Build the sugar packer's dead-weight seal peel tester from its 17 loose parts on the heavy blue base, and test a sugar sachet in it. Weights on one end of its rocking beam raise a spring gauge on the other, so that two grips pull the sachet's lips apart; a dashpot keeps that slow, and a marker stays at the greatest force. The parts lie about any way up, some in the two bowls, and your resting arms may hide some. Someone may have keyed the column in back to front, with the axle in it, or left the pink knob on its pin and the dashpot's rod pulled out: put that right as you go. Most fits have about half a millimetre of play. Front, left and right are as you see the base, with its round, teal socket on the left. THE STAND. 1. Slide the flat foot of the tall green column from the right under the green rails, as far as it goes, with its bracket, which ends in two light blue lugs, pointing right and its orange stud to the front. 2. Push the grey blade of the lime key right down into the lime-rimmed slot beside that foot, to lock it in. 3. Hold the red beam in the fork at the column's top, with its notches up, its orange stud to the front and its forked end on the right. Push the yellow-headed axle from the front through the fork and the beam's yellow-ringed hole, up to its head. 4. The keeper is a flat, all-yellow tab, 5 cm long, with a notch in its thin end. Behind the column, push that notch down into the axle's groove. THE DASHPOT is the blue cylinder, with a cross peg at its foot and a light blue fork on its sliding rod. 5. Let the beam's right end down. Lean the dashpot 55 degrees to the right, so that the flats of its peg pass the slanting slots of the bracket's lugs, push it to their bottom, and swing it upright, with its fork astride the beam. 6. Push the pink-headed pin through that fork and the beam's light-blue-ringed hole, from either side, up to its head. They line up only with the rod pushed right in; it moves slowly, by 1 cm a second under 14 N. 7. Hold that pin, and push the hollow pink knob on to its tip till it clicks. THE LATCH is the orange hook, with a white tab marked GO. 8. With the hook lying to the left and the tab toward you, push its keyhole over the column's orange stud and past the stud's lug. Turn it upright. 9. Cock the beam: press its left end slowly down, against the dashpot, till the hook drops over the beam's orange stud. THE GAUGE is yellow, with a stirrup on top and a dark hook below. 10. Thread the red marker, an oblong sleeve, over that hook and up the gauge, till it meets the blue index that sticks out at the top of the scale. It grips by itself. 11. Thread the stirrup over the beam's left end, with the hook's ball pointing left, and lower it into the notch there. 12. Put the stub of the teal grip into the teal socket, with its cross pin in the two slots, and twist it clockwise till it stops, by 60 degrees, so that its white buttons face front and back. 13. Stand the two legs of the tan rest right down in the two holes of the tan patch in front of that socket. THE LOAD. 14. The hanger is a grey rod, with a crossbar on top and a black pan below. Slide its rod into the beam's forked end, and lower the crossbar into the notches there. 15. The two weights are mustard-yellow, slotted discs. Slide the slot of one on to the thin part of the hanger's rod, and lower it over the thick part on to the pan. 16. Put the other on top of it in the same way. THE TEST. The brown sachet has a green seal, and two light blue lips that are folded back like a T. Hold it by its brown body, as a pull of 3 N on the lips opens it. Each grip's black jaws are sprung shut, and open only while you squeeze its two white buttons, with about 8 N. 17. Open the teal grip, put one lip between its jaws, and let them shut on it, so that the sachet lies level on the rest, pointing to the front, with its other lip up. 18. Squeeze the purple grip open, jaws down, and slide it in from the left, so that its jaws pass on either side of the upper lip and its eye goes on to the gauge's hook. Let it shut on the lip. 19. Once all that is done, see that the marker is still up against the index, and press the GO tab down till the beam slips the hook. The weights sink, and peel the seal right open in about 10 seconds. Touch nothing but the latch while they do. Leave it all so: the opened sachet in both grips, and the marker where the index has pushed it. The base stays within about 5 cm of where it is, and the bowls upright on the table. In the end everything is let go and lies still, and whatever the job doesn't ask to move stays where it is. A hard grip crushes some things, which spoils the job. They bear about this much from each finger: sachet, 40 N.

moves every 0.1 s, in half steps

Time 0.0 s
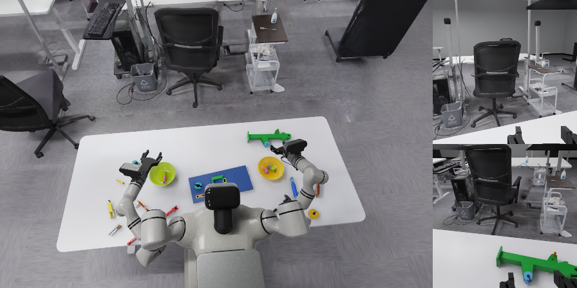C559 R574773408476558578596500529062e575761310 L414772400522527594597499477062e428763282

R507500485496500499500 L495500485494502501500
R516502473492500498500 L488500469489504502500
R533502446486500497500 L471502439478506508500
R544504423480500496500 L464504415469508510500e415456444
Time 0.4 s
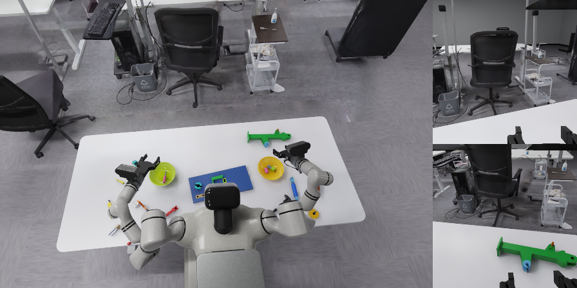C559 R577773400476564573596502529062e581759308 L411772391525538589597497474062e420760278

R559504400473500494500e576466466 L452504394463510513500e398436437
R566504387469500494500e584456458 L447506379456512514500
R573504382469500490500 L446502375454514515500
R569506381469498492500 L450502374454514515500
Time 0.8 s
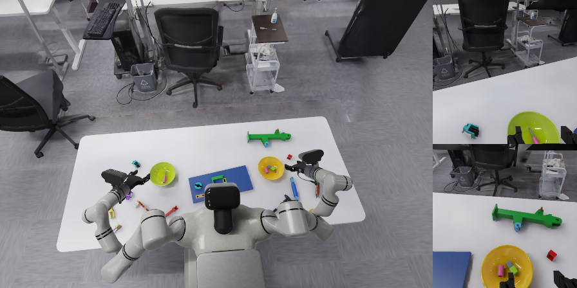C559 R590774377478579558596505529062e595751301 L402773368528564572594496467062e402745268

R567506381469500494500 L448502373454514513500
R569504381469500494500e562432425 L448502373454514513500
R567504381469500494500e556424415 L448500375454512513500
R571502378467500493500 L448498373455512511500
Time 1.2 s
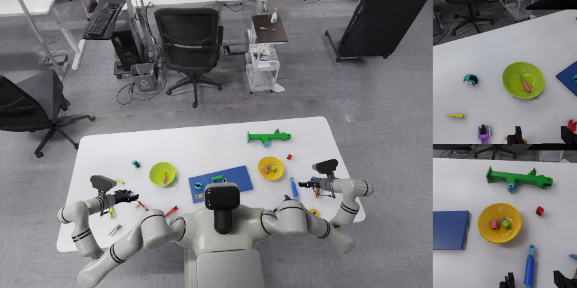C559 R603776353481590539596508528062e606739288 L392773342527585545591492460062e391727264

R561502388471500494500 L450498382459512512500
R557502399475502495500e520438441 L455498391461510511500
R545502417478500496500e515440444 L463498411468508508500
R540500431481500494500 L470498427474508507500
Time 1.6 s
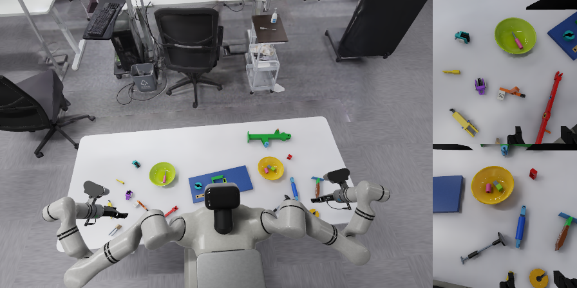C559 R613776334484596523596510527062e609728278 L383773322524595521589487456062e387715262

R526500454488500498500 L480498449481506504500
R516500469492502498500e504464472 L487498465487502504500e498460491
R509500485e502470478 L491500484493500503500e500468490
R505498493 L495498495
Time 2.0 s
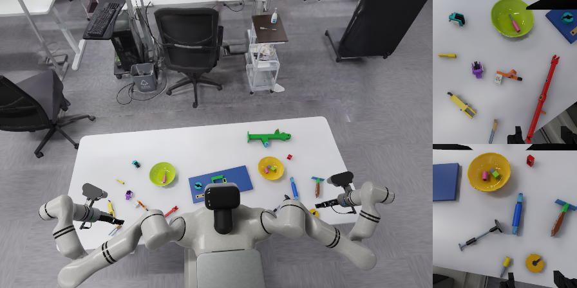C559 R616776329485597518596510526062e610723274 L381773316522597513589485456062e386710261

hold
hold
hold
R493506515
R485512532504502501500
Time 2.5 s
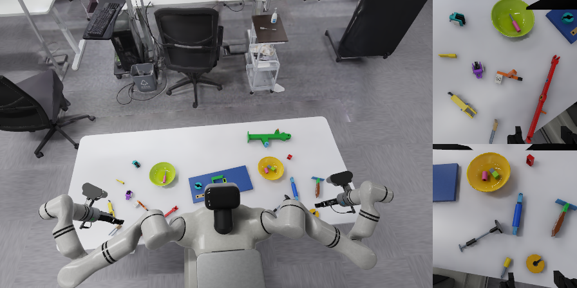C559 R615777330485597518596510526062e610723274 L381773316522597512589485456062e386709262

R472520566510504500500e500510510
R462530586514506501500e498520518
R454536609518504500500
R447540622520508500500
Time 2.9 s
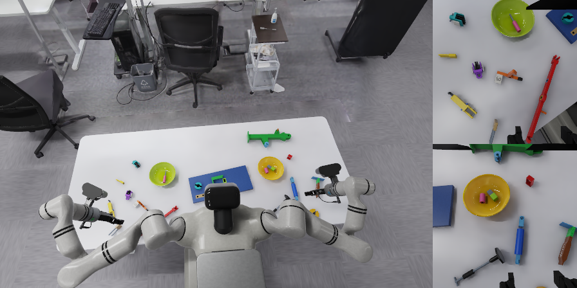C559 R608784349487595529597507521062e609729280 L381773316522597512589485456062e386709262

R441540629522508500500
R441542629522506500500
R441542629520506500500
R441540631520508500500
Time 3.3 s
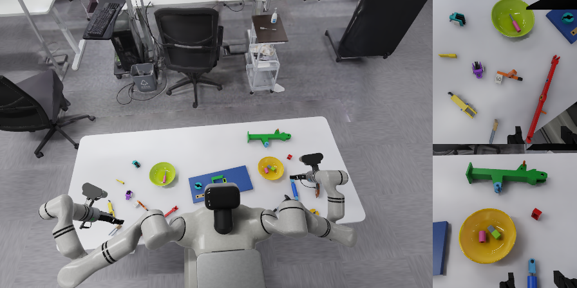C559 R597793375490590542599504516062e605741292 L381773316522597512589485456062e386709262

R441538631522508502500
R439540629520508502500
R440540625520508502500
R438536624520506500500
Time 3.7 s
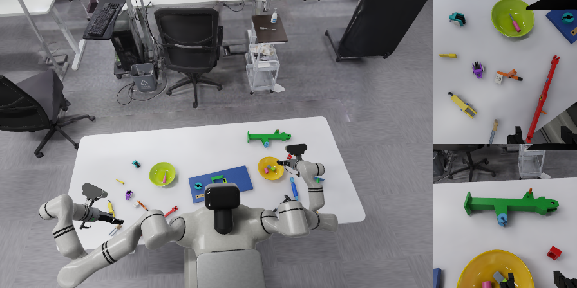C559 R586801400493583555600502509062e595751305 L381773316522597512589485456062e386709262

R445534611518508502500
R445530603516506501500e434532552
R450530598516506501500e435524550
R445530599516506501500
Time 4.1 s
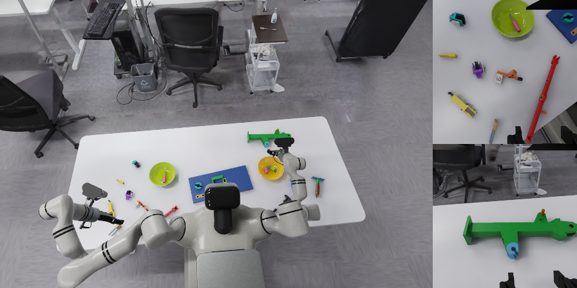C559 R578808421496576565600502504062e583756315 L381773316522597512589485456062e386709262

R452526586514504501500
R457518573512502500500
R471512551508502500500
R479506535506502501500
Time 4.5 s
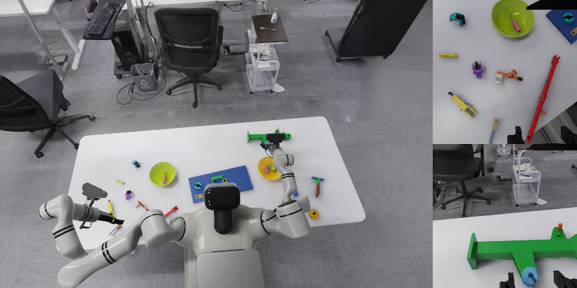C559 R571813434498571570600502501062e576757323 L381773316522597512589485456062e386709262

R489502516e506494509
R495500505e514494503
R504498503
hold
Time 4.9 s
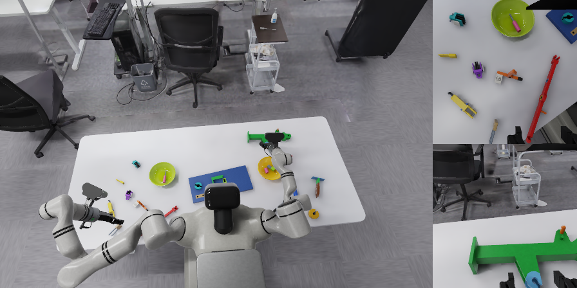C559 R570813435498571571600502501062e576756324 L381773316522597512589485456062e386709262

hold
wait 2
R498512510
R498526520
R497530524
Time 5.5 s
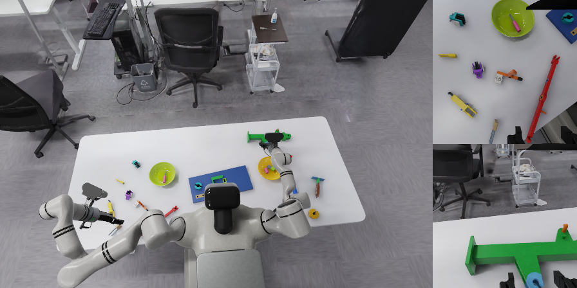C559 R570817438498571570600502501062e576755326 L381773316522597512589485456062e386709262

R495526525502500498500
R496524528
R494528529e497480536
R495518525e502478533
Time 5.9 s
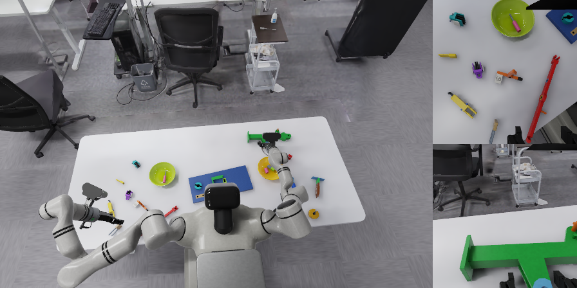C559 R570823443499571571600502500062e574753331 L381773316522597512589485456062e386709262

R502508521
R500502512500500500460
R497500504500500500460
R500498502500500500460
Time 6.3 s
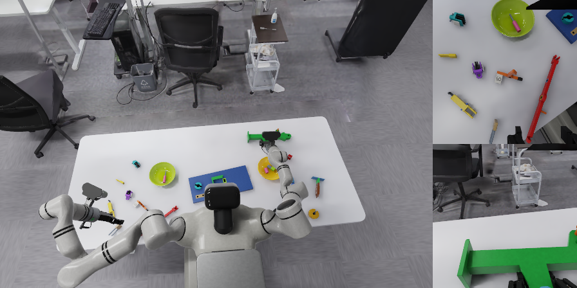C559 R570823445499570571600502500036e574751334 L381773316522597512589485456062e386709262

R502502498500500500465
R500502500500500500465
R500502500500500498465
R500502498
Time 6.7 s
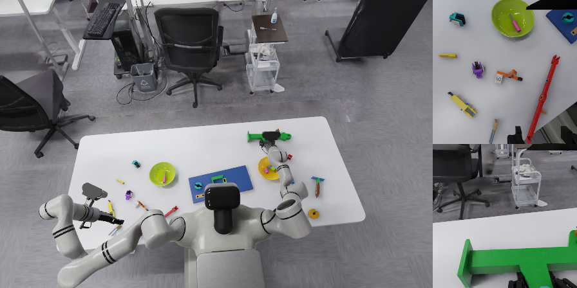C559 R570823445499570571600501500036e574751334 L381773316522597512589485456062e386709262

hold
hold
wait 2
R499482496
R498462491
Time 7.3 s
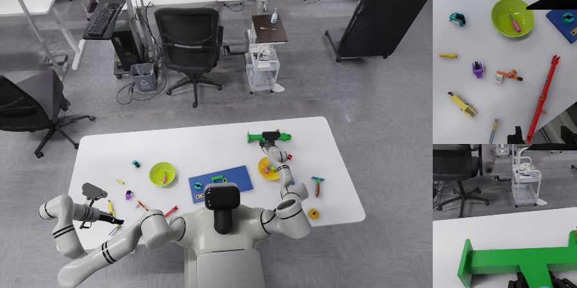C559 R569822443499571570600501500036e574751333 L381773316522597512589485456062e386709262

R497452495
R500452500
R502466500
R503472505
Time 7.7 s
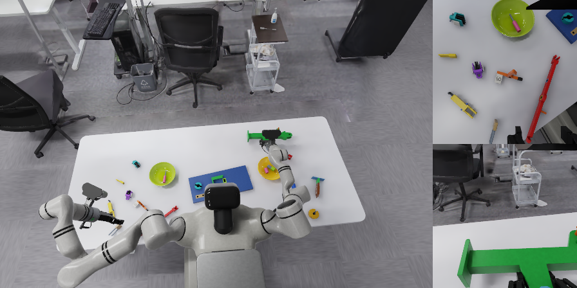C559 R569816442499571570600501501036e576752331 L381773316522597512589485456062e386709262

R503482507e514492503
R502486509e511492504
R502486509
R500486510
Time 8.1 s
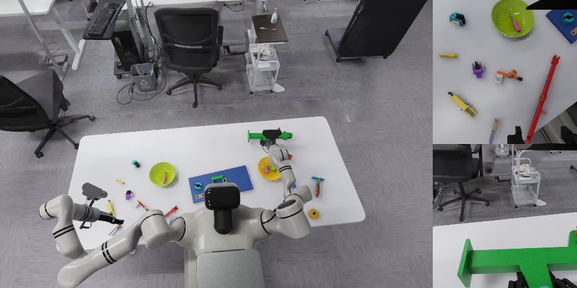C559 R569815441499572570600501500036e577752331 L381773316522597512589485456062e386709262

R498488510
R498488510
R498490508
R499492504
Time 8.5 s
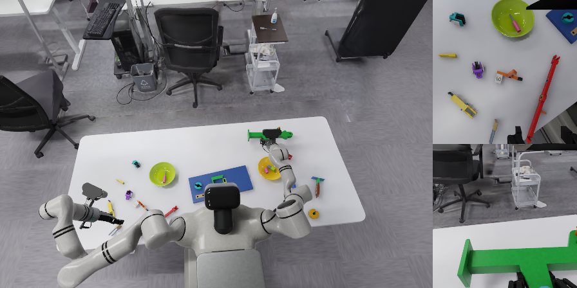C559 R569814442499571571600501500036e578751331 L381773316522597512589485456062e386709262

R500496502
hold
hold
hold
R500488488 L513504507502504498487
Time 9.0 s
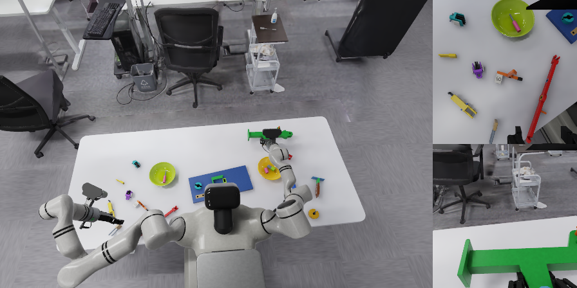C559 R569813442499570571600501500036e578752330 L381773316522597513588485456060e386710262

R501476476 L528506514505506497487
R501458455500498498490 L557512530507510493492
R502450439501498496490 L579516544510516492500
R491462441510488490490 L601520557512522490500
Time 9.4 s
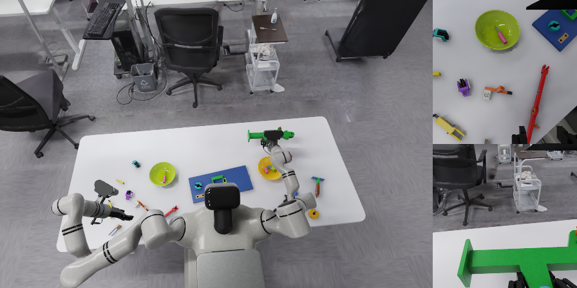C559 R567803434498568573600499503036e581754321 L394776322527595515584484448050e386714263

R484480448520480482490 L612522563514522491500e498536522
R469490449529470475490 L619520567516524489500e496540532
R459488451536464471490e502520390 L617520566516524489500
R456490446538462471490 L617520566516524489500
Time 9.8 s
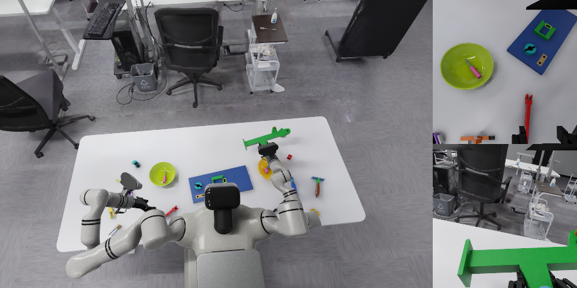C559 R560799424491550586594477524036e583758303 L418781334537591518573484433050e386722270

R456488446539462469490 L619520569516524489500
R461484451536464471490 L619520569516524489500
R464486456534466474490 L618518571516524489500
R467488461531470476490 L619518569516524489500
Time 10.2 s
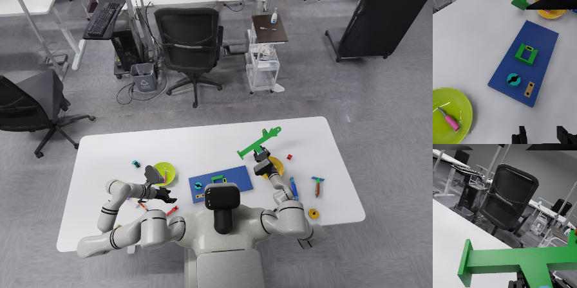C559 R552796415476530592578450537036e586757289 L442786347547586520559486421050e387733285

R467488463529472477490 L621518569516524489500
R464486464529470477490 L621518569515524487500
R464486464529470477490 L623516570515524487500
R466486465529472479490 L623516568516522489500
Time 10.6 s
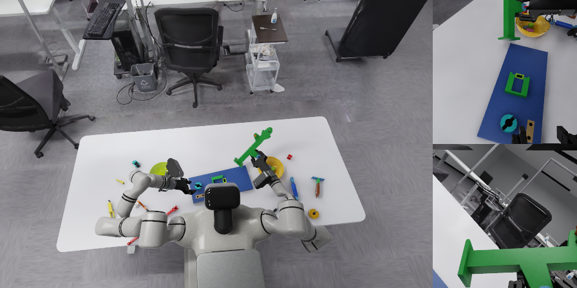C559 R545794407460517590560430539036e589754287 L466791360556580519544490411050e395743302

R464484466529472479490e528484522 L625516566517522487500
R464484468529472479490e531484529 L624516566515524487500
R469484471526472483490 L624516564513524488500
R467484471526472481490 L617518556513520488500
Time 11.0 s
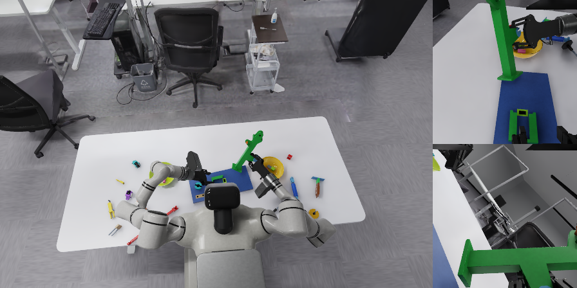C559 R538792401445507583540415534036e594751292 L489796373565574517528497404050e407750316

R464484468527472479490 L607520548512518490500
R462486466529472479490 L583528533505510493500
R464486466529472479490e520484543 L567532520503506496500
R462486464529470479490e523480547 L543530509
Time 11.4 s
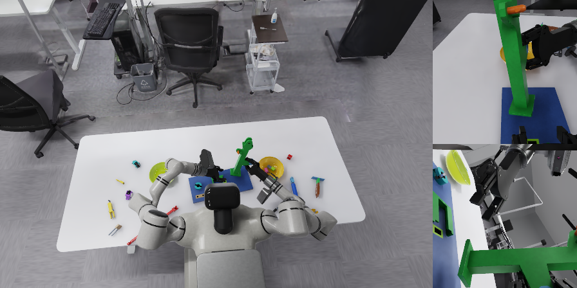C559 R531790393429501571519404521036e597750299 L504802379569571515522500402050e418752323

R466482467529470477490 L531518506
R467486469527472479490 L516508503
R467488469524474482490 L508502500
R472504476519480486490
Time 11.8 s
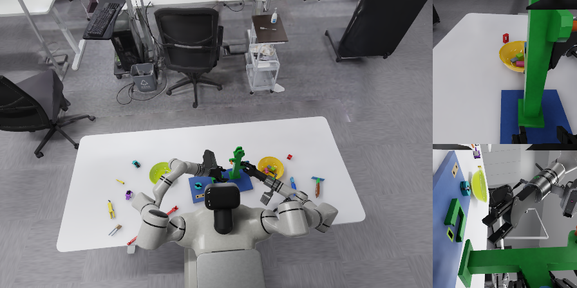C559 R525788387417501556502400505036e599747306 L507804380569571515522500402050e420753324

R475518483514486491490e494498540
R482526490507494495490e489504535 Le491492504
R486518499 Le489492506
R493508503 L497498504
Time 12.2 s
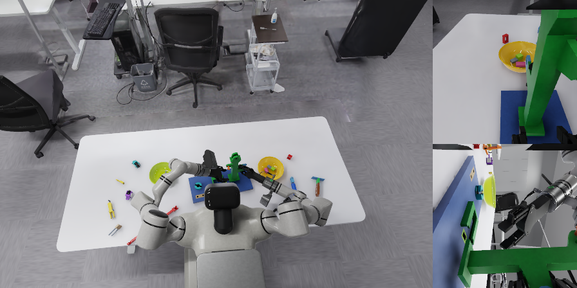C559 R523793385415502553498400500036e597748311 L507804380569571515521500402050e419752324

R492500498
R494498499
R496498499
hold
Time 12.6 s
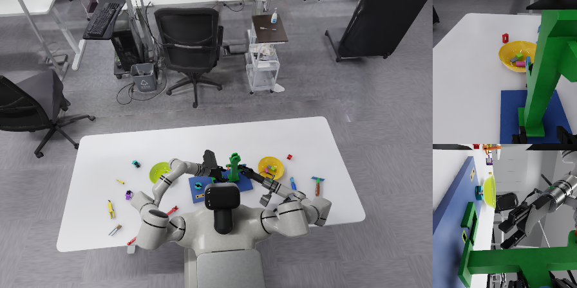C559 R522793385415501553498400500036e597748311 L507804380569571515521500402050e419752324

R496498499
hold
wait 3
R498504500
R495510497500498502490
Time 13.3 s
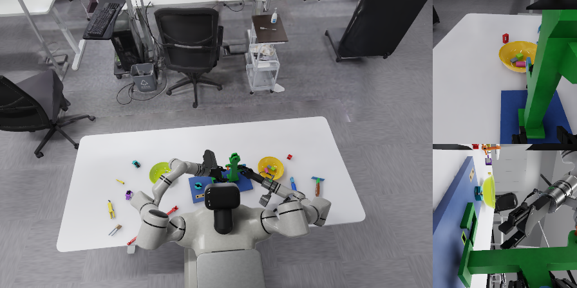C559 R522793385415501553499400500036e596748312 L507804380569571515521500402050e419752324

R496508497
R493506496e496496520
R495508497e495496524
R500504502
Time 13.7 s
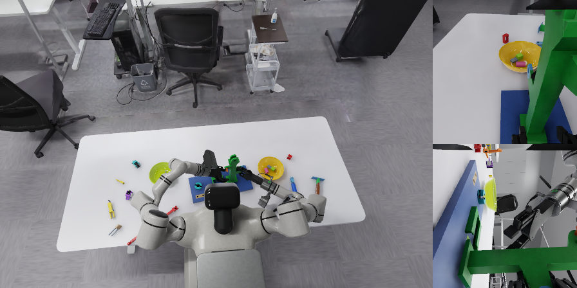C559 R521795384415501552500400501036e594749315 L507804380569571515521500402050e419752324

R501502504
R500506500
R500508500
R498506500e493500517
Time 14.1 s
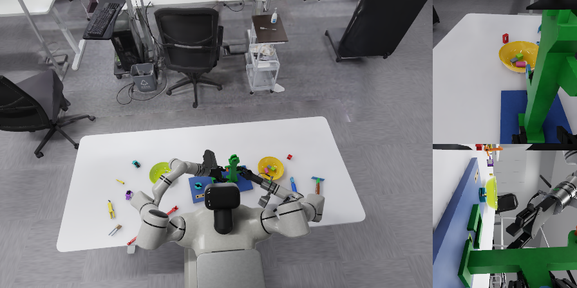C559 R521796384415500552500400500036e593749315 L507804380569571515521500402050e419752324

R498504498e497498516
R500500500
R500500500
hold
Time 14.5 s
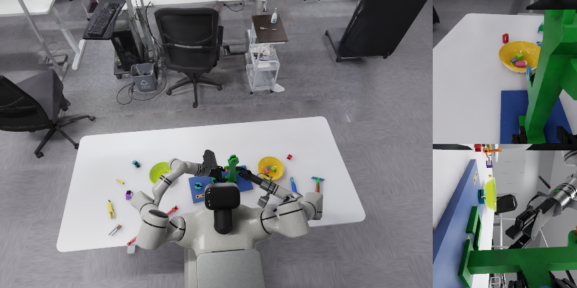C559 R520796384415500552500400500036e593749317 L507804380569571515521500402050e419752324

hold
R504502501
R504502501
hold
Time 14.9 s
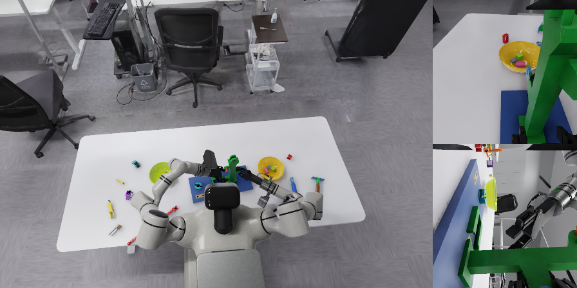C559 R520796384415500552500400500036e593749317 L507804380569571515521500402050e419752324

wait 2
R500502500500500502514
R500500500500500502513
R496500499500500500511
hold
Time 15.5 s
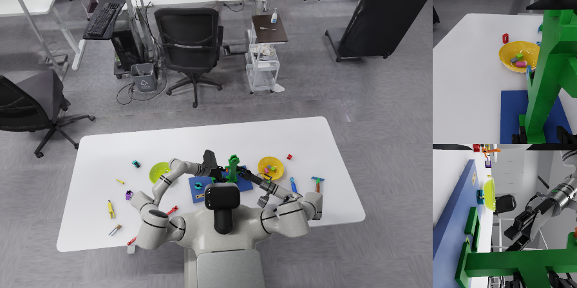C559 R520796384415499552501400500047e593749317 L507804380569571515521500402050e419752324

R504506501
R502504500
hold
R515498489 L510512502
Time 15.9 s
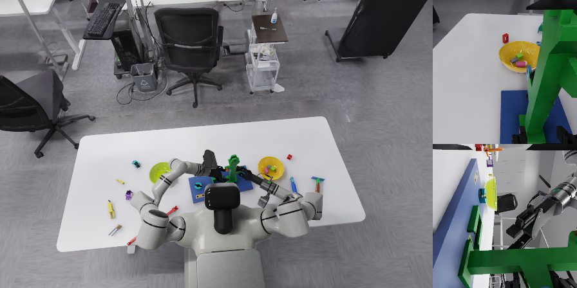C559 R520796384415500552500400500047e593749317 L507804380569571515521500402050e419752325

R533498480 L520524504
R539504477 L524530503
R535504478 L525528505
R524502482 L529528506
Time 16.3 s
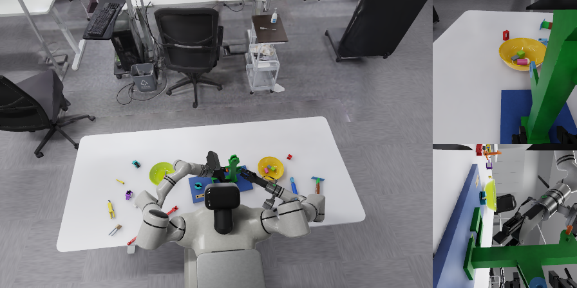C559 R527796380415499552501400500047e595749315 L511810381569571515522500402050e423753325

R518502489 L532528504e516498513
R507502493 L526522501e507494514
R505504497 L515514505
L507506505500498500460
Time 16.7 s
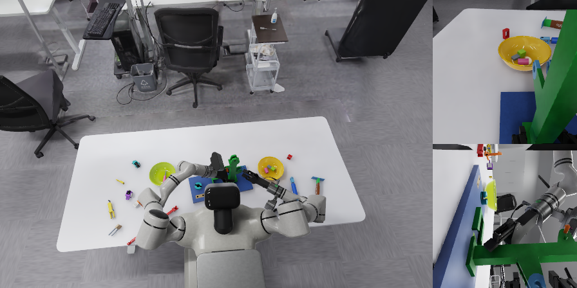C559 R529796379415500553500400500047e595748314 L516814382569571515522500402044e425753327

L504502499500500500460
L502500498500500500462
L502500500500500500475
L502500500500500500475
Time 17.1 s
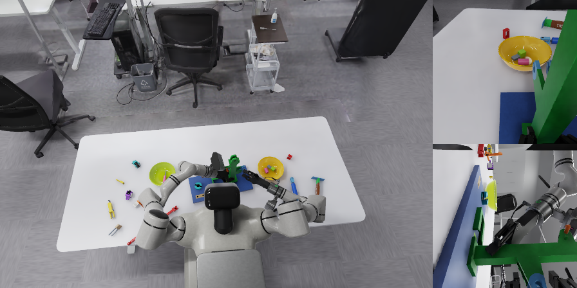C559 R529796379415500552500400500047e595748314 L516814382569571515522500402026e426753327

L500500500500500500475
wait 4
L496500499
L492500498500500498490
L488500498
L486502497498498498490
L488502500
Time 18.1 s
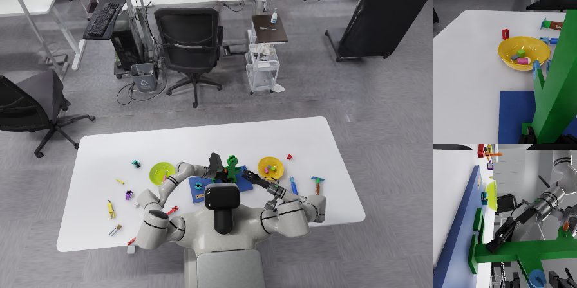C559 R529796379415500552500400500047e595748314 L515814381570570515522500402026e424753326

L488502500e479490504
L486502497e476488505
L484502499
L486502499
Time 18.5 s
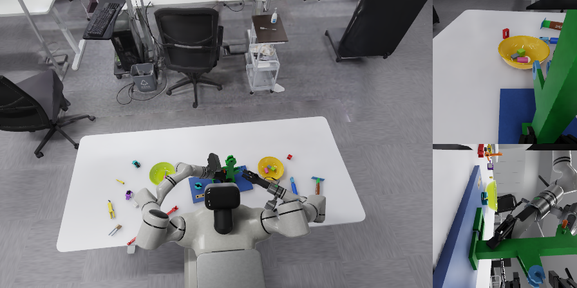C559 R529796379415500552500400500047e595748314 L513814381570570515522499402026e421752326

L488502500
L486502497
L482502496
L482502496
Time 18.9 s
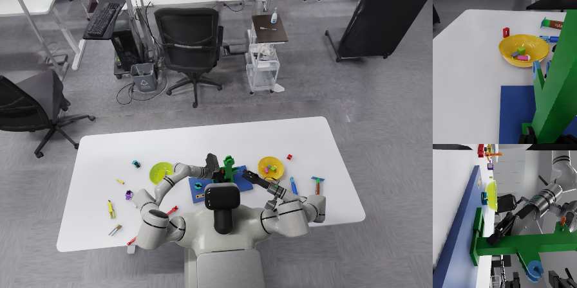C559 R529796379415500552500400500047e595748314 L510814381570570516522500402026e420752325

L483502494
L481502494
L479502494e480492498
L479502494500498502490e480492498
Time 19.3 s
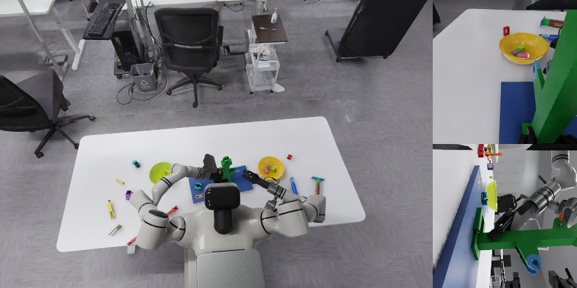C559 R529796379415500552500400500047e595748314 L507814380570570516522500403026e417751324

L479502494
L481502494
L481502494
L481502494
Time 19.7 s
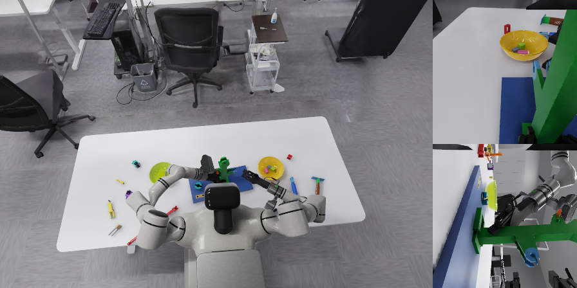C559 R529796379415500552500400500047e595748314 L504814379570570517523500403026e414751323

L481502494
L481502494
L481502494
L487502495
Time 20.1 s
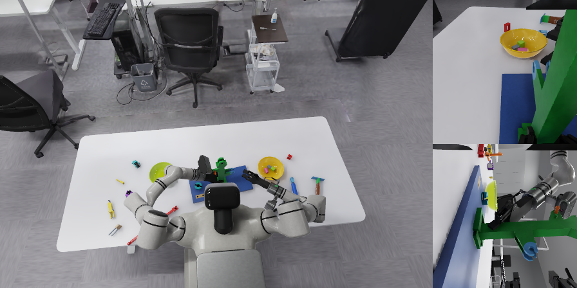C559 R529796379415500552500400500047e595748314 L501814378570570517523500403026e412750321

L487502495
L485500495
L487502495
L491502496
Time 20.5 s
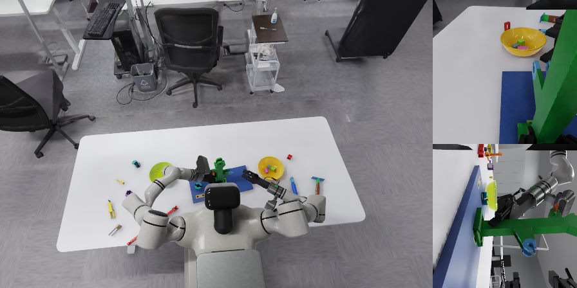C559 R529796379415500552500400500047e595748314 L499814378569570516523500403026e411750320

L493500496
L491500496
L491502496
L495500497
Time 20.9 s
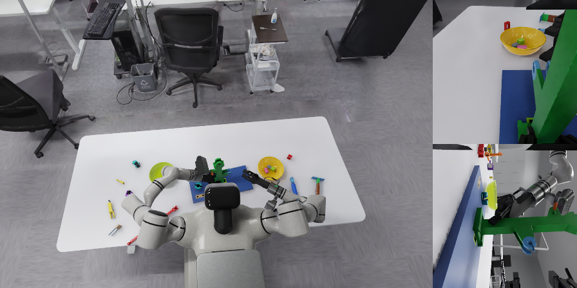C559 R529796379415500552500400500047e595748314 L497814378569570516523500403026e410750320

L496500497
L496502497
L496502497
L496500497
L496500497
L496502497
L496502497
L496500497498500502514
L496500497498500502513
L496502497498502502511
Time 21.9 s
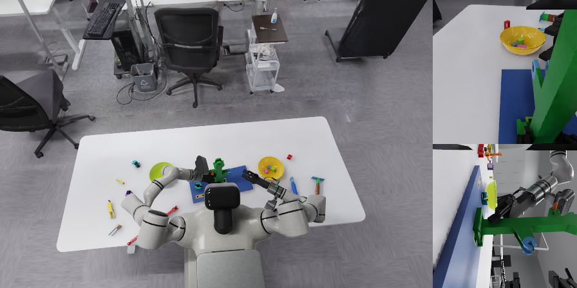C559 R529796379415500552500400500047e595748314 L497814377569570516523499403036e410750320

hold
hold
hold
hold
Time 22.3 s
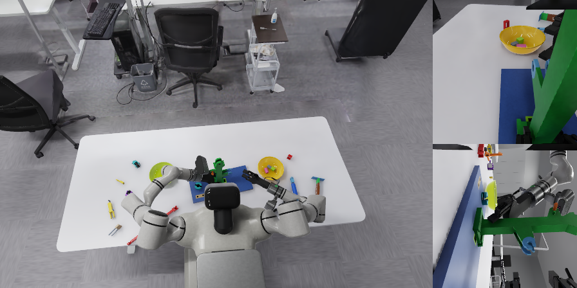C559 R529796379415500552500400500047e596748314 L497814377569571515522499403037e410749320

R511500506493502503482 L488488498
R522500515487506504482 L476476495
R545498529477514504488 L465470493500498498500
R565500540466520505500 L457470489
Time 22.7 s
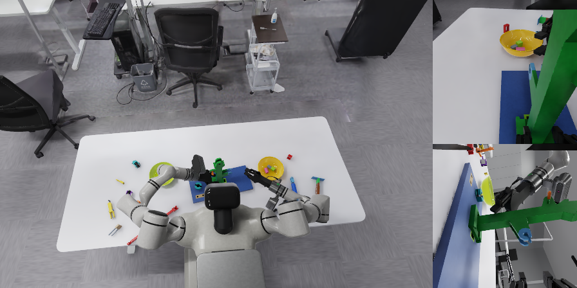C559 R534796383418504557505401514030e599745313 L493809376570570516522499403037e405747318

R582504547462522505500 L447470487501496496500
R584504548460524506500 L440468486503496495500
R580508540458524506500 L417464477502492492500
R577512532456524505500 L401456474502490488500
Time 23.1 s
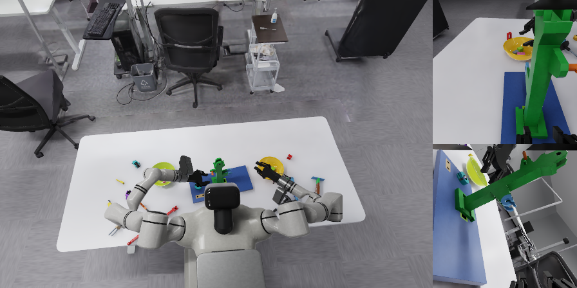C559 R548797391427518566516411542030e608735312 L479800373573565520526501403037e397744308

R574514527456524505500 L380452468503486486500
R571516524456524505500 L373446462503486484500
R567518522454526507500e525444497 L371446460503486484500
R567518520451528509500e522442502 L371446460502486482500
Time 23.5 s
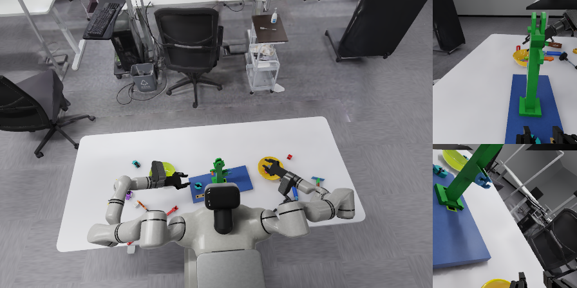C559 R561800396438537569533432566030e613723313 L454788367578555530534502406037e389738290

R567524509450526506500 L379448463502486482500e489478441
R562526506450526506500 L389448465503486484500e492480458
R554522505454524507500 L414458471503490486500
R547524499456524507500 L427466475502492490500
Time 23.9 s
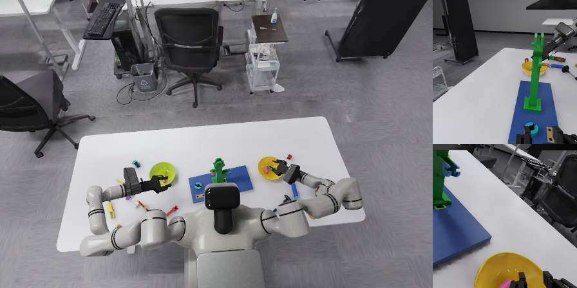C559 R573807396447557562551463578030e615712318 L433778361581546538542501409037e387734282

R540526494458522506500e498466520 L452476484501496494500
R531526488462520505500e496476518 L467484489501496496500
R528526483467514502500 L485492495
R523522486471514504500 L494498499
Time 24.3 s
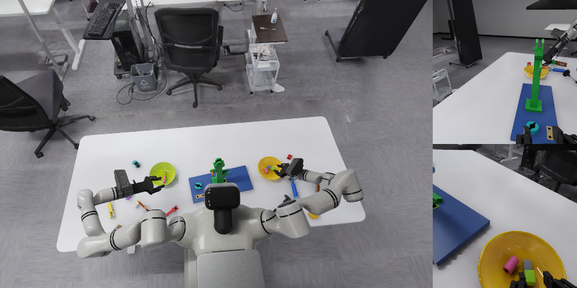C559 R579813392452571551564488576030e614707323 L427775360581544540544500410037e386732281

R513510496481510502500e495494513
R507508495487506502500e500502500
R507504497
R506502499
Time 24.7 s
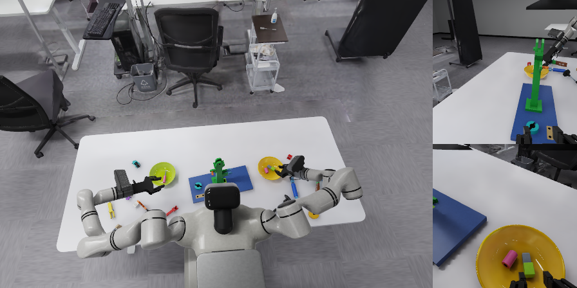C559 R580814392453574547567495574030e613707325 L427775360581544540544500410037e386732281

hold
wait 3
R490514510
R482530519502500498500
R473536521
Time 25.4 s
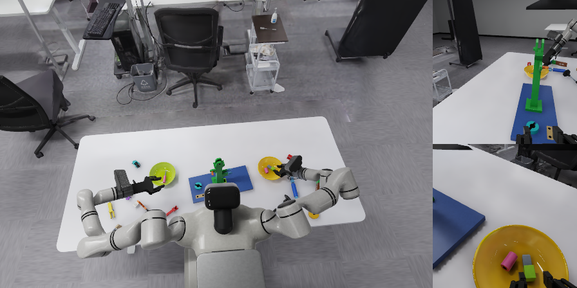C559 R578818394454574548567494574030e612710326 L427775360581544540544500410037e386732281

R476532520
R480526518e491534504
R483524515500500498500e492530500
R491520506
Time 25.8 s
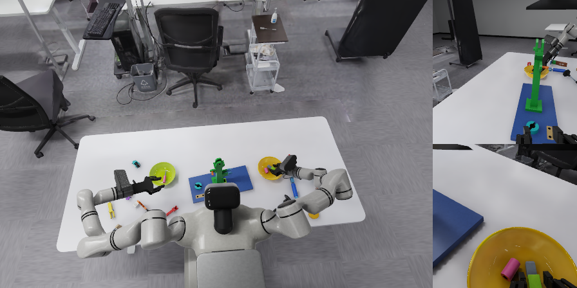C559 R574823397454574548567493574030e610716328 L427775360581544540544500410037e386732281

R495514505
R499506506502500500470
R498502502502500500470
R500502498500500500483
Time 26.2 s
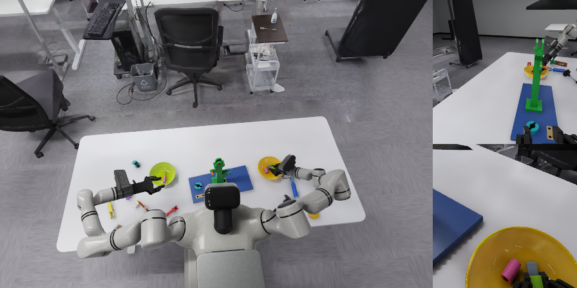C559 R574824398454574549567492574018e609718328 L427775360581544540544500410037e386732281

R500502498498500500484
R502502498500500500484
R502500498500500498484
hold
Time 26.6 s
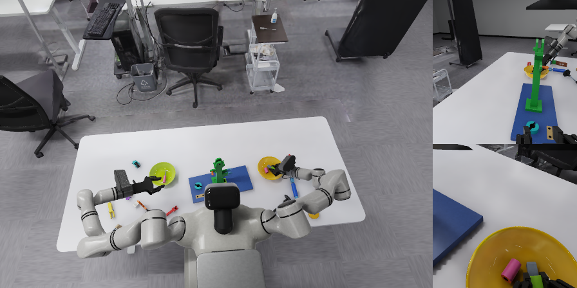C559 R574824398454574549567492574018e609717328 L427775360581544540544500410037e386732281

hold
hold
hold
R502486500
R502470500
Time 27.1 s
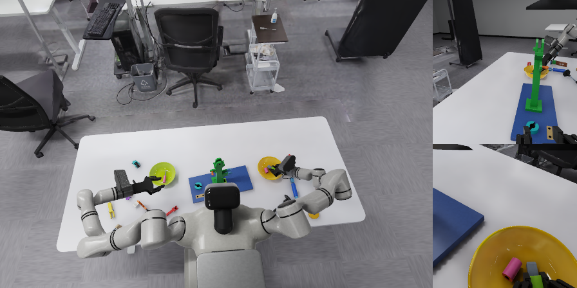C559 R574823398454575548566492574018e610716328 L427775360581544540544500410037e386732281

R504450513502502500490
R506442520504506501490
R513448537505514503490
R518456551507518504490
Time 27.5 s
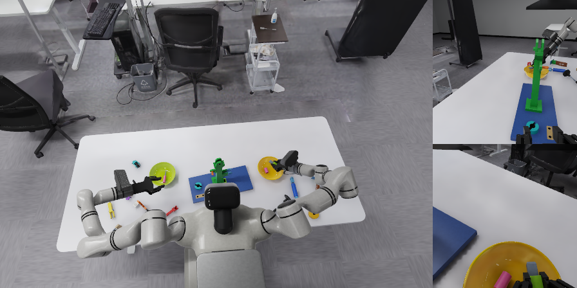C559 R576813402457573553571492570018e612709327 L427775360581544540544500410037e386732281

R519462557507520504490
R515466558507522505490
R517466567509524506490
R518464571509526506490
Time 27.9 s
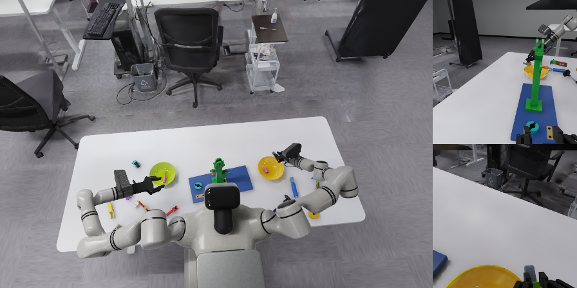C559 R581806415464569563582490557008e612708327 L427775360581544540544500410037e386732281

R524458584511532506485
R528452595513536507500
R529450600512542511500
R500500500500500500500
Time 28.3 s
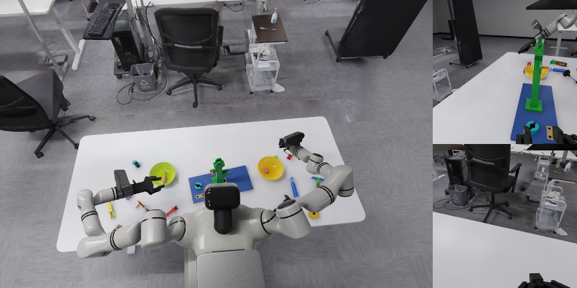C559 R586798431477563574592490537000e610710329 L427775360581544540544500410037e386732281

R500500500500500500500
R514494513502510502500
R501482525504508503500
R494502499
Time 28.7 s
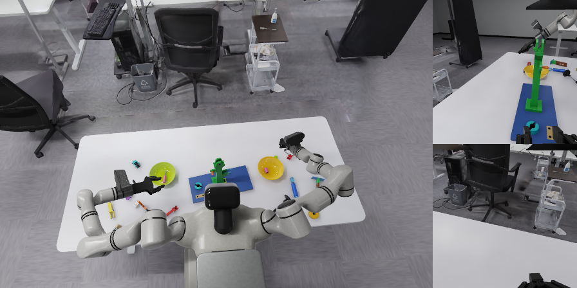C559 R588798431479563575593490535000e610710329 L427775360581544540544500410037e386732281

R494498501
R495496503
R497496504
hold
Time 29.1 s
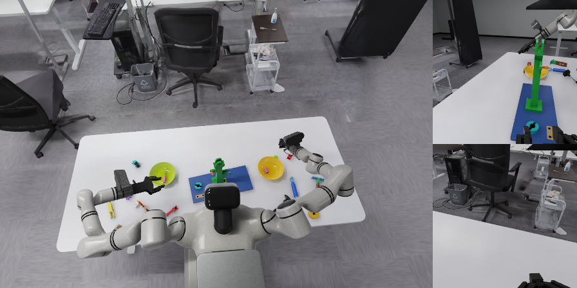C559 R587798431479563575593490535000e610709330 L427775360581544540544500410037e386732281

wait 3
R495488493495498497500
R491478484489496492500
R491462484486496487500
R493458482482498486500
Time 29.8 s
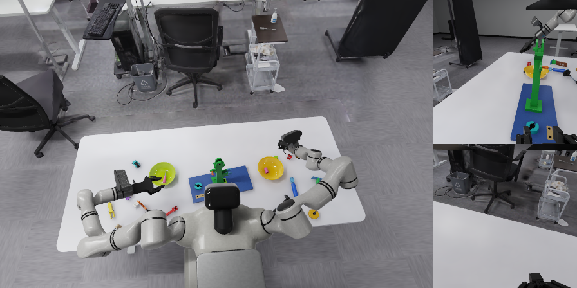C559 R585795426481571567592489537000e608698333 L427775360581544540544500410037e386732281

R495456485485496485535
R493458484495496483535
R496478489496498489527
R504492499495502495508
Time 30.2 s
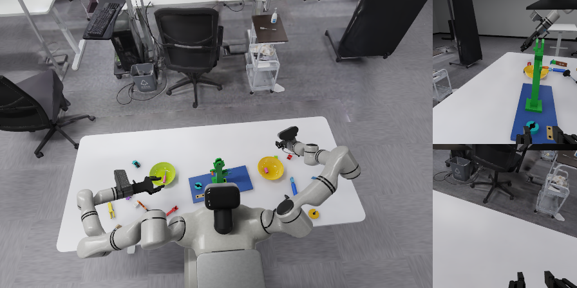C559 R583789424487576564590482540034e604686336 L427775360581544540544500410037e386732281

R508500502491500502500
R505498485482498498500
R511494467473498491500
R517502436457496481500e509498487
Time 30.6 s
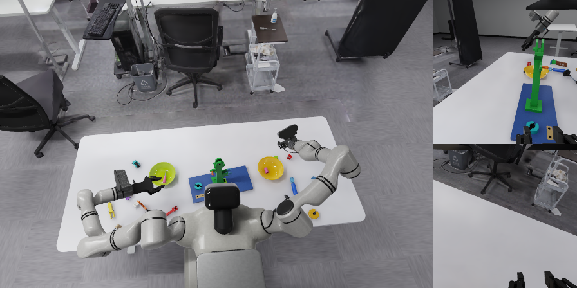C559 R586789422492582557587478544035e604685337 L427775360581544540544500410037e386732281

R519514408445494477500e503502496
R535542399451498478500
R556558415460496474500
R546558436471494480500
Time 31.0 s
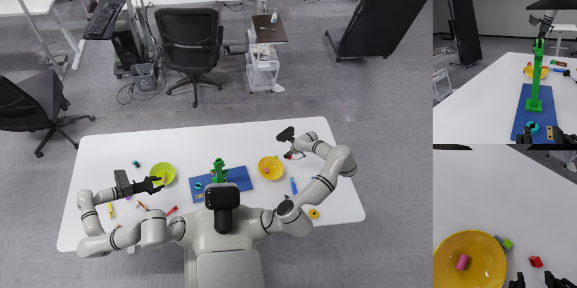C559 R594797404506596528582479553035e603687338 L427775360581544540544500410037e386732281

R537552450478494485500e507546507
R527538465486496489500e510546500
R522532470489500494500
R511516486495500497500
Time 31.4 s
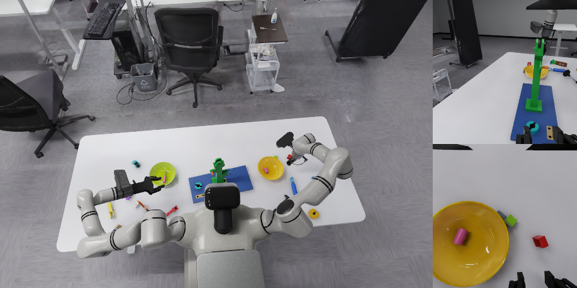C559 R599803397512597520579479557035e604693339 L427775360581544540544500410037e386732281

R503506496
hold
hold
hold
R504500513500506502500
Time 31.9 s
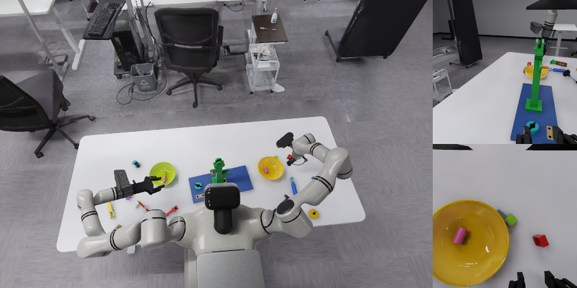C559 R600804398512597519580479557035e603694340 L427775360581544540544500410037e386732281

R505498527502510502500
R503494554505520507500
R503494568504526511500
R492500572505534513500
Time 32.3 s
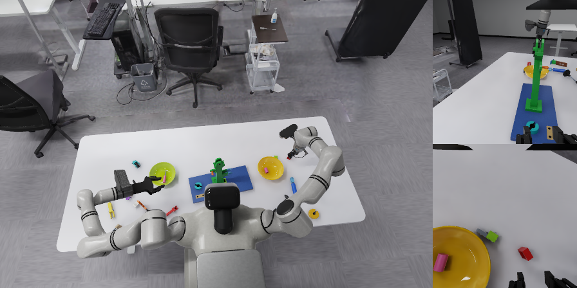C559 R602802409511597520589481542035e599699344 L427775360581544540544500410037e386732281

R476512567505538515500
R463522554505540517500e449552539
R453528542505540517500
R444538517503538515500
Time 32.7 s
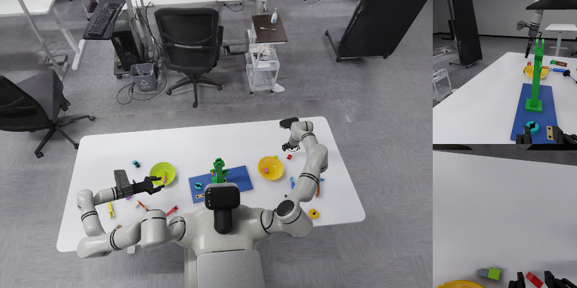C559 R596806419506597522599491512035e591707351 L427775360581544540544500410037e386732281

R436540503503536515500
R442538493504526511500
R456532487503520507500
R474524487501514504500
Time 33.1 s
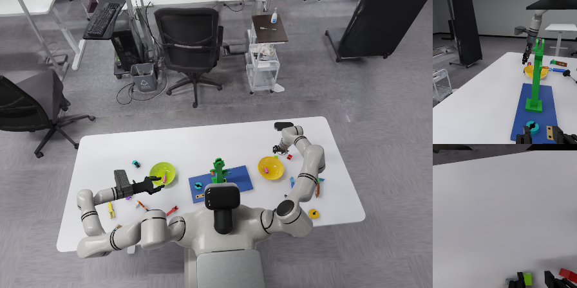C559 R585813418503597523600499492035e589709352 L427775360581544540544500410037e386732281

R485514495502510502500
R493508496
hold
hold
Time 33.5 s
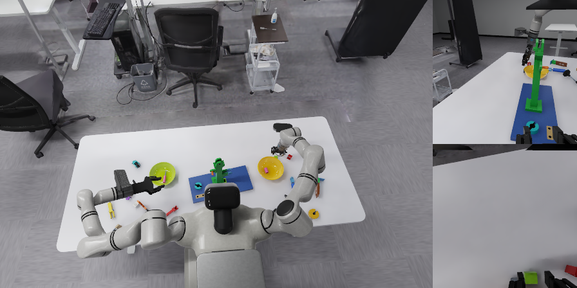C559 R583815417503597523599499489035e589710352 L427775360581544540544500410037e386732281

hold
R504514503
R503526505500500498500
R501532504501500496500
R499532506
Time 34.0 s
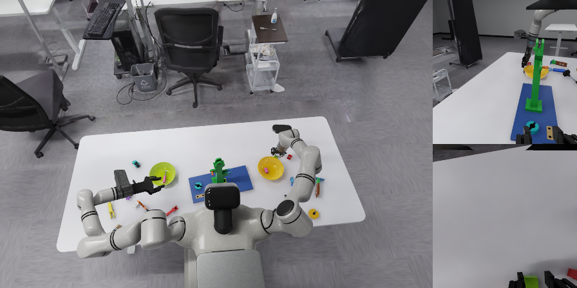C559 R584819418505597524599497489035e587714352 L427775360581544540544500410037e386732281

R499532504
R496536501
R494532499
R495524497
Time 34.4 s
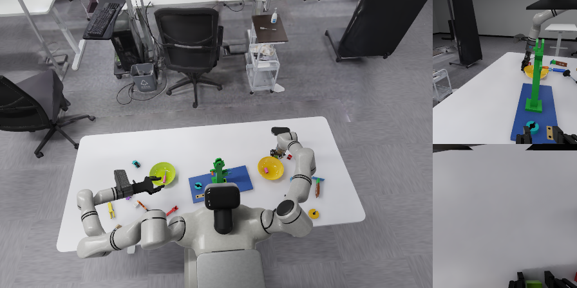C559 R584825419506597524599497490035e583718353 L427775360581544540544500410037e386732281

R496510499500502500466
R498504500498502500466
R500500500500500500478
R496500499500500502480
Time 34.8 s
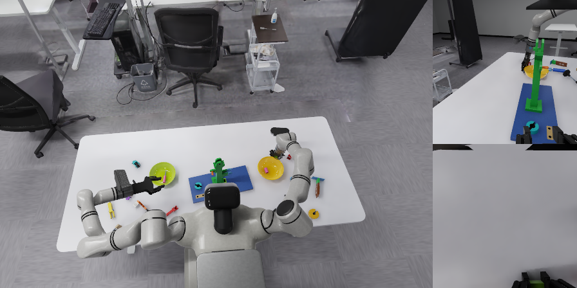C559 R583826419505597523599497489021e582719353 L427775360581544540544500410037e386732281

R502500500500500500480
R502500500500502500480
hold
hold
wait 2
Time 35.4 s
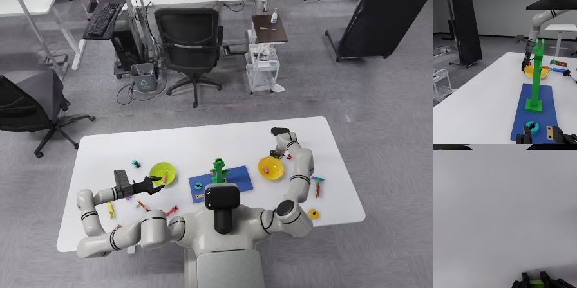C559 R584826419506597523599497488021e583719353 L427775360581544540544500410037e386732281

R500484502 L509502496491500494483
R501468504 L520502494484500491483
R505452507502498500490 L539502489469498482489
R503446507504496503490 L554502484458496475500
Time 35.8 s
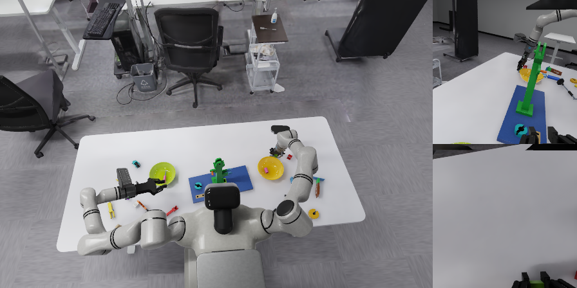C559 R582820419504597524600498491021e586715353 L433776357584542534545479413022e386733283

R494452501507494507490 L566504478449496469500
R487458495508492510490 L572504478444496464500
R484468487510490512490 L576504478442496464500
R482468488513488515490 L576502478442496464500
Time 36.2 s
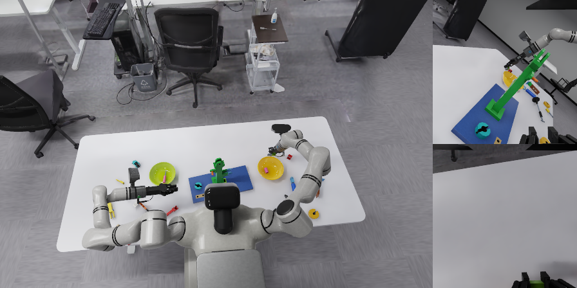C559 R576812418493595529600507499021e595708348 L447778352593531521537435434022e388736287

R477466481514486519490 L574502478442494464500
R473464480516484520490 L576504478442494464500
R463460470518480524490 L575504480442494462500
R450458463521476529490 L575504482440494462500
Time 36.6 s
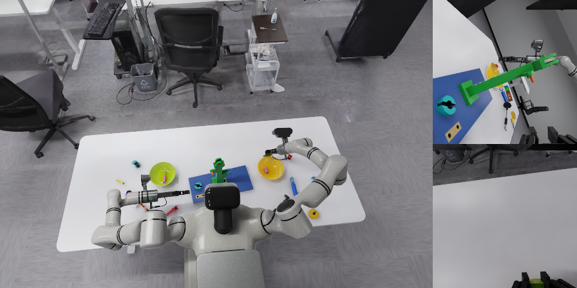C559 R566804413472588538596523518021e606707336 L462779347598514516518406472022e393743289

R440456451522476533490e555532409 L575504480440494462500
R433456440524474535490 L576502478442494464500
R424464430524472535490 L571504482444494464500
R417470424519472536490 L565504482447494467500e555544480
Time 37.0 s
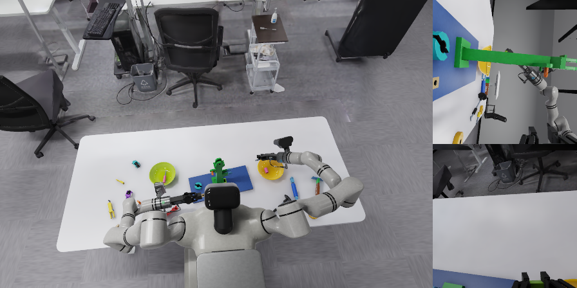C559 R550794401443570544581538546021e613717318 L477780343598495518493401515022e401751288

R408468420519472538490 L556502487456494473500e549536479
R406466420521472539490 L547502487466496477500
R402470417519472536490 L530502494476496485500
R402472417519472536490 L519500496485498491500
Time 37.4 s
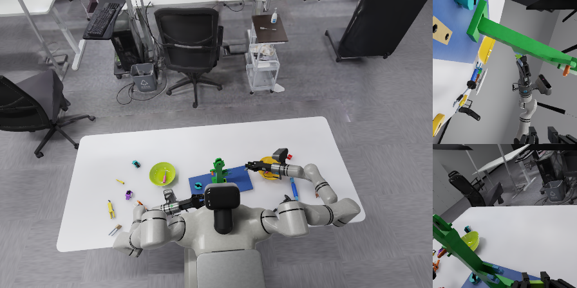C559 R531787385419545537557545569021e610733305 L485780340597486522479409536022e408756285

R404472420518474534490e452580456 L508500500493498495500
R411476423516476532490e448572465
R415480426517476528490
R420482429513480525490
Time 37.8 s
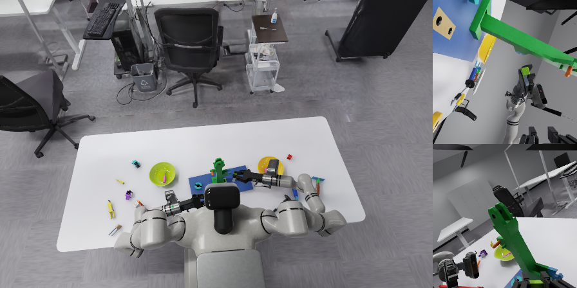C559 R513782370406523526534544583021e601746299 L486780340596485523477410538022e409756284

R422484429513480525490
R422486429514480523490
R431486439510482520490
R443488448509484518490
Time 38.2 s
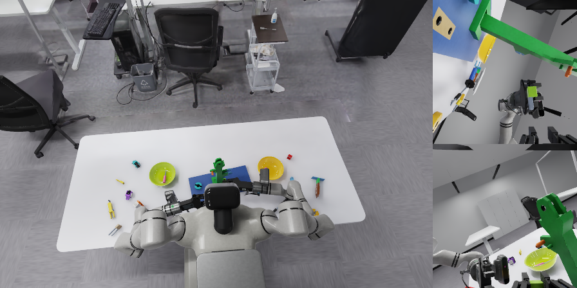C559 R499780356401507514516539591021e593753297 L486780340596485523477410538022e409756284

R462494466506490511490e464524497
R472494476504494509490e473518494
R488498489
R497500495
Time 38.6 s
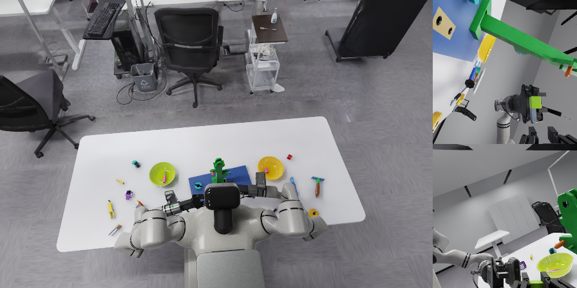C559 R494779352401501510510536593021e588756297 L486780340596485523477410538022e409756284

hold
hold
L512498502500500502500
L524498505
L527498507501502504500
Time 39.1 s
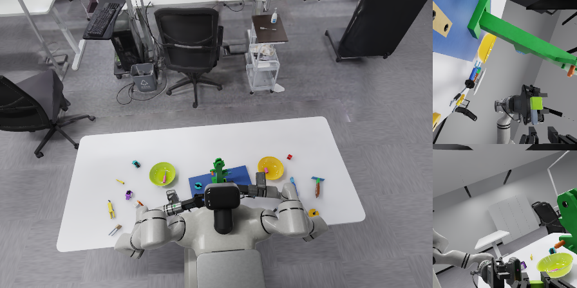C559 R494779352401501510510537592022e588756297 L489780341596486523478410538022e410756283

L529498508
L533498509
L539496508
L533496509
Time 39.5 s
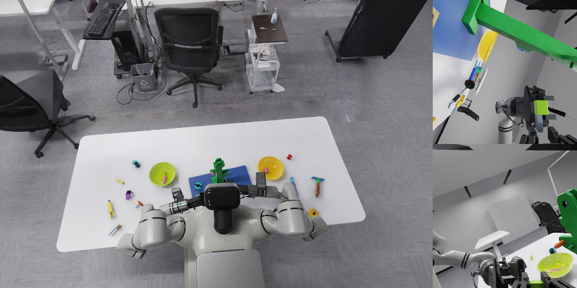C559 R494779352401501510510537592022e588756297 L495779342597487522479410537022e411757283

L523498507
L511500504500500502478
L504500501500500500478
L500502500500500500489
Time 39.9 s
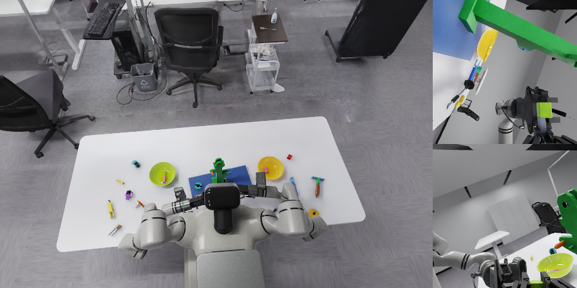C559 R494779352401501510510537592021e588756297 L498779343597487522479410538007e412758283

L500500502500500500493
L500500502500500500493
L500500502500500500493
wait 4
R500500500500500500514
R500500500500500500508
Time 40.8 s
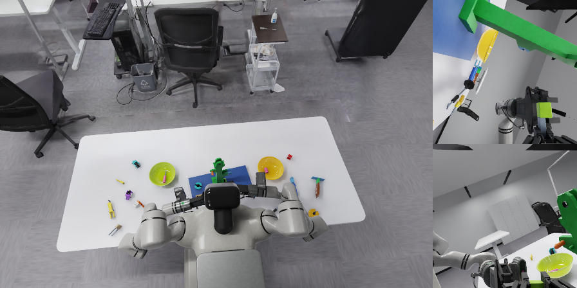C559 R494779352401501510510537592026e588756297 L498779343597487522479410538007e412758284

R500500500500500500506
hold
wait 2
R523500496
R548500495
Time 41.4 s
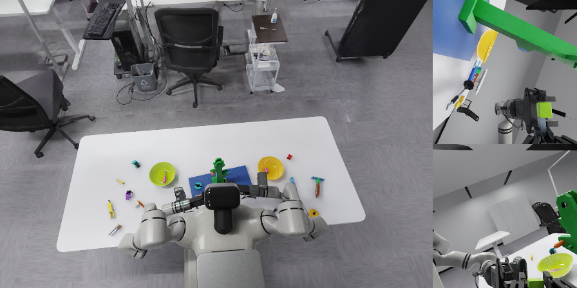C559 R497779352401501510510537593029e589755296 L498779343597487522479410538007e412758284

R554500495
R548500493
R534500495
R523500498
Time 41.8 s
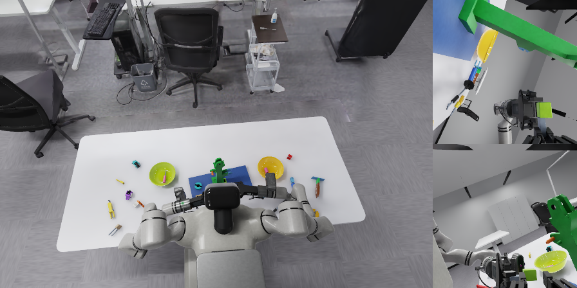C559 R505779351401501510510537592029e592753296 L498779343597487522479410538007e412758284

R511500498
hold
hold
hold
R500502500509492498500 L502508498505502507493
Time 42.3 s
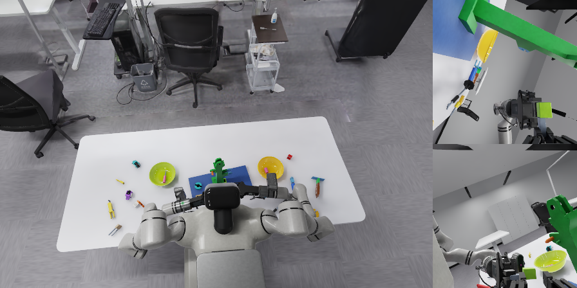C559 R506779351400501509509536593029e593753297 L498779343597488521480409537007e412758284

R502506500515486497500 L505516497510506512493
R502514500530474494500 L507530495518510520493
R504522499543464490500 L509540496525514527493
R504522501551456488500 L511546494528516532493
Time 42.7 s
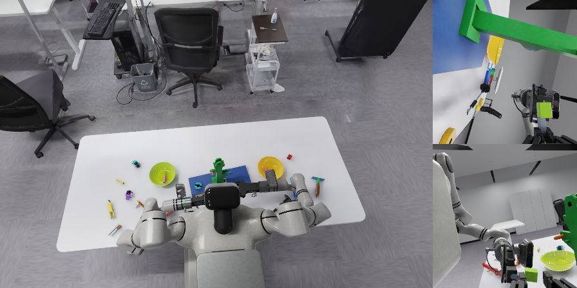C559 R508783351401507491492512599029e592751312 L500786342599501513498403524007e410757288

R504524501556452487500 L511548494528518532493
R506526501556450487500 L512554492531520537493
R506526499556450487500 L514560493536522542493
R506526499551454488500 L512560492536522542493
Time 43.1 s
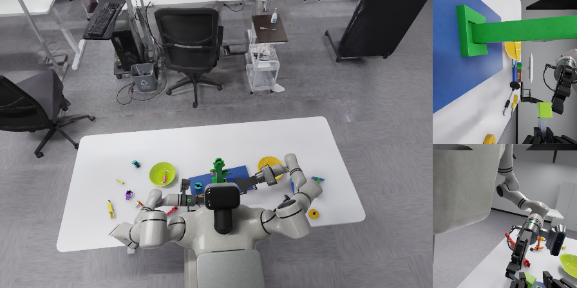C559 R509789351410525464459475587029e587745333 L503797340597526501526403499007e406755293

R506526501549458487500 L509558494535520540493
R508524502546460487500 L507548497530516533493
R507524504545462489500 L506538499525512526493
R507524504545462489500 L504526501517508518493
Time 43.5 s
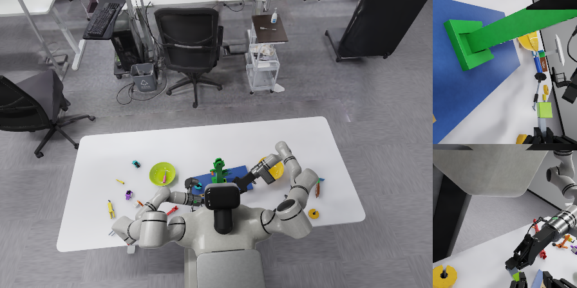C559 R511794351425545452434454559029e583739341 L505807339589546498545413478007e404753298

R509526504545464489500 L502516500510506512493
R509522506541468490500e494492509 L500508502505502505493
R509520506533472490500e495498505 Le505504495
R502514500524480495500
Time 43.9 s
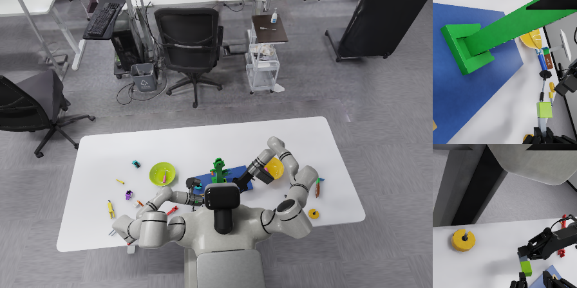C559 R512798352439563452421446530029e583737343 L505808339587549499547416473007e404753298

R500508500515486497500
R502506500506494499500
hold
hold
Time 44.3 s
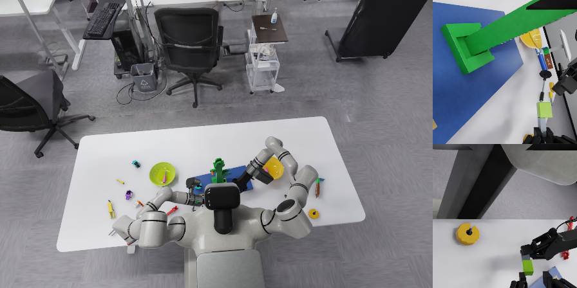C559 R512798352441565452420445524029e583737344 L505808339587549499547416474007e404753298

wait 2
R493510493
R486518487500502500500
R483522482
R483520482498502500500
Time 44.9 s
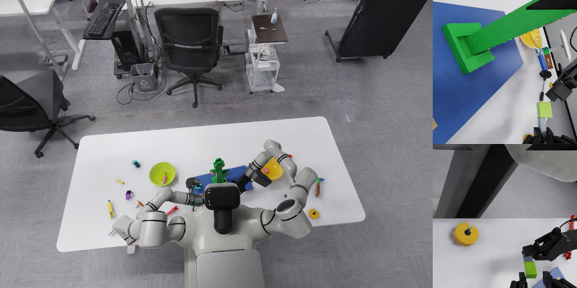C559 R510802349441565453420446525029e582739342 L505808339587549499547416474007e404753298

R477522481
R474526478
R477522481
R484516487
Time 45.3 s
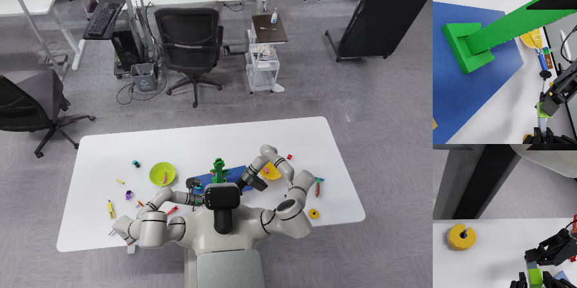C559 R506806346441565453420446526029e581742340 L505808339587549499547416474007e404753298

R491506494500500500472
R497502495500500500472
R498500498500500500483
R498500500500500502484
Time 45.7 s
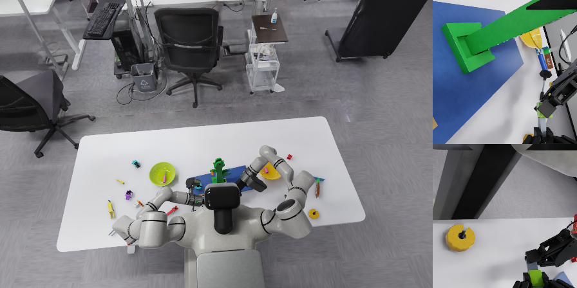C559 R505807346440565453420446526018e581743340 L505808339587549498547416474007e404753298

R498500500500500502484
hold
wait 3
L500500500500500500514
L500500500500500500513
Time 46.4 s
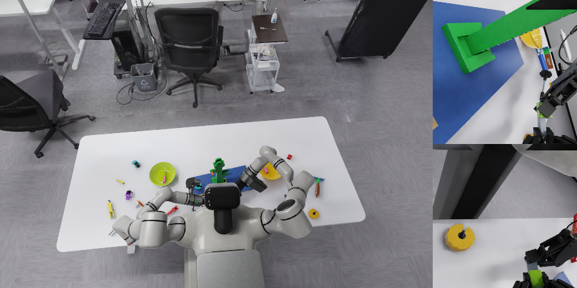C559 R505807346440565453420445526018e581743340 L505808339587549498547416474013e404753298

L500500500500500500510
hold
hold
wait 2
L480488500
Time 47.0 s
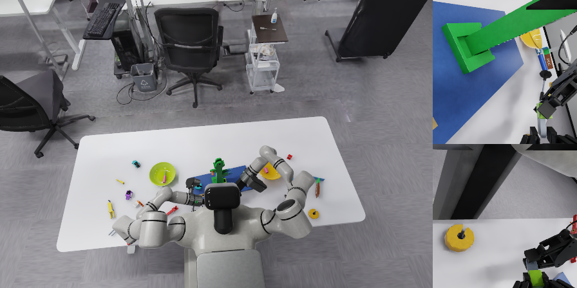C559 R505807346440565453420445526018e581743340 L505807339587549499547416474018e403753298

L457476500
L449476500
L454480497
L468486498
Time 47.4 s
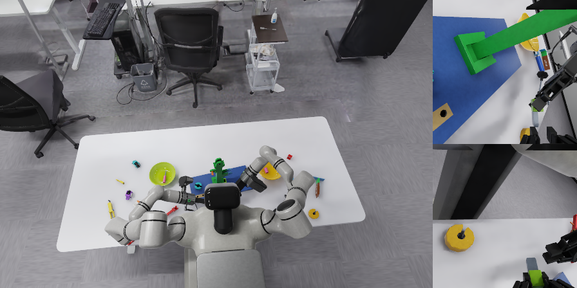C559 R505807346440565453420445526018e581743340 L496803339587549499547416474018e399749296

L478492498
L490496498
L496498497
hold
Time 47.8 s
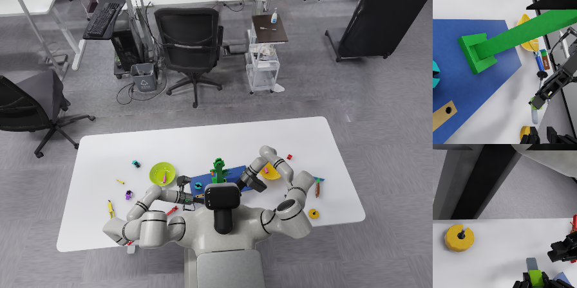C559 R505807346440565453420445526018e581743339 L495802339587549499547416474018e397748295

hold
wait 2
R504500503507494504490 L483494503508502502500
R507500504515490507490 L470488508514504503500
R513500509526484513490 L439478518527504506500
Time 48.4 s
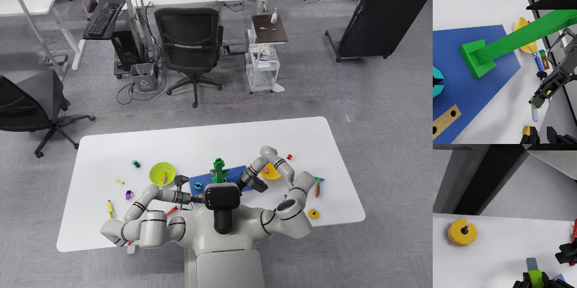C559 R506807346440566455422440517018e582743339 L490800341586550501548419466018e395746293

R516502513535478519490 L418470522537506507500
R519504516541472520490 L396466528543506509500
R521504518544470523490 L388462529549508510500
R517502526546468524490 L384460528549508510500
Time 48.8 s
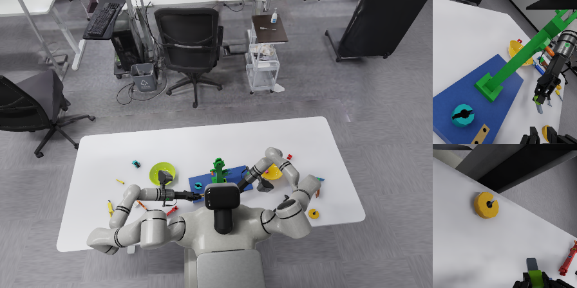C559 R510807349437568462434428479018e586743335 L469791348584552515549440437018e390738285

R515504527547468522490 L384460528549508510500
R510504533549468522490 L384458530549506510500
R511506535549466520490 L386458528549506510500
R509506538545468517490 L393460525545508507500
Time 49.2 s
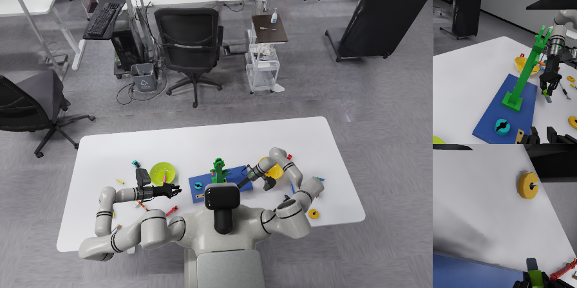C559 R512807356435570470457434439018e588743333 L445782354581550530548472417018e388733279

R507506538542470517490 L401462525544508507500e499502506
R503506535538472514490 L422466523536506505500e500504512
R499504535536474513490 L441472519530506504500
R495504534535474511490 L460480514520504502500
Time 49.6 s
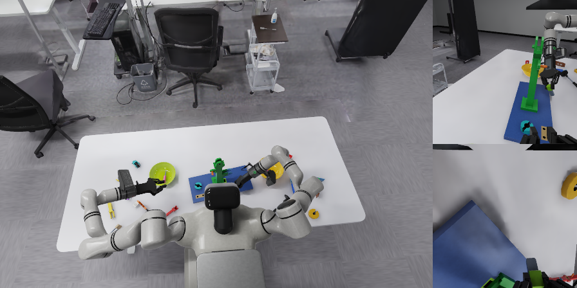C559 R513809363433570476479451415018e587743335 L430776359581545538544496410018e387733280

R495506534535474511490 L473486511512502500500
R493506537535474511490e477504514 L487492505508502502500
R491508537531474510490e474504517 L497496504
R487508534529474510490
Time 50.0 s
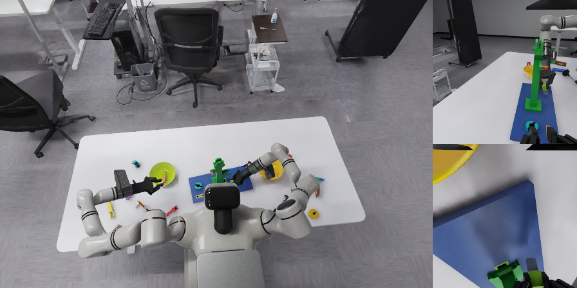C559 R512810371432570480500473404018e584743337 L427775359581544539544500410018e387733282

R487506536529474508490
R486506538529476508490
R484506538529478510490
R476508528523482507490
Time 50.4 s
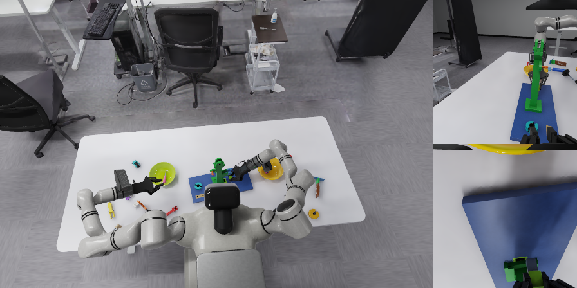C559 R510812378431570483518494402018e579741342 L427775360581544539544500410018e387733282

R468508518517486506490
R464506505509492504490
R468506498
R480504496
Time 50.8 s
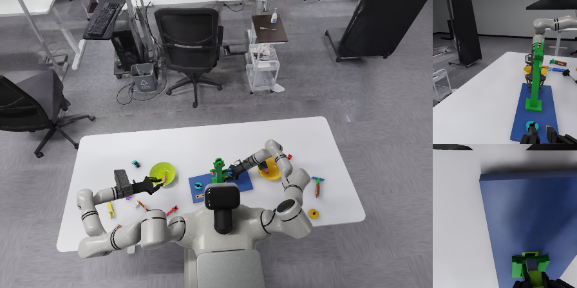C559 R505813379430569484522500403018e575742343 L427775360581544539544500410018e387733282

R493504496
R496502499
hold
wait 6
R500506498500500498490
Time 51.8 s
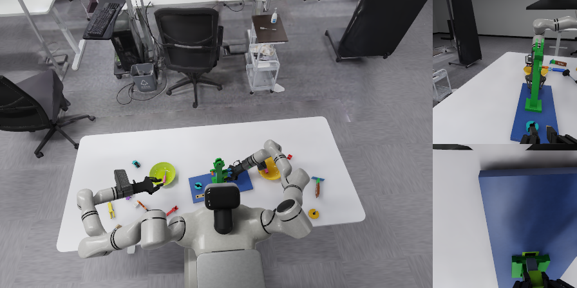C559 R504813379430570484523500403018e575742343 L427775360581544539544501410018e387733282

R500510498499500496490
R500510498
R500508500
R500510500
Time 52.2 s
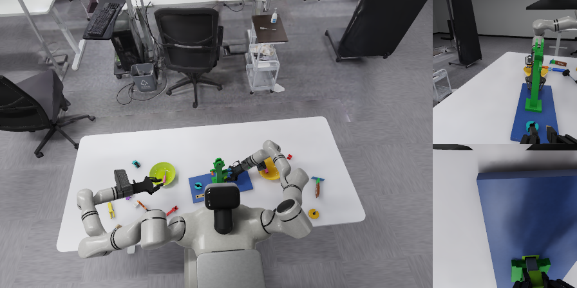C559 R504815379431571484523499403018e574742344 L427775360581544539544501410018e387733282

R502510500
R500510500
R500510500
R500510500
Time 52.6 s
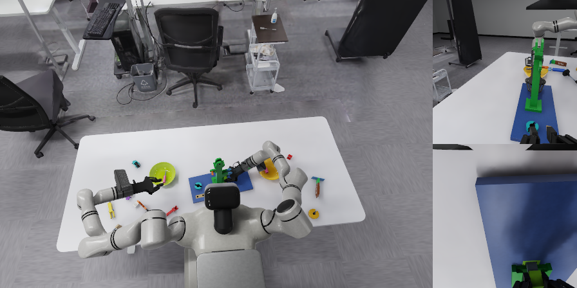C559 R504817379431571484523499403018e573742344 L427775360581544539544501410018e387733282

R500508500
R500506500
R500506500
R500506500
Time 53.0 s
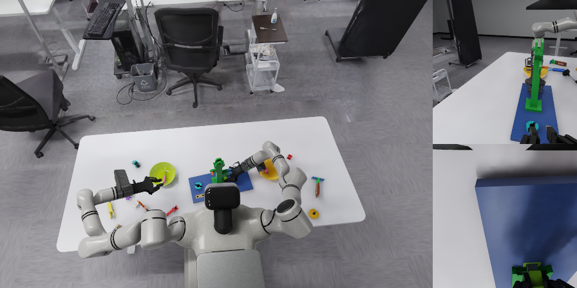C559 R504818379431571483523499403018e572742344 L427775360581544539544501410018e387733282

R500500500
hold
hold
hold
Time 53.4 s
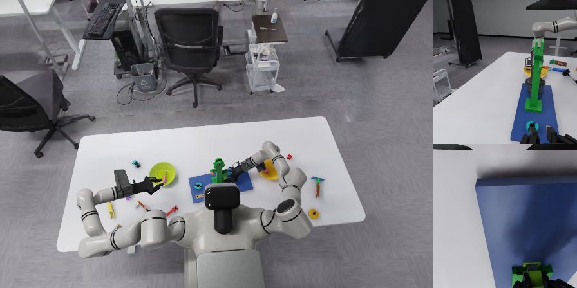C559 R504818379432571484523499403018e572742344 L427775360581544539544501410018e387733282

hold
R500500500500500502514
R500500500500500502513
R500500500500500500511
hold
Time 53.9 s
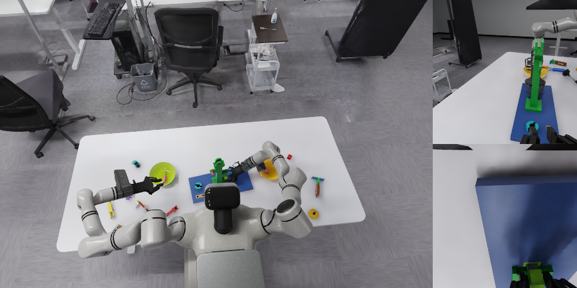C559 R504818379431571483523500403029e572742344 L427775360581544539544501410018e387733282

hold
hold
hold
R512490502 L492508488498498502500
R522480504 L484516476495496505500
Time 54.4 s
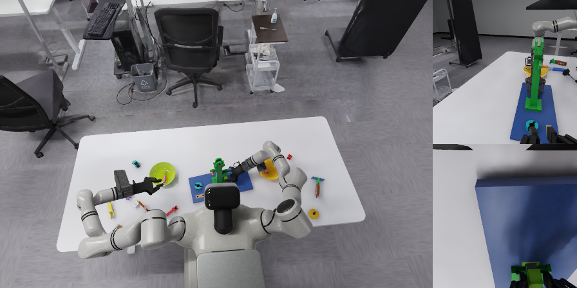C559 R505817379431571483523499403029e574742344 L426776358580545540544500410018e387732280

R533468509502500500500 L471534453489494512500
R539462510504498499500 L460544437488492518500
R544466505519488498500 L446558416485490525515
R543470498531480498500 L440566404480488527515
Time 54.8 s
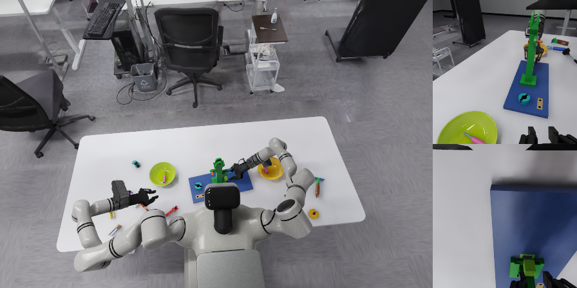C559 R512810380432572486529509405029e581740342 L418785345571559539549499413028e389729269

R546480493535476497500 L437568400480488527510
R548484493537476497500 L436566402480488527500
R544482495537476497500 L437566400480488529500
R544482495537476497500 L438566400482488529500
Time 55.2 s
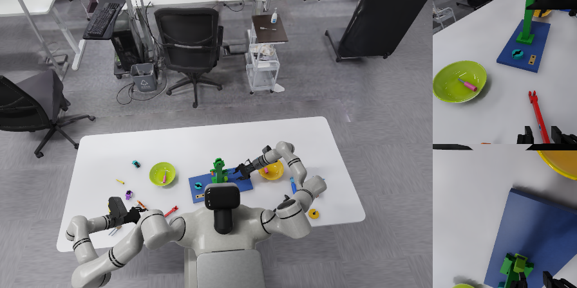C559 R520805378435576494547533418029e591741334 L405799325554576535556499417033e393724257

R542482496539476498500 L443560407483488525500
R544482495540476496500 L450556414484488521500
R546480493542474496500 L461544431486492518500e528502471
R548478493544472497500 L471536443489494514500e525504476
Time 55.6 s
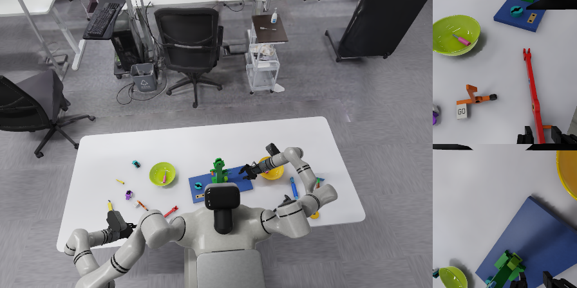C559 R528801377437577504562554444029e599740324 L395809310539587530561500421033e398722249

R555476491547470497500 L483524464494494509500
R557472489552466496500e529504426 L487518471495496505500
R560472487554466497500e524504423 L495508485
R556472485554464497500 L498502491
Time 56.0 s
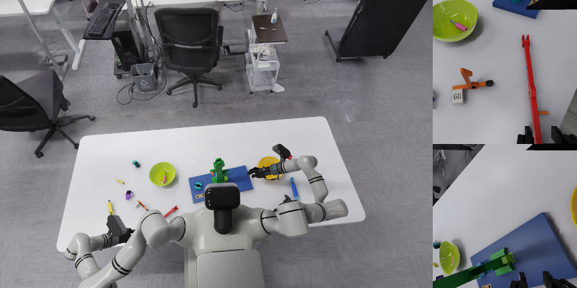C559 R539795375435574518573567488029e604740310 L393812306536589529562500422033e400722248

R558472485554466497500 L501500496
R558470487553466498500
R556472487551466498500
R554472486551466498500
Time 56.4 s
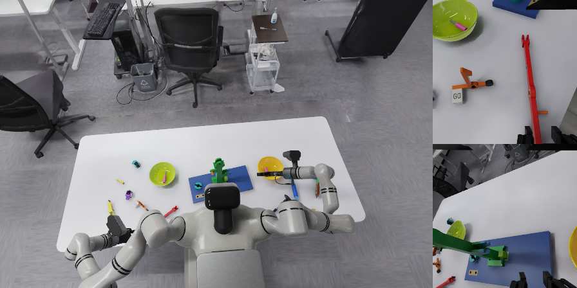C559 R551788373430566528572560536029e606739298 L393812306536589529562500422033e400722247

R552470484551466498500
R550470484551466498500
R550470486553464500500
R550468486553464500500
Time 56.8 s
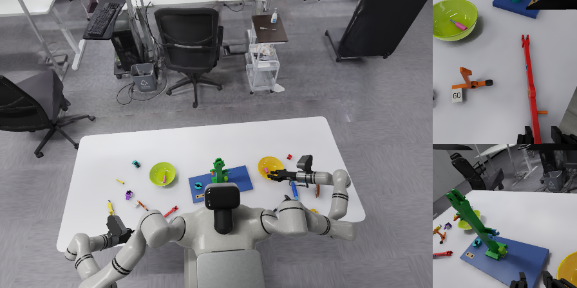C559 R562783370423555533557535574029e606739294 L393812306536589528563500422033e401722247

R546468487547466499500
R541470490545468499500e505494536
R534474493537474497500e505494536
R524480493529478500500
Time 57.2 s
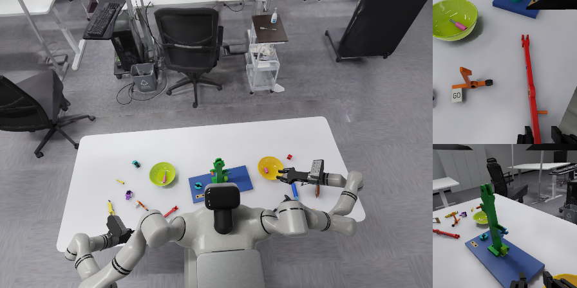C559 R570778368417546532540509591029e608738299 L393812306536589528563500422033e401722247

R517486495520484500500
R511488498513490498500
R506492501506496499500
R502496500
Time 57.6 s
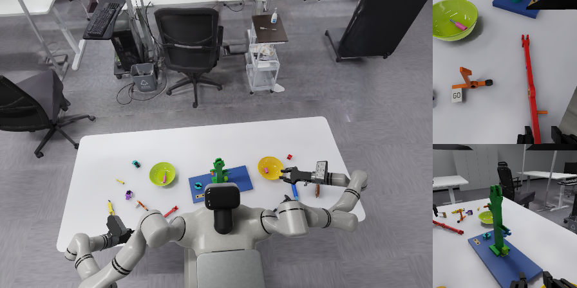C559 R572776367415544530534501594029e609736303 L393812306536589528563500422033e401722247

hold
hold
L507518505
L514536513
L517542518
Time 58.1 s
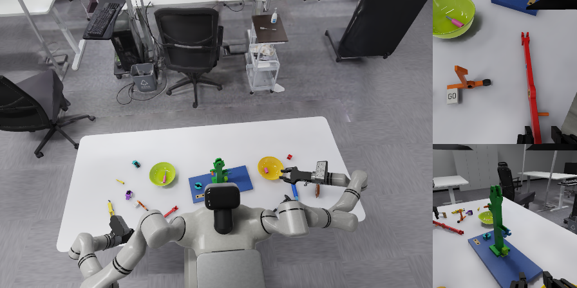C559 R572776367415543530534501594029e609736303 L395817306536589528563499422033e401724248

L515540517
L513534515
L511528515
L506520511
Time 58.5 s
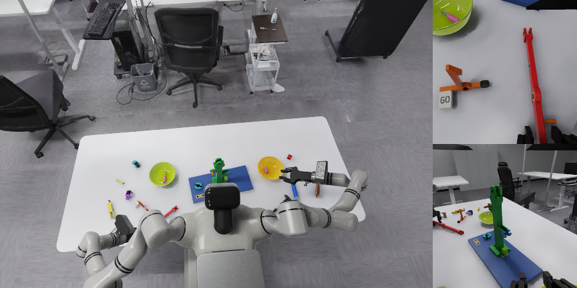C559 R572776367415543530534501594029e609736303 L398823309536589528563499422033e402728250

L505514507
L501508504502500502466
L501504504502500502466
L502500502500500500479
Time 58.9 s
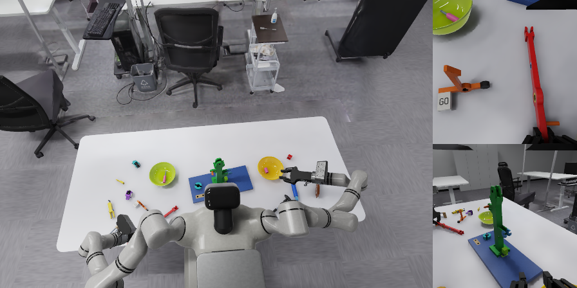C559 R572776367415543530534501594029e609736303 L398824310535589529563500422010e402729250

L500500500500500500491
L500500500500500500491
L500500500500500500491
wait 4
R505506495503492496500 L500482500
R509512487505484493500 L500466500
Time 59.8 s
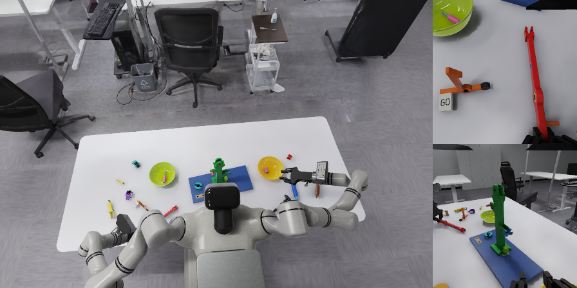C559 R573777366415544528531499595029e609735305 L398822310535589529563500422010e402728249

R517524477507470483511 L507444505502506498491
R525532468511460478511 L515430509503512496491
R532536462514450472508 L533420527507524495491
R535542456516444471500 L551416539511536494491
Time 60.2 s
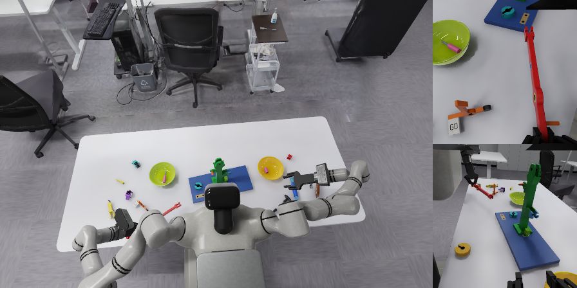C559 R578784358418556506498486599040e610728316 L403808314541587528553502415010e399722249

R537542456516444469500 L564404549512542492491
R537544456515444468500 L563398553512542492491
R540546453516442469500 L560390555509540494491
R542548455516442469500 L559386553505536495491
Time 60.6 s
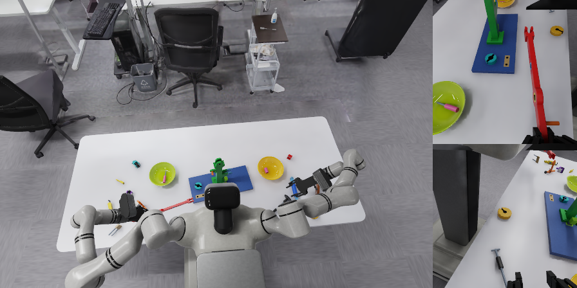C559 R586793349435574483454479586041e610725321 L416786325553582521528506404010e390715258

R542550451516444469500 L553380551500530498491
R542550451516444469500e518498453 L549378549498526500491e451448582
R541550449516444469500e517496446 L553378551497524504491e457440593
R542544453518446469500 L559380553497522505491
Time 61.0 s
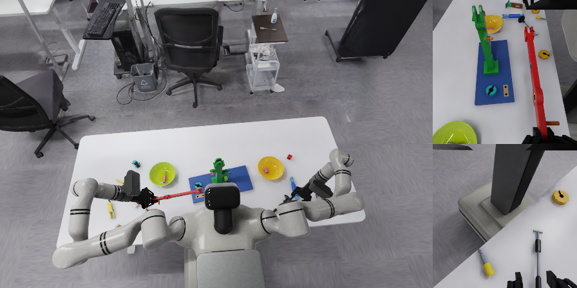C559 R594803340464589472419484556041e613725312 L428761335556582510513504401010e381704275

R540544455516450471500 L564390558500520510491
R537542456513452474500 L569398561499518514491
R531534466513460478500 L575418564501514515491
R526528473510468482500 L576434566505512513491
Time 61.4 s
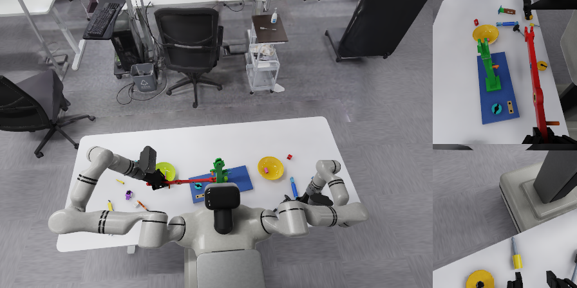C559 R601810332489596474404496526041e614725302 L442744347550587503504501400010e380687298

R516520481506480489500 L583452566504508513491
R511512488504486493500 L593460568504504513491
R505506495501494496500 L602484570505498513491
R500504498 L609508567504492511491
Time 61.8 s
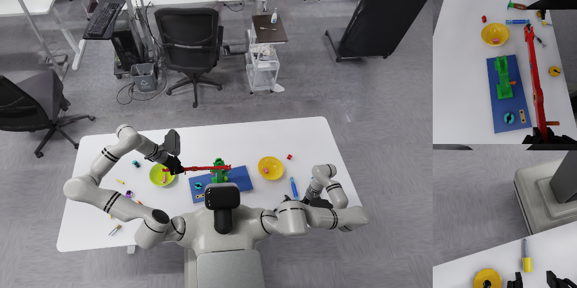C559 R603812330496597475402500518041e614725299 L459741360540591504508500400010e390680322

L610524561500488508491
L607532556499486506491
L591530545499490506491
Re504488501 L576524536499492504491
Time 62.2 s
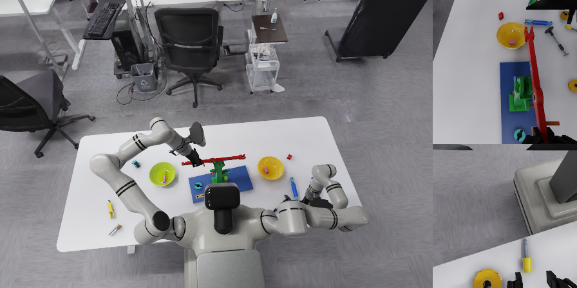C559 R602813330495597475402500518041e614725299 L477747371535594507520500402010e404681339

Re506488501 L555516523500494502491
R504498503 L536512515500496502491
L519506508
L510500502
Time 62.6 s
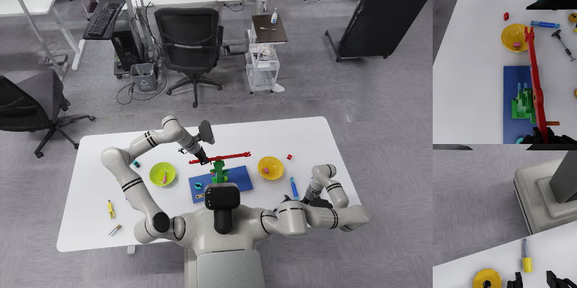C559 R603813330496597475402500518041e615724299 L483749374533594507522500403010e410682344

hold
hold
hold
hold
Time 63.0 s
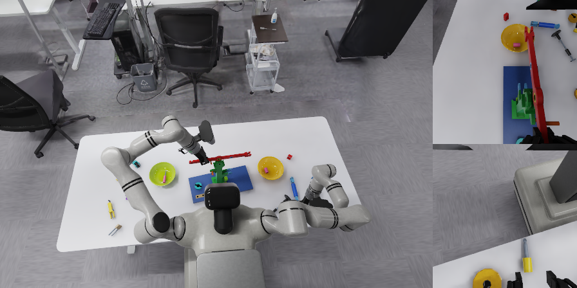C559 R603813330496597475402500518041e615724299 L484749374533594507522500403010e411682344

hold
R499520496502498500500
R498538491
R495546485
R495544487
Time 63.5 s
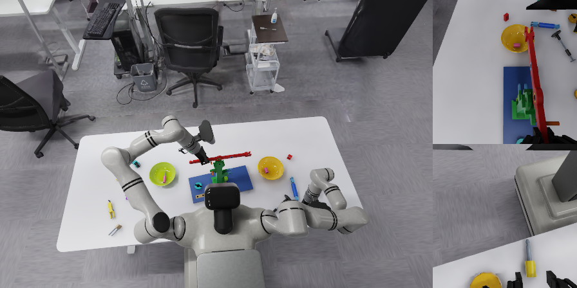C559 R602819328496597476401500517041e614727298 L484749374533594507522500403010e411682344

R496538489502500500500
R496532491
R498524491e501498496
R497516493e504494501
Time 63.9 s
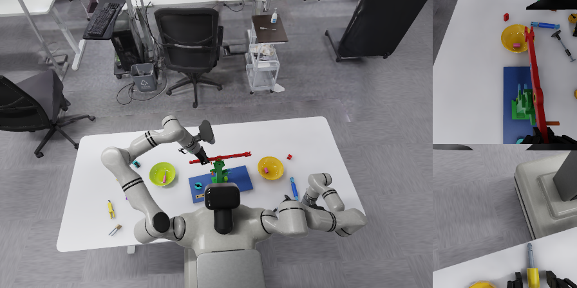C559 R602825327496597477401500517041e613729296 L484749374533594507522500403010e411682344

R502506500500500498460
R500502502500500500460
R500500502500498500473
R498500500500500500486
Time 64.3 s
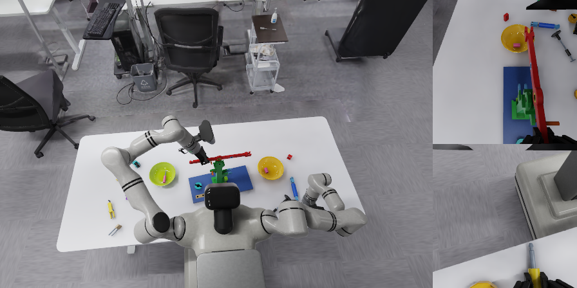C559 R602826327496597477401500517015e613729296 L484749374533594507522500403010e411682344

R498500500502500500486
R500500500500500500486
hold
hold
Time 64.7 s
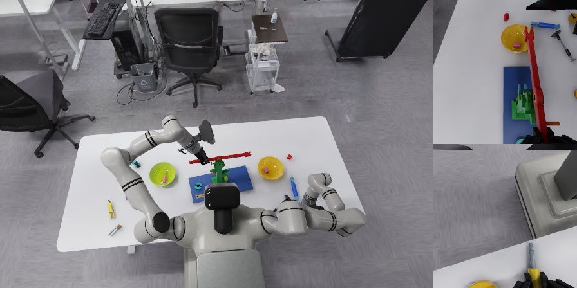C559 R602826327496597477401500517015e613728296 L484749374533594507522500403010e411682344

hold
hold
R498482498
R498464498
R496446499498504500490
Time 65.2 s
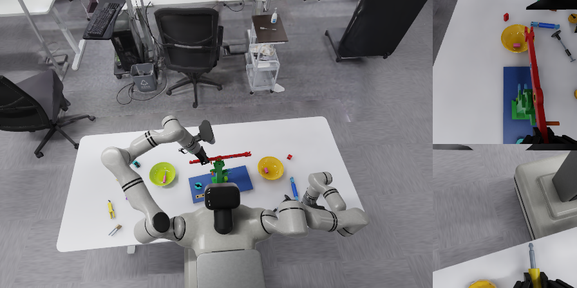C559 R601821326496597476402500518015e614726297 L484749374533594507522500403010e411682344

R488438498492508498490
R462436496482516500490
R439436500473524501490
R418432500467532502490
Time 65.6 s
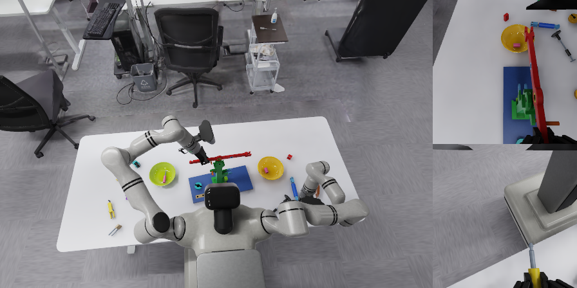C559 R592808325491592462406505534015e614724306 L484749374533594507522500403010e411682344

R407430498461536502490
R401430496459536502490
R400430498461536502490e475492583
R402432503460536504490e475486573
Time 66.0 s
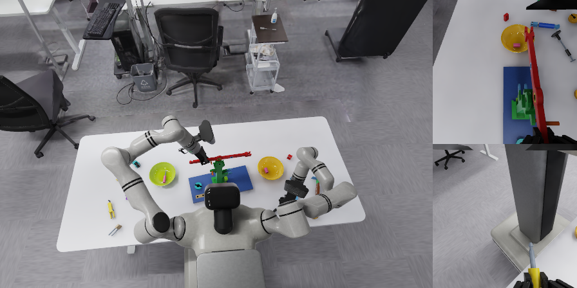C559 R572794323476577441420518556015e609725323 L484749374533594507522500403010e411682344

R409432508459538502490
R408436512456540503490
R407440514456542503490
R409444516454542503490e472504537
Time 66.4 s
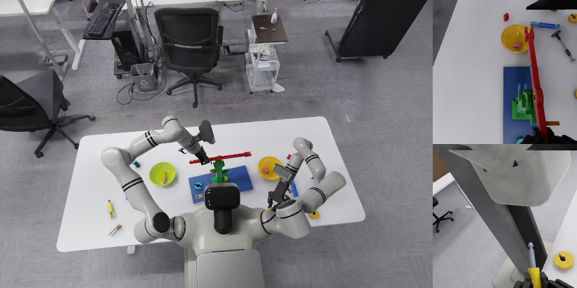C559 R554781325455556430440539570015e603727333 L484749374533594507522500403010e411682344

R409446516454542503490e478504526
R411448527457546502490
R413450527456546503490
R416456530454546503490
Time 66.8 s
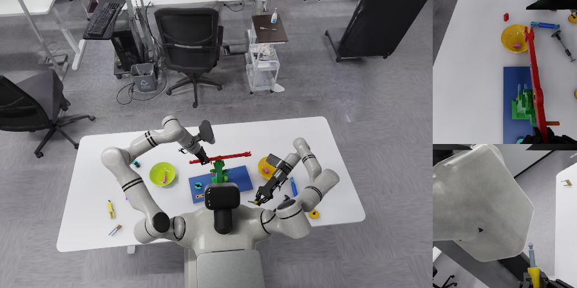C559 R536771330432532434464563568015e599729335 L484749374533594507522500403010e411682344

R418458532454546503490
R425462536456544503490
R434466534460542504490
R437472538461542502490
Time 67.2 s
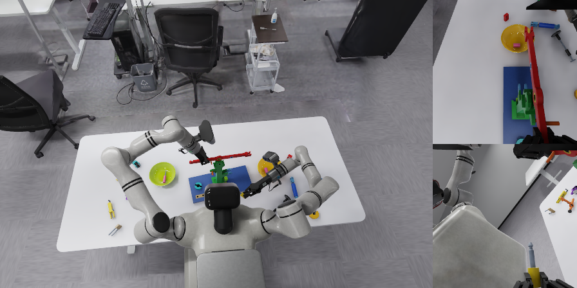C559 R521763337414513451483583553015e600735328 L484749374533594507522500403010e411682344

R438474543461542502490
R439480551457546502490
R441482560455550501490
R447488563455548501490
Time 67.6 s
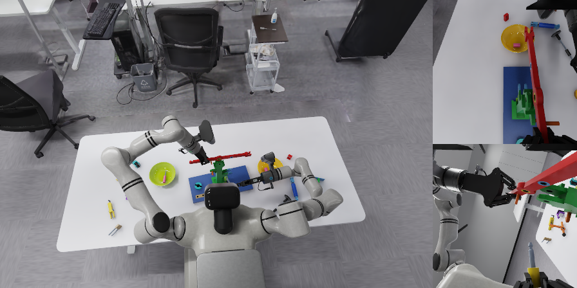C559 R508759347402502479496596527015e602740317 L484749374533594507522500403010e411682344

R451490560457546502490
R462494549465538501490
R471496541473530501490e493520452
R480498529482520500490e490518467
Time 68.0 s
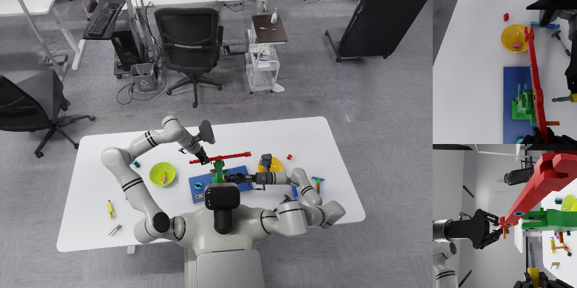C559 R501758356400500503500600504015e603743307 L484749374533594507522500403010e411682344

R486498520489514502490
R494498511496508501490
R499500504
hold
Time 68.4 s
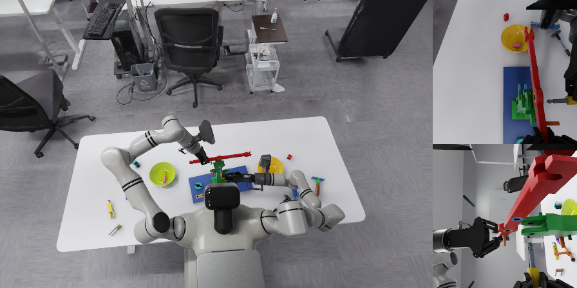C559 R499758358400499508499600500016e602744304 L484749374533594507522500403010e411682344

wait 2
L502504500
L502506500
L502510500
L500512500
L498512498
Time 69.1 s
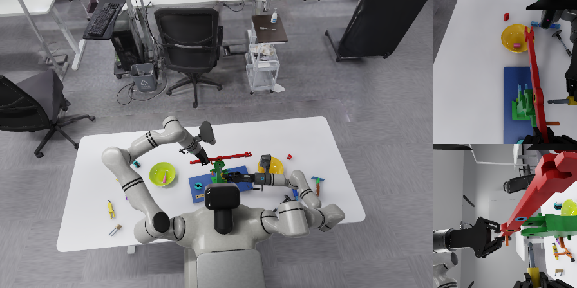C559 R499758358400499508499600500016e602744304 L484750374533594508522500403010e411683344

L498512498
L498514500
L498518500
L500514498
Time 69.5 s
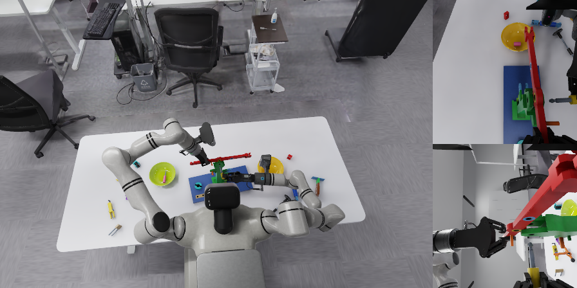C559 R499758358400499508499600500016e602744304 L484753374533594508522500403010e410684345

L500512498
L500514500
L498514500
L498514498
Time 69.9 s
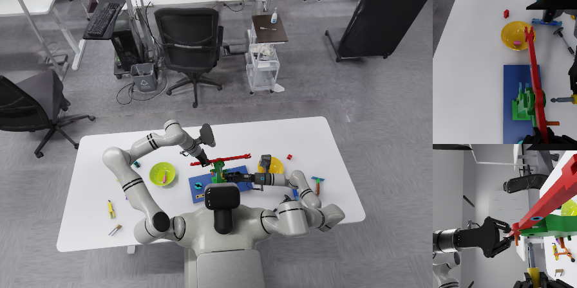C559 R499758358400499508499600500016e602744304 L484755374533594508522500403010e410685345

L498516498
L498514498
L500512500
L500514500
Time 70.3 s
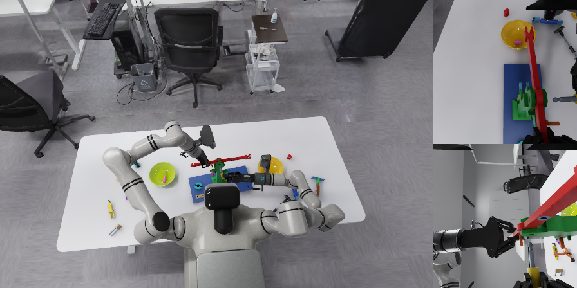C559 R499758358400499508499600500016e602744304 L484757374533594508522500403010e410686345

L498514498
L498508498
hold
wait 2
R498500508498504500490
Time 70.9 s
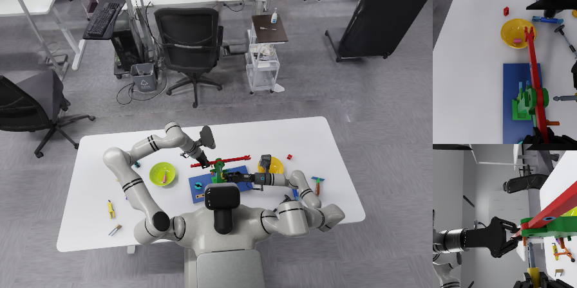C559 R499758358400499509499600500016e602744304 L484759374533594507522500403010e409687345

R497502516498508500490
R498502510
R499502506
R499500506
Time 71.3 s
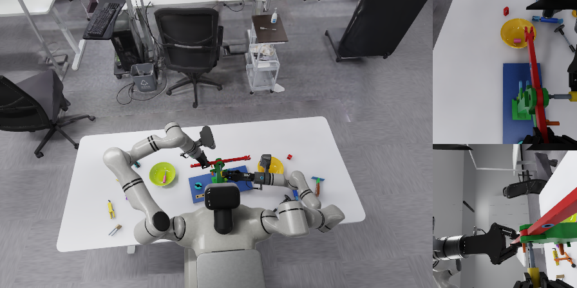C559 R499758361401499512499600500016e602745304 L484759374533594507522500403010e409687345

R496500507
R496498507
R496498507
R496500509
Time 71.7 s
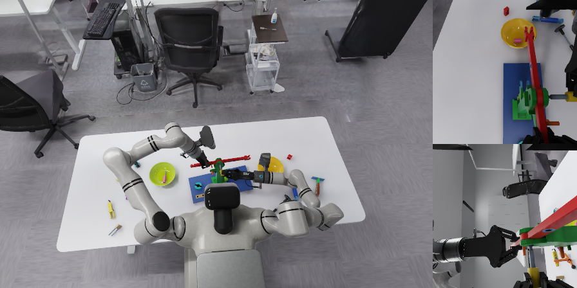C559 R499758362401500512500600500016e601745306 L484759374533594508522500403010e409687345

R495498513
R495498513
R498498512
R498496512
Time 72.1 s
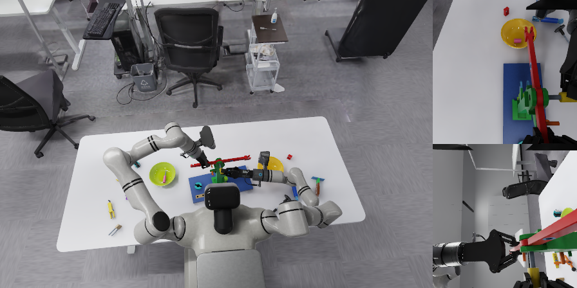C559 R498758365401500512500600500016e600745308 L484759374533594508522500403010e409687345

R495496513
R495496513
R495496513
R495496513
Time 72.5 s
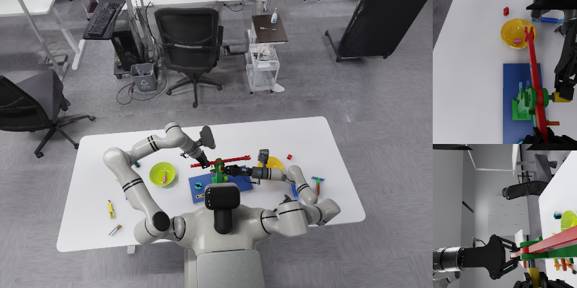C559 R497758368401500512500600500016e600745310 L484759374533594507522500403010e409687345

R496496511e491508506
R498496512e491508506
R496496509
R496496507
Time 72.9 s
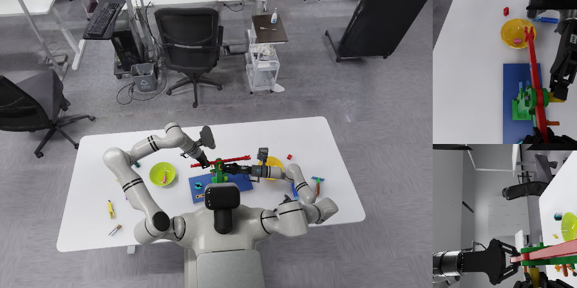C559 R497758370401500512500600500016e598746312 L484759374533594507522500403010e409687345

R498496508
R498496508
R499496506
R499496504
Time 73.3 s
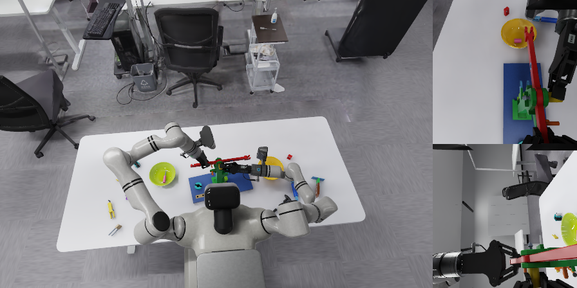C559 R497758370401500511500600500016e598746313 L484759374533594508522500403010e410687345

R499496504
R499496504
R500496502
R500496502
R500496502
hold
R500498502500502500514 L500496498499500506491
R500498502500502500513 L500494498498500512491
R500498500500500500511 L502494498497502516491
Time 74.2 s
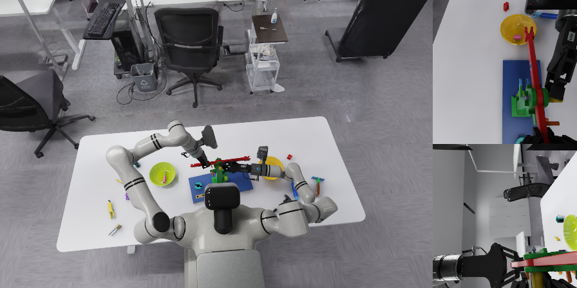C559 R497757371401499513499600500027e598746313 L484758374528596506523499403010e413685347

R499506496 L502492502497500516491
R501506496 L500496502498500510514
R501504496 L500498502502500502513
R500502498 L499500504502500500510
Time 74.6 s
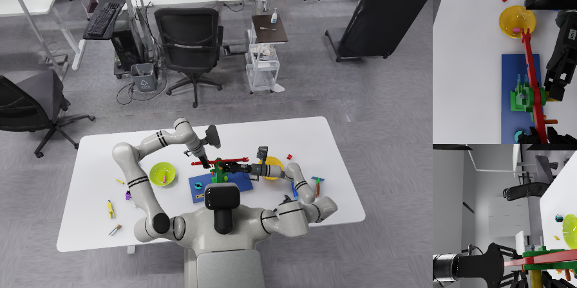C559 R497758371401499512499600500027e598746313 L484758373523597504523499403020e417684348

L501498506
L500498508
L501498506
L501498504
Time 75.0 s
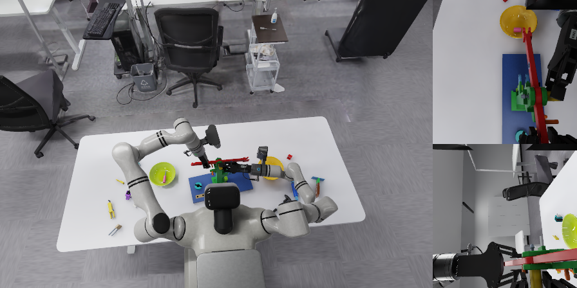C559 R497758371401500512500600500027e598746313 L484758374523597505523499403021e417684348

L501498504
hold
hold
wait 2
R515500497 L498484500
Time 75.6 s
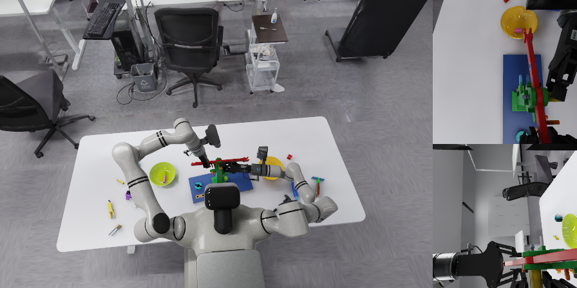C559 R497758371401500511500600500027e598746313 L484757374523597505523500403021e417683348

R531502496 L494468499
R551504498504502499500 L486450497
R562504496507500497500 L482440496
R568508497520498490500 L480428496
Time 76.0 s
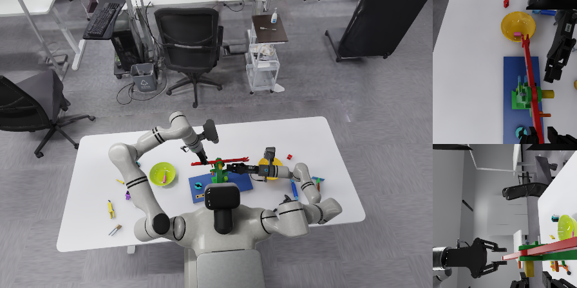C559 R507759370401501511502600505027e601744311 L482746374523597505523500403021e417679346

R570512498532498484500e512488492 L479420494
R574518497538496481500e512490492 L475410495500500500512
R574524497541494480500 L473404494500498500512
R574520497543494478500 L460424494502488500508
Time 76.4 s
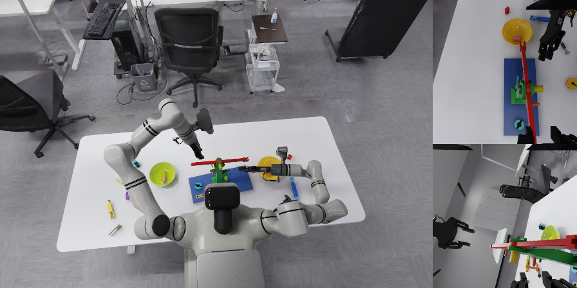C559 R522762369401512509515593534027e604740310 L477729373524597506524500403032e417671342

R574518497543496478500 L450444494504482501500
R578520497543496478500 L433482499504470501500
R578522497541496478500 L426510502506462499500
R580522498546496477500e509492485 L414544503506452499500
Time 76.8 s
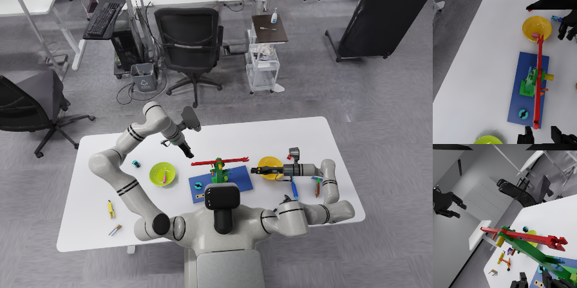C559 R537766369404525512526573563027e608736308 L464727373522597515546503411032e407669334

R586524497548496473500e506494481 L409564506508446500500
R593526496553494472500 L403576505508444500500
R597526495555494472500 L405576505508444500500
R595524495550496473500 L401580507508442500500
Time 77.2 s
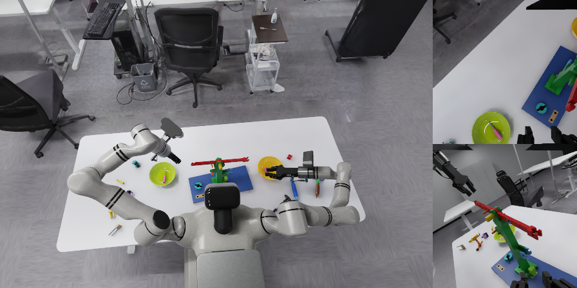C559 R556771368409537520534535587027e610734304 L446742374514595528577507436032e394671320

R589524495548496475500 L401580505508442500500
R572520496541496480500 L400582502508442502500
R558516495532498484500 L400580502508442502500e477514461
R539508498520500490500 L402580503508444500500e479522473
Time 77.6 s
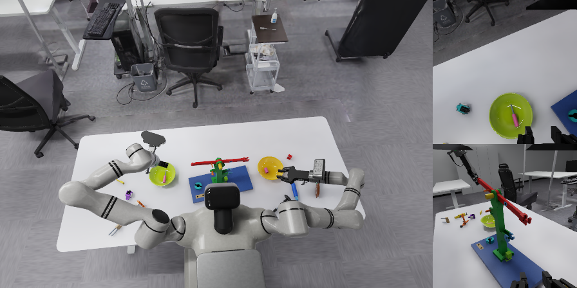C559 R570775367414543529534505594027e611732301 L426758375500593537596510475032e388673310

R527506499512500492500e496506499 L404584499508444500500
R514502501507500497500e495508503 L407586498506444499500
L412582501506446499500
L412584501508446500500
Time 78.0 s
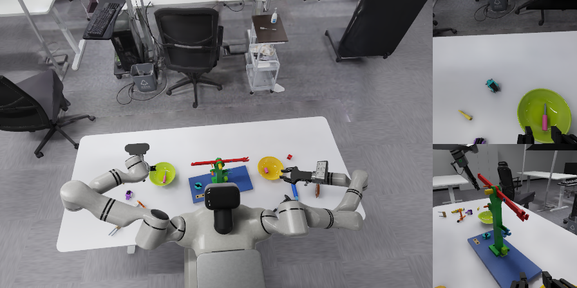C559 R573775367415544531534500594027e611732301 L407774376484590540598509518032e384680309

L413584499508446500500
L411586496506446499500
L413586497506446499500e486592507
L413588495506446499500e491596506
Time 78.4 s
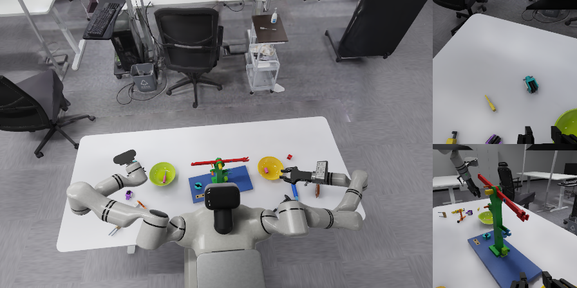C559 R572775367415543531534500594027e611733301 L387790377468587537583506556032e381696312

L416592493505444497500
L420586494505448497500
L427580496507450497500
L442566494505460497500
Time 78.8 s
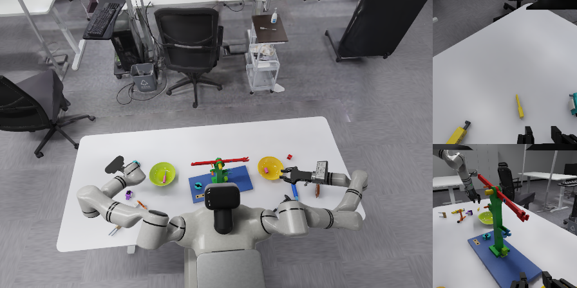C559 R572775367415543531534500594027e611733301 L369806377457586527556502583032e382710314

L458556496502468498500
L472538498502478498500e511544504
L486526499502486498500e508532502
L491516492500492500500
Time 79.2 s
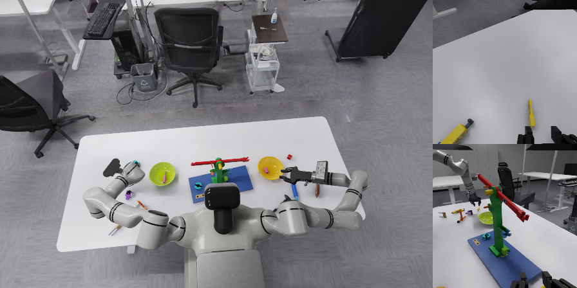C559 R572775367415543531534500594027e611733301 L364812377454586523543499590032e384717315

L497508493
L501502496
hold
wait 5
L491518504
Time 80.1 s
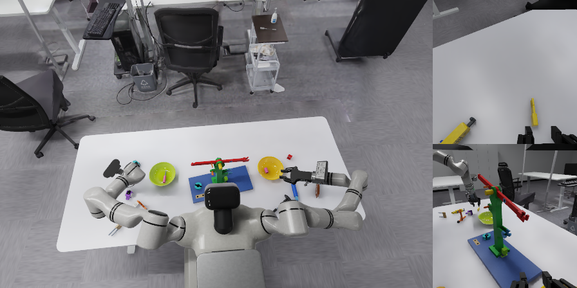C559 R572775367415543531534500594027e611733301 L363813377454586522543500590032e385718315

L482536509
L482542511
L485538513
L487532512498502498500
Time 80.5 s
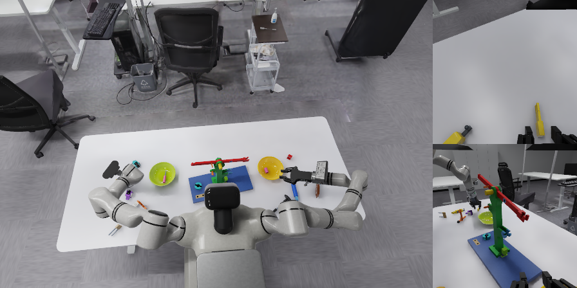C559 R572775367415543531534500594027e611733301 L359821379454586521543501590032e387723317

L490528510
L495520507
L497514505
L499508504500500500467
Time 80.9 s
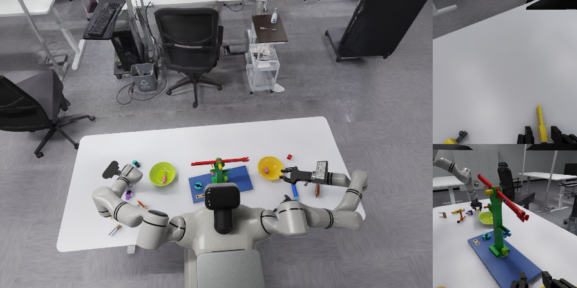C559 R572775367415543531534500594027e611733301 L357825380454586521543501590026e388725318

L502504502500500500467
L502500502500500500480
L500500500500500500492
L498500500500500500492
L498500500500500500492
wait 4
L500482500
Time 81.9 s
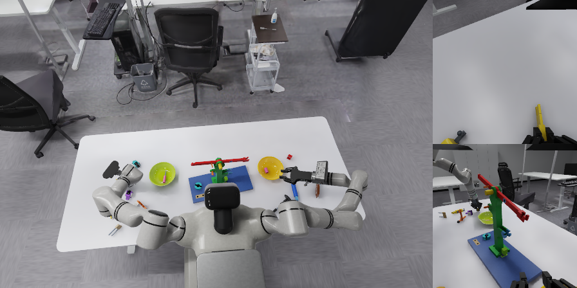C559 R572775367415543531534500594027e611733301 L358824380454586521544501590009e388724318

L500462500
L506440501501498496492
L516426501500496492492
L542412504498492481492
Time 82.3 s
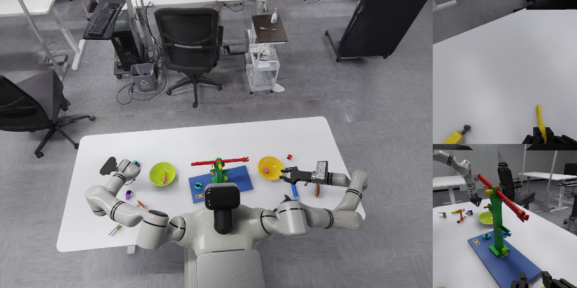C559 R572775367415543531534500594027e611733301 L362813380459589520542499591009e385717317

L565406509497490473492
L583398513498488467492
L590398508497486465492e498456508
L596398509497488463492e504464513
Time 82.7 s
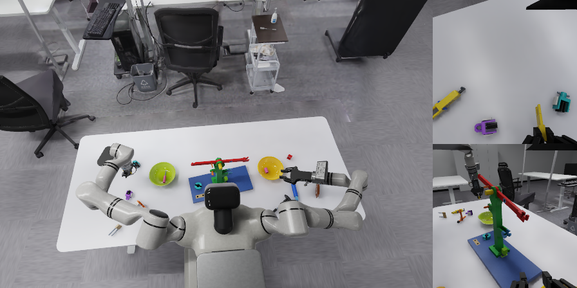C559 R572775367415543531534500594027e611733301 L380792382481597515532491594009e384706319

L599408504495488462492
L606410503494488460492
L611410506496488460492
L615416505496486460492
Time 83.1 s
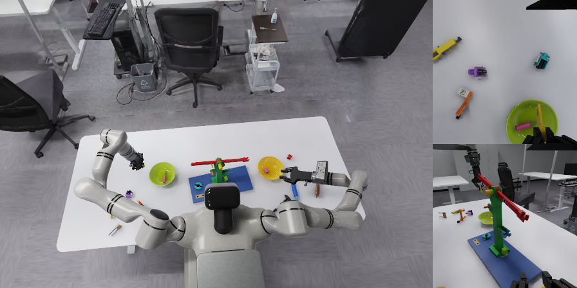C559 R572775367415543531534500594027e611733301 L402774383509599511519487597009e386700323

L618422503495488462492
L620426502495488462492
L624428502496488460492
L624434500496490460492
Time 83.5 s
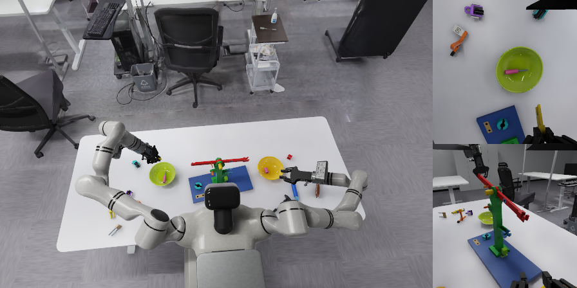C559 R572775367415543531534500594027e611733301 L427759384535593511505487599008e388698326

L627436499496490460492
L631442496498490461492e506528511
L633446496498490461492e504536509
L628460493495490462492
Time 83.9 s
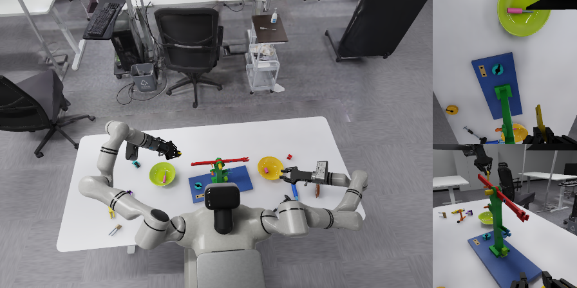C559 R572775367415543531534500594027e611733301 L454747383559580513493489599008e389703328

L626460495495490462492
L618466493496490467492
L609472493498492469492
L603476494498492471492
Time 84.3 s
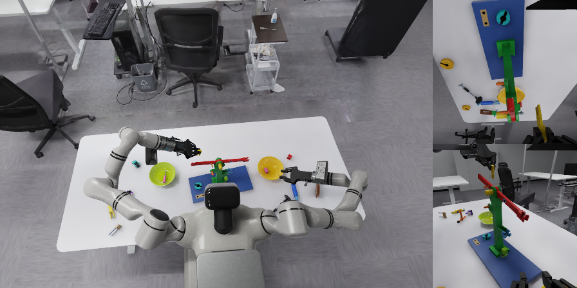C559 R572775367415543531534500594027e611733301 L477740382575565516483495598008e390710329

L599478495498492471492
L583486494498494477492
L566492495498494481492
L547504497498496487492
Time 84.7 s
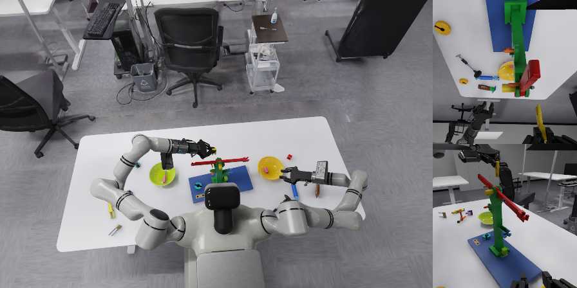C559 R572775367415543531534500594027e611733301 L493738382583553519478499598008e393717330

L537518497500498490492
L521526498499498494492
L507530497
L500518500
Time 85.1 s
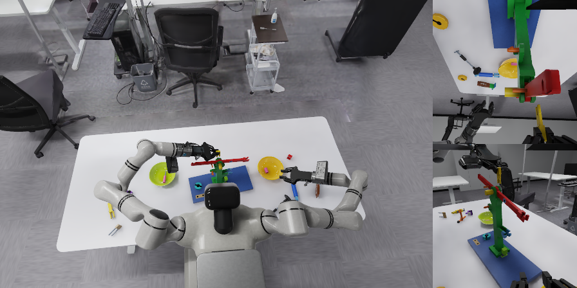C559 R572775367415543531534500594027e611733301 L496742381584550520477500597008e394722329

L500506498
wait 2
L502502500
L502504500500500502492
L502508500
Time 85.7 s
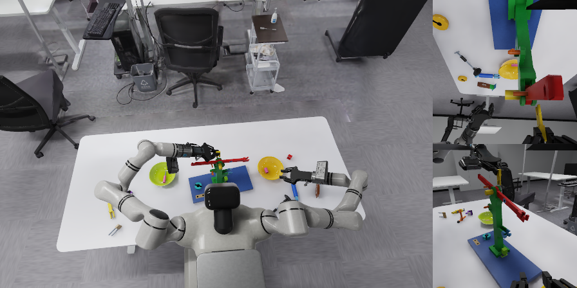C559 R572775367415543531534500594027e611733301 L497744381584550520477501597008e394723329

L500508500
L500508500
L500510500
L500512498
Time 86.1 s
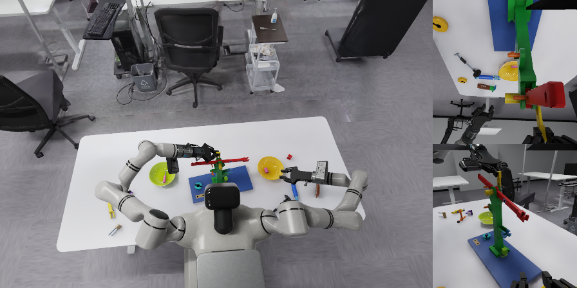C559 R572775367415543531534500594027e611733301 L497745381584551520477500597008e394723329

L501514496
L501514496
L500516498
L502512498
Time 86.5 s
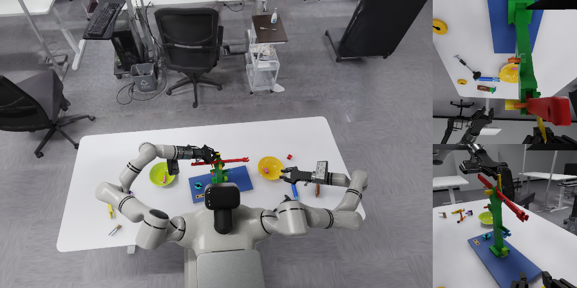C559 R572775367415543531534500594027e611733301 L497748381584551520477500597008e394725328

L500512500
L500514500
L500514500
L500510498
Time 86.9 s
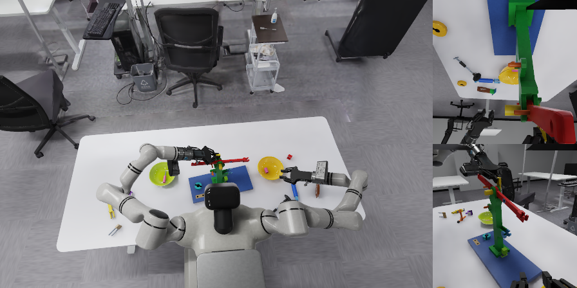C559 R572775367415543531534500594027e611733301 L497750381584551520477500597008e394726327

L500506500
L500506500
L500506500
L500508498
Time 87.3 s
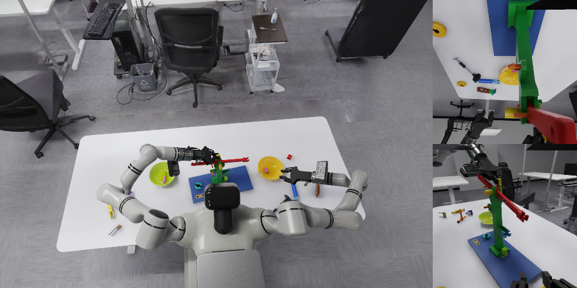C559 R572775367415543531534500594027e611733301 L497751381584551520477500597008e394727327

L500508498
L500506498
L500506498
L498506498
L498506498
L498506498
L498506498
L498506498
L498506498
L498506498500500502514
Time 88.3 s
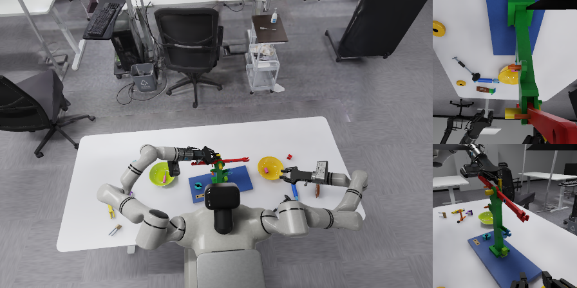C559 R572775367415543531534500594027e611733301 L497751381584550520476500597009e394727327

L498506498500500502513
L498504498500500502510
hold
hold
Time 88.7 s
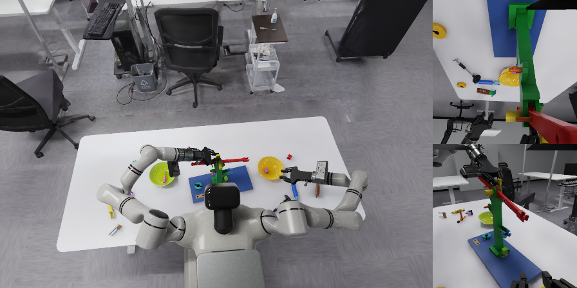C559 R572775367415543531534500594027e611732301 L497752381584551520477500597019e394727326

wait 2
R505506497493504496500 L488490498
R511514496487508493500 L475482495
R527528495476516487511 L461478492504502501500
R536538493465522481511 L455474489508504502500
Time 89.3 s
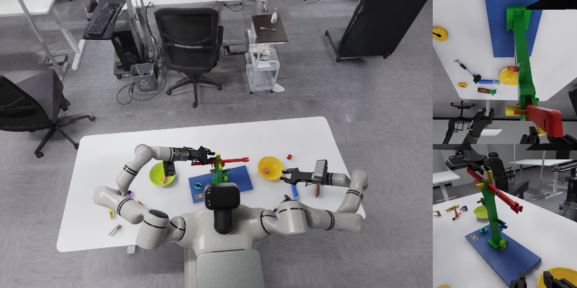C559 R575779367420552531542511590034e612731298 L491748380584551520478497597019e392725324

R547548491456528475507 L462476494518510504500
R553554488450532474500 L474480499527516507500
R557554489451532472500 L483480503531518508500
R555554489451532472500 L485480501533518507500
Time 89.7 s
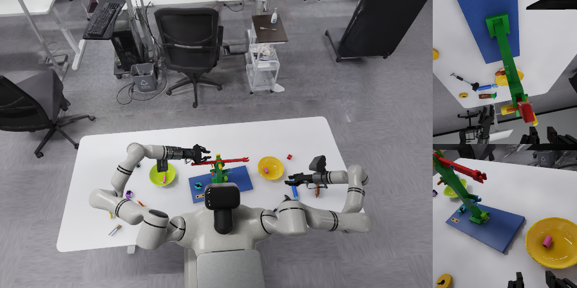C559 R585790364438575524565532569038e614725297 L486743379584550521490476597019e390724322

R555552491451530472500e507482538 L487480502533518507500
R555550493450530474500e503488556 L485482501533520509500
R550550494450530474500 L485480503537520507500
R551548492450530474500 L487478504537522507500
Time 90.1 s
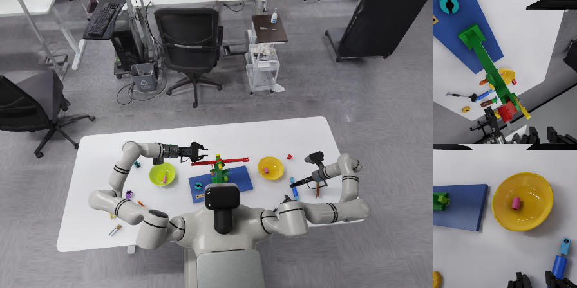C559 R596802362457590504585538536038e614722309 L483739380584550522506451587019e390723322

R546542495454526474500 L485480503537522509500
R542538496458524477500 L485476503541524508500
R529530500467520483500 L479478502547526509500
R520526500472516486500 L473482501553528513500
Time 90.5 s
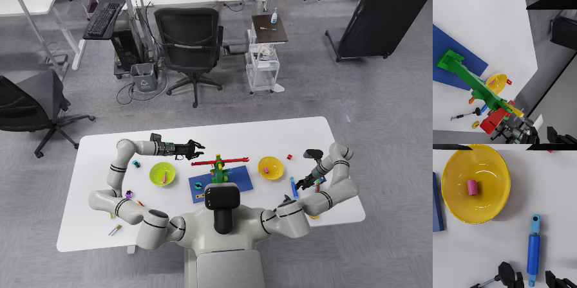C559 R605809360470594484595531509038e609721325 L479735381584549523526426562019e390724322

R512518500481510492500 L464496497555530513500
R506510501489504496500 L458508496555530513500
R502504500495502497500 L456518493549524512500
L459520492545522511500
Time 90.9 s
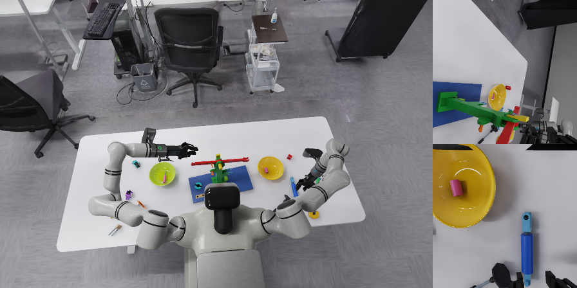C559 R606811360473594478596529503038e605721333 L470736380584548525544412520019e389727319

L459524492541520510500
L461524492539520508500
L459530490539518510500
L459534490539518510500
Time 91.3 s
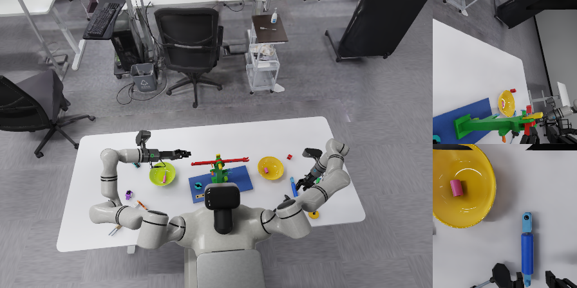C559 R606811360473594478596529503038e605721333 L462741378585546526551415485019e389732313

L460538488537518509500
L460540488535518509500
L456546485537518509500
L455552483541518510500
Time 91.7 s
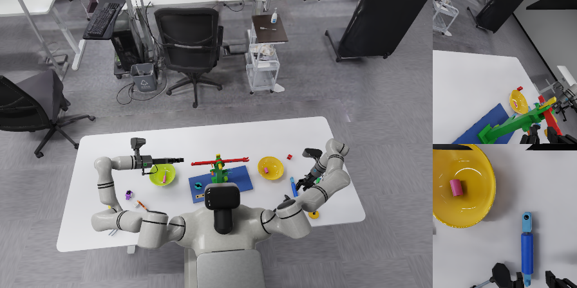C559 R606811360473594478596529503038e605721333 L453750375585545528553430453019e391737307

L451560478543520511500
L445564477547522511500
L442566472548520514500
L442564466548518516500
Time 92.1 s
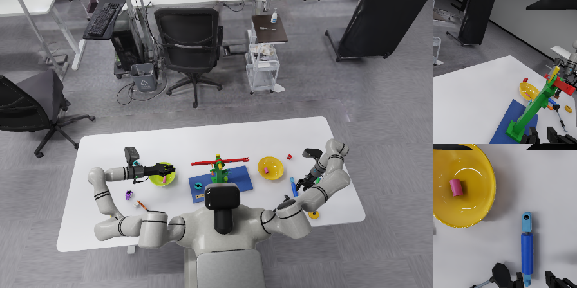C559 R606811360473594478596529503038e605721333 L441762370585544530549460422019e393742300

L439560457545514517500
L440554453544510517500
L451544460536506515500
L460536465526504511500
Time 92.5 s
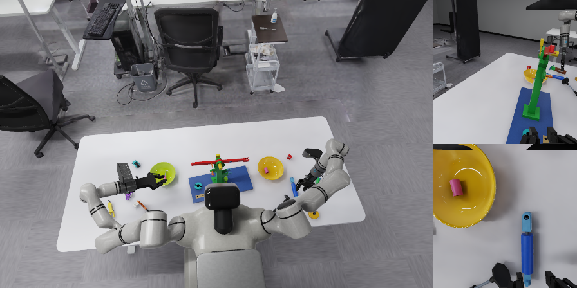C559 R606811360473594478596529503038e605721333 L430772362582544537545492411019e394744291

L472524476519504508500
L483518484511502504500
L493508495
L498504498
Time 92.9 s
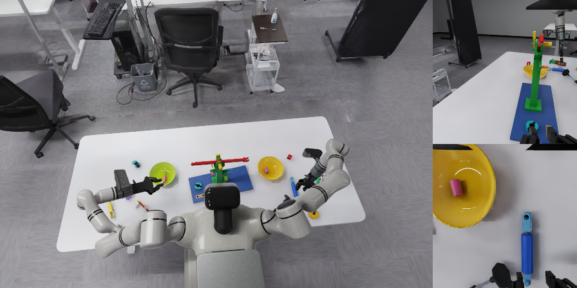C559 R606811360473594478596529503038e605721333 L427775359581544539543500410019e395745288

hold
hold
R495518497
R489538492500500498500
R488546489
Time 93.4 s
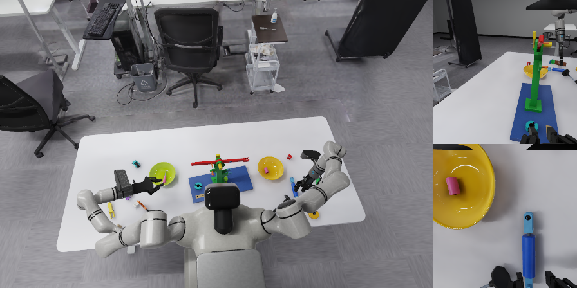C559 R605816359474594478596528503038e605724332 L427775359581544539543500410019e395745288

R488542489
R489536492500500498500
R491532494
R495522495
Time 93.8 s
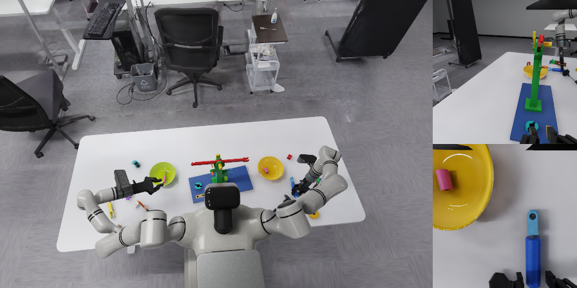C559 R603823357474594478596527503038e604727330 L427775359581544539544500410019e395745288

R496514497
R500508500500500498463
R500504502500500498463
R500500502500500500475
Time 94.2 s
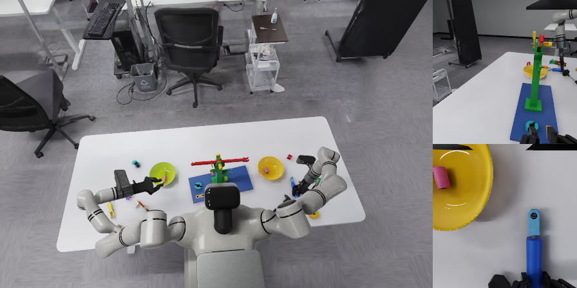C559 R602824357475594478596526503023e604728330 L427775359581544539544500410019e395745288

R500500502500500500478
R500500502500500500478
R500500502502500500478
hold
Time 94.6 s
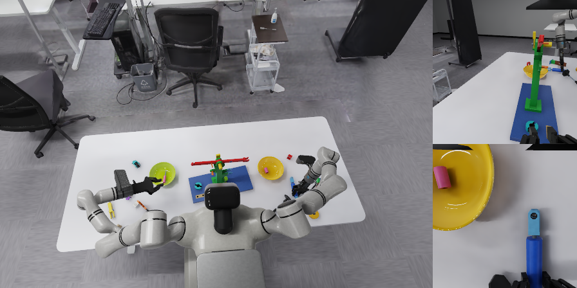C559 R602824357475594478596526504023e604728330 L427775359581544539544500410019e395745288

hold
hold
hold
R502482500 L497508505493494503500
R502466500 L494516511487490505500
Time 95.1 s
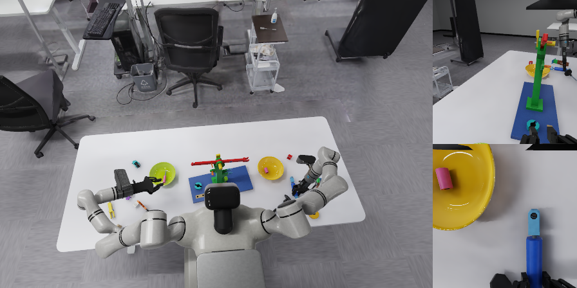C559 R602822357475594478596527503023e605727328 L427776360579546540546498411019e395745288

R493448503502502500490 L492532521473480511511
R485442505505504503490 L488544528464472515511
R467446510513506509490 L483554535457466520507
R457452510516508511490 L480562541453462523500
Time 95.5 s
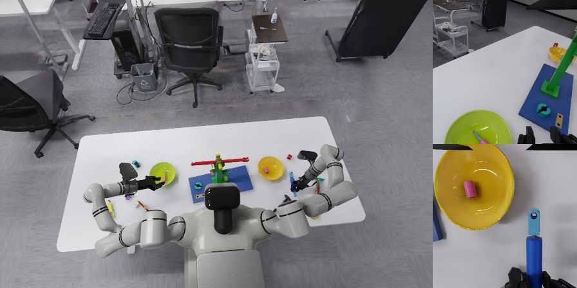C559 R596812359470594485595530502023e610724321 L424786366564565540566479428029e395745289

R447458512520508514490 L480560547452462525500
R446460516522510515490 L480558547453462523500
R435458518523512517490 L478556547454462523500
R426454522527512520490 L479554545454464523500
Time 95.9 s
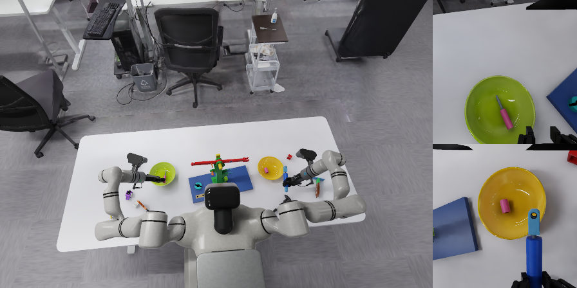C559 R583802364459591504591541501023e613725308 L420800374542587527587470462030e393742302

R411450527534516523490 L481550543457466522500
R400450529538518526490 L485544542459470520500
R397454526541520531490e461568400 L489536535466476516500
R396456528542522533490e438582400 L494526531473480513500
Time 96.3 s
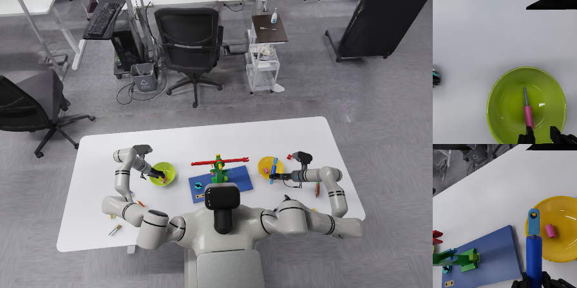C559 R563792371445576535582557504023e608734290 L416810381526596508596474491030e397737322

R396464528544524533490 L496518522482486509500
R398464532546524534490 L501510516489492506500
R407472528544524533490 L500504508495496503500
R411478527542522533490 L503498505
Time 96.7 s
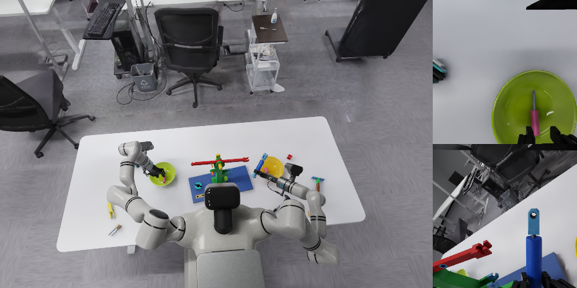C559 R543786377438547564569571515023e587750273 L416812383523597503597477498030e401734329

R425484526536522532490
R436486524533520531490
R449492518529518526490
R456496516527516526490e421512496
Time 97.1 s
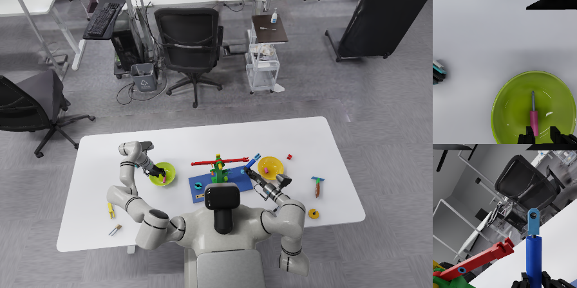C559 R530785381441518579559577526023e562757267 L416811384523597503597477498030e401734329

R460498514524514523490e450506504
R469500512520514520490
R471500511521512518490
R473502511519510518490
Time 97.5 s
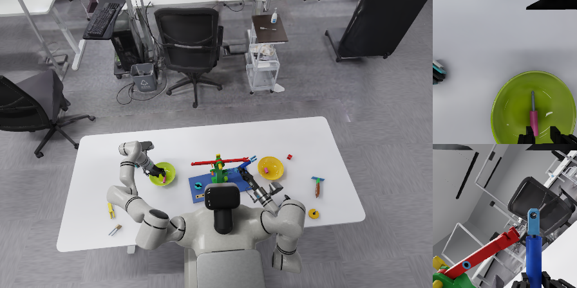C559 R523787383447499585552579533023e557758269 L416811384523597503597477498030e401734329

R478496510515506515490
R482492509514504513490
R491492504509502506490
R496492501
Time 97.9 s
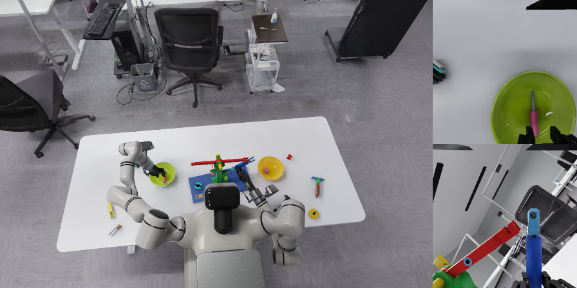C559 R520788384450490586548579537023e558760273 L416811384523597503597477498030e401734329

R500492500
R500492500
R500492500
R500496500
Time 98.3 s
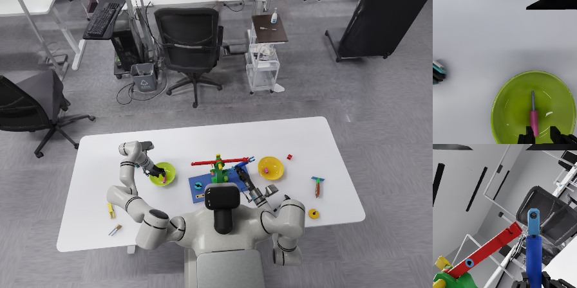C559 R520787384450489586548579538023e558760273 L416811384523597503597477498030e401734329

hold
hold
L504520501
L508540502
L512546500
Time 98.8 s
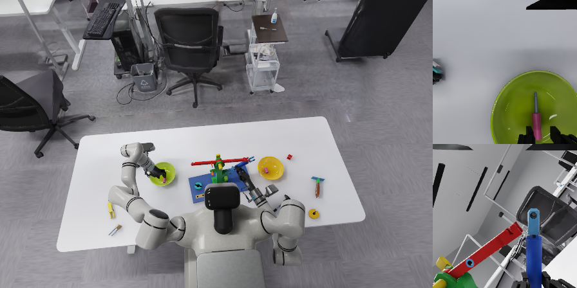C559 R520787384450489586548579538023e559760273 L417816384522597503597478498030e402736329

L512544500498500500500
L510538500
L511530504
L509520506
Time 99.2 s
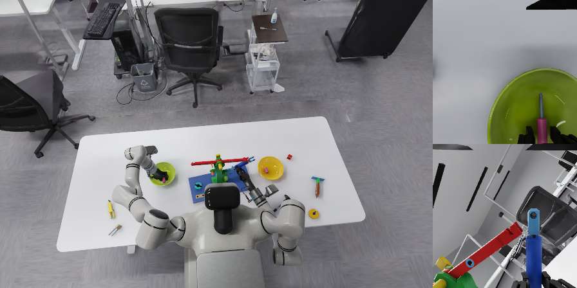C559 R520787384450489586548579538023e559760273 L418824383522597502597478499030e405738330

L505512503
L503506505500500500470
L503506505500500500470
L505502503502500500482
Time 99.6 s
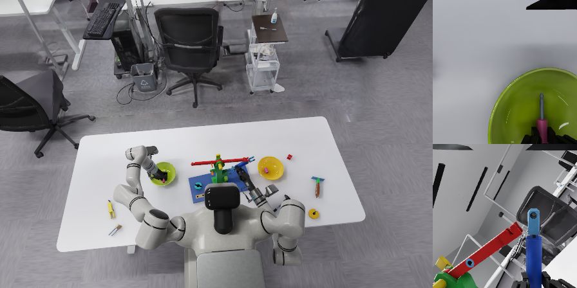C559 R520787384450489586548579538023e559760273 L419825384522598502598478499014e406738331

L504500503502500500486
L502502500500500500486
L500500500500500500486
hold
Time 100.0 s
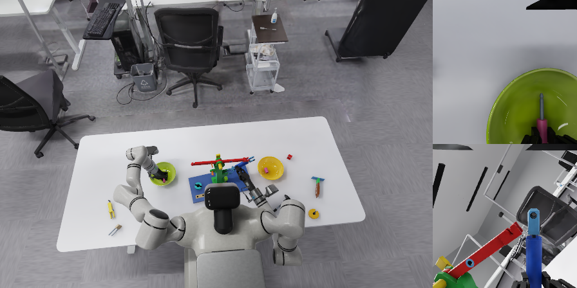C559 R520787384450489586548579538023e559760273 L419825384522598502598478499014e406738330

hold
hold
hold
L500482500
L500464500
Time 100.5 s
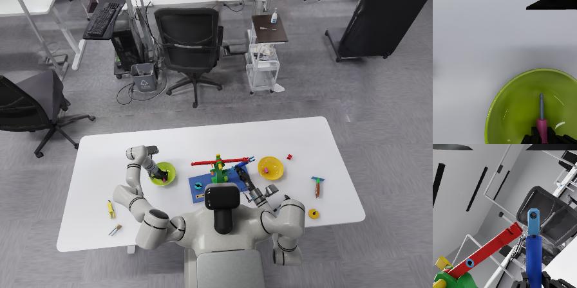C559 R520787384450489586548579538023e559760273 L419822384522598502598478499014e405738330

L502440498
L507422497
L519400496500498500490
L528388491
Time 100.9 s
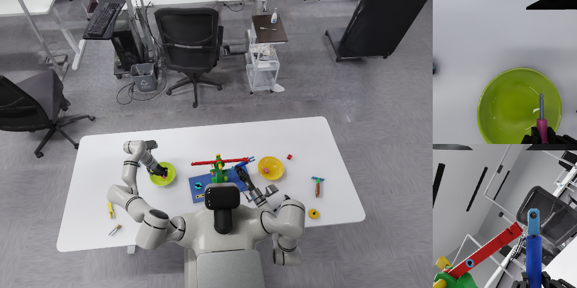C559 R520787384450489586548579538023e559760273 L423806382522597502597478501014e401733330

L538372491502500500490
L541364488502498500490
L543360490504498501490e500446533
L543360488
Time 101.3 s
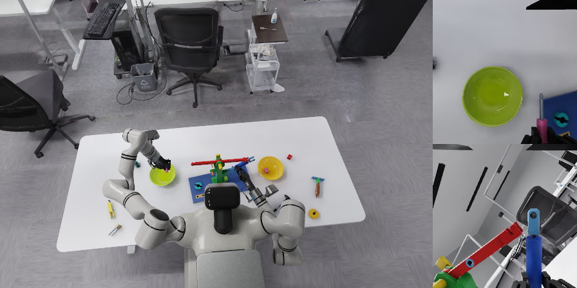C559 R520787384450489586548579538023e559760273 L432778380523597503597477504014e400723335

L545360489502500502490
L547360489
L551360488504500503490e514392533
L556364487504498501490e514380523
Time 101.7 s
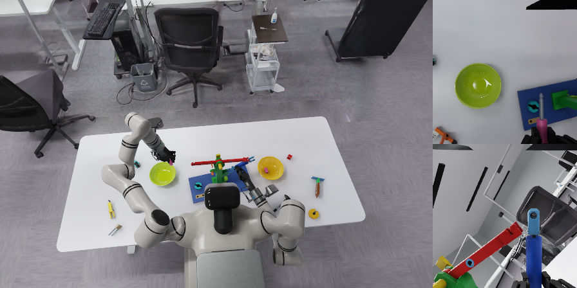C559 R520787384450489586548579538023e559760273 L442751377521598503597478506014e405706343

L573380484506496501490
L590402477506494501490
L614434470504496501490
L629458467504494503490
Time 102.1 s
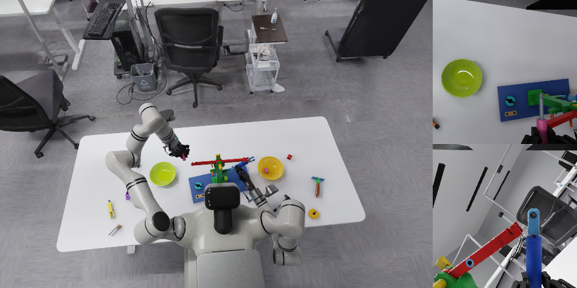C559 R520787384450489586548579538023e559760273 L462734372520598507597479514014e415691349

L642486461504496503490e577450522
L647500460506496501490e577450513
L642512461506494499490
L641526459504496501490
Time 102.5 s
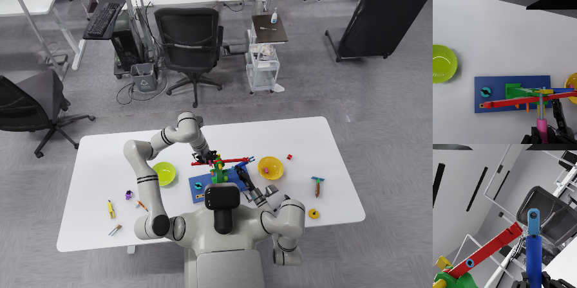C559 R520787384450489586548579538023e559760273 L490735365518598511596480521014e432684352

L626552462502498500490
L615570466502498500490e585512505
L589584473502498500490e567524503
L575584480502498498490
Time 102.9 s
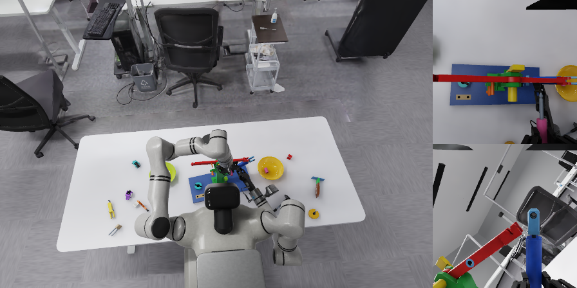C559 R520787384450489586548579538023e559760273 L511750359517598514595480524014e448687354

L546582495
L526576501
L511556504
L508538500
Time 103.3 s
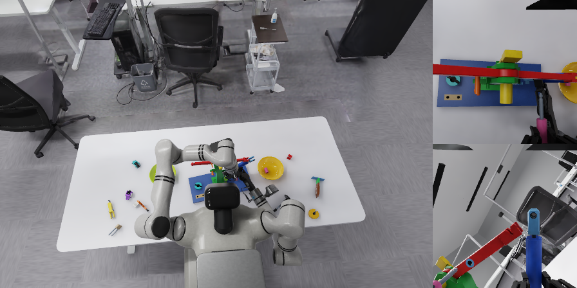C559 R520787384450489586548579538023e559760273 L516763360517597514595480524014e452695355

L506518499
L502506498
hold
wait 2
R496502497
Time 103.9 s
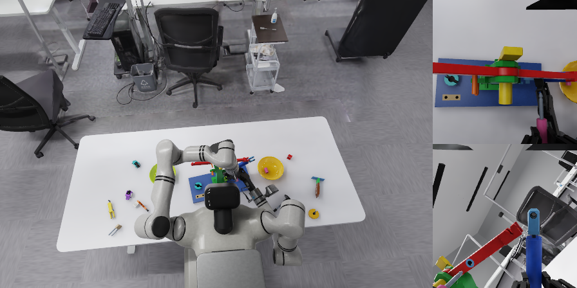C559 R520786384450489586548579538023e559760273 L516765360517598514595480524014e452696355

R495504495
R493508495
R493506496e518498500
R492506498e522498502
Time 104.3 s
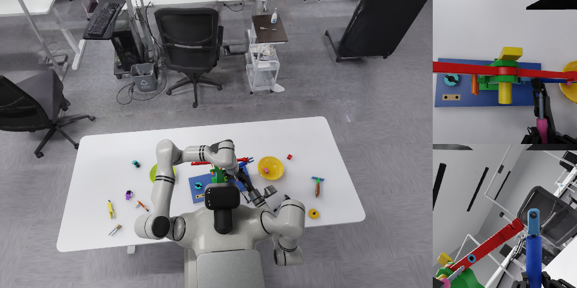C559 R519787383450488586548579539023e560760273 L516765360517597514595480524014e452696355

R494508499
R492510498
R488510498
R490510498e517500506
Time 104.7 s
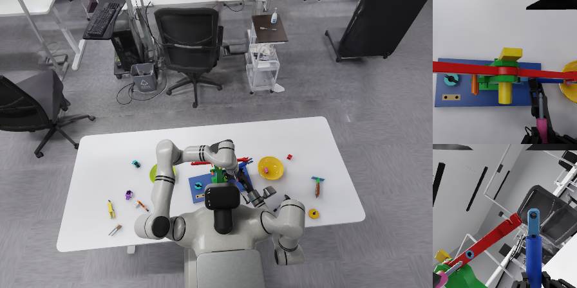C559 R518789383450489586548579538023e561760274 L516765360517597514595480524014e452696355

R488506498e523500507
R490508498
R490506498
R494502499
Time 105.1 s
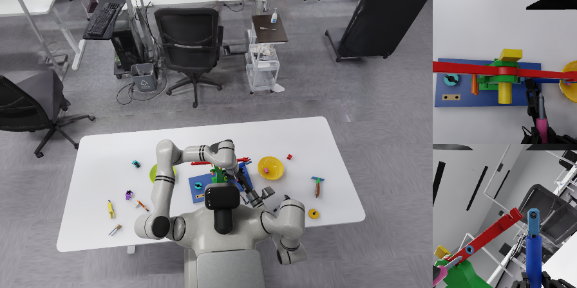C559 R516790383450489586548579538023e563760275 L516765360517597514595480524014e452696355

R494504499e513500505
R492504498e517500507
R494504499
R496504499
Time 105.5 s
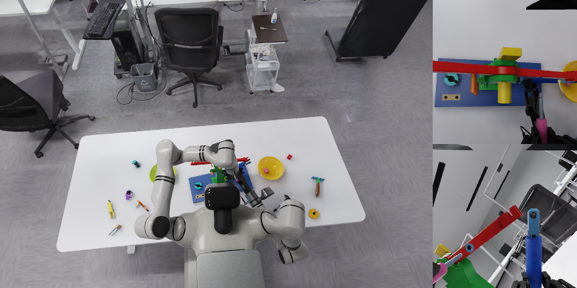C559 R516790383450489586548579538023e565760276 L516765360517597514595480524014e452696355

R496502499
R496502499
R496502499
R496502499
R496502499
R496502499
R496502499
R496502499
hold
R496500499502500490490
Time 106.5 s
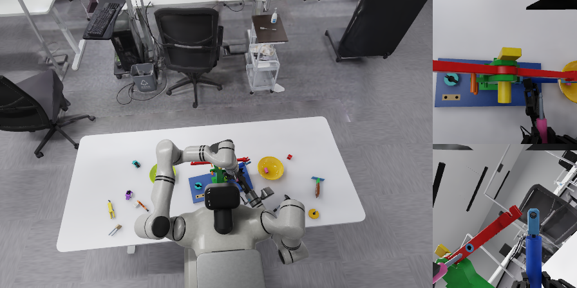C559 R515790383450489586549578538023e565760275 L516765360517597514595480524014e452696355

R496498497504500480490
R496498497505498476490
R496498497505498476490
R496498497505500476490
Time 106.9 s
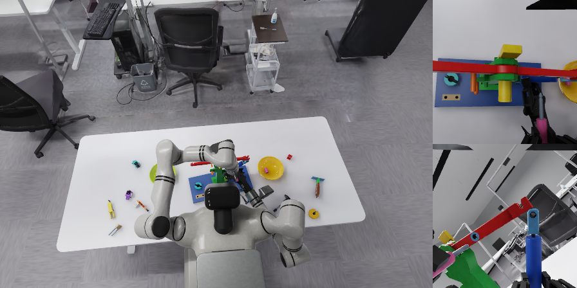C559 R515789383449494586561568541023e566759273 L516765360517597514595480524014e452696355

R496498497505500476490
R496500497505500476490e521490488
R496500497505500476490e520490490
R496500497502500478490
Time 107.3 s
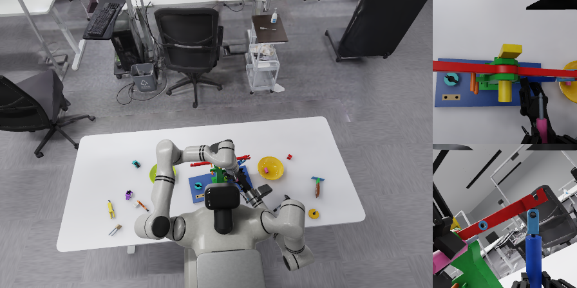C559 R514788382448499586571555544023e568757270 L516765360517597514595480524014e452696355

R496500497503500476490
R496502497505500476490
R496502497504500478490
R496500497504500478490
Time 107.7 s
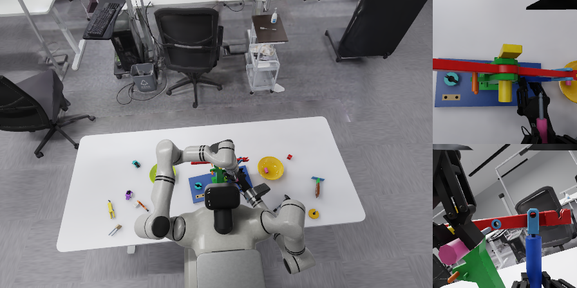C559 R513788382449504586579541545023e568756267 L516765360517597514595480524014e452696355

R496502497505500476490
R496502497505500476490
R498502498503500476490
R498502498503500476490
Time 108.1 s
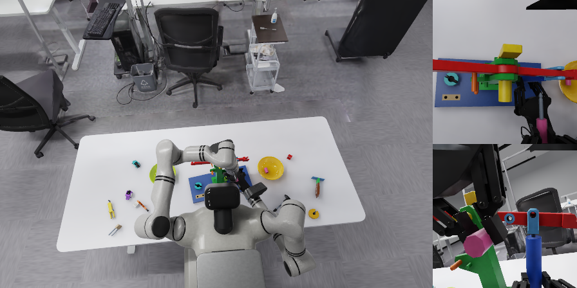C559 R512788382450510586585525547023e568754265 L516765360517597514595480524014e452696355

R498502498505500476490
R498502498505500476490
R498502498504500478490
R498504498504502478490
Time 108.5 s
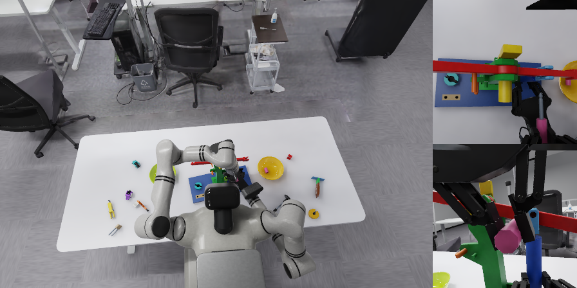C559 R511787382451515586587508548023e567754263 L516765360517597514595480524014e452696355

R498504498505502476490
R502504500501502486490
R504504501
R504504499
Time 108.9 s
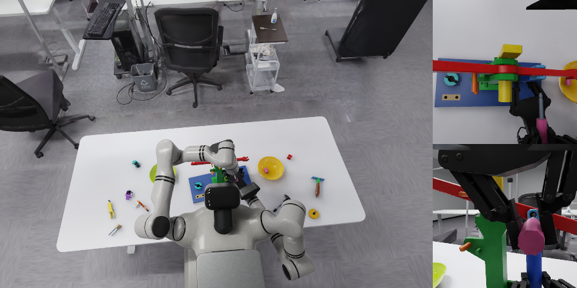C559 R510787382453517587588500548023e566753262 L516765360517597514595480524014e452696355

R504504499
R504504499
R504502499
R504502499
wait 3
L497500505
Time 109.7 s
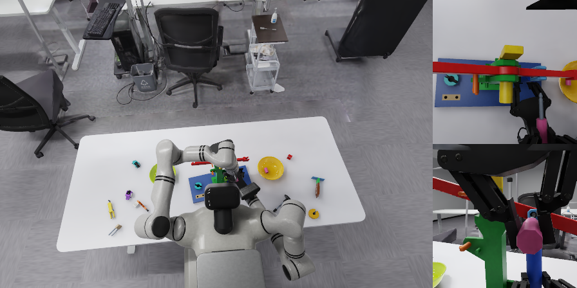C559 R510788381453518587588500547023e566753262 L516765360517597514595480524014e452696355

L496500511502502500490
L496500511
L495500513502502500490
L493500515
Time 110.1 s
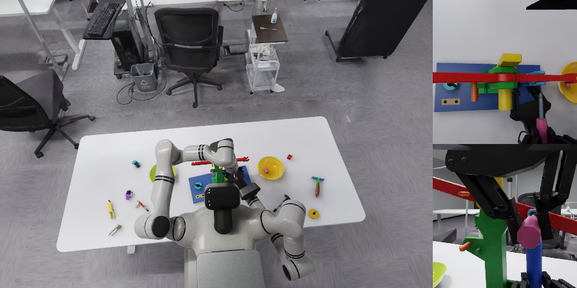C559 R510788381453518587588500547023e566753262 L516765362518597515595479522014e451696355

L493500513
L496502509
L496502509
L496500509
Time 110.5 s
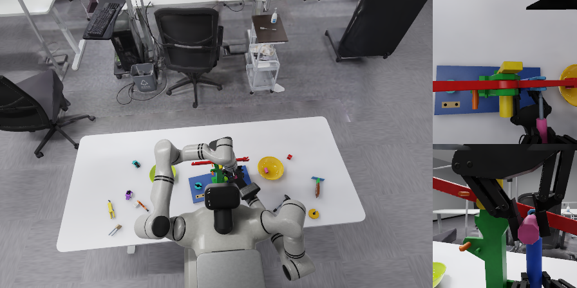C559 R510788381453518587588500547023e566753262 L515765363518597515595479522014e450696355

L496500511
L495500513
L495500515
L495500513
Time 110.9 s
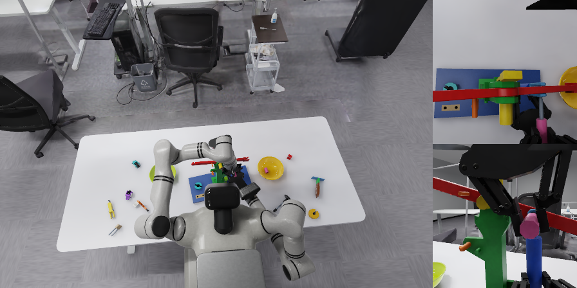C559 R510788381453518587588500547023e566753262 L515765366518597515595479522014e450696355

L495502515
L495502515
L493500515
L492500519
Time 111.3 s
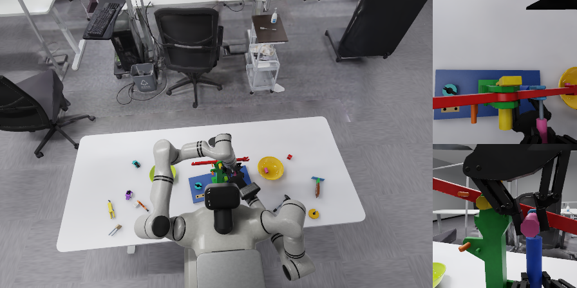C559 R510788381453518587588501547023e566753262 L515765367518597513596479521014e449696355

L491500525
L491500527
L500500500500500500490
L500500500500500500490
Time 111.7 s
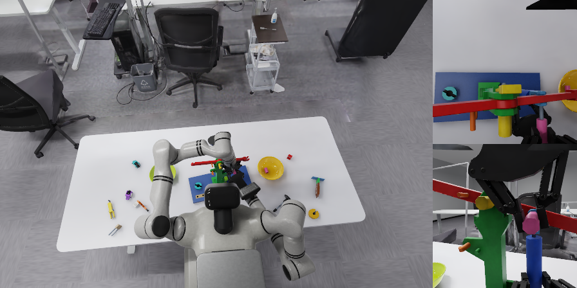C559 R510788381453518587588501547023e566753262 L514765369518597513595479521014e449697355

L499500506
L496500507
hold
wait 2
L499500506
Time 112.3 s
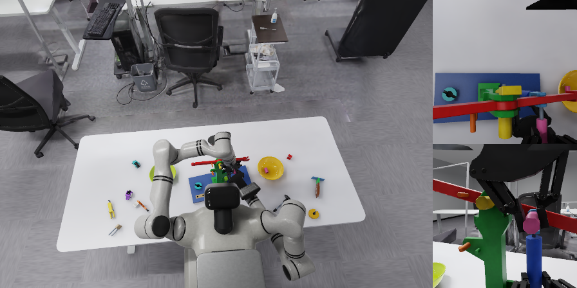C559 R510788381453518587588501547023e566753262 L514765369518597514595479521014e449697355

L496500511
L495500513
L497498516
L496498520
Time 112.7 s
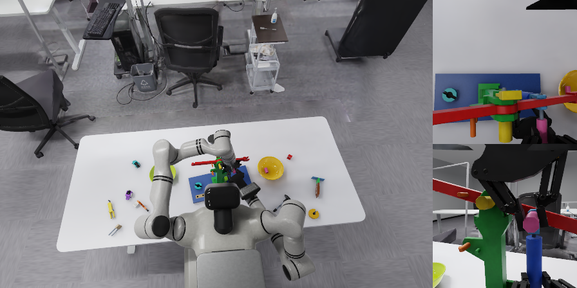C559 R510788381453518587588501547023e566753262 L514765371518597513596479521014e449697355

L494498521
L495500515
L497500516
L497500516
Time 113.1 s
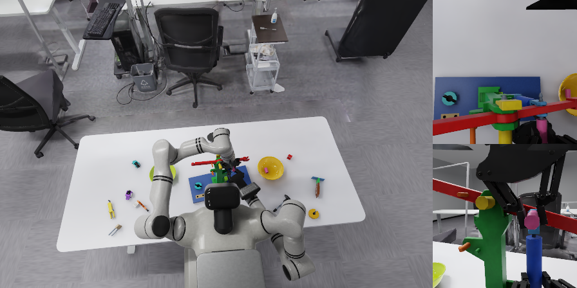C559 R510788381453518587588501547023e566753262 L514765373518597513596479521014e448697355

L495500513
L496498507
L498498508
L499500506
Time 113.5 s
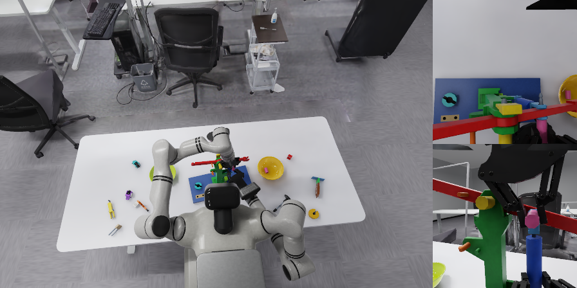C559 R510788381453518587588500547023e566753262 L513765374518597513595479521014e448697355

L499500506
L499500506
L499500506
L499500506
L499500506
R500500500500500500514 L499500504
R500500500500500500513 L499500504
R500500500500500500511 L499500504
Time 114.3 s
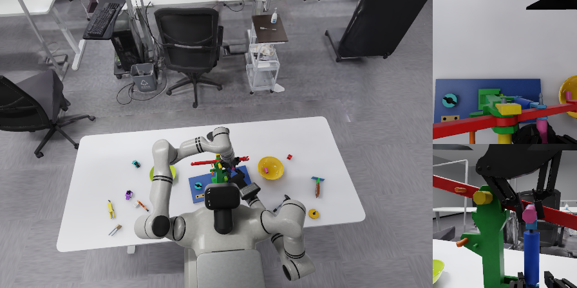C559 R511789381454519587588500547034e566753262 L513765374518597514595479521014e448697355

R494490501
R494490501
R496492501
R496494501
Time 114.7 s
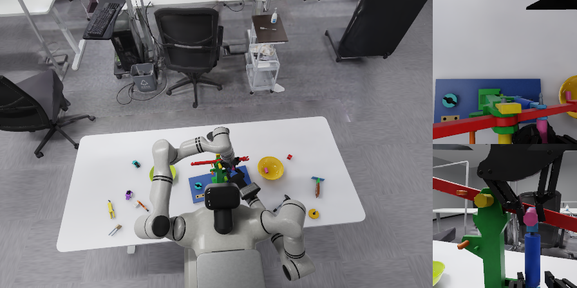C559 R511788381454518587588500547035e566752262 L513765374518597514595479521014e448697355

R505494485
R514492470
R526498460501494496500
R533500460502488492500
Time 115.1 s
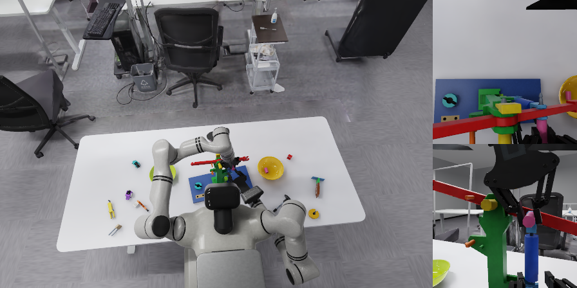C559 R514786376451518585587498550035e570749259 L513765374518597514595479521014e448697355

R537508479506478483500
R529512498509470475500
R529514510510464469500
R528514512513460468500
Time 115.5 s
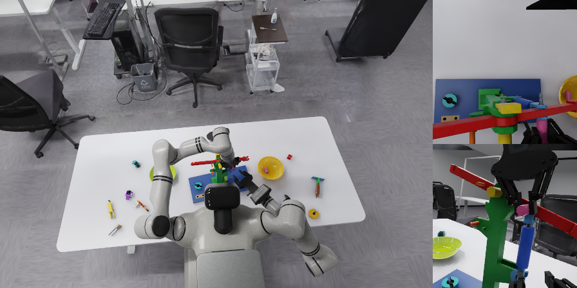C559 R520789375437522575573481566035e588746268 L513765374518597514595479521014e448697355

R534518513514454462500e593476586
R534518513514452462500
R538518516517448456500
R539518518517448456500
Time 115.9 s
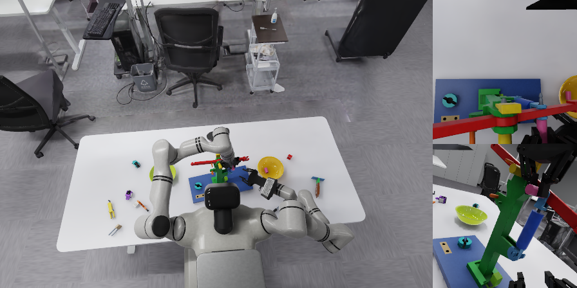C559 R527793378423536553538458583035e604740287 L513765374518597514595479521014e448697355

R543518521517446455500
R543520521517444455500
R546518526517442455500e510466612
R544516523517442455500e494470609
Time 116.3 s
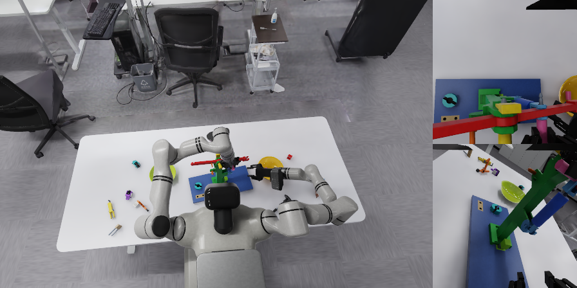C559 R537798381422557526487444582035e610731310 L513765374518597514595479521014e448697355

R543516521517442455500
R542518523517442455500
R540516522517448458500
R535512521513454464500
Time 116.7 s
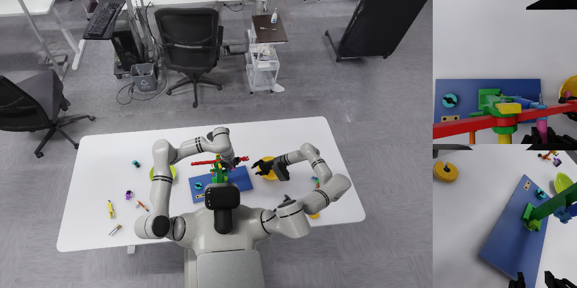C559 R546802385437577506441447561035e606723329 L513765374518597514595479521014e448697355

R535512519513458466500
R533512519513458468500
R533512517513458468500e466486546
R533514519513458466500e467488542
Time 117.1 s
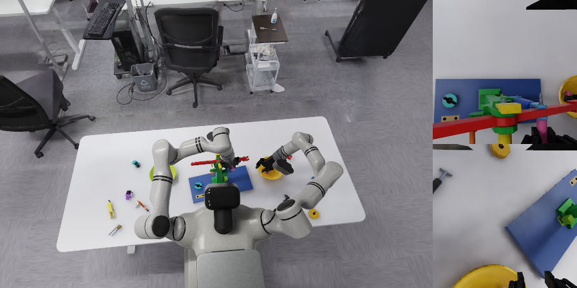C559 R554805388457590497415460534035e600719340 L513765374518597514595479521014e448697355

R531514518513458466500
R533514519513456464500
R533514519513454464500
R533516521513454466500
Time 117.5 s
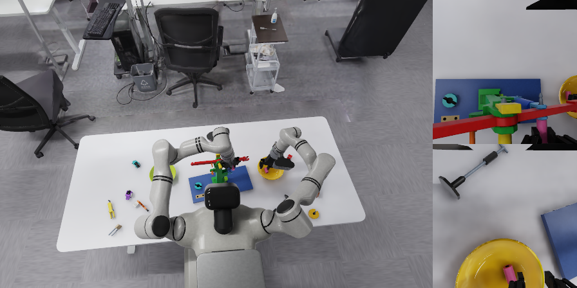C559 R561809392483598496401483502035e595715347 L513765374518597514595479521014e448697355

R529514518510462469500
R521510516509468475500
R512506513507478483500
R509504508506486489500
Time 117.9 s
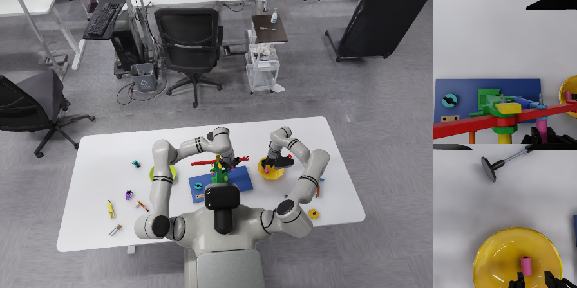C559 R566811394500600500402500481035e591714349 L513765374518597514595479521014e448697355

R503502505503492495500
hold
hold
hold
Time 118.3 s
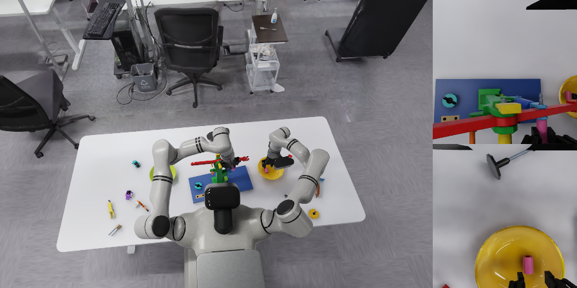C559 R566811394501600501402501479035e591714350 L513765374518597514595479521014e448697355

hold
R500522500
R500542500
R499548496
R498546498
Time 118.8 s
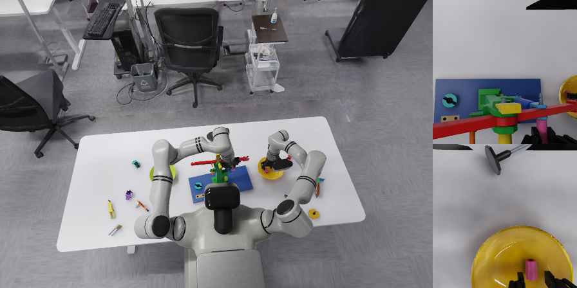C559 R566818395501600501402502479035e589718350 L513765374518597514595479521014e448697355

R498540500
R498534498
R498524498
R498516498
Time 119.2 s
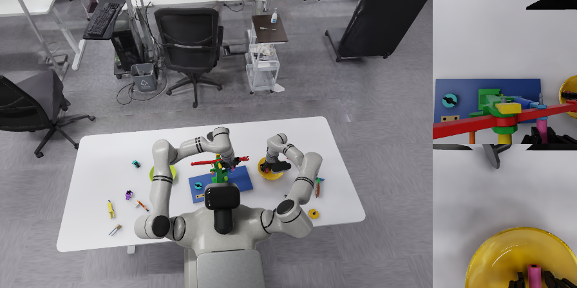C559 R566824395501600501402501479035e587721350 L513765374518597514595479521014e448697355

R500508500500502502466
R500504500500502502466
R498500500500502500478
R498500500500500500484
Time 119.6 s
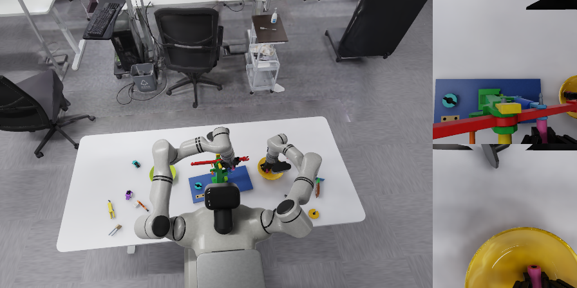C559 R566825395501600501402501480018e587722350 L513765374518597514595479521014e448697355

R498500500500498500484
R498500500500500500484
hold
hold
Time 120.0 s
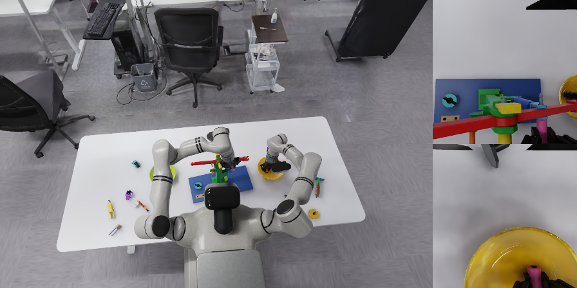C559 R566825395501600501402501480018e587721350 L513765374518597514595479521014e448697355

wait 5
R500482500
R500466500
R496446509502500502490
R489436514
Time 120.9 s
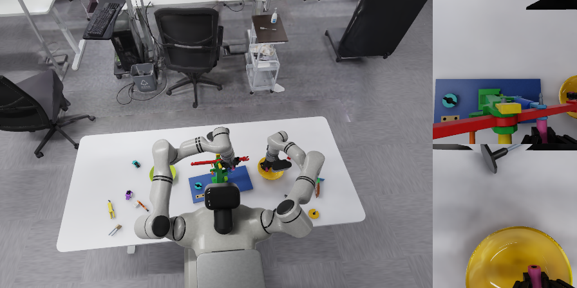C559 R565817395500600500402500479018e588718350 L513765374518597514595479521014e448697355

R468432526505502505490
R448434536505502507490
R427428540504502511490
R412420542505502513490
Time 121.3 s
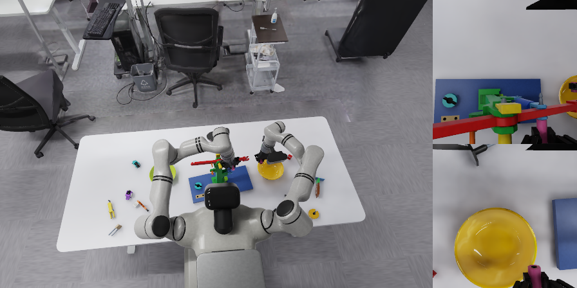C559 R553803402494600503402495481018e585711354 L513765374518597514595479521014e448697355

R400414531503500515490
R398412522501500515490
R391408513499498516490
R389406504496496518490
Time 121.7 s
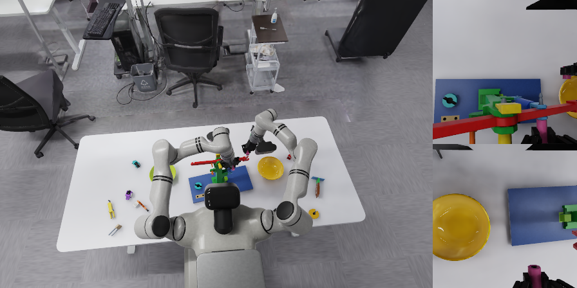C559 R532785406483599503403484481018e576704359 L513765374518597514595479521014e448697355

R392410491494496517490
R394414479493494517490
R414430472493494513490e455484509
R430442472494494511490e464490507
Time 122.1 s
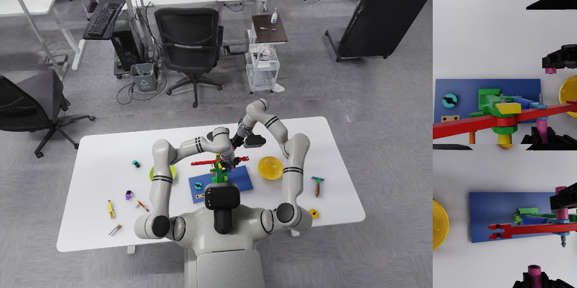C559 R513769401473596498406473479018e566699361 L513765374518597514595479521014e448697355

R455462473493494507490
R462468476495496507490
R481482474
R498492471
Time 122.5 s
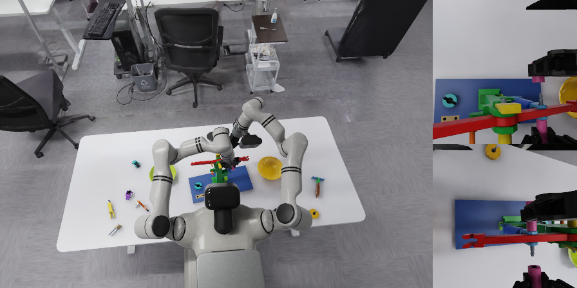C559 R506764396470595494408469477018e564698361 L513765374518597514595479521014e448697355

R509498485
R504498499
R502498502
R500496502
R500496502
R500498502
R500498502
hold
R503500496
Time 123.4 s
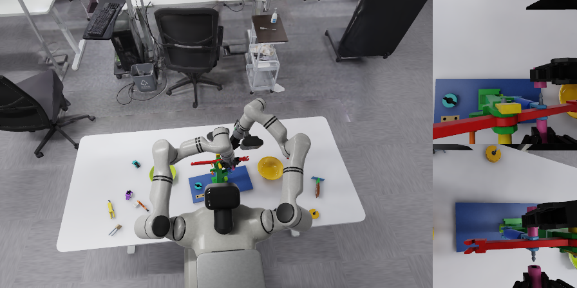C559 R507764394470595495408469477018e567698361 L513765374518597514595479521014e448697355

R504502493498500498490
R504502491
R502502490
R504502491
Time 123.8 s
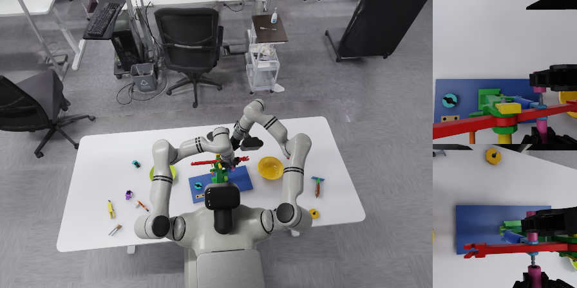C559 R507764393470595494407470477018e567698361 L513765374518597514595479521014e448697355

R504502491
R504500489
R504500489
R504500489
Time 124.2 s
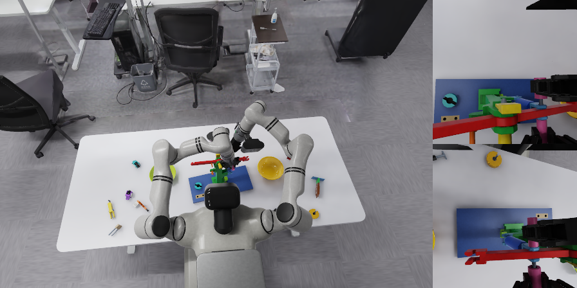C559 R508764390471595494407470478018e570698361 L513765374518597514595479521014e448697355

R502500488
R502500490
R502500492
R503500495
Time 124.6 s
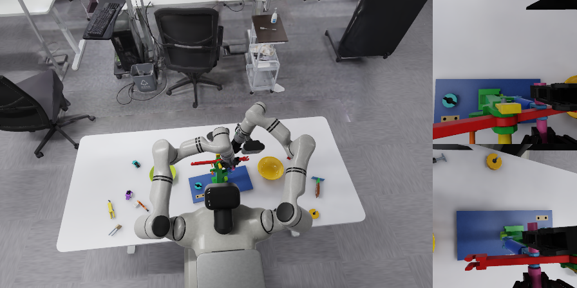C559 R509764389471595494407470478018e571699360 L513765374518597514595479521014e448697355

R501500494
R502500492
R502500492
R502500490
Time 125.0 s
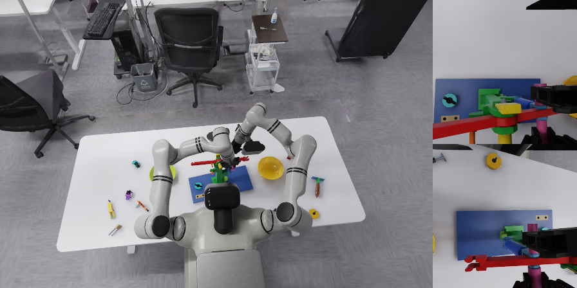C559 R509764388470595495407470478018e572699360 L513765374518597514595479521014e448697355

R502500488
R502500488
R502502490
R500502490 L497500504
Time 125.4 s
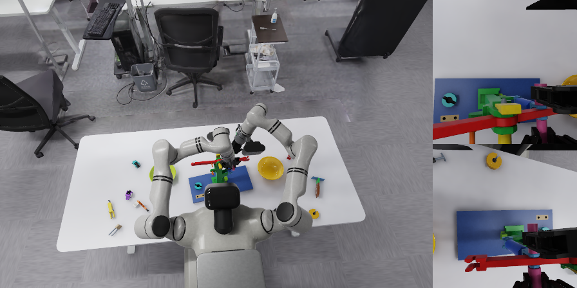C559 R509764388470595495407470478018e573699360 L513765374518597513595479521014e448697355

R500502490 L497500504
R500502490 L497500504
R502502490 L497500504
R502502490 L497500504
R500500492 L497500505
R500500492 L497500505
R500502492 L497500505
R500502492496498499514 L497500505500498500514
R500502492496498499513 L497500505500498500513
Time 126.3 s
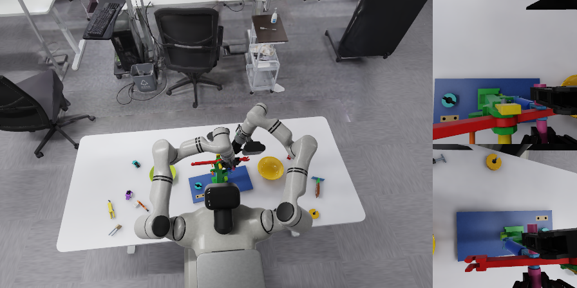C559 R509764387470595494407470478023e573699360 L513765374518597514595479522019e448697355

R500502492498500500511 L497500504502500500510
R501502504 L502500492
R503500507 L501500494
R501500504
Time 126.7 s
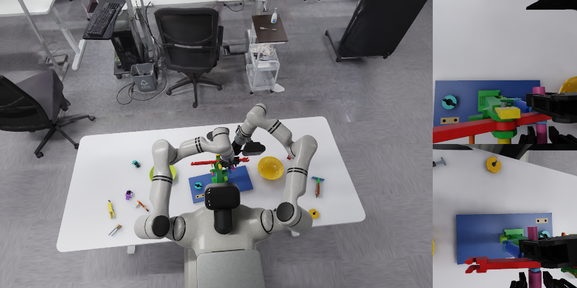C559 R509764387470595493407470478029e573699360 L513765374518597515595479521025e448696355

hold
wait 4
R505484503 L498486498
R509470504 L495470495
R515452505499504504500 L491458496
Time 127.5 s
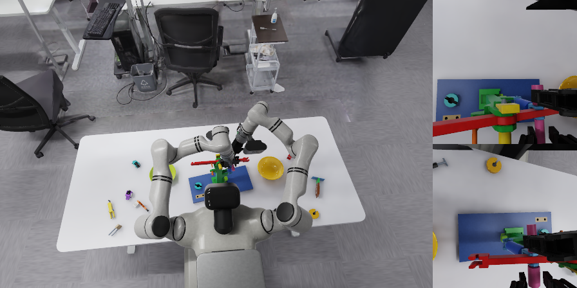C559 R510760387470595494407469479029e573697359 L512761373518597514595479521025e448694355

R520444504497508505500 L485454495
R527456499488520510500 L473456493500504502500
R526470493479532514500 L465460491500508502500
R533482490474538515500 L457466491501508504500
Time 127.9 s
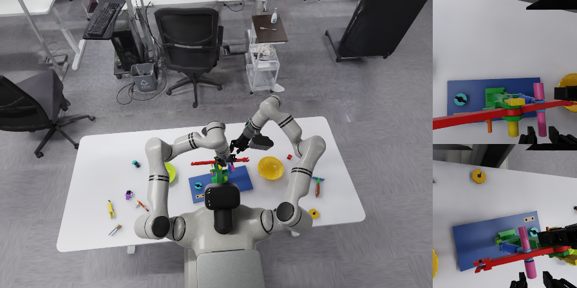C559 R515752387461592490408461499029e579695357 L507752371517598513597480517025e444690355

R531482488474538517500 L453468493501508504500
R531488488474538517500 L445466491499510504519
R533494488476536518500e548532475 L439464490499510504519
R533498488478534516500e549536471 L429460486499512504512
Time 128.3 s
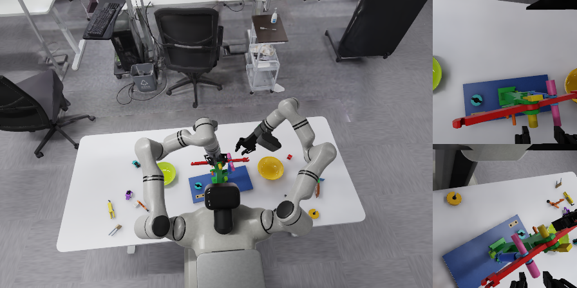C559 R521750385447584487418452530029e589699352 L495745369516598511598483509042e436686354

R538504485477534514500 L424456485499514504500
R540504486476534516500 L413458485501514506500
R542506486476536518500 L407460483501516506500
R546512483474540519500 L394464479500520508500e418466461
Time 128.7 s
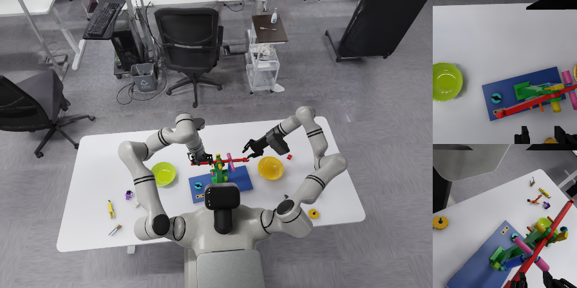C559 R529751382434575489435451558029e599706344 L478737364513599509599488495043e423682350

R553516482472542519500 L380466476500520508500e408462449
R564524478467548520500 L370472476500520508500
R570528475467552524500e551556408 L360482474500522510500
R579538473465554524500e542560400 L359492470498522510500
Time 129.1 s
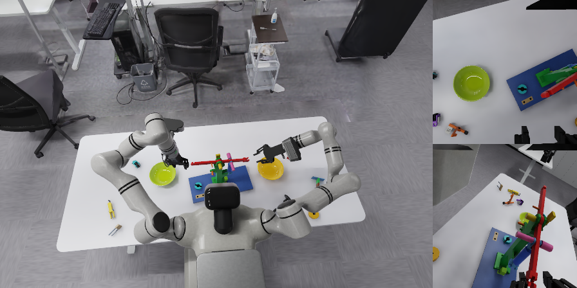C559 R542755378422562499467460586029e610715328 L452732359508599508597494476043e405679338

R578546469464552525500 L359498470498522510500e407486406
R580550469465552524500 L357506469498522510500e414482391
R583554472465552524500 L357502471500520510500
R579554473469546522500 L362526468500520510500
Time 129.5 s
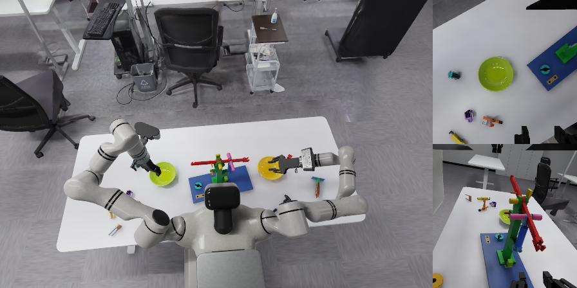C559 R559765373415550515507481598029e614723310 L424733353503600507590500456043e389679319

R573556470473542521500 L366548467498518510500e448514392
R558544475478534516500e490534457 L384582470496514509500e458522396
R547536481481528513500e489528471 L399600476498510508500
R529524487488518510500 L421620478497508505500
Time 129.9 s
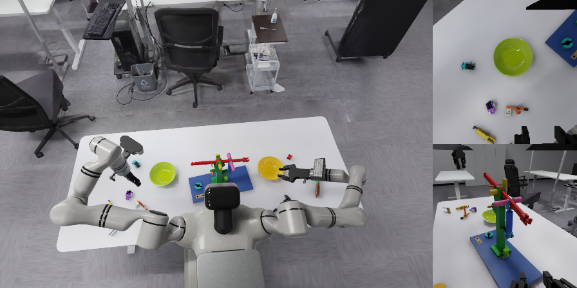C559 R571774368415545528530497595029e613728302 L401749348497600506583506444043e381686301

R518516489493512507500 L438634482497506504500
R507506495497504504500 L450636486500510502500
L452636486500510502500
L452636486500508500500
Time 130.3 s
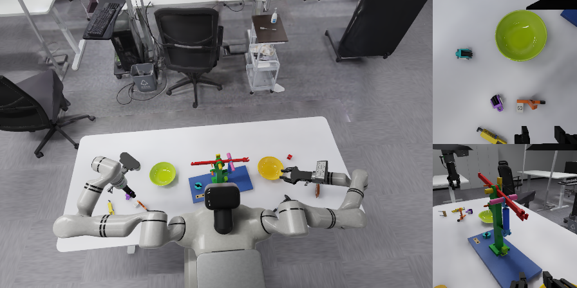C559 R573776367416544530534500594029e613729301 L389777345494600506578508438043e378702292

L453634489500508500500
L463622491500504500500
L474610497500504500500
L487592504
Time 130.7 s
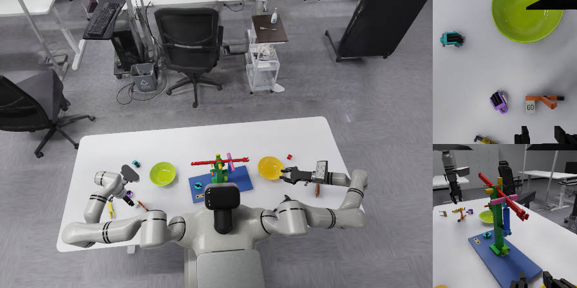C559 R572776367415544530533500594029e613729301 L382800344493600505575508434043e380716288

L497580505
L502556509
L503536507
L501516506
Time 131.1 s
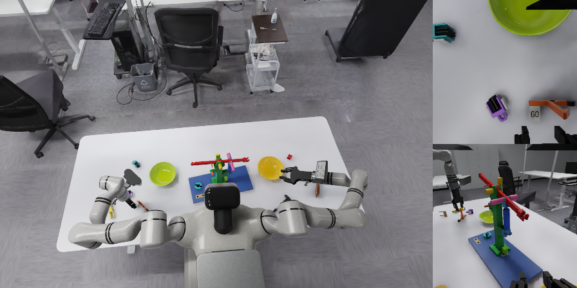C559 R572776367415544530533500594029e613729301 L381810344494600505575508435043e381722288

L502506502
hold
hold
L499522504
L499542506
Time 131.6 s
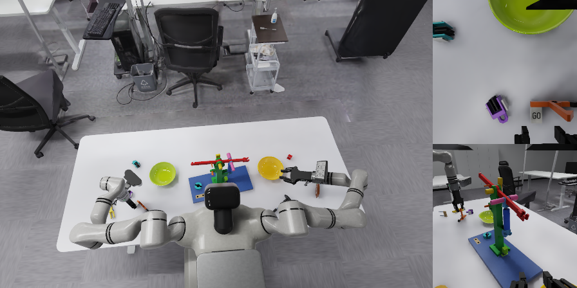C559 R572776367415544530533500594029e613729301 L381814344493600505575508435043e382724288

L501546504
L501544506
L501538504
L503532505
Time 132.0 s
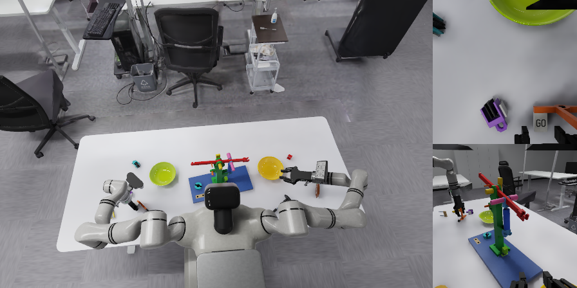C559 R572776367415544530533500594029e613729301 L381822345494600505575508435043e384728289

L503522507
L501516504
L501508504502500500460
L502502502502500500460
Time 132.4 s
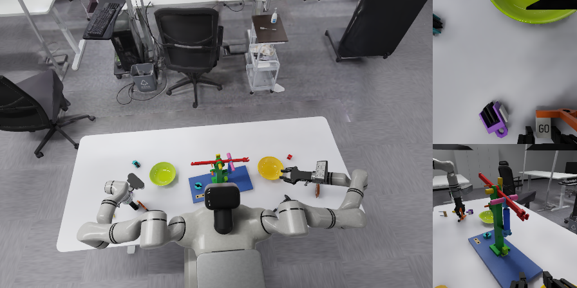C559 R572776367415544530533500594029e613729301 L381824345494600506575509435025e384730289

L500500500500500500469
L500502498500500500481
L500502500500500500481
L500500500500500500481
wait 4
L500484500
L500468500
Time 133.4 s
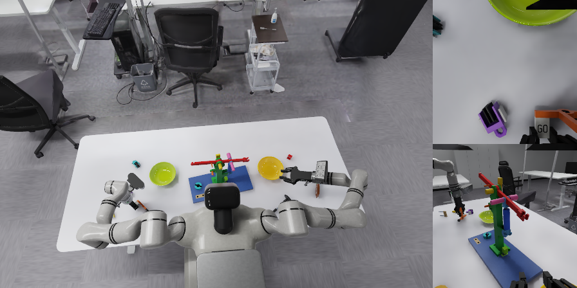C559 R572776367415544530533500594029e613729301 L381823345494600506575508435020e384729289

L504454501500498498490
L511450498497496495490
L533458498495494487490
L554466505494492478490
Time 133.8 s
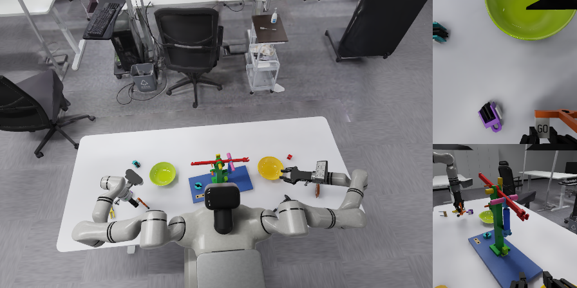C559 R572776367415544530533500594029e613729301 L386814345501600503578501438020e382725290

L584468507493486466490
L602468508490482457490
L615468509489480453490
L621468508489480453490
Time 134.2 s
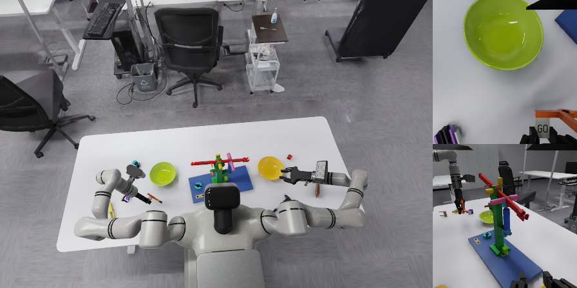C559 R572776367415544530533500594029e613729301 L407808346531595498582473450020e383727295

L623466508489482451490
L621466508487482451490
L621466508487480451490e525546509
L623466508489480451490e530554502
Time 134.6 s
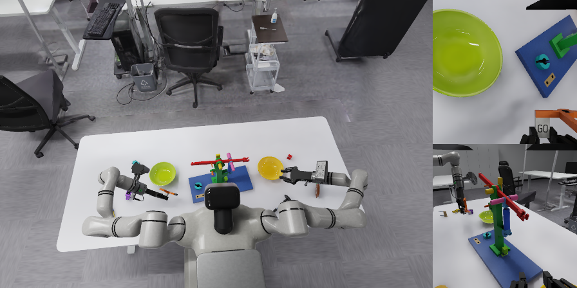C559 R572776367415544530533500594029e613729301 L431801348561579498574442465020e387734298

L624466504489480451490
L622466504487480451490
L619466506488480449490
L619466508490480449490
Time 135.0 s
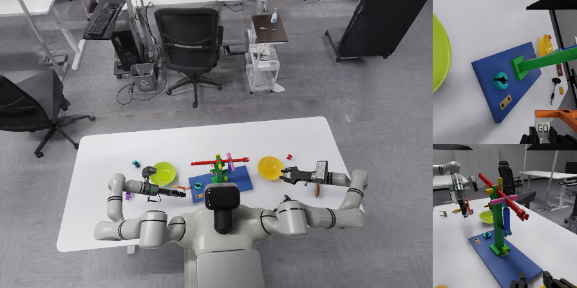C559 R572776367415544530533500594029e613729301 L455794349585553503552417481020e394744296

L619464508487478451490
L621464508487478451490
L613466506489480453490
L607466507491482455490
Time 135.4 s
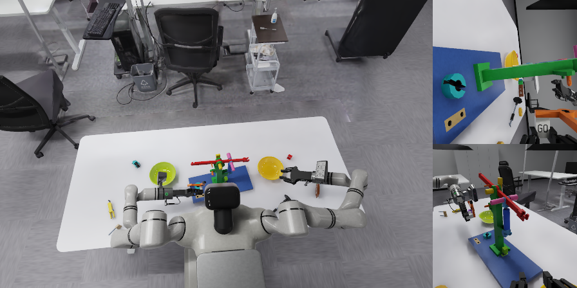C559 R572776367415544530533500594029e613729301 L478788351596523513524403494019e407755290

L588470508491484462490
L576474507492486468490
L556480515495488475490
L543482521496490479490
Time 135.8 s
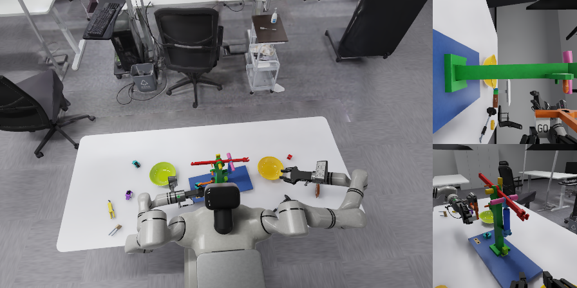C559 R572776367415544530533500594029e613729301 L492784353598504521504400500019e418761287

L519488526498494489490
L505494527
L496496520
L499496506e488496508
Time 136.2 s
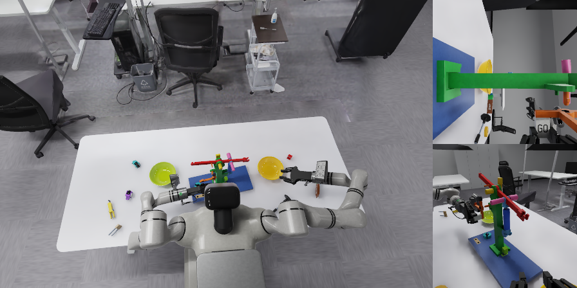C559 R572776367415544530533500594029e613729301 L494783357597501523501400501019e419762290

Le489496502
hold
hold
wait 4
L499500506
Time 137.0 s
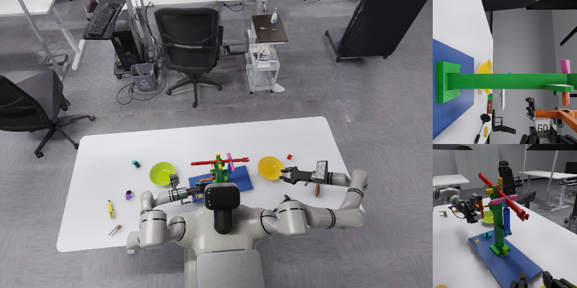C559 R572776367415544530533500594029e613729301 L493783357597501523501400501019e418761290

L496500511500500498490
L495502513
L498500510
L498500508
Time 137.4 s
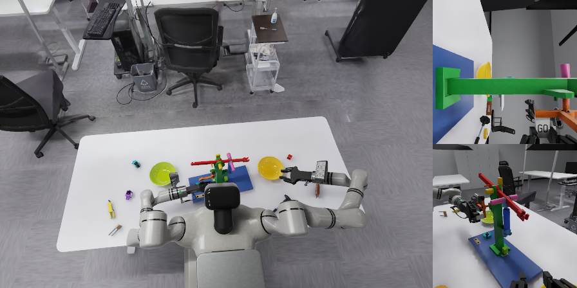C559 R572776367415544530533500594029e613729301 L493783359597500523500400501019e418761293

L496500507e486494509
L496500509e484492511
L493500515
L495500513
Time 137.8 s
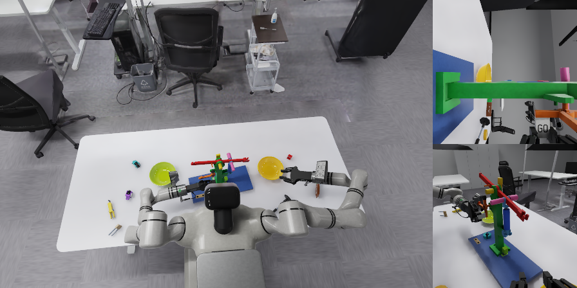C559 R572776367415544530533500594029e613729301 L492783361597500523500400501019e416760295

L498500512
L497500514
L496500511
L496500507
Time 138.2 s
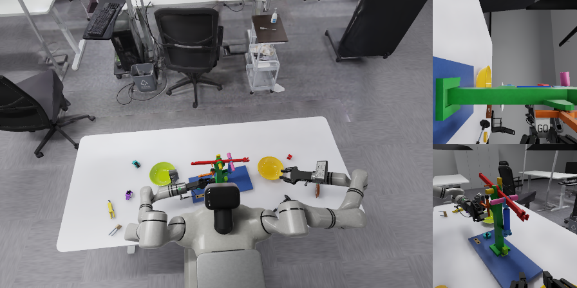C559 R572776367415544530533500594029e613729301 L492783363597500523500400501019e415760297

L499500506
L498500508
L496500507
L497500505
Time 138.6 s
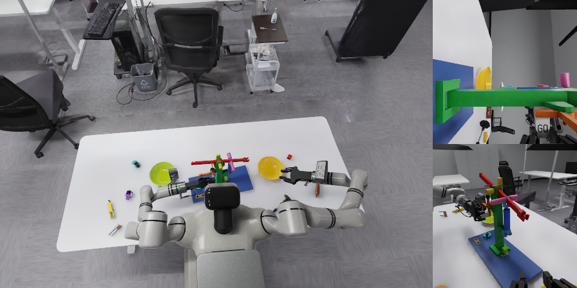C559 R572776367415544530533500594029e613729301 L492783364597500523500400501019e415760298

L499500504e489496502
Le492496500
L497500505
L497500504
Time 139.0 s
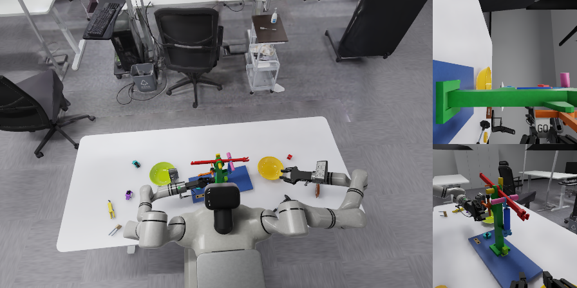C559 R572776367415544530533500594029e613729301 L491783364597500523500400500019e414759299

hold
hold
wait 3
L496500501495500513490
L490500498491500527490
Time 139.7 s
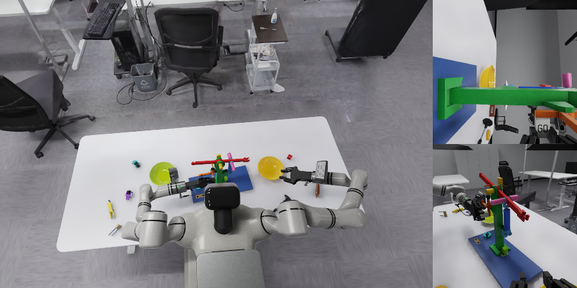C559 R572776367415544530533500594029e613729301 L491783364597507522506400504019e412758297

L485502501493498535490
L484502501494498538490
L483500503494498538490
L483500503494500538490
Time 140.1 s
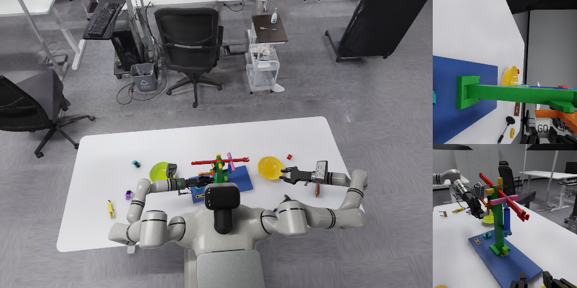C559 R572776367415544530533500594029e613729301 L489782363592533521531406511019e402751295

L484498501496500540490
L484498501496500540490
L484498501494502538490
L484496501494502540490
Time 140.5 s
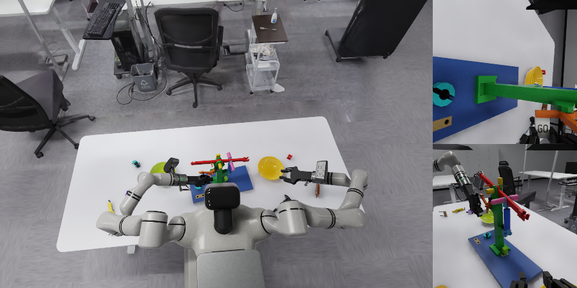C559 R572776367415544530533500594029e613729301 L487782363580557518555418517019e393741304

L485496501496504540490
L485496503496504540490
L485494501496504540490
L485492503496504540490
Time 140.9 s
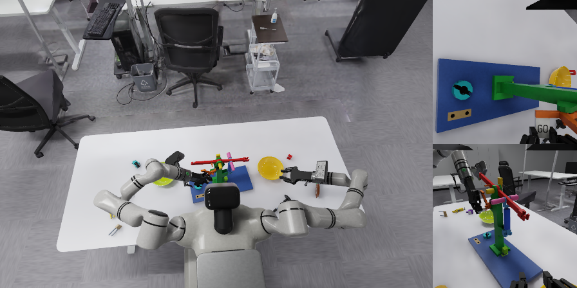C559 R572776367415544530533500594029e613729301 L485780362562578513575437521019e393728322

L487492502496504540490
L487492502496504540490
L489492502496504540490
L489490504494504540490
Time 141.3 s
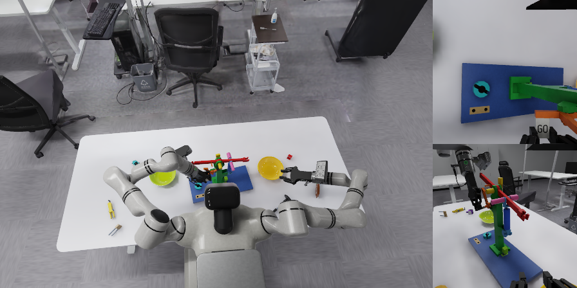C559 R572776367415544530533500594029e613729301 L483779362539592508589461523019e403716340

L492488500492504539490
L492488500492502539490
L494488501494502540490
L494488501494502540490
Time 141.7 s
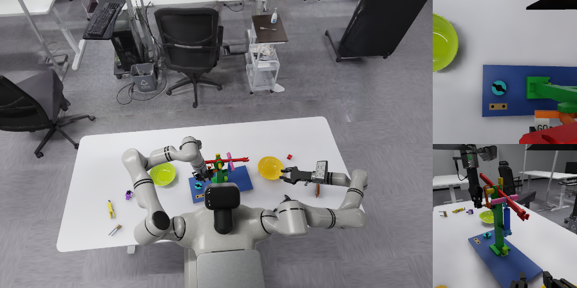C559 R572776367415544530533500594029e613729301 L482777362512599502596487524019e420705352

L496492501497502524490
L498498502500502508490
L495500503
L493500503
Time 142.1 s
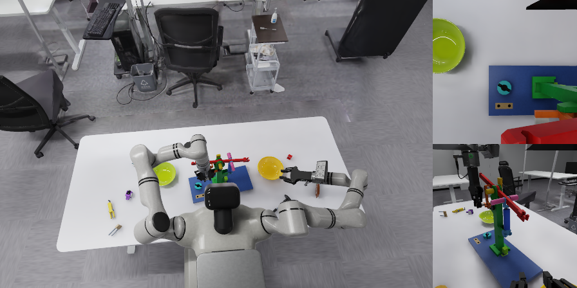C559 R572776367415544530533500594029e613729301 L482776362506600501597494523019e426703354

L493500503
L493500503
L495500503
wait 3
L498500502500500502514
L498500502500500502513
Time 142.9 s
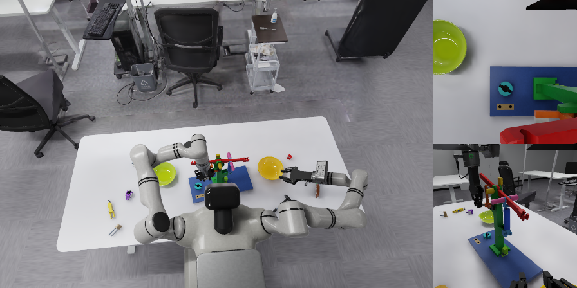C559 R572776367415544530533500594029e613729301 L481776363505600501597495524025e427703354

L500502500500500500510
L503502496
L503502496
hold
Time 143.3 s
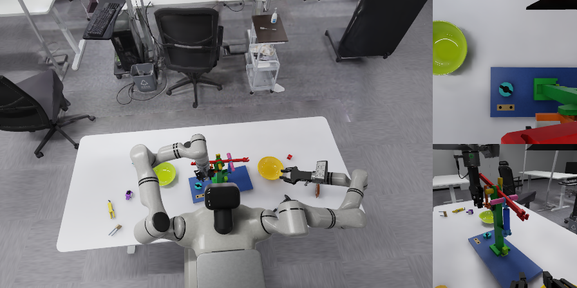C559 R572776367415544530533500594029e613729301 L481776363505600502597495523030e427702354

hold
L500484498
L498466498
L497448504500500500469
L495440503500500502469
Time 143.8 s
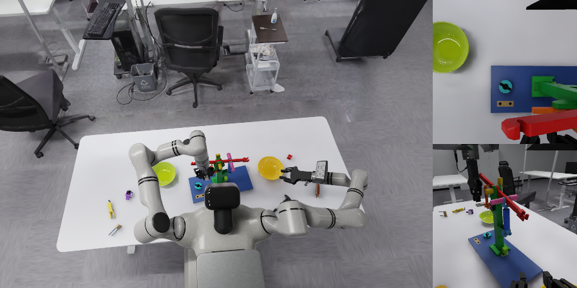C559 R572776367415544530533500594029e613729301 L481769362505600500597495524009e427698354

L493434503502500500482
L493430503
L489430514
L487430522502500502500
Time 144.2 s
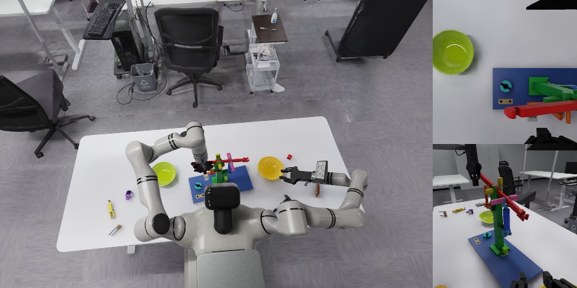C559 R572776367415544530533500594029e613729301 L480755363505600501597495523000e428690353

L484436531
L482442537500502502500
L477462542e506460489
L477478542499500504500e502466490
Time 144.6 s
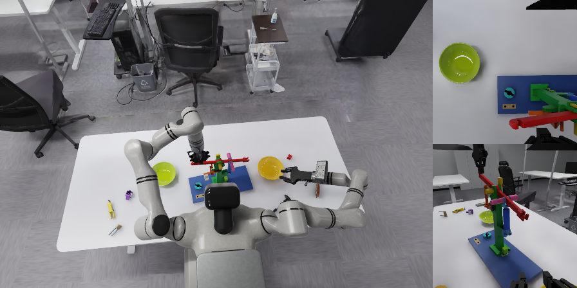C559 R572776367415544530533500594029e613729301 L475746371503600499597497522000e429684352

L485498525
L491514506
L494514501
L496506501
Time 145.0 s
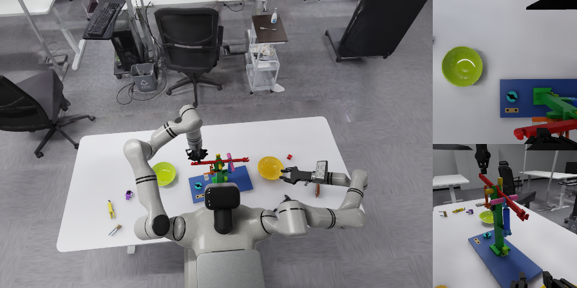C559 R572776367415544530533500594029e613729301 L474748373503600499597497522000e428683352

hold
hold
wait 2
L498504500
L496508499
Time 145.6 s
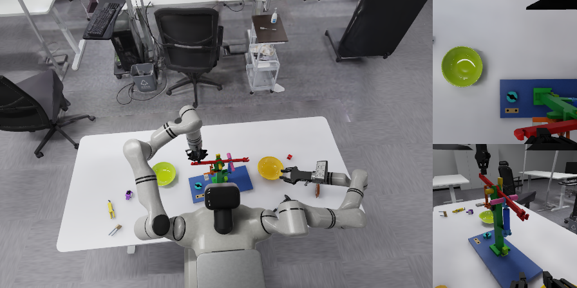C559 R572776367415544530533500594029e613729301 L474748373503600500597497522000e427683351

L496510499503500495500
L496508499504500491500
L494508501502500490500
L496508501502500490500
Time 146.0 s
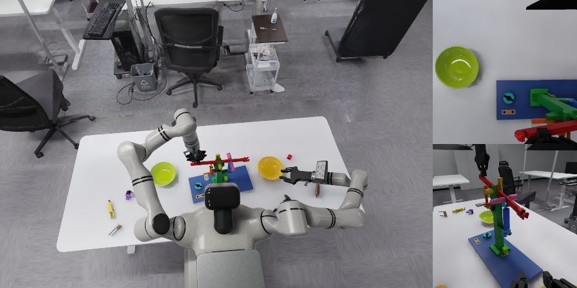C559 R572776367415544530533500594029e613729301 L473750373509600502597491522000e422685350

L496510499502500490500e464504489
L495512497502498490500e464504487
L494512499500498490500
L492512498500500490500
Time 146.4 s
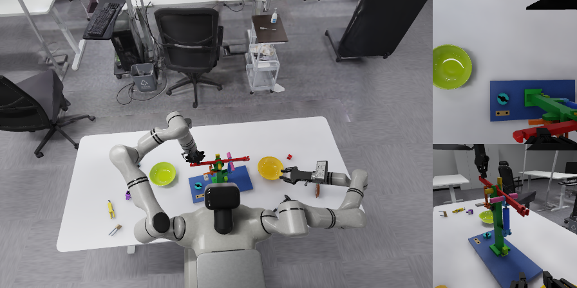C559 R572776367415544530533500594029e613729301 L473751373517598504596483522000e415687348

L493512496502500490500
L493514496502500490500
L495514497500500492500
L495514497500500492500
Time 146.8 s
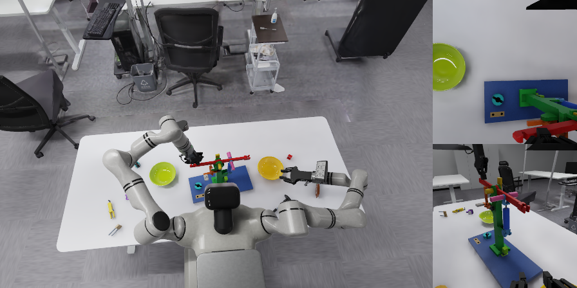C559 R572776367415544530533500594029e613729301 L473753373524597505594475521000e409690346

L495514497502500492500
L495516497502498490500
L495516497500498490500
L492516498500500492500
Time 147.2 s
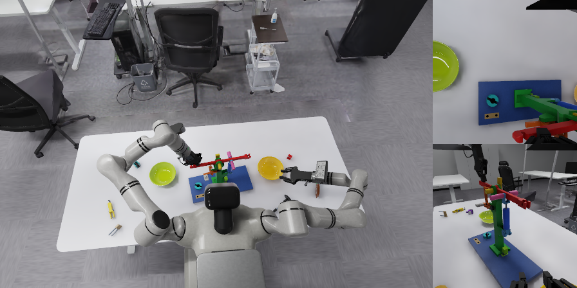C559 R572776367415544530533500594029e613729301 L472755373532595507592468521000e403694342

L495514497502500492500
L495514497502500492500
L495516497500500490500
L495516497500500490500
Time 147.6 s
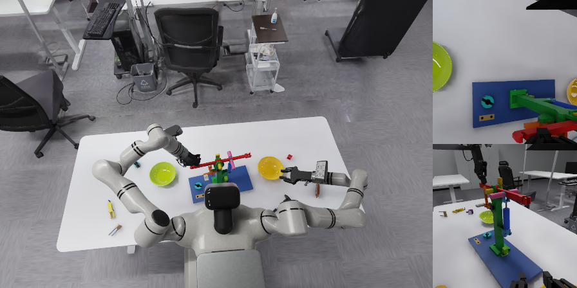C559 R572776367415544530533500594029e613729301 L472757373539592509590460520000e399697339

L495516497500498492500
L495516497502500492500
L495516497502500492500
L495516497500498492500
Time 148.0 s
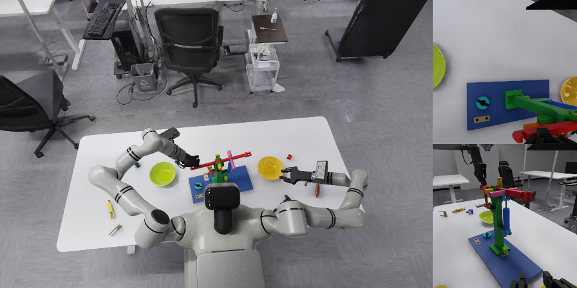C559 R572776367415544530533500594029e613729301 L472759373545589510586454520000e395702335

L495516497500500492500
L496518497502500490500
L497518495502500490500
L497518495500500492500
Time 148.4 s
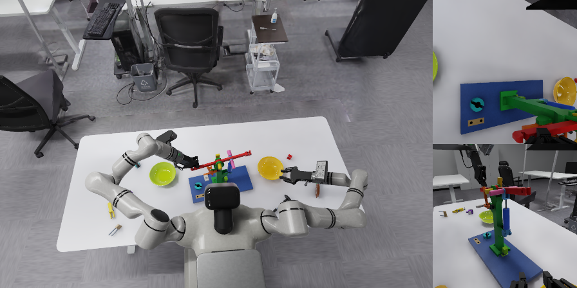C559 R572776367415544530533500594029e613729301 L472760373552585512582447519000e391706331

L496518497500500492500
L496518497500500492500
L497518495500500492500
L499518496500500492500
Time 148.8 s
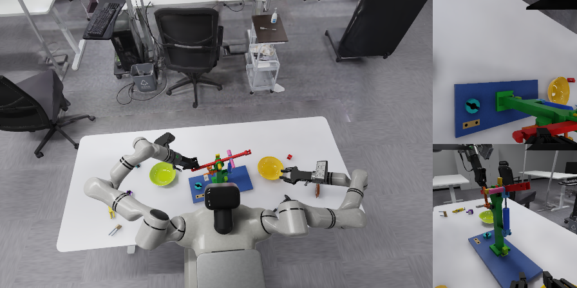C559 R572776367415544530533500594029e613729301 L473762373558580513579441518000e389711327

L499518496500500492500
L499516496502500492500
L499516496502500490500
L499516496500500490500
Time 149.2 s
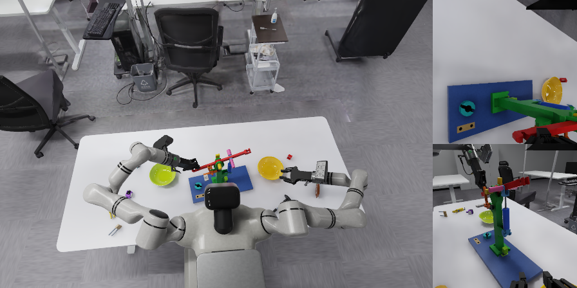C559 R572776367415544530533500594029e613729301 L473764373564576515574435516000e388716323

L499514496
L497510495
L496508497
L496506497
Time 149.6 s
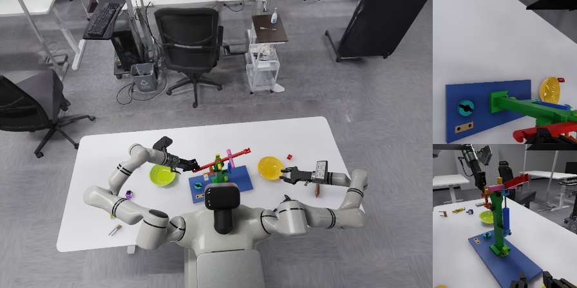C559 R572776367415544530533500594029e613729301 L473765373565575515573433517000e387717322

L498506498
L498504498
L498504498
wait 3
L495486497
L489472496
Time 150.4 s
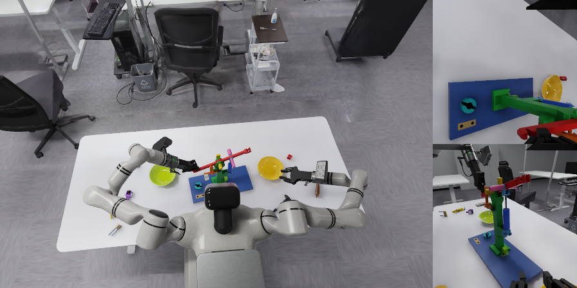C559 R572776367415544530533500594029e613729301 L472765372564575513573434517000e387717321

L478464498502498502500
L470466496
L458486487503496507500
L446506483502494509500
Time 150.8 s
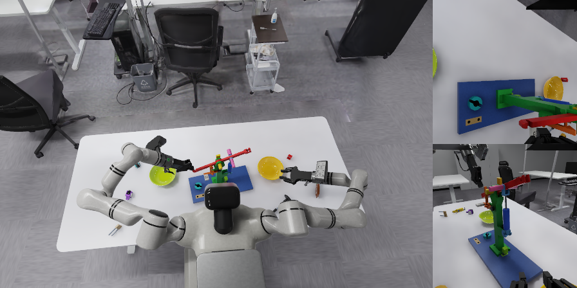C559 R572776367415544530533500594029e613729301 L465761370561578515575437518000e384712317

L424528472503494515540
L405540467505492517540
L387550461504490521536
L380554458504488523517
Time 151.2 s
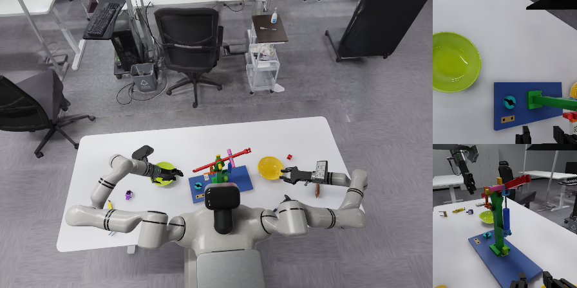C559 R572776367415544530533500594029e613729301 L445770362550585520583447519042e380711301

L376556455505488525505
L377556453505488525500
L377556453504488523500
L377558453504488523500
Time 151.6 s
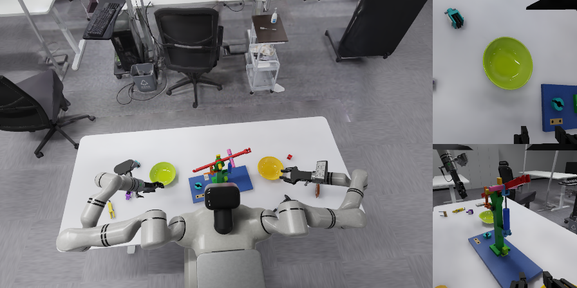C559 R572776367415544530533500594029e613729301 L419782352532591525590463523044e380710281

L378556455505486524500
L378556455505486524500
L380556456506488522500
L378556457506488522500
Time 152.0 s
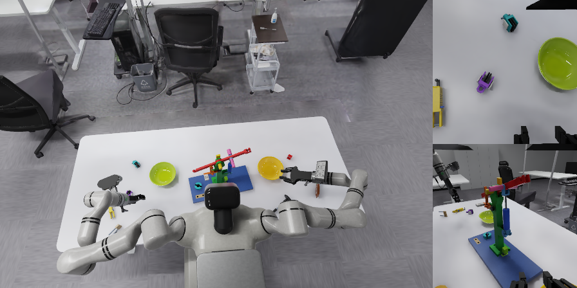C559 R572776367415544530533500594029e613729301 L394794342513594530593478529044e385713265

L378554457507488524500
L380554456507488524500e536536452
L388552457506488522500e534540462
L395548465506488520500
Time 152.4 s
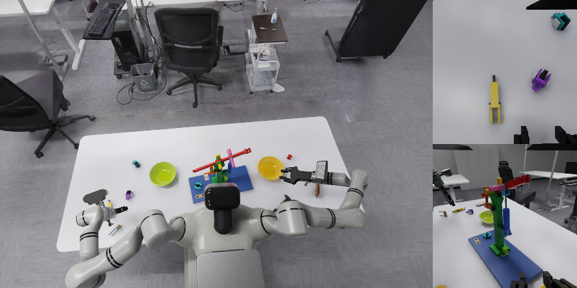C559 R572776367415544530533500594029e613729301 L369805333495594533594493534044e391718256

L413538474507490516500
L431530480505492513500
L453518489504496509500
L469510494503496507500
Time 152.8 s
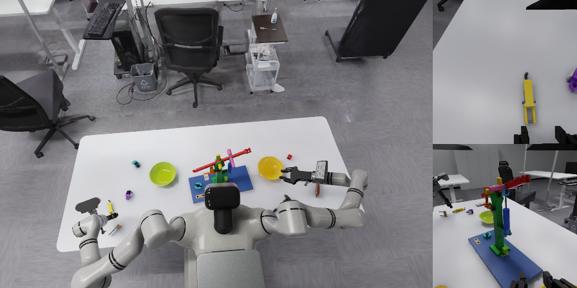C559 R572776367415544530533500594029e613729301 L357812328486593534593500538044e394722254

L483502503
L493498505
L496496507
L496496507
L496496507
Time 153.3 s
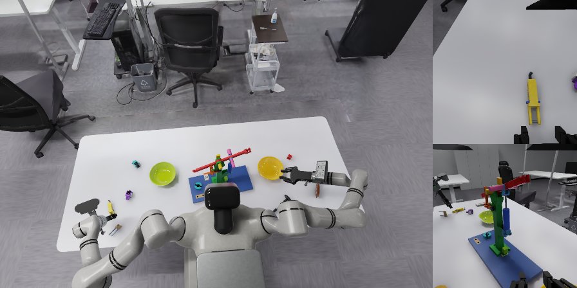C559 R572776367415544530533500594029e613729301 L356812327485593534592501539044e394723254

L496496507
L497496505
L497496504
L499498504
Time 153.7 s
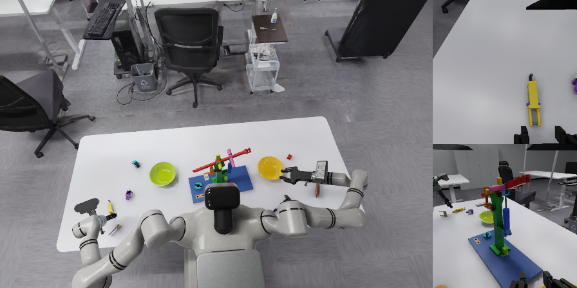C559 R572776367415544530533500594029e613729301 L355812328484592535592501539044e394723255

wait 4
L496518507
L493536515
L496544518
L496540520
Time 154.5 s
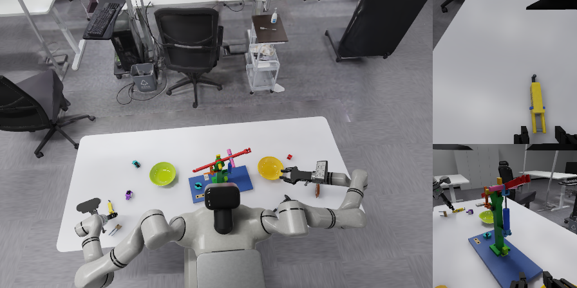C559 R572776367415544530533500594029e613729301 L354818330484592535592501539044e394727258

L497534516500500498500
L497528514
L500520510
L500516508
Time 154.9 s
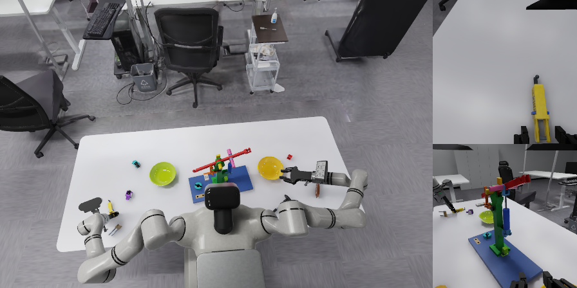C559 R572776367415544530533500594029e613729301 L353823333485592535592500539044e394730261

L501508504500502498460
L502504500500502498460
L500500500500500500468
L500500500500498500480
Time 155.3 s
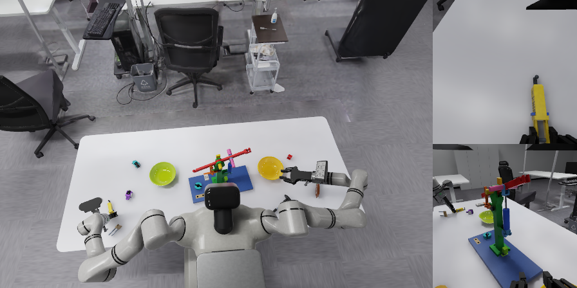C559 R572776367415544530533500594029e613729301 L353824333485592535592500539021e393731262

L500500500500500500480
L502500498500500500480
hold
hold
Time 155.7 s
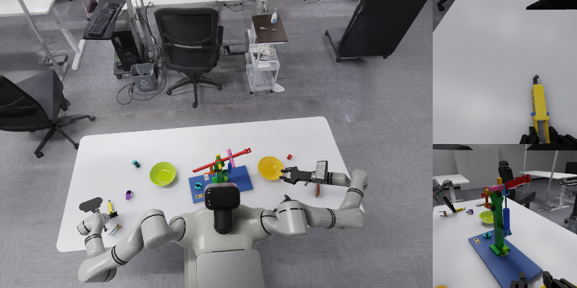C559 R572776367415544530533500594029e613729301 L353824333485592535592500539021e393731262

hold
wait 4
R505506507504496493500 L500482500
R507510514505492487500 L500466500
R517522528510482471519 L504450503502506500490
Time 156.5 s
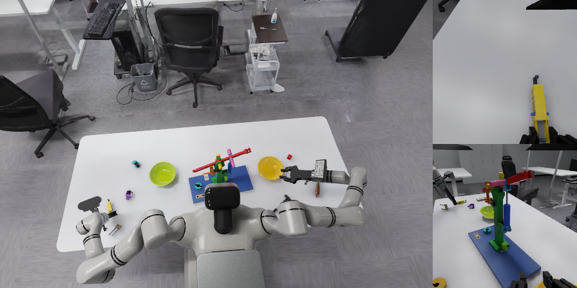C559 R573778369417549527529495596033e613727304 L354820333486592536592499538020e393729260

R525530538515474458519 L514444503504510499490
R531534551519470447512 L535448511511522496490
R534540554520466441500 L556456517515532495490
R536542556520464441500 L577458524520540490490
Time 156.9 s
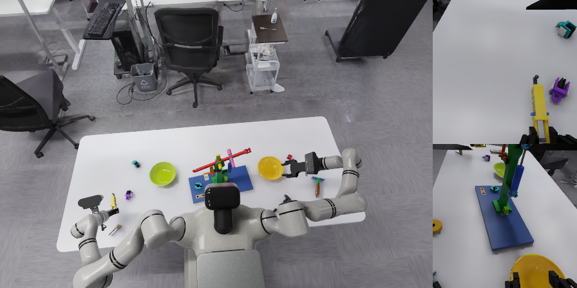C559 R580786378436575518501477597048e614722314 L363809337496589546598495519020e394724256

R538540557520464441500 L588456530525546489490
R537538558520464439500 L594454531525546487490
R537538558522464439500e487498534 L597452534525548487490
R537538558522464441500e486508530 L597450536527550487490
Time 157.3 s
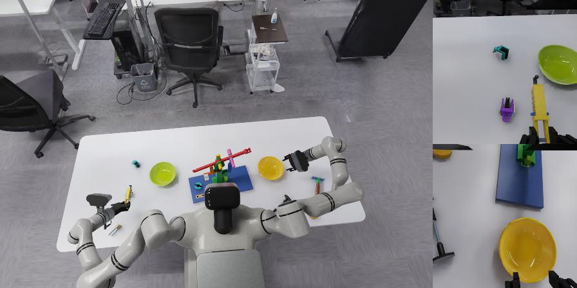C559 R588795390469593518464471589048e612719322 L382799343522578558597488481020e396726254

R534542556520464443500 L598448538527552487490
R531540557520464443500 L598448538527552487490
R531538559522464441500 L598446538529552487490
R528536555519466445500 L598446538529552487490
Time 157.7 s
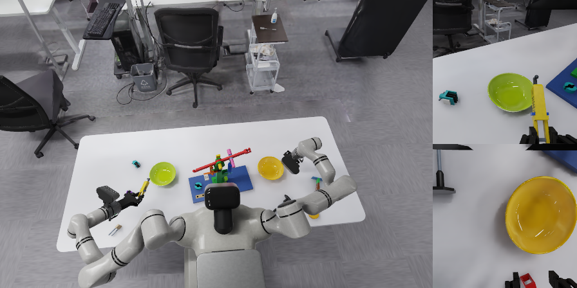C559 R595803400504596528433482572048e609721327 L401789350550563559582488443020e394730261

R525532550518468451500 L598444538527554487490
R520524543514472460500 L595448535525552489490
R516522534511478467500 L587450534525548489490
R507514526509486477500 L570460526520538492490
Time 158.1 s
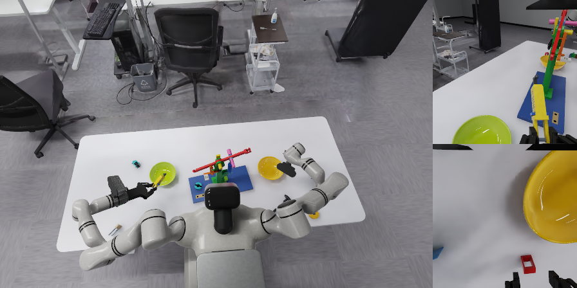C559 R600808408524589539419497558048e605725330 L419779357573549547556496417020e390734274

R501510516507490485500 L559466522516532493490
R500504510504494493500 L540478514511522496490
L526484511509514496490
L513492505505508497490
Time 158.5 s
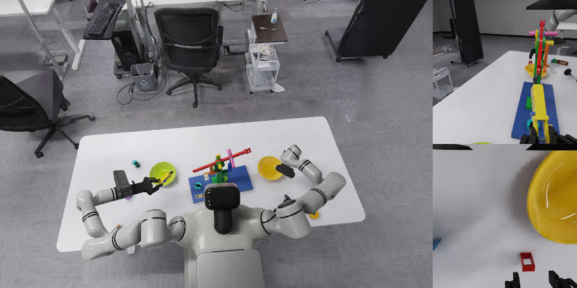C559 R600809410527587541417500555048e604726330 L426776359580544540544500410020e389736282

L506496501
hold
hold
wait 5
R505518507
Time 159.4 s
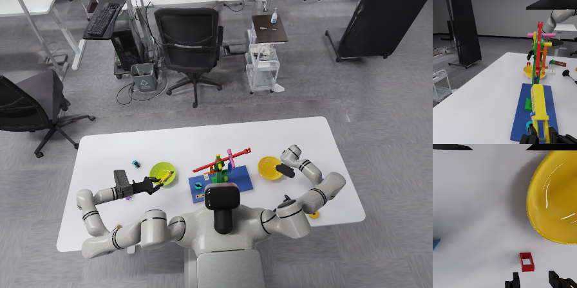C559 R601810410527587542417500555048e604727331 L427775360581543539543501410020e388736283

R509536516
R509542518
R506538520
R505532515
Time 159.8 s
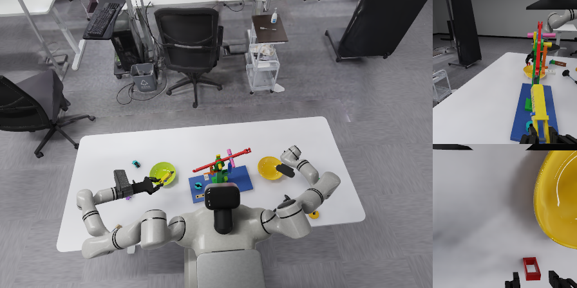C559 R603818414528587541417500555048e601730332 L427775360581543539543501410020e388736283

R504526513
R502518511
R501512506
R499506504500500502460
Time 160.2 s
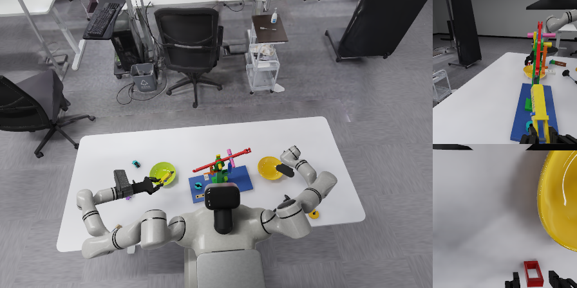C559 R604821415527587541417500555042e599732333 L427775360581543539543501410020e388736283

R500502502500500502460
R500500500500500500465
R500498500500500500479
R500500500500502500479
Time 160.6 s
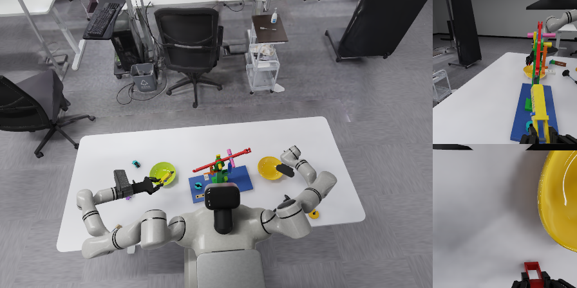C559 R604821415527587541417500555023e599732334 L427775360581543539543501410020e388736283

R500500500500502500479
hold
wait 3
R500482500 L512484500500500502490
R500466500 L524468501499502504490
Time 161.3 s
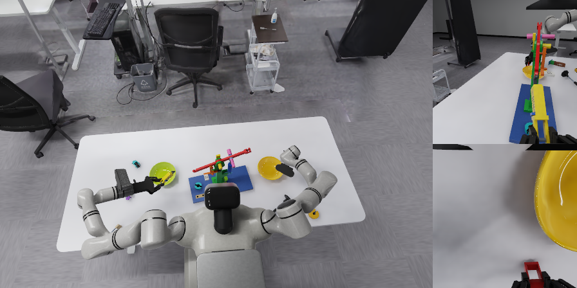C559 R603819415527587541417500555023e599731334 L429773359581544538543500410021e388735282

R502450498501508504490 L544440503500504508490
R503444495503514507490 L561422502502504511490
R500460492504524511490 L577402501504506513490
R501480486503532515490 L584394500501508515490
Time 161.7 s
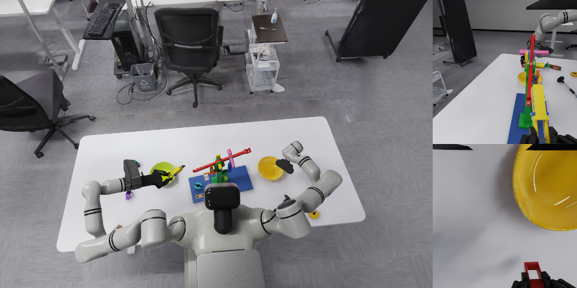C559 R603811414527588539426493566023e602727333 L443755360579550535540502408021e385728281

R497492483501532516490 L589394502503510515490
R495494485501530516490 L593400502503510517490
R495494485501530515490 L607418503502512519490
R495494487503530515490 L620432504504514521490
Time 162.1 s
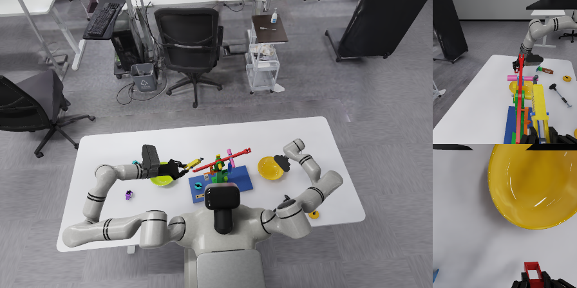C559 R602809411525590535444484582023e602728333 L465737360576558529533505406021e380712295

R491494486503530517490 L624454502506514522490
R493496482503534517490e507492497 L625468507508514522490
R492494478502540521490e507492497 L627482507508516522490
R496488481504542521490 L629484508510516520490
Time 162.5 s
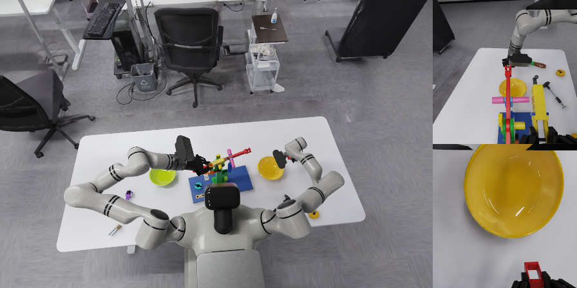C559 R601807408521593531472475593023e602727333 L489734361568570523525508403021e387691321

R496488481504546523490 L634494504511516518490
R495492475504548523490 L642500502509518516490
R493490476504548523490 L646526497507520516490
R493492474500546522490 L642550494505520517490
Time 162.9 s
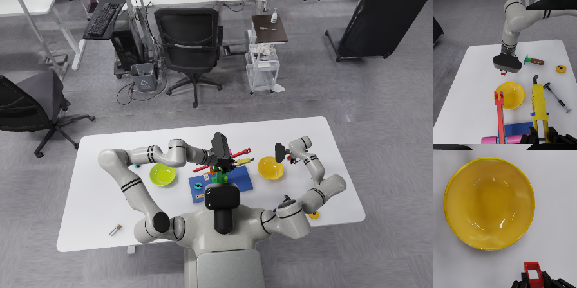C559 R599805404515595527510471595023e603728331 L516738363560577520515515402021e413682345

R493492476500546522490 L626578491501518516490
R491492476500548520490 L617594489499514514490
R491492474498550520490 L600606489500510512490
R489492475498550522490 L592604490500510508490
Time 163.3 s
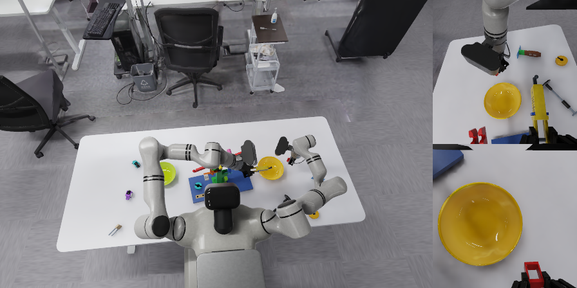C559 R598802399509597523548475584023e604729330 L537757364553583517506516402021e440688354

R491490476498550522490 L575598493499508506490
R491492474498550522490e508496489 L567590493497506504490
R491490474498550520490e511496488 L560582498
R495488475498552520490 L555580499
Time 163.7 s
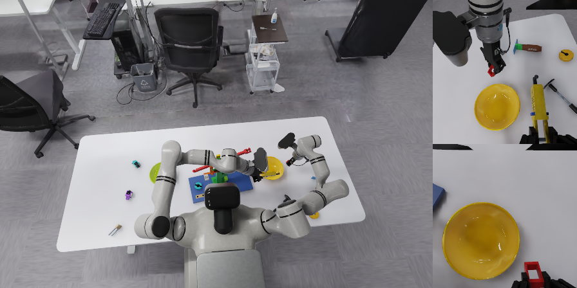C559 R595800394502598520580487559023e605729328 L549775366551584516503516401021e454699355

R493486474498554522490 L551576500
R491488472496556522490 L549574500
R488488469491560523490 L541560500
R486488467491564525490 L531548496
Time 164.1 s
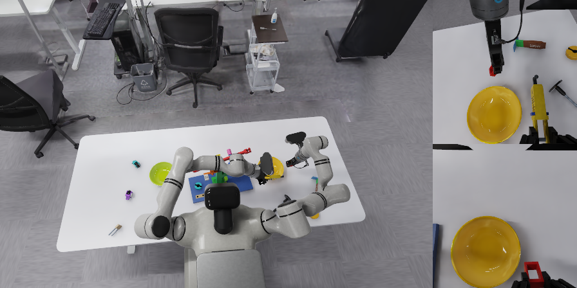C559 R594797389494598517598503518023e605730325 L557788367551584515503516401021e462708352

R488486467489566524490 L522528494
R487486465487566526490 L513516495
R486484467489568526490 L509506498
R487486463487568524490 L505502497
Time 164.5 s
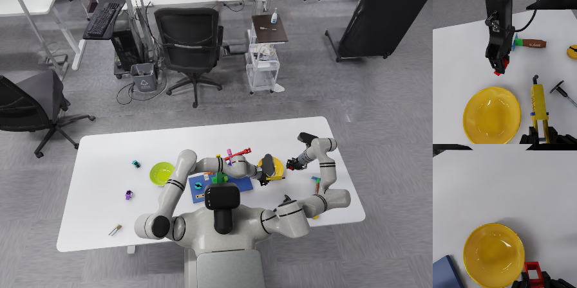C559 R591793383484598515592520467023e606732322 L559791367551585515503516401021e465711351

R487486463485564524490 L505500497
R486486467485562524490 L503498496
R488488469484558519490e511496478 L502498498
R488488469484552517490e515492476
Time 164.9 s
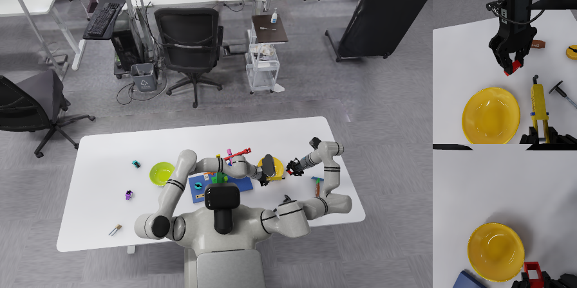C559 R588791376475596513563527427023e607733319 L560791367551585515503516401021e465710351

R495486475487546516490 Le504486501
R495488476485542515490 Le504484501
R492490478487538514490 L502496502
R492490480489534512490e511492478
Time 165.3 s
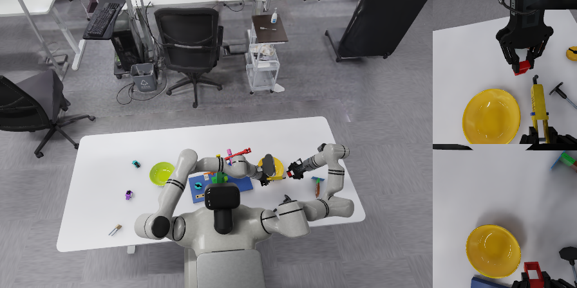C559 R587788372469594513535524409023e608733315 L560791367552584515503516401021e465709351

R494492480489532512490e515488476
R497490483490530508490
R497490485490528508490
R495492485490526510490
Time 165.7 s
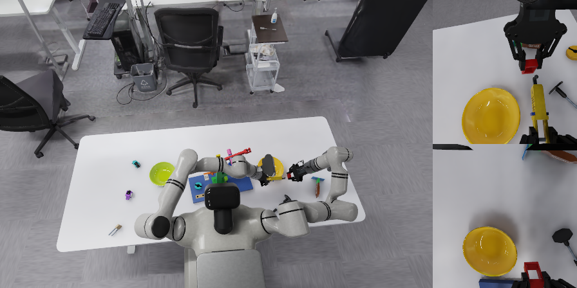C559 R586786369465593513512518402023e609732312 L560791367552584515503515401021e465709351

R496496487492522509490e511490478
R496496489495516505490e513486478
R501496494498508502490 Le504488499
Le504488499
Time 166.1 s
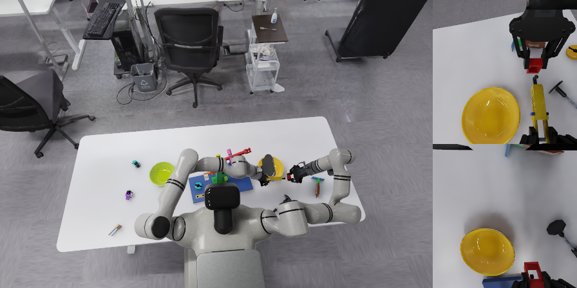C559 R585785367463592514502515401023e611731309 L560791367552584515503515401021e466708351

hold
hold
hold
hold
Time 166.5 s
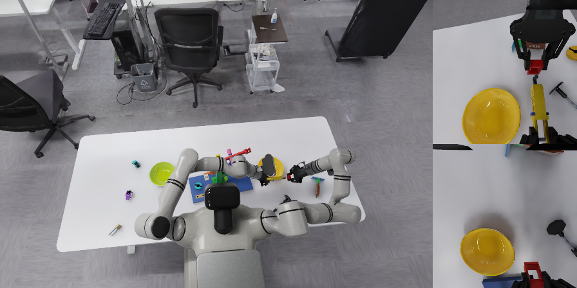C559 R585785367463592514502515401023e611731309 L560791367552584515503516401021e466707351

hold
hold
hold
R496502499
R490504500500498500490
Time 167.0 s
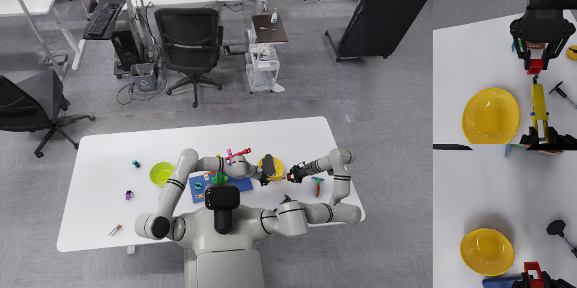C559 R585785367463592513502515401023e611731309 L560791367552584515503516401021e466707351

R485504501
R487502502
R489502502e505492497
R489502502e505490495
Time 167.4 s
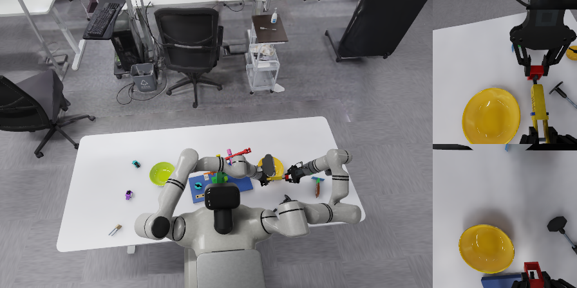C559 R582786367463592513503515401023e611731309 L560791367552584515503516401021e466707351

R494500501
R490500500
R486502499
R486504499
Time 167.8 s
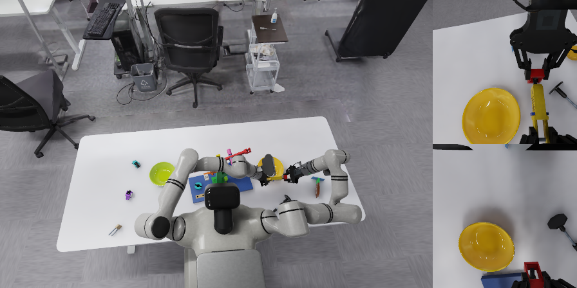C559 R580786367463592513503515401023e611731308 L560791367552584515503516401021e466707351

R486504499
R486502499
R485502501
R485502501
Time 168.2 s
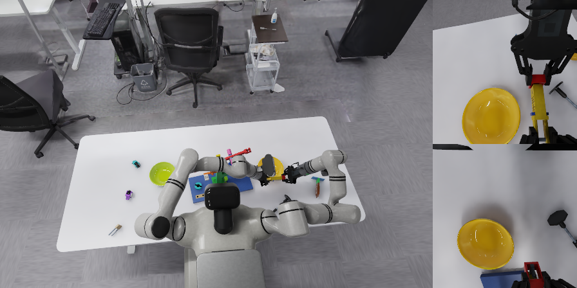C559 R578787367463592513503515401023e610732308 L560791367552584515503516401021e466707351

R485502501
R485502501
R484502501
R484502501
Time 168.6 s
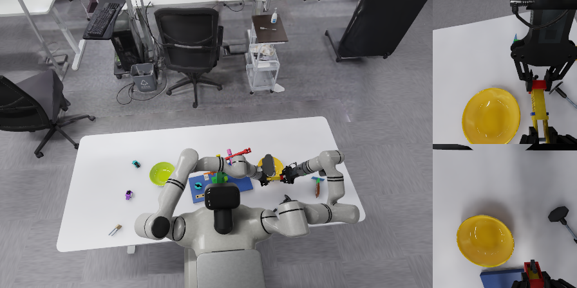C559 R575787367463592513503515401023e610733309 L560791367552584515503515401021e466707351

R484502501
R484502501
R484502501
R484502501
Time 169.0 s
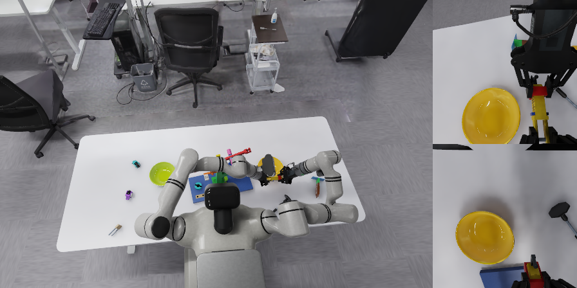C559 R573787367463592513503515401023e609733309 L560791367552584515503515401021e466707351

R484502501
R484502501
R484502501
R484502501
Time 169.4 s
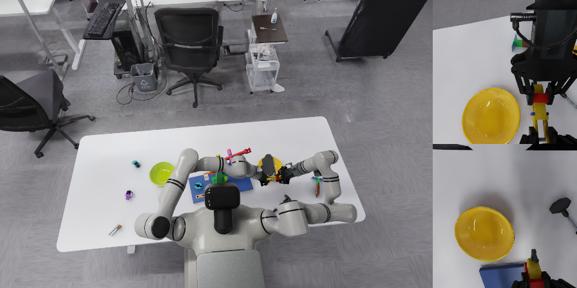C559 R570788367463592513503515401023e609734310 L560791367552584515503516401021e466707351

R484502501
R484502501
R485502501
R490500500
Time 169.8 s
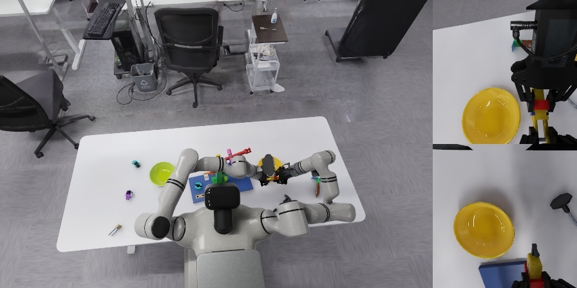C559 R568788367463592513503515401023e608735310 L560791367552584515503516401021e466707351

R492500500
R492500500
R490500500
R490500500
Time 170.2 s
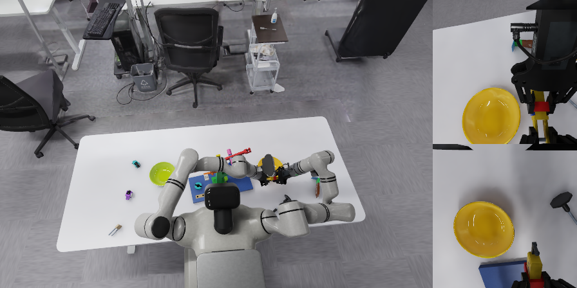C559 R567788367463592513502515401023e608735310 L560791367551584515503516401021e466707351

R490500500
R492500500
R492500500
R492498500
R492498500
R492498500
R492498498
R494498499
R494498499500498502514
R492498498500498502513
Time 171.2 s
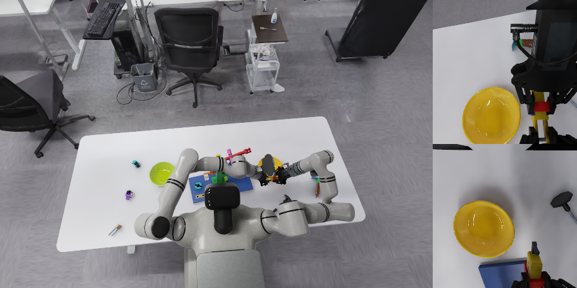C559 R566788367463592513503515401028e608736311 L560791367552584515503516401021e466707351

R494498499500498502511
R504502501 L496504499
R506502501 L496504499
R504502501 L496504499
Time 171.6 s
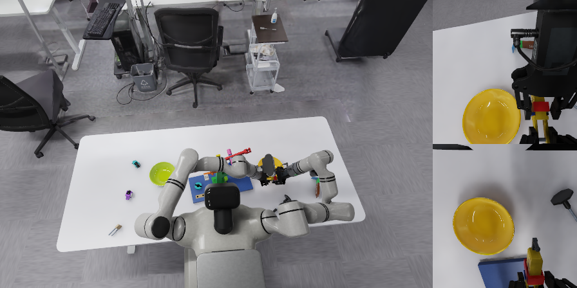C559 R566788367462592513503515401034e608735311 L560791367552584515503516401021e466707351

hold
R509484498
R515468497
R521450496498504502500
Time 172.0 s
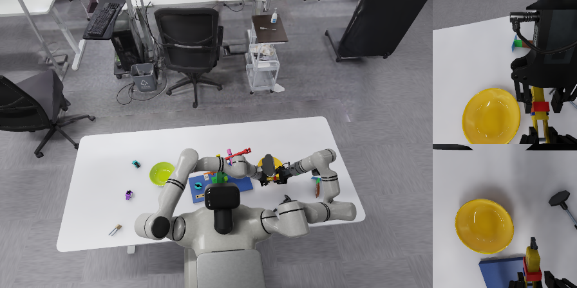C559 R567784366462592512503515401034e609733311 L560791367552584515503516401021e466707351

R524442493495508503500
R519458496489520506500 L496498491504510501490
R510476500482532511500e516468499 L489498482507518504490
R504488503474544517500e513474498 L483496474514528503490
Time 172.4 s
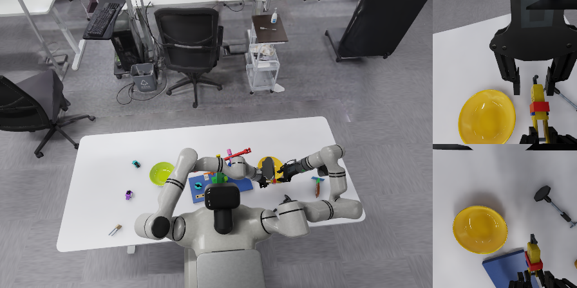C559 R570777365458590510483503401034e612728312 L558791363552585513492520402021e464706352

R505494505467554520500 L476494467518536504490
R501496504465558524500 L475492464518540504490
R499494506465558524500 L476490467518540504490
R499494504465558524500 L471492464520542502490
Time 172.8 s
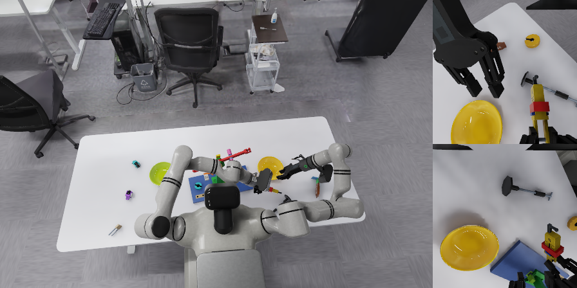C559 R571776366447585508445473421034e612726312 L553790354552585508463531413021e459704354

R499496504465556524500 L467490461520544502490
R499496506465558524500 L453486468520544500490
R499496506467558524500 L444484474521544496490
R499496506467558524500e503504474 L431482486520542494490
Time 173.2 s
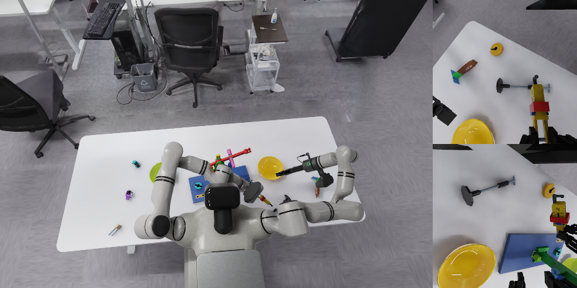C559 R570775367437577511426446460034e612728310 L543789346554584502436543436021e448700355

R499498506465560524500e502506472 L430478492518540491490
R491502504461556523500 L423478499516536489490e391496496
R480510500460554525500 L418478500515534487490e382500487
R462520496456548526500 L416482503515530489490
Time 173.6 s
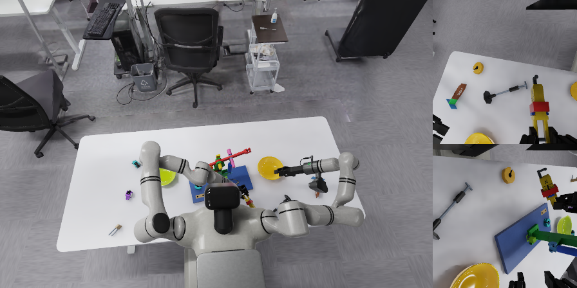C559 R567776368431570517431429510034e611731305 L527785343560580495424555465020e428699354

R449530492452544527500 L415484505515530489490
R438534494452540527500 L419488506517528487490e390510458
R435536491454538527500 L418494510517520487490e389528445
R433536491451540529500 L417504506518518489490
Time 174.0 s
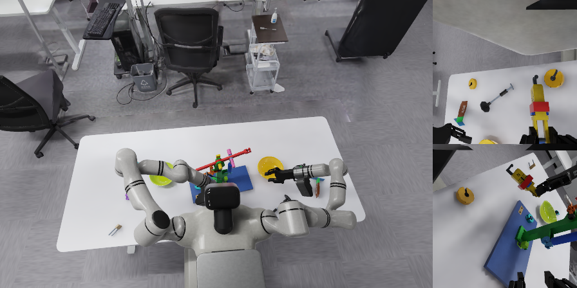C559 R555783366423562515455430555034e607738303 L511783343566575492425565493021e407701345

R433536491451540529500 L417508508518518489490
R435536491451538529500 L421510509521516488490
R435538491451540529500 L418516510521512488490
R435538491452540527500e449550467 L423516509523512486490
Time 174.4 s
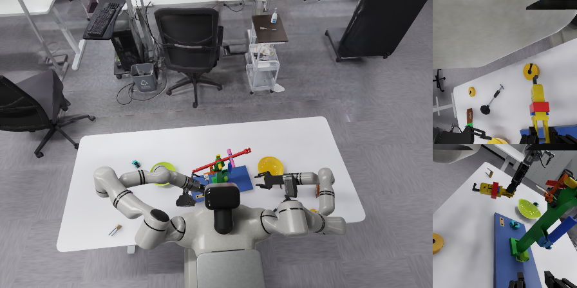C559 R542791364416551518489451586034e600746298 L495784345572569495432571518021e390709328

R435538491452540527500e446548465 L426514512523512486490
R438534494456538528500 L430510514527512487490
R442532493458534524500 L433504517532510484490
R454526495465528520500 L440498523538510483490e485556401
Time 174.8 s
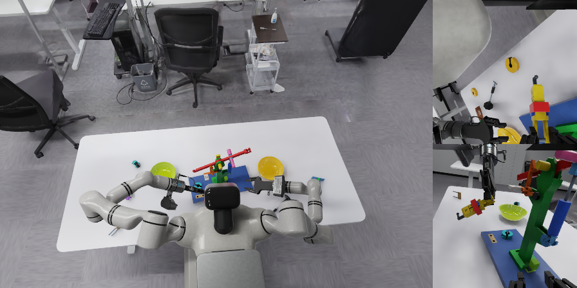C559 R530798363413543525519482597034e590754291 L482785349579561504444570545021e383718309

R462520494472524517500 L450494527540508482490
R476516497482516511500 L457488530545510478490
R482510498488510508500 L459484533547510477490
R494504501493506503500 L463482533546508477490
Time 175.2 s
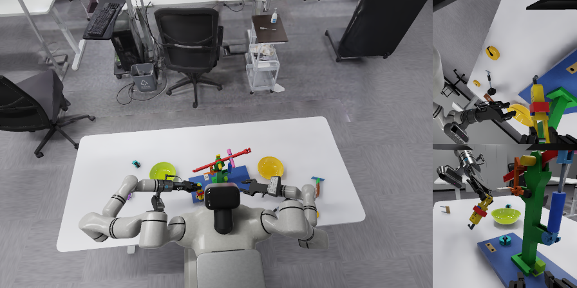C559 R525800362413540529530496595034e586756288 L471783357587546516458554573021e384730296

L465482530544508476490
L467478532546510477490
L467476530547510477490
L472474527543508478490
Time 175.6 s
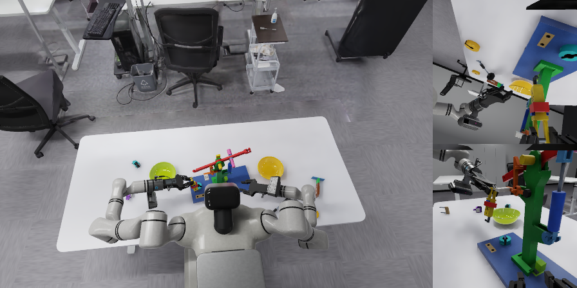C559 R525800362413540529530497595034e586756287 L463779363594526522470530590021e390739296

L477474524539508479490
L477472522538508481490
L480472520536508483490
L490472518532506484490
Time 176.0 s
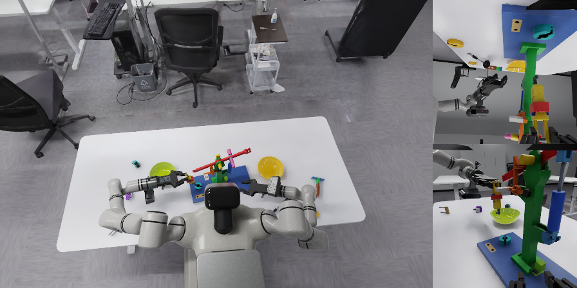C559 R525800362413540529530497595034e586756287 L457775367597509522477508597021e395743306

L500470518527506485490
L513476515516504491490
L526480511505502497490
L517492506
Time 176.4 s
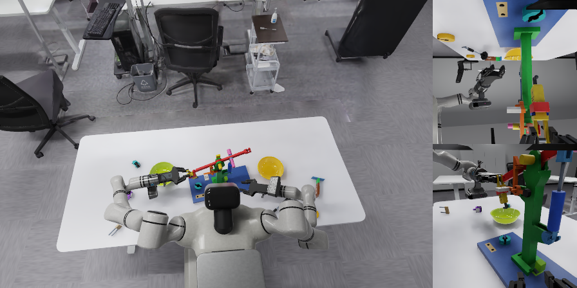C559 R525800362413540529530497595034e586756287 L461771369598502520480499598021e398744312

hold
hold
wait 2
L502496502500498502490
L505494503
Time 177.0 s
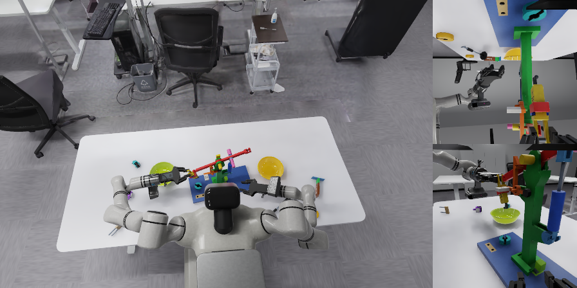C559 R525800362413540529530497595034e586756287 L461770370598502521479500598021e398744310

L504494503499498506490
L504492501499498506490
L504496501
L507498504
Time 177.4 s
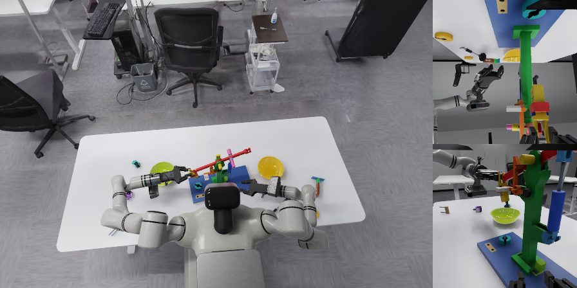C559 R525800362413540529530497595034e586756287 L463769370597505522478499598021e396744306

L509496504
L512496502
L512498502
L512498502
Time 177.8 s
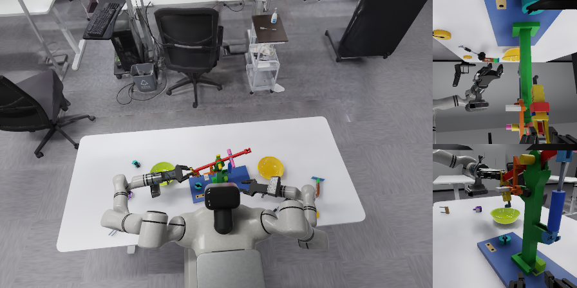C559 R525800362413540529530497595034e586756287 L465768371597505522478499598021e396745306

L512498502
L512498502
L512498502
L512498500
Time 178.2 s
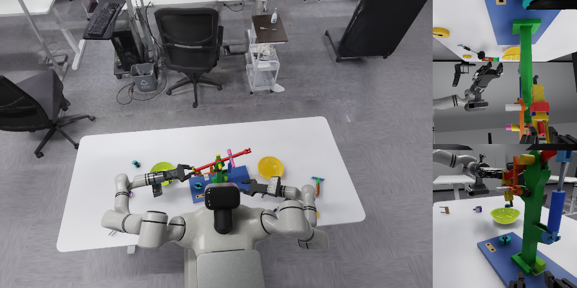C559 R525800362413540529530497595034e586756287 L467767371597505522478499598021e397745305

L508502500
L504508501
L502510500
L504510501
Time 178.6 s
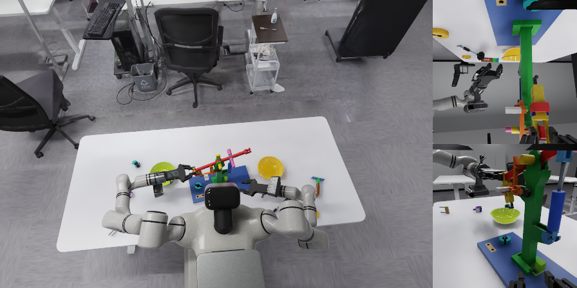C559 R525800362413540529530497595034e586756287 L468769371597505522478499597021e396745305

L504508499497500514490
L502506498493500527490
L494508501494500531490
L494510501496500532490
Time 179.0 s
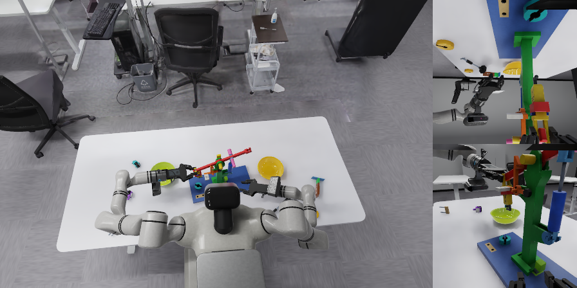C559 R525800362413540529530497595034e586756287 L469770371595522521478500598021e392740303

L494510501493498533490
L492508500493498533490
L491506502498500520490e487482502
L495502503503500507490e502502502
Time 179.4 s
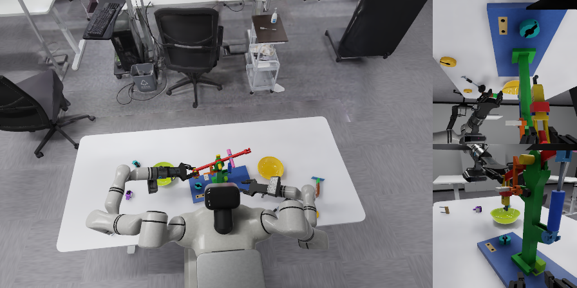C559 R525800362413540529530497595034e586756287 L468771371590539521477500597021e387734302

hold
hold
hold
hold
L500502500500500500514
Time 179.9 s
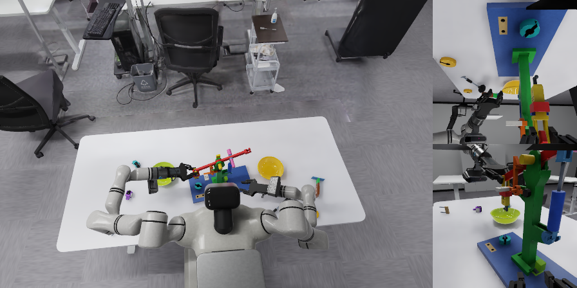C559 R525800362413540529530497595034e586756287 L468771371590539521477500597021e388734302

L500502500500500500513
L500500500500500500511
hold
hold
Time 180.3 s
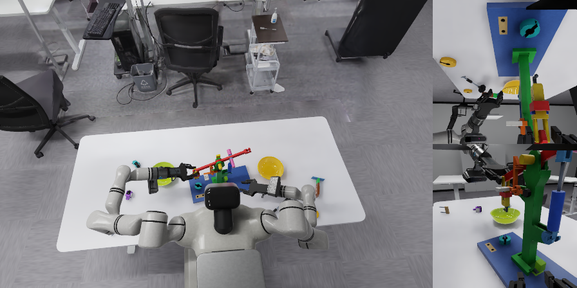C559 R525800362413540529530497595034e586756287 L469771371590539521477499597032e388734302

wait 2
L482494496
L467488493
L449484492498496502500
L437480489498494502500
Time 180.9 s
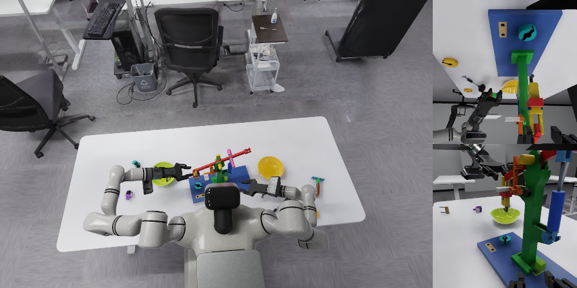C559 R525800362413540529530497595034e586756287 L461768370589539522476500597032e386732299

L434498501496480501500
L438518512491468502500
L434536523487452502528
L424544532489442504528e514514411
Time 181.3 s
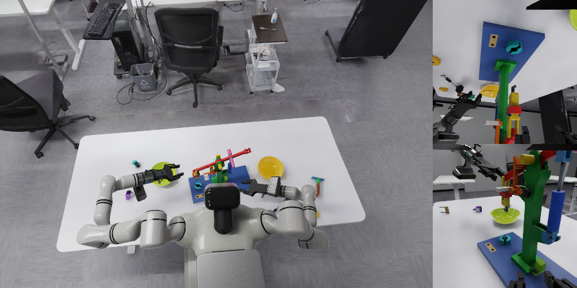C559 R525800362413540529530497595034e586756287 L448772374580542543451505587049e385730287

L420550533487438504518e522516411
L424550534487438504500
L426548532487438504500
L427546530489440504500
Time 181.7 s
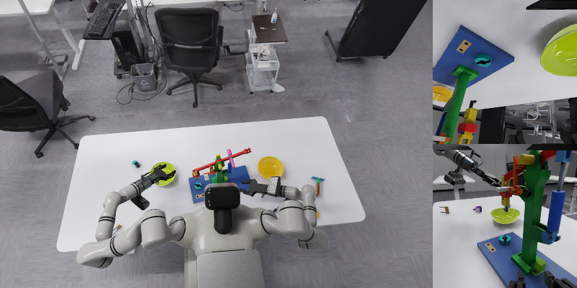C559 R525800362413540529530497595034e586756287 L432782381553549569418512555059e388731273

L433538527491448504500
L440532525493456505500
L447526522495464505500e482472509
L453520523496468507500e499502506
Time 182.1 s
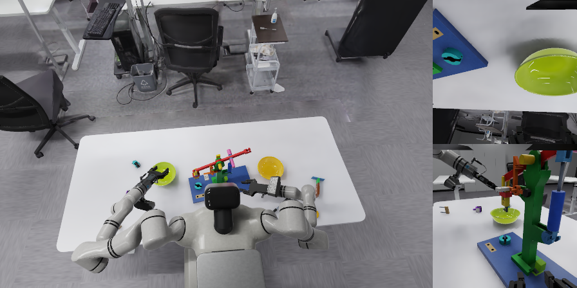C559 R525800362413540529530497595034e586756287 L421790385529555578404515525059e389729270

L452520527496466509500
L445530528494460509500
L433546527489444506500
L435552528487440502500
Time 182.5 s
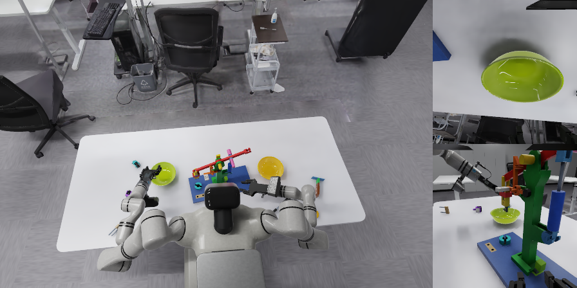C559 R525800362413540529530497595034e586756287 L407796391499561579401510491059e403748272

L444544534490442500500
L447544532490444500500
L455538532490450500500
L458534528487462493500e438478585
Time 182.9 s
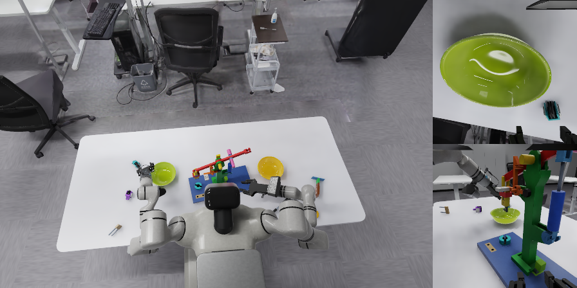C559 R525800362413540529530497595034e586756287 L396806396472568568412510454059e418760288

L484518519491478496500e304382583
L462494505499490516500e279308613
L425498505498474522500e366336638
L393508513494458521500e456402636
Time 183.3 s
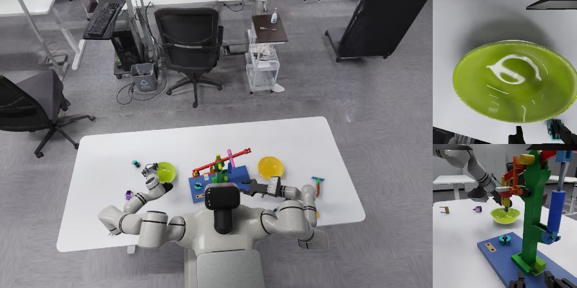C559 R525800362413540529530497595034e586756287 L393812397462571559420507440059e394741307

L396498530494456519500e513460609
L453504533496466507500
L484516517496478499500
L494512511498486500500
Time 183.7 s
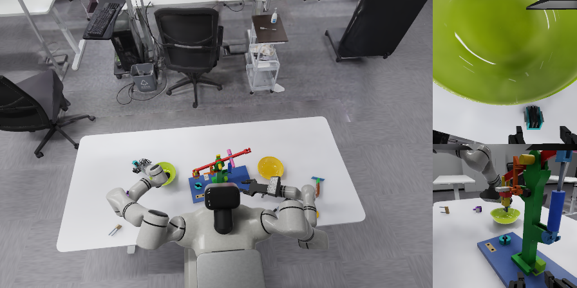C559 R525800362413540529530497595034e586756287 L381813402446570546435500424059e397737322

L497506505498494500500e507484528
L504500503e498480518
L497492505
L499496504
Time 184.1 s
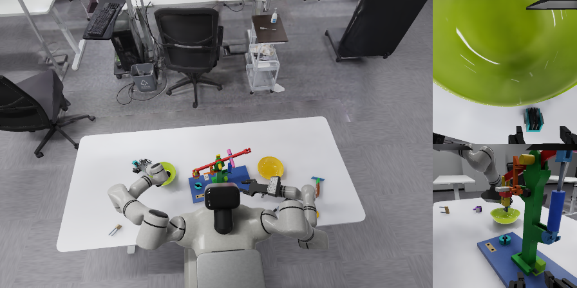C559 R525800362413540529530497595034e586756287 L381814402445571545437500423059e398735324

hold
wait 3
L488514508
L478528518
L479532522
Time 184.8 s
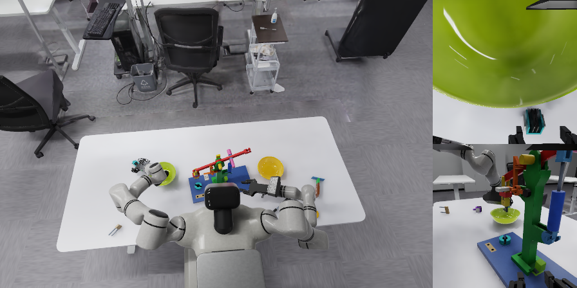C559 R525800362413540529530497595034e586756287 L377817404445570545437500422059e399736326

L485532524e512492523
L486528518e511488525
L486518520
L489512514
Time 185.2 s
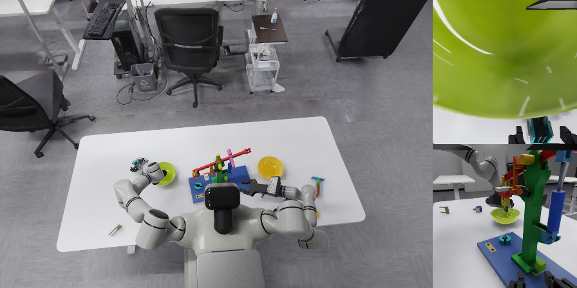C559 R525800362413540529530497595034e586756287 L374822408445570545437500422059e402735329

L498512508
L501506504500502500460
L502502502500500500460e500490508
L502502500500500500460e498490508
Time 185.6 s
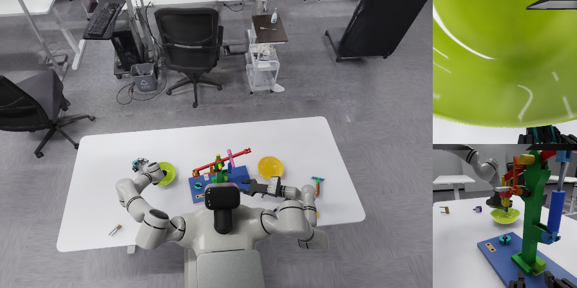C559 R525800362413540529530497595034e586756287 L374823408445571545437500422028e402735330

L499498504500500500471
L498498502500502500475
L500498502500502500475
L498500498500500500475
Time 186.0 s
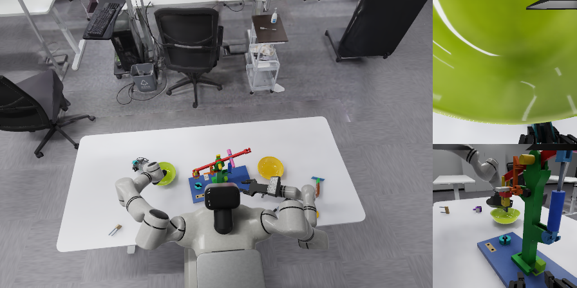C559 R525800362413540529530497595034e586756287 L374823409445571545436500423026e402734330

hold
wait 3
L500482500
L500464500
L504448501504500493490
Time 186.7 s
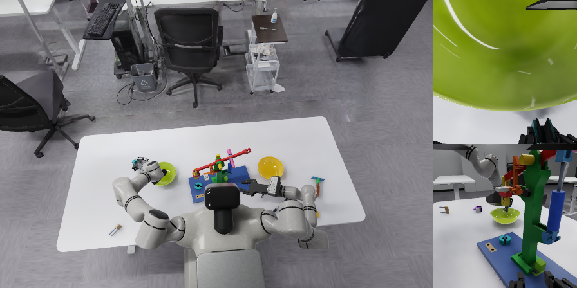C559 R525800362413540529530497595034e586756287 L375819408447571546436502423026e399731329

L512440500505502485490
L527450497508506471490
L540462496510508459490
L550470494512510449490
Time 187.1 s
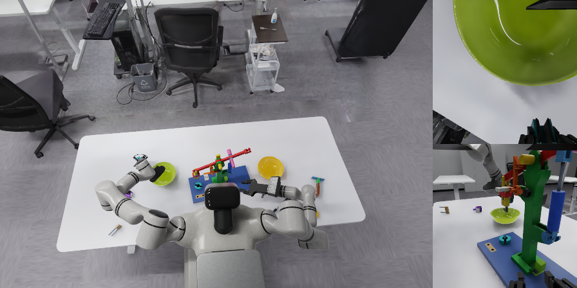C559 R525800362413540529530497595034e586756287 L385810408469579552435522427026e389722322

L555468493515510446490
L548470493514508450490
L542474494513508456490
L535476499511506464490
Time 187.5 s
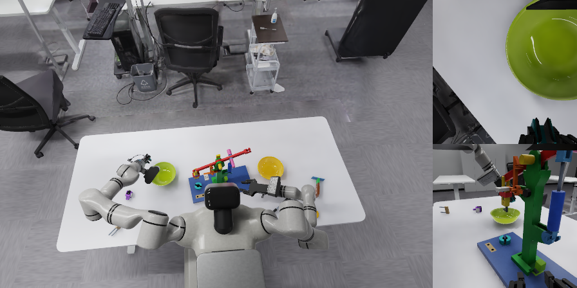C559 R525800362413540529530497595034e586756287 L396805407501579561442550436026e382714311

L527480499508502469490
L532478504509502467490
L538474506511502465490
L550476496513496458490
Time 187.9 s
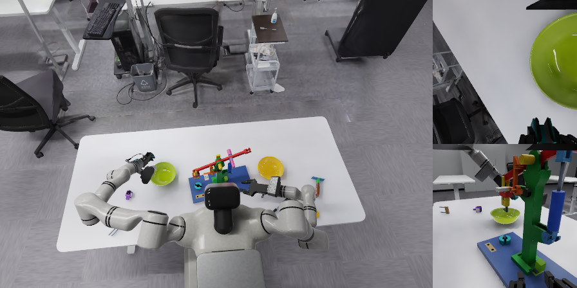C559 R525800362413540529530497595034e586756287 L403799408520572567452566443026e381714306

L562494478509492455490
L569502469510488461490
L575496470513482466490
L569494471511476474490
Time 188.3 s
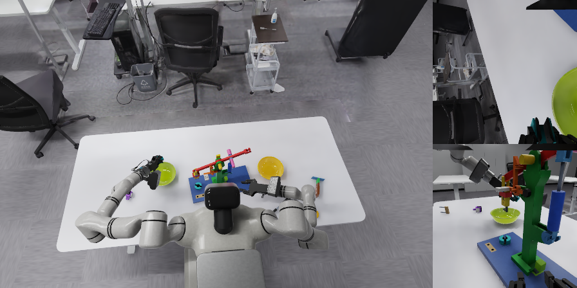C559 R525800362413540529530497595034e586756287 L418799402531560574478580444026e382724296

L560494473512474480490
L555480478515472485490e493466545
L555476482514464480490
L563492470502458472490
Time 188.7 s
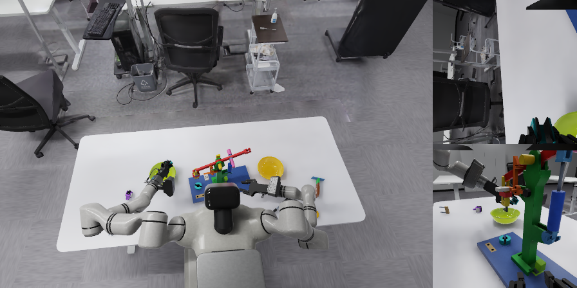C559 R525800362413540529530497595034e586756287 L430798395520550584501586448026e382722300

L573504460495458462490
L564514454486462458490
L554518454482466456490
L552518455479464453490e530556471
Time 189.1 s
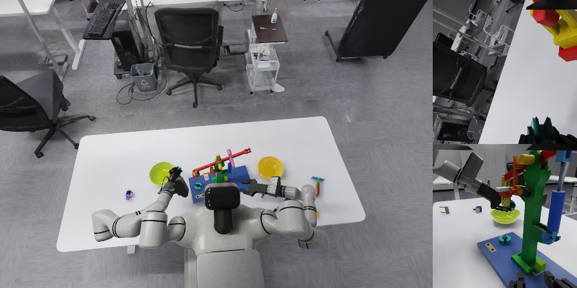C559 R525800362413540529530497595034e586756287 L443800386513554583540574446026e387735297

L555520452475464450490
L557520450475466450490
L550518453477466453490
L547516458478468457490
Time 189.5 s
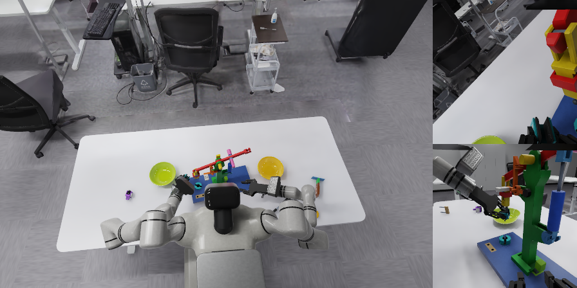C559 R525800362413540529530497595034e586756287 L453804376514563576574545450026e394744291

L544516462480472459490
L542514464483474462490
L538512465484476466490
L537512469484478468490
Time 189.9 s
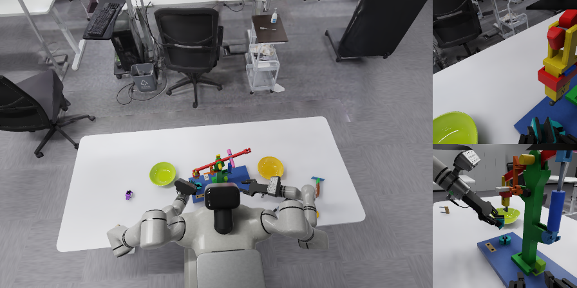C559 R525800362413540529530497595034e586756287 L461807369518569570590517461026e400750286

L534512474484478468490
L529512496488484477490
L527512516493490484490
L521510529497496493490
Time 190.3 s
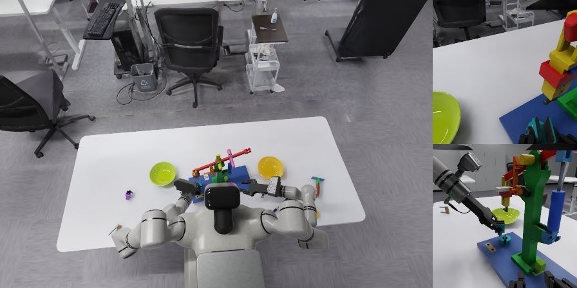C559 R525800362413540529530497595034e586756287 L466810368521571567595501470026e404753285

L516506530
L509500518
L503500507e507504497
L502500502
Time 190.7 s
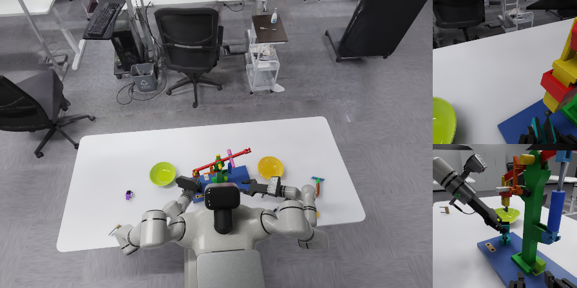C559 R525800362413540529530497595034e586756287 L467810371521571567595501470026e405754288

hold
hold
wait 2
L500506500
L500512500
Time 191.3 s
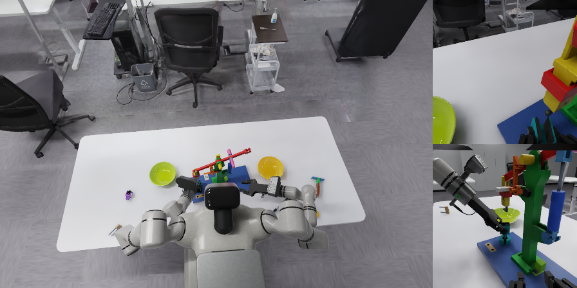C559 R525800362413540529530497595034e586756287 L468811371521571567595501470026e406755288

L500512500
L500508500
L502508500
L500508500
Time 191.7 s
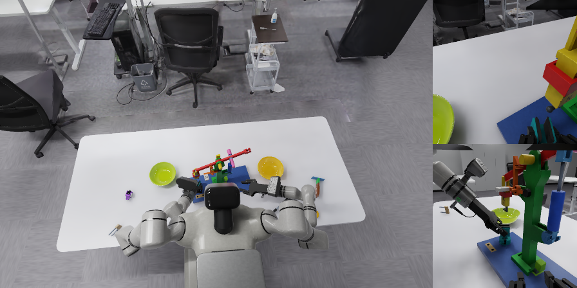C559 R525800362413540529530497595034e586756287 L468813372521571567595500470026e406755287

L500508500
L500510500
L500510500
L500510500
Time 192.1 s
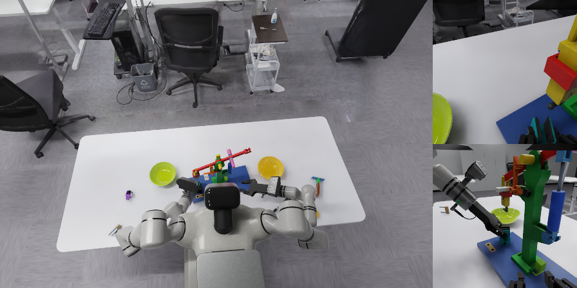C559 R525800362413540529530497595034e586756287 L468815372521571567595500470026e406755287

L500508500
L500506500
L500506500
L500504500
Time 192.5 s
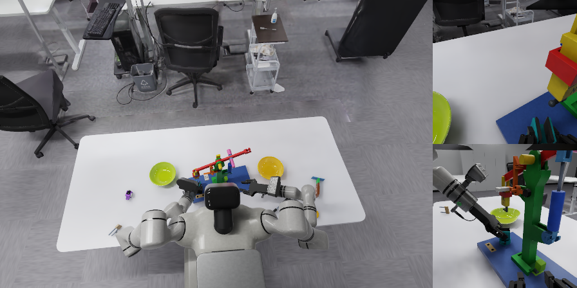C559 R525800362413540529530497595034e586756287 L468816372521571567595500470026e406755287

L498502500
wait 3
L500502500500512500504
L500500500500524502500
L498500500500530502500
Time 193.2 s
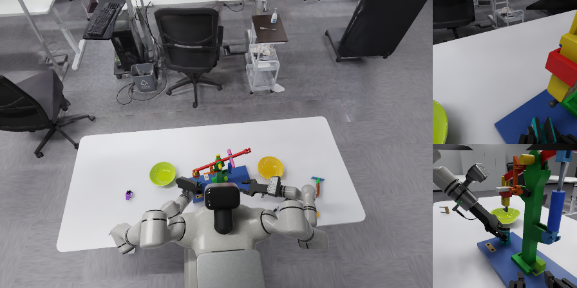C559 R525800362413540529530497595034e586756287 L468816372528571564592501460026e401750290

L498500500500530500500
L498500500500530500500
L498500500500530502500
L498500502500530502500
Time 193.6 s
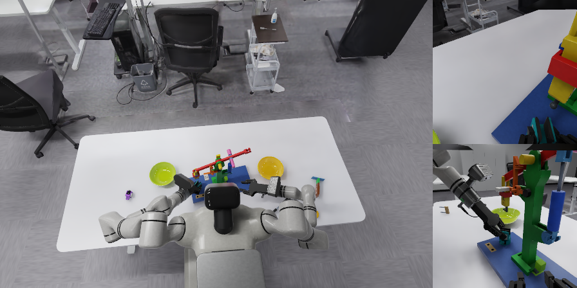C559 R525800362413540529530497595034e586756287 L468816372541571557581500442026e391740299

L498500502500530500500
L498500502500530500500
L498500502500530502500
L498500502502530502500
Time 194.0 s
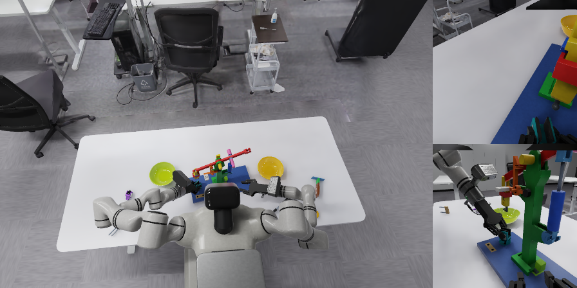C559 R525800362413540529530497595034e586756287 L468816371552571547567500426026e387728310

L498500502502530500500
L498500502500528500500
L498500502500528502500
L498500502500530502500
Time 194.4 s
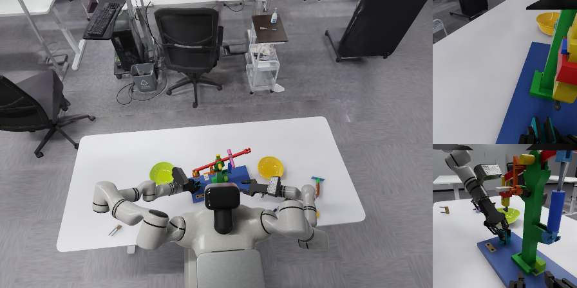C559 R525800362413540529530497595034e586756287 L468816371561571535550500413026e388718322

L498500502502530502500
L500500502502530502500
L500500502500530500500
L500500502502530500500
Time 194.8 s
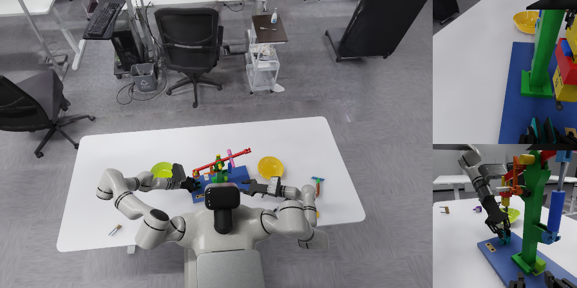C559 R525800362413540529530497595034e586756287 L468816371567571522531500405026e392712331

L500500500502530502500
L500500502502518502500
L500500502502506500500
hold
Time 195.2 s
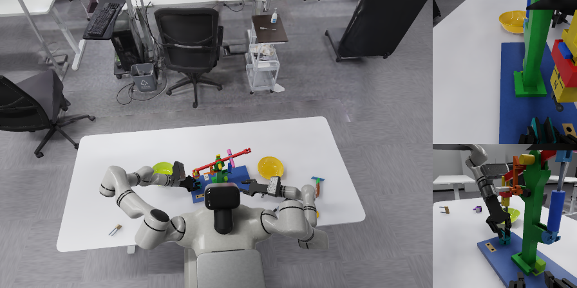C559 R525800362413540529530497595034e586756287 L468816371568571515521500402026e394713333

hold
hold
hold
L498500502500500500523
L500500502500500500524
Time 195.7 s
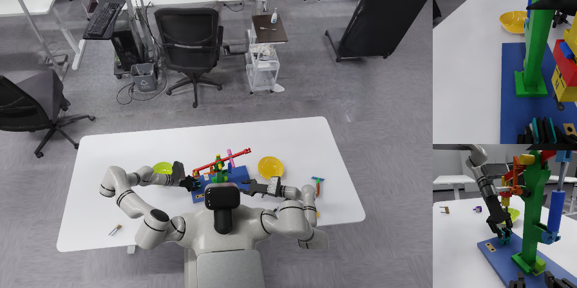C559 R525800362413540529530497595034e586756287 L468816371568571515521501402040e394713333

L500502498500500502515
hold
hold
hold
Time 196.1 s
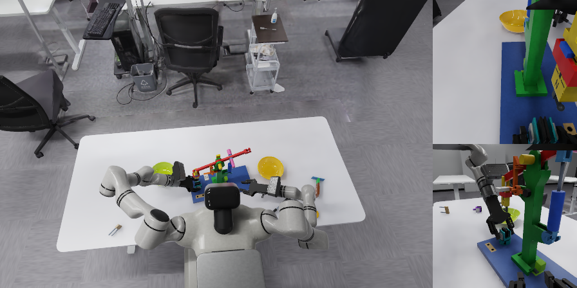C559 R525800362413540529530497595034e586756287 L468816371568572515521501402048e394712333

hold
L490488498
L478478496
L463470491
L456468487e469474463
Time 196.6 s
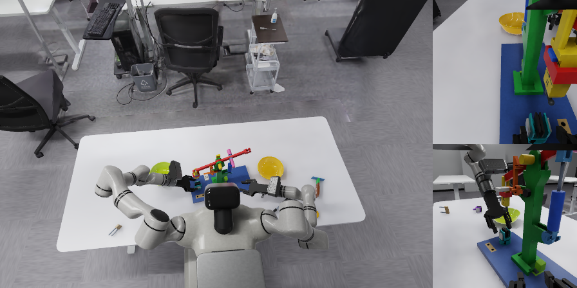C559 R525800362413540529530497595034e586756287 L464811370568572515521500402048e391708331

L440472476499500506500e464472454
L426484463500502512500
L406486449499504516500
L391486441498502520500
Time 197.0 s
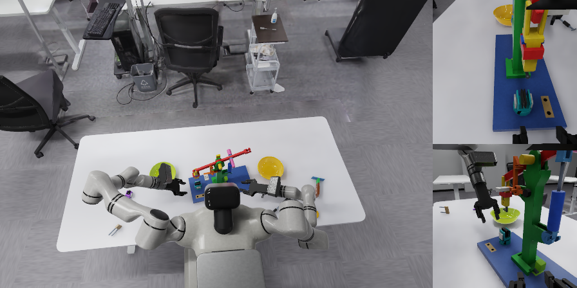C559 R525800362413540529530497595034e586756287 L448807361562577513519501402048e385700322

L378486435496502522500e470450427
L377484432496502522500e473456421
L371492423495504524500
L377488424495502524500
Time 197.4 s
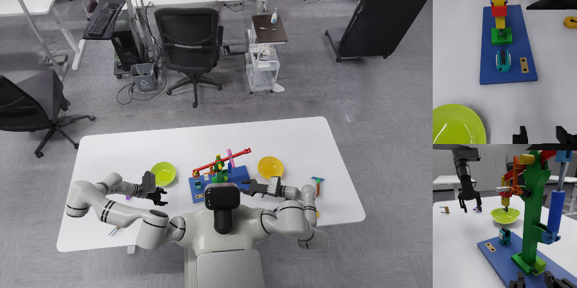C559 R525800362413540529530497595034e586756287 L424805348550586509516501401048e381690308

L377484430498502522500
L378484427496502522500e497466432
L378484429495502524500e499472434
L374488416493502523500
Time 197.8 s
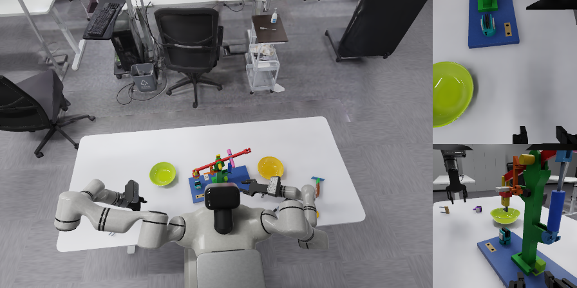C559 R525800362413540529530497595034e586756287 L400801334536593506512502401048e381683297

L378486418494502521500
L380484427496500522500
L382484427496500522500
L382484427496502522500
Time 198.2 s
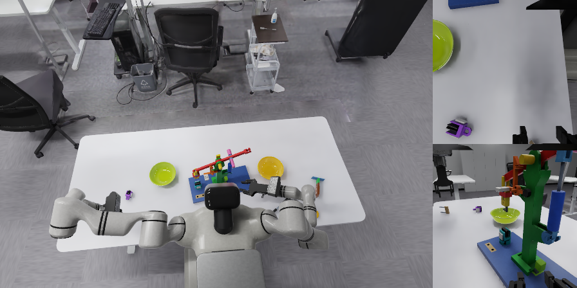C559 R525800362413540529530497595034e586756287 L375798319522598503509501400048e383678291

L382484427496502522500
L384484428496502522500
L395486434496500520500e498510471
L404488438497500516500e496516471
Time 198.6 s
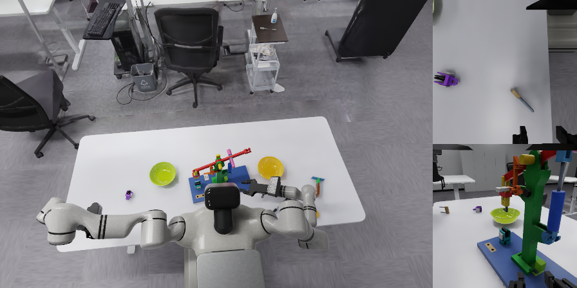C559 R525800362413540529530497595034e586756287 L351794307506600501507501400048e383678287

L425494438496500511500
L442496454496500509500
L462498474498500508500
L475500481
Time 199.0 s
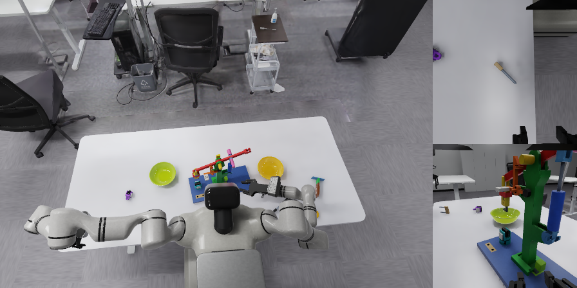C559 R525800362413540529530497595034e586756287 L340793298499600499507499400048e382680284

L487502491
hold
L504502501
hold
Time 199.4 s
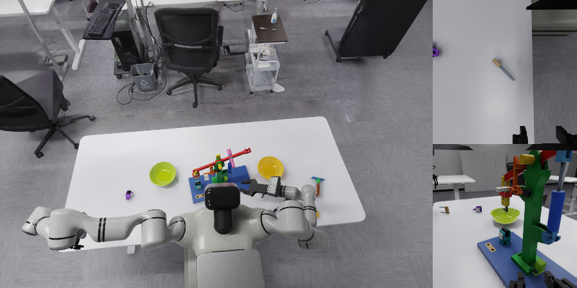C559 R525800362413540529530497595034e586756287 L339793297499600499507499400048e382681284

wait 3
L503498505498510500494
L502494509495520497494
L502484523489538494489
L504482531483552493489
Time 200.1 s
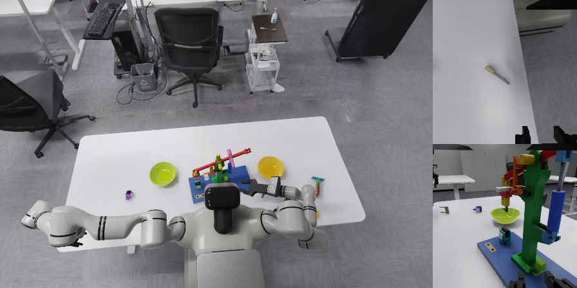C559 R525800362413540529530497595034e586756287 L339791299501600492486492401038e381683288

L510482541480564490492
L512482543478570487500
L518490544478570487500
L524500542476570487500
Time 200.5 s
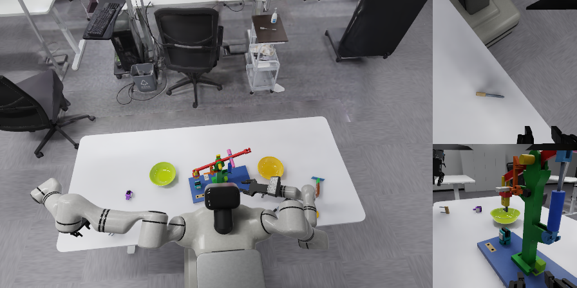C559 R525800362413540529530497595034e586756287 L342788306501597475440481423033e380687298

L529508538476572487500
L531512539478572487500
L536520536478572487500
L536524534476572487500e505528536
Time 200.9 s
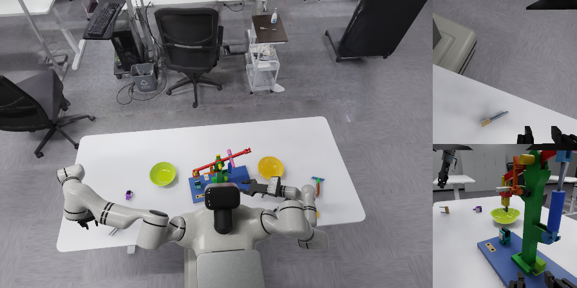C559 R525800362413540529530497595034e586756287 L348791313493591460408478467033e381690308

L542532533476572487500e505532536
L544536525476570489500
L550544526478570487500
L551550529480570488500
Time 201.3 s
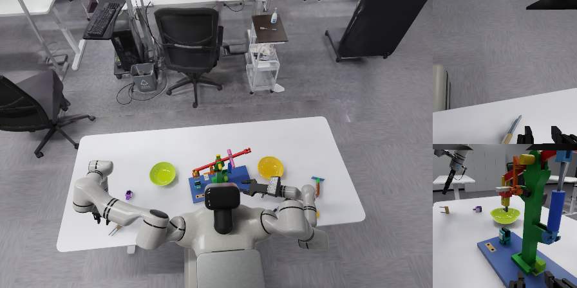C559 R525800362413540529530497595034e586756287 L357799318478585452403486520033e383697316

L554556525480564488500
L555556523482560490500
L547550520485550491500
L539542518487540491500e513552519
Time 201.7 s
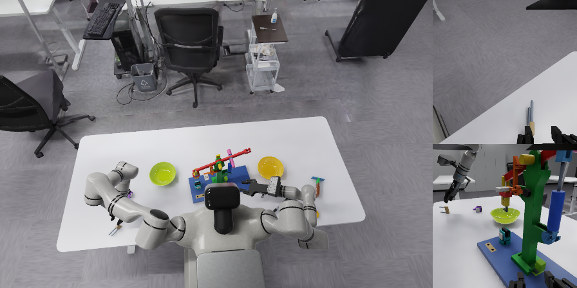C559 R525800362413540529530497595034e586756287 L367809322465581453418497557033e386705323

L524528513493528496500e509542508
L518520500493518496500
L507508497496508499500
hold
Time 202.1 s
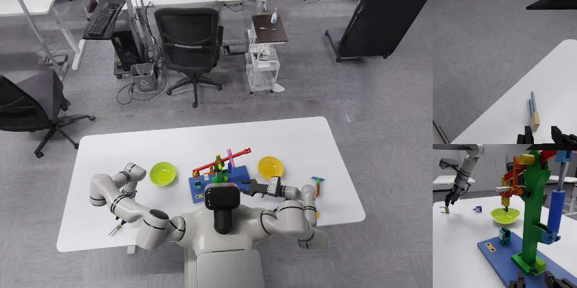C559 R525800362413540529530497595034e586756287 L370812322461580454424500565033e387710324

hold
hold
hold
L493516495502500498500
L485532485503500496500
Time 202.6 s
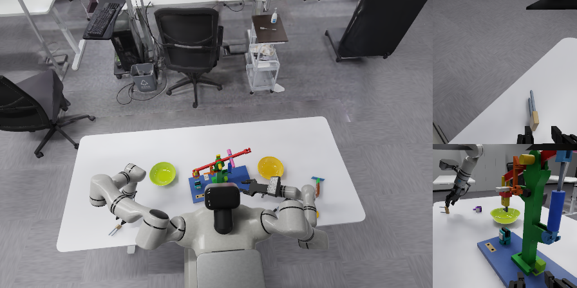C559 R525800362413540529530497595034e586756287 L369814322461581455425500566033e387711323

L480538476503500496500
L484536476503500496500
L486530479503500496500
L487526483e491520474
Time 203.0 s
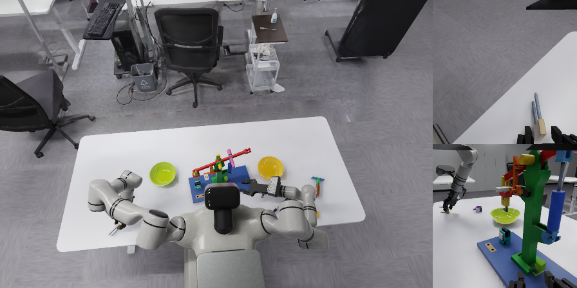C559 R525800362413540529530497595034e586756287 L366820318463582457425501566033e385713320

L490518488502500498500e494518478
L495514487
L497508493500498498467
L498502498500498500467
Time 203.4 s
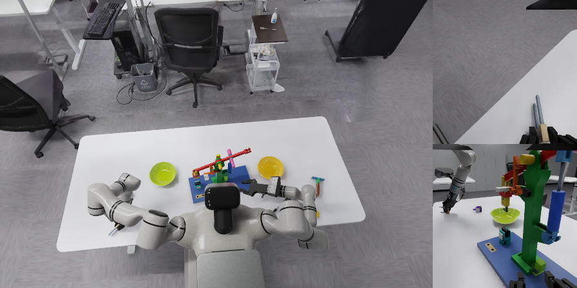C559 R525800362413540529530497595034e586756287 L365823317464583457425501566014e384715317

L500502498500500500480
L502502500500500500492
L500500500500500500492
L500500500500500500492
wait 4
L500484500
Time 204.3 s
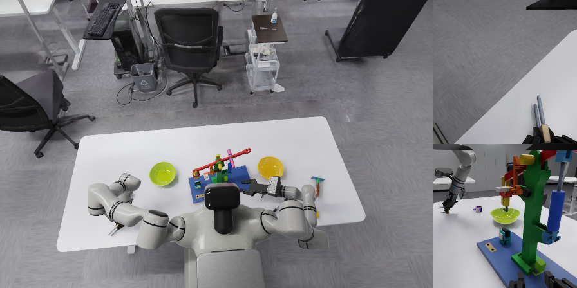C559 R525800362413540529530497595034e586756287 L365822316464583457425501566008e384714317

L500466500
L504452503502500498492
L511450508505502495492
L529464516509504487492
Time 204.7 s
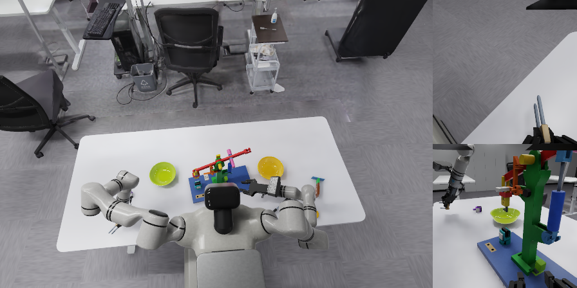C559 R525800362413540529530497595034e586756287 L368815318467586460426503567008e382707314

L549478520512508480492
L574488529518510471492
L585490533521512467492
L587492536521512465492
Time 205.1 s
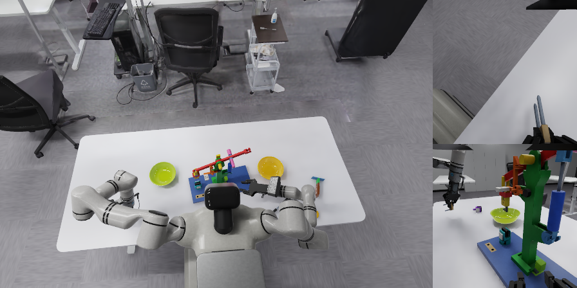C559 R525800362413540529530497595034e586756287 L385812325484595474433509574008e380701309

L585492533521512467492
L582492531520510469492
L580494530518510469492e493502462
L576496529518510471492e493512464
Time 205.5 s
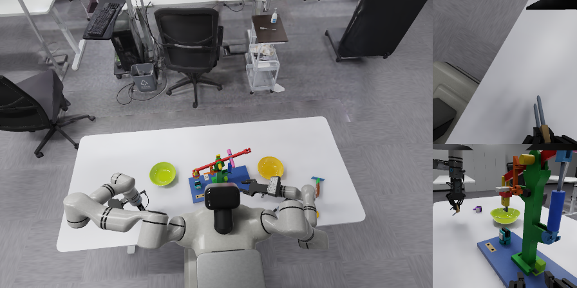C559 R525800362413540529530497595034e586756287 L403811333505599490443511581008e379699302

L577498524516510471492
L577496524516510471492
L574496527516508471492
L575498525516508473492
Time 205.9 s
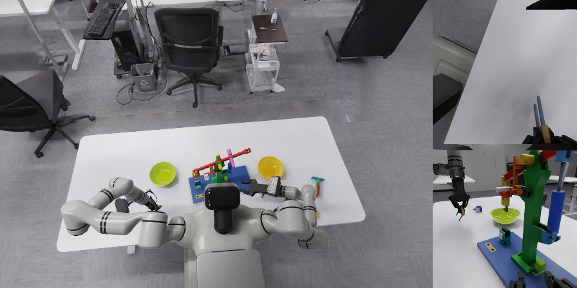C559 R525800362413540529530497595034e586756287 L418810338526597501453512587008e378702297

L575498525516508473492
L576496526516510471492
L574496527516508473492
L574496527516508473492
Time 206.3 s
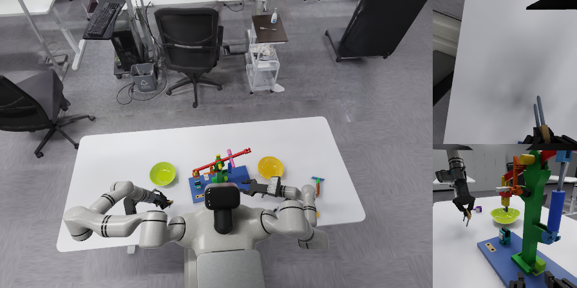C559 R525800362413540529530497595034e586756287 L434809344545589509462509592008e379710294

L576496528516510471492e511568484
L580496528515508468492e515576487
L585496523515510468492
L581494524514510470492
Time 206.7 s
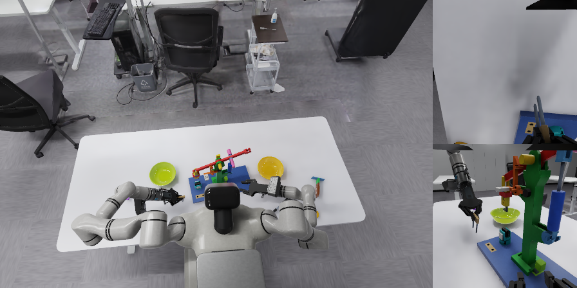C559 R525800362413540529530497595034e586756287 L449808351563576515471504596008e381723292

L576494526514508472492
L571496522511508476492
L567496522510506480492
L567498520507504485492
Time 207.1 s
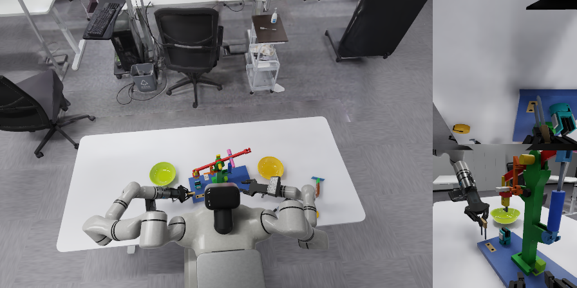C559 R525800362413540529530497595034e586756287 L463807355574564518476500597008e386733294

L568500518504502491492e525540517
L552502515
L539500510
L520502504
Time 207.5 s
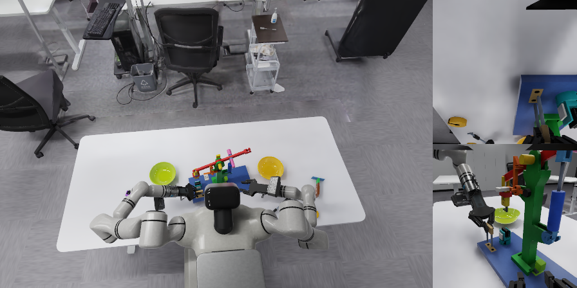C559 R525800362413540529530497595034e586756287 L472808357576562518477500597009e389738296

L506500501
hold
hold
L500506500500502502492
L498512500
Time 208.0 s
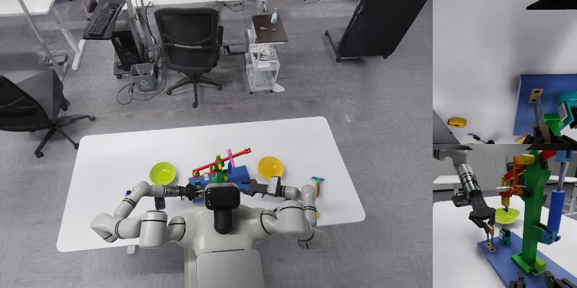C559 R525800362413540529530497595034e586756287 L472808358576562518477500597009e389738297

L500512500
L500510498
L502508498
L500510498
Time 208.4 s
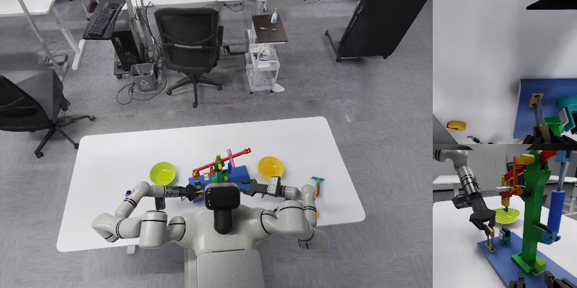C559 R525800362413540529530497595034e586756287 L472810358576562518478500597009e390739297

L500510498
L500512500
L500510500
L498510500
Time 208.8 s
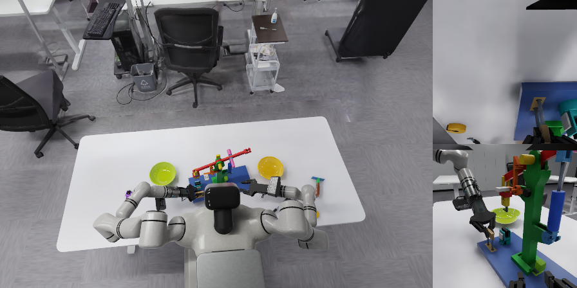C559 R525800362413540529530497595034e586756287 L472812358576562518478500597009e391740297

L498508500
L498508500
L498506500
L498504500
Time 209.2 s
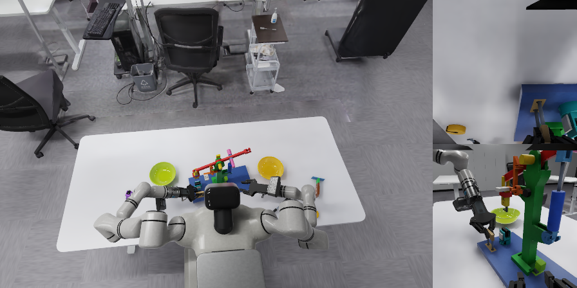C559 R525800362413540529530497595034e586756287 L472813358576562518478500597009e391741297

L498504500
L498504500
L498504500
L500500500
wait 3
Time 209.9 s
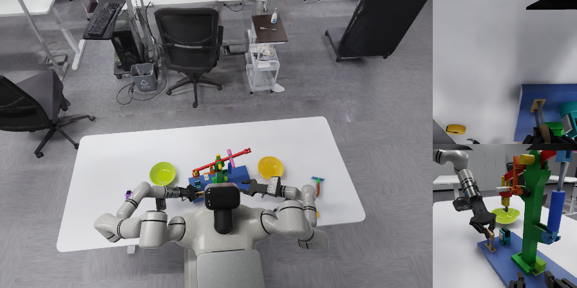C559 R525800362413540529530497595034e586756287 L472813358576562518478500597009e391741297

hold
L500500500500500500514
L500500500500500500513
L500500500500500500510
hold
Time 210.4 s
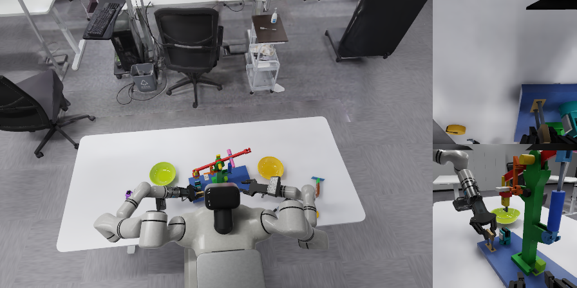C559 R525800362413540529530497595034e586756287 L472813358576562518478500597020e391741297

hold
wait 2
R511502496505498495494 L488490498
R524506493509494487494 L475480495
R550512484513488474500 L463474491498498500500
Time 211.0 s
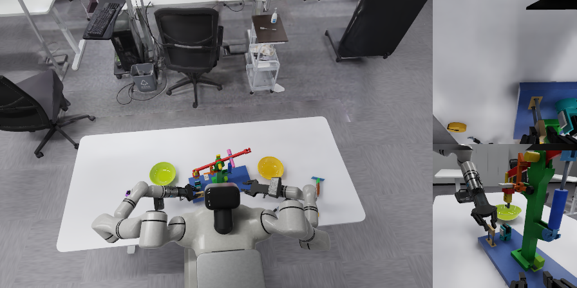C559 R528801361415544528527490596029e588755286 L469810357576562518478500597020e390739297

R570514477522484464500 L460472488494496499500
R589518471526482454500 L465476493485490495500
R598520467528480451500 L472480496477486491500
R602520468529480449500 L476484497471482490500
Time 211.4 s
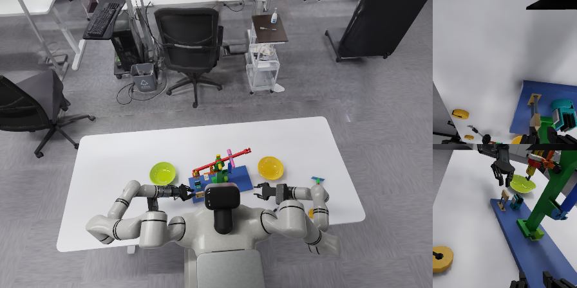C559 R545804356429564528506465593029e594749280 L463805356578561516470513594020e387735295

R601522465529480449500 L479482502468478487500
R602520468529480447500 L475480501460472486500
R603520466529482449500 L473478503455468483500
R594518470526482454500e477482442 L471474502449466482500e497496504
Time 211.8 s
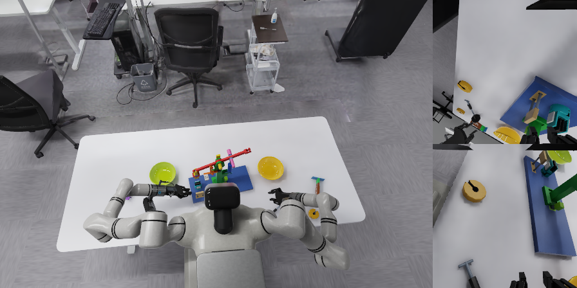C559 R566808349451580535475448582029e594742269 L458801356581557515454545576020e386732296

R586516470523486458500e470486447 L469472504445464479500
R575512474522486462500 L471472502445462479500
R575514474522488464500 L469472502445462479500
R565512480519490467500 L467472502445462479500
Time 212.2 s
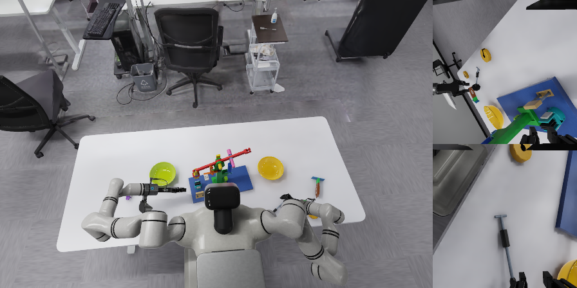C559 R581811345470584544450446568029e587740259 L452795357585550516448577536020e385730296

R555510482516492473500 L467474502443462478500
R537506487512494482500 L469472502445462479500
R527504489506498489500 L469472504445462479500
R511500496503500495500 L465474501445462481500
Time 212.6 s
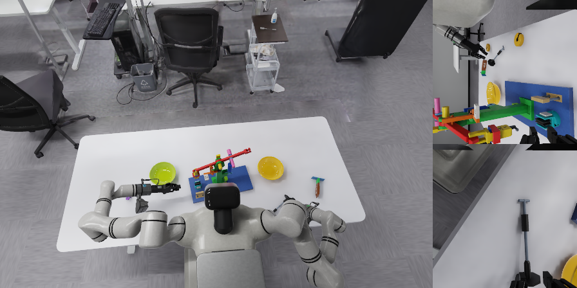C559 R588812342478584549441448562029e583738254 L446790358587544521458590486020e383727295

L465474501445462481500
L465474501445462479500e496490481
L465476503445462479500e496490479
L465476499445462481500
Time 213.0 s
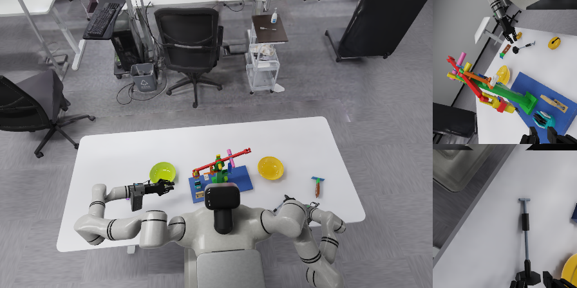C559 R589812342478584549441449562029e582738254 L439784359587541528482578440020e382724292

L465474501445462481500
L463476503445462481500
L465476503445462481500
L467476502449464482500
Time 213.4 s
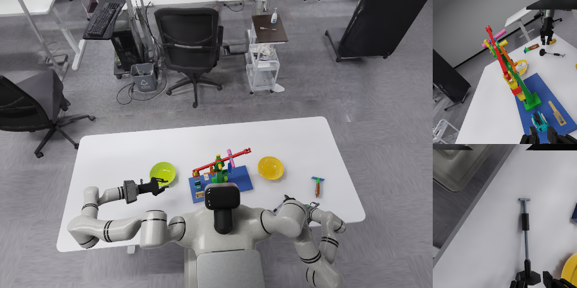C559 R589812342479584549441448562029e582738254 L433779359584541535513547413020e380717289

L467478502452466484500e494470478
L473482501462472488500e497476483
L478486500471478490500
L484492499479486492500
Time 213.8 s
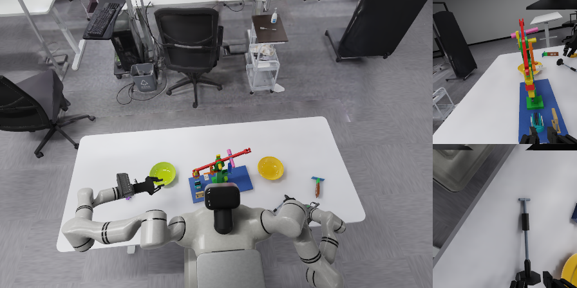C559 R589812342479584549441448562029e582738254 L428776360581543539533521408020e379712286

L490496500487490495500
L496496501494496499500
hold
hold
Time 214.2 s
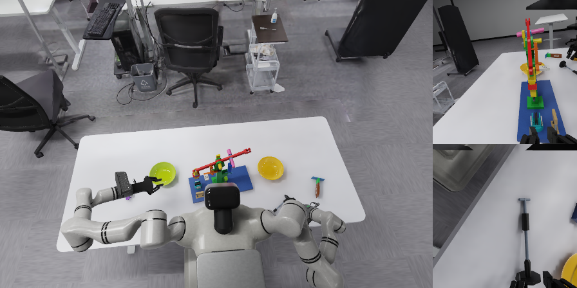C559 R589812342479584549441448562029e582739254 L427775360581544539536516408020e379710286

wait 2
R496518511500500500495
R492534521500500500495
R487540526
R489536524
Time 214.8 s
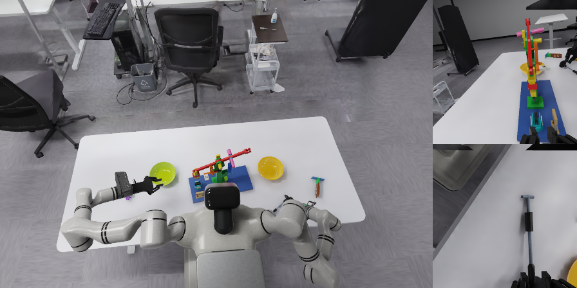C559 R587818345479584549441449562025e581742257 L427775360581544539536516408020e379710286

R490532520
R490526518
R493518513
R494512509
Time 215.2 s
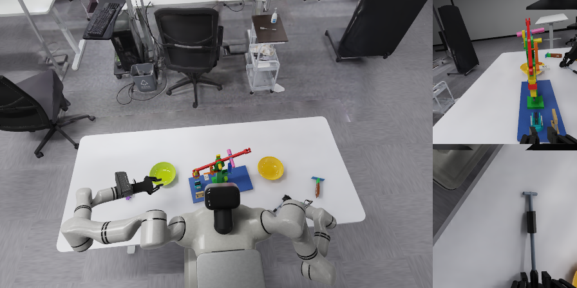C559 R586823348479584550441449562025e581745260 L427775360581544539536516408020e379710286

R497508505500498500476
R497504504500498500476
R500500502500500500487
R500500500498500500490
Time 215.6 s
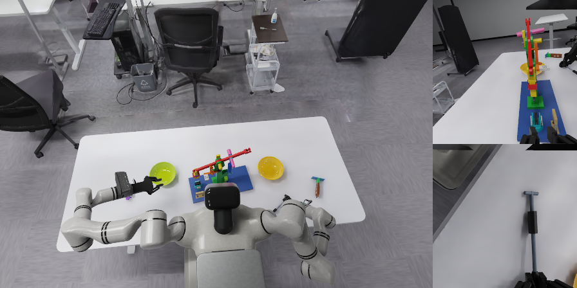C559 R586823349479584549441449562011e581746260 L427775360581544539536516408020e379710286

R498500500500500500490
R498500500500498500490
hold
hold
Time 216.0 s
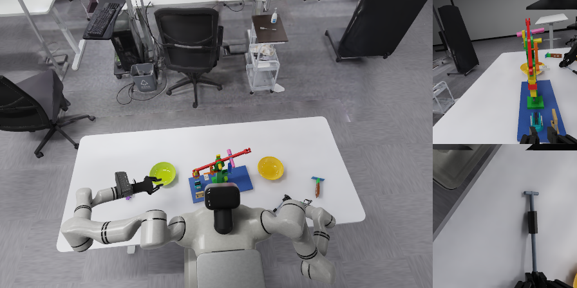C559 R586823349479584549441449562011e581746260 L427775360581544539536516408020e379710286

hold
hold
R500484500
R500466500
R497446505497502504490
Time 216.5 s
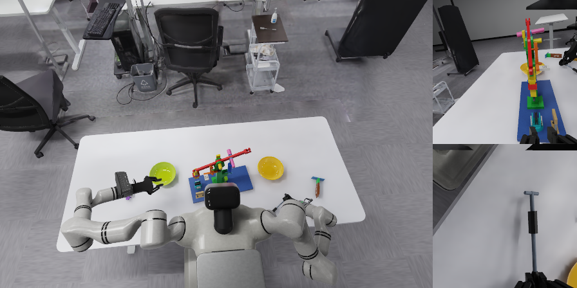C559 R585819349478584549442448563011e583744261 L427775360581544539536516408020e379710286

R492438511494504509490
R478436530489504522490
R465440542485508536490
R454434558481510543490
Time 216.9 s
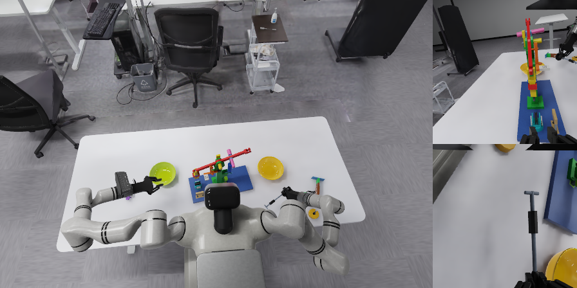C559 R579806355464583542459445572012e594742269 L427775360581544539536516408020e379710286

R449430563478512549490
R447426569478512551490
R448428567478512551490
R446426567478512549490
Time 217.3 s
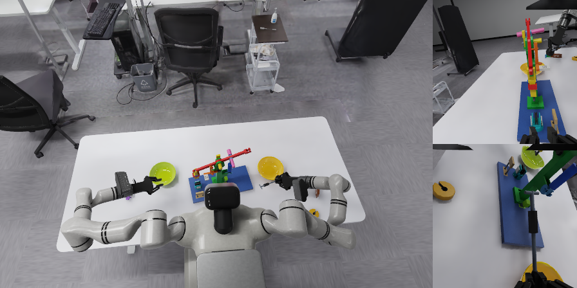C559 R569793368439571534488450586012e604740289 L427775360581544539536516408020e379710286

R446426567478514551490
R446428567480514551490
R447430563480514549490
R452436556481512543490
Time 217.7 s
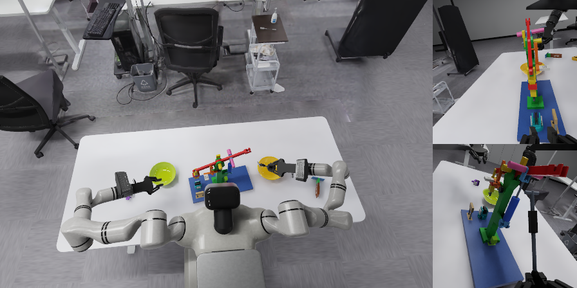C559 R559779381420551532514465593012e605740305 L427775360581544539536516408020e379710286

R456444548484510540490
R461454541487508534490
R464460536488508530490
R461474523492506521490
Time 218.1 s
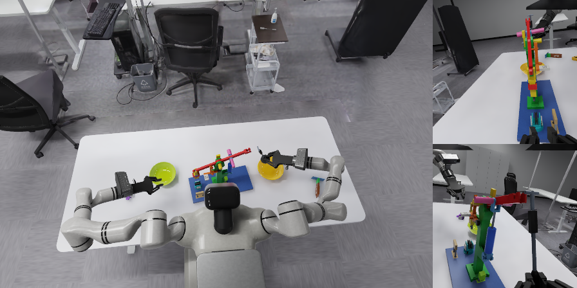C559 R551770389412536533527480594012e603741313 L427775360581544539536516408020e379710286

R457488512495504513490
R463500503498502508490
R470508496e479524494
R484508497e484516497
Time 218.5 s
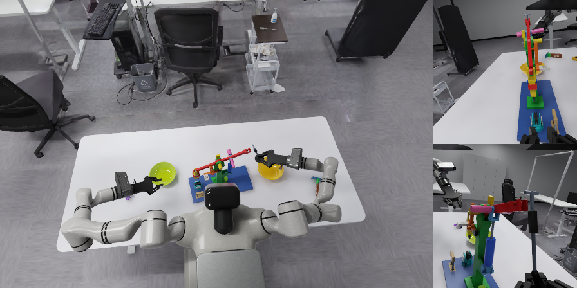C559 R545770389411532533529482594012e600745312 L427775360581544539536516408020e379710286

R494502499
hold
hold
R496502497
R491504496
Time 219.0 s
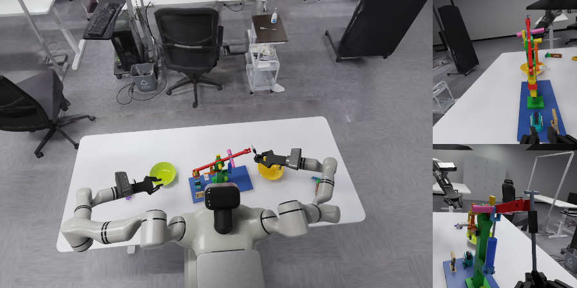C559 R544770389411532533529482594012e599746312 L427775360581544539536516408020e379710286

R491506496
R491506496
R490506498
R488506498
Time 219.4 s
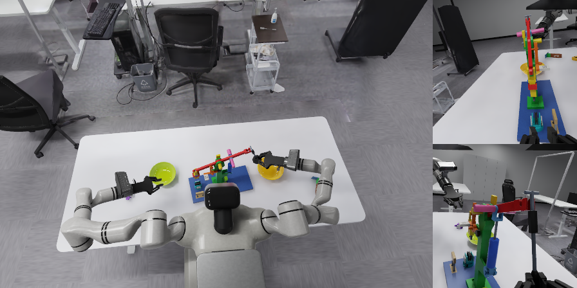C559 R542771388411532533529482594012e598747311 L427775360581544539536516408020e379710286

R488504498
R488506498
R490506498
R488506498
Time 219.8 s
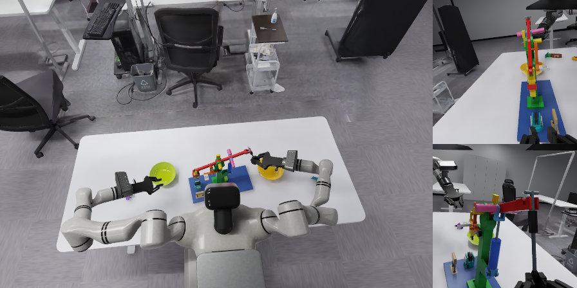C559 R539772387411532533529482594012e597748310 L427775360581544539536516408020e379710286

R488506498
R494508499
R500510500
R502510500
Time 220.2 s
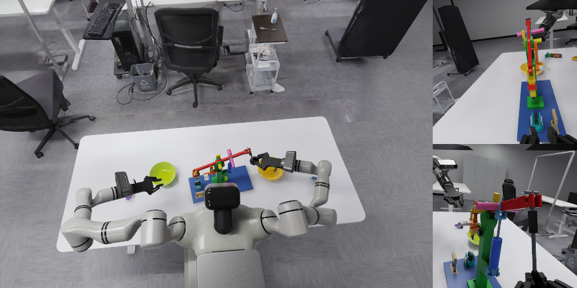C559 R539773387411532533529482594012e596749309 L427775360581544539536516408020e379710286

R502510500
R496506499497500504490
R488504498496500509490
R490502498498500508490
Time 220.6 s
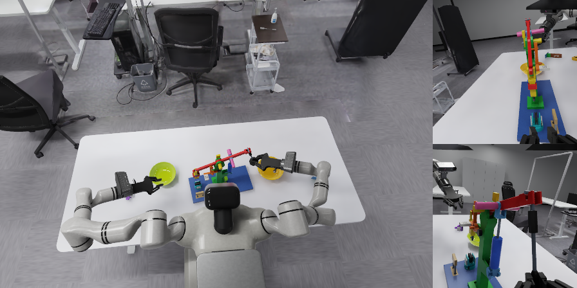C559 R538775387410530533530485594012e595750310 L427775360581544539536516408020e379710286

R490502498498500508490
R488502498498498510490
R490502498498498508490
R488500498498500508490
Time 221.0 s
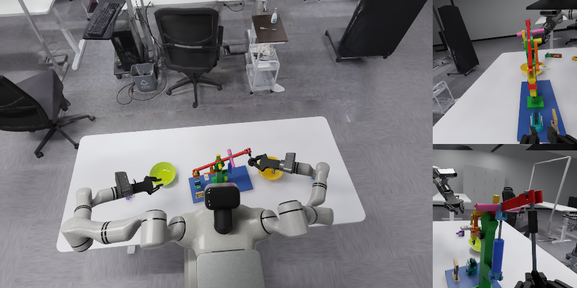C559 R536775387409525532530487595012e594750311 L427775360581544539536516408020e379710286

R486502497498500510490
R490502498498500508490
R490500498498500508490
R488500498498500510490
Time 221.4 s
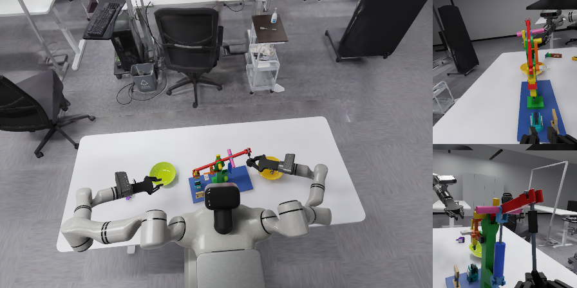C559 R535776386408520532531490595012e592752311 L427775360581544539536516408020e379710286

R490502498498500508490
R490500498498498508490
R488502498498498512490
R490500500500500508490
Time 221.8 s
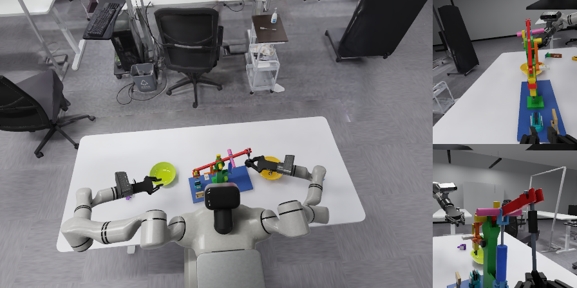C559 R533776386406515532531494595012e591752312 L427775360581544539536516408020e379710286

R488500498498500508490
R488502498498500510490
R490502498498500508490
R490500500498498508490
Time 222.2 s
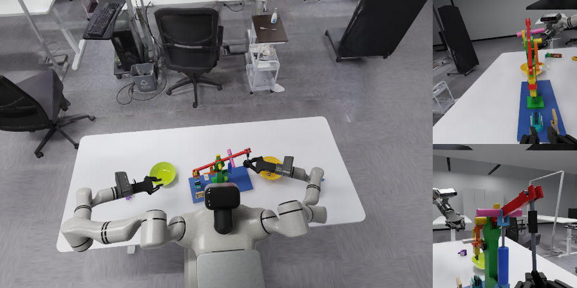C559 R531777386406511531531496595012e589753313 L427775360581544539536516408020e379710286

R488500498498498510490
R490498498498500508490
R488500498500500508490
R488502498500500512490
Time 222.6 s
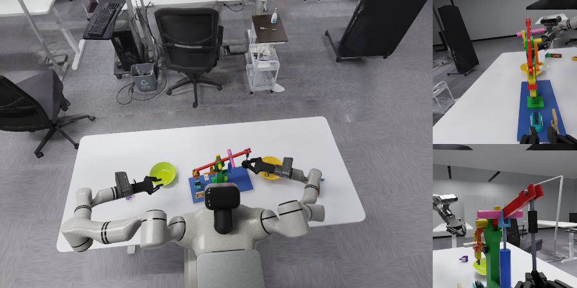C559 R530777385405505531531499595012e588754315 L427775360581544539536516408020e379710286

R490500500498500508490
R496498501
hold
hold
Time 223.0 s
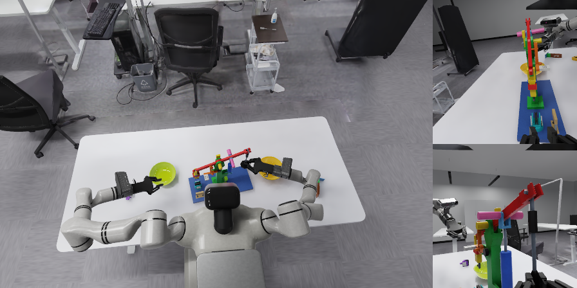C559 R529777385405503531531500595012e587754316 L427775360581544539536516408020e379710286

hold
R500500500500500500514
R500500500500500500513
R500500500500500500511
hold
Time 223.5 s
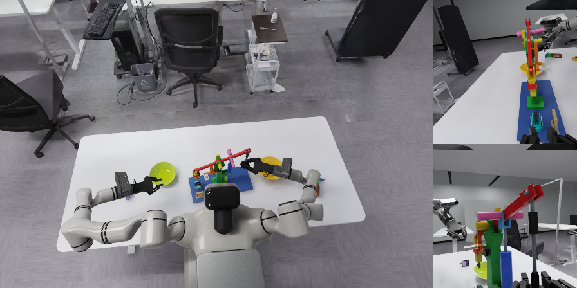C559 R529777385405503531531500595023e587754316 L427775360581544539536516408020e379710286

hold
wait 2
R515492495
R531484490
R547478481500498498500
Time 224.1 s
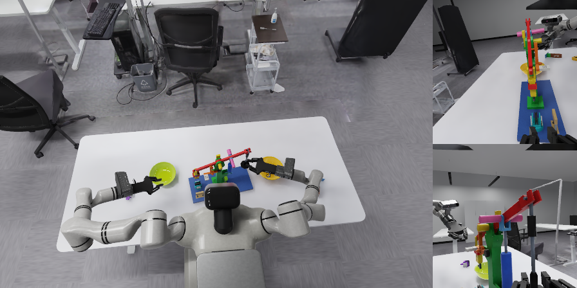C559 R532775383405503530530500595023e589753315 L427775360581544539536516408020e379710286

R553478472
R542494455502492492500
R528512440503486486500
R516528422502478480539
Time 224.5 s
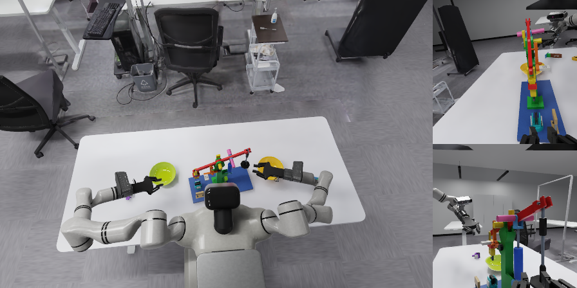C559 R539775373403509523523497597029e594750312 L427775360581544539536516408020e379710286

R514538409503474476539
R508550398504470472527
R506556391504466468508
R500564390505462466500
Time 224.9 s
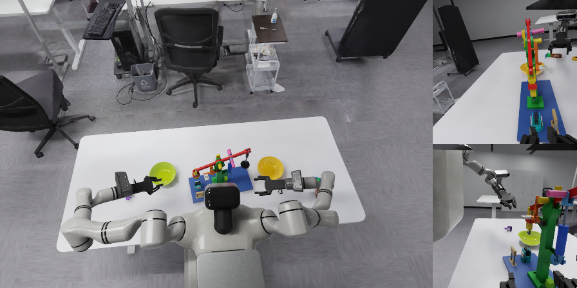C559 R540785352404529501499491600062e597749306 L427775360581544539536516408020e379710286

R497568393505462464500
R489574400506460462500
R486576405506460462500
R477574424505460464500
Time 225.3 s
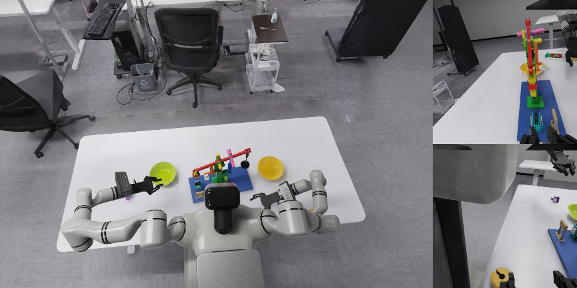C559 R537801332419553477467492594062e597749301 L427775360581544539536516408020e379710286

R471574439505462464500
R469562463506466471500
R470550476504472478500
R478534485505482487500
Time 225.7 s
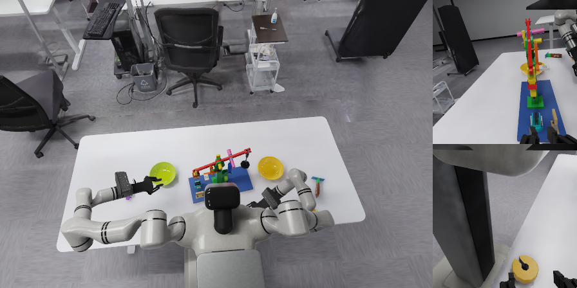C559 R532813324437568463447497585062e593752304 L427775360581544539536516408020e379710286

R486522489504488491500
R495510495501494494500
hold
hold
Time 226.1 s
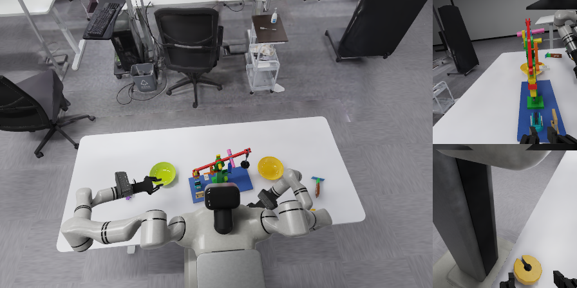C559 R531814323441571461443498582062e592753305 L427775360581544539536516408020e379710286

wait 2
R487514491
R475528483498500498500
R469532480498502498500
R471530484
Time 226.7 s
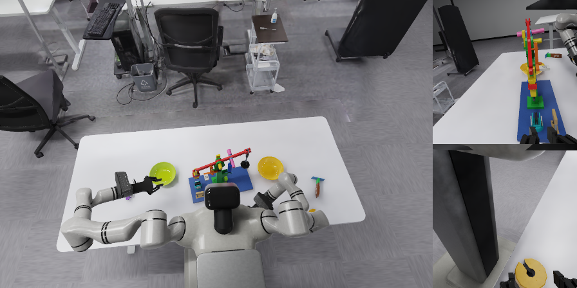C559 R526820320442571461444500583062e589755303 L427775360581544539536516408020e379710286

R476526485500502498500
R480524488
R485516491
R489510494
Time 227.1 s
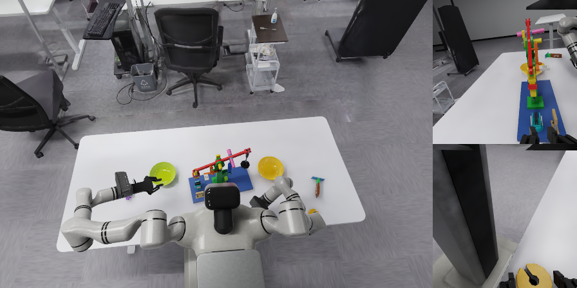C559 R523824318442572461444500583062e587757301 L427775360581544539536516408020e379710286

R495506495498500498460
R498502498498500498460
R500500500500500500460
R500500500500500500460
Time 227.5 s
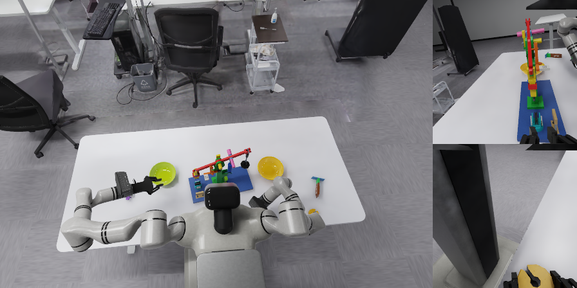C559 R523824318443572461444501583052e586757301 L427775360581544539536516408020e379710286

R500500500500500500460
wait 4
R500484500
R500468500
R503448507500504500490
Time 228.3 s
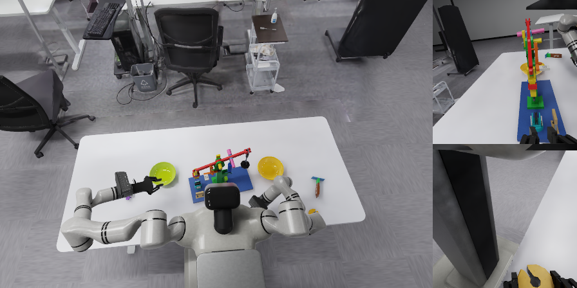C559 R522820318443573462445501584052e587756301 L427775360581544539536516408020e379710286

R507438514500506500490
R517436536499514496490
R525436556500524492490
R532424576502532492490
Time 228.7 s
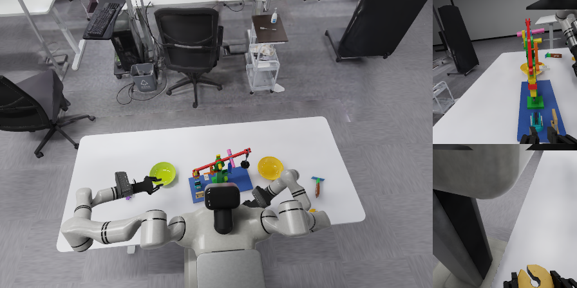C559 R526807328441575470459504591052e591753304 L427775360581544539536516408020e379710286

R539416579500536492490
R542414588501538494490
R540416587503536496490
R538420593504536499490
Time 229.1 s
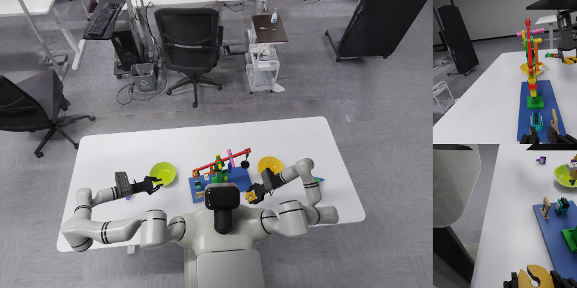C559 R534789346437577488487505599052e598747310 L427775360581544539536516408020e379710286

R538422597504536501490
R532430602505534503490
R526438605507532505490
R518450602505528507490
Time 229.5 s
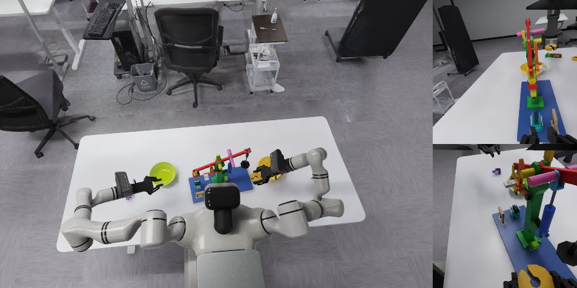C559 R540777367434575505512503599052e602741317 L427775360581544539536516408020e379710286

R515460599505524507490
R509470587505518507490
R507476575505516507490
R496480560505512505490
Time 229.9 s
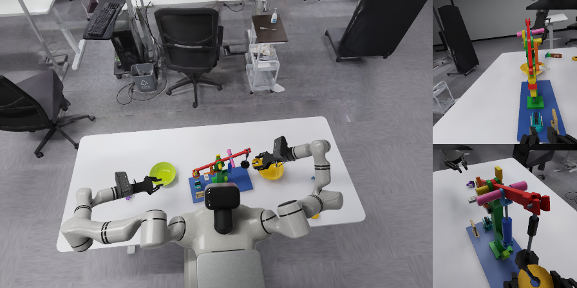C559 R542772383432572516525502597052e601737324 L427775360581544539536516408020e379710286

R488482551505510505490
R479488524503506505490
R473494503
R480496496
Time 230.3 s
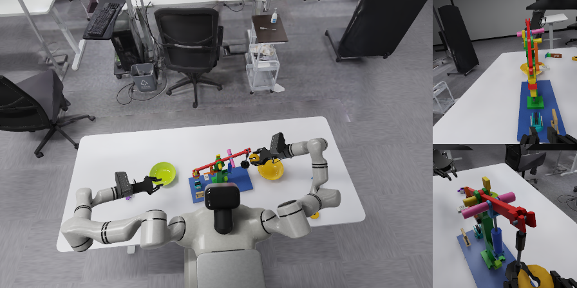C559 R539770387432570520528501596052e600738326 L427775360581544539536516408020e379710286

R494498501
hold
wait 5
R492498498
R488500498
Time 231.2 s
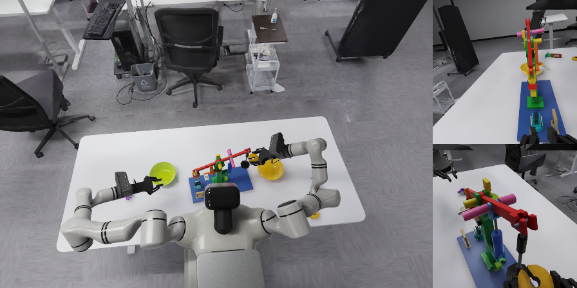C559 R538770387431570520528501596052e599738326 L427775360581544539536516408020e379710286

R488500498
R490500498
R488500498
R490500498
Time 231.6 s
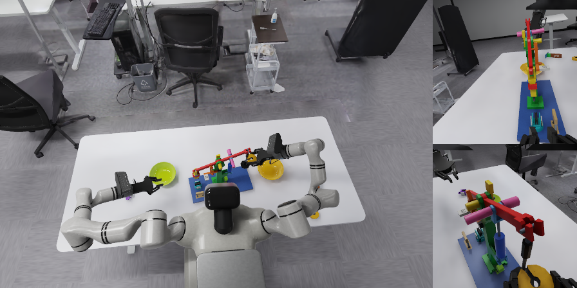C559 R535770387431570520528501596052e599739326 L427775360581544539536516408020e379710286

R490500498
R488500498
R490500498
R492500500
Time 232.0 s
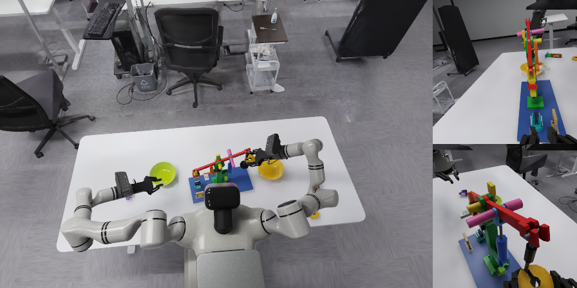C559 R533770386431570520528501596052e598740326 L427775360581544539536516408020e379710286

R490500500
R488500498
R486500497
R486500497
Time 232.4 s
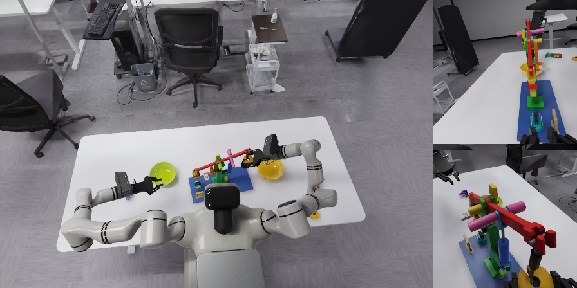C559 R531770386431570520528501596052e597740326 L427775360581544539536516408020e379710286

R488500498
R488500498
R486500497
R486500499
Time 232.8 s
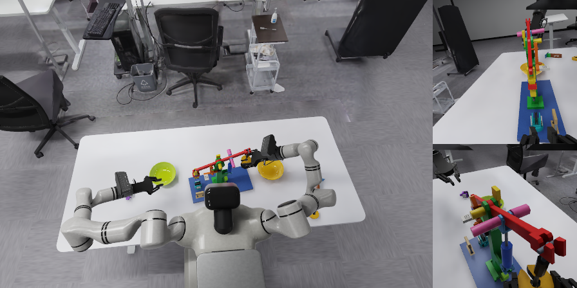C559 R529770385431570520528501596052e597741326 L427775360581544539536516408020e379710286

R496504501
R504508501
R506508501
R504510501
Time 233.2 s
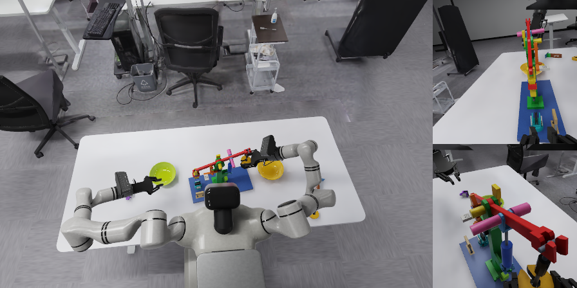C559 R529771385431570520528500596052e596741326 L427775360581544539536516408020e379710286

R502510500
R502512500
R500512500
R500514500
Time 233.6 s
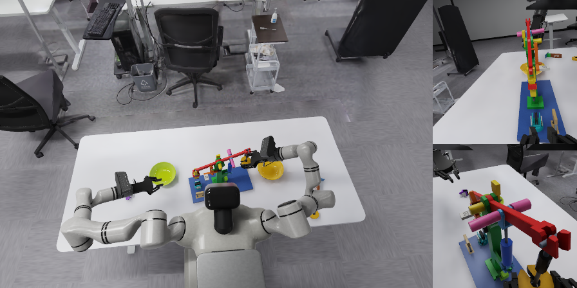C559 R529773385431570520528500596052e596742325 L427775360581544539536516408020e379710286

R500514500
R502514500
R502514500
R502514500
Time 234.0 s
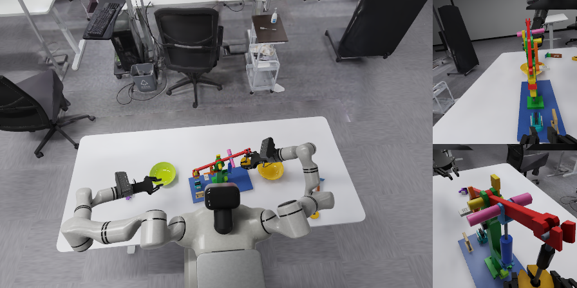C559 R529776385431570520528500596052e595744324 L427775360581544539536516408020e379710286

R500512500
R500512500
R502514500
R502514500
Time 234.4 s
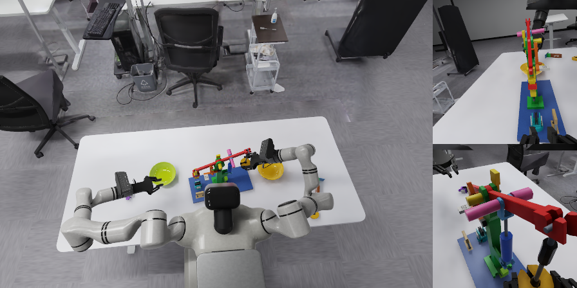C559 R529778385431570520528500596052e595745323 L427775360581544539536516408020e379710286

R502512500
R500510500
R500506500
hold
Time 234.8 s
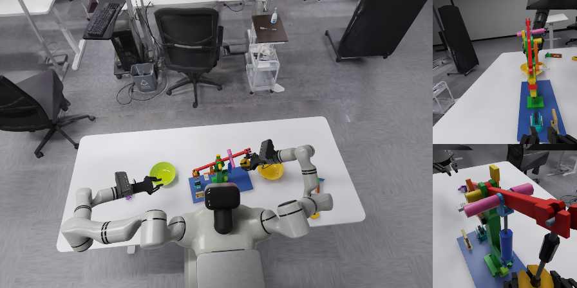C559 R528779385431570520528500596052e594745323 L427775360581544539536516408020e379710286

hold
hold
R502500500500500500514
R502500500500500500511
R500500500500500500509
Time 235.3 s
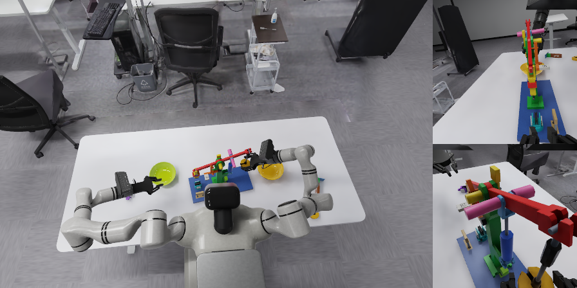C559 R528779385431570520528500596061e594745323 L427775360581544539536516408020e379710286

hold
hold
hold
hold
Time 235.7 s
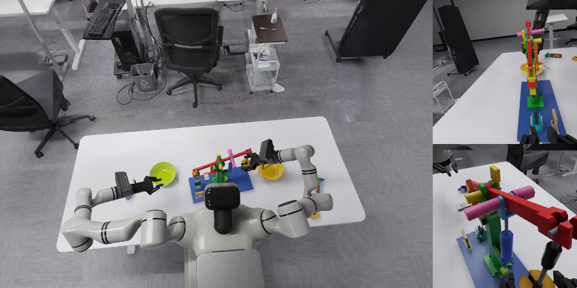C559 R528779385431570520528500596061e595745323 L427775360581544539536516408020e379710286

R511490496
R522480494
R535470491
R542466486500502500500
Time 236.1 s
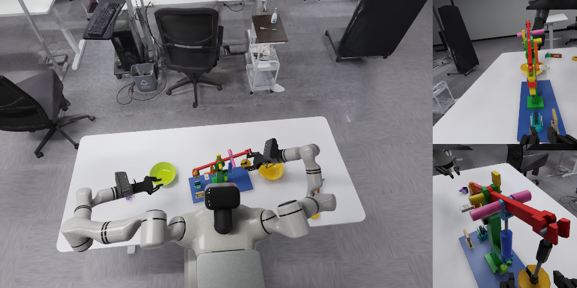C559 R533775384431570520528500596061e597743321 L427775360581544539536516408020e379710286

R547480479502510500500
R551498471502516500500
R564520458502526500500
R574532447502534502500
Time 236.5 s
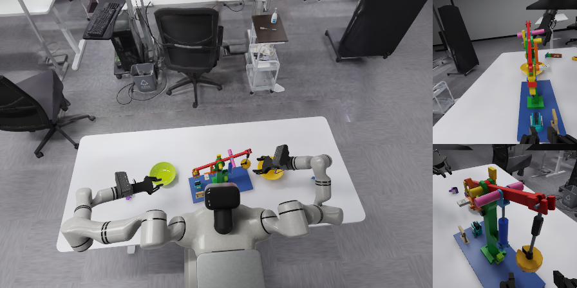C559 R545775378435569532541498591061e600745306 L427775360581544539536516408020e379710286

R584548435501544504500
R589552432504548503500
R592556429502550502500
R592554429503550505500
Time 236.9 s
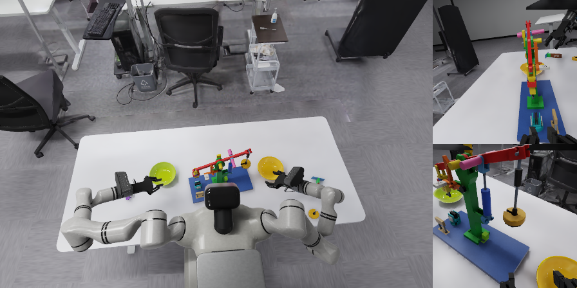C559 R563785364448566553568495573061e589750276 L427775360581544539536516408020e379710286

R592554429503550505500
R590552428503552507500
R589552430503552505500
R589552430505552505500
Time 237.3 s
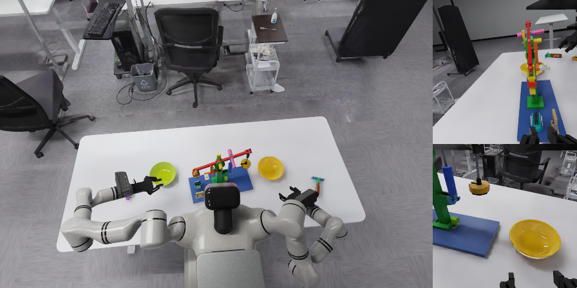C559 R582796350468564570589495545061e568750260 L427775360581544539536516408020e379710286

R589550430505550505500
R589550430505550505500
R589550432505550503500e455486479
R589550432505550503500e467486481
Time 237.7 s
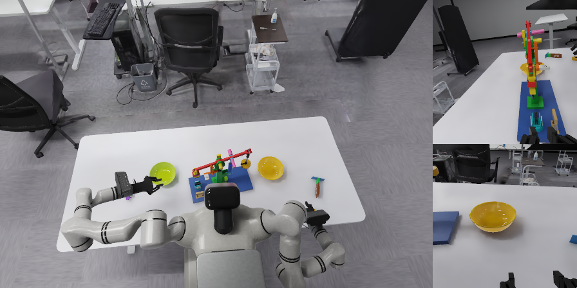C559 R601806336494560580599495511061e556749256 L427775360581544539536516408020e379710286

R585546433504546503500
R577542440505542503500
R560534455505532503500
R548526465504526503500e501494494
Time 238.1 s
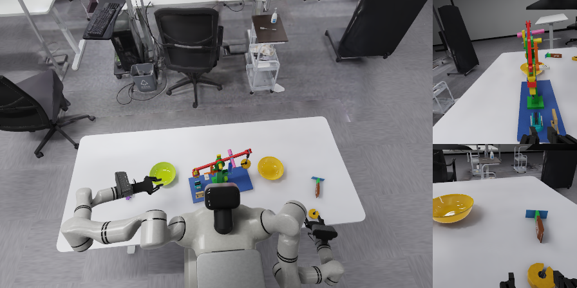C559 R616814324514558580599497484061e553749256 L427775360581544539536516408020e379710286

R533516480504518501500e504490489
R527512479500512500500
R512504490500506500500
R504500499
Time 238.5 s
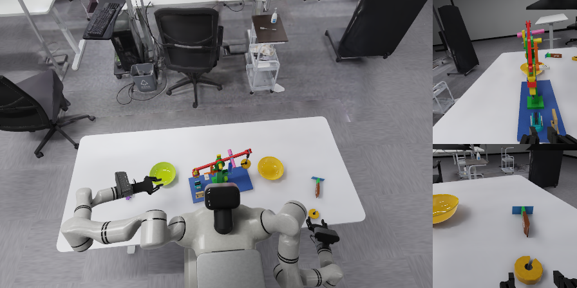C559 R620817321520558579597498477061e554748255 L427775360581544539536516408020e379710286

hold
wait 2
R505512515500500502500
R508524532498500502500
R508528540496498501500
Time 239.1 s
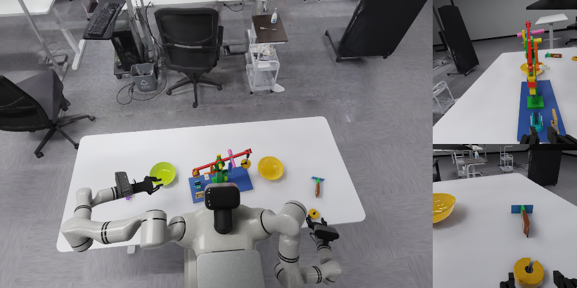C559 R621820325520559578597498476061e556749256 L427775360581544539536516408020e379710286

R507526538495500503500e524500501
R508522532e525494495
R509516524
R509512516498498500500
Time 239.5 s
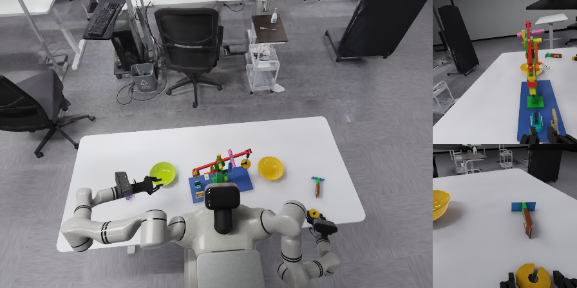C559 R623824331520560577597499476061e560749256 L427775360581544539536516408020e379710286

R501508515
R501504506498500500460
R498504502498500502460e505492493
R498502500500500500460e507492493
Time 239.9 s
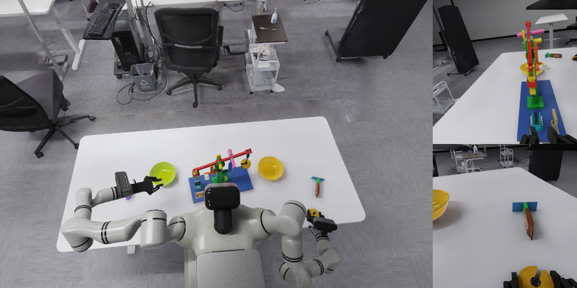C559 R623824333519561577597499476052e561749256 L427775360581544539536516408020e379710286

R500502498500500500460
R498502498500500502460
hold
hold
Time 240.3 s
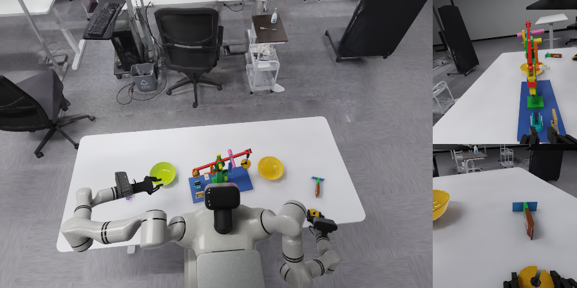C559 R623824332519561577597500476052e561749256 L427775360581544539536516408020e379710286

hold
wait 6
R500484500
R500466500
R497446505500496498490
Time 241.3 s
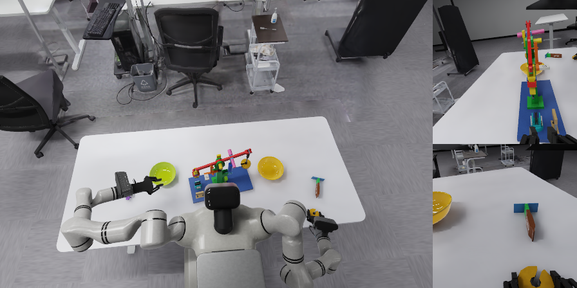C559 R622821332518562577597501477052e561746254 L427775360581544539536516408020e379710286

R492438509501492496490
R469444520502480498490e516464471
R451450531502472498490e527466475
R428444545502460498490
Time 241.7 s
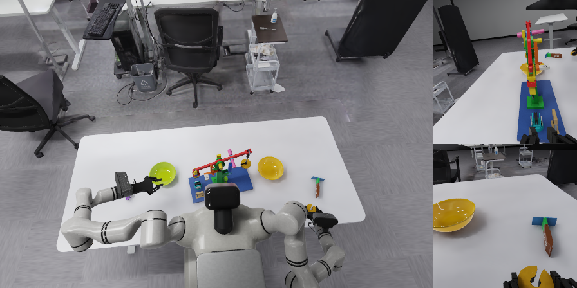C559 R613811336506562578600500493052e565741249 L427775360581544539536516408020e379710286

R412440554502452500490
R403440558504448501490
R403438558504448499490
R401438558504448501490
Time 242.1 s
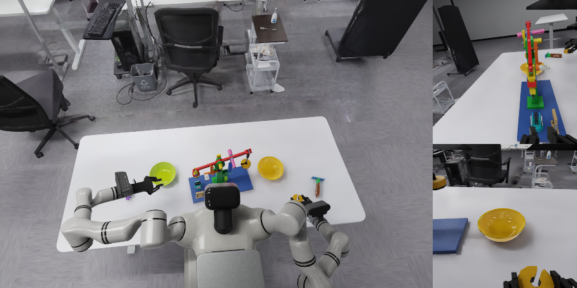C559 R593800347477561576596501528052e575737249 L427775360581544539536516408020e379710286

R401440558502446500490
R400440560502446500490
R398438559504444499490e582506561
R397438557504444499490e580510577
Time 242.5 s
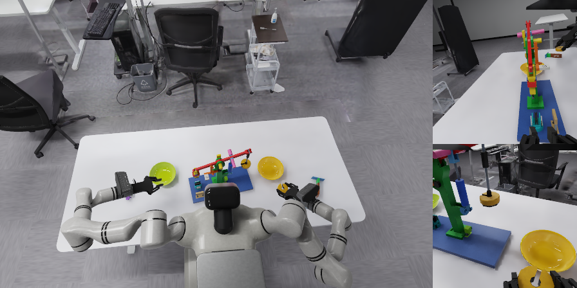C559 R573790357450561562579502562052e591736259 L427775360581544539536516408020e379710286

R397438557506446499490
R397438557506446501490
R395438556504444501490
R402438554504448501490
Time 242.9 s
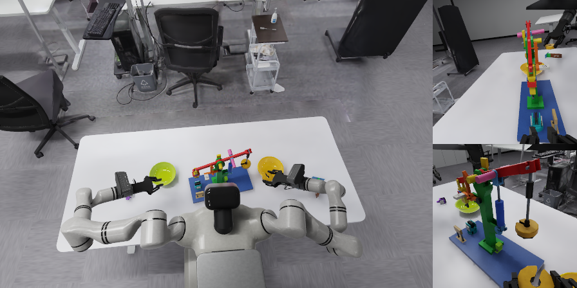C559 R553780368431560540551502586052e606736282 L427775360581544539536516408020e379710286

R407440549506452501490
R422452543504462501490
R433460542504472501490
R453476531504484501490
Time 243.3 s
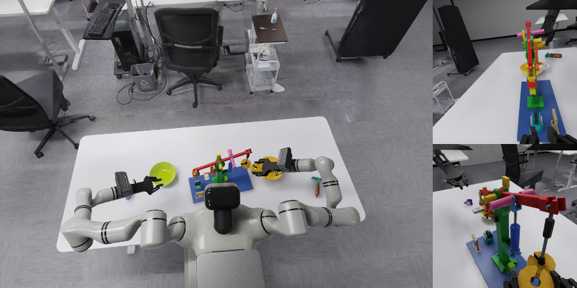C559 R539773376423560524530501595052e610734304 L427775360581544539536516408020e379710286

R469486524504494503490
R483492513
R489490506
R491490502
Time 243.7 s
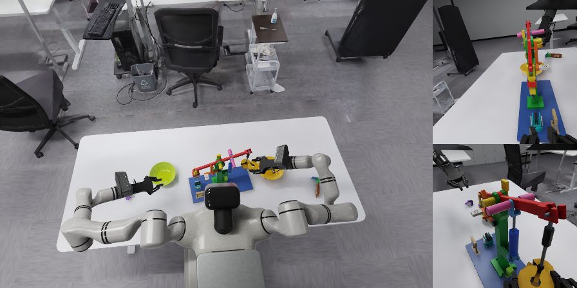C559 R537773378423560523529501596052e609734308 L427775360581544539536516408020e379710286

R493490503
R493490503
R494492501
R496494501
R498496502
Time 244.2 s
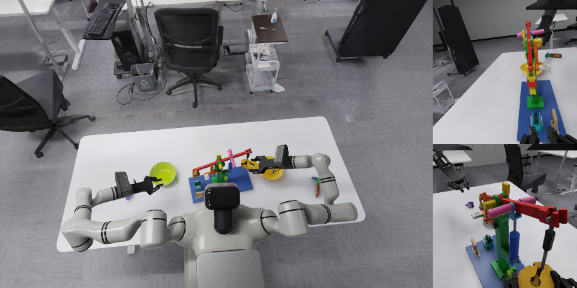C559 R536772378422559523528500596052e609734308 L427775360581544539536516408020e379710286

hold
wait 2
R499500504
R496502507500502500490
R495504507502504500490
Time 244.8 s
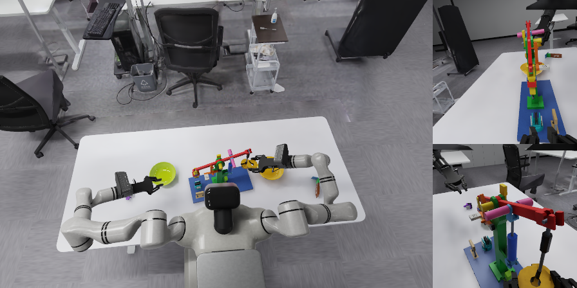C559 R536771380422558524530500595052e609734309 L427775360581544539536516408020e379710286

R493506505
R493504505
R490502508
R493502507
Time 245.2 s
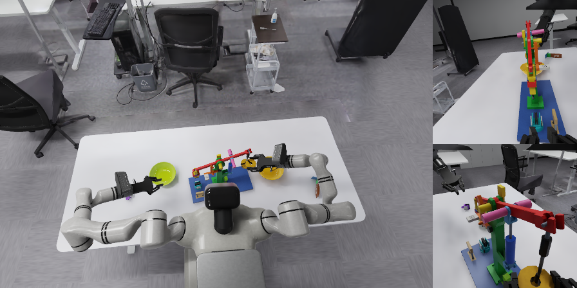C559 R534771381423558525530499595052e608735309 L427775360581544539536516408020e379710286

R495502507
R492502509
R493502507
R495502505
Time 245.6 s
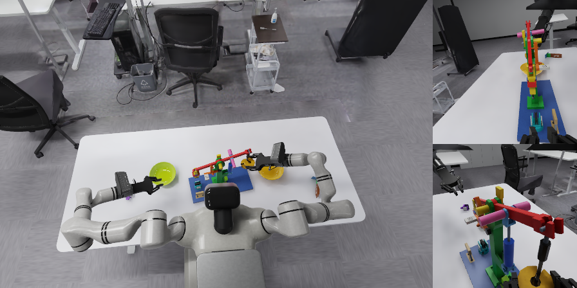C559 R533771382422558525530499595052e608735311 L427775360581544539536516408020e379710286

R495504507
R492502509
R490502508
R490502508
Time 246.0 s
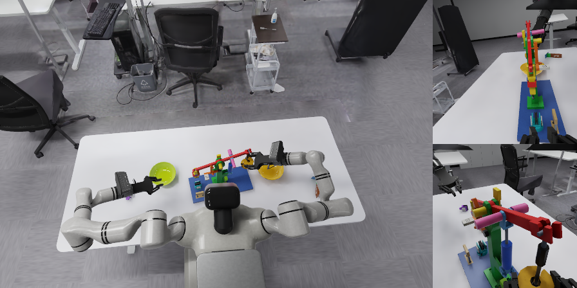C559 R531771384423558525530499595052e607735313 L427775360581544539536516408020e379710286

R492502509
R492502509
R490502510
R490502508
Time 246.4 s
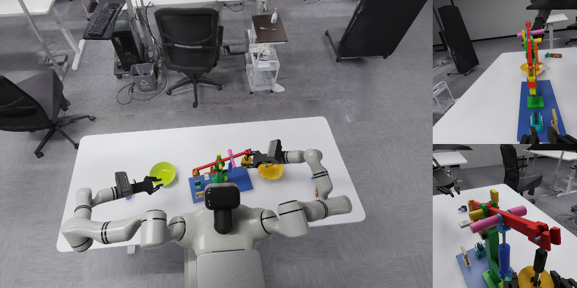C559 R529771386423558525530499595052e606736315 L427775360581544539536516408020e379710286

R497506504
R503512496
R503512495
R503512496
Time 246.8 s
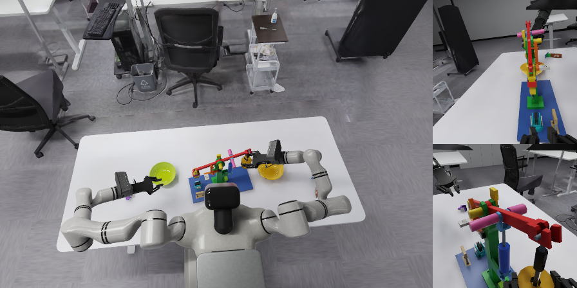C559 R529773386422558525530499595052e606736315 L427775360581544539536516408020e379710286

R500512498
R500516500
R500516500
R502516498
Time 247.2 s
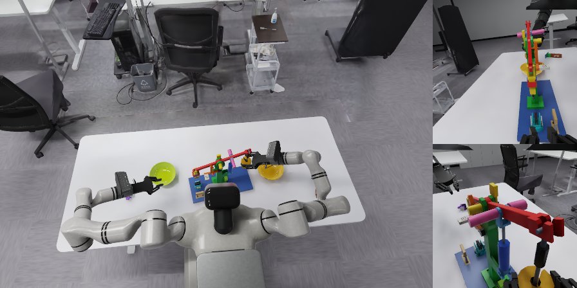C559 R529775386422558525530499595052e605737315 L427775360581544539536516408020e379710286

R500516498
R500514498
R500510500
R502512500
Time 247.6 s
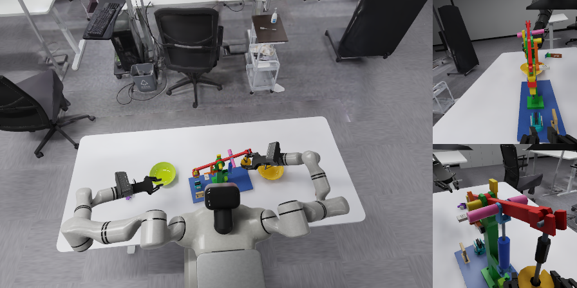C559 R529777386422558525530499595052e605738314 L427775360581544539536516408020e379710286

R502508498
R500504498
hold
hold
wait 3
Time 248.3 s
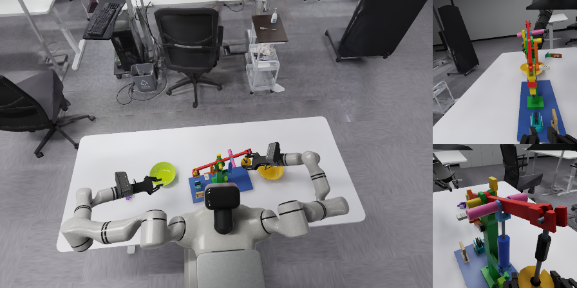C559 R529778386423558525530499595052e605738314 L427775360581544539536516408020e379710286

R500502498500500500514
R500502500500500500511
R500500500500500500509
hold
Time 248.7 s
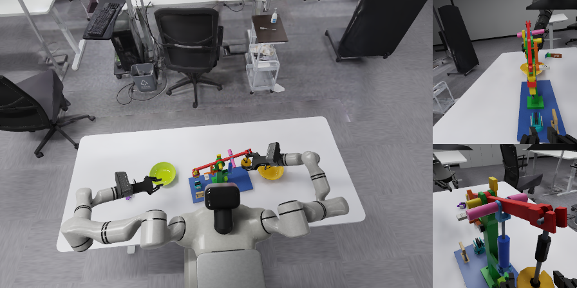C559 R529778386423558525530499595061e605738314 L427775360581544539536516408020e379710286

hold
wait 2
R513492495
R526482491
R541476488
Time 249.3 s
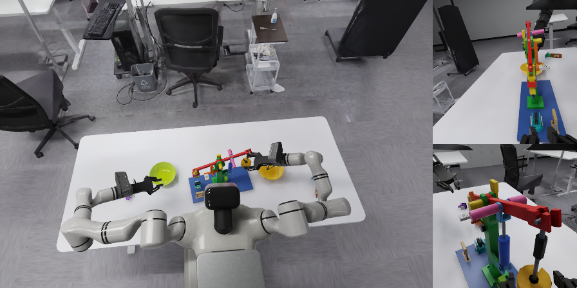C559 R532775385422558525530499595061e606737312 L427775360581544539536516408020e379710286

R548474485500502500500
R563490482496514499477
R569506479495522497477
R587528473493534495485
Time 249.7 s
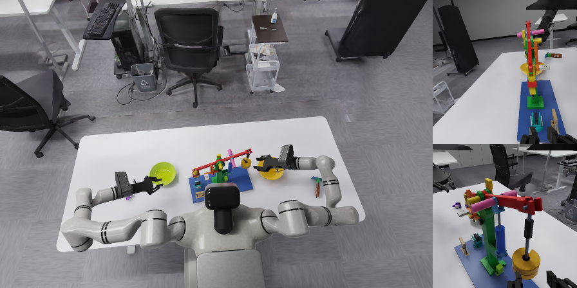C559 R545774381426559532541501591040e609734302 L427775360581544539536516408020e379710286

R602540469493544495500
R615556464489550494500
R615556464489554496500e469512390
R616556462489554496500e459512400
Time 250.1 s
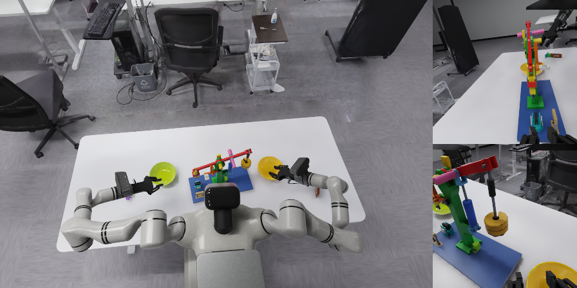C559 R567783375443564551570504571039e606735280 L427775360581544539536516408020e379710286

R614556460489554496500
R616556462489554496500
R616556462489554494500
R616554462489554494500
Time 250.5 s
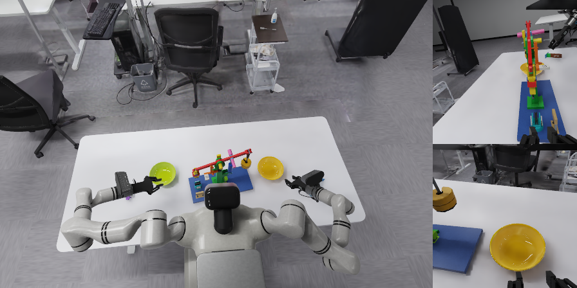C559 R591795367468571563592506539039e598736266 L427775360581544539536516408020e379710286

R614552460491552494500
R614554462491552494500e458518473
R614554462491552494500e462524484
R601548465491546494500
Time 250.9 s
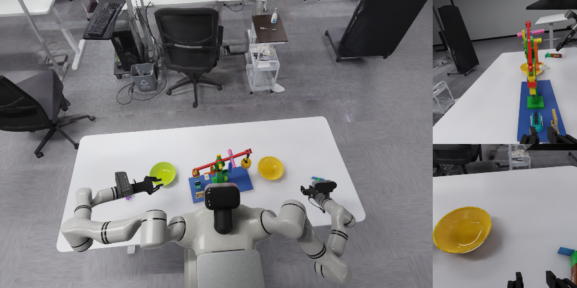C559 R614806359495576565600504503039e591739261 L427775360581544539536516408020e379710286

R592544468491542496500
R577536475493534496500
R565530480495528495500
R545518489499520496500
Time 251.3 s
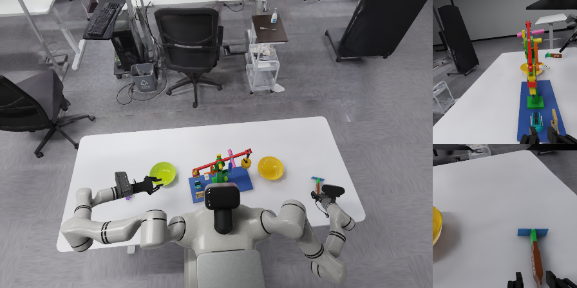C559 R629813354512579560598501479039e589741261 L427775360581544539536516408020e379710286

R530512492498514498500
R515506497498506500500
R506502499
hold
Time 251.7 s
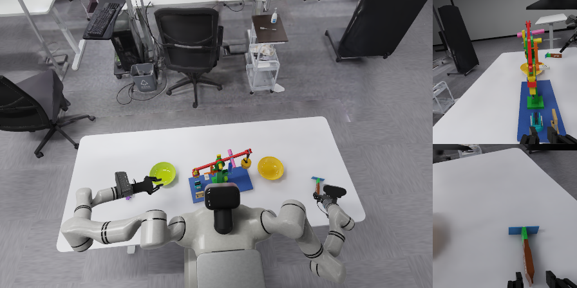C559 R632814353515580559597501475039e588742262 L427775360581544539536516408020e379710286

hold
hold
R504514511
R507530524
R504536531
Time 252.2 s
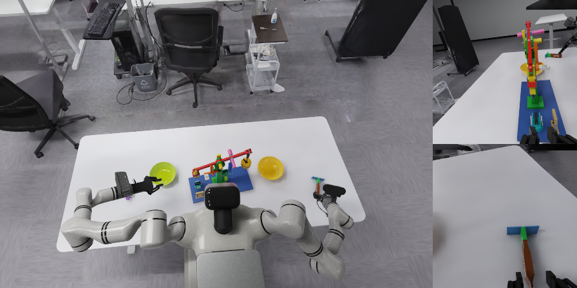C559 R633818356515580558597500475039e589744265 L427775360581544539536516408020e379710286

R502534531
R503530527
R502526523
R501518516
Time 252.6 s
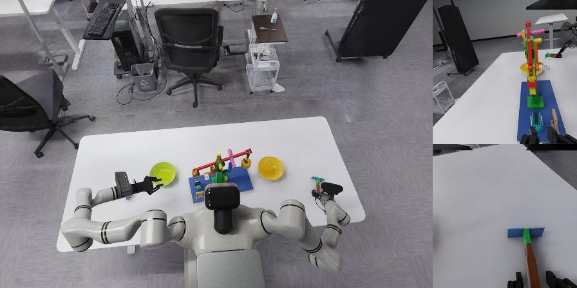C559 R634824360515580558597500475039e590746270 L427775360581544539536516408020e379710286

R498512510
R499506506502500500494
R498504502502500500494
R498502502500500500489
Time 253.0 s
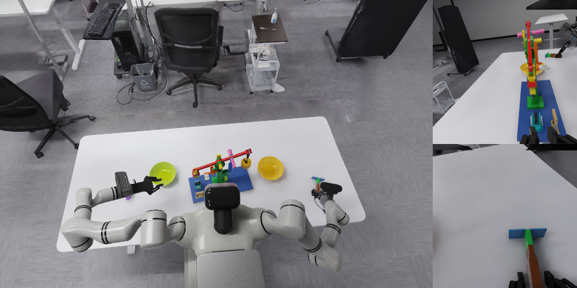C559 R634825361515579559597500475033e590747271 L427775360581544539536516408020e379710286

R498502500500500500489
R498502502500500500489
R498500502500500500489
R500500500500500500489
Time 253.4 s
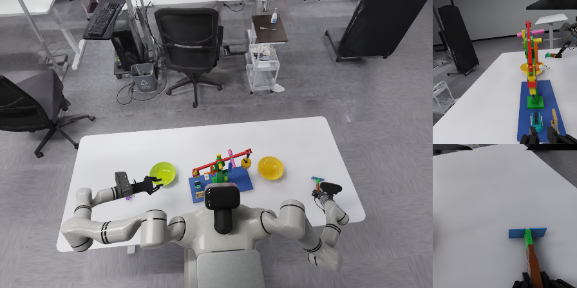C559 R634825361515579559597500475017e590747271 L427775360581544539536516408020e379710286

R500500500500500500490
R500502500500500500492
R500500500500500500493
R500500500500500500495
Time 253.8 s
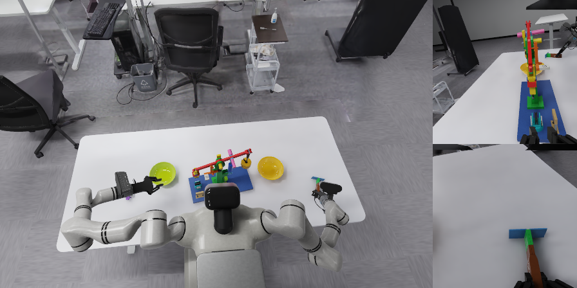C559 R634825361515579559597500475013e590747271 L427775360581544539536516408020e379710286

R500500500500500500495
R500500500500500500504
hold
hold
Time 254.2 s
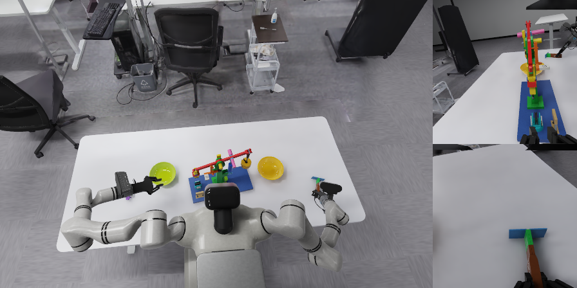C559 R634825361515579559597500475013e590747270 L427775360581544539536516408020e379710287

hold
R500484500 L510512502498502502500
R500466500 L521524506495502503500
R497454495500500502500 L544544513491506506526
R490454490499498504500 L560560518488508510526
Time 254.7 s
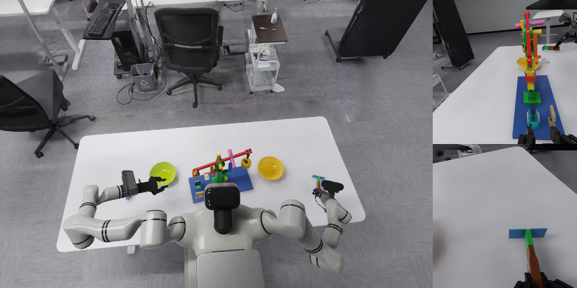C559 R632818361513579559597502475013e591745268 L433782361580549535533512406036e379712290

R465464483500496512500 L576574526487510514517
R444474476500496520500 L586586529485512515500
R413482466500494531500 L586582529485514513500
R394482460501492537500 L582572531487512512500
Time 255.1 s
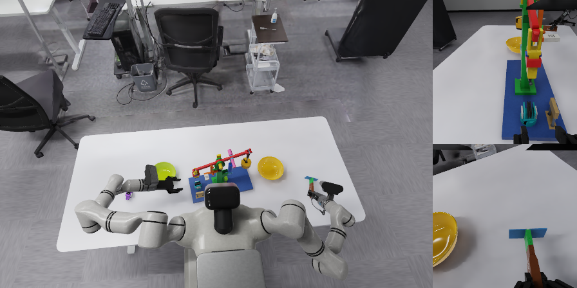C559 R617813356497580560596519479013e590742263 L448800366577561522526503403046e381718303

R381484462500490541500 L568558526492508509500
R380484466500490541500 L559546520495508505500e525538546
R379486472500490541500e474510487 L540534512497504504500e520532524
R381488474500492539500e469516492 L531520506
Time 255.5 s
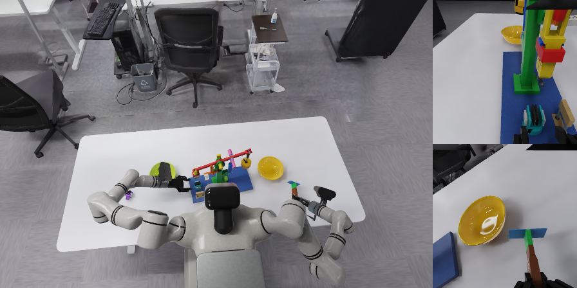C559 R593810350470575558588546486013e586741259 L458809369575564517522500402046e385724312

R379486482502492539500 L514510503
R377486483502490539500 L506502501
R372486487502490539500
R368488488500492541500
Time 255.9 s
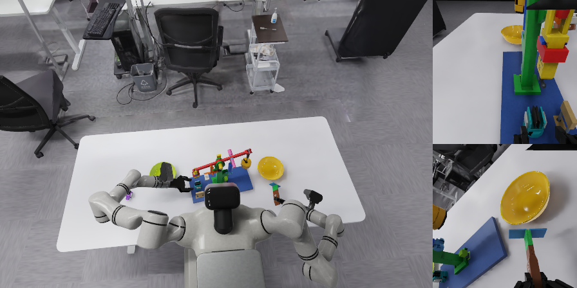C559 R567808346446563556572569492013e581744259 L459809369575564517522500402046e386725313

R367488492500492541500
R373488495502492539500
R386488500503492535500
R398488502502494531500
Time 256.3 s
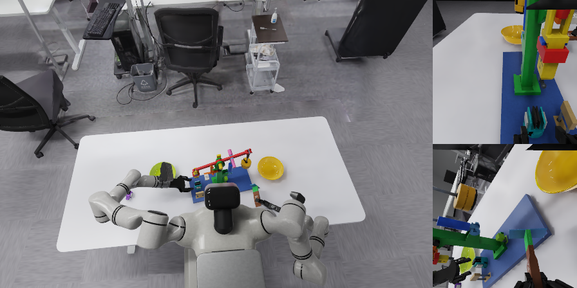C559 R542806345429546552552585496013e574749261 L459809369575564517522500402046e386725313

R405488505501494527500
R405490505501494527500
R404492509500494529500
R402490509502494529500e487520524
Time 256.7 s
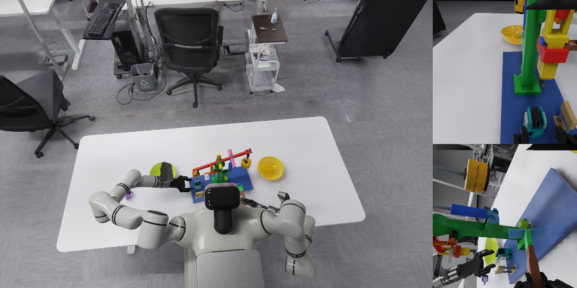C559 R522805346418531549535594498013e568754265 L459809369575564517522500402046e386725313

R400488512502492529500e491518527
R403492515500494529500
R403490517503494527500
R403490517501494527500
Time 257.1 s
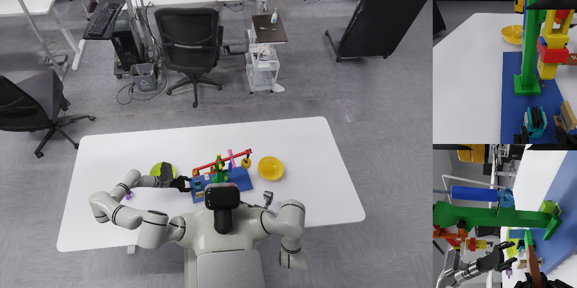C559 R502804348412515545516599499013e564759272 L459809369575564517522500402046e386725313

R409490516501494525500e491520545
R415490518502494523500e494518548
R430500523501498516500
R429502527502498513500
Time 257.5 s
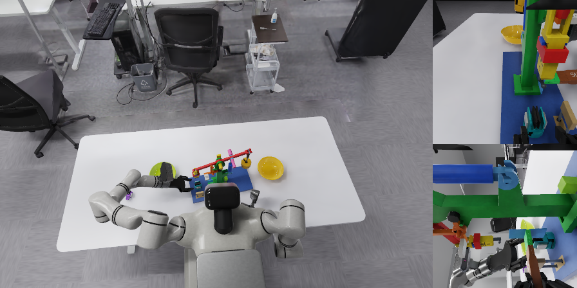C559 R486804351409502542502600500013e561762281 L459809369575564517522500402046e386725313

R448504524500498508500
R471506523
R489504514
R497500505
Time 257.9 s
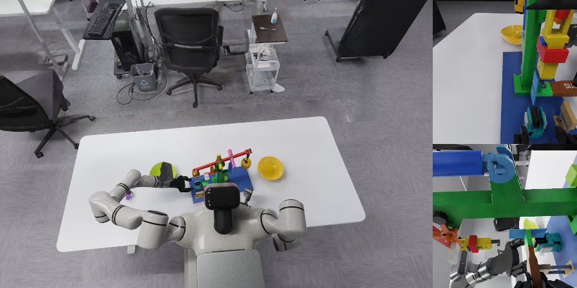C559 R480805354409500541500600500013e562764287 L459809369575564517522500402046e386725313

hold
hold
L512510502
L522520504
L527522506
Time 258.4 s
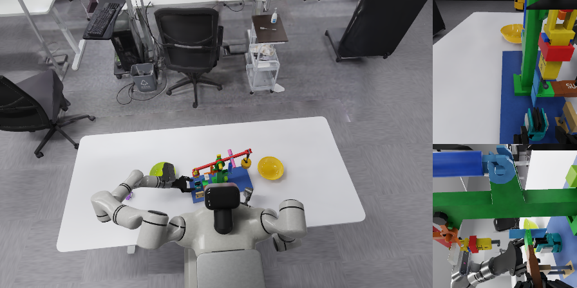C559 R480805354409500541500600500013e562764287 L462812370575564517522500402046e387727314

L525520507
L521516506
L520516504
L514512503
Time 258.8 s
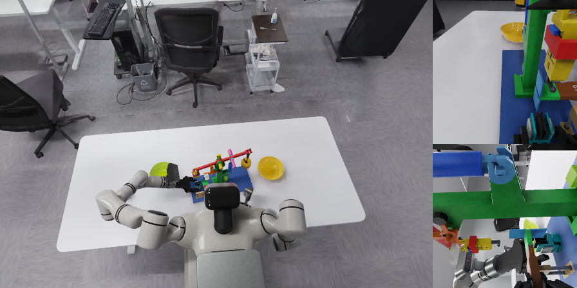C559 R480805354409500541500600500013e562764287 L466815370575564517522500402046e389730316

L508508502
L504504503500500500460
L502502502500500500460
L500500502500500500467
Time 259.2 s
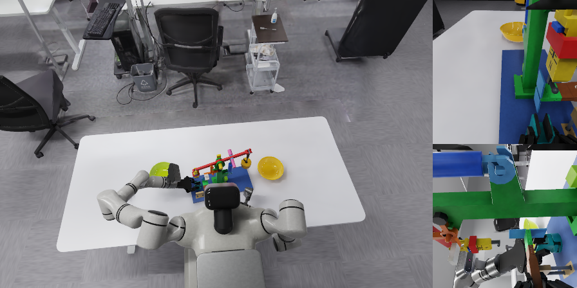C559 R480805354409500541500600500013e562764287 L467816371575564517522500402026e390730316

L498500500500500500475
L498500500500500500475
L498500500500500500475
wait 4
R494500499
R488500498
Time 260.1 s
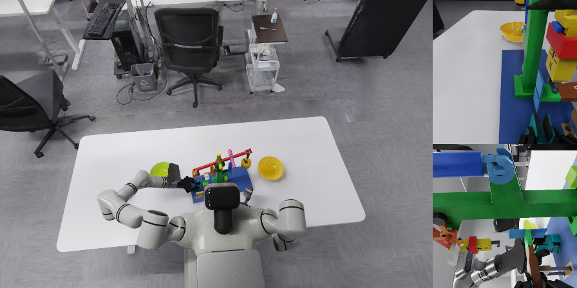C559 R479805354409500542500600500013e562764287 L467816371575564517521500402026e390730316

R489498496
R491498496
R491498496e514498501
R491500496e518498504
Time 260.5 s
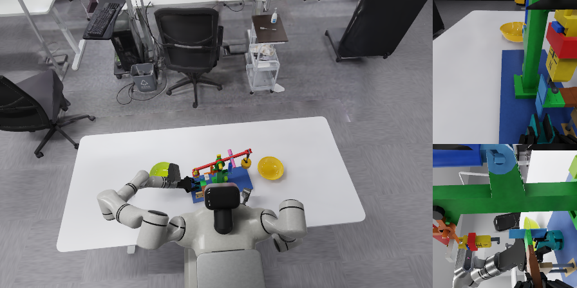C559 R477805354409500542500600500013e563764287 L467816371575564517521500402026e390730316

R492500498
R488500498
R485500495
R485498495
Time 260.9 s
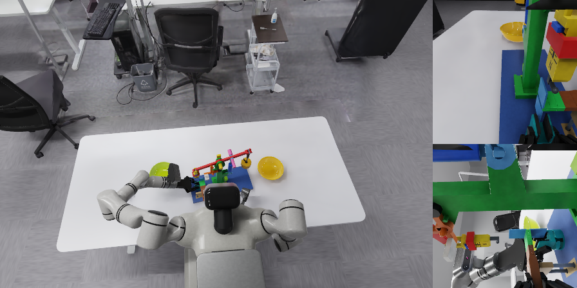C559 R476805353409500542500600500013e563764288 L467816371575564517521500402026e390730316

R485500495e511500506
R485500495e513500507
R491502496
R491502496
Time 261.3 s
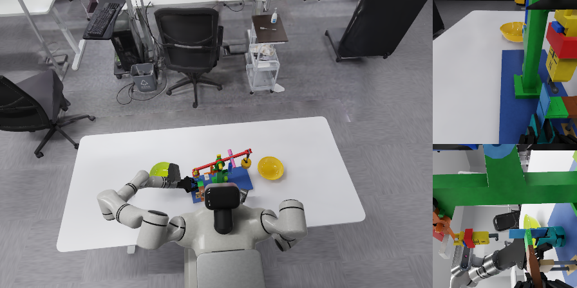C559 R473806353409500542500600500013e564764289 L467816371575564517521500402026e390730316

R487500495
R485498495
R487500495e509500508
R491502496e512500513
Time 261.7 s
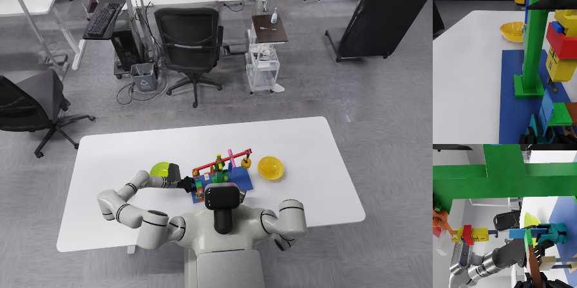C559 R471806352409499542500600500013e564764290 L467816371575564517521500402026e390730316

R496504499
R494504499
R493502496
R494502499
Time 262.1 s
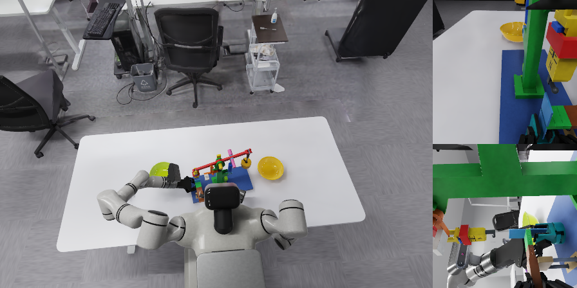C559 R470807352409500542500600500013e564764291 L467816371575564517521500402026e390730316

hold
Re509500506
Re509498504
hold
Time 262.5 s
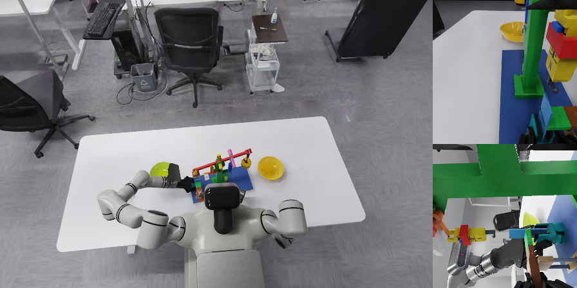C559 R470807352409499542499600500013e564764292 L467816371575564517521500402026e390730316

hold
hold
hold
hold
L500500500500500500521
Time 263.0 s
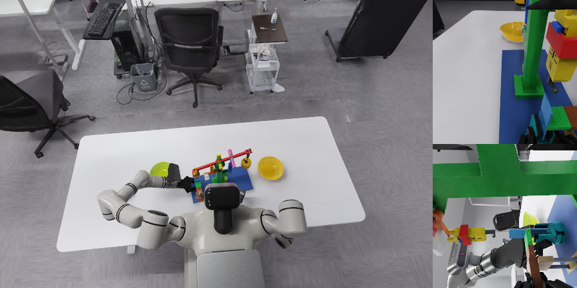C559 R470807352409499542499600500013e564764292 L467816371575564517521500402027e390730316

L500500500500500500521
L500500500500500500518
hold
hold
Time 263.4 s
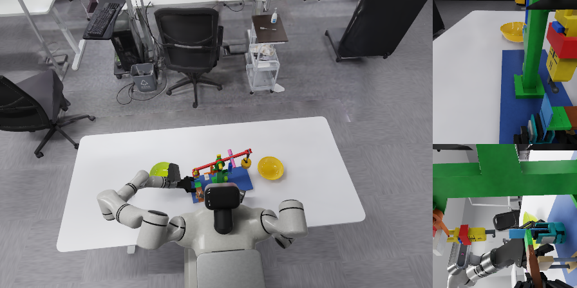C559 R470807352409499542499600500013e565764292 L467816371575564517522500402045e390730316

hold
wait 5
R500500498500500498514
R500500498500500498513
R500498500500500500509
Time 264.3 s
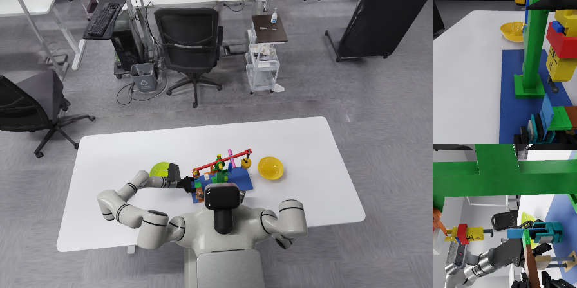C559 R470808352409501541501600500025e565764292 L467816371575564517521500402046e390730316

R498494502
R500494502
R500496502
R500496502
R513498495 L488490498
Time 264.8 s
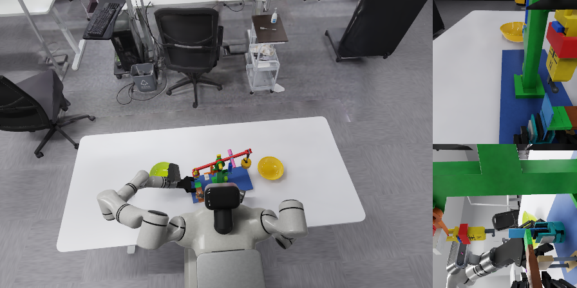C559 R470807352409500541500600500025e566764292 L467815371575564516521500402046e390730316

R527500489 L476478495
R540504482 L460470494
R545502478 L455466493
R551500482509498494500 L443466491507510507500
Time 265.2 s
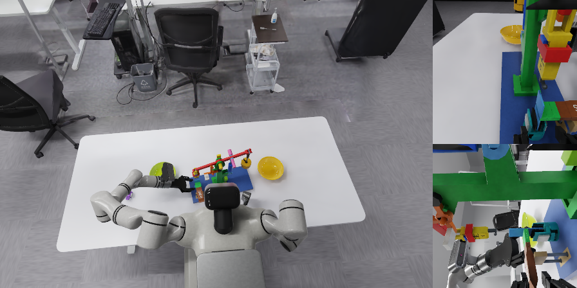C559 R478806349409500541501600502025e570763289 L460810369575564516520501402046e386725313

R553498488516496489500 L437468489514518513500
R559496500528492481500e560482508 L425470489522530523514
R562494506538488473500e567478513 L415472487527540530514
R569492514546484466500 L406472489530546533509
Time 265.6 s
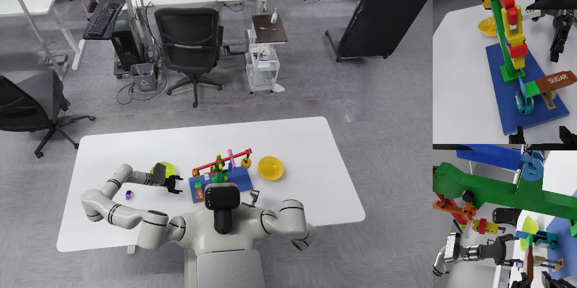C559 R489804349407504536514596525025e581759290 L444804366567574510494519402058e383715312

R575492515552482464500 L402474489534548535500
R578494518555482462500 L401484486534548535500e486462477
R576492517555484462500 L399490486532548535500e489472471
R576492517555484460500 L398502480530548535500
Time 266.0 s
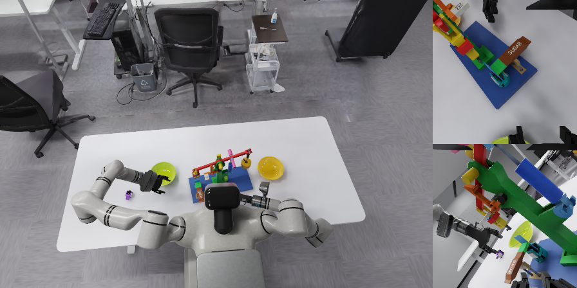C559 R504801353406516529531572562025e594752292 L425801364550586509453536419059e380707307

R578492518555482460500 L399500484532548535500
R580492518555482462500 L399500484534548535500
R578490518555484462500e533466490 L399500486534548535500
R571490514550484465500e524470484 L397504483532546535500
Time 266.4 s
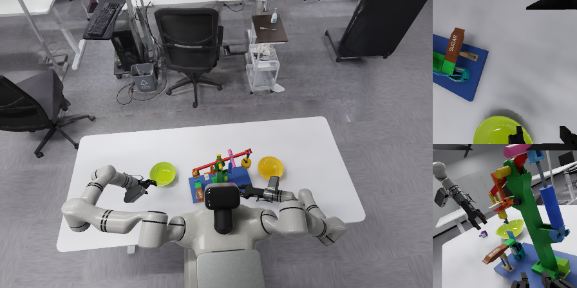C559 R519799357409530527536531588025e602744291 L405801361532593517419536454059e378702298

R565494511546486466500 L397506485532546535500
R553494511536488473500 L399516484532546535500
R545496509529490479500 L402524482532544535500e502522429
R529498506521494486500 L408536481531540531500e506542430
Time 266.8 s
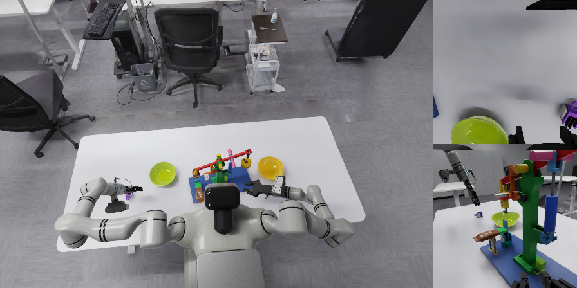C559 R529797360412538529532501595025e605740289 L385804359516593532402519495059e378702286

R518498502512496490500 L419548478527538528500
R510500500505498495500 L436542483520530520500
R506502501 L449532490517522516500
L469520494513514509500
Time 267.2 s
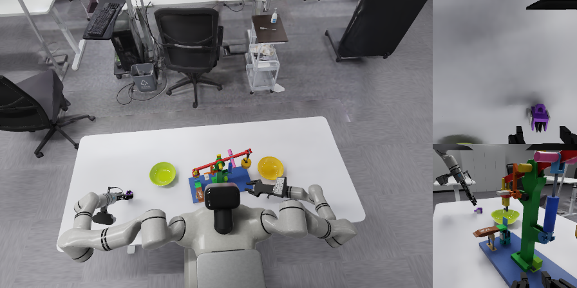C559 R531797360413540529531497595025e606739289 L372811356510590542402502519059e380711278

L481516494507508505500
L492506498504504503500
hold
hold
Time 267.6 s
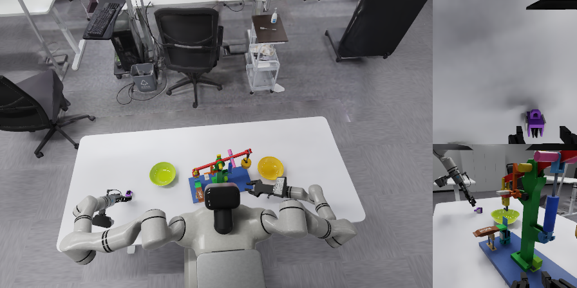C559 R531797360413540529531497595025e606739289 L370813356510589544402500521059e381714276

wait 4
L502518511
L504536519
L509542524
L509538526
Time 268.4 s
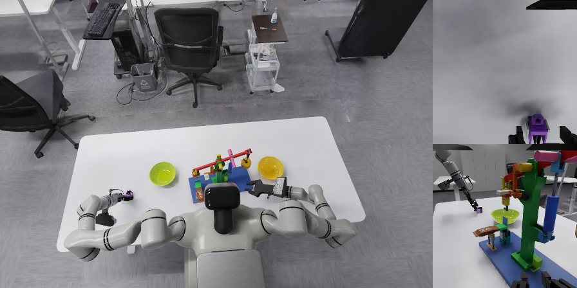C559 R531797360413540529531497595025e606739288 L370819359510589544402500521059e381719280

L508534522
L506528520
L505520513
L504512509
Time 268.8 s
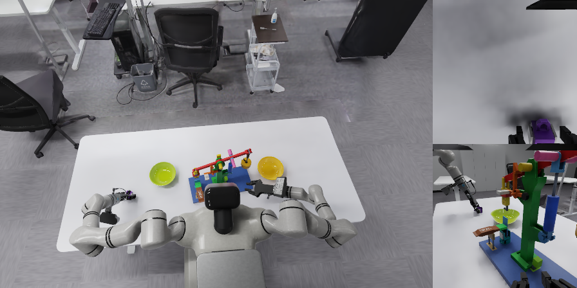C559 R531797360413540529531497595025e606739288 L371824362510589544402500521059e382723283

L501506504500502500460
L500502502500500500460
L502500502500500500460
L502500502500500500471
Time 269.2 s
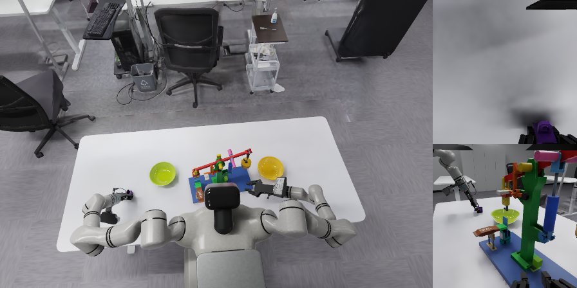C559 R531797360413540529531497595025e606739288 L371825362510589544402500521026e382724283

L502500500500500500475
L502500500500500500475
L500500500500500500475
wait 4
L500482500
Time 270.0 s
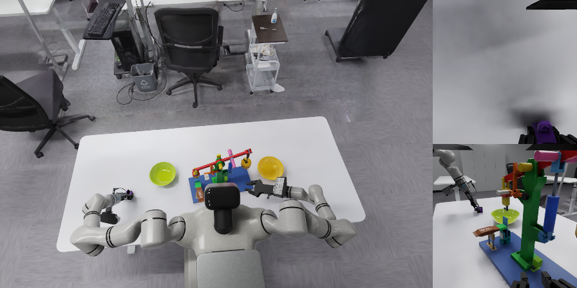C559 R531797360413540529531497595025e606739288 L372824362510589544402500521026e382723283

L500464500
L504442501495494495490
L512432500490488490490
L527432509479478482490
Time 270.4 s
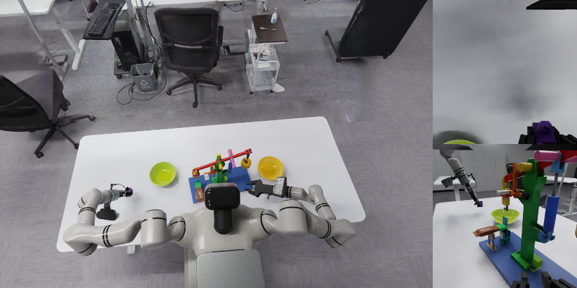C559 R531797360413540529531497595025e606739288 L375814362513591540401509512026e380715285

L538438512471468474490
L553434521467464469490
L557436520464460466490
L567444522464460464490
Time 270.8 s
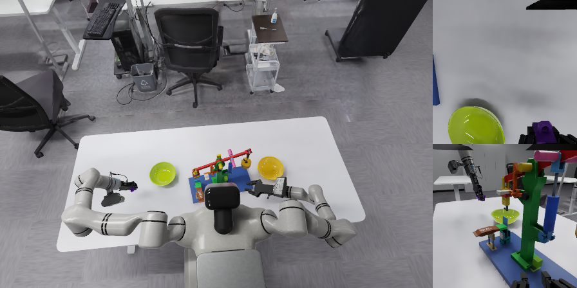C559 R531797360413540529531497595025e606739288 L385802364526594522408531478026e379707298

L573450521465458462490e510506571
L583460515465458460490
L589468512465460460490
L592476510463460462490
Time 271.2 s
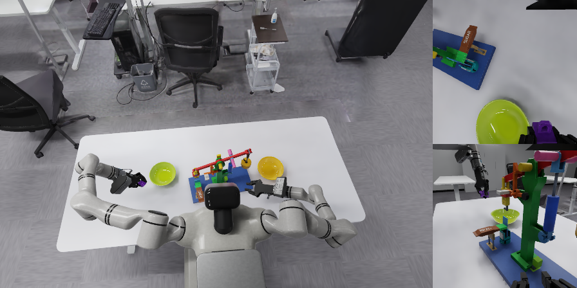C559 R531797360413540529531497595025e606739288 L401794367547588509432542440026e381709311

L596478511463458460490
L598484508465458460490
L599490506465460462490
L599498504465460462490
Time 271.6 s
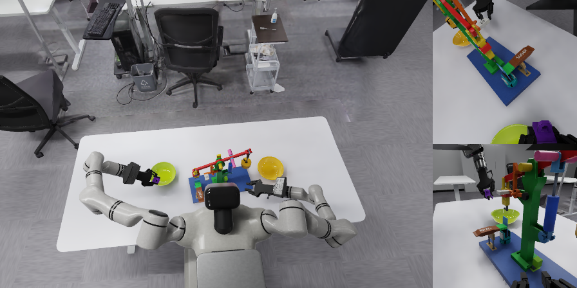C559 R531797360413540529531497595025e606739288 L420791369567574506467537413026e384716316

L602502502465460462490
L602512498465458462490
L606516499467458463490e508566459
L600520498468462465490e511568453
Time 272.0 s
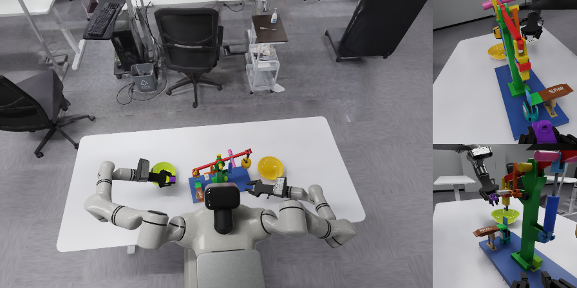C559 R531797360413540529531497595025e606739288 L441793369582556512503516401026e386726311

L595524495470464467490
L584518500478472477490
L573516502487482485490
L552510506493492493490
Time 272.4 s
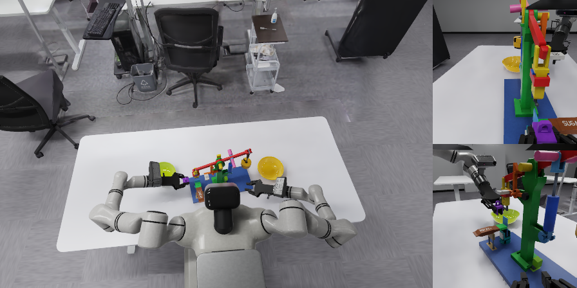C559 R531797360413540529531497595025e606739288 L457796369587546519521500402026e388734305

L536508505
L517504506
L508500502
hold
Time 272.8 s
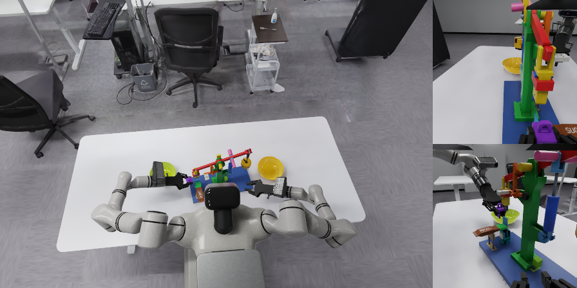C559 R531797360413540529531497595025e606739288 L460797370587546519522500402026e389736306

hold
L504500501
L508500502500500498490
L508502502
L510500502
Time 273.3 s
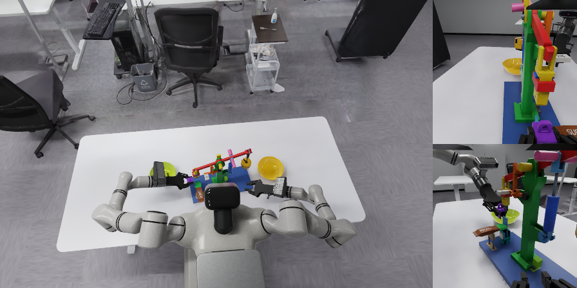C559 R531797360413540529531497595025e606739288 L461797370587545519522499402026e390736306

L510500500
L510500502
L510500502
L512498502
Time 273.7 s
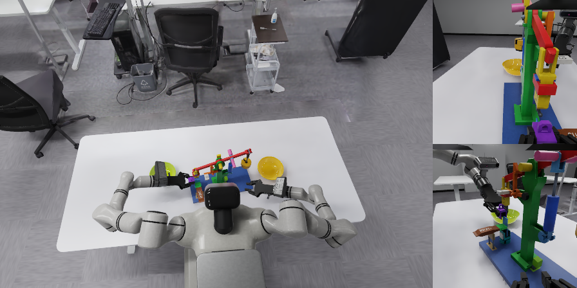C559 R531797360413540529531497595025e606739288 L463797370587545519522499402026e390736306

L514500503
L513500505
L509500504
L504500501
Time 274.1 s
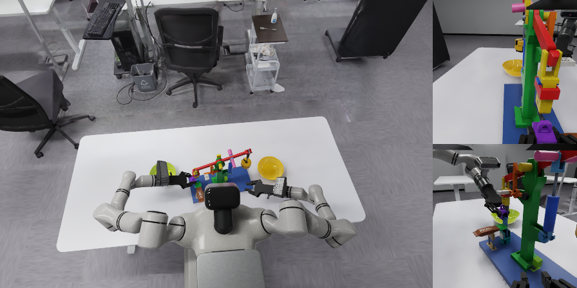C559 R531797360413540529531497595025e606739288 L465797371587545519522500402026e390737307

hold
hold
L506500501
L510500502
L514500503
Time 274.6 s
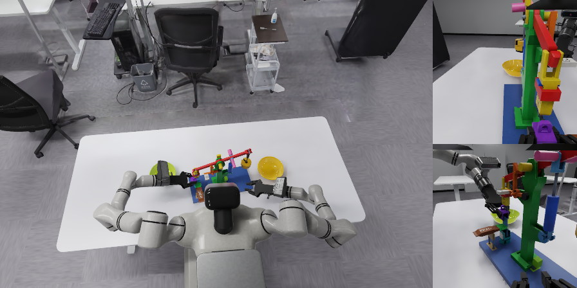C559 R531797360413540529531497595025e606739288 L466797371587545519522499402026e390737307

L514500503
L514498503
L514498503
L515500505
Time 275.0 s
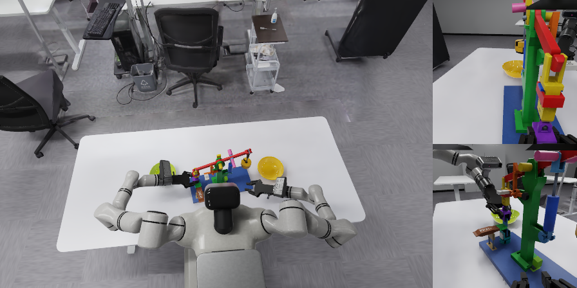C559 R531797360413540529531497595025e606739288 L469797372587545519522499402026e391737307

L516500503
L510500502
hold
hold
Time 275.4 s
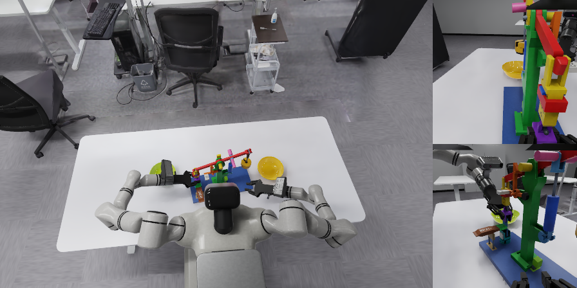C559 R531797360413540529531497595025e606739288 L470797372587545519522499402026e391738308

hold
L500502500
L500506498
L500506498
hold
L498500500500500500523
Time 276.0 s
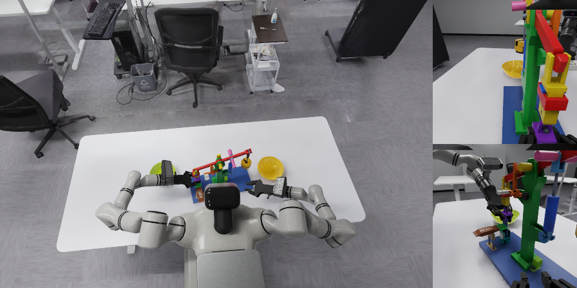C559 R531797360413540529531497595025e606739288 L471798372587545519522500402027e392738308

L498500500500500500523
L498500500500500500519
hold
hold
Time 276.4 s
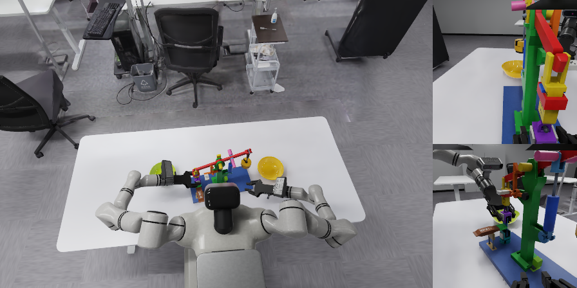C559 R531797360413540529531497595025e606739288 L470798372587545519522500402047e391738308

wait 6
L486494497
L473486493
L461480490
L458476487500498500500
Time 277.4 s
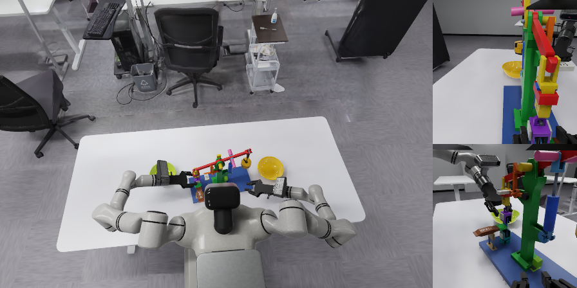C559 R531797360413540529531497595025e606739288 L465794371587545520522500402047e389735305

L460462478502494498460
L464454466503492496460
L469446459501488494465
L477438454504486493484
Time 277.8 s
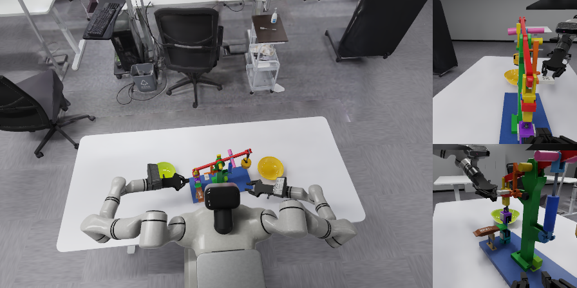C559 R531797360413540529531497595025e606739288 L459783364588540526528501404001e385730292

L492430449506478491500
L502426447505470487500
L513432454506468483500e535488364
L521440465507466483500e554500374
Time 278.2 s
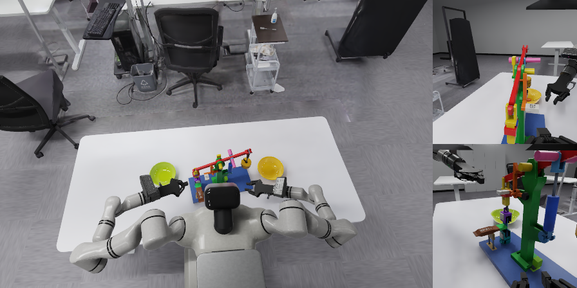C559 R531797360413540529531497595025e606739288 L461768355584530545546503411000e388726268

L544458486507466483500
L554474505507468483500
L560494524507472485500
L566508536507474485500
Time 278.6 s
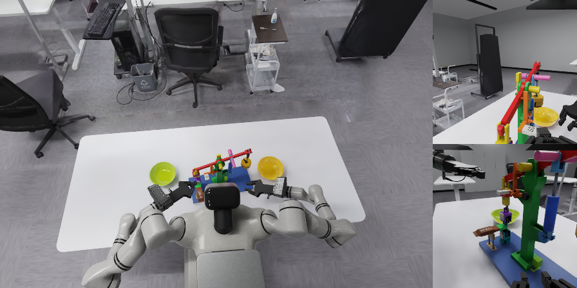C559 R531797360413540529531497595025e606739288 L472765356576519563564501423000e400732254

L561514543506482489500
L552516545505488493500
L536516536503494496500
L525510526
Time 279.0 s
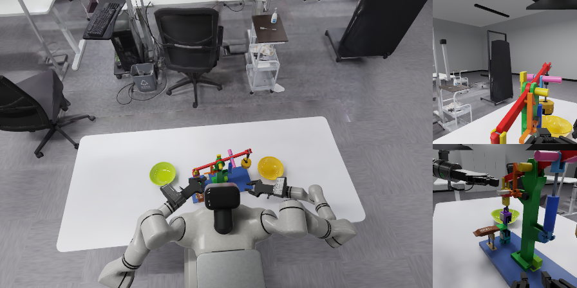C559 R531797360413540529531497595025e606739288 L482768362572514568569500428000e407742256

L511504515e510518510
L505500505e510510500
hold
hold
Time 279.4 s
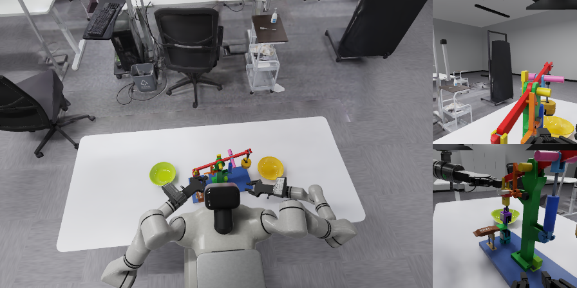C559 R531797360413540529531497595025e606739288 L482769364572514568569500428000e408744257

hold
L502504500
L502510500
L500510500
L500508500
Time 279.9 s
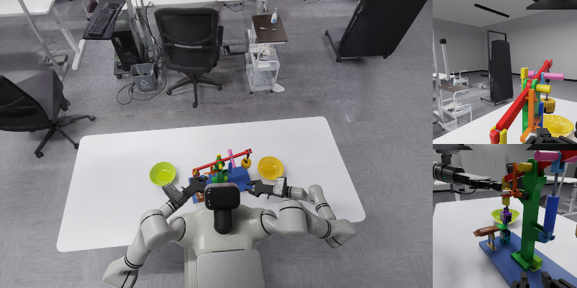C559 R531797360413540529531497595025e606739288 L483771364572514568569500428000e409744257

L500506502
L500506502
L500508502
L498512500
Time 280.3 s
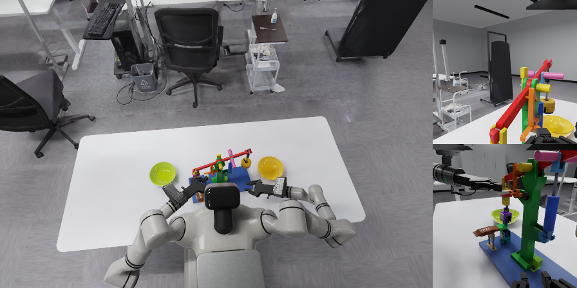C559 R531797360413540529531497595025e606739288 L483771364572513568569500427000e410745257

L498514500
L498516502
L498518502
L498520500
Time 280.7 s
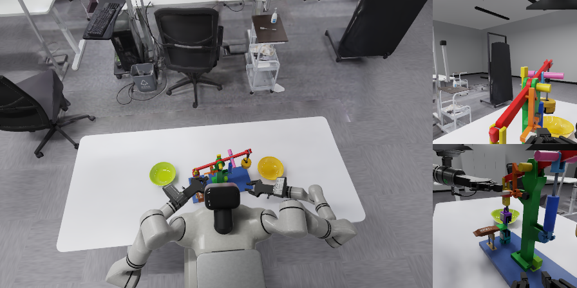C559 R531797360413540529531497595025e606739288 L483772364572512568569500427000e411746257

L498518500
L498516500
hold
hold
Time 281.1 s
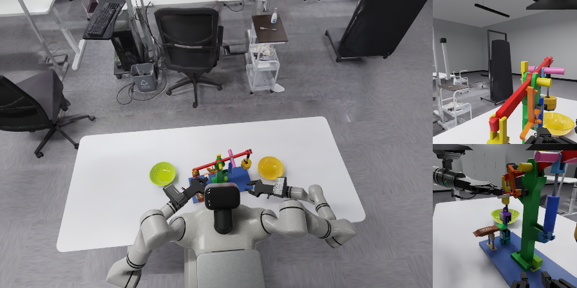C559 R531797360413540529531497595025e606739288 L483774364572514568569500428000e412746257

hold
hold
hold
hold
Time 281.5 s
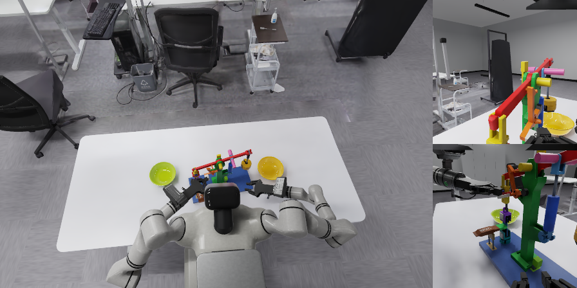C559 R531797360413540529531497595025e606739288 L483774364572514568569500428000e412746257

hold
hold
hold
hold
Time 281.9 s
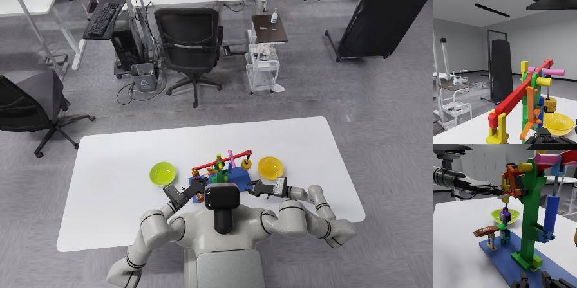C559 R531797360413540529531497595025e606739288 L483774364572514568569500428000e412746257

hold
hold
hold
L495488495
L488476489
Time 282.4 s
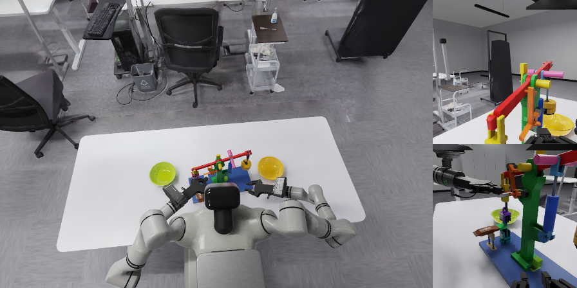C559 R531797360413540529531497595025e606739288 L482772363572513568569500428000e411745256

L475470481
L467472473
L455484473497504504500
L446496475497506505500
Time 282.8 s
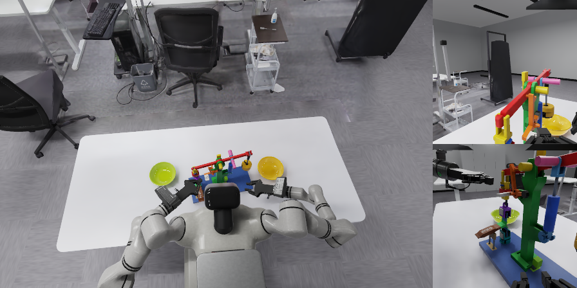C559 R531797360413540529531497595025e606739288 L475767359572515568568501427000e407739253

L444504485495508507540
L445508491492510509540
L440508496494512511536
L435510497494514511516e457476530
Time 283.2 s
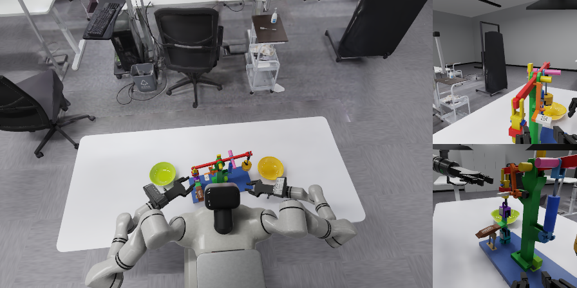C559 R531797360413540529531497595025e606739288 L462769358575522562563502423041e398732257

L416514502489516512505
L402516503489520516500
L395514505490522518500
L397512504491522516500
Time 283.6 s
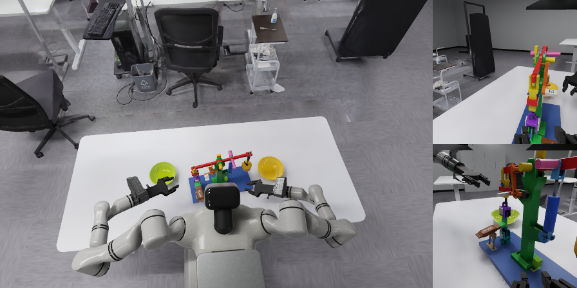C559 R531797360413540529531497595025e606739288 L441774359579535550553501415044e388726268

L414508503491518515500
L432504505494516511500
L454502503496512507500e487496546
L473500503497508505500
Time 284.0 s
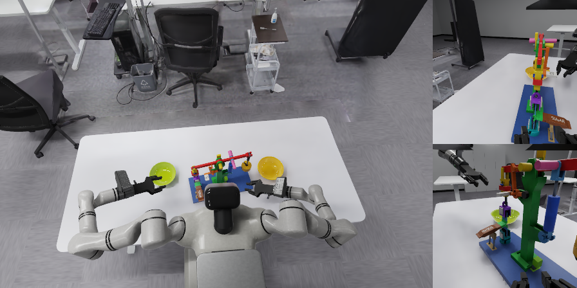C559 R531797360413540529531497595025e606739288 L428775360580543541545501411044e383723280

L490500498
hold
hold
hold
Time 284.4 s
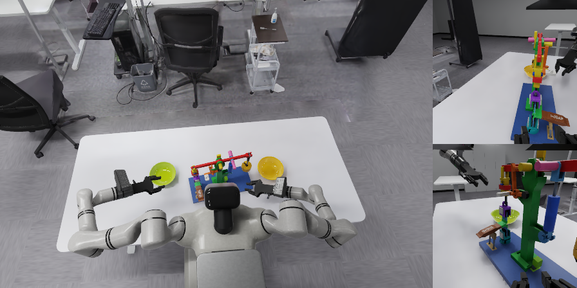C559 R531797360413540529531497595025e606739288 L427775360581544540544501410044e383723281

hold
hold
hold
hold
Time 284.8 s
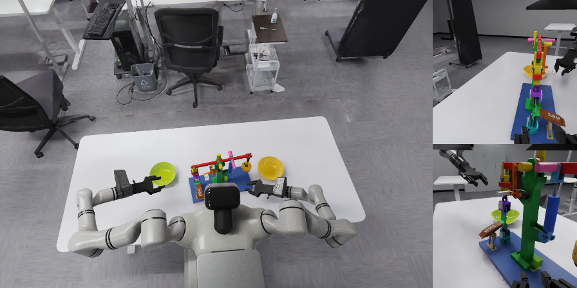C559 R531797360413540529531497595025e606739288 L427775359581544540544501410044e382723281

hold
hold
hold
hold
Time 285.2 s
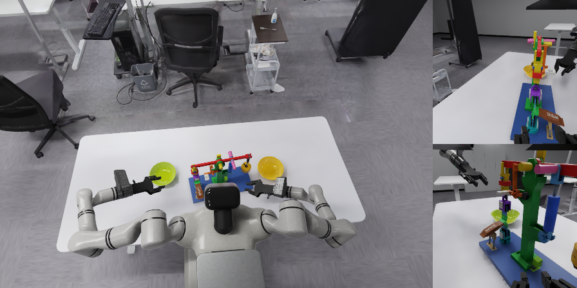C559 R531797360413540529531497595025e606739288 L427775359581544539544501410044e382723281

hold
hold
hold
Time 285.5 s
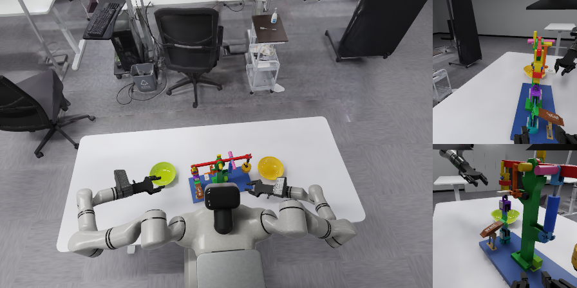C559 R531797360413540529531497595025e606739288 L427775359581544539544501410044e382723281

hold
hold
hold
hold
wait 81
done
